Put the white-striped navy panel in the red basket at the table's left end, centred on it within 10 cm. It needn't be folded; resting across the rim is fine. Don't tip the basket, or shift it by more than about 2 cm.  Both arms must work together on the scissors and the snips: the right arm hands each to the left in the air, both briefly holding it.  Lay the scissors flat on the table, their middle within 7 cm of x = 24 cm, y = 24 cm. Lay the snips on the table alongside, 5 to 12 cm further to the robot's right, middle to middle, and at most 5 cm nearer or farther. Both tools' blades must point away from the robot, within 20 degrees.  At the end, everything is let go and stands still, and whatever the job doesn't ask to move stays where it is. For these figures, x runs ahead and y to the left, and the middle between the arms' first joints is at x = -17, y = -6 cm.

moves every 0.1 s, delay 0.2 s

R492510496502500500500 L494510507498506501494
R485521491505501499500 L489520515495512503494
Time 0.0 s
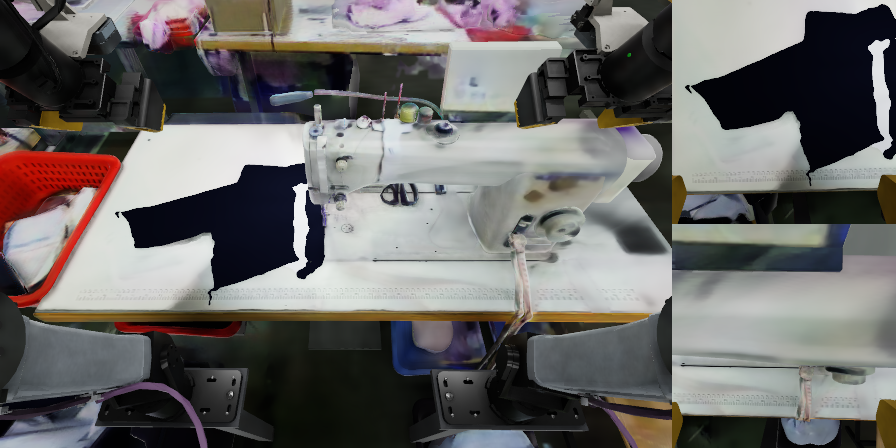C553 R571566339499590544600501502093 L426566339500590544600501497093

R481524489507501499500 L484529523493518504491
R483513492512503498500 L483533528493523504494
R493499501513504498500 L489523521497520503500
R492507502513505498500 L491519519498520503493
R489517501513505498500 L492518519498520503493
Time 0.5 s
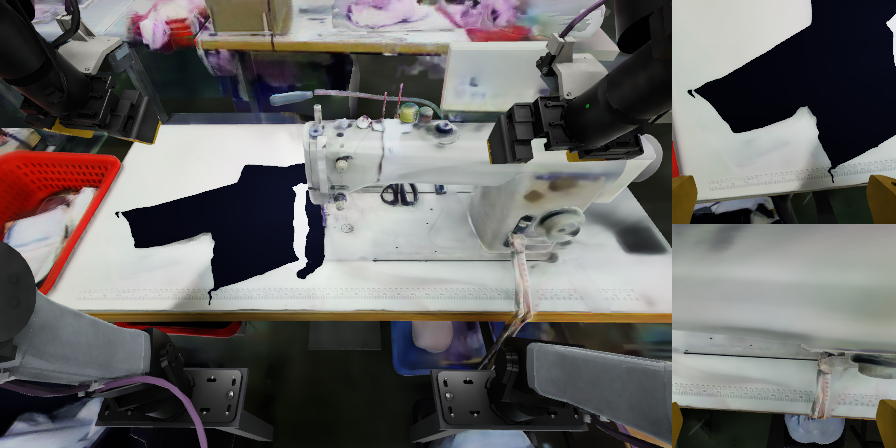C553 R564577333497589545600501506093 L420577346502594534598504483082

R486521497512505498500 L491519520497519502500
R487519500515505499500 L490519520497518502494
R488519505517506499500 L490516520498518502494
R487525505518506499500 L490513521499518502500
R491514507515506500500 L492507518501515501500
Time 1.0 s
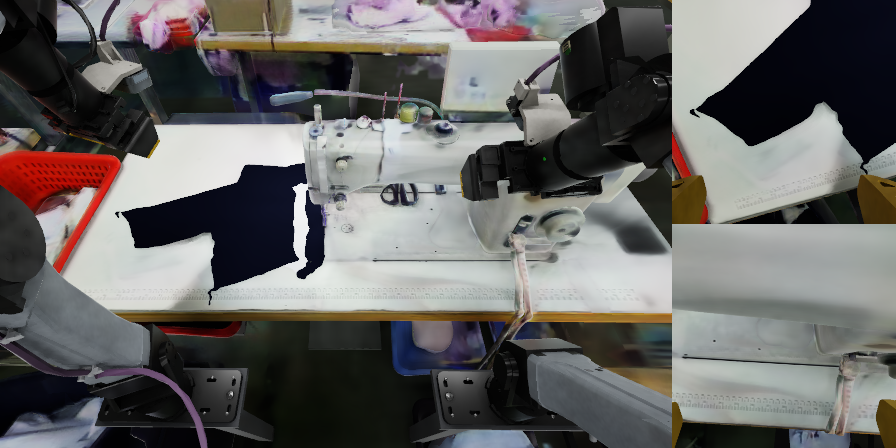C553 R557590329498585552600499506093 L416586351505596526593506463070

R492512511517507500500 L492507518500514501493
R491514514519507501500 L491508518500515501493
R486524511519506501500 L489512520499517502500
R492514511516506502500 L492511515499514501500
R492510516518507502500 L491511515498514501494
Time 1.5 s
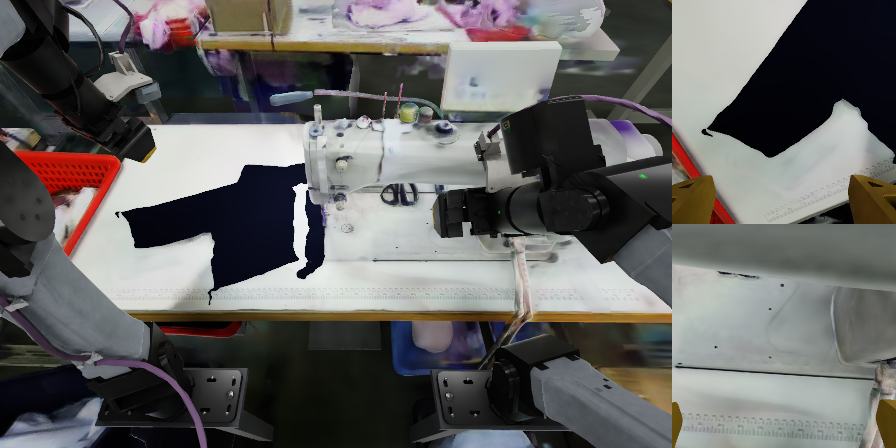C553 R550605327499580560600496507093 L411593357506598521585506448063

R490512519520507503500 L490511516498514502494
R485522516520505503500 L487515518497516503500
R490511515517506503500 L490513512497513502500
R491504520519507505500 L488519513496515503495
R489503523519507505500 L485523516495518504495
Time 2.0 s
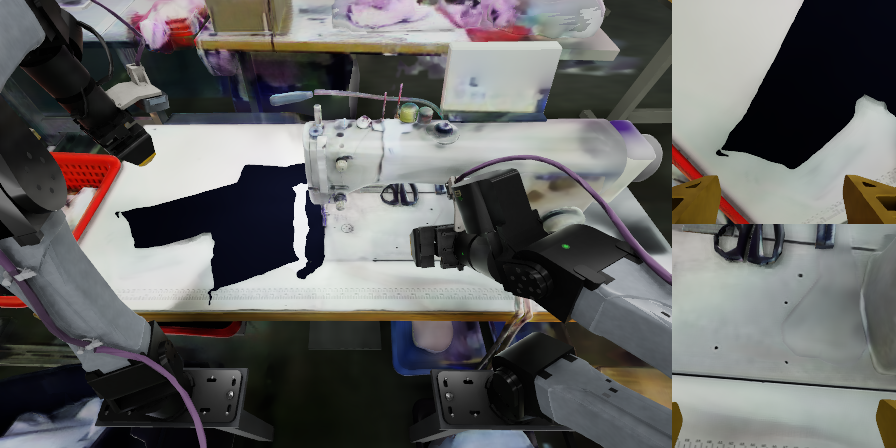C553 R545619327500573568599493508093 L408600363507598516576505435058

R492504519516506504500 L486520514496516504500
R492506517514506504500 L486527512495517504500
R490503520516506505500 L487530510494519505500
R490500518516505506500 L488525509495516504500
R492498518514505505500 L489531509495517504500
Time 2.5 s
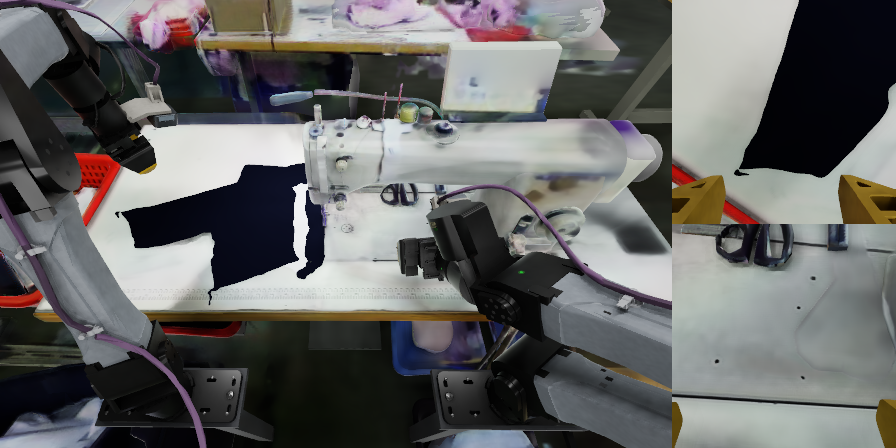C553 R541626331500565576600494505093 L405610368506599509562504422053

R494494518514505506500 L490534508495518505500
R493489518514504506500 L492531507495517504500
R493494517513504505500 L494533505494516504500
R492497517512503505500 L495534502493515503500
R492499517512503505500 L497524499494511502500
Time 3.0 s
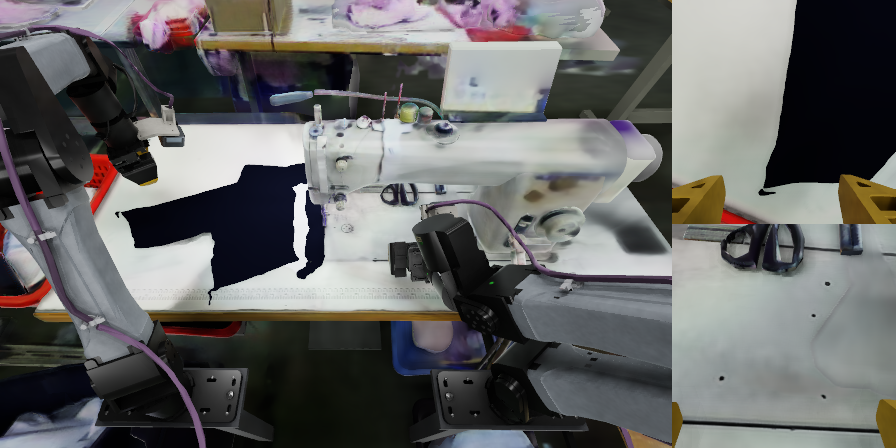C553 R539631334500561580600494504093 L401622371502600504547503412053

R493497517513503505500 L500517497495508501500
R493492517514503505500 L502510495495505500500
R493489517513503505500 L504509494495504499500
R494487517513503505500 L504509493495503499500
R495489516512503504500 L505508493495503499500
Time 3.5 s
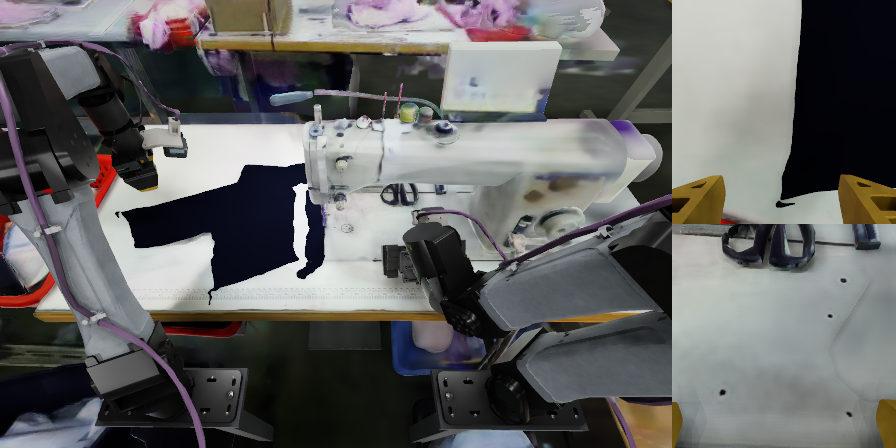C553 R537637338500557582600495503093 L399626373499600503541504409053

R497491516512502503500 L505508493495502499500
R498491517512502503500 L504507493495502498500
R499490519513502503500 L503504493496501498500
R499489520514502503500 L502501494497500499500
R500488522514502503500 L501499495
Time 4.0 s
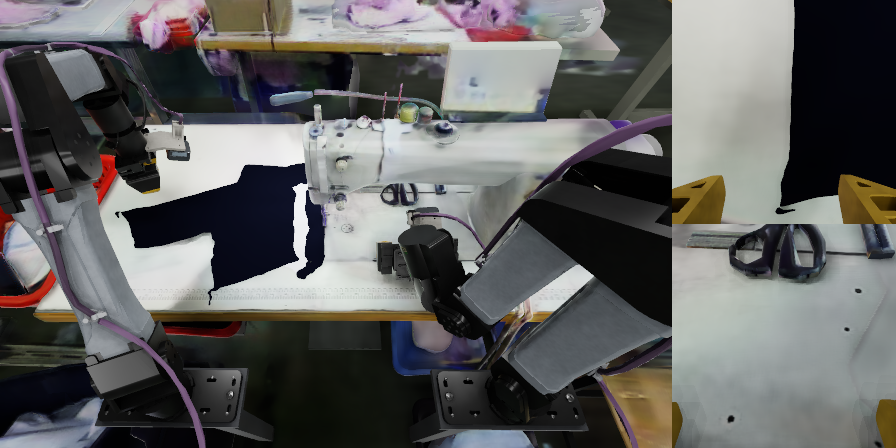C553 R535640341499553585600497503093 L400628372499600501538501407053

R499486524515502503500 L501498496
R499486524514502502500 L500498497
R499488523513501502500 L500498498
R499489522511501501500 L500498499
R500489520510501501500
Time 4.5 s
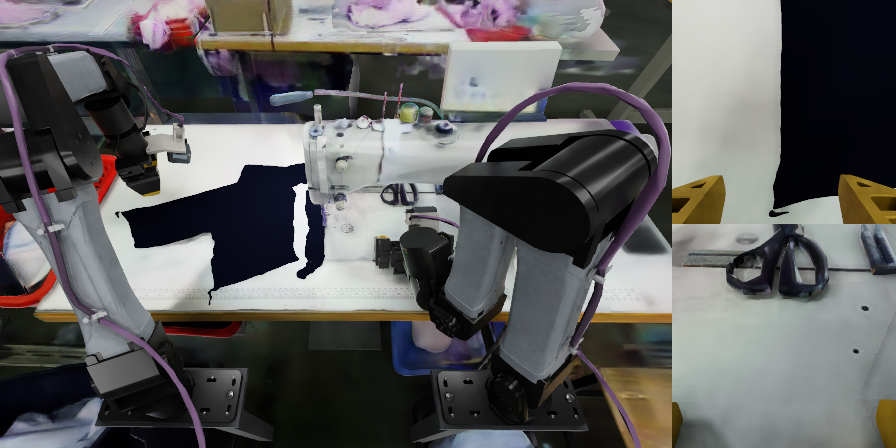C553 R534641347499544590600498502093 L400628371500600499538499407053

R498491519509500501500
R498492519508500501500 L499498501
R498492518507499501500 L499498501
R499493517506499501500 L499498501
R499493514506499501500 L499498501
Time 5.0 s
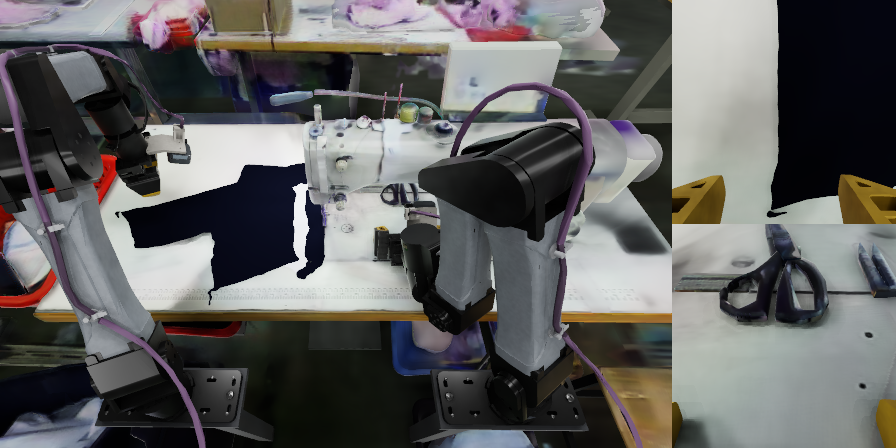C553 R535641353500538592600498500093 L400628371500600498538498407053

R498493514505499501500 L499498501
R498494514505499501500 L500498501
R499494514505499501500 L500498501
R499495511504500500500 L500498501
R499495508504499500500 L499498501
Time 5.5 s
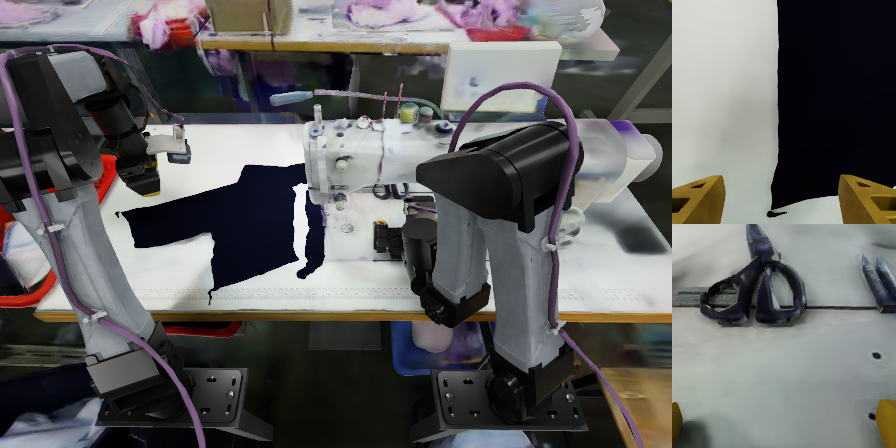C553 R534641356500536593600499501093 L400628371500600498538498407053

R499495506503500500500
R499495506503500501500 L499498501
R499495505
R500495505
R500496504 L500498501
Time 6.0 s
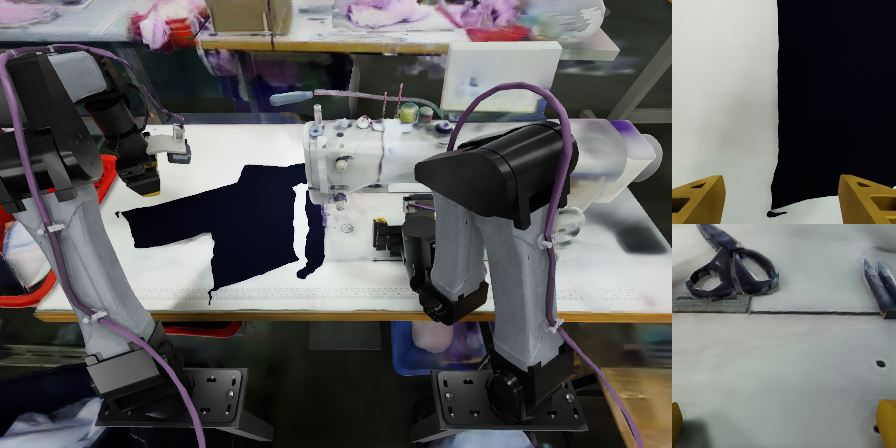C553 R534640357500535594600499501093 L400628371500600498538498407053

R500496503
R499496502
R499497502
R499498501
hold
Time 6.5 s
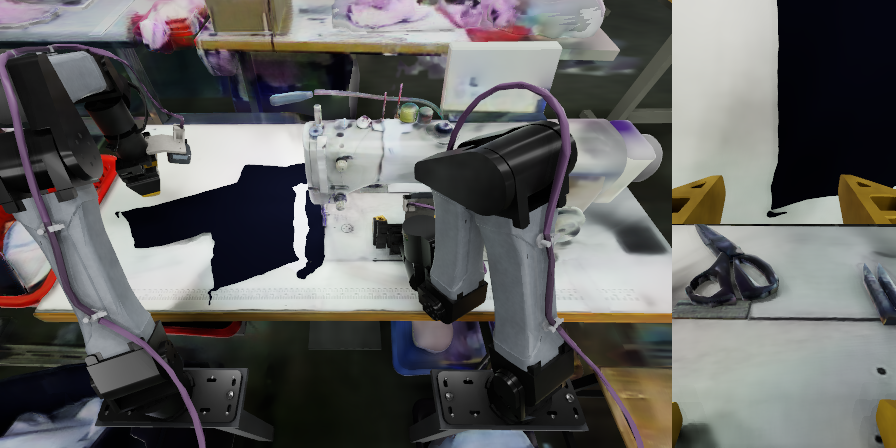C553 R534640358500534594600499501093 L400628371500600498538498407053

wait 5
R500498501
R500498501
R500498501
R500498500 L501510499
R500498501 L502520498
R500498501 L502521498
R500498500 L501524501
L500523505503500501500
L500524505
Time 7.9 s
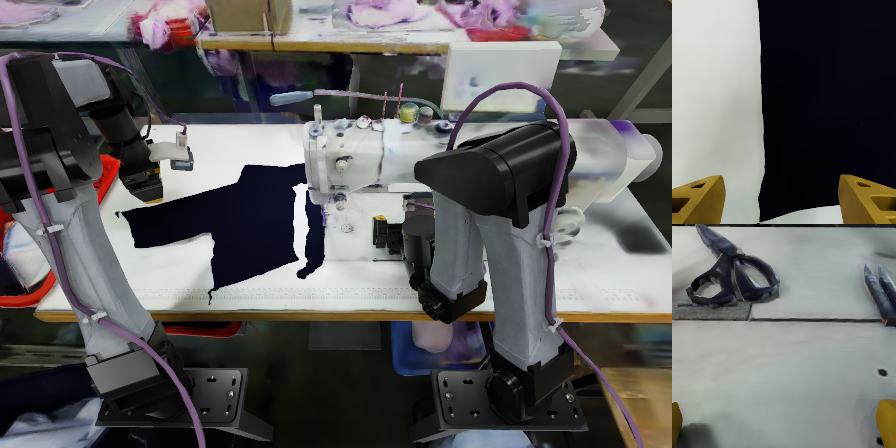C553 R534640358500534594600499501093 L401632369501600496538496408053

L500520505
R500498500 L500518505
L500519504
R500498500 L501521503
L501519502
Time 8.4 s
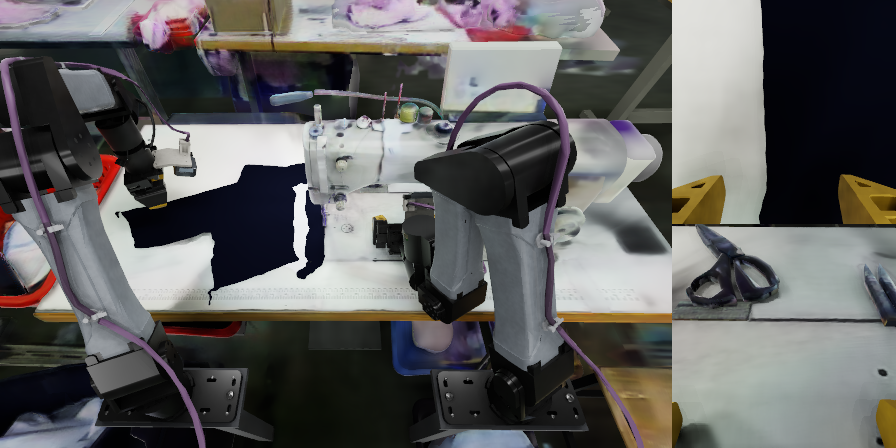C553 R534640358500534594600499501093 L401636369500600498538499408053

L501520502
R500498500 L501522501
L501524501
L502522501
L502521501
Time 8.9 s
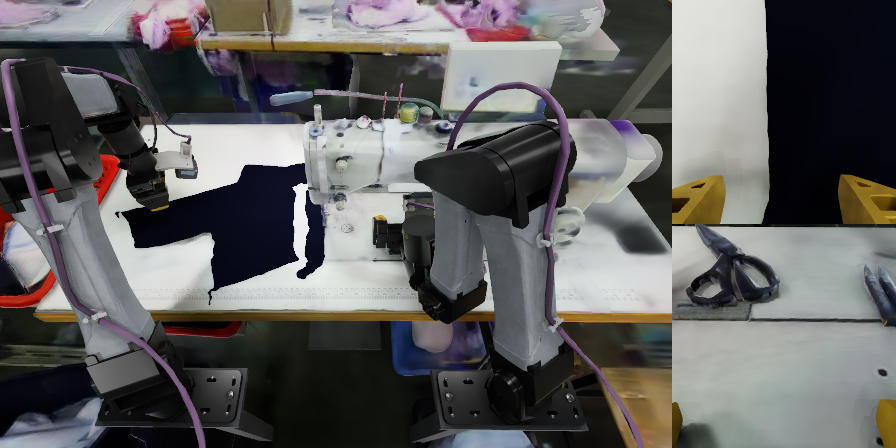C553 R534640358500534594600499501093 L401638370500600500539500408053

L502521499
L502520499
L502520498
L502520499
L502519498
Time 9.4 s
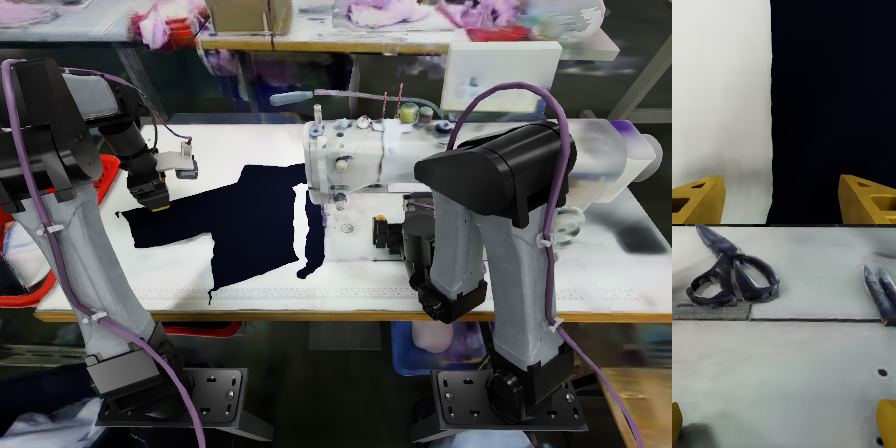C553 R534640358500534594600499501093 L400638370499600501539501408053

L502515498
L502508499
R500498501 L502506500
R500498501 L502506499
R500498501 L501505499
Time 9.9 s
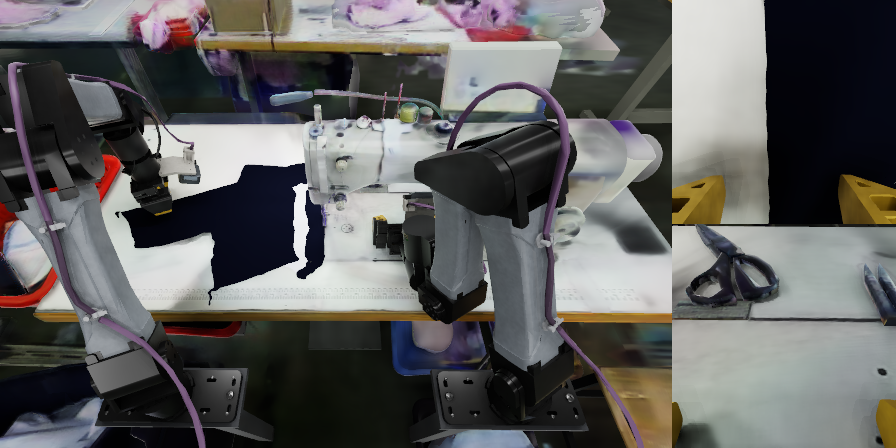C553 R534640358500534594600499501093 L400642370499600500538500408053

R500498501 L502505499
R500498501 L502505499
R500498501 L502505499
R499498501 L502504499
R499498501 L502504499
R499498501 L502504499
R499498501 L502504499
R499498501 L502504499
R499498501 L501504499
R499498501 L501504499
R499498501 L502504499499501499460
R499498501 L502504499499500499460
R499498501 L500505502500500499466
R499498501 L503505495498500498485
R499498501 L504504493497500498492
R499498501 L504503493497500498492
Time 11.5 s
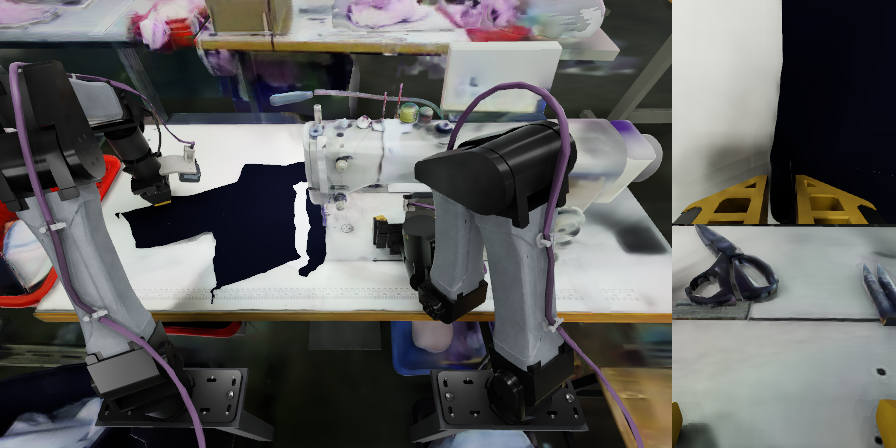C553 R534640358500534594600499501093 L400642372498600502538502408009

R499498501 L504503493497500498492
R499498501 L504503493497500498492
R499498501 L504503493497500498492
R499498501 L504503493497500498492
L504502493497500498492
R499498501 L503502493497500498492
R499498501 L503502493497500498492
L503502493497500498492
L503502493497500498492
L503502493497500498492
L503502494497500498492
L503502494497500498492
L503502494497500498492
L503502494497500498492
R500498492499502500500 L502488493497500498492
R500497483497505500500 L500475492497500498492
R501496477496508500500 L497460491498500498492
R506504471492510498500 L494447493501499499492
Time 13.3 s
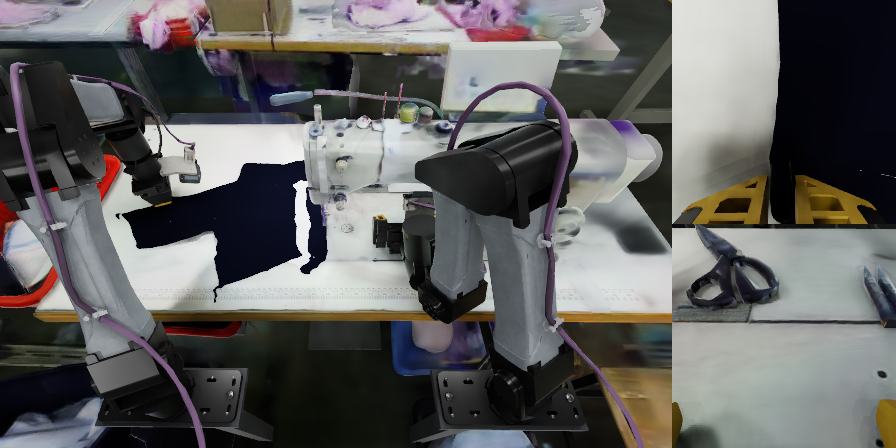C553 R533637358499531595600501501093 L400642371499600501538501408009

R514518471486511495500 L491442500505498501492
R519527473482512492500 L485431507512497504492
R520528474480513490500 L480421508517496506492
R520531478481511489500 L481427510517496506492
R521531477480511488500 L480423511519495507492
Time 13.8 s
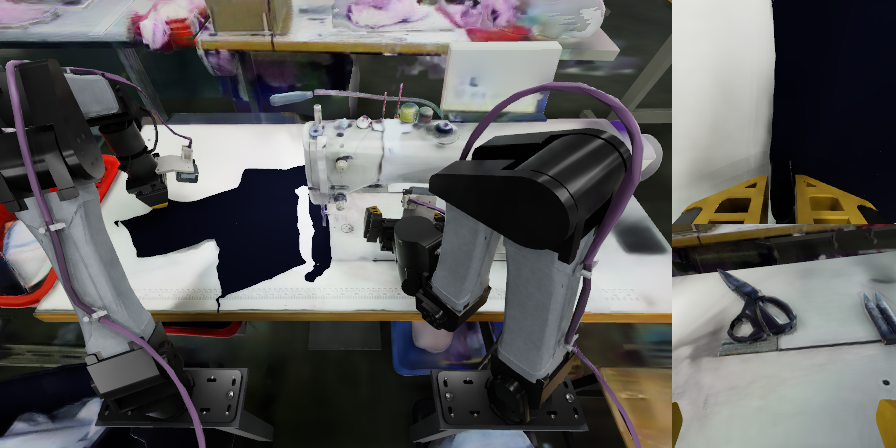C553 R529628353501526597599511496093 L401636366502600493539493408009

R522534480480510486500 L483434512517496506492
R521533479480509485500 L482430511518495507492
R519534479479509485500 L479421510520494508492
R519536480479507484500 L481427511519495508492
R519534479479507484500 L480421510521494509492
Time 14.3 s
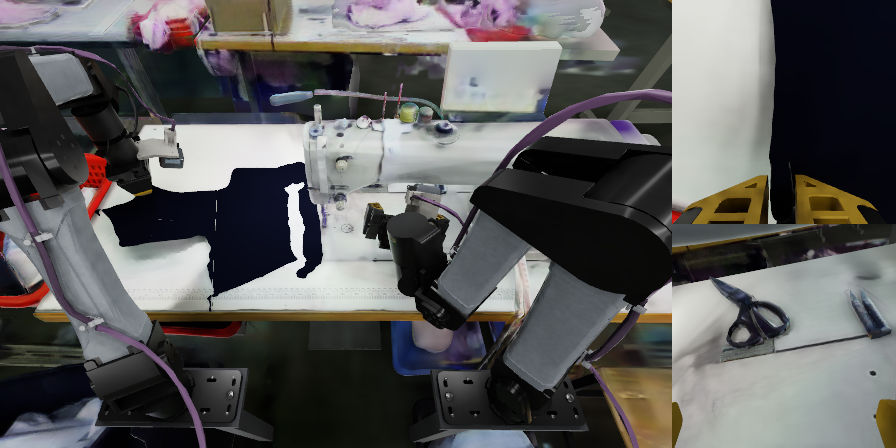C553 R530625351506528596598515489093 L398624365499600501543501410009

R520535480480507483500 L483431509519495508492
R519533480480507483500 L481426507520494508492
R519532480480507483500 L479418506522494510492
R520533481480506483500 L481425507521495509492
R520530481481506483500 L481420506522495510492
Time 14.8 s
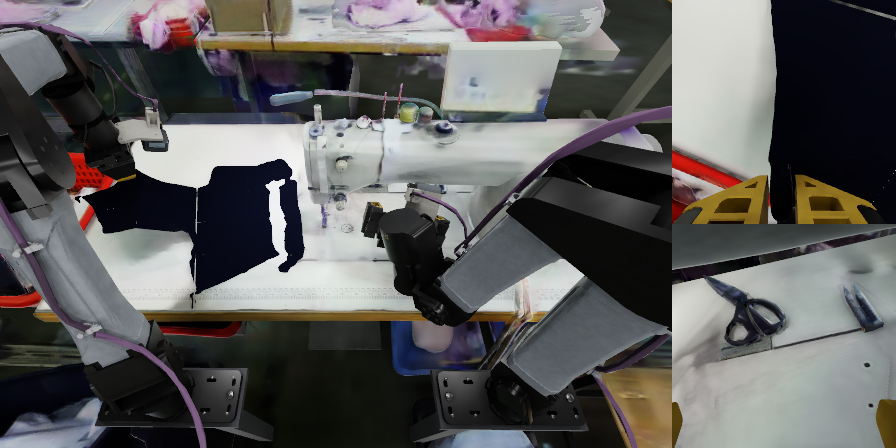C553 R529624349509532594598516485093 L394613366495599510546511412009

R520530482482506483500 L484429506520495509492
R520530483482506483500 L482423504522495511492
R520530483483505483500 L485431504520496510492
R520530484484504483500 L483422503523496512492
R520530484484504483500 L484429504521496511492
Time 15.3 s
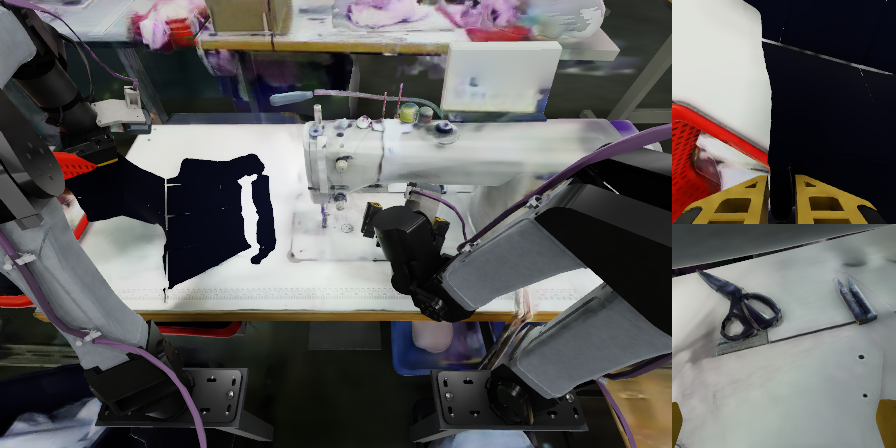C553 R529624348511535593597515482093 L391602366491598519549521415009

R519530484484504483500 L482421503524496512492
R519530484484503484500 L483428504522496512492
R517529484485502484500 L485433505520497511492
R516528485485501485500 L484425505524497513492
R515526486486501486500 L485430505522497513492
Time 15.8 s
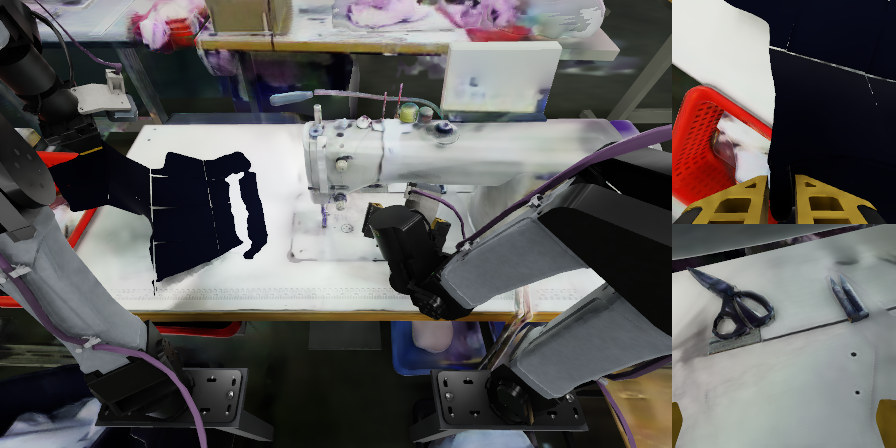C553 R531625348515537592597512479093 L389594365487596526549529418009

R512524487488500488500 L482419502526497515492
R511521488489500490500 L483425504525497514492
R509518490490500491500 L481422505526497516492
R508516491492499492500 L483431506523498514492
R506512492493499494500 L481422506526498517492
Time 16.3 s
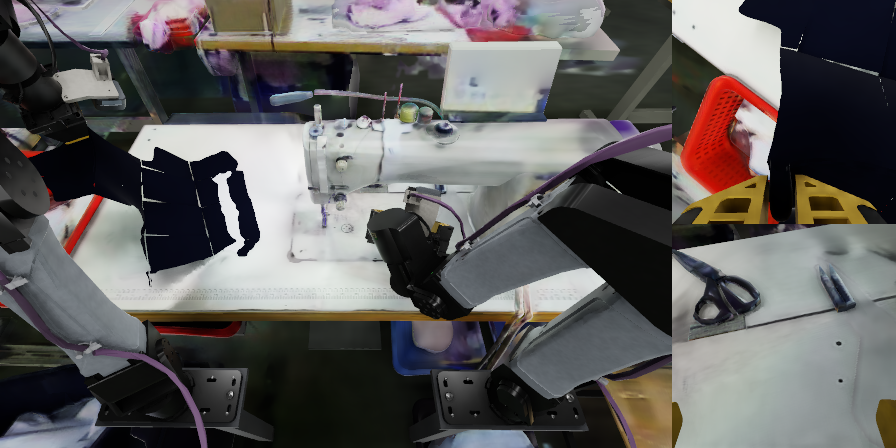C553 R533628346518541589597505478093 L388587364482593533550537422009

R505509494495499495500 L482426505525498516492
R504507495496499496500 L484429505524498515492
R502504497 L482420503527498517492
R501502499 L483427503524498516492
L482423503526498517492
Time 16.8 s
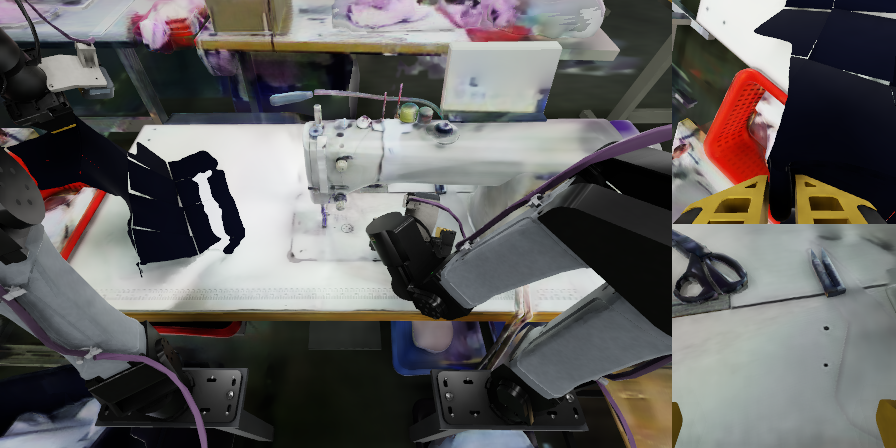C553 R534631345521545587597499478093 L386581364478589540549545425009

L486429503523499516492
L483420502526499518492
L484425501524498517492
L485428500523498516492
L484419499526498518492
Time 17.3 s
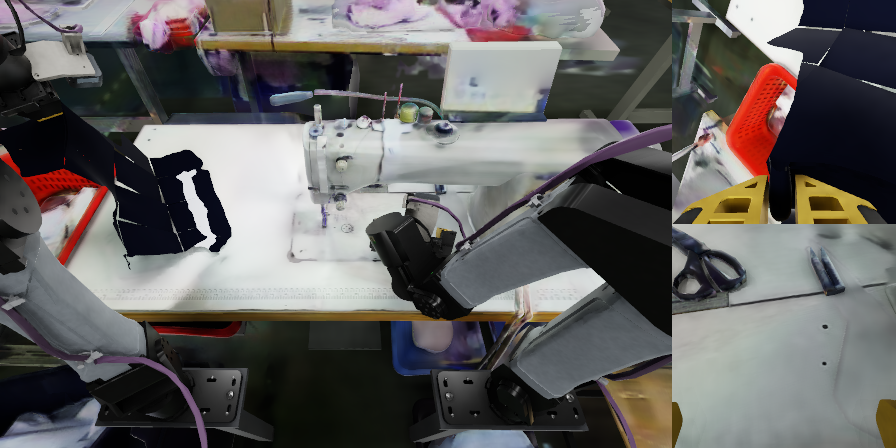C553 R534631345521545587598498478093 L383574364473584547547554430009

L486423499525498517492
L487427499523499516492
L487424498524499517492
L481416498527498519492
L482418498526497518492
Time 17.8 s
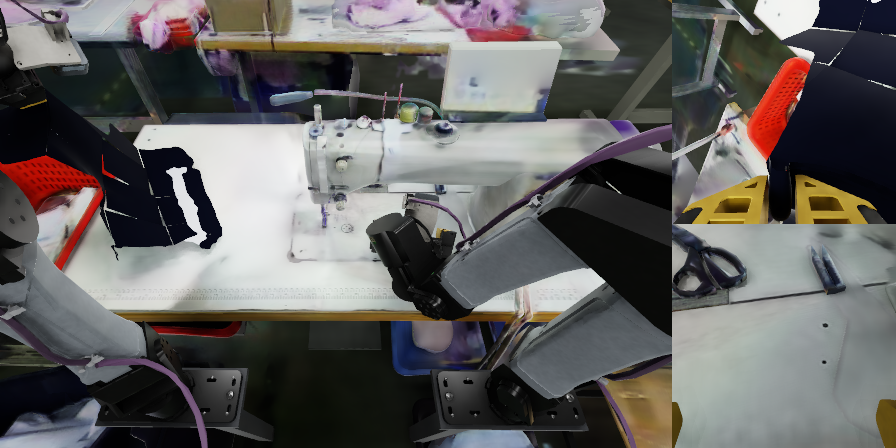C553 R534631344520545587598497479093 L382569364469579552545561434009

L487423497524498517492
L485415497526498519492
L486418497525498518492
L488421496524498517492
L492425496522499516492
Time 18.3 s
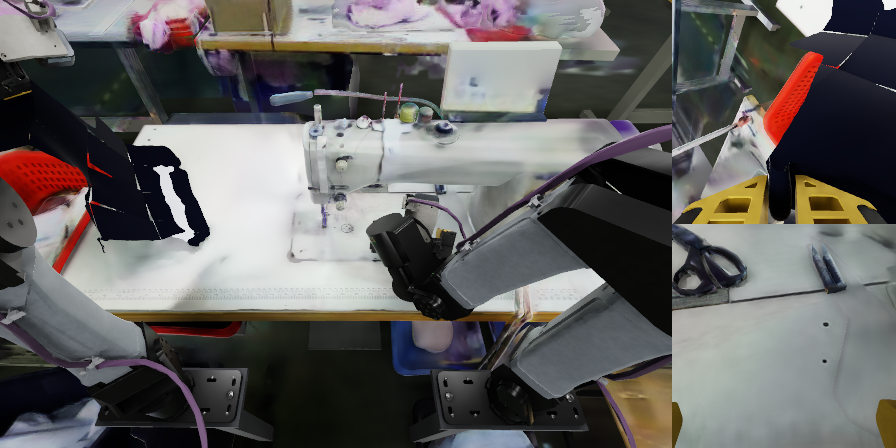C553 R534631344520546587598497479093 L377564365464574557543568440009

L494427496521499515492
L495428496520499515492
L495428495520499515492
L490421495523498517492
L483423495523497516492
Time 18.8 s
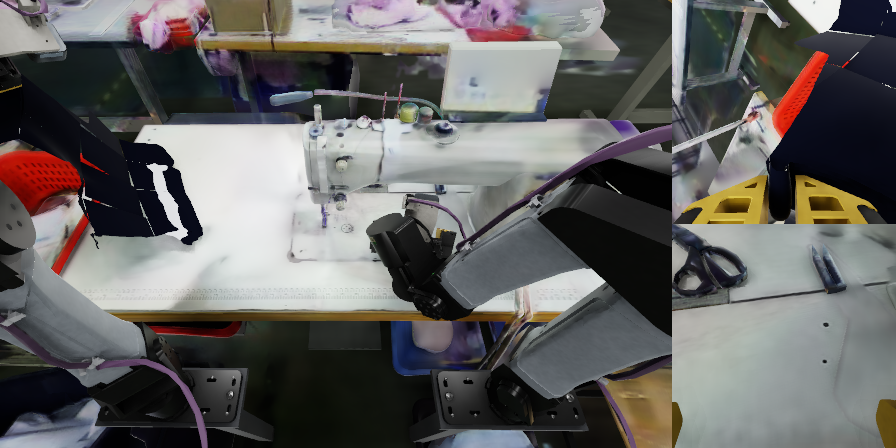C553 R534631344520545587598498479093 L376559364461570560541572443009

L478435498520496514492
L470449503517495512492
L466457505515494511492
L473468507512496509492
L468474510511496508492
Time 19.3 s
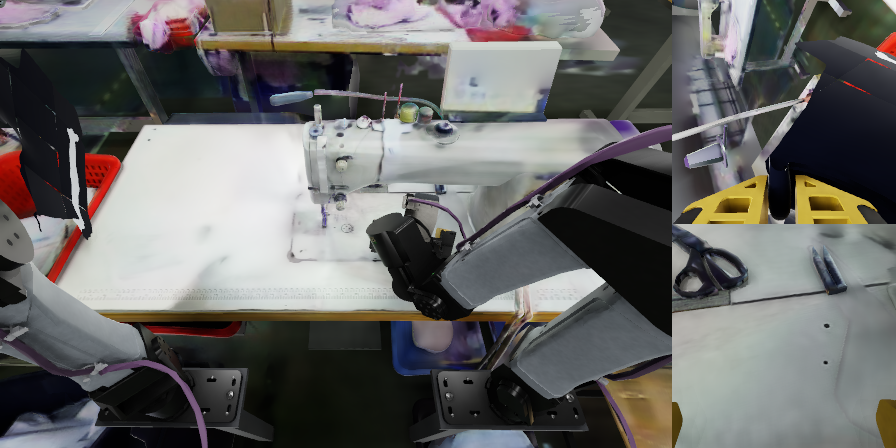C553 R534631344520545587598498479093 L368538361447549569532587462009

L462479511510495508492
L464480511509495508492
L461483510509495508492
L459485510509495508492
L452485509509494508492
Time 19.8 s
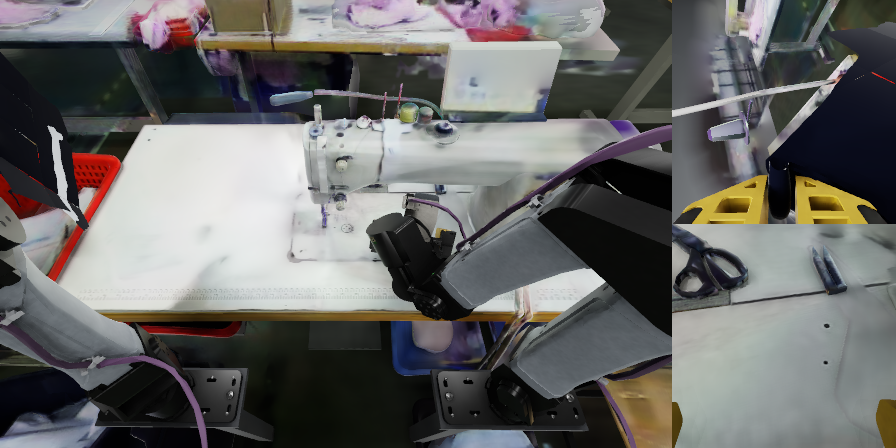C553 R534631344520545587598498479093 L356534361440542568529591470009

L448487509509493508492
L450491510508494507492
L452494509507494507492
L457503509505495504492
L461511508503495502492
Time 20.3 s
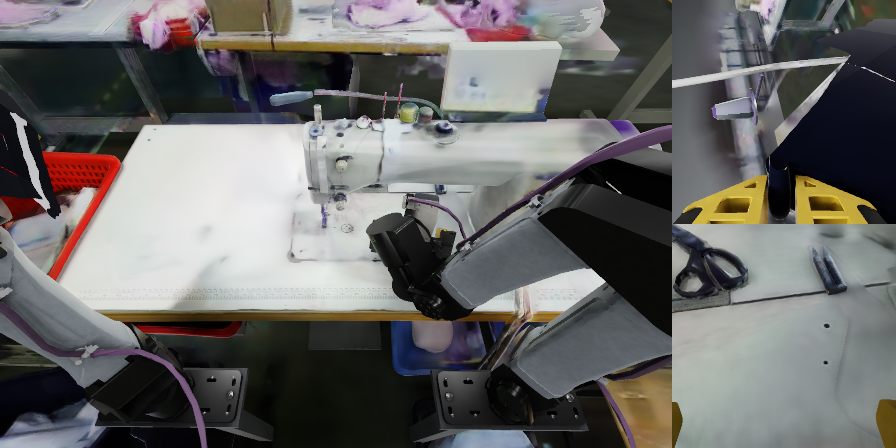C553 R534631344520545587598498479093 L338536362432537564528593476009

L471522508500496499492
L479529507498497497492
L485534506496498495492
L488542505494498492492
L490539504494498493492
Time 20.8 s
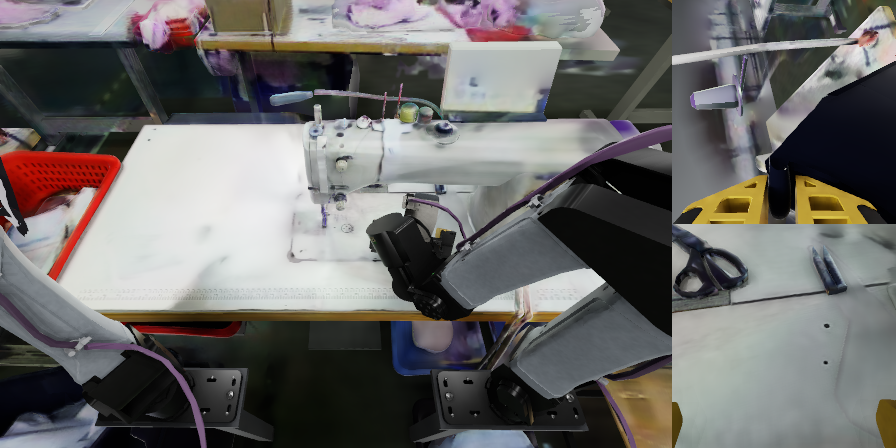C553 R534631344520545587598498479093 L329544363431541560532591475009

L489550503492498491492
L489557502491498489492
L489552501492498490492
L488557502492498489492
L487559502491498489492
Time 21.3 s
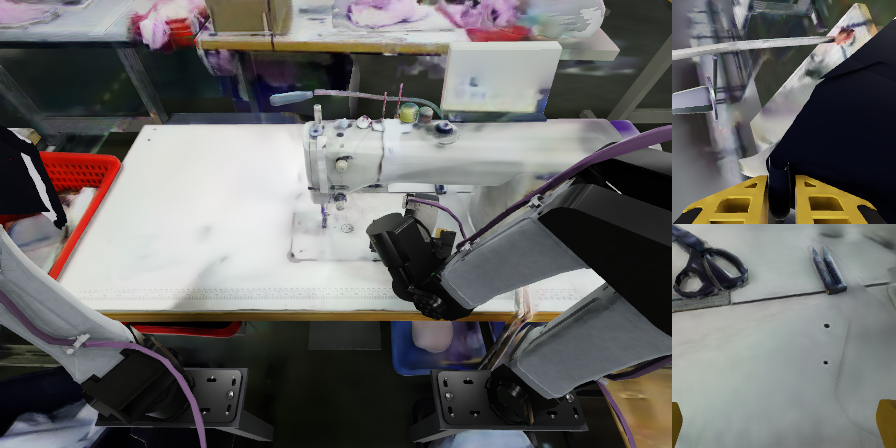C553 R534631344520545587598498479093 L327555363434550556539587469009

L488555502492498490492
L486561502492498489492
L485564502491498489492
L485562502492498490492
L486563502492498490492
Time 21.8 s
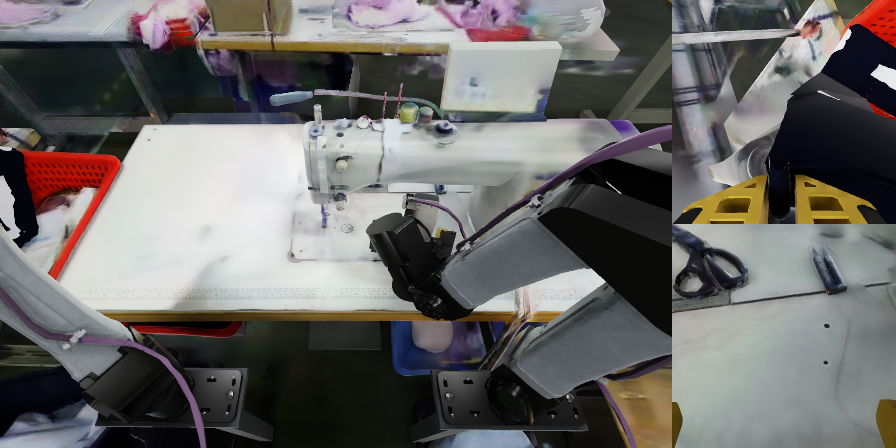C553 R534631344520545587598498479093 L322569364438559551547581464009

L486562502492498490492
L487559501493498491492
L488560501493498491492
L490558500493498491492
L491553500494498492492
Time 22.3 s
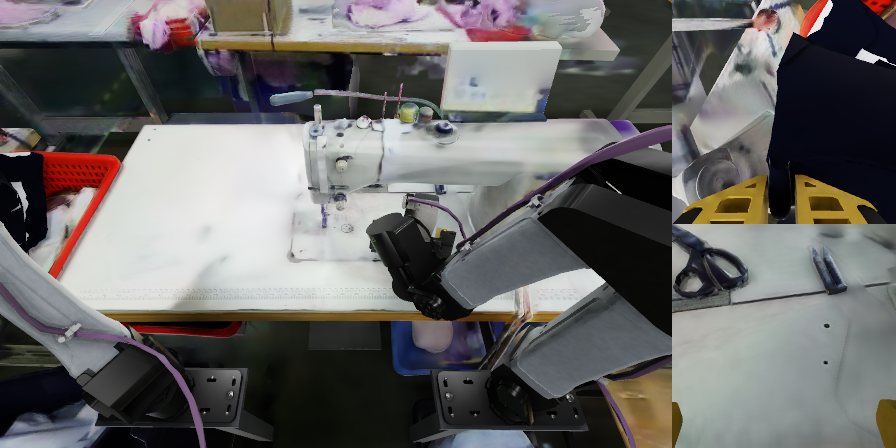C553 R534631344520545587598498479093 L317588364443569545555572459009

L494555500494498492492
L496556500494499492492
L497554499494499493492
L499559499493499492492
L500564498493499491492
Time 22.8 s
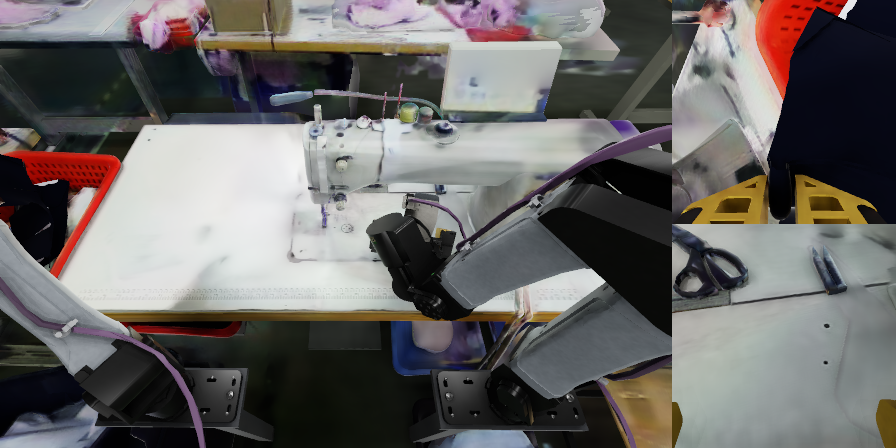C553 R534631344520545587598498479093 L316603365449576540561565455009

L501563498493499492492
L503563498493499492492
L503559497494499492492
L503555498494499493492
L505554497494499493492
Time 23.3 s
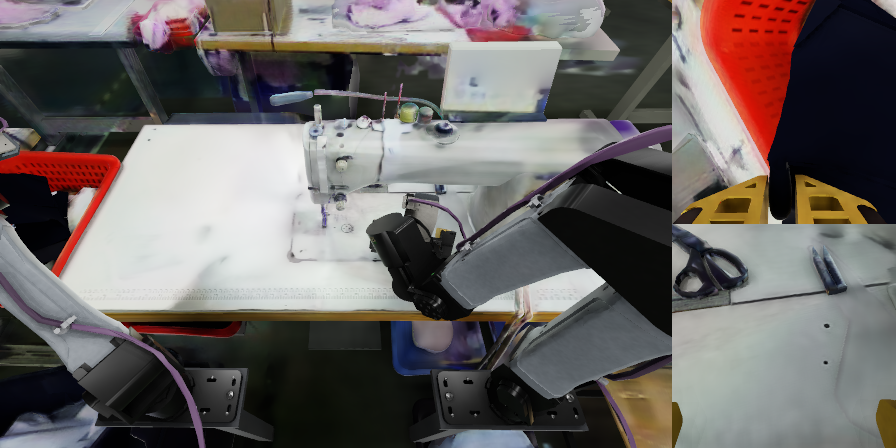C553 R534631344520545587598498479093 L315617365454581536565559452009

L507550495494499492492
L509549494493499491492
L510549493493499491492
L511548493493499491492
L511544493493499492492
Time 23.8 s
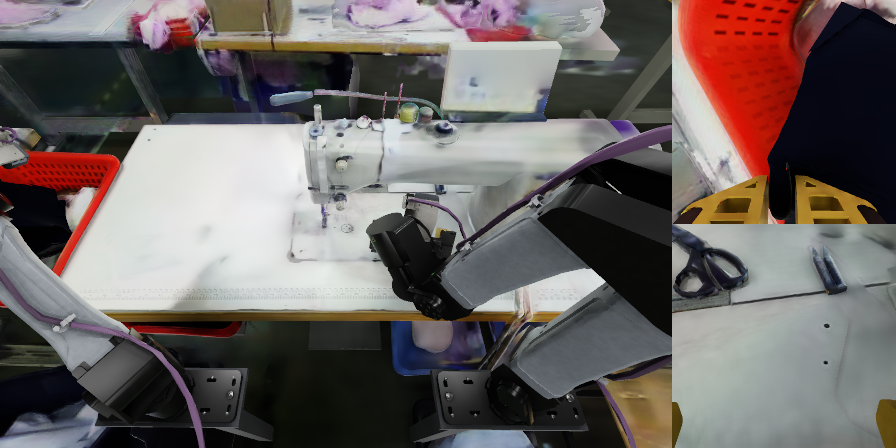C553 R534631344520545587598498479093 L314624366455582536566557451009

L511544493493499492492
L511546493493499491492
L512548492492499491492
L513545492493499491540
L513542491493499491540
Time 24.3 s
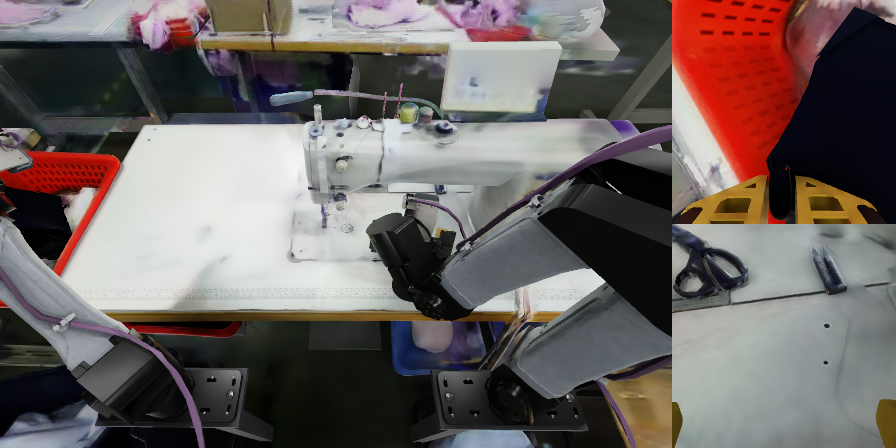C553 R534631344520545587598498479093 L314626366455582535566557451009

L513540491493499491529
L513539491493499491500
L513539491493499491500
L513538491493499491500
L513535491493499492500
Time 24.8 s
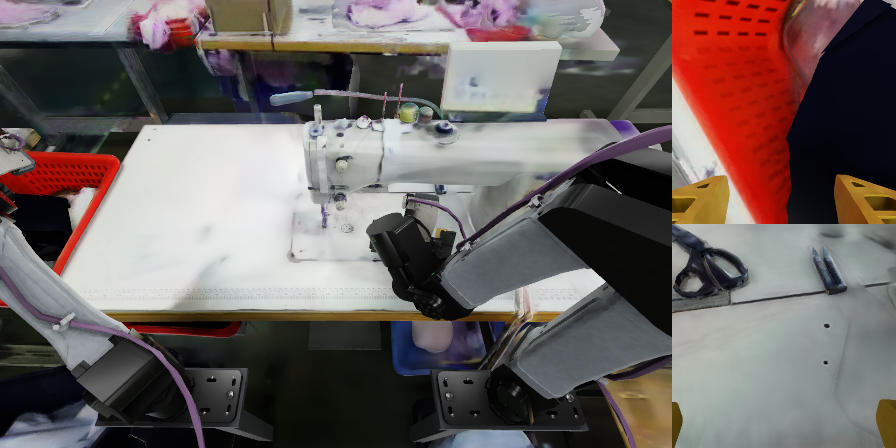C553 R534631344520545587598498479093 L314628366456583535566556451049

L512530492494499493500
L512526491494499493500
L511524490494499493500
L511522490494499494500
L510519491495499494500
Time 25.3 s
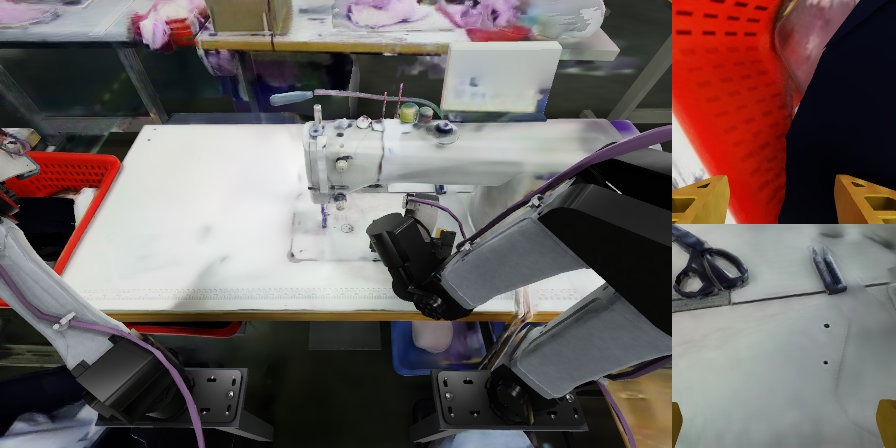C553 R534631344520545587598498479093 L314631366457583534567555451049

L510517491495500494500
L509516491495500495500
L509516492495500495500
L510516492495500495500
L509515492495500495500
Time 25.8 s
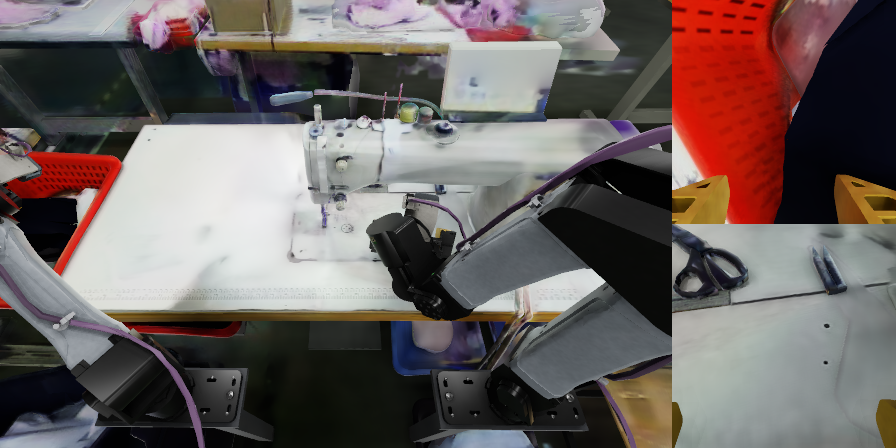C553 R534631344520545587598498479093 L314632366457584534568555451049

L509515492495500495500
L509515491495500495500
L509515491495500495500
L509515492495500495500
L510515492495500495500
L509515492495500495500
L509500491495500495500
L509485491495500495500
L509466492495500495500
L509450493496500495500
L510444498498500496500
L511438504501501498500
L514445513505501500500
L518450522509502502500
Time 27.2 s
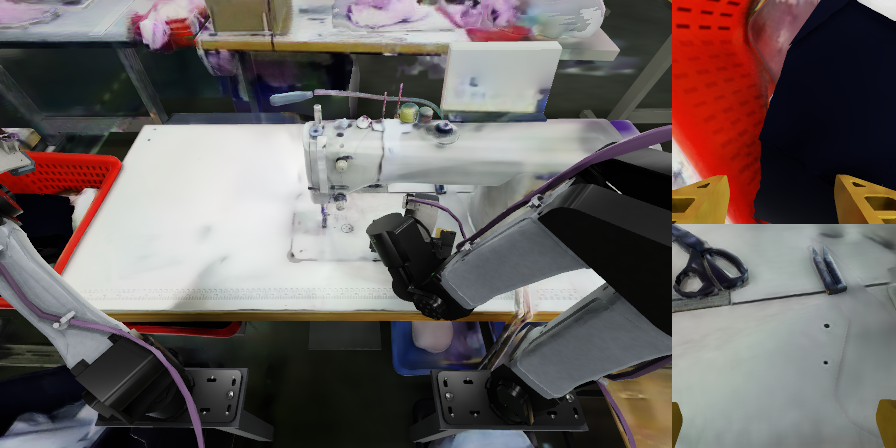C553 R534631344520545587598498479093 L319627361469592524574540446049

L526459530511503501508
L531458537514503501508
L529449539517503502500
L514437535519502507505
L497427531520501511505
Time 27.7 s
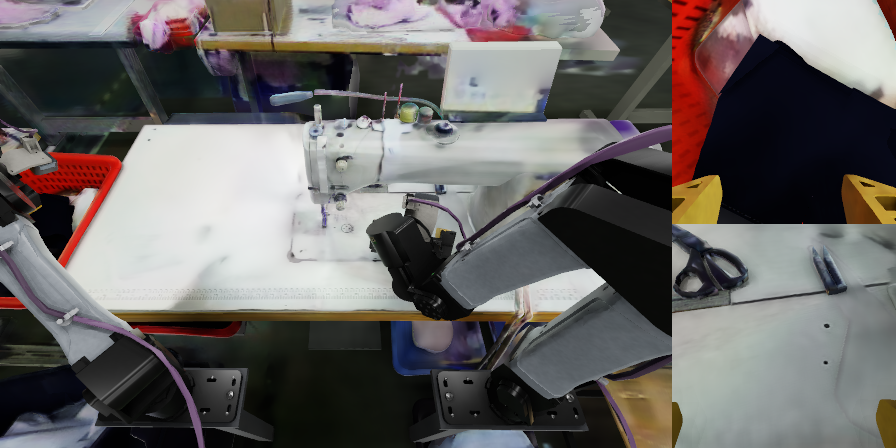C553 R534631344520545587598498479093 L334634364484597518579524444057

L486425527520501514500
L483427526519501514500
L483429525519501514500
L483429525519501514500
L483431523518501514500
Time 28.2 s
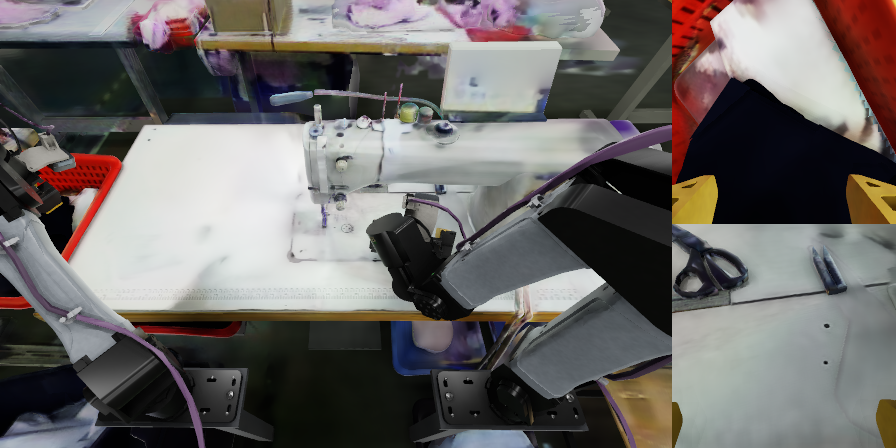C553 R534631344520545587598498479093 L338633367486597520580523444061

L497441527517501510500
L514459529514502505500
L529482527509502498500
L529502521505502495500
L534513519503502492506
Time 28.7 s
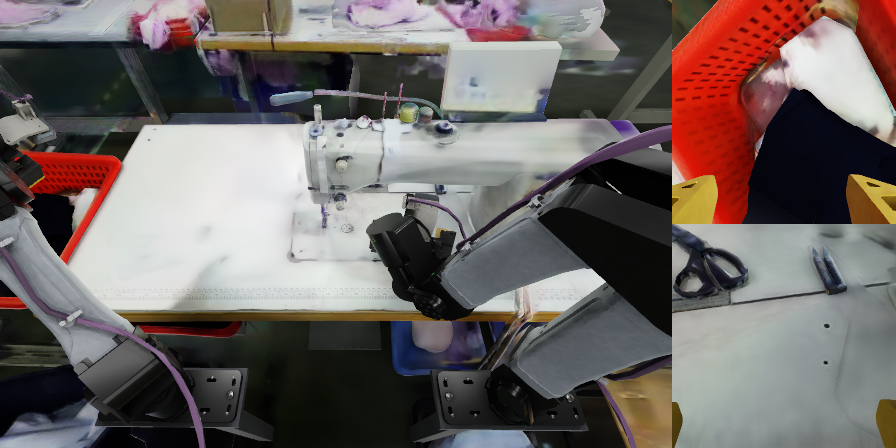C553 R534631344520545587598498479093 L338614374478591536577539449061

L535514516503501492506
L539509518504501492500
L529501515504501495500
L532498519506501495505
L534500519506501494505
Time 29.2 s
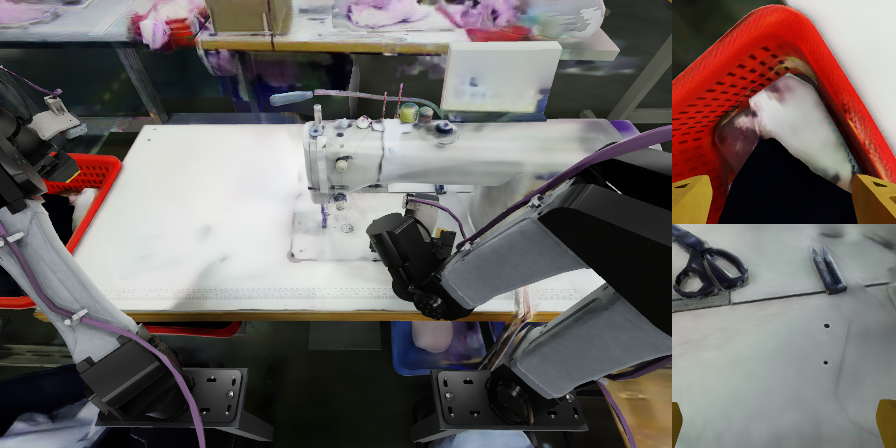C553 R534631344520545587598498479093 L353620381490592538579530447067

L540504518505501492500
L531503516504501494500
L533504516505501493505
L534504516505501493505
L540505517505501491500
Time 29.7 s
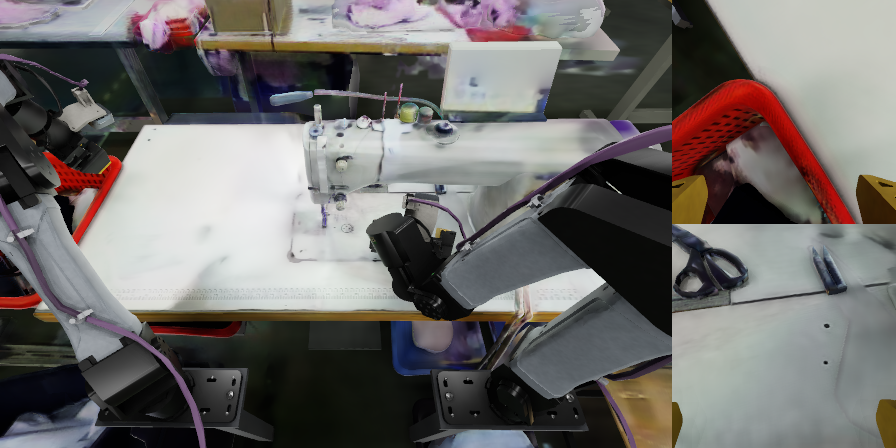C553 R534631344520545587598498479093 L365621387498591542580526447074

L532502516505501494500
L535502516505502493505
L536502515506501493505
L540503517506501492500
L533502514505501493500
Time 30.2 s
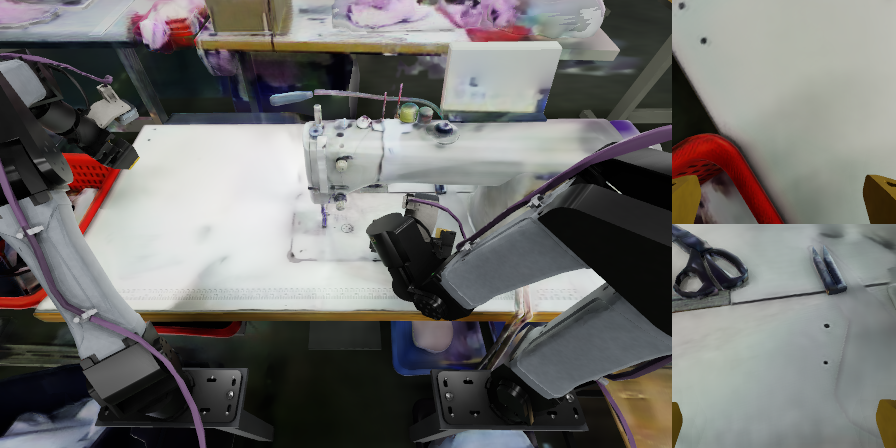C553 R534631344520545587598498479093 L378623392508589545582520446081

L534502516506502493505
L535503515506501492505
L541504516506501491500
L533502514505501493500
L535501515506502493505
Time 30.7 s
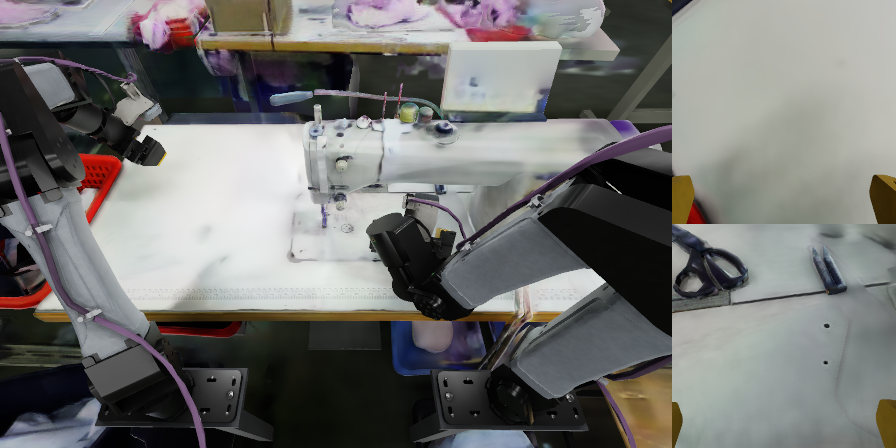C553 R534631344520545587598498479093 L392625397517586549583514446085

L536500515506501493505
L541503515506502492500
L534502513505502493500
L536501514506502493500
L536501514506501492500
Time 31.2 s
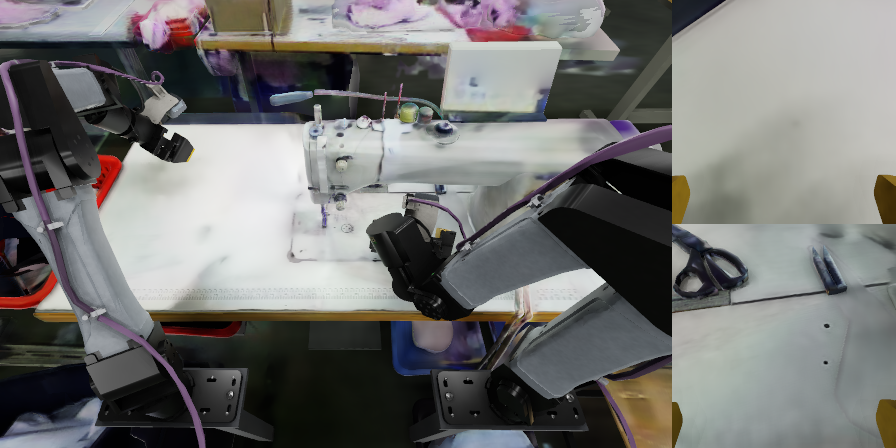C553 R534631344520545587598498479093 L407626403526582551582509444090

L541504514506501491500
L534502512505502493500
L536502513506502492500
L536503514506502492500
L541506514506502490500
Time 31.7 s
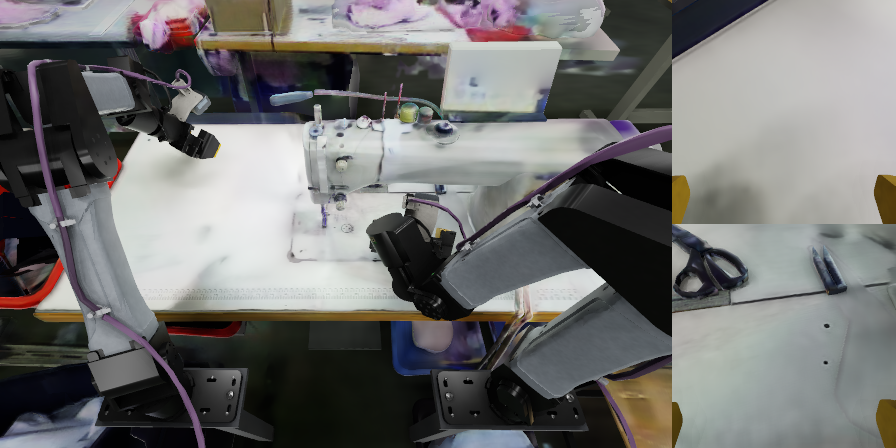C553 R534631344520545587598498479093 L420627408534577554582504442090

L534507511505502492500
L536509511504502492500
L537512511504501491500
L542515513504502490500
L535517509503502492500
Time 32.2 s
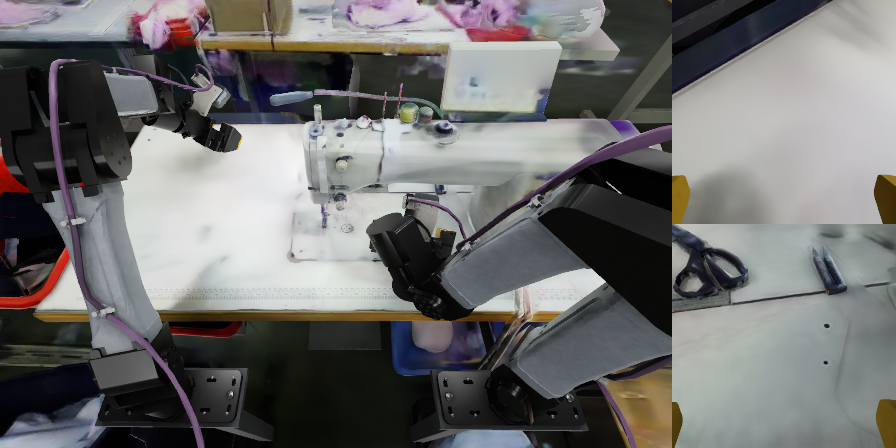C553 R534631344520545587598498479093 L433625413542569558581500441090

L537520509502502492500
L537526509502502491500
L541530510501502490500
L534530506500502492500
L536529506501502492500
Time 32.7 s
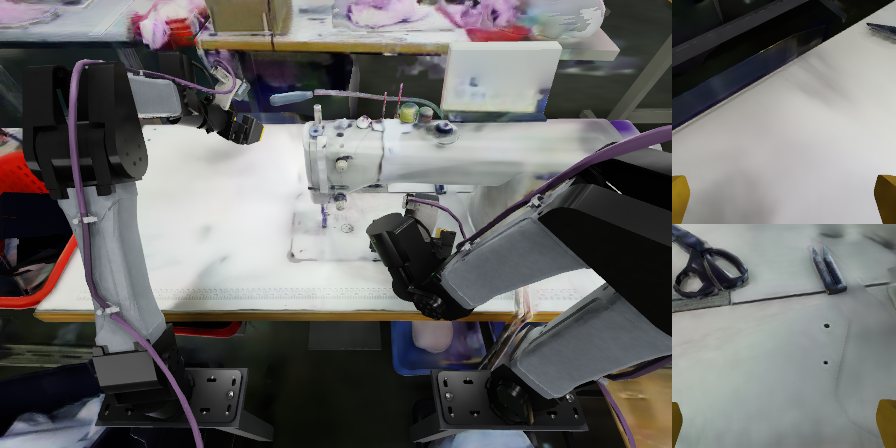C553 R534631344520545587598498479093 L447624417550561561579496439090

L537526507502502491500
L540526509503502490500
L541528507502502490500
L539527506502502491500
L534525505502502492500
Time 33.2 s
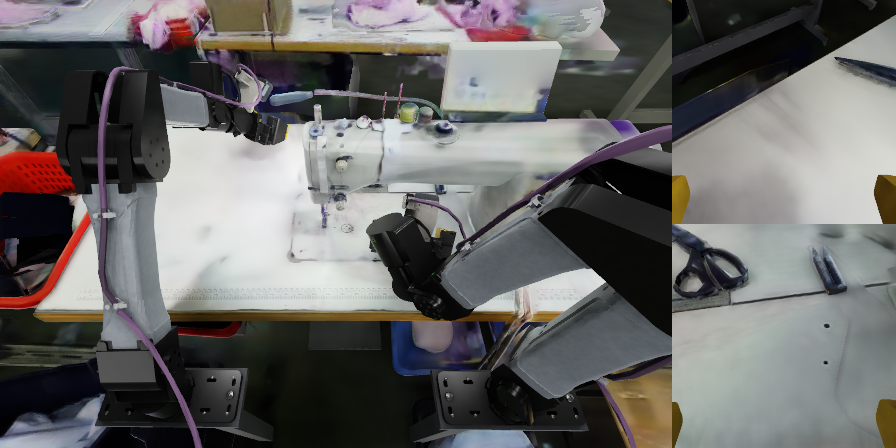C553 R534631344520545587598498479093 L462626421558553561576490436090

L529524505502501493500
L525523505502501494500
L521521505503501495500
L514518504502501496500
L512516504503501497500
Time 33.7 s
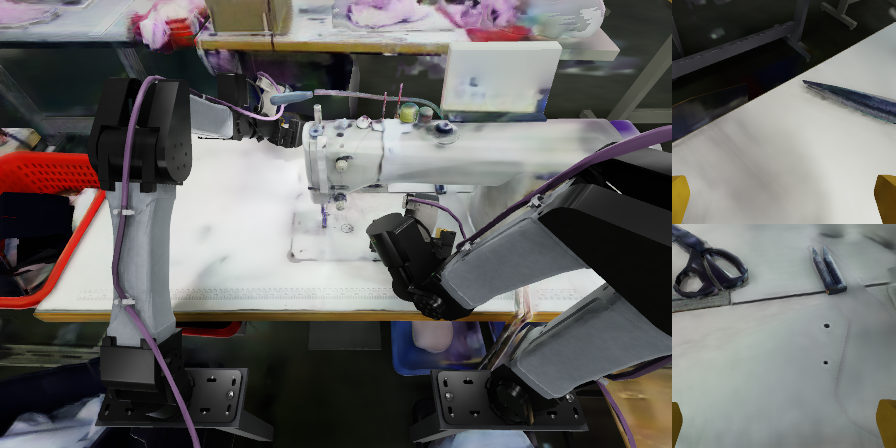C553 R534631344520545587598498479093 L474629422564547561574484435090

L511515504503500497500
L513515504503501497500
L515517503502501498500
L514518503502501498500
L513517504503501498500
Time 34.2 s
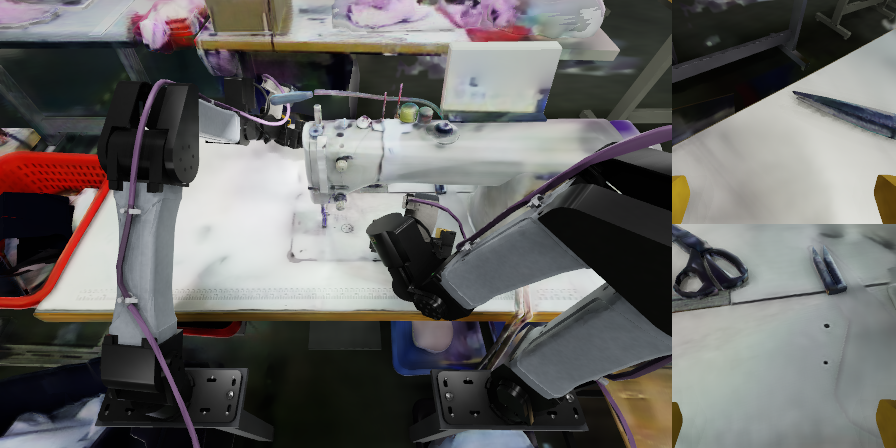C553 R534631344520545587598498479093 L477630423566544561573482434090

L510515505503500498500
L507513505503500499500
L505511505503500499500
L504511505503500500500
L504512504503500500500
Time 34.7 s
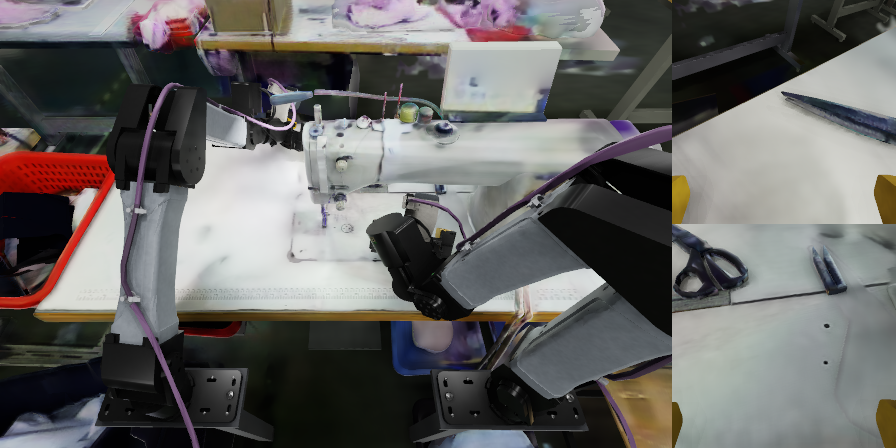C553 R534631344520545587598498479093 L480631423567543561572481434090

L504513503503501500500
L503512502
L502508502
hold
L500495502
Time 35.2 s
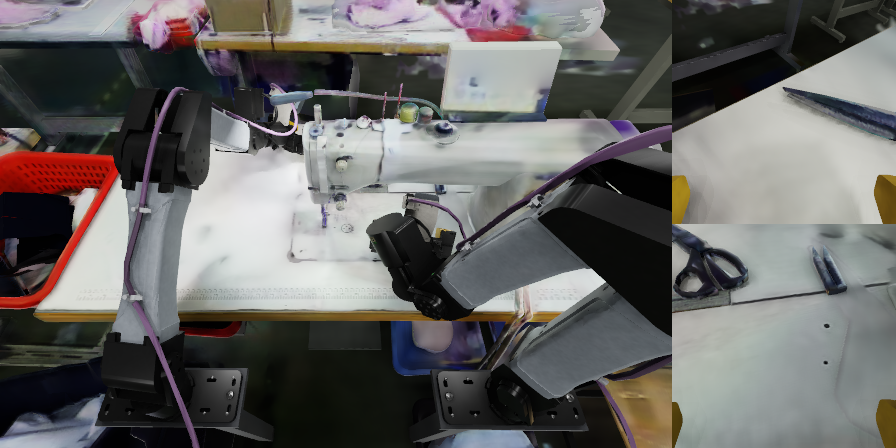C553 R534631344520545587598498479093 L481635423567542561572481434090

L500496501
hold
hold
hold
L511501508
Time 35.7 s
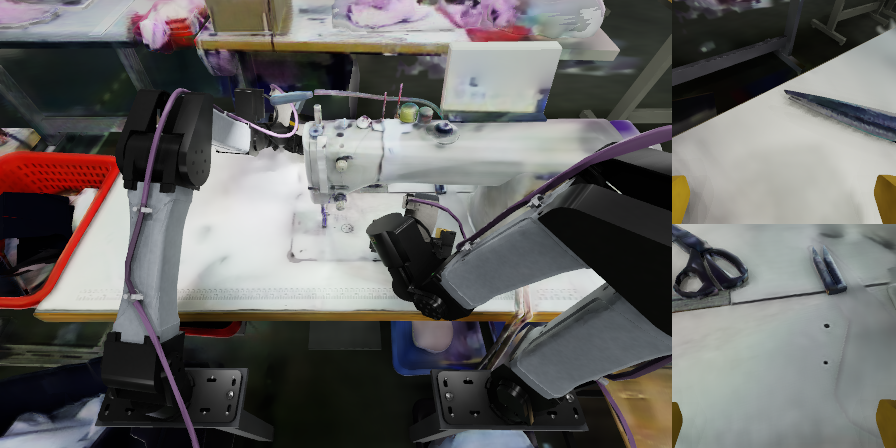C553 R534631344520545587598498479093 L481634424567541562572482433090

L522502516500501500500
L532504523500502500500
L536514521496502500500
L522522512492499501500
L518526512490498502500
L516526515490497502500
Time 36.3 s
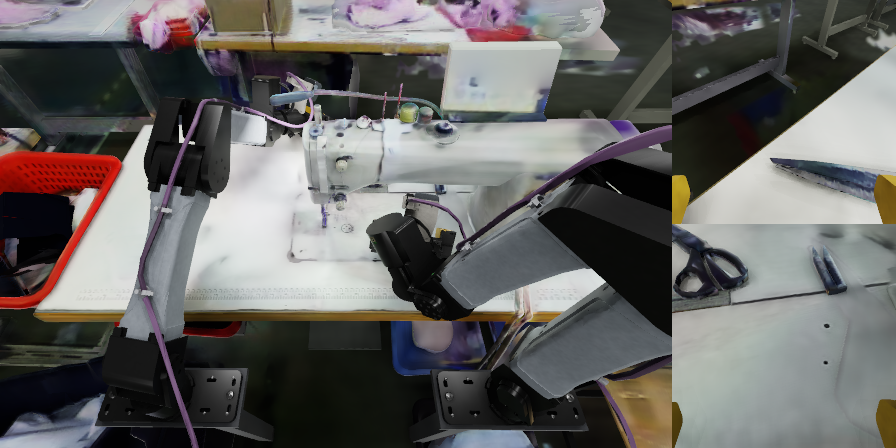C553 R534631344520545587598498479093 L494630434572533561567487427090

L512522515492496502500
L513524508490493503500
L514526502488491504500
L512524503489491504500
L510523502489490504500
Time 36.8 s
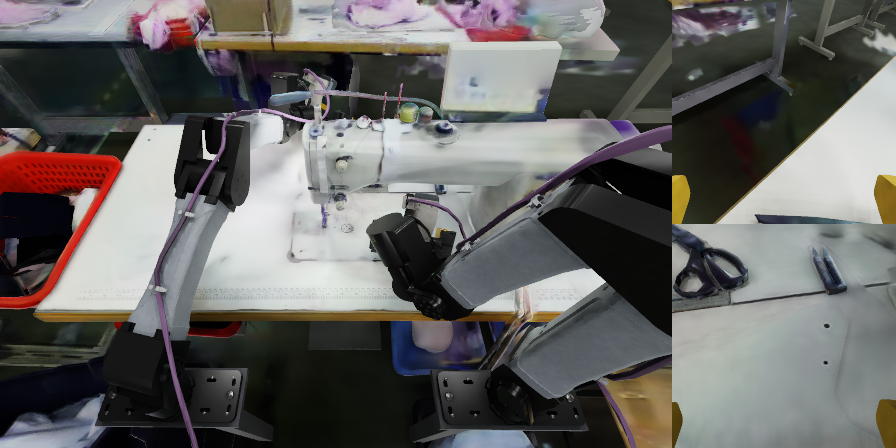C553 R534631344520545587598498479093 L502632439572535561568486428090

L505524502489489505500
L501524502489488505500
L500523502490489505500
L497523501491491504500
L495524500492492504500
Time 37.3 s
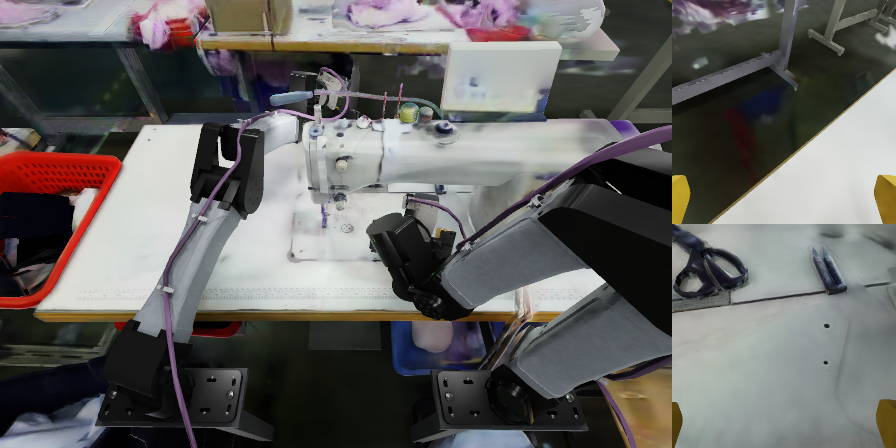C553 R534631344520545587598498479093 L508633440567539563573485433090

L493526500493493503500
L493527500493493503500
L495528500494494503500
L495525499494495503500
L495520499495496503500
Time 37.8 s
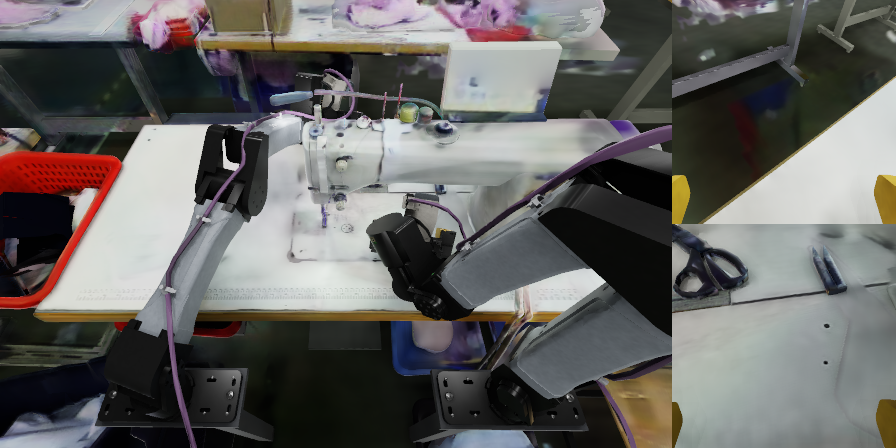C553 R534631344520545587598498479093 L509636440564542565575484436090

L495514500496496502500
L494512501496496502500
L494512501496496502500
L494512501496496502500
L495513500496496502500
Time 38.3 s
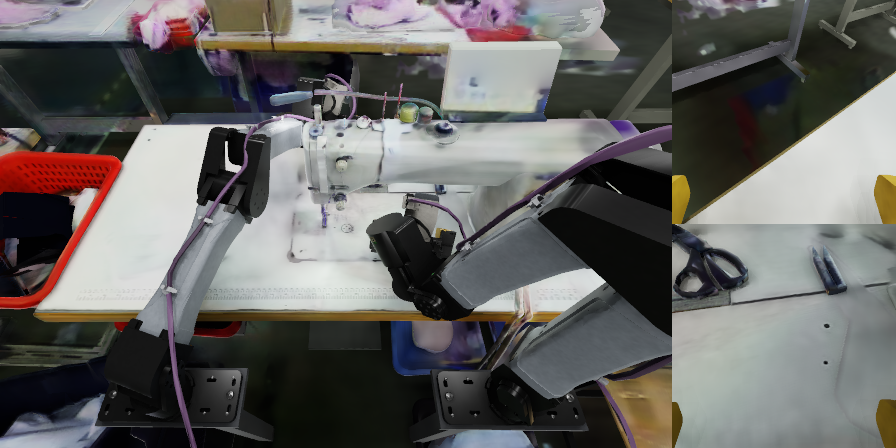C553 R534631344520545587598498479093 L509638440563543565576484437090

L496512499496497502500
L498508499497499501500
L499507498
L499506498
L499506498
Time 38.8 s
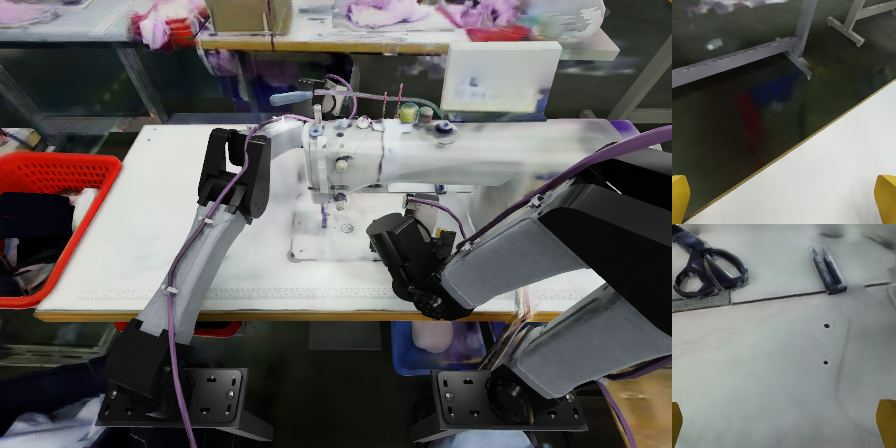C553 R534631344520545587598498479093 L508639440560545566578483440090

L499506498
L499506498
L499506498
L499506498
L499506498
L499506498
L499506498
L503504492499502500500
L506503486499504500500
L508503482498505500500
L509502479497506501500
L512502477496507500500
L514502476496507500500
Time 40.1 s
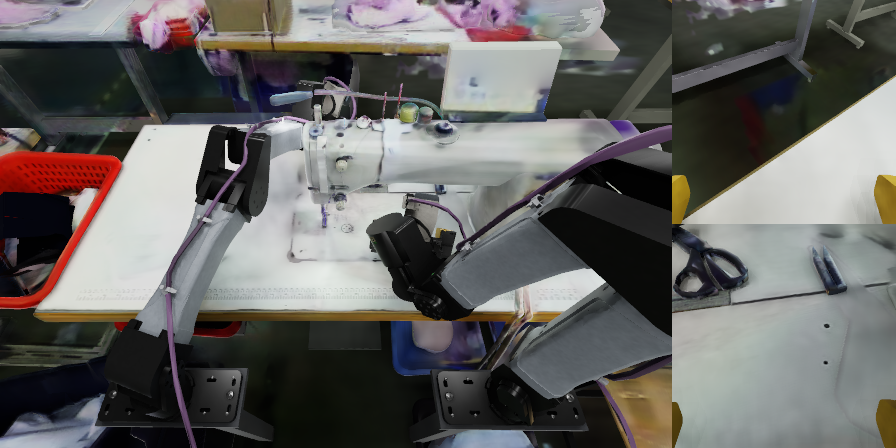C553 R534631344520545587598498479093 L508639439561543566577486438090

L517501474496508499500
L519501471495509499500
L521501469495510499500
L522501467495511499500
L524501464495513499500
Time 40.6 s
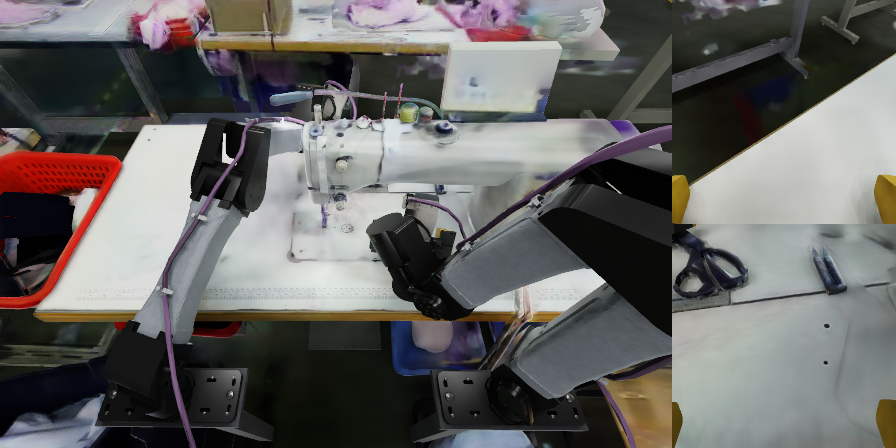C553 R534631344520545587598498479093 L509639435563544565575487436090

L525501462495514498500
L525500461495516498500
L525500460495517498500
L525500460495518498500
L525500459495518497500
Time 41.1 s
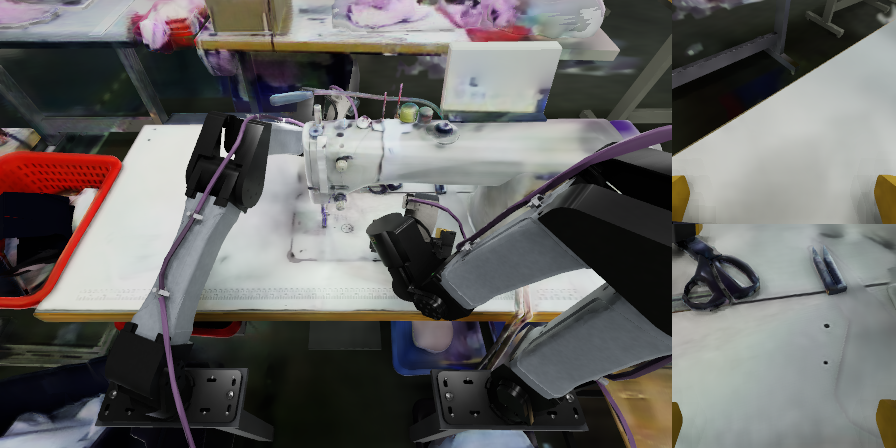C553 R534631344520545587598498479093 L512639429568544559569487429090

L525500458495520498500
L524500457495521498500
L523500456495522498500
L522500455495522498500
L522500454494521498500
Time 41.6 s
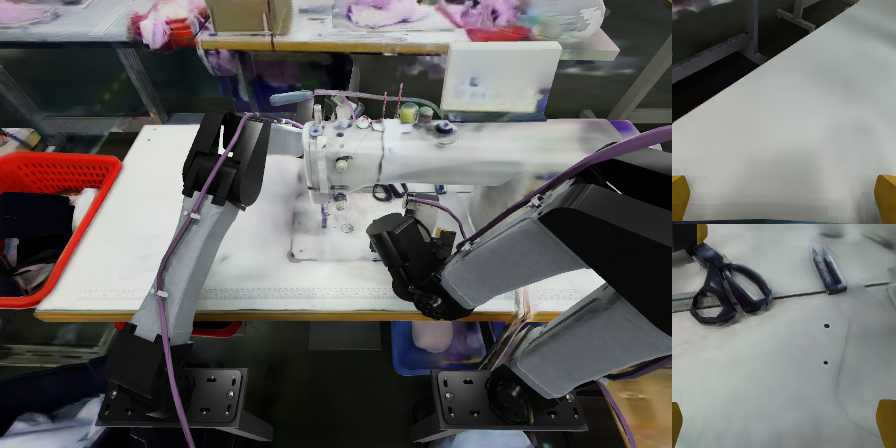C553 R534631344520545587598498479093 L516639422577542548558488419090

L522500454494521498500
L521500454494521499500
L520499453494521499500
L518499454493521499500
L517499454492522500500
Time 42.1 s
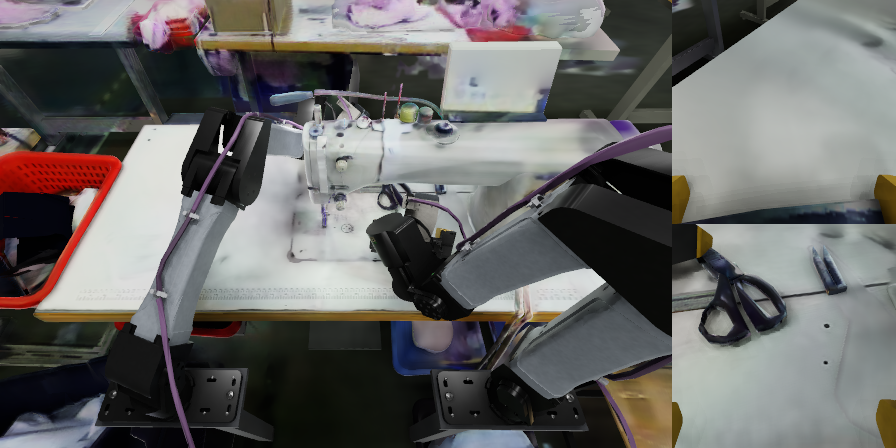C553 R534631344520545587598498479093 L519639415584540535543489410090

L514499461492518500500
L513499467492513500500
L511499472493509500500
L510499475493507500500
L507498477493506499500
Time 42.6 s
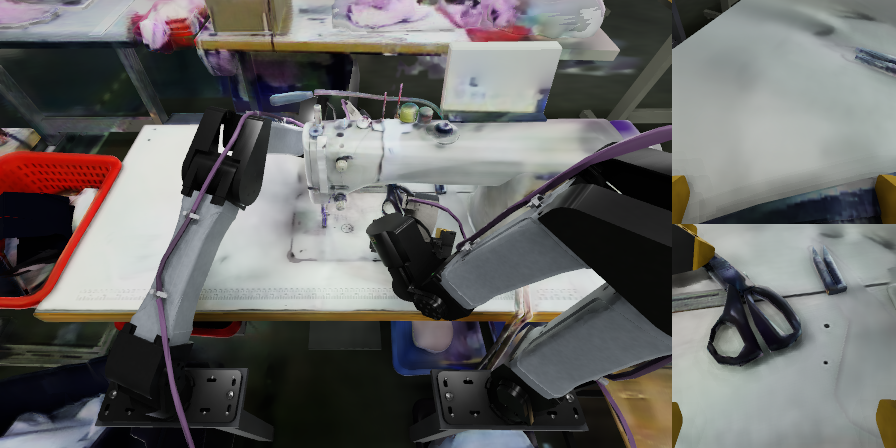C553 R534631344520545587598498479093 L521639410588541524531489406090

L504496478493504499500
L501496481493502498500
L497495486494500498500
L495494490496498497500
L493493493496497497500
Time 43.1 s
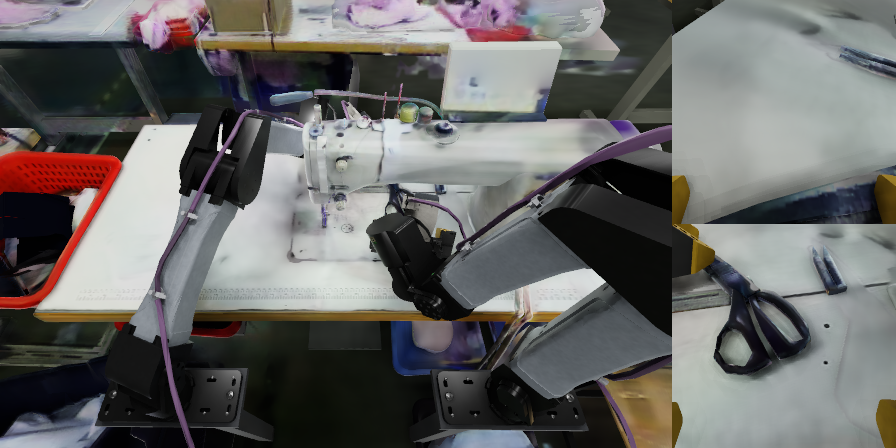C553 R534631344520545587598498479093 L521639406589540521528486405090

L490492495497496497500
L488491497497494497500
L490491498497495497500
L490490499497494497500
L489489501498494497500
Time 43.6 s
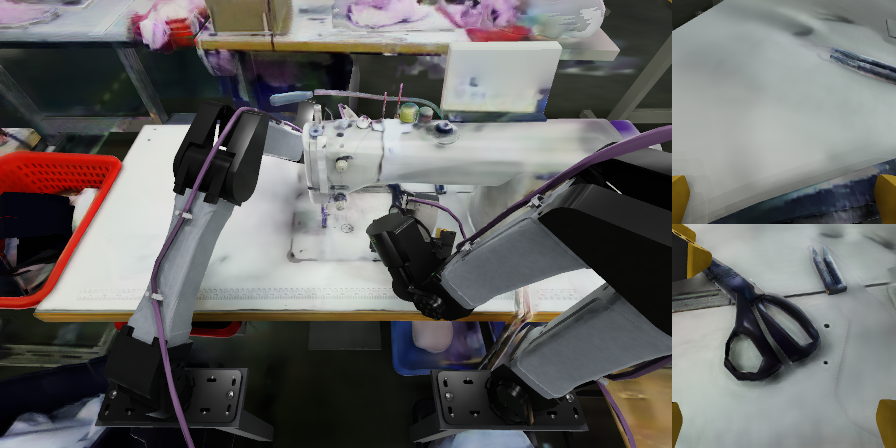C553 R534631344520545587598498479093 L521639404590538522530485406090

L488489501499494498500
L487488502499493498500
L485487503500492498500
L485487505500492498500
L487487507500493499500
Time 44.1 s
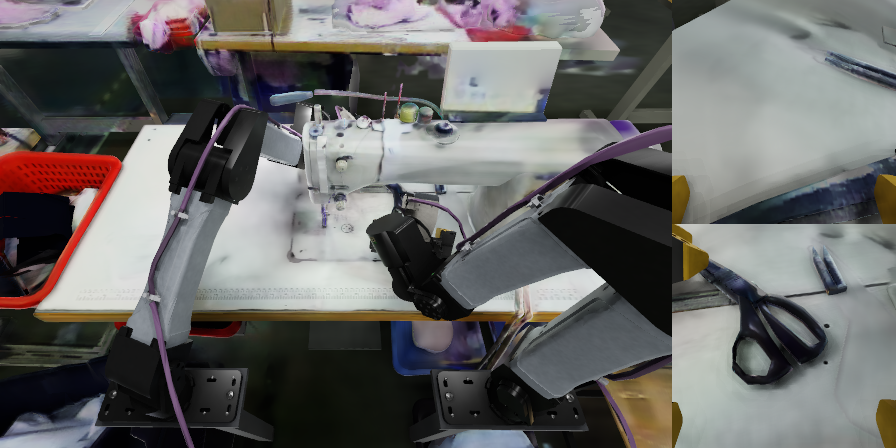C553 R534631344520545587598498479093 L520638402590536524532482407090

L488488508501494499500
L488489508501494500500
L488489508501494500500
L488489508501494500500
L490489509501495500500
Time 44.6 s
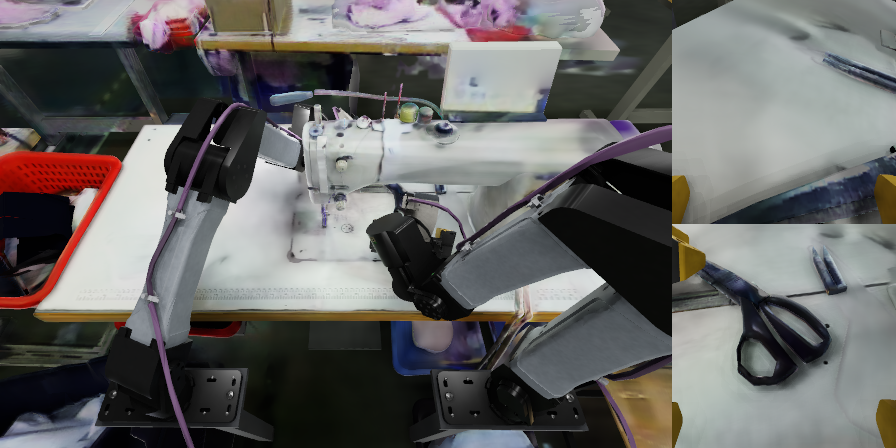C553 R534631344520545587598498479093 L519638401590536525533481408090

L493490509502496500500
L496490507503498500500
L499491504504499500500
L502491502504501499500
L503491501504501499500
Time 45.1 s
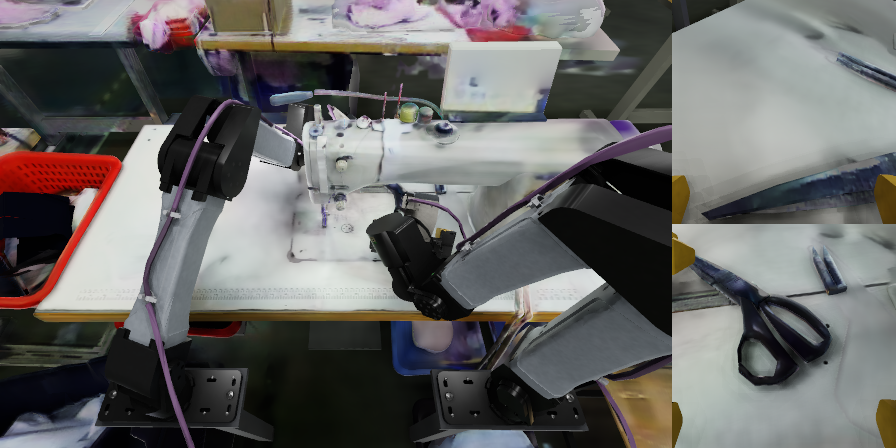C553 R534631344520545587598498479093 L516637403588538529538479410090

L503491501504502499500
L503491501504502499500
L503491501504502499500
L503492501504502499500
L503492501503501499500
L503492501503501499500
L503492501503501499500
L503494501503501499500
L503496500
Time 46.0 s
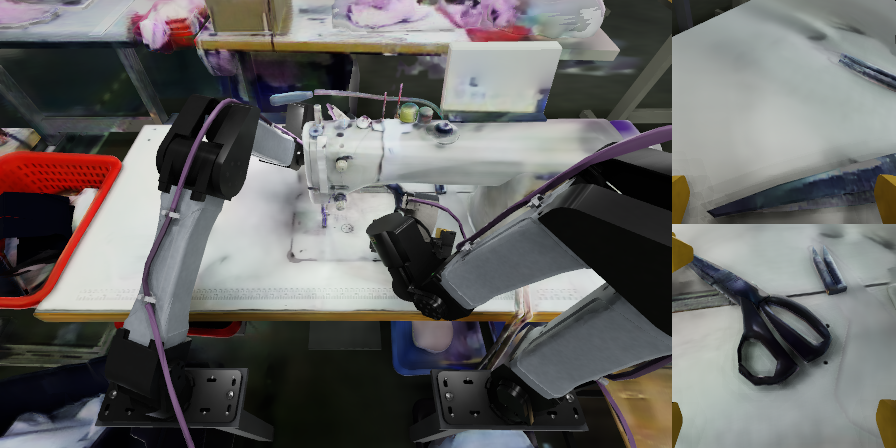C553 R534631344520545587598498479093 L515636403588537529539480410090

L502498500
L502498501
hold
hold
hold
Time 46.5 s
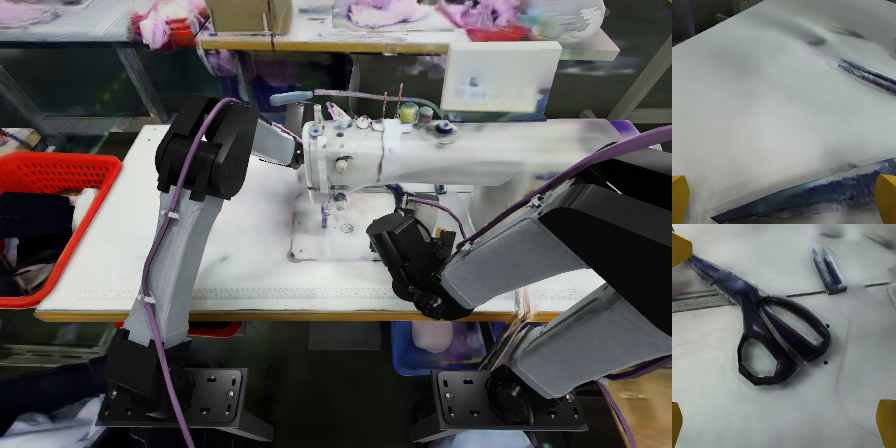C553 R534631344520545587598498479093 L516636404588536530538481410090

hold
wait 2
L486493497497497499500
L472485495494493498500
L456480492488487498500
L443476495485482497500
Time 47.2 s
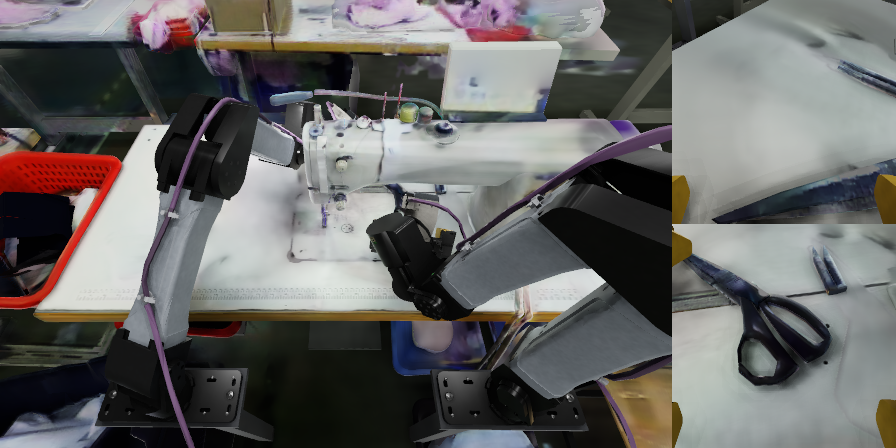C553 R534631344520545587598498479093 L514635402588537530539480410090

L442481497482479498494
L445492496479478499494
L453503493476478500493
L458513489473478501500
L462517486472478502500
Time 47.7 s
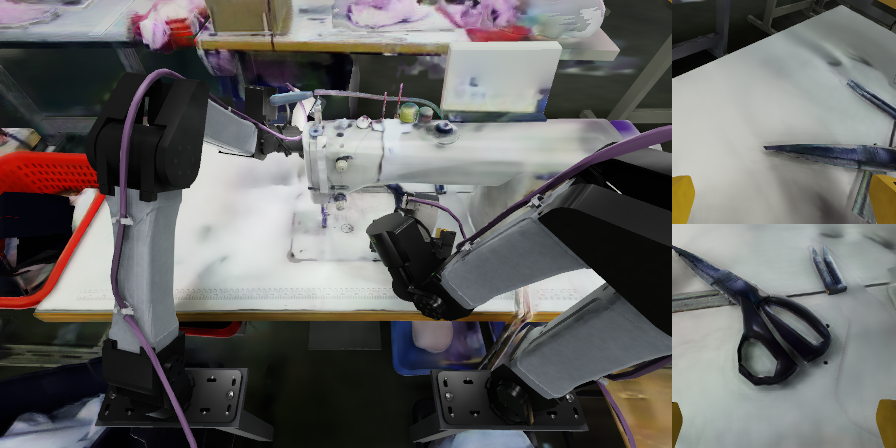C553 R534631344520545587598498479093 L494622401582538544556468424083

L465517485472478503500
L466516483472477504494
L466515481472476504494
L466516478471476504494
L466517476471475505500
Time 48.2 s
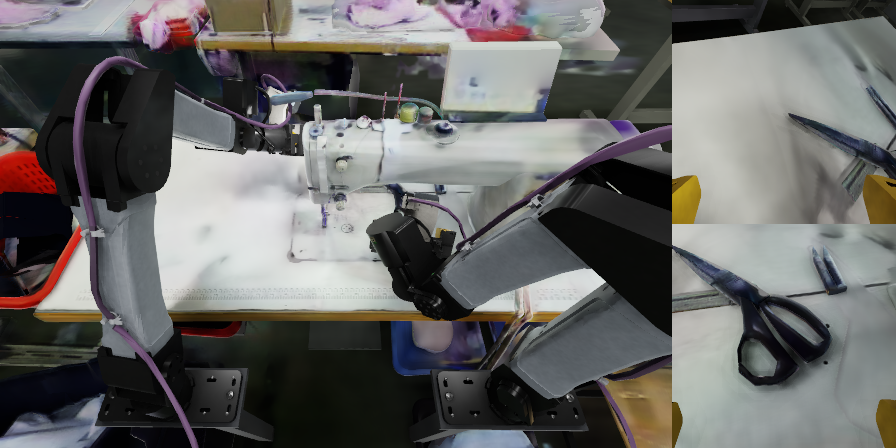C553 R534631344520545587598498479093 L483620398571549551570453447076

L467519474471474505495
L467520472470474505500
L468520470470474505495
L468520469471474506500
L467519466471473506500
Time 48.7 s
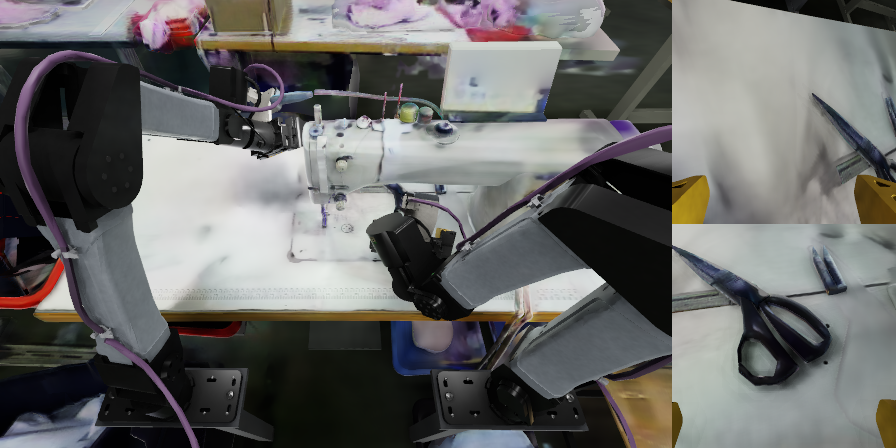C553 R534631344520545587598498479093 L475618392557563553581446478068

L467519464471473506500
L468518462471473506495
L469518460471473507495
L469516459472473507500
L470513458472473507500
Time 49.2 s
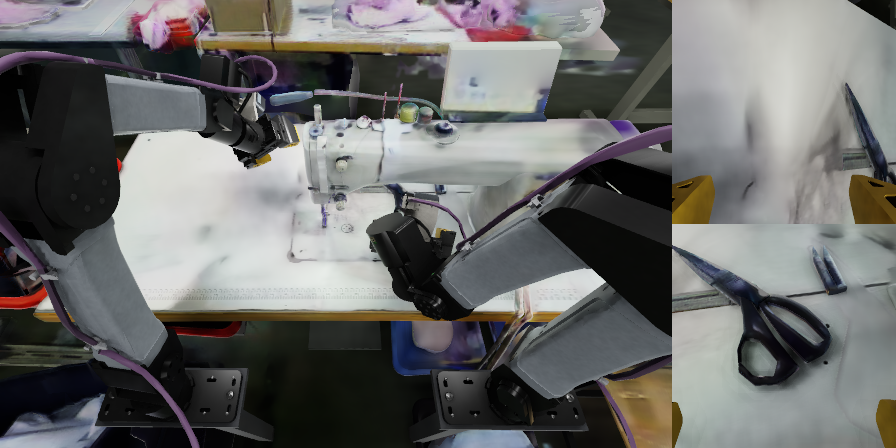C553 R534631344520545587598498479093 L467617383541577549584447513062

R502504503500497500500 L471509459473473508500
R504507506500495500500 L472506459474473508500
R505510508500492500500 L473503461476473508500
R503512508500491500500 L474500462477474508500
R499509508500490501500 L475499460477474508500
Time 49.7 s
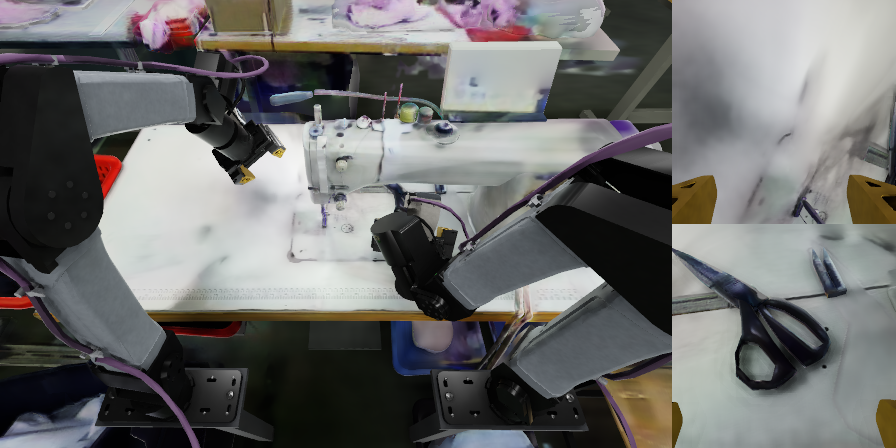C553 R536632346519545587598498480093 L460617372526589537577457547062

R496506509501489502500 L475498459476474509500
R496504509501490502500 L474497456476474509500
R497505507501491501500 L474497454475474510500
R496505506501491501500 L474496452475474510500
R496505505501492501500 L474495451475474511500
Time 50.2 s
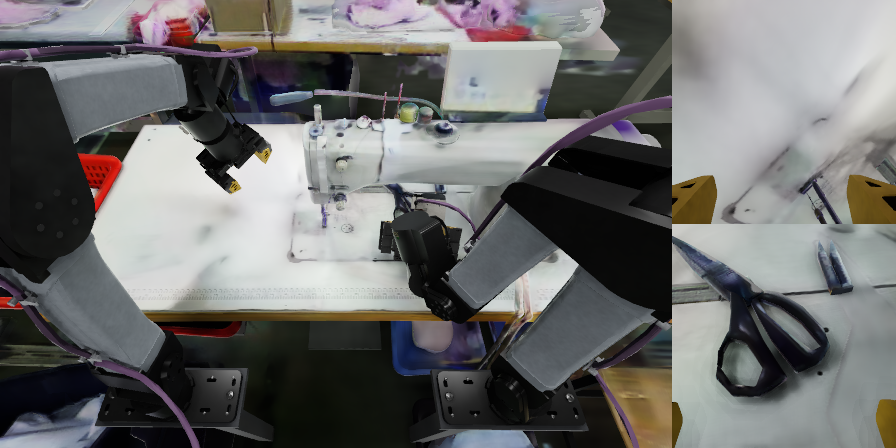C553 R538635348512546588599498487093 L455614363515596524562472573062

R497505504501492501500 L474495452476475511500
R497504504501492501500 L475495454477477510500
R497503503501494501500 L479497463482483509500
R496501502501495501500 L483499471486488508500
R496501501501496501500 L484500477489492508500
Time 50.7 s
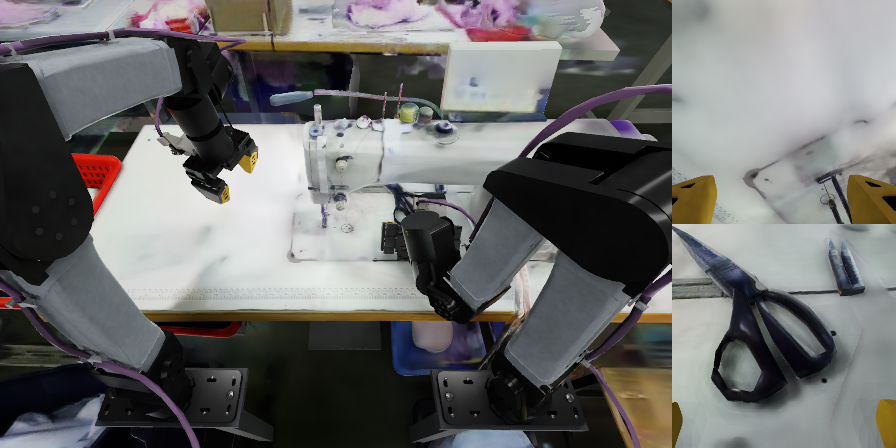C553 R539637350507546589600498493093 L451611353508599508544489589062

R497501500500496501500 L486500480490494507500
R498502500500497500500 L486499481491496507500
R499503500 L486499482491496507500
R499502500 L488500484492497506500
R499502499 L491501486493498504500
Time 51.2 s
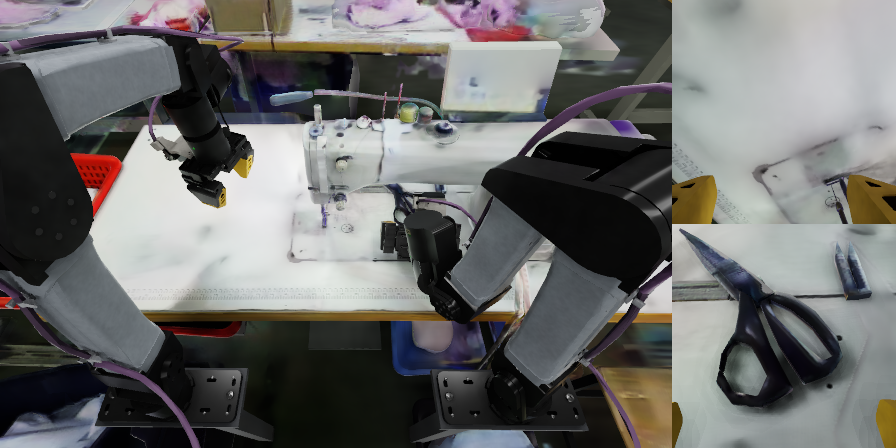C553 R538636350505545589600498495093 L449611351505600504540494592062

L495501489494499503500
L498501493496500501500
L500501496
L501502499
L501502500
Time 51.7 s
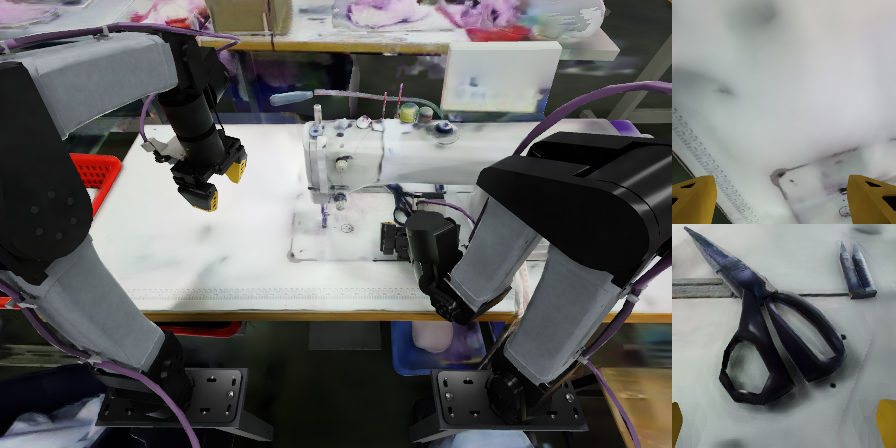C553 R538637350504545589600499496093 L447611348501600499538501593062

L501502500
L501502500
L501502501
L501502500
L501502500
L501502501
L501502501
L501502500
R500502501 L501502500
R501504503 L501502500
R501505505 L501502500
R500503507 L501502501
R499500510 L501502500
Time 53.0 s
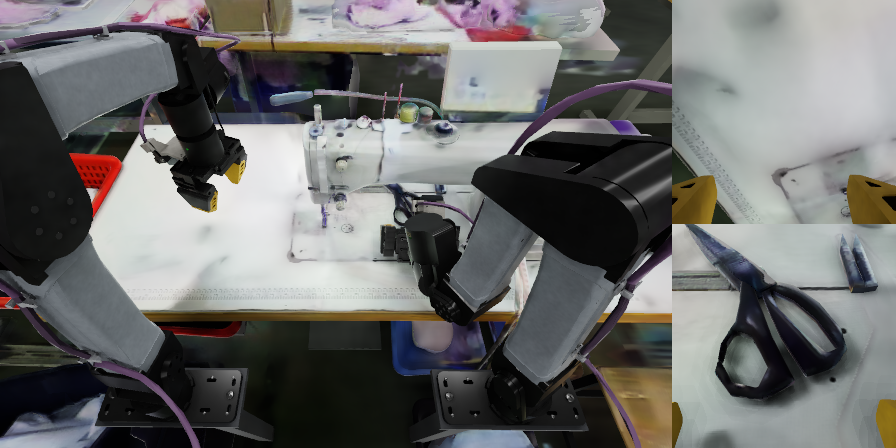C553 R538640349505547588600497496093 L447611347501600499538501593062

R498498513503500502500
R497497515503499502500
R497498516502499502500
R497499516
R497499516
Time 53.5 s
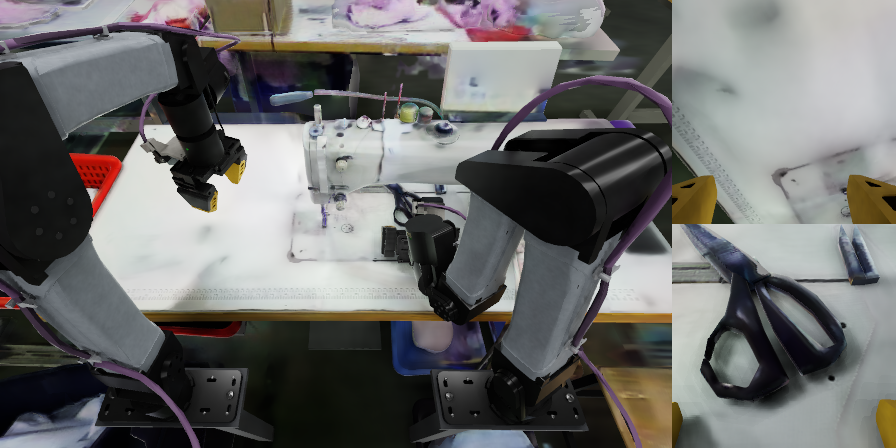C553 R539641351505547588600498496093 L447611347501600499538501593062

R497499516
R497499516
R498499516
R498500516
R498501512
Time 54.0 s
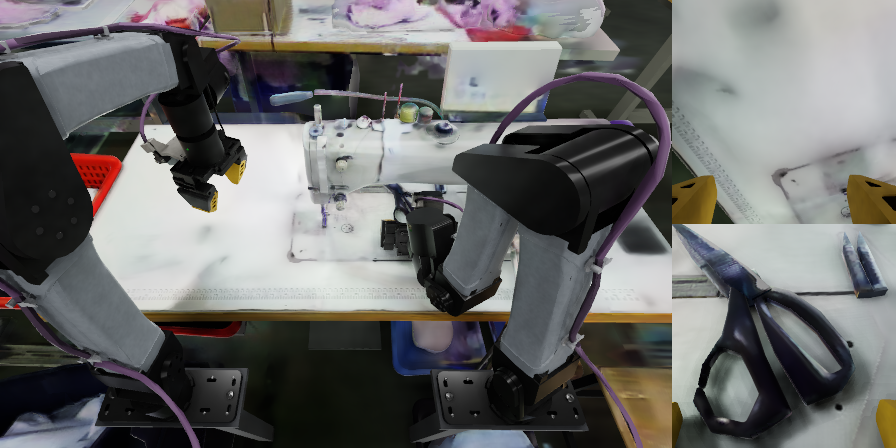C553 R539641356504546589600499496093 L447611347501600499538501593062

R498501511
R498501512
R499501512
R499503512
R499504511
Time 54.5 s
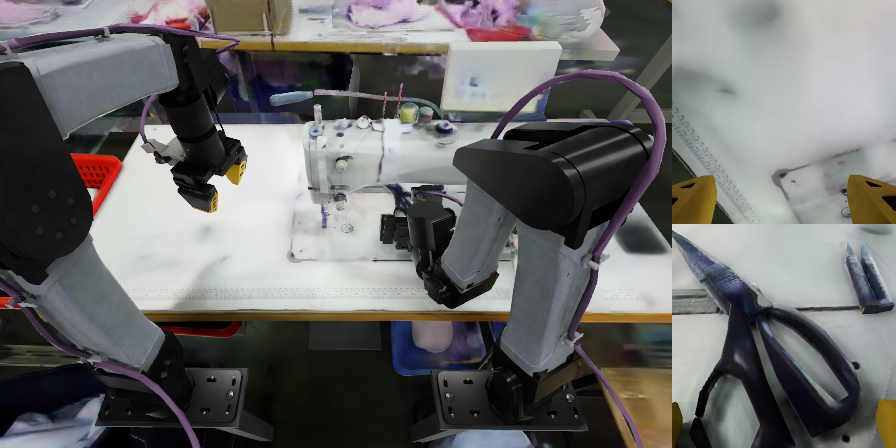C553 R539640359504544590600500496093 L447611347501600499538501593062

R499505510
R499504507
R499504505
R499503505
R499503505
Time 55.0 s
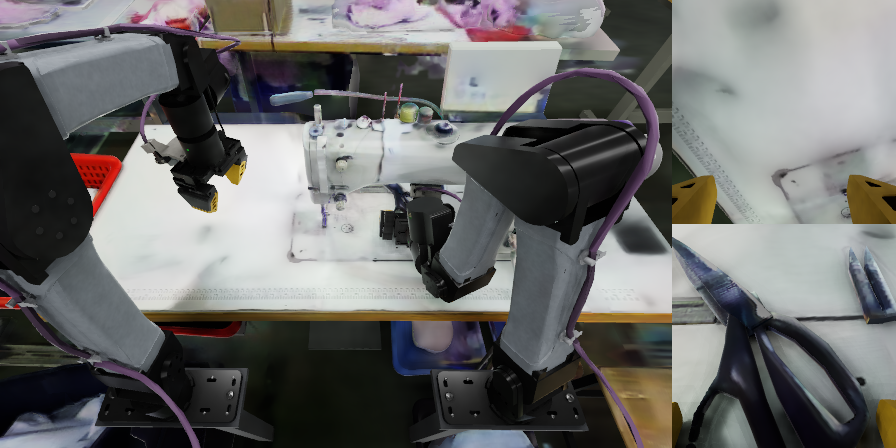C553 R539640361504544590600500496093 L447611347501600499538501593062

R499503505
R500502503
R500502501
hold
hold
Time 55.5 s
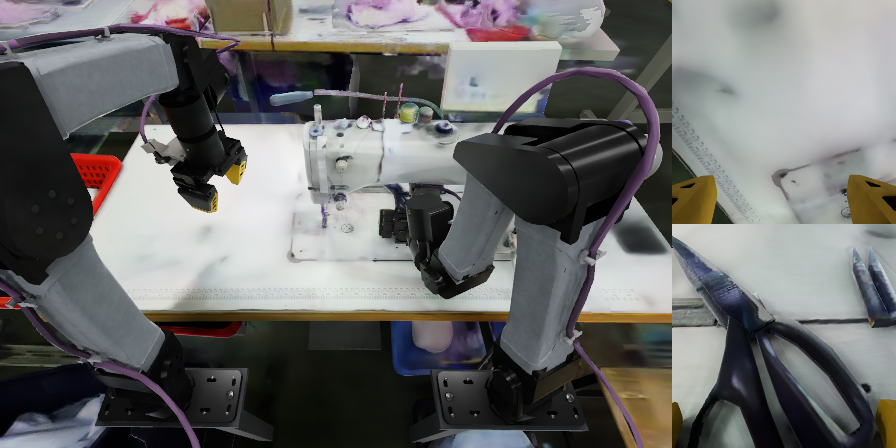C553 R538641362503546589600499497093 L447611347501600499538501593062

hold
hold
R500501500500500500460
R500501500500500500460
R500500499500500500460
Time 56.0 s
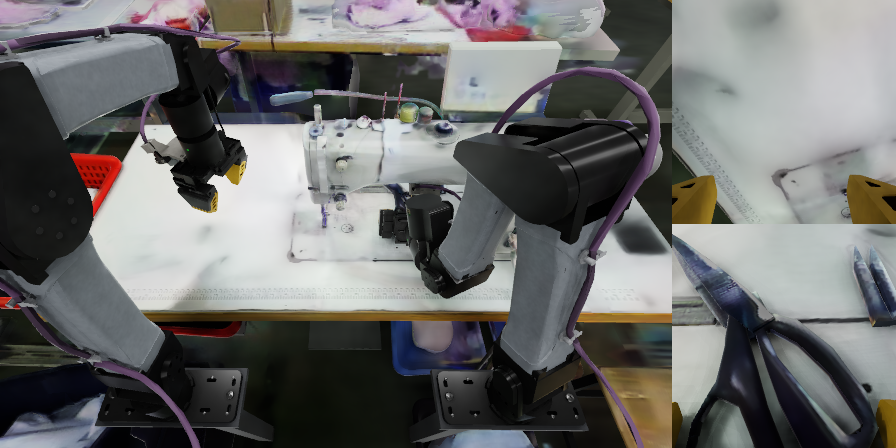C553 R538641362503546589600499497079 L447611347501600499538501593062

R500500499500500500460
R501500500500501500460
R501500500
R501500499
R501500499
R501500500
R500500496
R500500492
R501500489
R502500486
R502498481
R501496477501502499490
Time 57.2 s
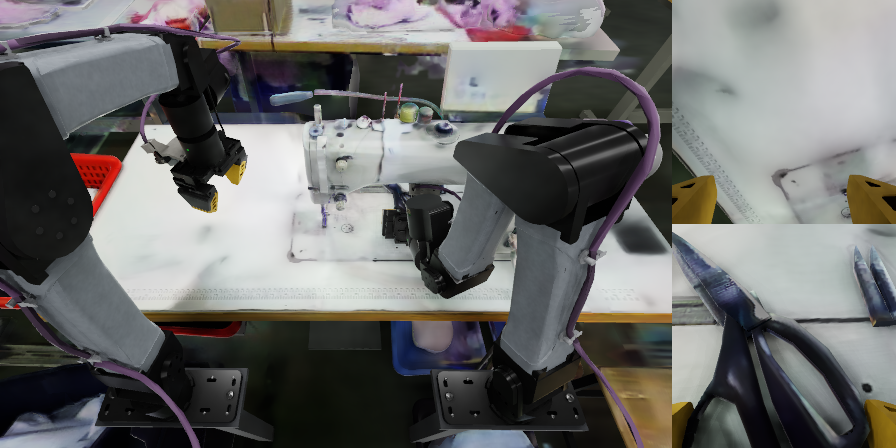C553 R538641362503546589600499497079 L447611347501600499538501593062

R501492473502504499490
R501489472503505500490
R502483471505509501490
R504478471508513502490
R506478477509516502490
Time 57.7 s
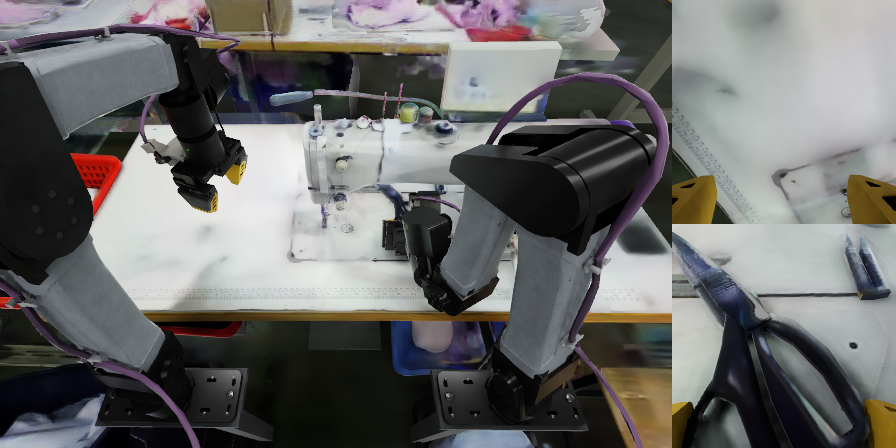C553 R538641352506546589600496495079 L447611347501600499538501593062

R508479486510518503490
R511479493511519504490
R510479497511516505490
R508481499511515505490
R506483500511516505490
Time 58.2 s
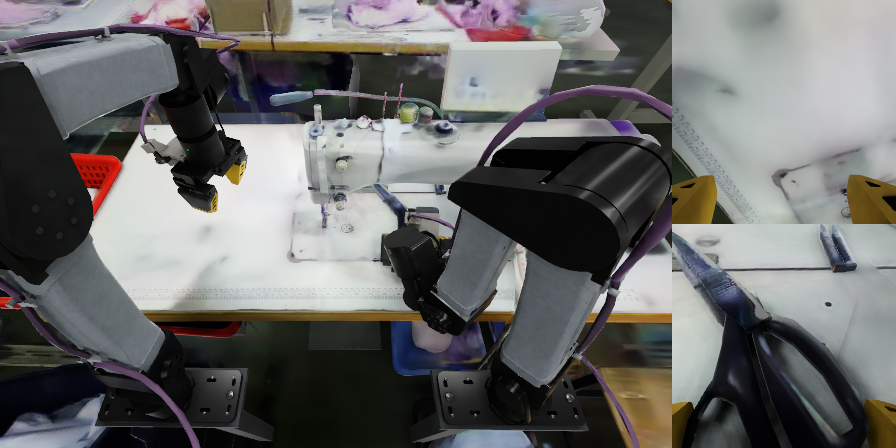C553 R538640344518545588598492484079 L447611347501600499538501593062

R504485500511516505490
R503485501510513505490
R504485502509511505490
R504485503509509504490
R502484504509507504490
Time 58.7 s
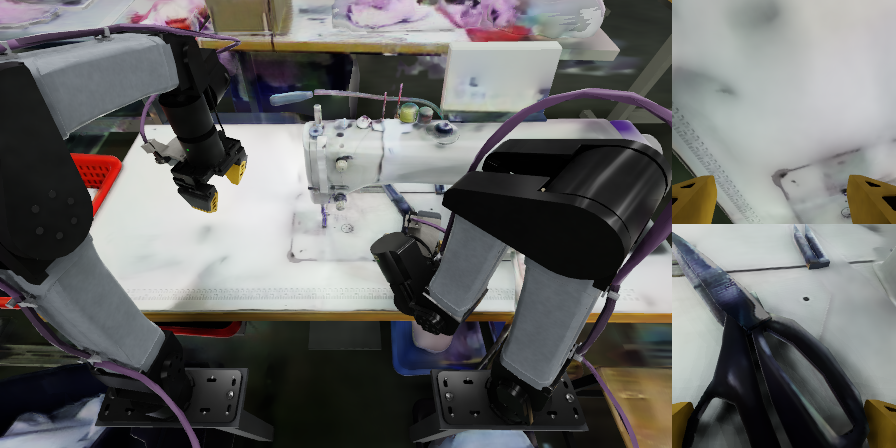C553 R540640343527543586596492474079 L447611347501600499538501593062

R500484504509506504490
R499484505509505504490
R499485505508504504490
R499488504506503504490
R499489504505502504490
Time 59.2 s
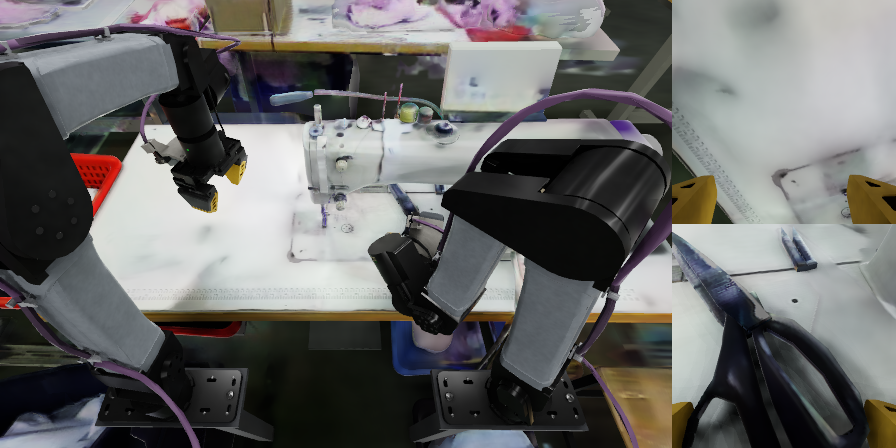C553 R540639343531540586595494469079 L447611347501600499538501593062

R498491503504501503490
R497495503503500502490
R498498502
R498499501
hold
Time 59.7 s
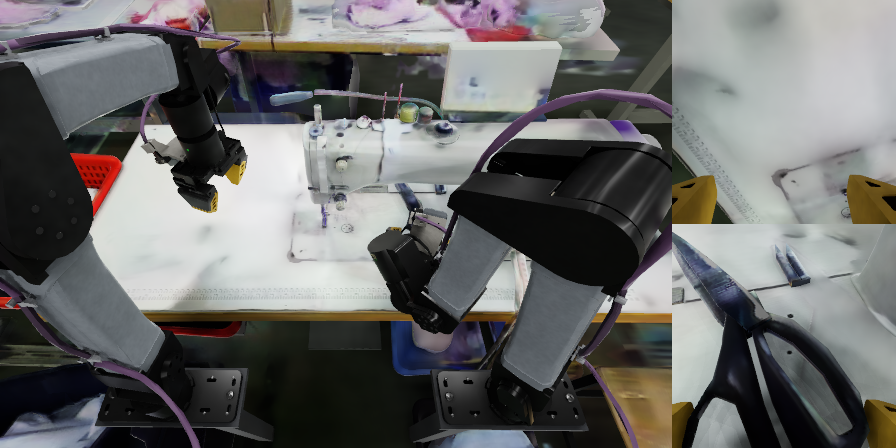C553 R540636344531537587594498467079 L447611347501600499538501593062

hold
R500502500
R500502499
R500502499
R500503499
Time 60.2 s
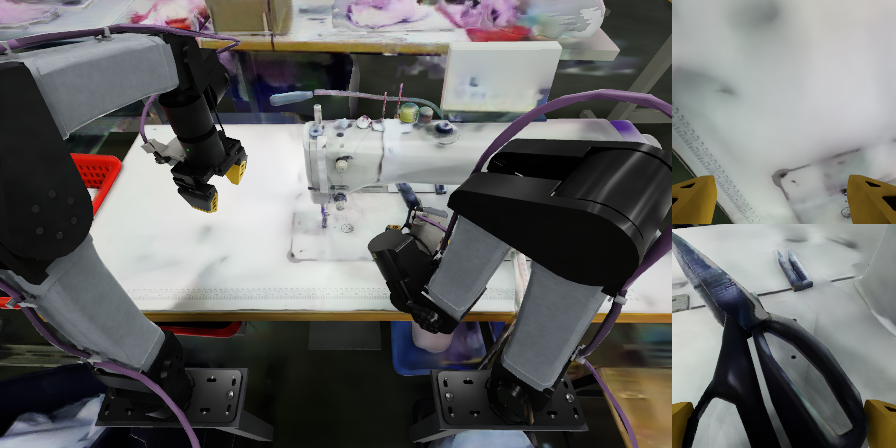C553 R540636344531536588594499467079 L447611347501600499538501593062

R500503499
R500503499
R503501499498503499490
R505499499499506500490
R508498498498510500490
R511496497499513501490
R515495495499515501490
R518496493498517500490
R521498490497518499490
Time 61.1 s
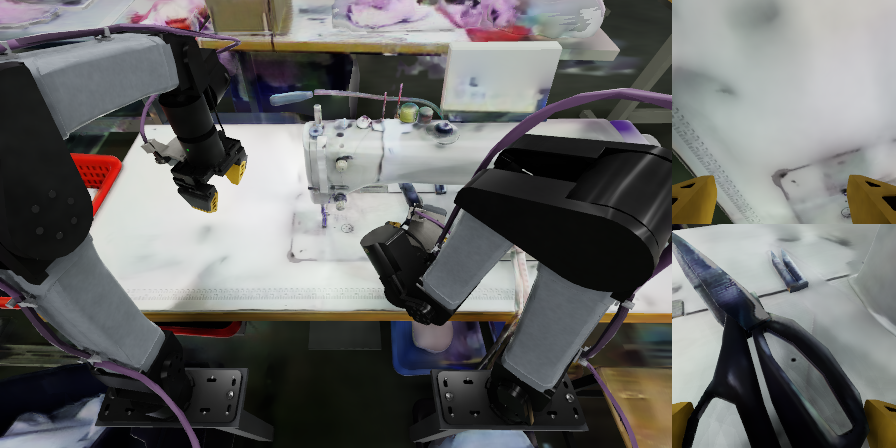C553 R540635345537537585591502459079 L447611347501600499538501593062

R523499489497519498490
R526499488497519497490
R527499487496519497490
R529500487496520496490
R530500486495520495490
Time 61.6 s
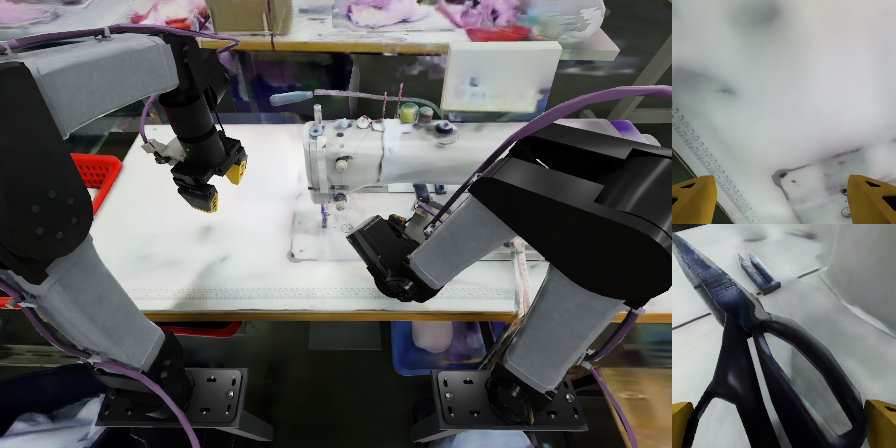C553 R542635345549541577583506444079 L447611347501600499538501593062

R529501486495517493490
R530504485493516492490
R530505485492515491490
R528504486493514491490
R526504487492514491490
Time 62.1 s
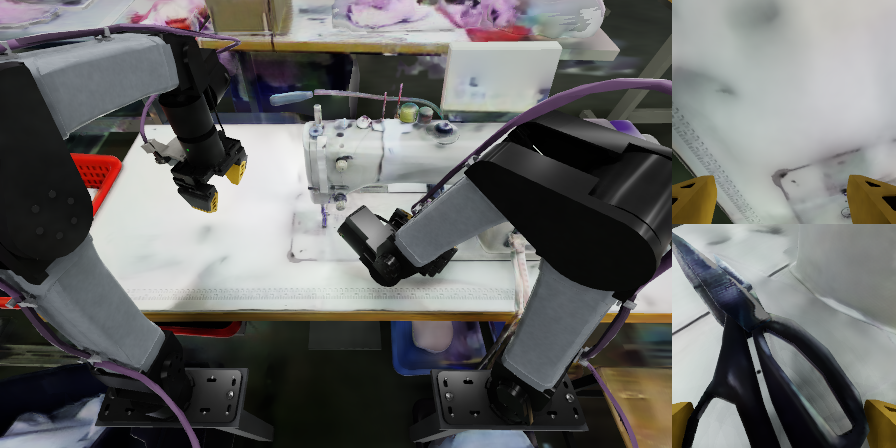C553 R545635345559544567571509431079 L447611347501600499538501593062

R525505486491513491490
R525505487491512492490
R524503485491509491490
R521502484491506491490
R518501485491504491490
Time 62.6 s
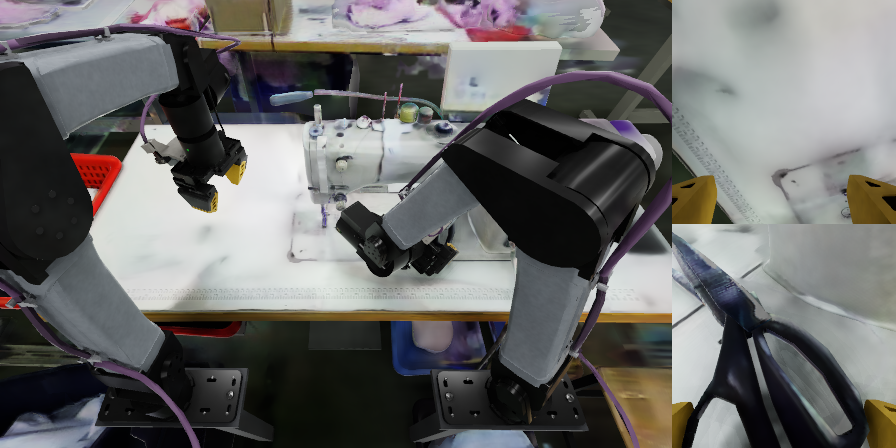C553 R548637345567545559562509422079 L447611347501600499538501593062

R517500486491504492490
R517500487491503492490
R516500487491503491490
R515500487492502491490
R513500489492502492490
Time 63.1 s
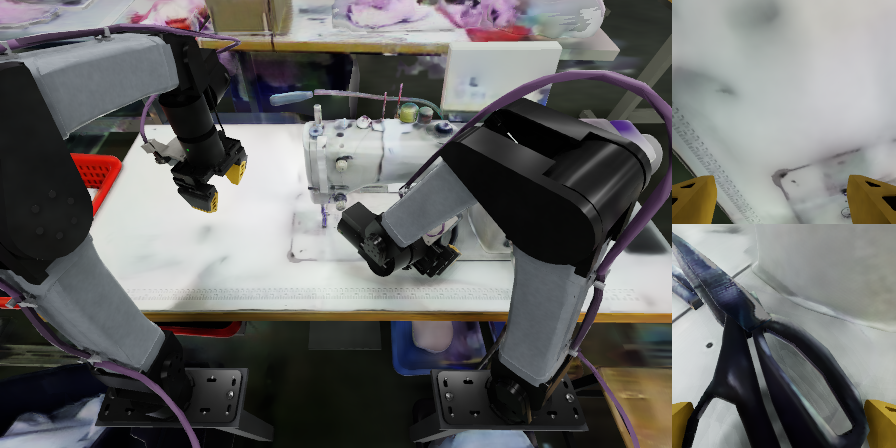C553 R549637345568546557561508421079 L447611347501600499538501593062

R511498491494501493490
R508498493495500495490
R505498495497500496490
R503498497498500497490
R502498498
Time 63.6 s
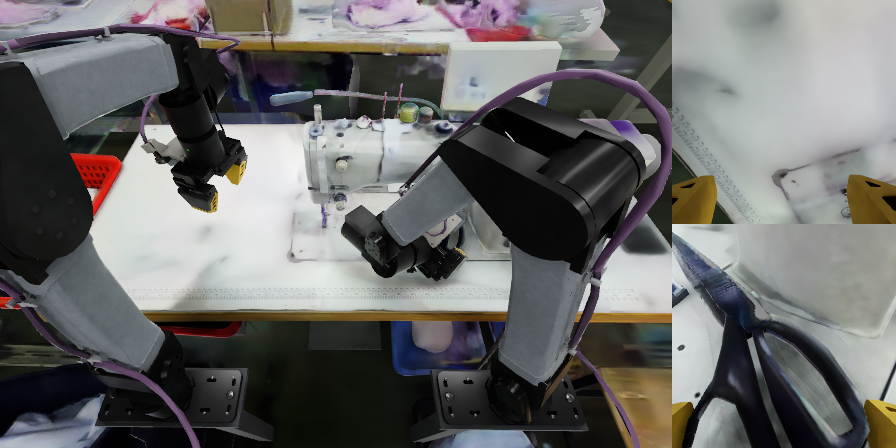C553 R552638342572545553559501420079 L447611347501600499538501593062

R501498499
hold
hold
hold
hold
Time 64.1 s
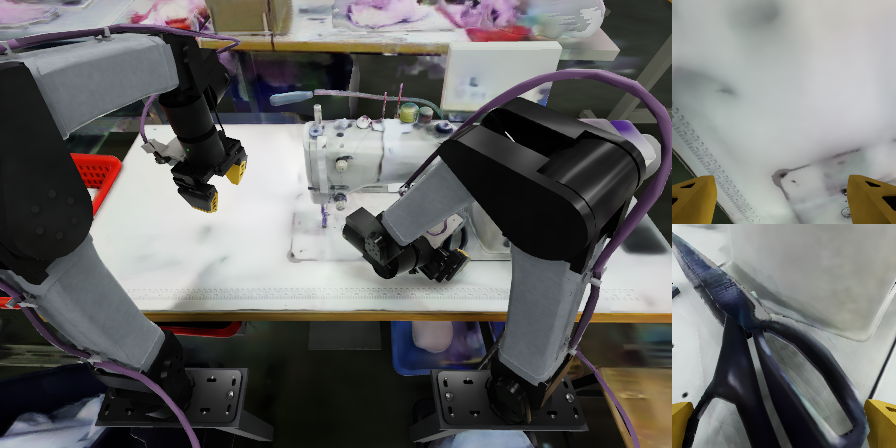C553 R553637341572545552559498419079 L447611347501600499538501593062

hold
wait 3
R499501501499499502490
R499502501497499505490
R499503500495499507490
R499504500494500509490
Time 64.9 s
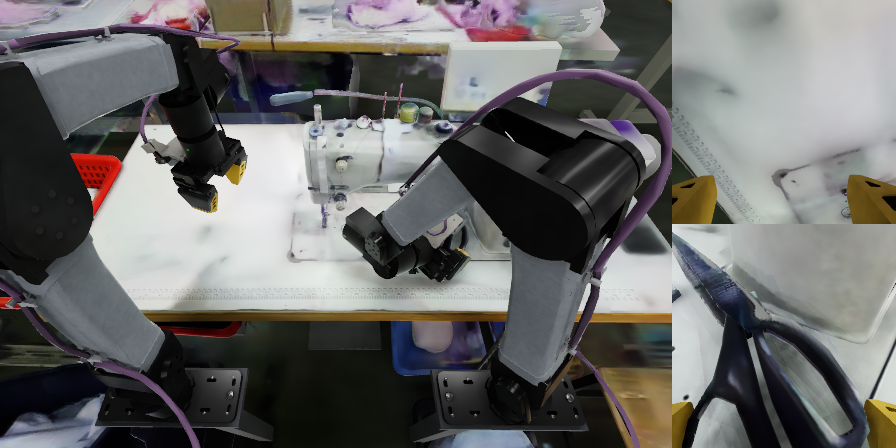C553 R553637342573544552559498420079 L447611347501600499538501593062

R498504500494500512490
R497505500494499513490
R496505500495499511490
R496505499497499508490
R487506508498491508490
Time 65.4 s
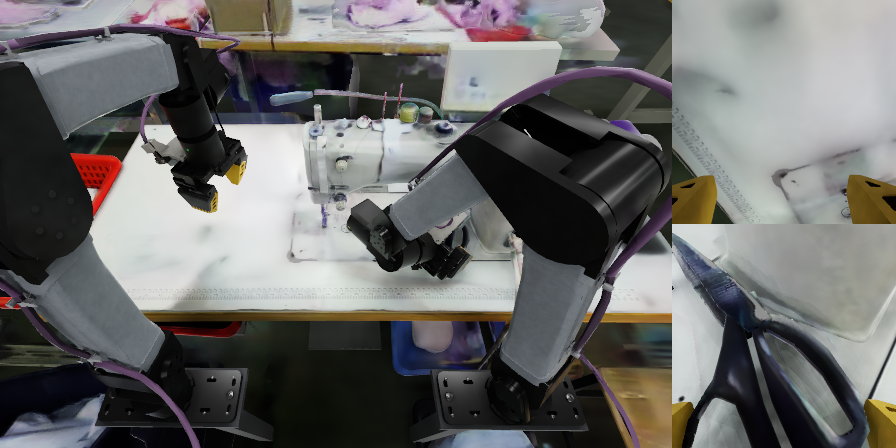C553 R553637342570552549559497419079 L447611347501600499538501593062

R478506517499483508490
R480503518500480508490
R484501517499479507490
R489500515499480507490
R493500515500480507490
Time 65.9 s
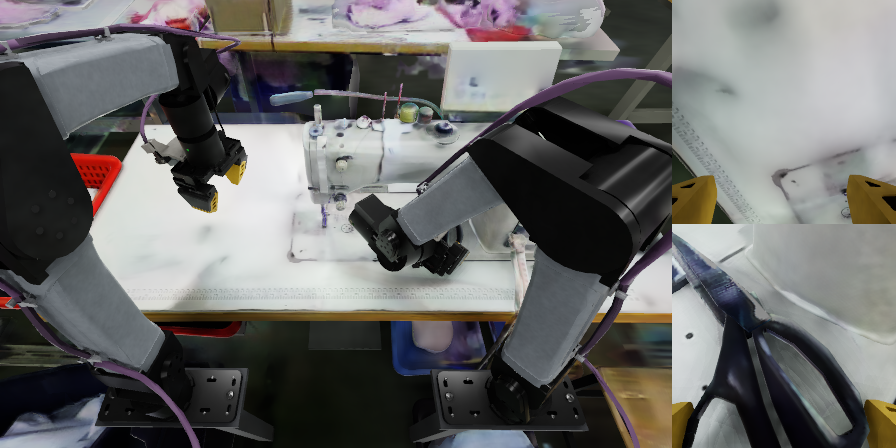C553 R551638344563553557569497427079 L447611347501600499538501593062

R493500514500480507490
R491500514500478507490
R489500513500477507490
R488500512500476507490
R487500511500476507490
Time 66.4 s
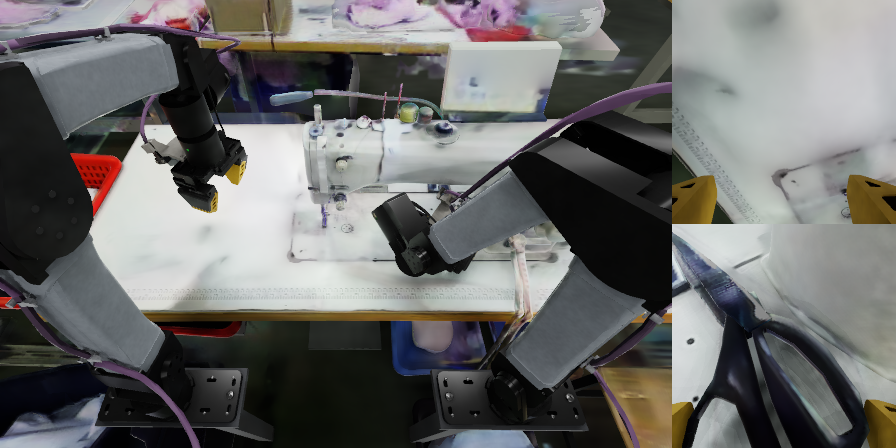C553 R556637346555553565578495438079 L447611347501600499538501593062

R485500511500476507490
R481500510500475507490
R478501509499474507490
R475501508499473507490
R473501507499473506490
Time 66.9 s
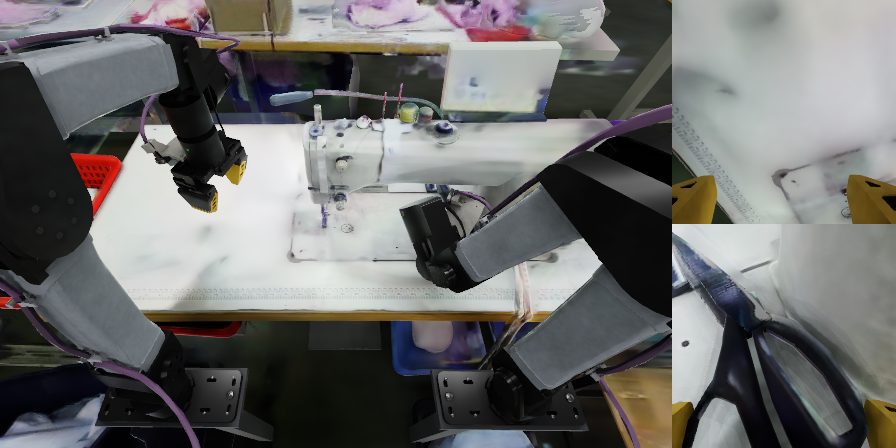C553 R558637346545554571586495449079 L447611347501600499538501593062

R472501506500472506490
R472501505500472505490
R471501504500472505490
R469500503499472505490
R467500502499471505490
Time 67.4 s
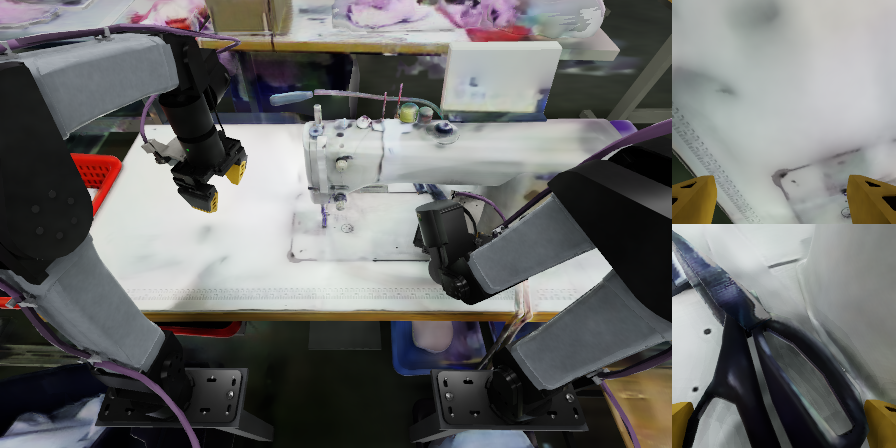C553 R557637347534555577593496463079 L447611347501600499538501593062

R467499500500470504490
R468499500500469504490
R469499499501469504490
R471498500501469504490
R471497500501468503490
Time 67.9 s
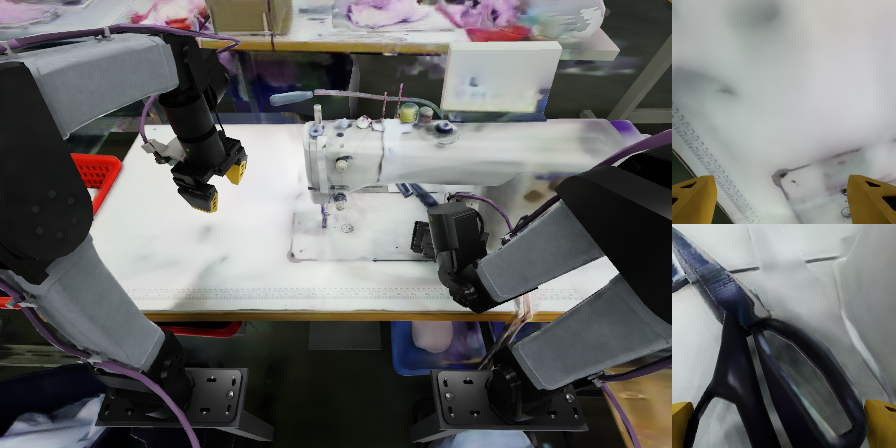C553 R553638347519557580598496479079 L447611347501600499538501593062

R472496500502468503490
R472496499502468503490
R472497497502469503490
R473497496502469503490
R474498496502472503490
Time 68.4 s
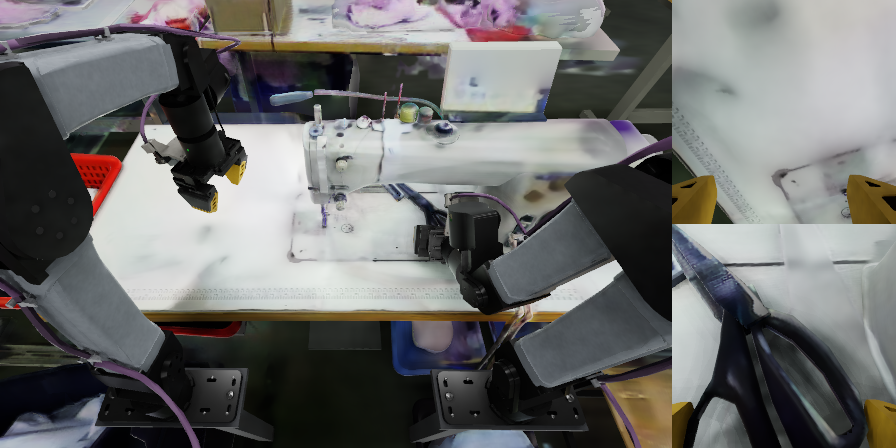C553 R553639347504559581600496497079 L447611347501600499538501593062

R475499496501475503490
R474499494502483503490
R475499493502490503490
R472500490501492503490
R469500488501492504490
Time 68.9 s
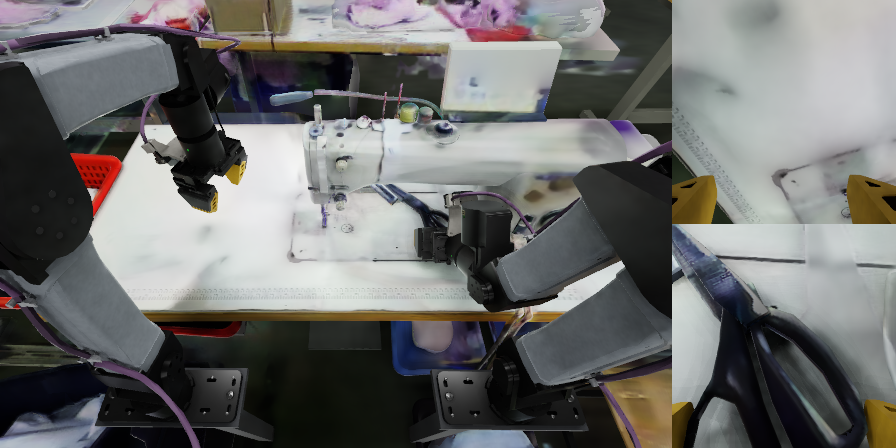C553 R552639347498559580600497505079 L447611347501600499538501593062

R471500486501492504490
R473500484501493504490
R473497487503489504490
R472495490506484504490
R477494494506485504490
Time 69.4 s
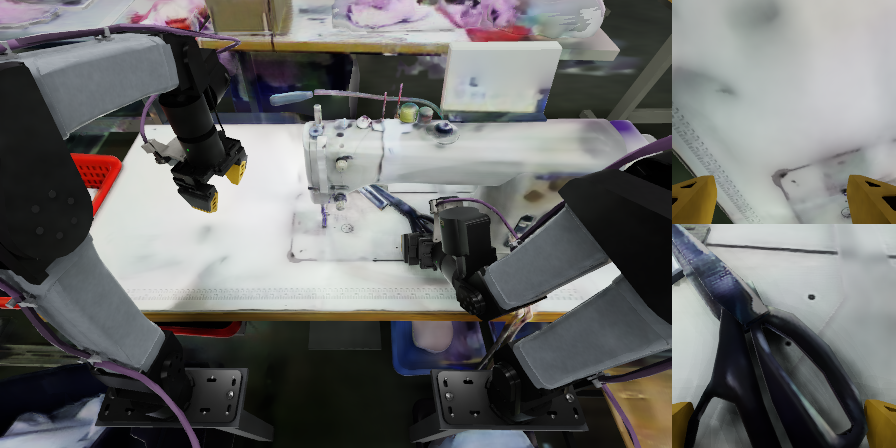C553 R545640344497560580600496506079 L447611347501600499538501593062

R479493497506486504490
R483492499505486505490
R488492499504486505490
R488486498506486505490
R488480496507487505490
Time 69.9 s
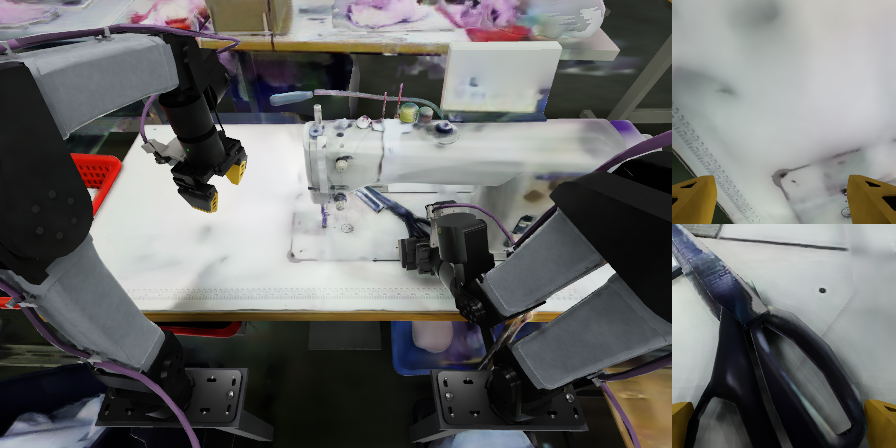C553 R544640343495559581599496509079 L447611347501600499538501593062

R486475495509487505490
R485470497510488506490
R482472502510488507490
R481476504510488507490
R481481505509488507490
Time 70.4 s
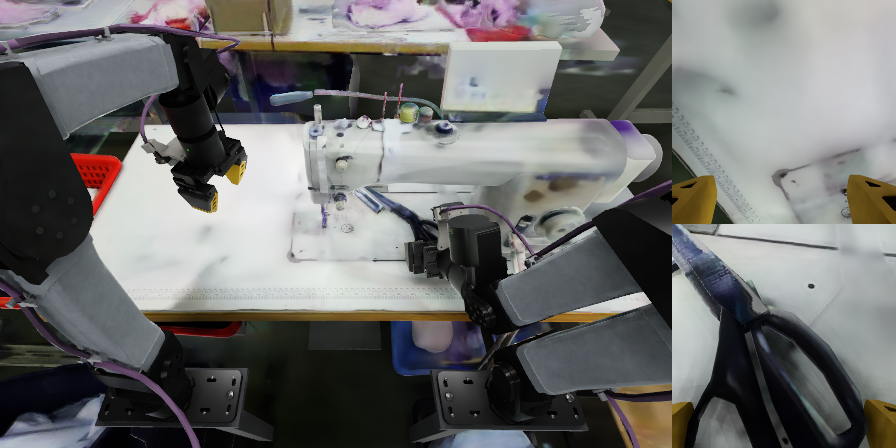C553 R547637340495558581599494510079 L447611347501600499538501593062

R481482505509489507490
R480481506510489508490
R480480507510489508490
R481479508510489508490
R482478509510491507490
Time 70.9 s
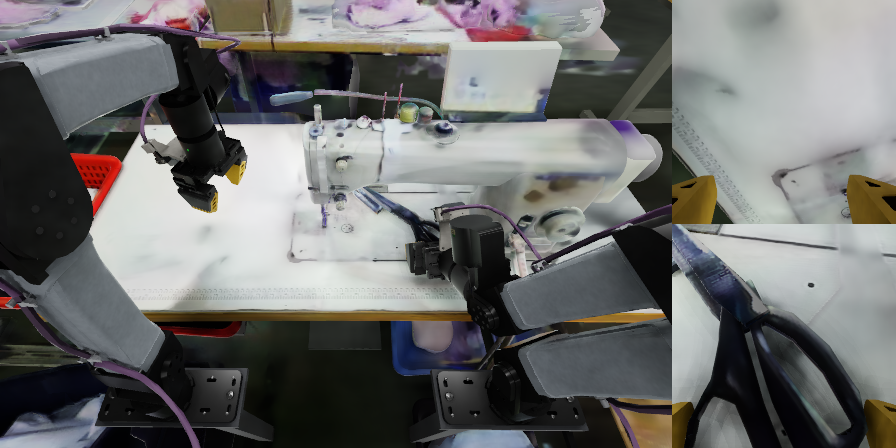C553 R547638339493559580599494512079 L447611347501600499538501593062

R484478510511492507490
R487479511510495506490
R490482509509496505490
R494486508507498503490
R496489506505499502490
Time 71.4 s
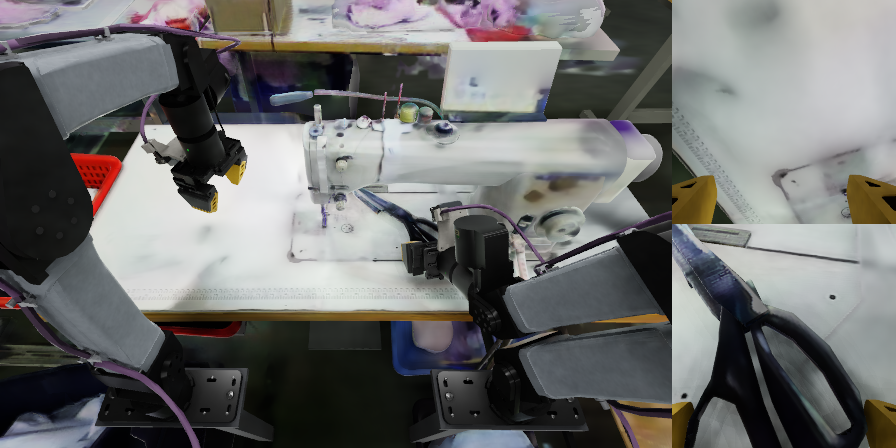C553 R543635340485555582598498519079 L447611347501600499538501593062

R499493504503500501490
R500497503
R500498502
hold
hold
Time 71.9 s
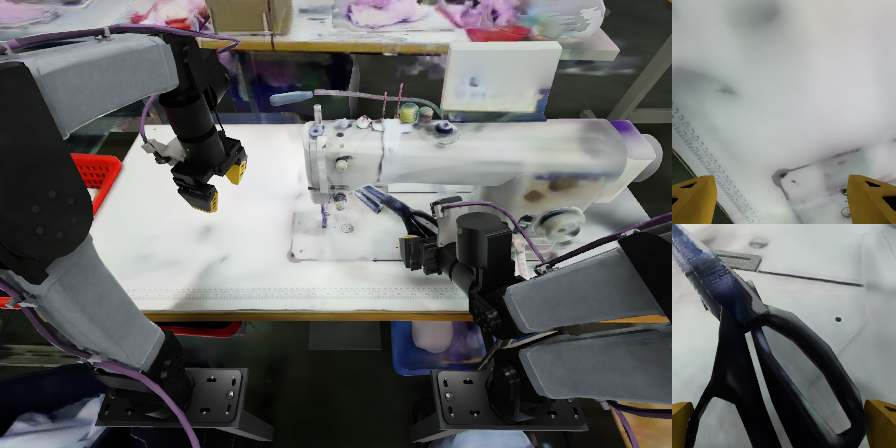C553 R542633341483551584598499520079 L447611347501600499538501593062

hold
R507504504498503500490
R513508506495504499490
R519511509493506499490
R519514510491505498490
R512517506489503498490
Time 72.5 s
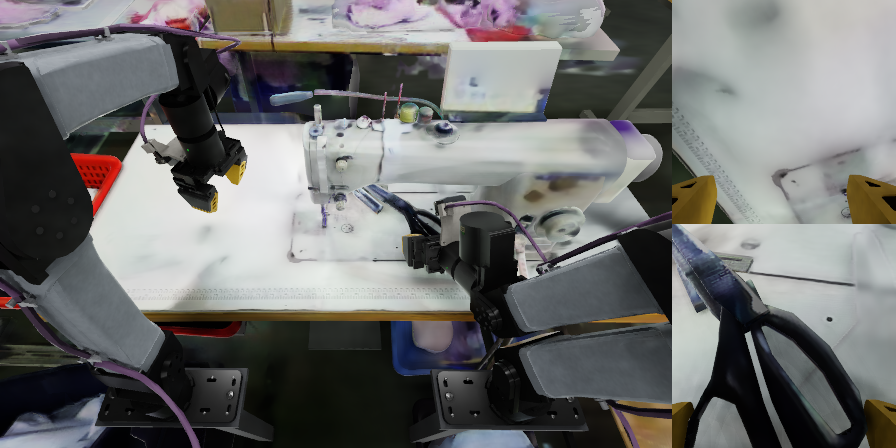C553 R546633343487552585599499516079 L447611347501600499538501593062

R507521501486501498490
R502523497485499498490
R501524495484499498490
R500521494487499498490
R500519493489499499490
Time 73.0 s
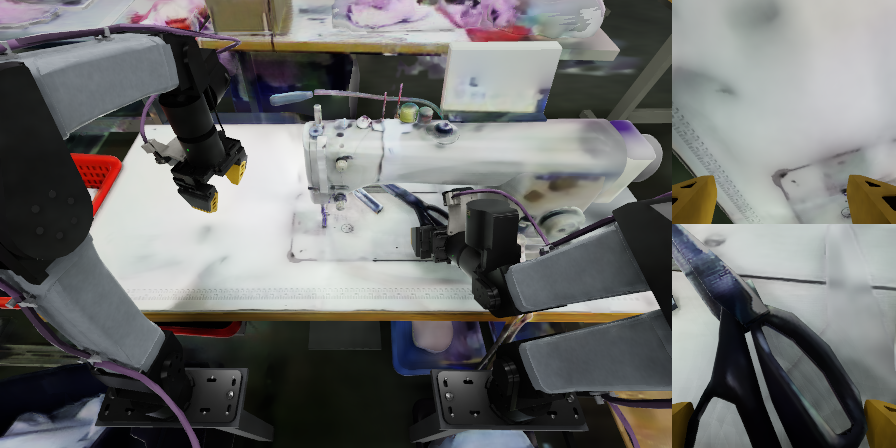C553 R549635346491557581599499512079 L447611347501600499538501593062

R500518489490502499490
R500517486490504499490
R497516484491504499490
R496514483492504499490
R496511483494504499490
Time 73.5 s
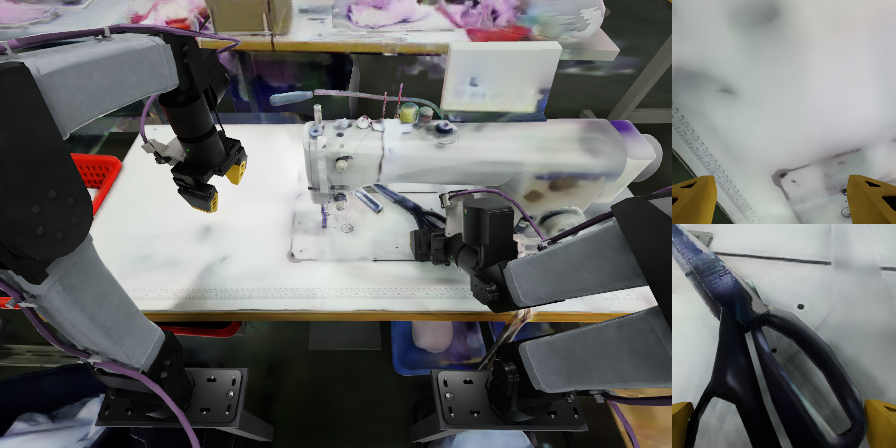C553 R548637345491562578599499513079 L447611347501600499538501593062

R497511482494505499490
R498513480493505499490
R499515479493505499490
R501515479493506498490
R501515479493506498490
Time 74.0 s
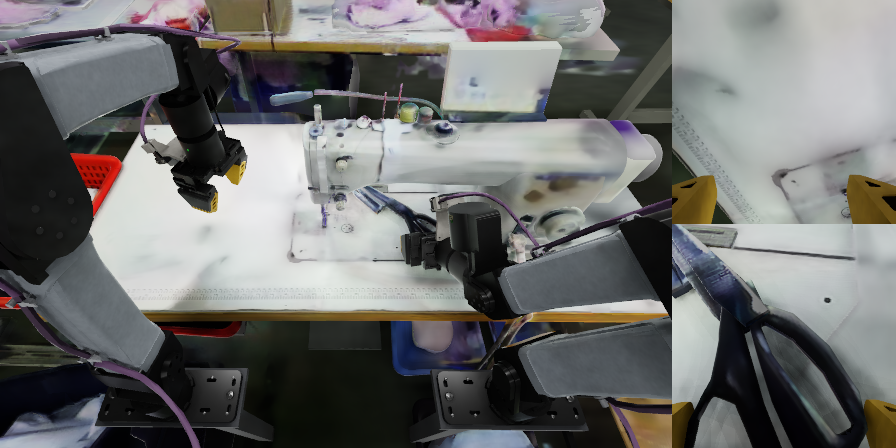C553 R543637342489561578599500514079 L447611347501600499538501593062

R501513480493506498490
R501513480494506497490
R502512484494504497490
R502512487495501497490
R506512490495502497490
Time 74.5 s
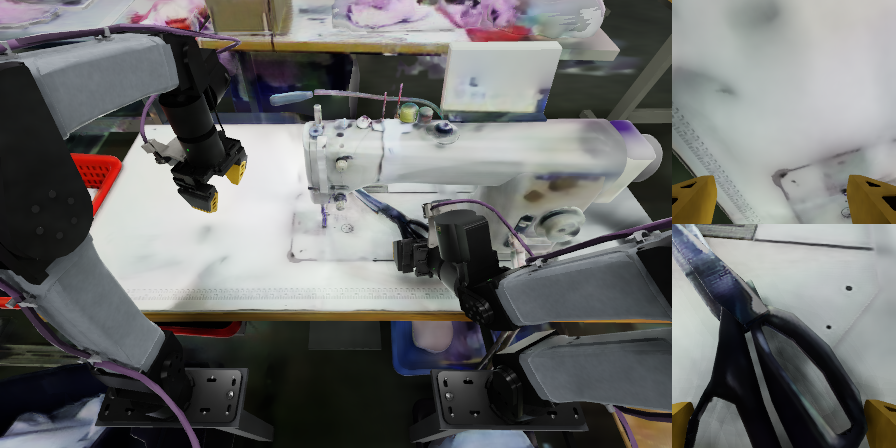C553 R539636338488561578599501515079 L447611347501600499538501593062

R507511490495502497490
R512510491496502497490
R517509492498502497490
R518503493499502498490
R516496496500501498490
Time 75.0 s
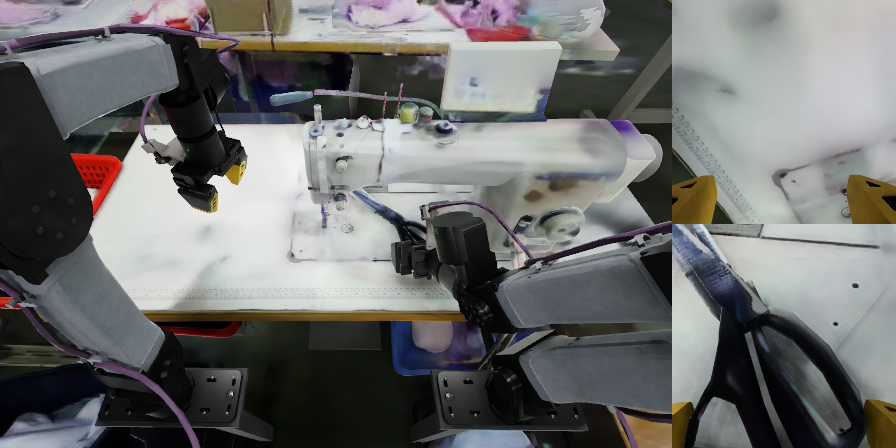C553 R540637338489562578599501514079 L447611347501600499538501593062

R511488499501499499490
R510490497499498498490
R507502494495498497490
R503509492493498497490
R501513493492498497490
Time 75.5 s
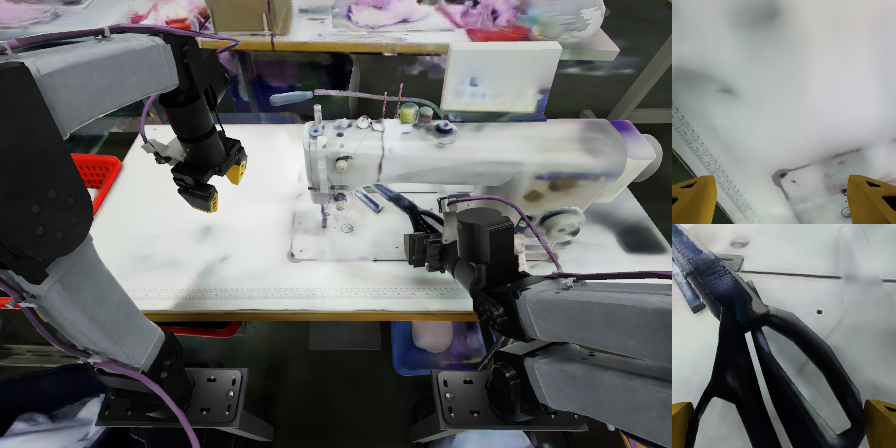C553 R545630340490554583599501512079 L447611347501600499538501593062

R501511494494499497490
R501508496495500498490
R502507496495500498490
R502507497496500498490
R501504499497500499490
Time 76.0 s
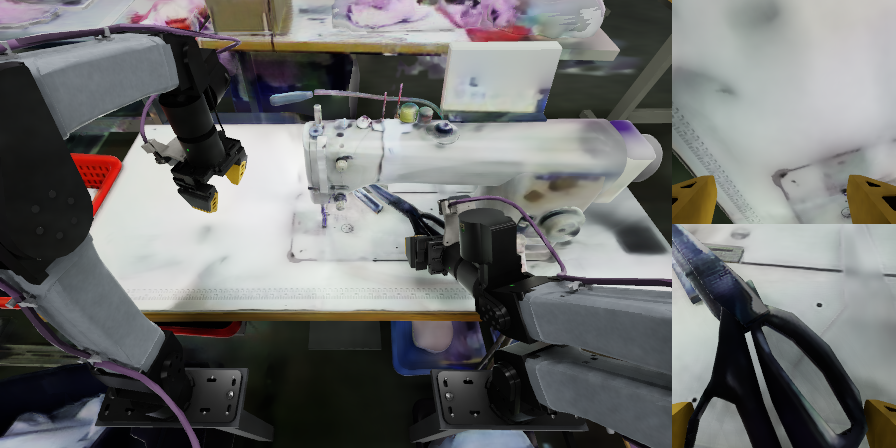C553 R545632338489558581599500513079 L447611347501600499538501593062

hold
hold
hold
hold
hold
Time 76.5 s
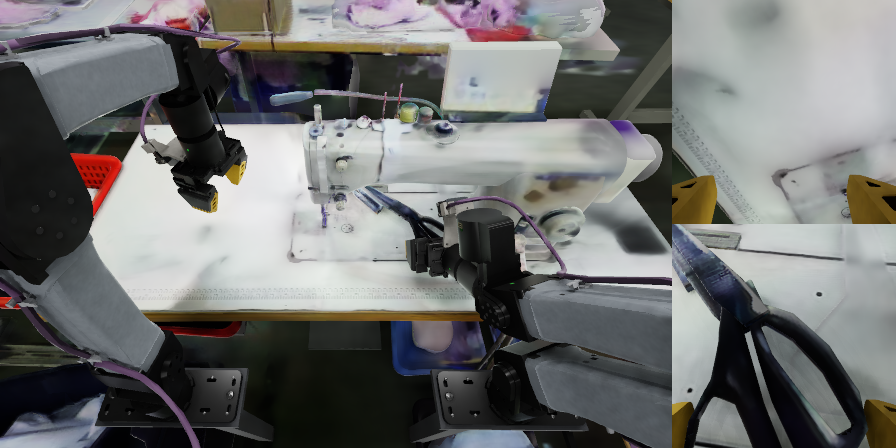C553 R545633338490560579599499513079 L447611347501600499538501593062

hold
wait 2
R503504506
R506508511501501500490
R508510517
R505503522506500501490
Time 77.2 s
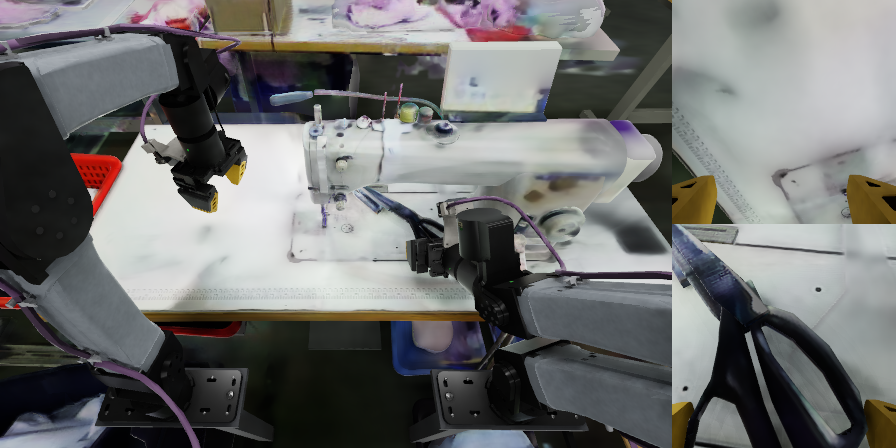C553 R547636338491564576599499512079 L447611347501600499538501593062

R504503518504500500490
R502503513502499500490
R500504508499499499490
R500508503495499499490
R499508499495499499490
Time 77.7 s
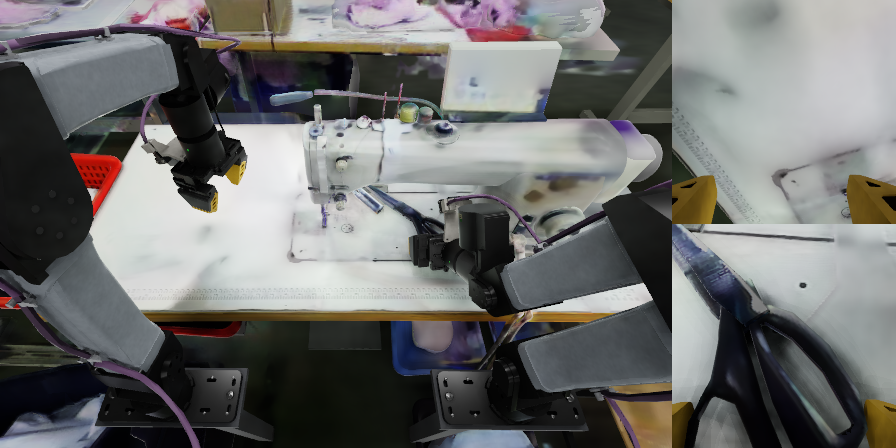C553 R549639344492564577599500510079 L447611347501600499538501593062

R500508496496499499490
R501509493496499499490
R501509492496499499490
R502510488495502499490
R503512484495505499490
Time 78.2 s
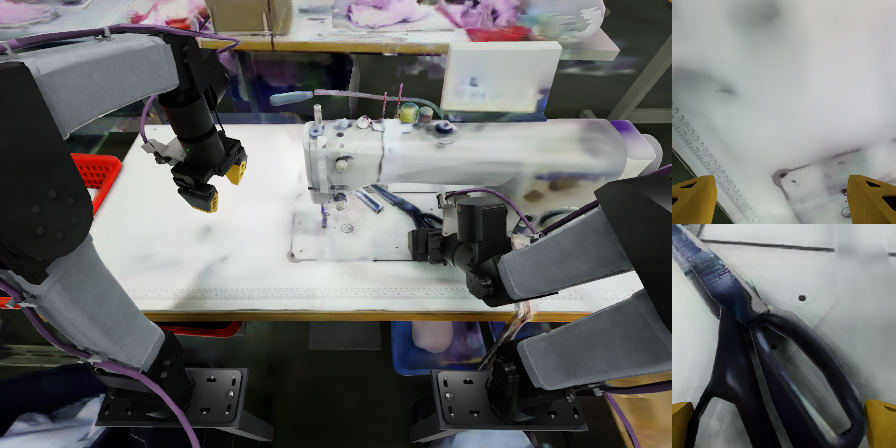C553 R549639346492564576599500511079 L447611347501600499538501593062

R500512482495505499490
R498512480495505498490
R498512478495504498490
R499512477495504498490
R501512476495504498490
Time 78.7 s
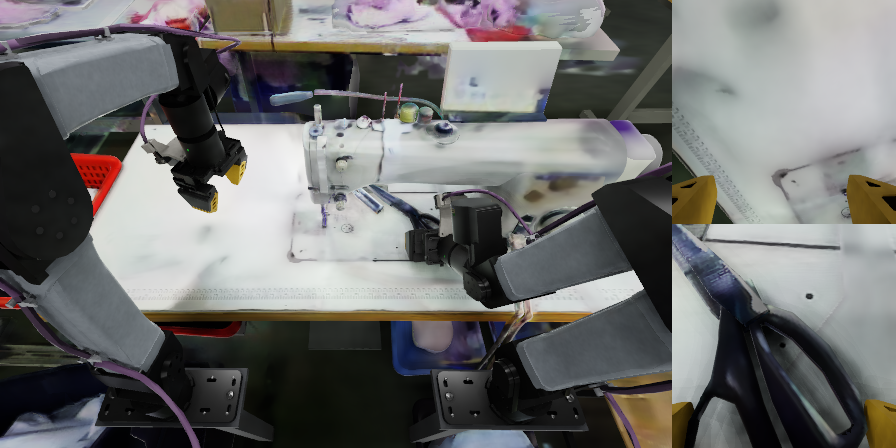C553 R546639345492564576600500510079 L447611347501600499538501593062

R500512475494504498490
R500512475494504498490
R501512476495504498490
R502512476495504497490
R502512476495505497490
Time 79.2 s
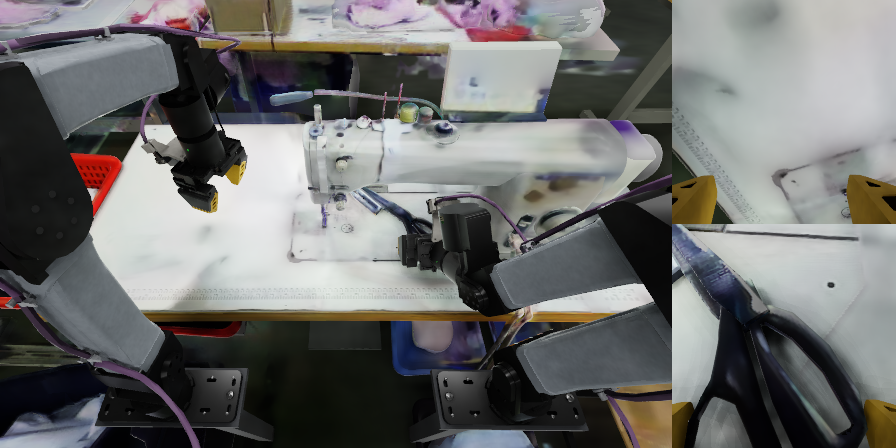C553 R543639342492565576599501510079 L447611347501600499538501593062

R502512476495504497490
R503512476495504497490
R503510481496502497490
R501508485497499497490
R504509486497499497490
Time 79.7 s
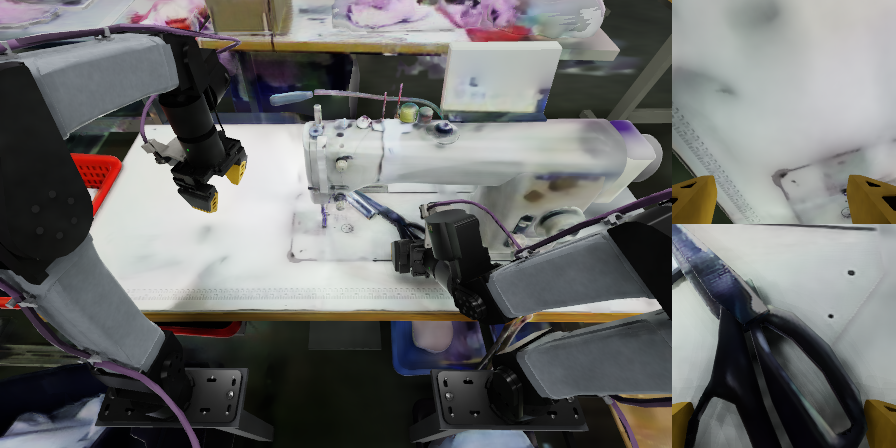C553 R539639339491565576599501510079 L447611347501600499538501593062

R505508487498500497490
R510505488500500498490
R515501488502500498490
R517494490504500498490
R517487494505500498490
R514482497505499499490
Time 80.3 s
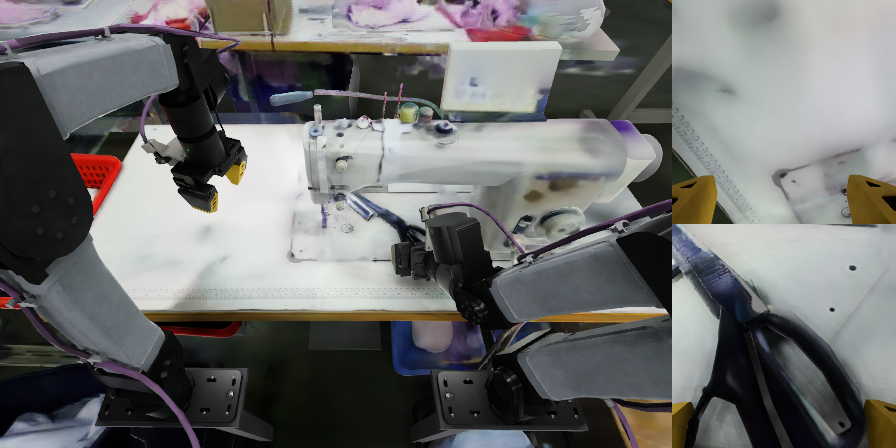C553 R541639337492564576599500511079 L447611347501600499538501593062

R512483497503498499490
R508494494
R504503492497498498490
R500506493497498498490
R500503495
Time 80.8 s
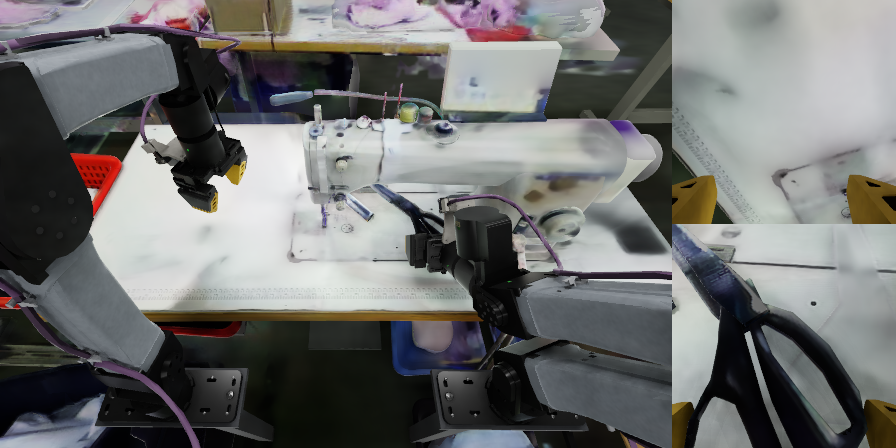C553 R545632338492559580599500510079 L447611347501600499538501593062

R500499498
R500499498
R500498499
R500498499
hold
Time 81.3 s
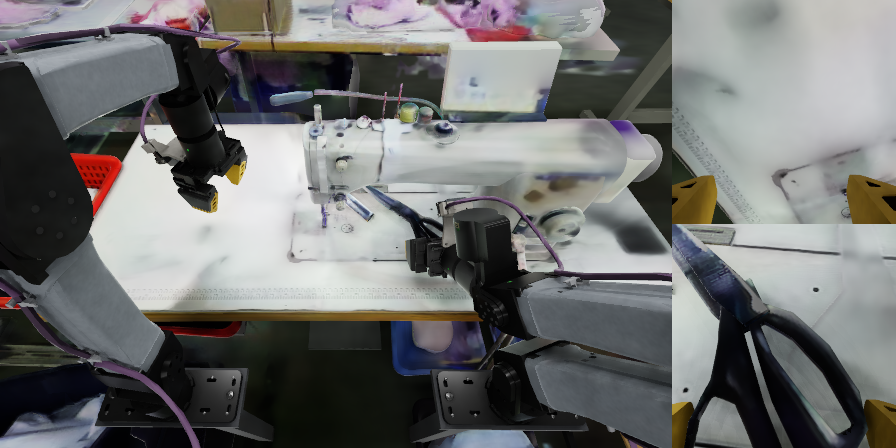C553 R545633338492561579599499511079 L447611347501600499538501593062

R500502498
R500503498
R501503498
R501503498
R501503498
R501503498
R501502499
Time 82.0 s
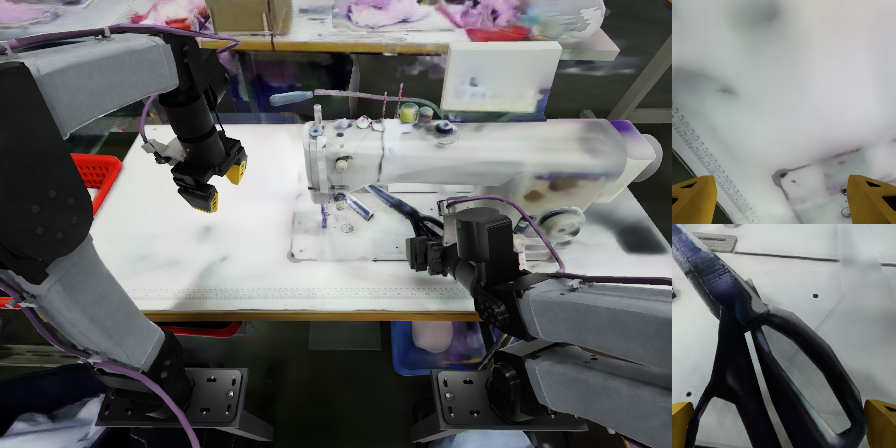C553 R545632338491560580599499511079 L447611347501600499538501593062

hold
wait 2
R500495496 L499500501499500498500
R500491492 L499500501498500495500
R500488488500500499490 L498499501497500492500
R500488487 L498499501496500491500
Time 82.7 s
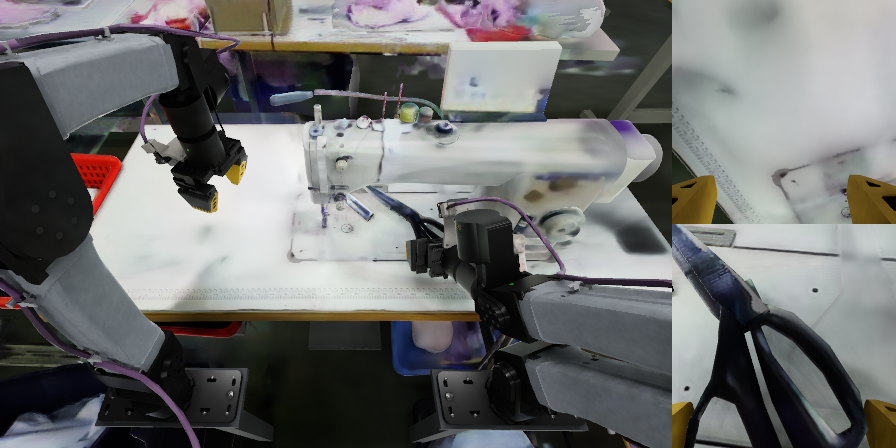C553 R545632337491560580599499512079 L447611347502600498538501593062

R502493483497501497490 L500498501497501493500
R503495481495502496490 L502496500498502495500
R504493480494502496490 L503496500499502497500
R505491481494502496490 L501496500
R505487481494502496490 L500496500
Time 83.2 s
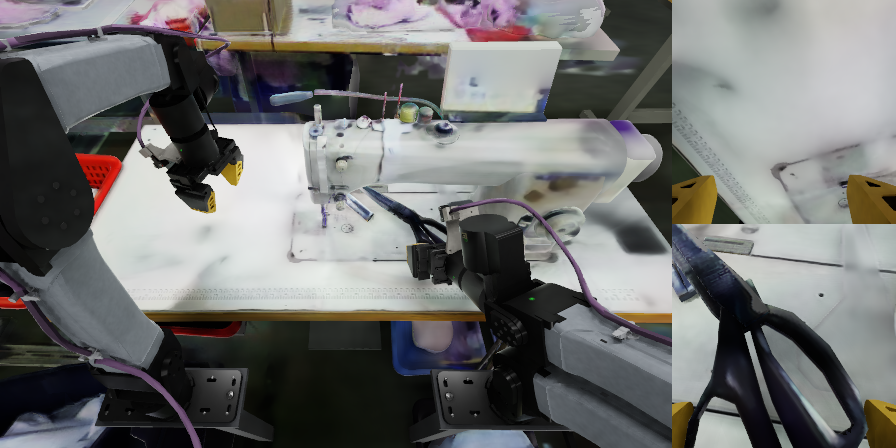C553 R544628330489559580599497516079 L446612348509600496537501593062

R504484482494502496490 L500496500
R503485482494502496490 L500496500
R504487482494502496490
R504489482494501496490
R504489483495501497490
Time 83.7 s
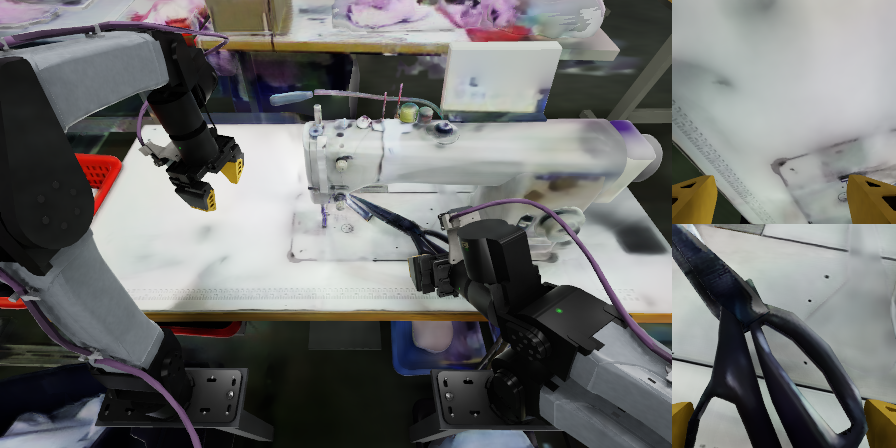C553 R543625323489565576598493520079 L446611348510599496538500592062

R497487481495498498490
R492485479495495498490
R486483480495494499490
R485483483496495500490
R478484490497497501490
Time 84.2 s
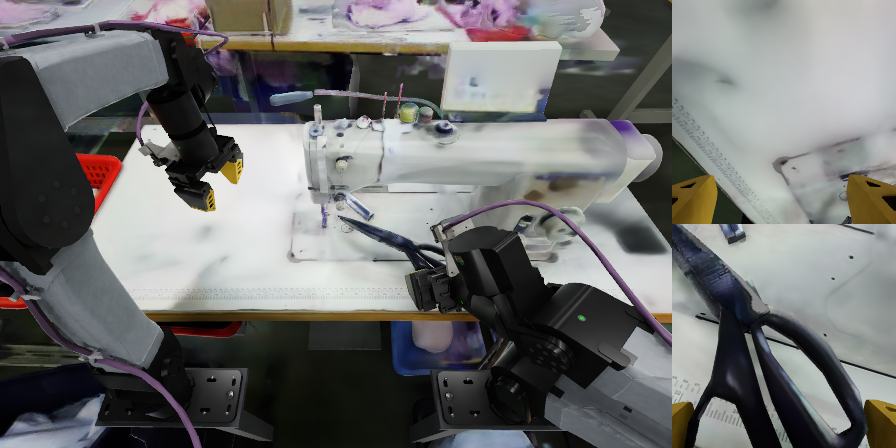C553 R539623315482570569594492532079 L446611347510599495538501592062

R472486496498498501490
R466487503499499501490
R461483510502501504490
R458478516506503508490
R456475519508503510490
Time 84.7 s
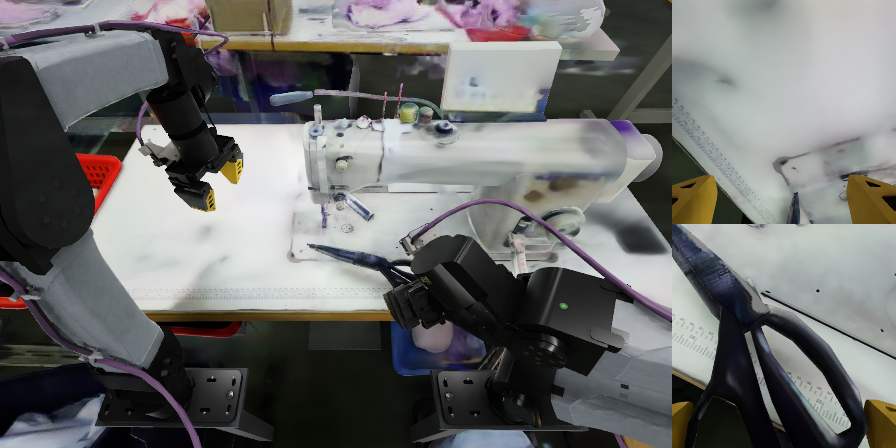C553 R528623310478577560589490545079 L446611347510599495538501592062

R459476519509504510490
R462476519509504510490
R465478517508504509490
R468480517507504508490
R469481516507504507490
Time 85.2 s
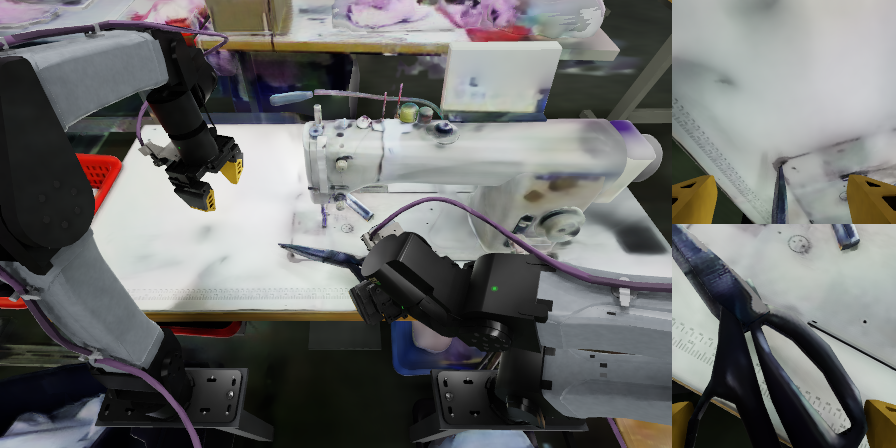C553 R515623313474575561588492547079 L446611347510599495538501592062

R469481515507504507490
R468482515507504507490
R468483515507504507490
R469484515507504507490
R469484515507504507490
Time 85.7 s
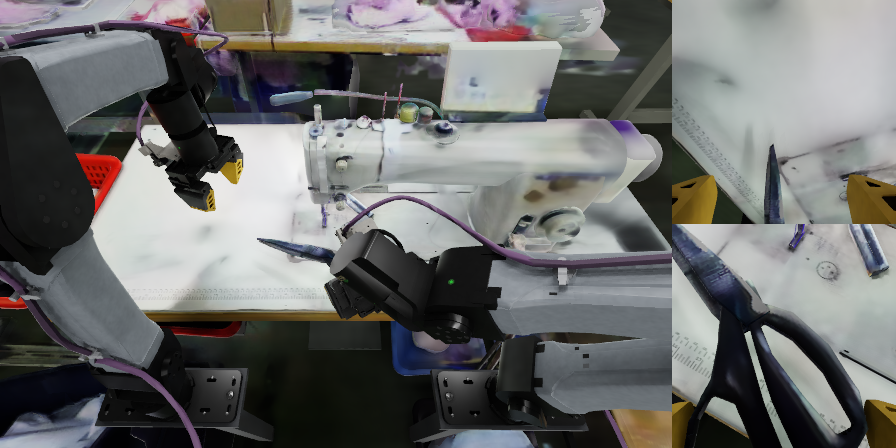C553 R505623315472574562587493548079 L446611347510599495538501592062

R469484514507504507490
R468484515507504507490
R464485516507504507490
R460486517507504507490
R457487518508503507490
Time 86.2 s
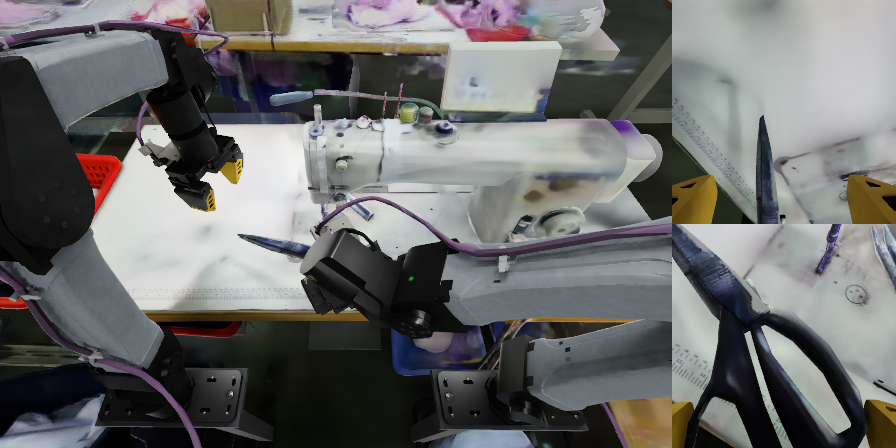C553 R495623317470572563587493549079 L446611347510599495538501592062

R456488519508503508490
R454488521508503508490
R451487524509503508490
R455486524509503508490
R461485524509502507490
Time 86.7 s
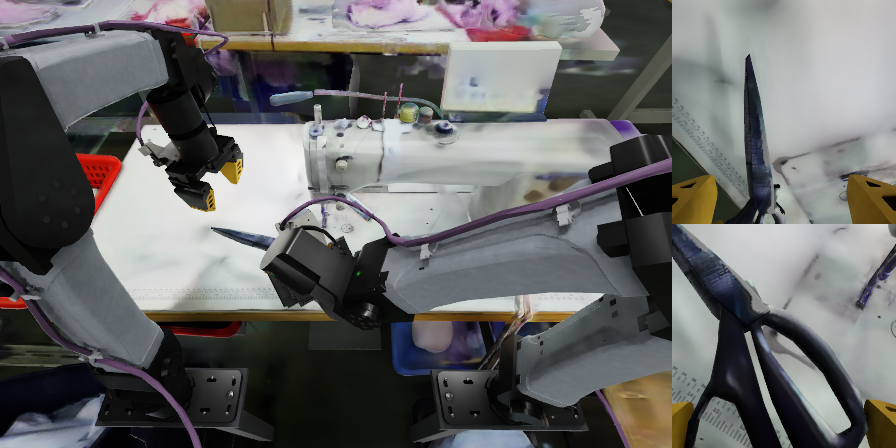C553 R481625322467569565587495549079 L446611347510599495538501592062

R468485525508502506490
R472485526508502505490
R476486525507502505490
R481487524507502504490
R484488522506502504490
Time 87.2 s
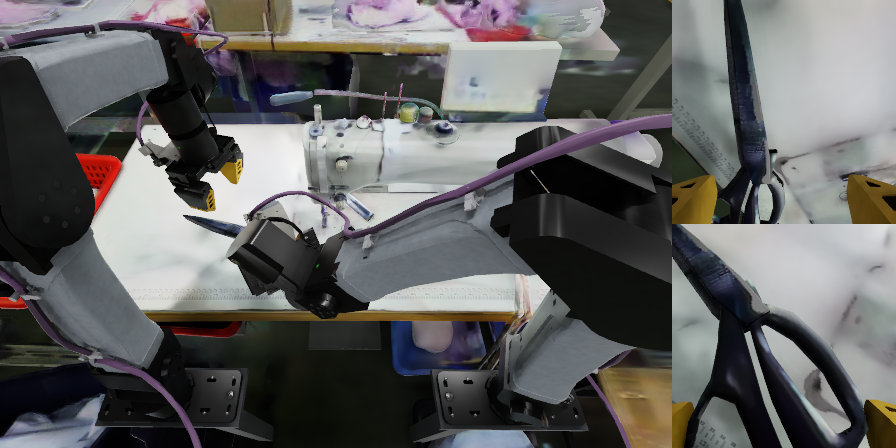C553 R469624327463564567586498550079 L446611347510599495538501592062

R487489518505502503490
R487489516505502503490
R487489516504502504490
R487489517504502504490
R487489518504502504490
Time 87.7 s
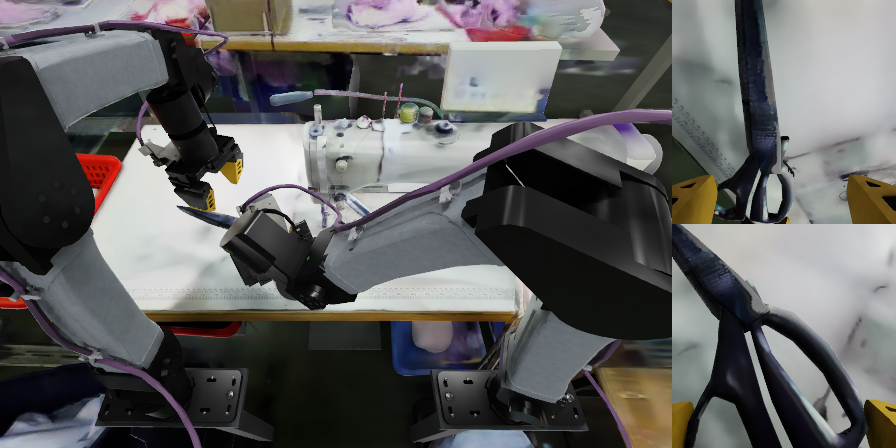C553 R466624330462562569587497550079 L446611347510599495538501592062

R487489518504502504490
R488490515504501504490
R490490512503501503490
R491491510503501503490
R491491509502501503490
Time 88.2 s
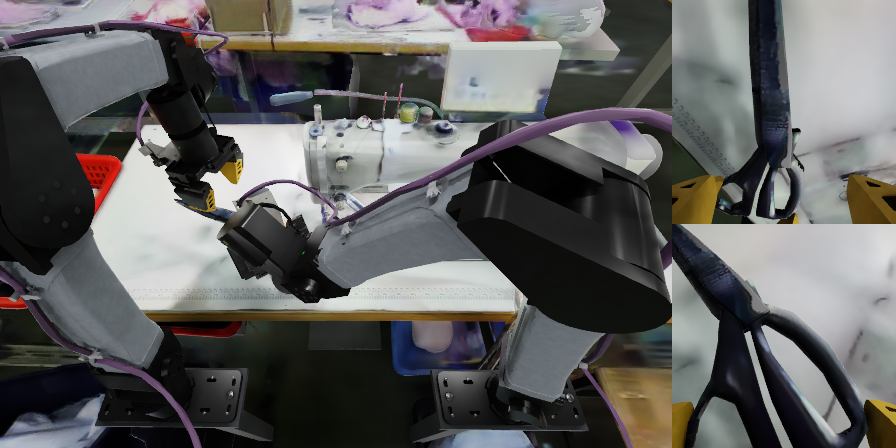C553 R465624333462560570587497549079 L446611347510599495538501592062

R491491509502501503490
R491491509502501503490
R493493508502501503490
R496496505
R498498502
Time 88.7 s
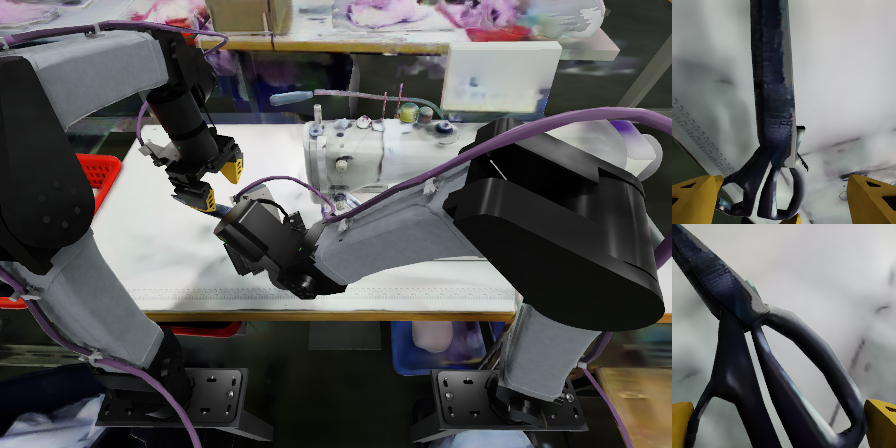C553 R463622335461559571587498549079 L446611347510599495538501592062

hold
hold
hold
hold
hold
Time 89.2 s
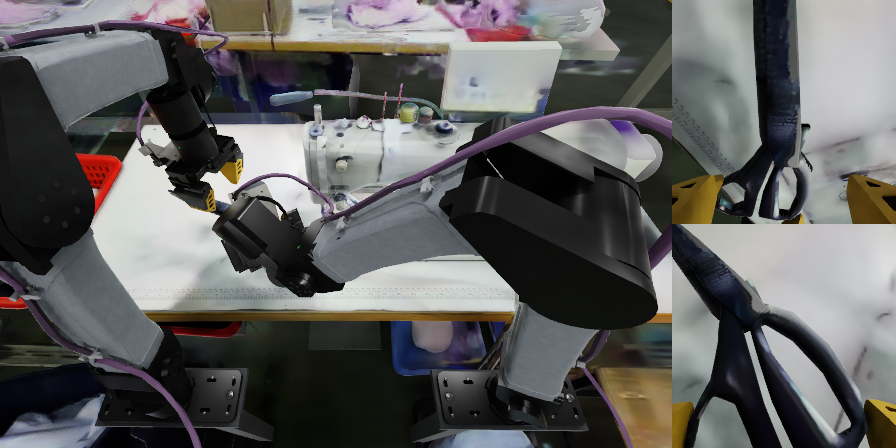C553 R462622335461558571587499549079 L446611348510599495538501592062

hold
L500510500
L501520499499499500500
L501520499
L501526496
L501527497
L501525496
L501524497499498500500
L502521497
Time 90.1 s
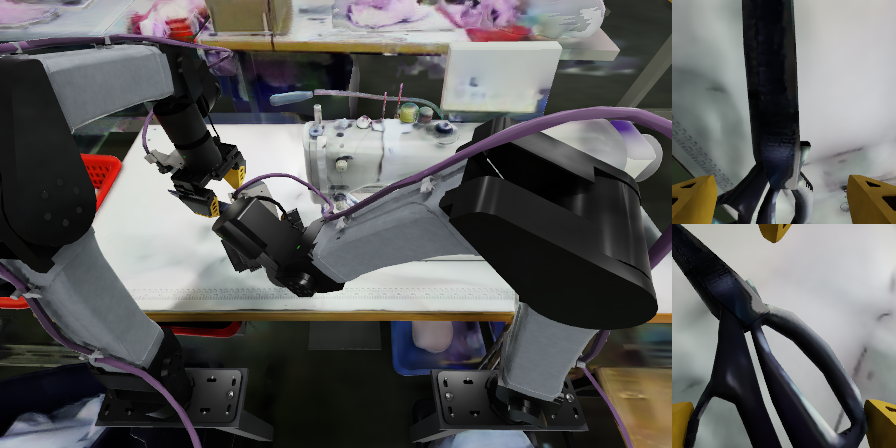C553 R462622335461558571587499549079 L446617348510599495538501593062

L502520496
L502516496
L502516496
L502516496
L502519494
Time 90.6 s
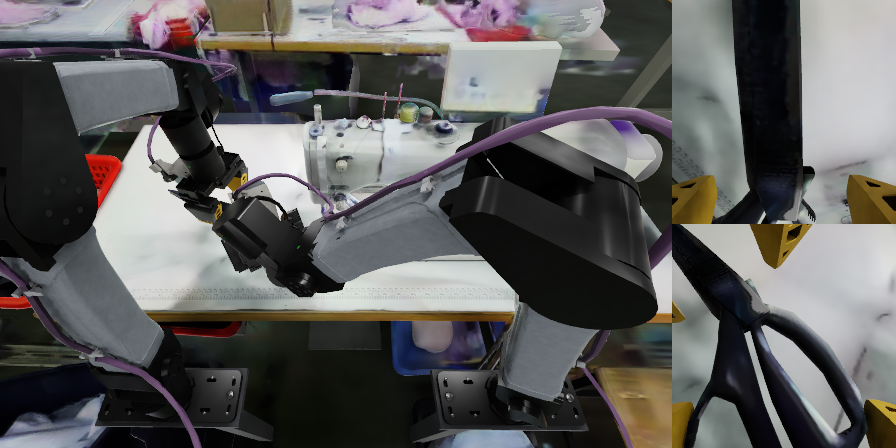C553 R463621335461558572587499549079 L446621348510599497537499593062

L502519494
L502516493
L502512494
L501510494
L501509493
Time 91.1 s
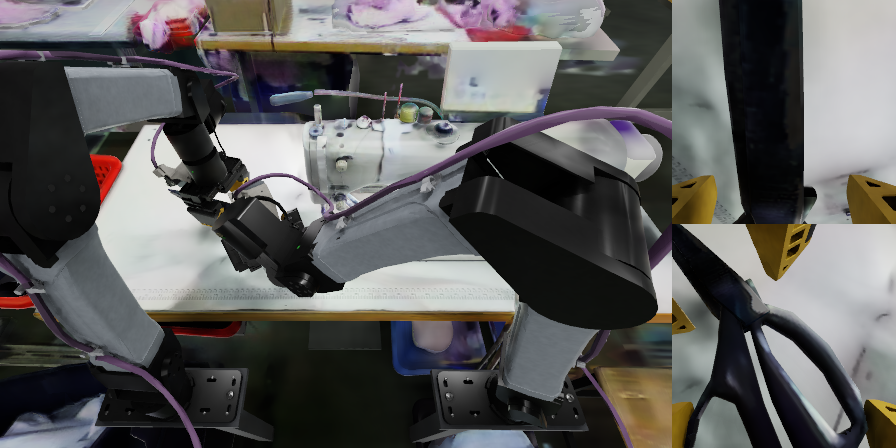C553 R463621335461558572587499549079 L446624349510599497536499593062

L501509493
L502509493497500500500
L501507494
L501505497
L501503498
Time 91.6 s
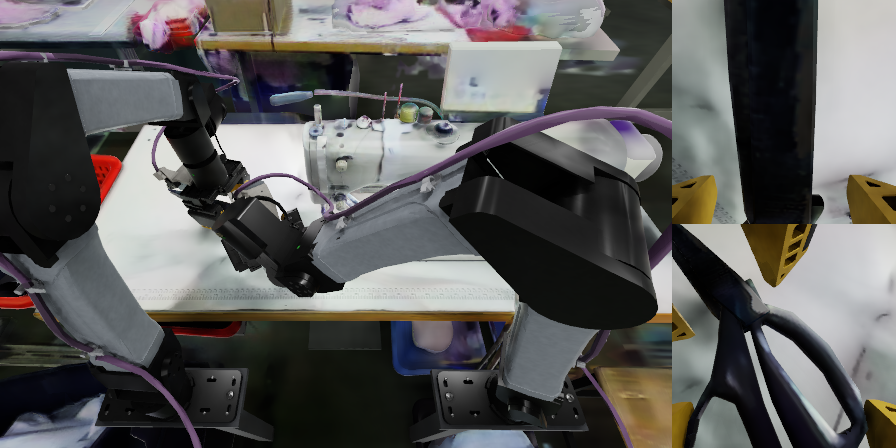C553 R463621335461558572587499549079 L446625347510599495536501593062

hold
hold
hold
hold
L500500499500501500460
L500500499500501500460
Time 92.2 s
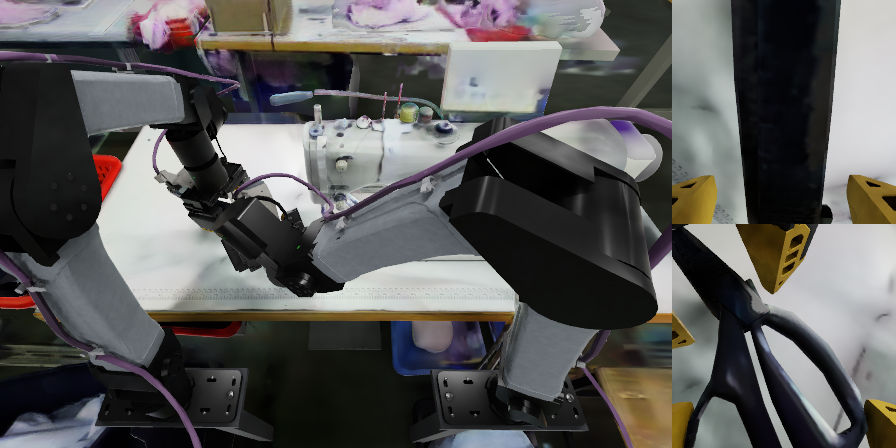C553 R463621335461558572587499549079 L446626347510599495536501593062

L500500500500501500460
L500500497499501500464
L500500497499501500464
L500500497499501500464
L500500497
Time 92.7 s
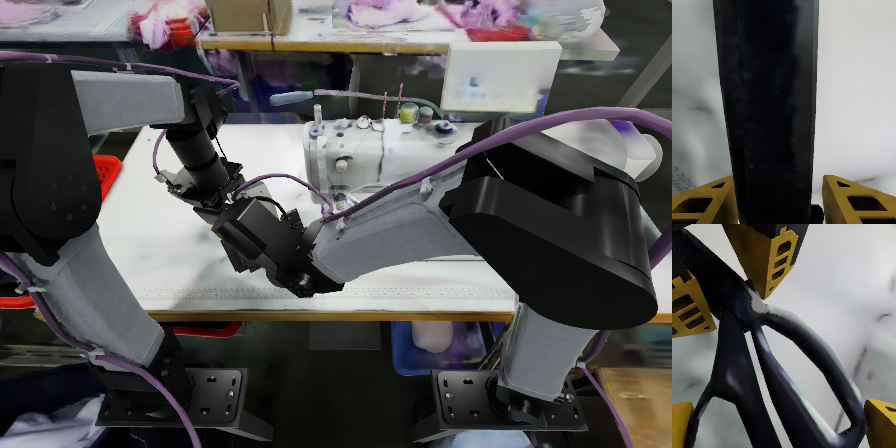C553 R462621335461558572587498549079 L446626348510599496535500594037

L500500498
L500500497
L500500497
L500500498
L500500498
L500500498
L500500498
L500500498
L500500498
L500500498
L500500498
L500500498
R501500500500500500514 L500500498
R501500500500500500514 L500500498
R501500501500500500513 L500500498
R503505498 L500498502
R505509496498499496500 L501497506502498500490
R505509496498499496500 L501497507502498500490
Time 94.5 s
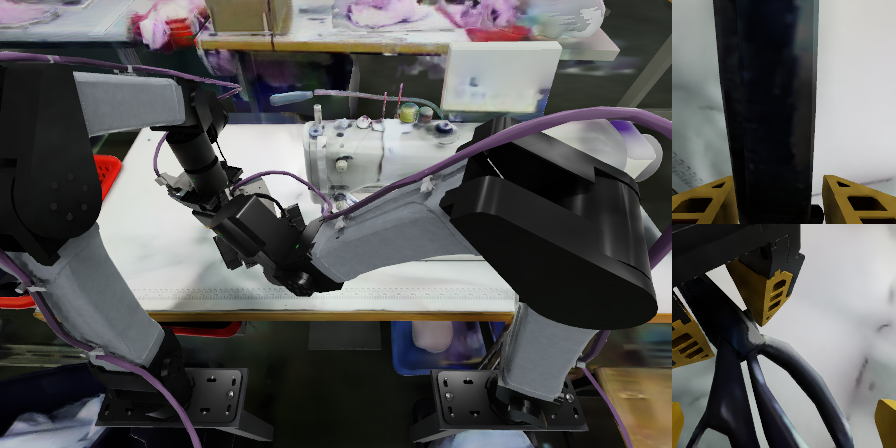C553 R461619336460555573588500548092 L446627345510599492538504593037

R510499487498499496500 L501497507503498500490
R515489478498499496500 L501497507503498500490
R527484471499501497495 L490496511503498500490
R537484467500504497495 L478497516503498500490
R534496473499504496500 L479497516
R536514484500507495492 L478498515502507500490
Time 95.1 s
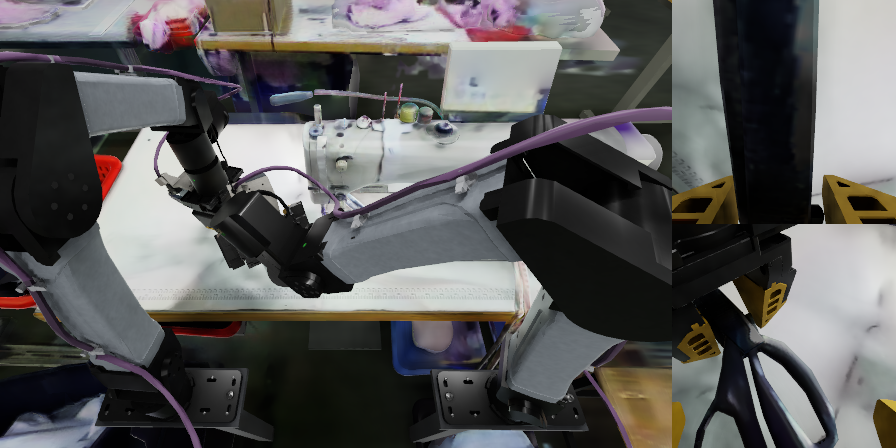C553 R466612332459553574588501547088 L445627346510599493537503593037

R539527492501509495492 L481500513501516500490
R543532494501510495489 L482501514501522500490
R538523497503510500493 L481501512501525501490
R536514501506511504483 L483501508501524501490
R538513504507512506487 L486499506501521501490
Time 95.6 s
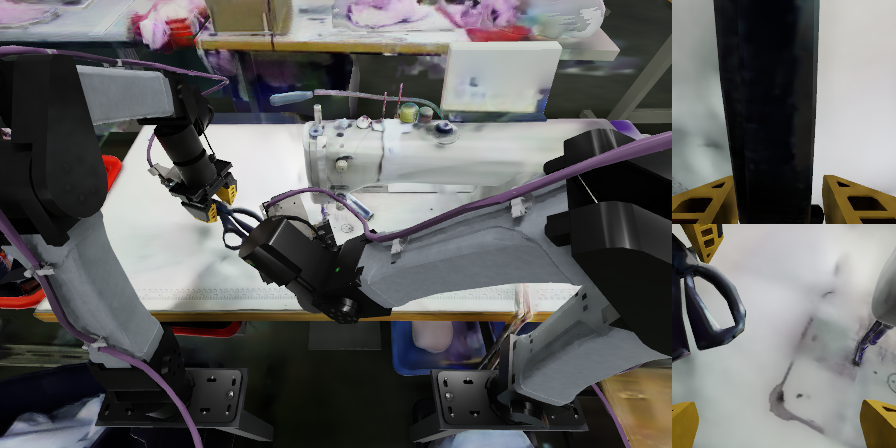C553 R480620328470555578592494539074 L439628352511599492549501587037

R539514504507512506493 L487499506501518501490
R541514507506513506495 L485500507501519502490
R542513509506514506495 L483501508501521502490
R531509508505511505500 L484500507500517502490
R531511507505510504500 L482501507500519502490
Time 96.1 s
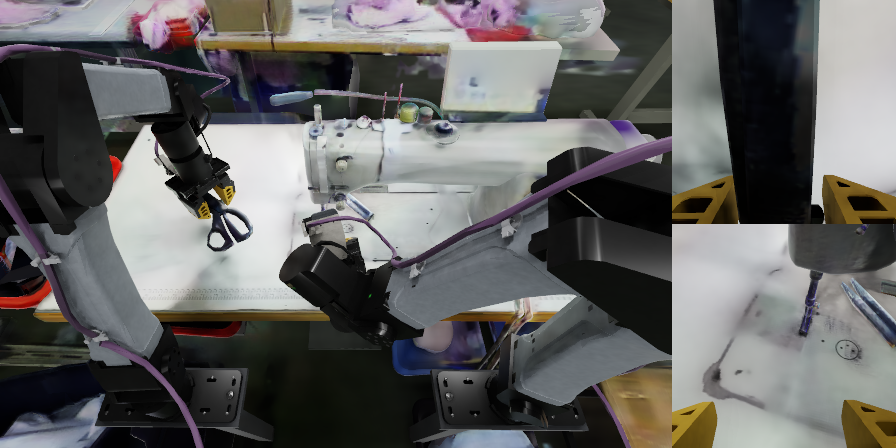C553 R494627330480549585596495526056 L436629354510599491568499573037

R532514506504510503500 L481501508501522502490
R538522505503511501500 L479502509501525502490
R539525505502511500500 L478502510501527503490
R534521505502509500500 L478502510500528503490
R529516504502508501500 L478502510500529503490
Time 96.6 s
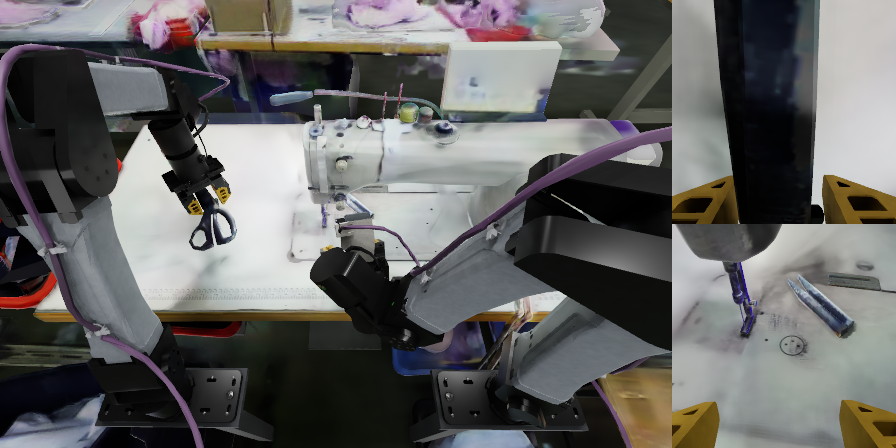C553 R506631333489544589599497514056 L432631357509599490584498554037

R523512504502505501500 L477502510500529502490
R519511503501503500500 L477502509500529502490
R518512503 L477502509500529502490
R516512502 L477502509500529502490
R513512502499497497500 L480508508500525502490
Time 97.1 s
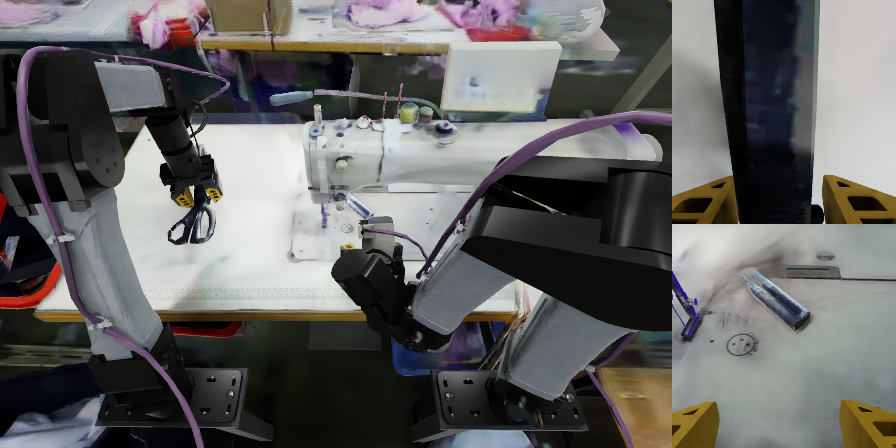C553 R513634337496541591600501504056 L427633362505599489597497524037

R510512502498494497500 L482514506500521502490
R506512503497492497500 L486518504500514503490
R503510503497490497500 L488520505501509503490
R501510503497488497500 L489520506502505503490
R500510502497487496500 L490520504502503503490
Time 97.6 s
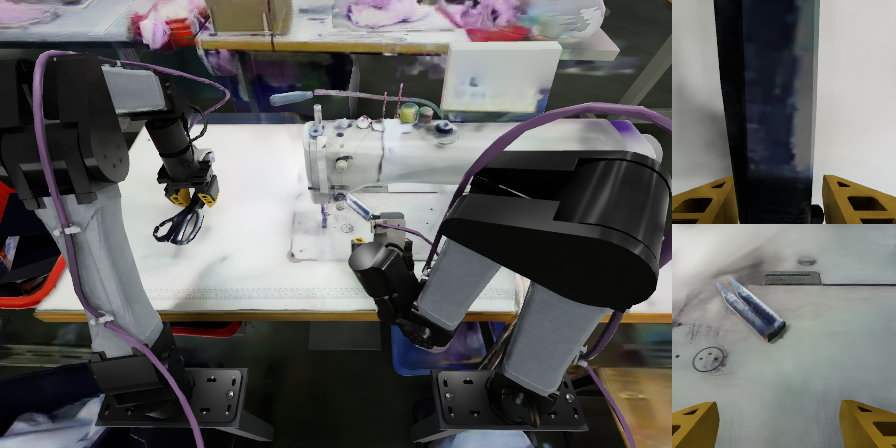C553 R518635341496539592600501504056 L424637363503599487600497502037

R500511503497487496500 L491516501501502503490
R498511503497486497500 L491512501501501503490
R498511503498486497500 L491508501501501503490
R497511503498485497500 L491507501501501502490
R496510502498485497500 L491507500
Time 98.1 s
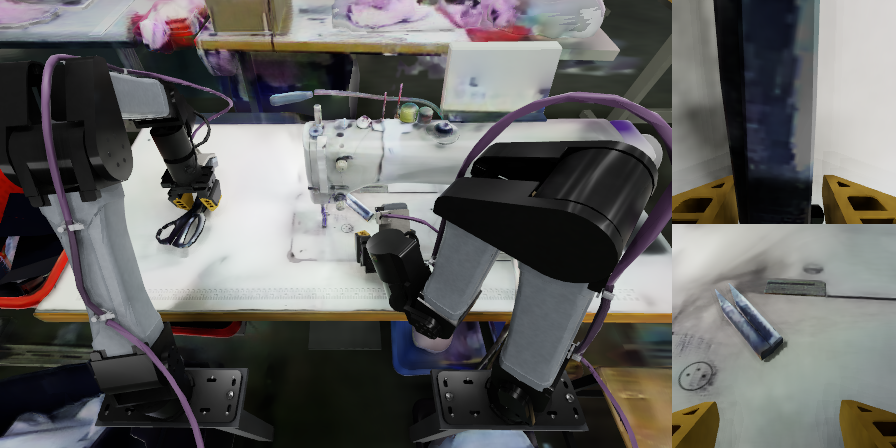C553 R519636346489540591599501512056 L423640364503599488600497500037

R495508503498484498500 L491507500
R494508502499485498500 L492506500500501502522
R493509502499485499500 L494504499500501502522
R491508501499486499500 L497501500500501501520
R490505503500486500500
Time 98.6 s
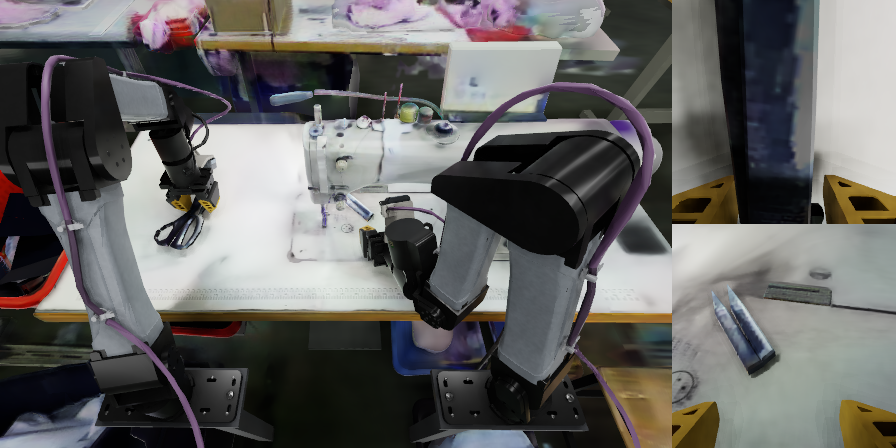C553 R521638350481540589598500521056 L421642364501599488600499499057

R489503504501486500500 L500486500
R490504505502486500500 L501471500
R490504501501488500500 L503457499501497500500
R489503498501490500500 L505444498501495500500
R489501496501492500500 L505448498502495500500
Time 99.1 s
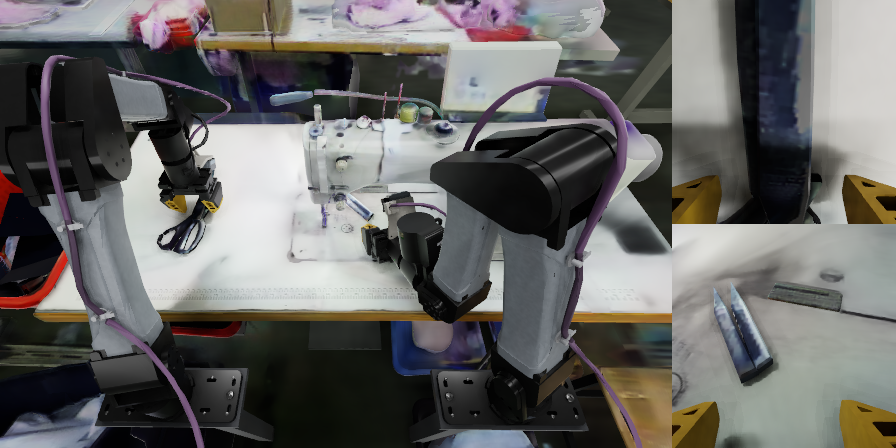C553 R522639353474540588596499529056 L421640364501599487600499499057

R490501496500493500500 L514453492502488500500
R492503495500494500500 L523463485501481500500
R492503495500494500500 L530468480500475500495
R494503496500495500500 L536472477499473499495
R496502496499497500500 L537474476499471499495
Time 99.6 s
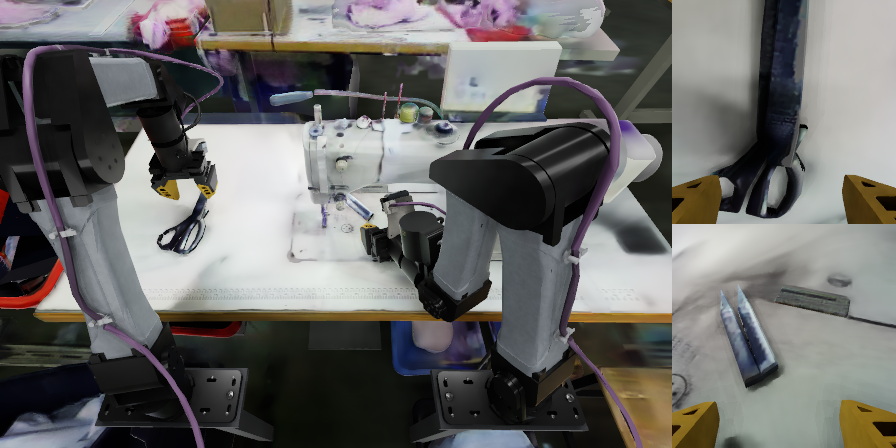C553 R520639353470539587595499533056 L424629363500599489599501512056

R498501497 L536475477499470498500
R499501498 L536475477500469497500
L535476478500470497500
L528479481500476497500
L525481484500478497500
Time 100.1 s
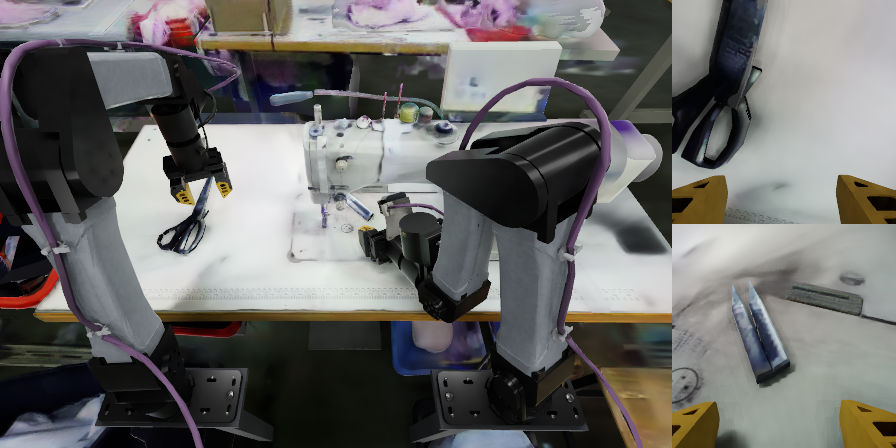C553 R519639353468539586594500535056 L435624356502599489591503541051

L522482484499480497500
L521483484499482497500
L518483486500487497500
L516484486500488497500
L515484487500489497500
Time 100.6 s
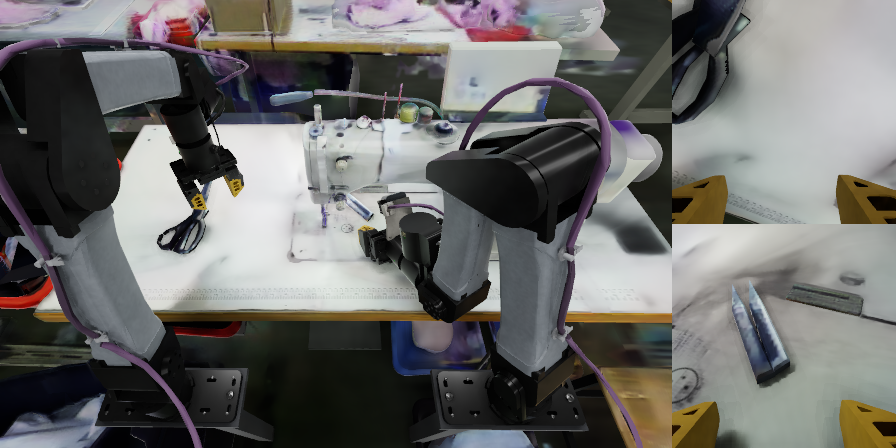C553 R519639353468539586594500535056 L441622354504599490581503558051

L516484487500489497500
L517484488500490497500
L517484487500490497500
L514485488500491497500
L511486489500493497500
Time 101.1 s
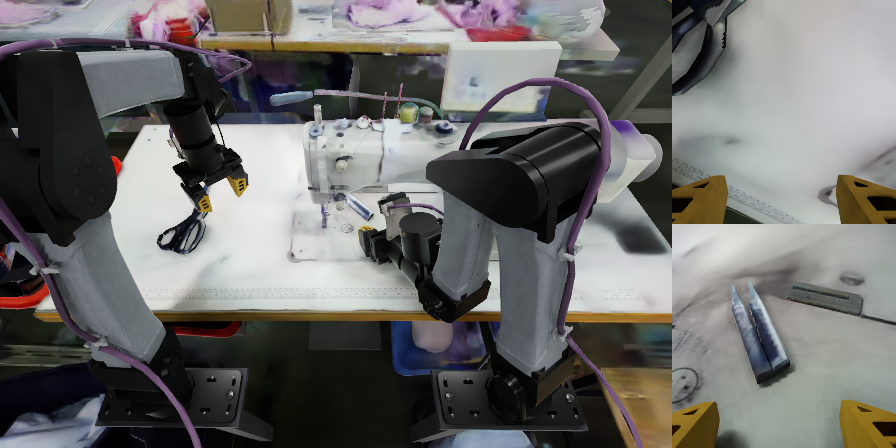C553 R519639353468539586594500535056 L444620352504600491575503566051

L509487491500495497500
L509488491500497497500
L509488491500497497500
L507489492499498498500
L504493494
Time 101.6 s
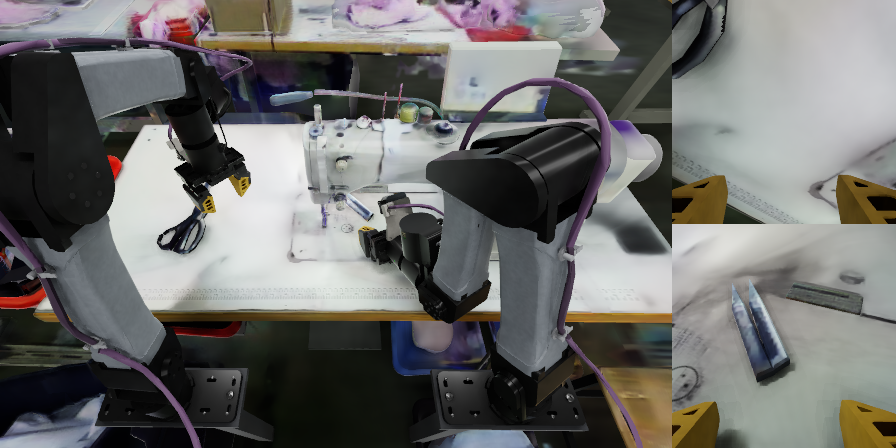C553 R519639353468540586594500535056 L446619351506600492572501570051

L502498497
hold
hold
L500499503
L500499503
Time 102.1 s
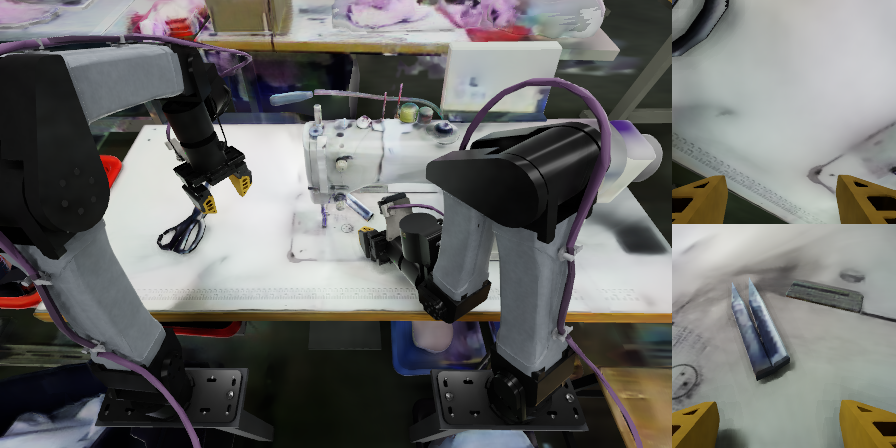C553 R519640352468540586594500535056 L447617348507599490571502571051

L500499503
L500499503
L500499503
L500500503
L500500502
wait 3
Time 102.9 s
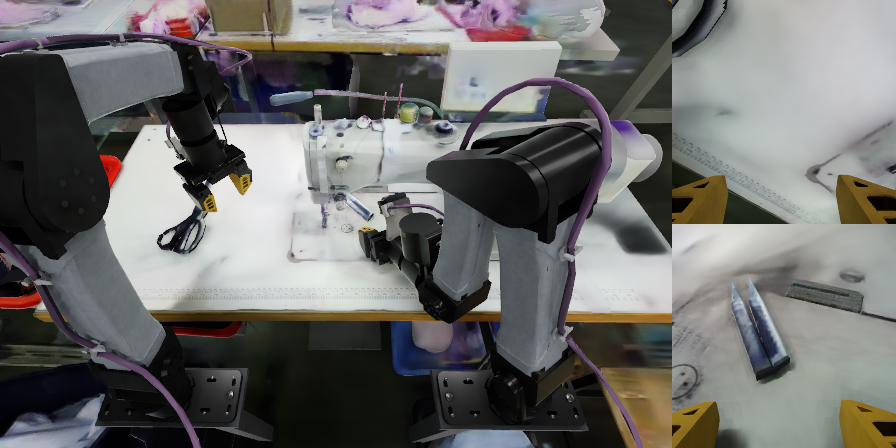C553 R519640352468540586594500535056 L447616349507599491571501571051

hold
R497500506501497500500
R495501512500494500500
R491502517501491500500
R490503522501490499500
R488505519501491498500
R487510514499492497500
R489514510497494496500
R492516509496496496500
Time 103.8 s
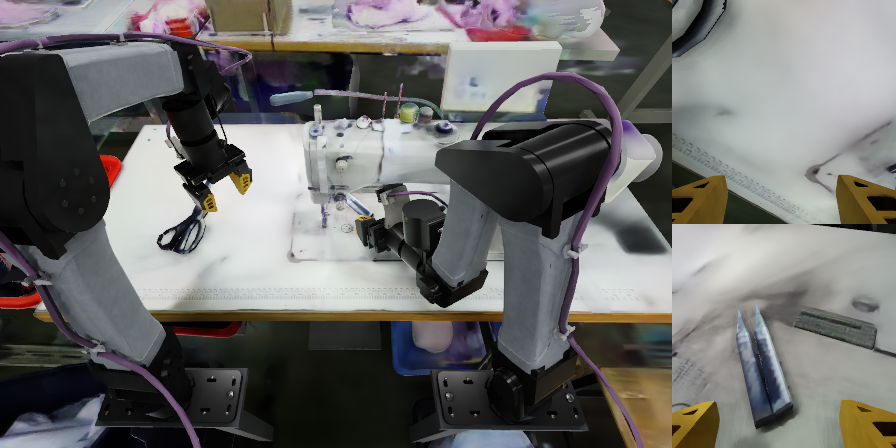C553 R516637359459536584590502543056 L447616349507599491571501571051

R494515509496497496500
R494513509497498496500
R494511509498498496500
R495510510498499496500
R494508509499499497500
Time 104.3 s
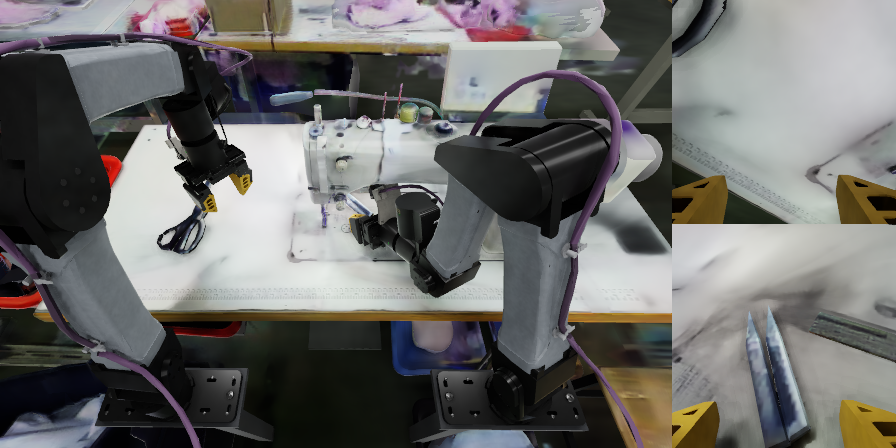C553 R513639361458541581589502546056 L447617349507599491571501571051

R495508508499499497500
R496509507
R498509506
R498509505
R498509505
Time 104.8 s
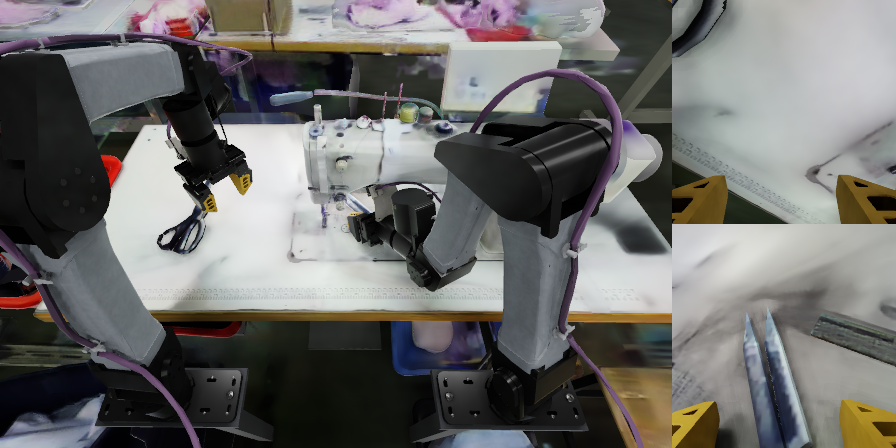C553 R513640362458542580589502546056 L447617349507599491571501571051

R498509505
R499509505
R499509505
R499507503
R499504501
R500504499
R501503499
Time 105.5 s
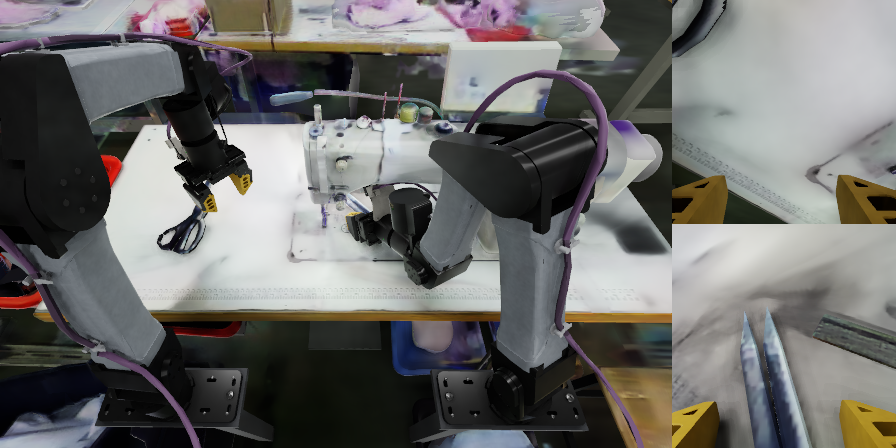C553 R512641364458542580589500546056 L447617349507599491571501571051

R501503499
R501503499
R500503499
R500503499
R500503499
R501503499
R501503499
R501503499499500499460
R500503498499500499460
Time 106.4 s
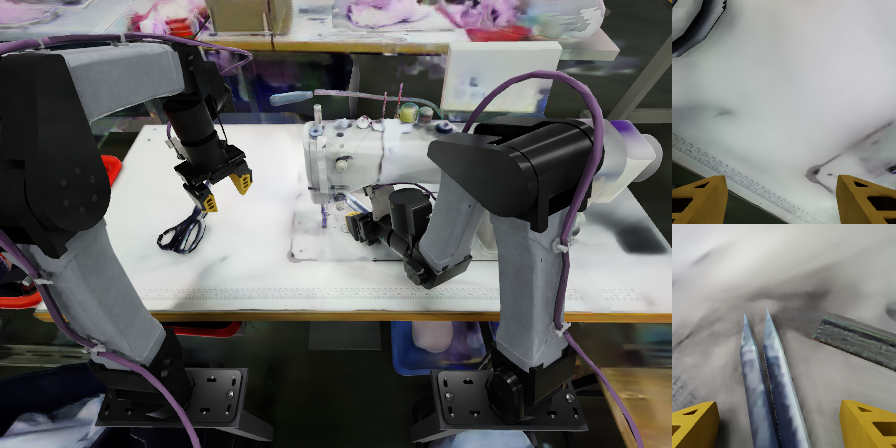C553 R512641364458542581589500546056 L447617349507599491571501571051

R501503498499500500464
R502503499499501499475
R502503499499501499476
R501503499499500500476
R502503499
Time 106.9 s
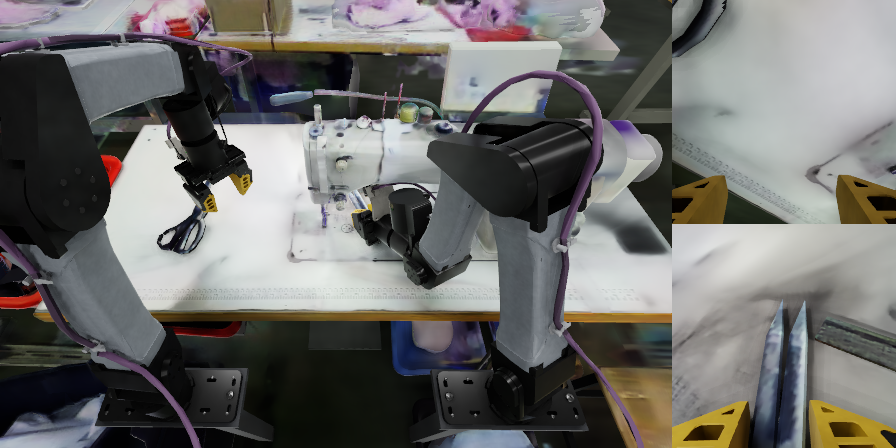C553 R511641364457541580588500547025 L447617349507599491571501571051

R501503499
R500503498
R501503498
R501503498
R501503498
R500503498
R500503498
R500503498
R501503498
R501502498
R500502498
R500502498
R502502497
R504501496
R505501494500500500490
R506500493
R506499493
R506499493501501500490
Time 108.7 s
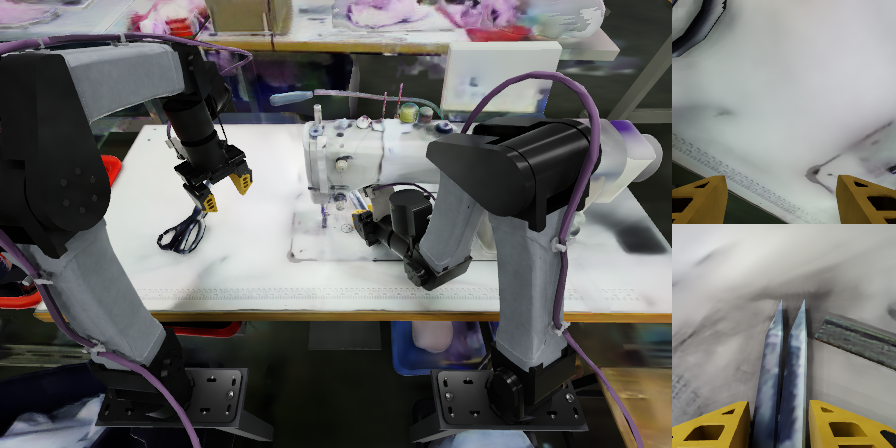C553 R512641363457541581588500547025 L447617349507599491571501571051

R507499493
R507498493
R507498494
R507497494
R508497494501502501490
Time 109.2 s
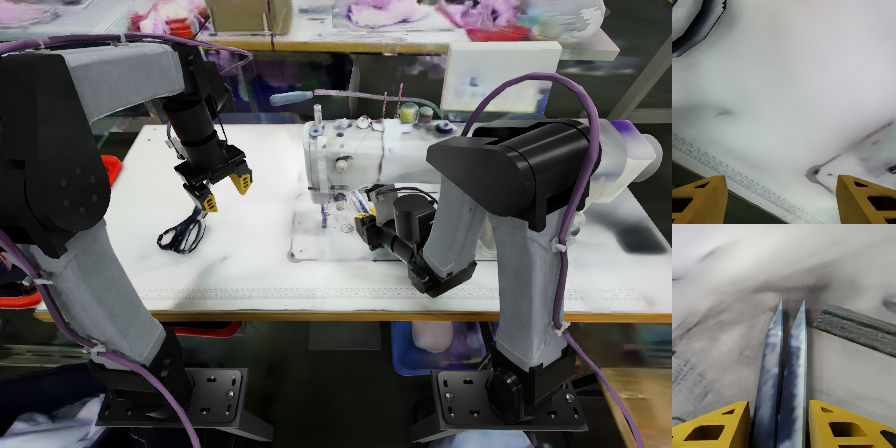C553 R513641361457540581588500547025 L447617349507599491571501571051

R509497493
R510495492501504501490
R510495491501506500490
R510494489501508500490
R511493489501510500490
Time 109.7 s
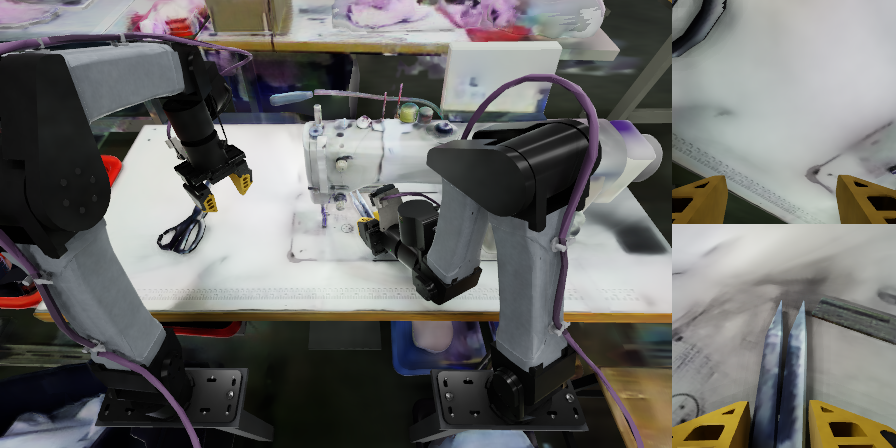C553 R515641358457540581588500547025 L447617349507599491571501571051

R511492487500511500490
R510491487500512501490
R509490484500515500490
R507489483500516500490
R505489481500518500490
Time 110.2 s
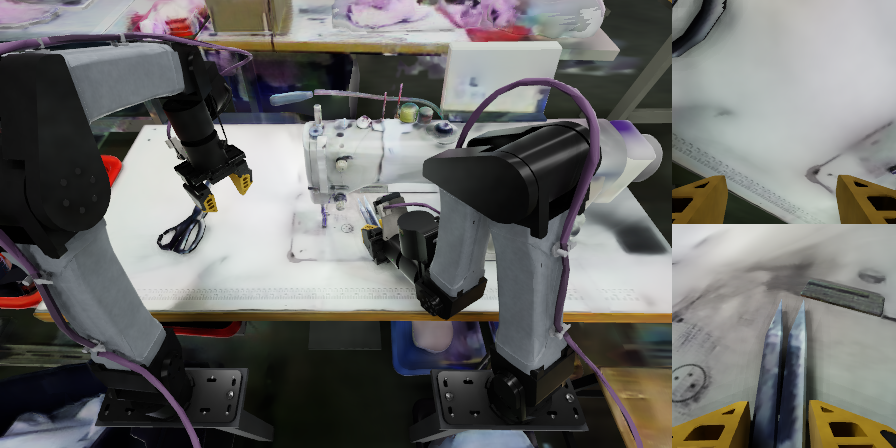C553 R517641352466541584593499538025 L447617349507599491571501571051

R506488481500519501490
R506488482501520502490
R506487482502521502490
R506486482503522503490
R505486481503522503490
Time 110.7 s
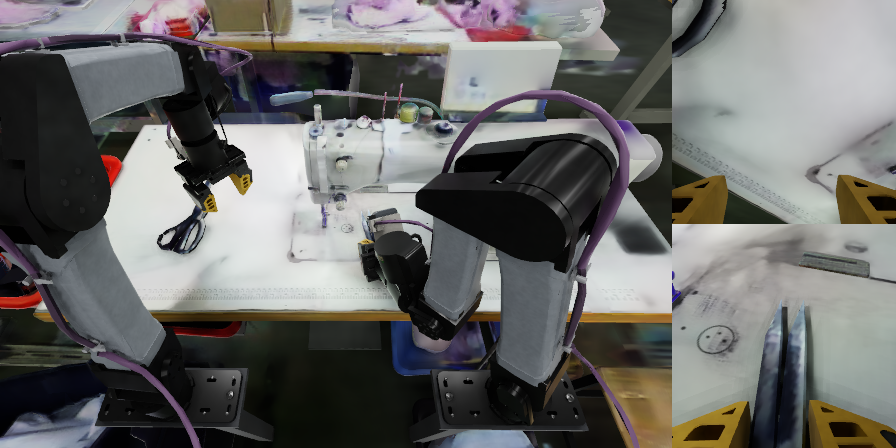C553 R516641342480545587597497524025 L447617349507599491571501571051

R495480481505515504490
R484475482506507505490
R482473487506504506490
R473469491507499508490
R464465493507495510490
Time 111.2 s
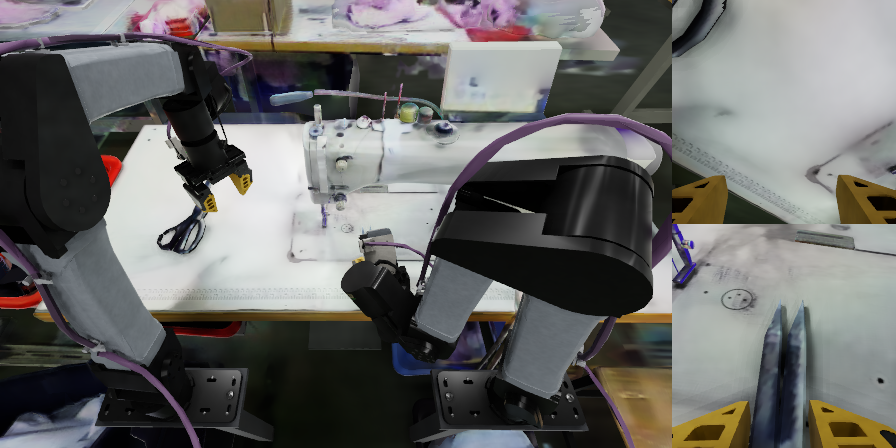C553 R513641330489547588598492517024 L447617349507599491571501571051

R461464494507493511490
R459463498507493512490
R458463501507493512490
R450464504506490512490
R442464506505486512490
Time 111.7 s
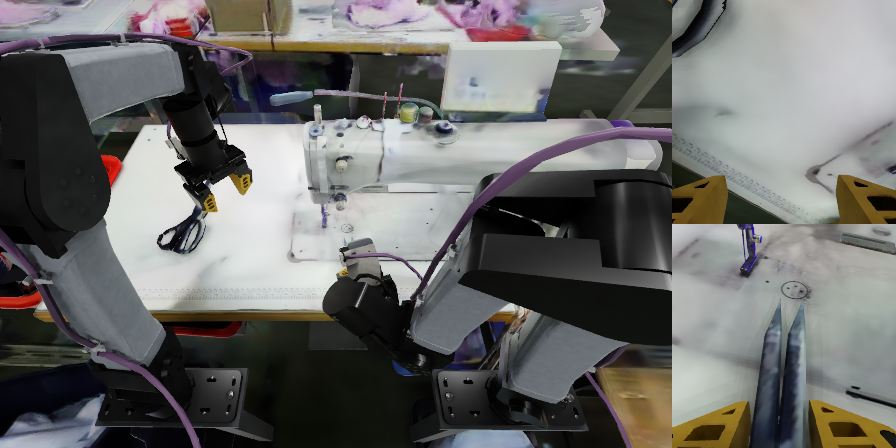C553 R504639325481548586596491527024 L447617349507599491571501571051

R449466507505488511490
R448469510504487510490
R447471513504487509490
R442471517504486509490
R441469521504485510490
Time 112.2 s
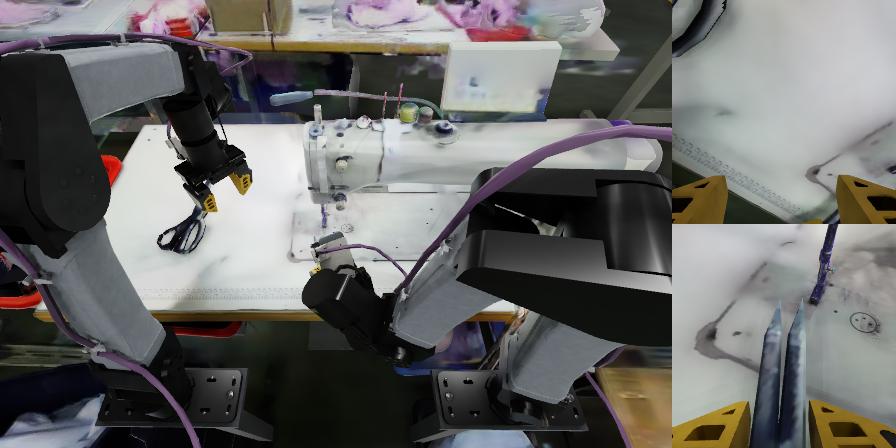C553 R490636326467548581591493541024 L447617349507599491571501571051

R442469524504485509490
R443469525504485509490
R445469525505485509490
R451469523505486509490
R457470520506488509490
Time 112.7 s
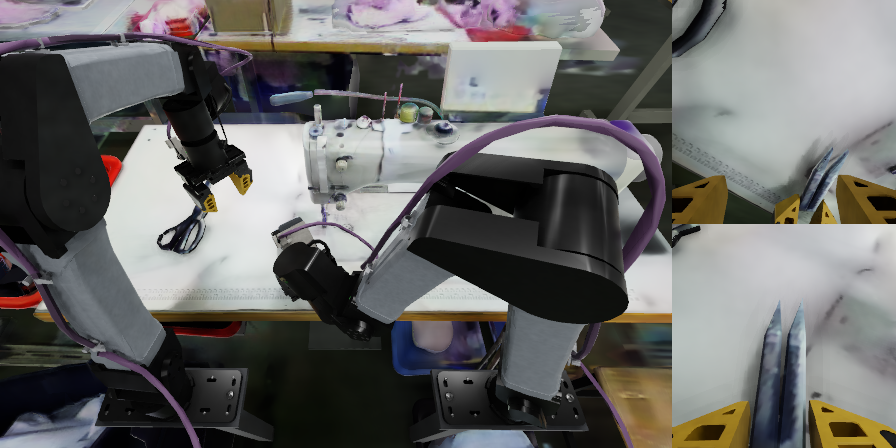C553 R472635332453550573583495556024 L447617349507599491571501571051

R462469518506490510490
R465467517506492510490
R469466517506493510490
R472464517507495511490
R474465516507495511490
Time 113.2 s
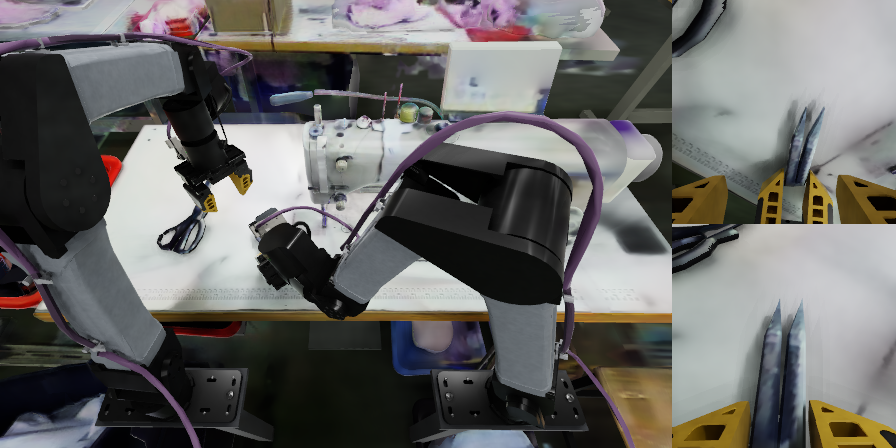C553 R463636336446552566575496565024 L447617349507599491571501571051

R476466515507496510490
R475465516507496510490
R475463516507497511490
R477463516507497511490
R481464514507498511490
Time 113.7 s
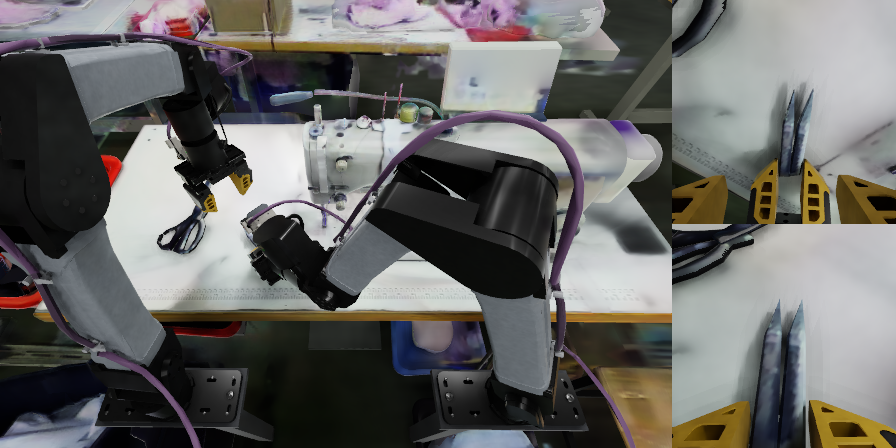C553 R460637337442553563572497569024 L447617349507599491571501571051

R483464513507499511490
R484464513508500511490
R484464513508500511490
R484464513508500511490
R485466512507500511490
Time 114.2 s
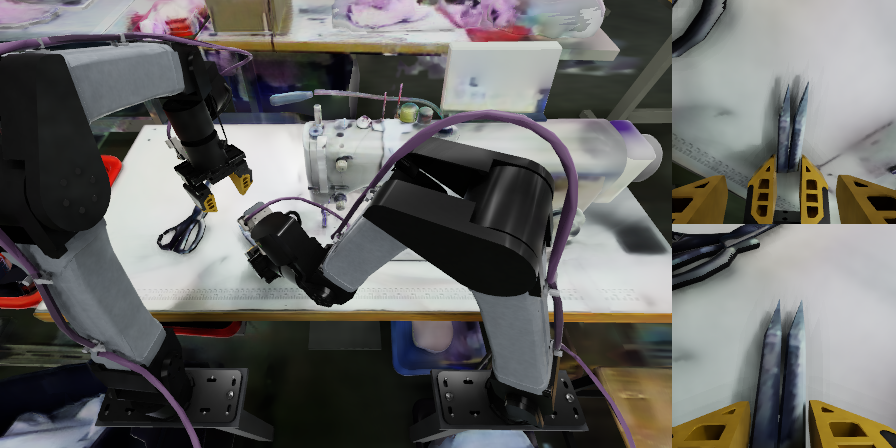C553 R459636338441552562571497570024 L447617349507599491571501571051

R489470509506500510490
R492476506505500508490
R494480504504500506490
R495484502503500505490
R496487502502500504490
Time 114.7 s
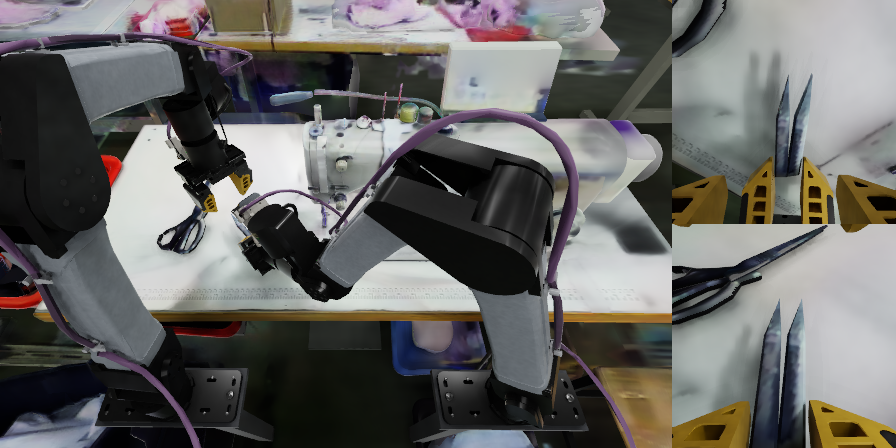C553 R456631340438546564571498570024 L447617349507599491571501571051

R498489501501500503490
R499492500
R499494500
R499496500
hold
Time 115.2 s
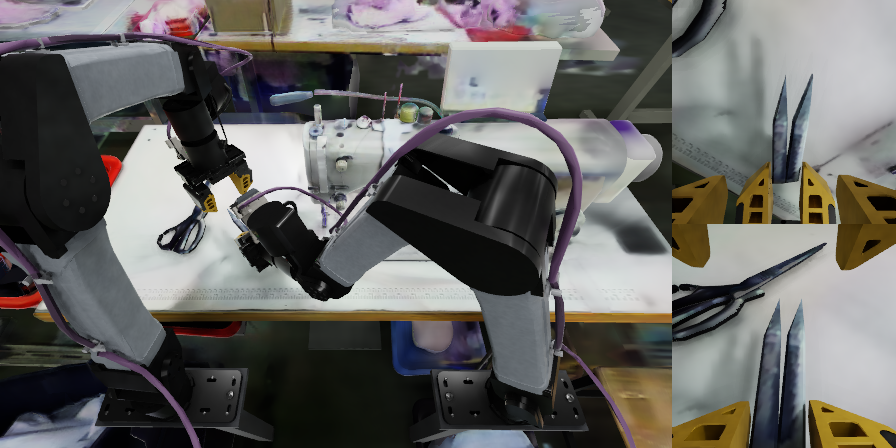C553 R455628341437543565571499570024 L447617349507599491571501571051

hold
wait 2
L501511500501503500500
L502519501501506500500
L502524500500507500500
L502526498499506500500
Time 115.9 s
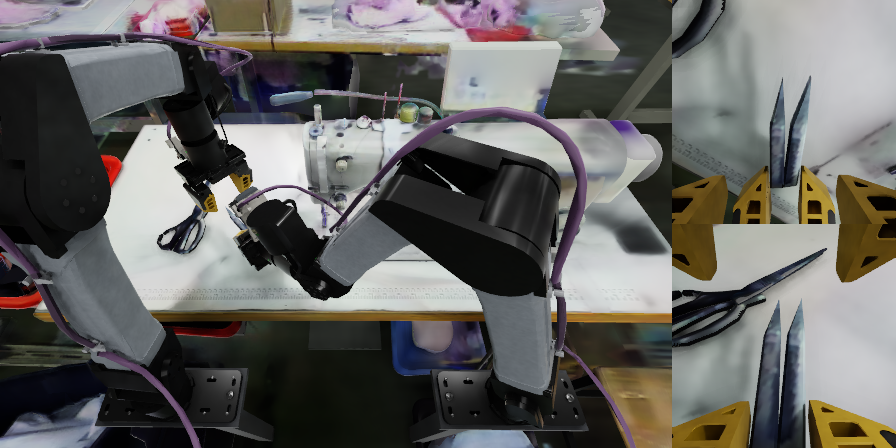C553 R454628341437543564571499570024 L447618350507599492571500570051

R501502499 L501525498499505500500
R501502500 L501522497499504500500
R501502500 L501518497500503500500
R501502499 L501516497
R501502499 L500516496
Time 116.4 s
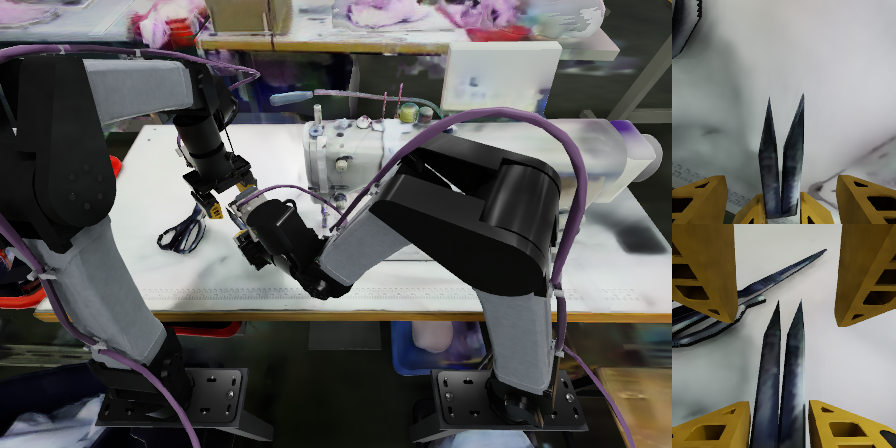C553 R454628341437543564571499570024 L448624350507599492574500567051

R501502500 L500516496
L500518495
R501502499 L500517495
R501502500 L500514495498502500500
L500511495
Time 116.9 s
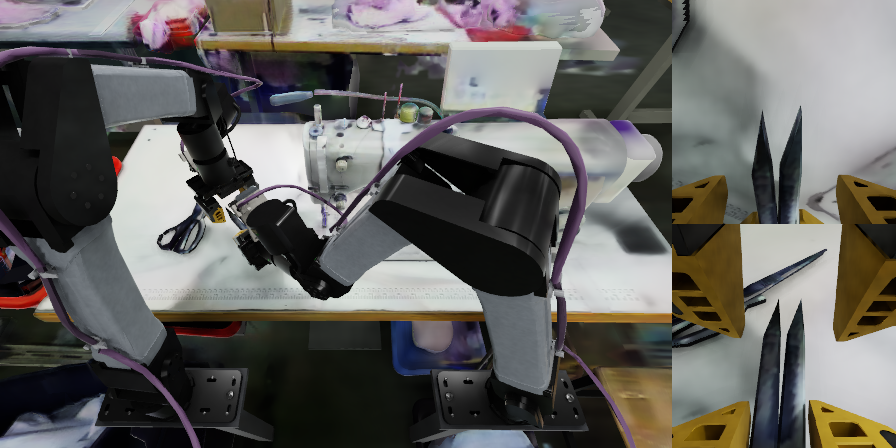C553 R454628341437543564571499570024 L448627350507599493574499567051

L500509494
L500509494498502500500
L499509493498502500500
L499509493498502500500
L500507494
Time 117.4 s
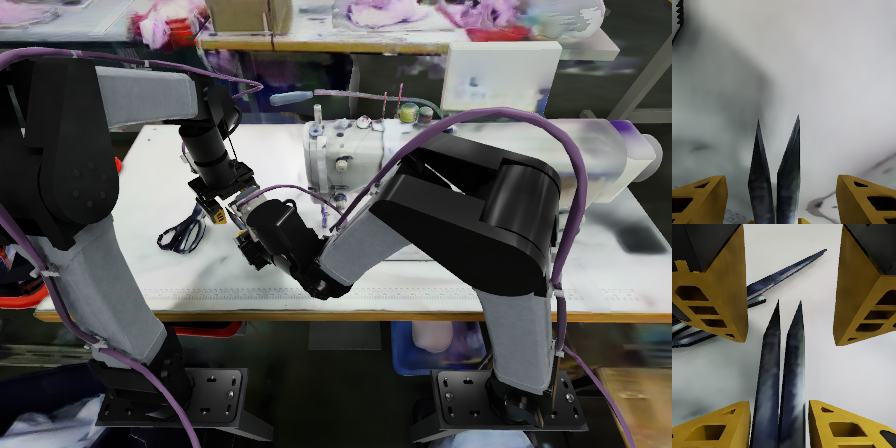C553 R454628341437543564571499570024 L448628350507599493575499567051

L500504498
hold
hold
hold
hold
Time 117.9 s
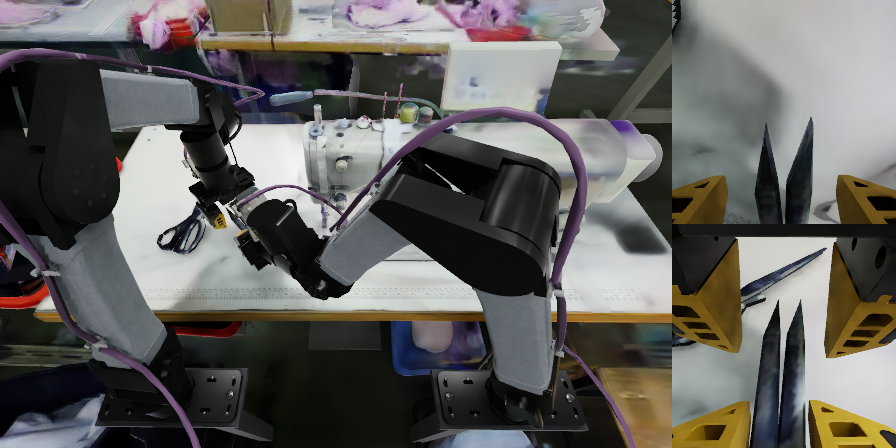C553 R455628341437543564571499570024 L448630349507599492576500566051

hold
L500500499499500500460
L500500499499500500460
L500499499500500500469
L500499499500500501476
L500499499500500501476
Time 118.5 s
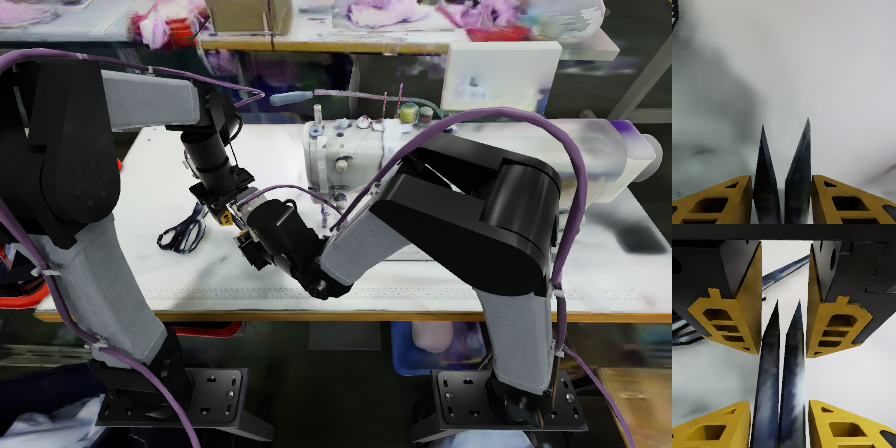C553 R455628341437543564571500570024 L448630349507599491576500565025

L500499499500500500476
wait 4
R500500500501500500530
R500500500501500500530
R500500500501500500524
hold
L499498501
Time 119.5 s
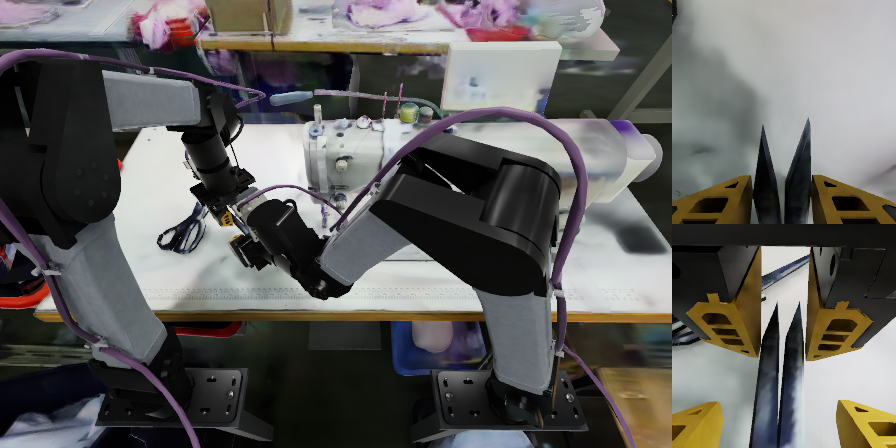C553 R455628341437543564571500570053 L448630349507599491576500565025

L499498501
R509493491 L499498501
R517487483 L499498501
R525480474 L491498509
R527475472 L483498517
R520482475 L483498519
R519492478 L485500522500508500490
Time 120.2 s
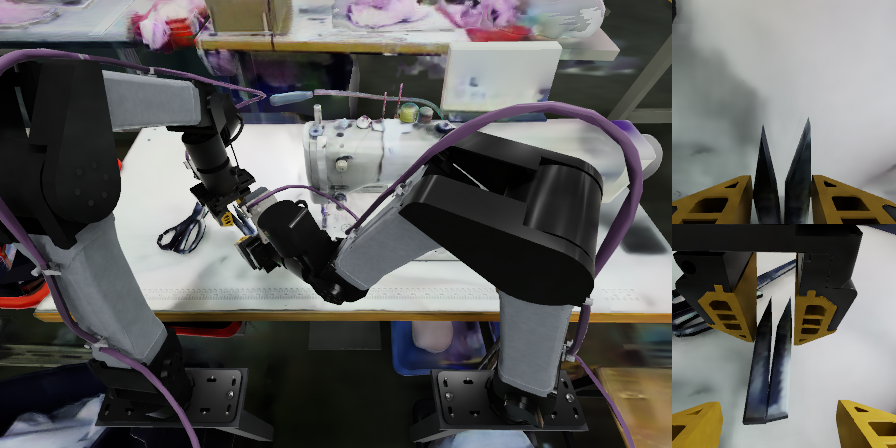C553 R461621336436541565571500570053 L447630350507599491576500565025

R520502479497502495500 L490503519498516501490
R518509483496502494500 L493504520498522501490
R513511488496501495500 L493504519498524501490
R509513493497501495500 L492503516498525501490
R508516494496501495500 L492503515498524501490
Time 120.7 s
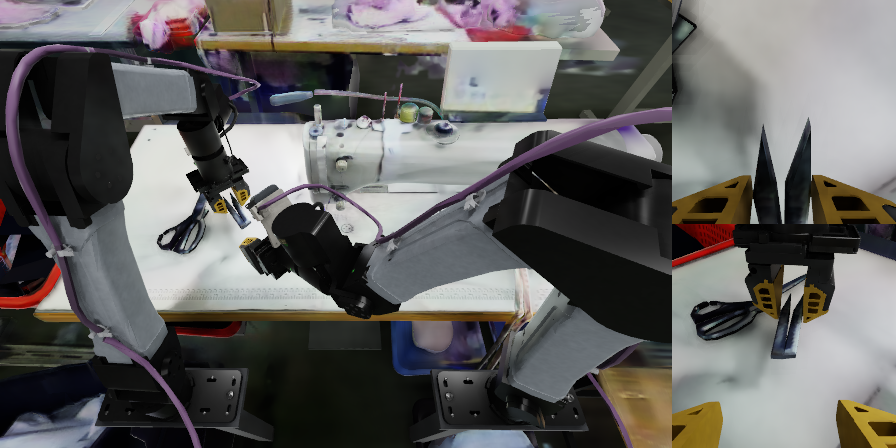C553 R465614331434538565571500571053 L444631358507599491586499552025

R507515494497501495500 L492503516498525501490
R507514495497501495500 L492504517498526501490
R506511495497501496500 L491505517498526501490
R503507496498501497500 L491505517498527501490
R501503498 L492511514498523501490
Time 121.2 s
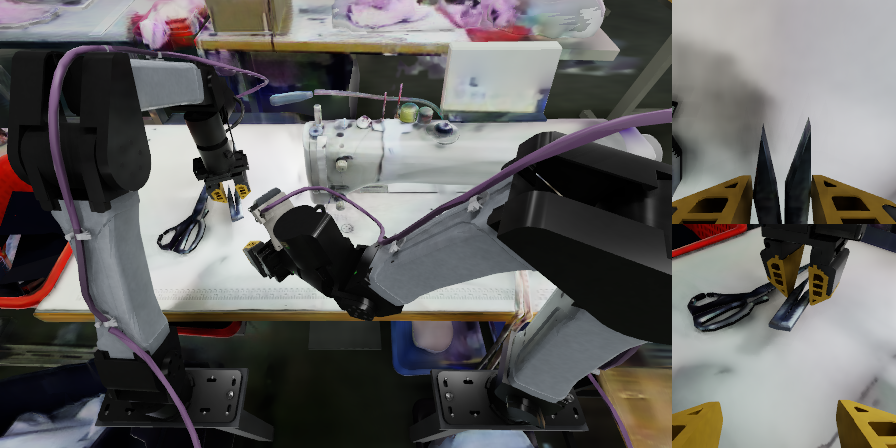C553 R467618330437542565571499570053 L443632365504599490597499523025

L493516511498519501490
L493516507498513501490
R500498501 L494516507499508501490
R499498500 L495514508500504501490
R499498500 L496514509
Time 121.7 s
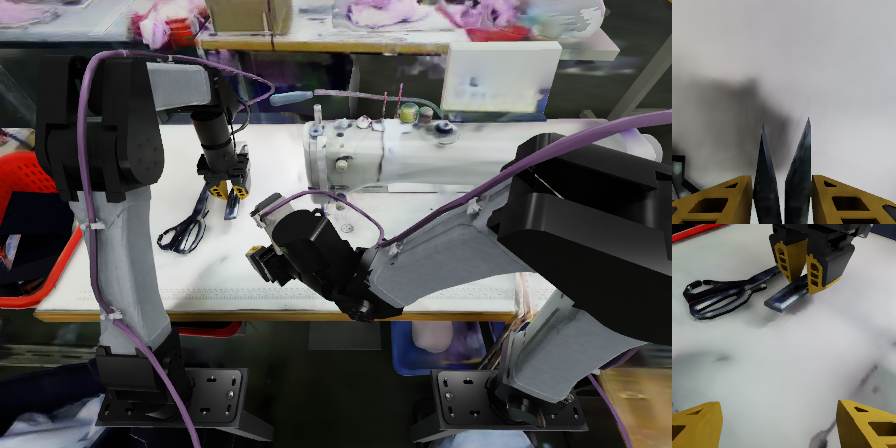C553 R467619329438544565572499570053 L442636367501599487600499501025

L496514509
L496515509
L496516508
L496518507
L496517505
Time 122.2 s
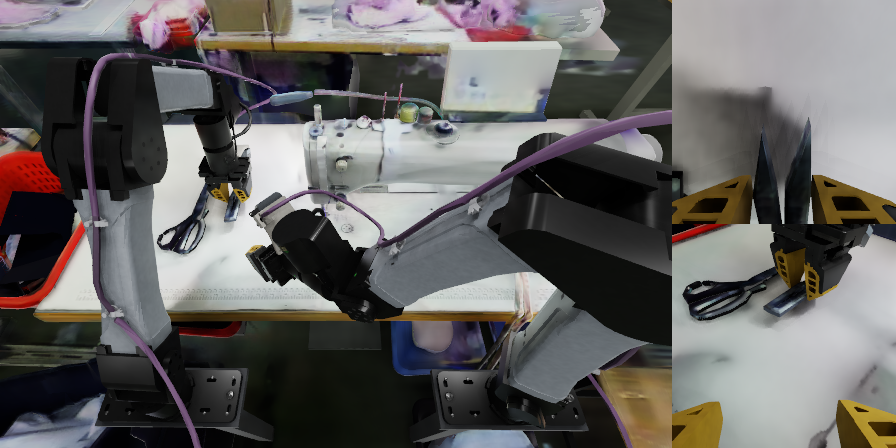C553 R467619329438543565572499570053 L441638368501599487600499499025

L496515503
L496513502
L496512502
L496511502
L496511502
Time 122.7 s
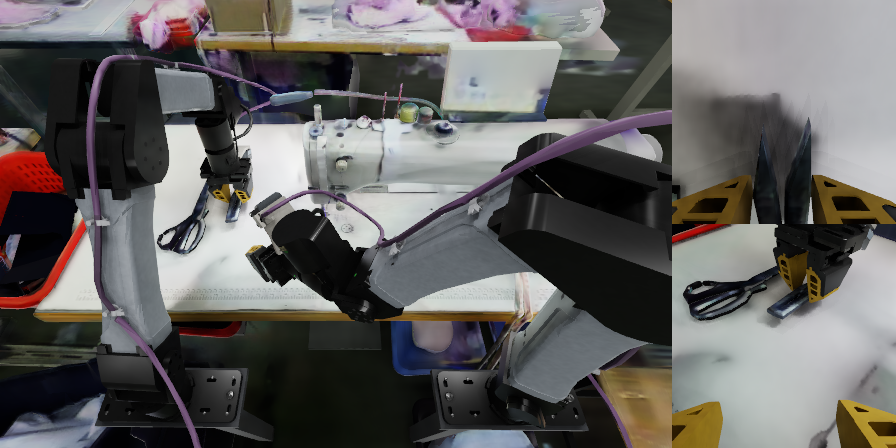C553 R467619329438543565572499570053 L442639369501599488600499499025

L496510501
L497506501
L499502501
hold
hold
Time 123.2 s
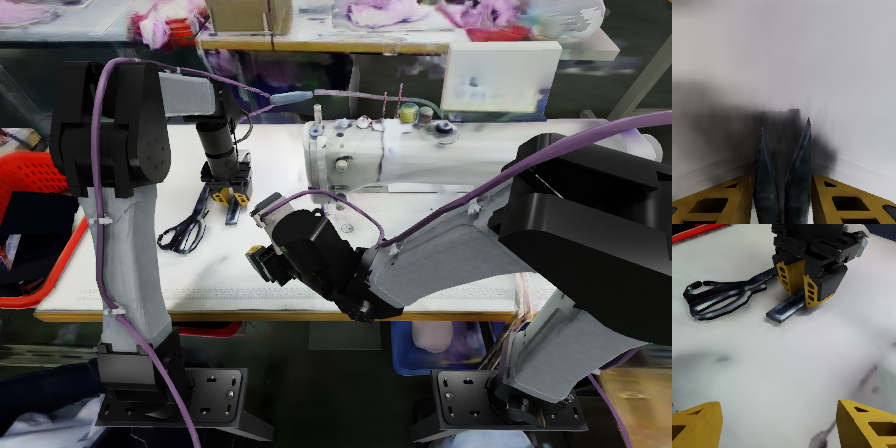C553 R467619329438543565572499570053 L440642369500599487600500499025

hold
hold
L500499500501500500521
L500499500500500500521
L500499500500500500518
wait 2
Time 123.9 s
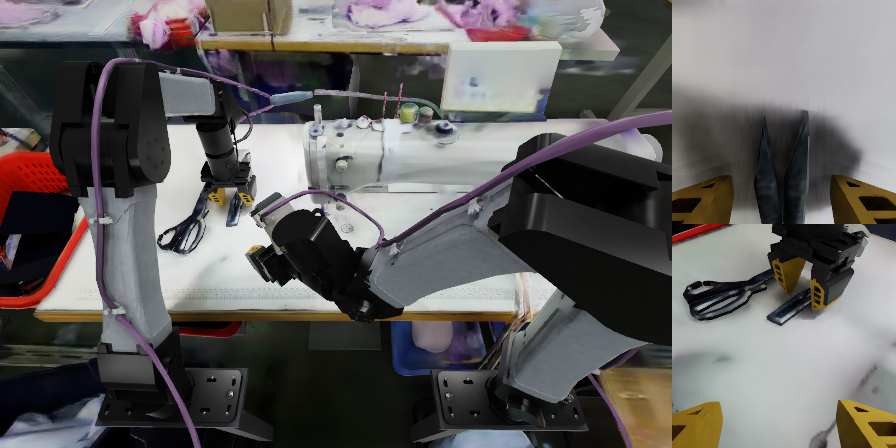C553 R467619329438543565572499570053 L440642370500599488600500499045

hold
L499485497
L498470495
L496453492
L494436491
L494430493503500499500
L494434492503500499500
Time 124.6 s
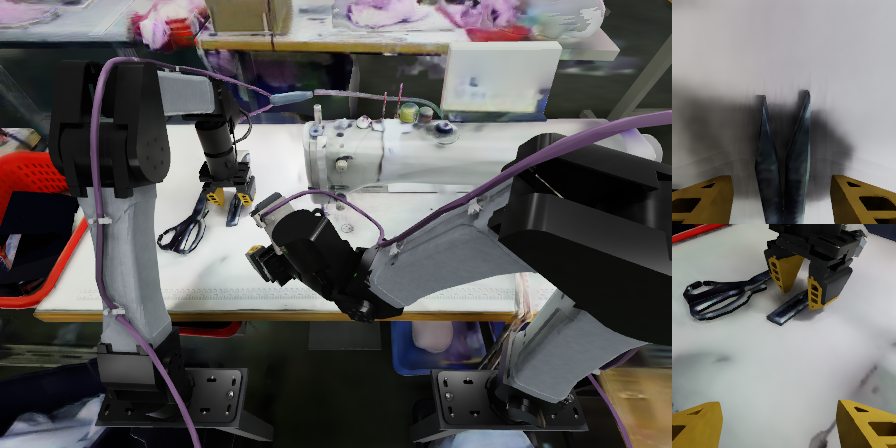C553 R467619329438543565572499570053 L440638368500599485600500499045

L497454490
L499472490
L500481492
L500483495
L500483497
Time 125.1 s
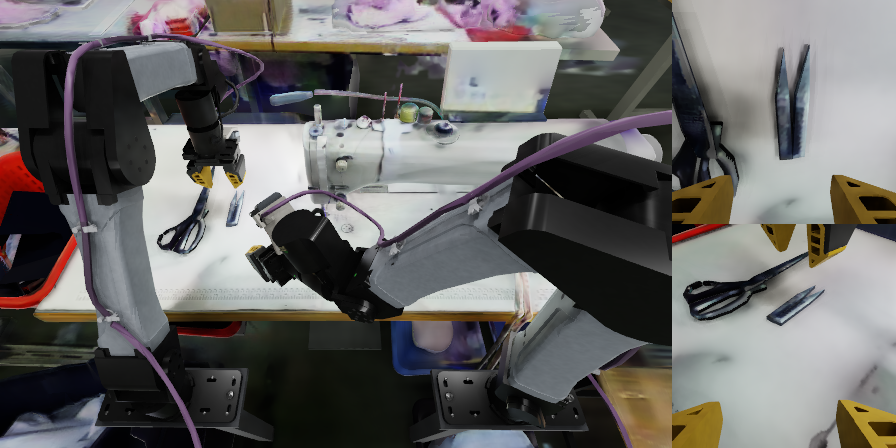C553 R467619329438543565572499570053 L438625367500599487600500499045

L500483498
L500484499
L500486501
L500491501
L500497500
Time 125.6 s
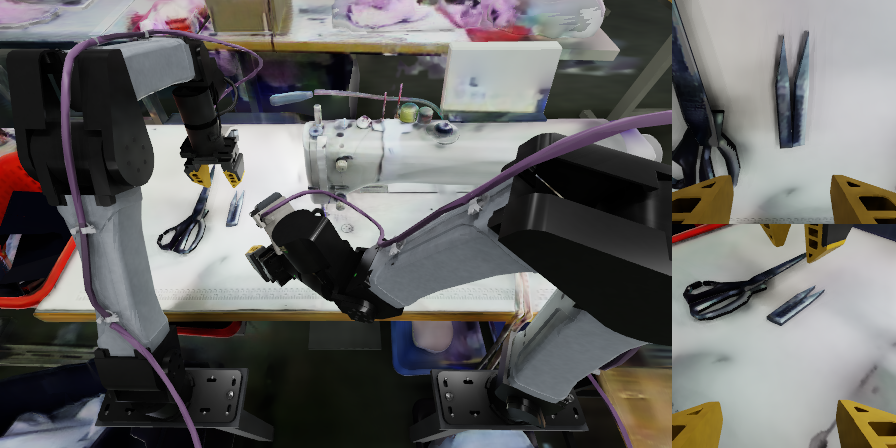C553 R467619329438543565572499570053 L438622366500599487600499499045

hold
L500503500
L500503500
L500503500
L500503500
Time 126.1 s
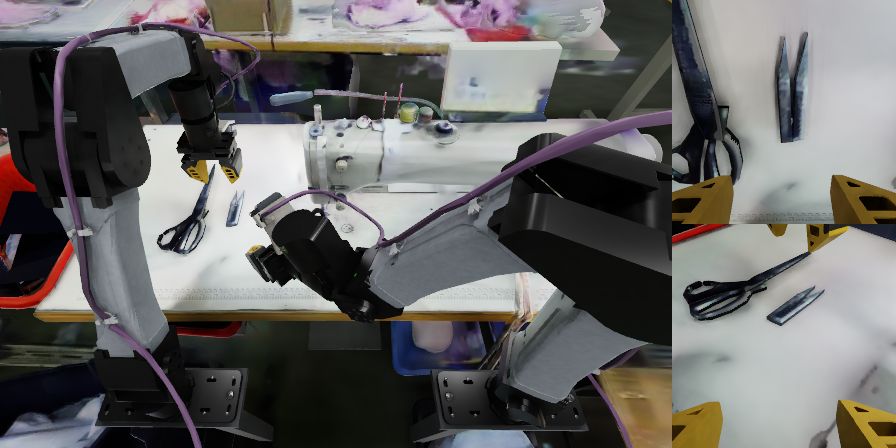C553 R467619329438543565572499570053 L438620366500599488600499499045

L500503500
L500502500
L500502500
L500502500
L500502500
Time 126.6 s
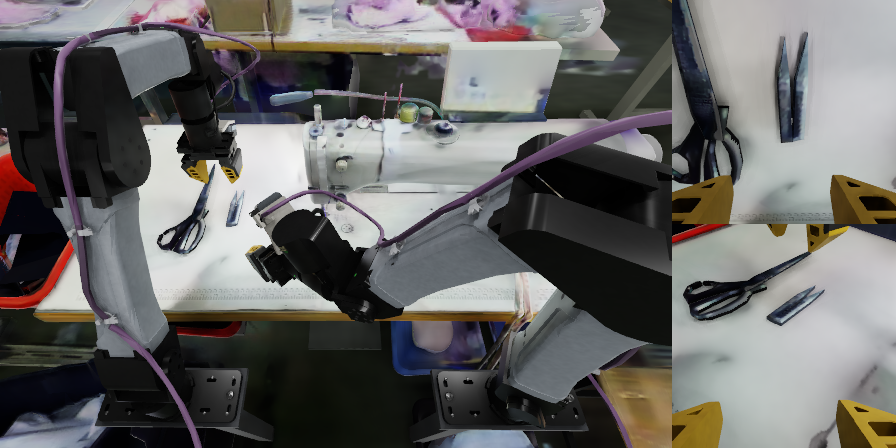C553 R467619329438543565572499570053 L438620366500599488600499499045

L500502500
L500502500
L500502500
L500502500
L500502500
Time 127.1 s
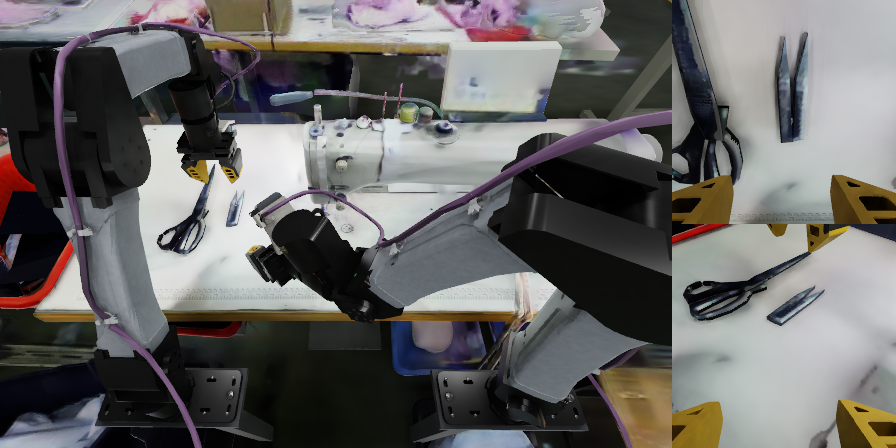C553 R467619329438543565572499570053 L438620366500599488600499499045

L500502500
L500502500
L500502500
L500502500
done
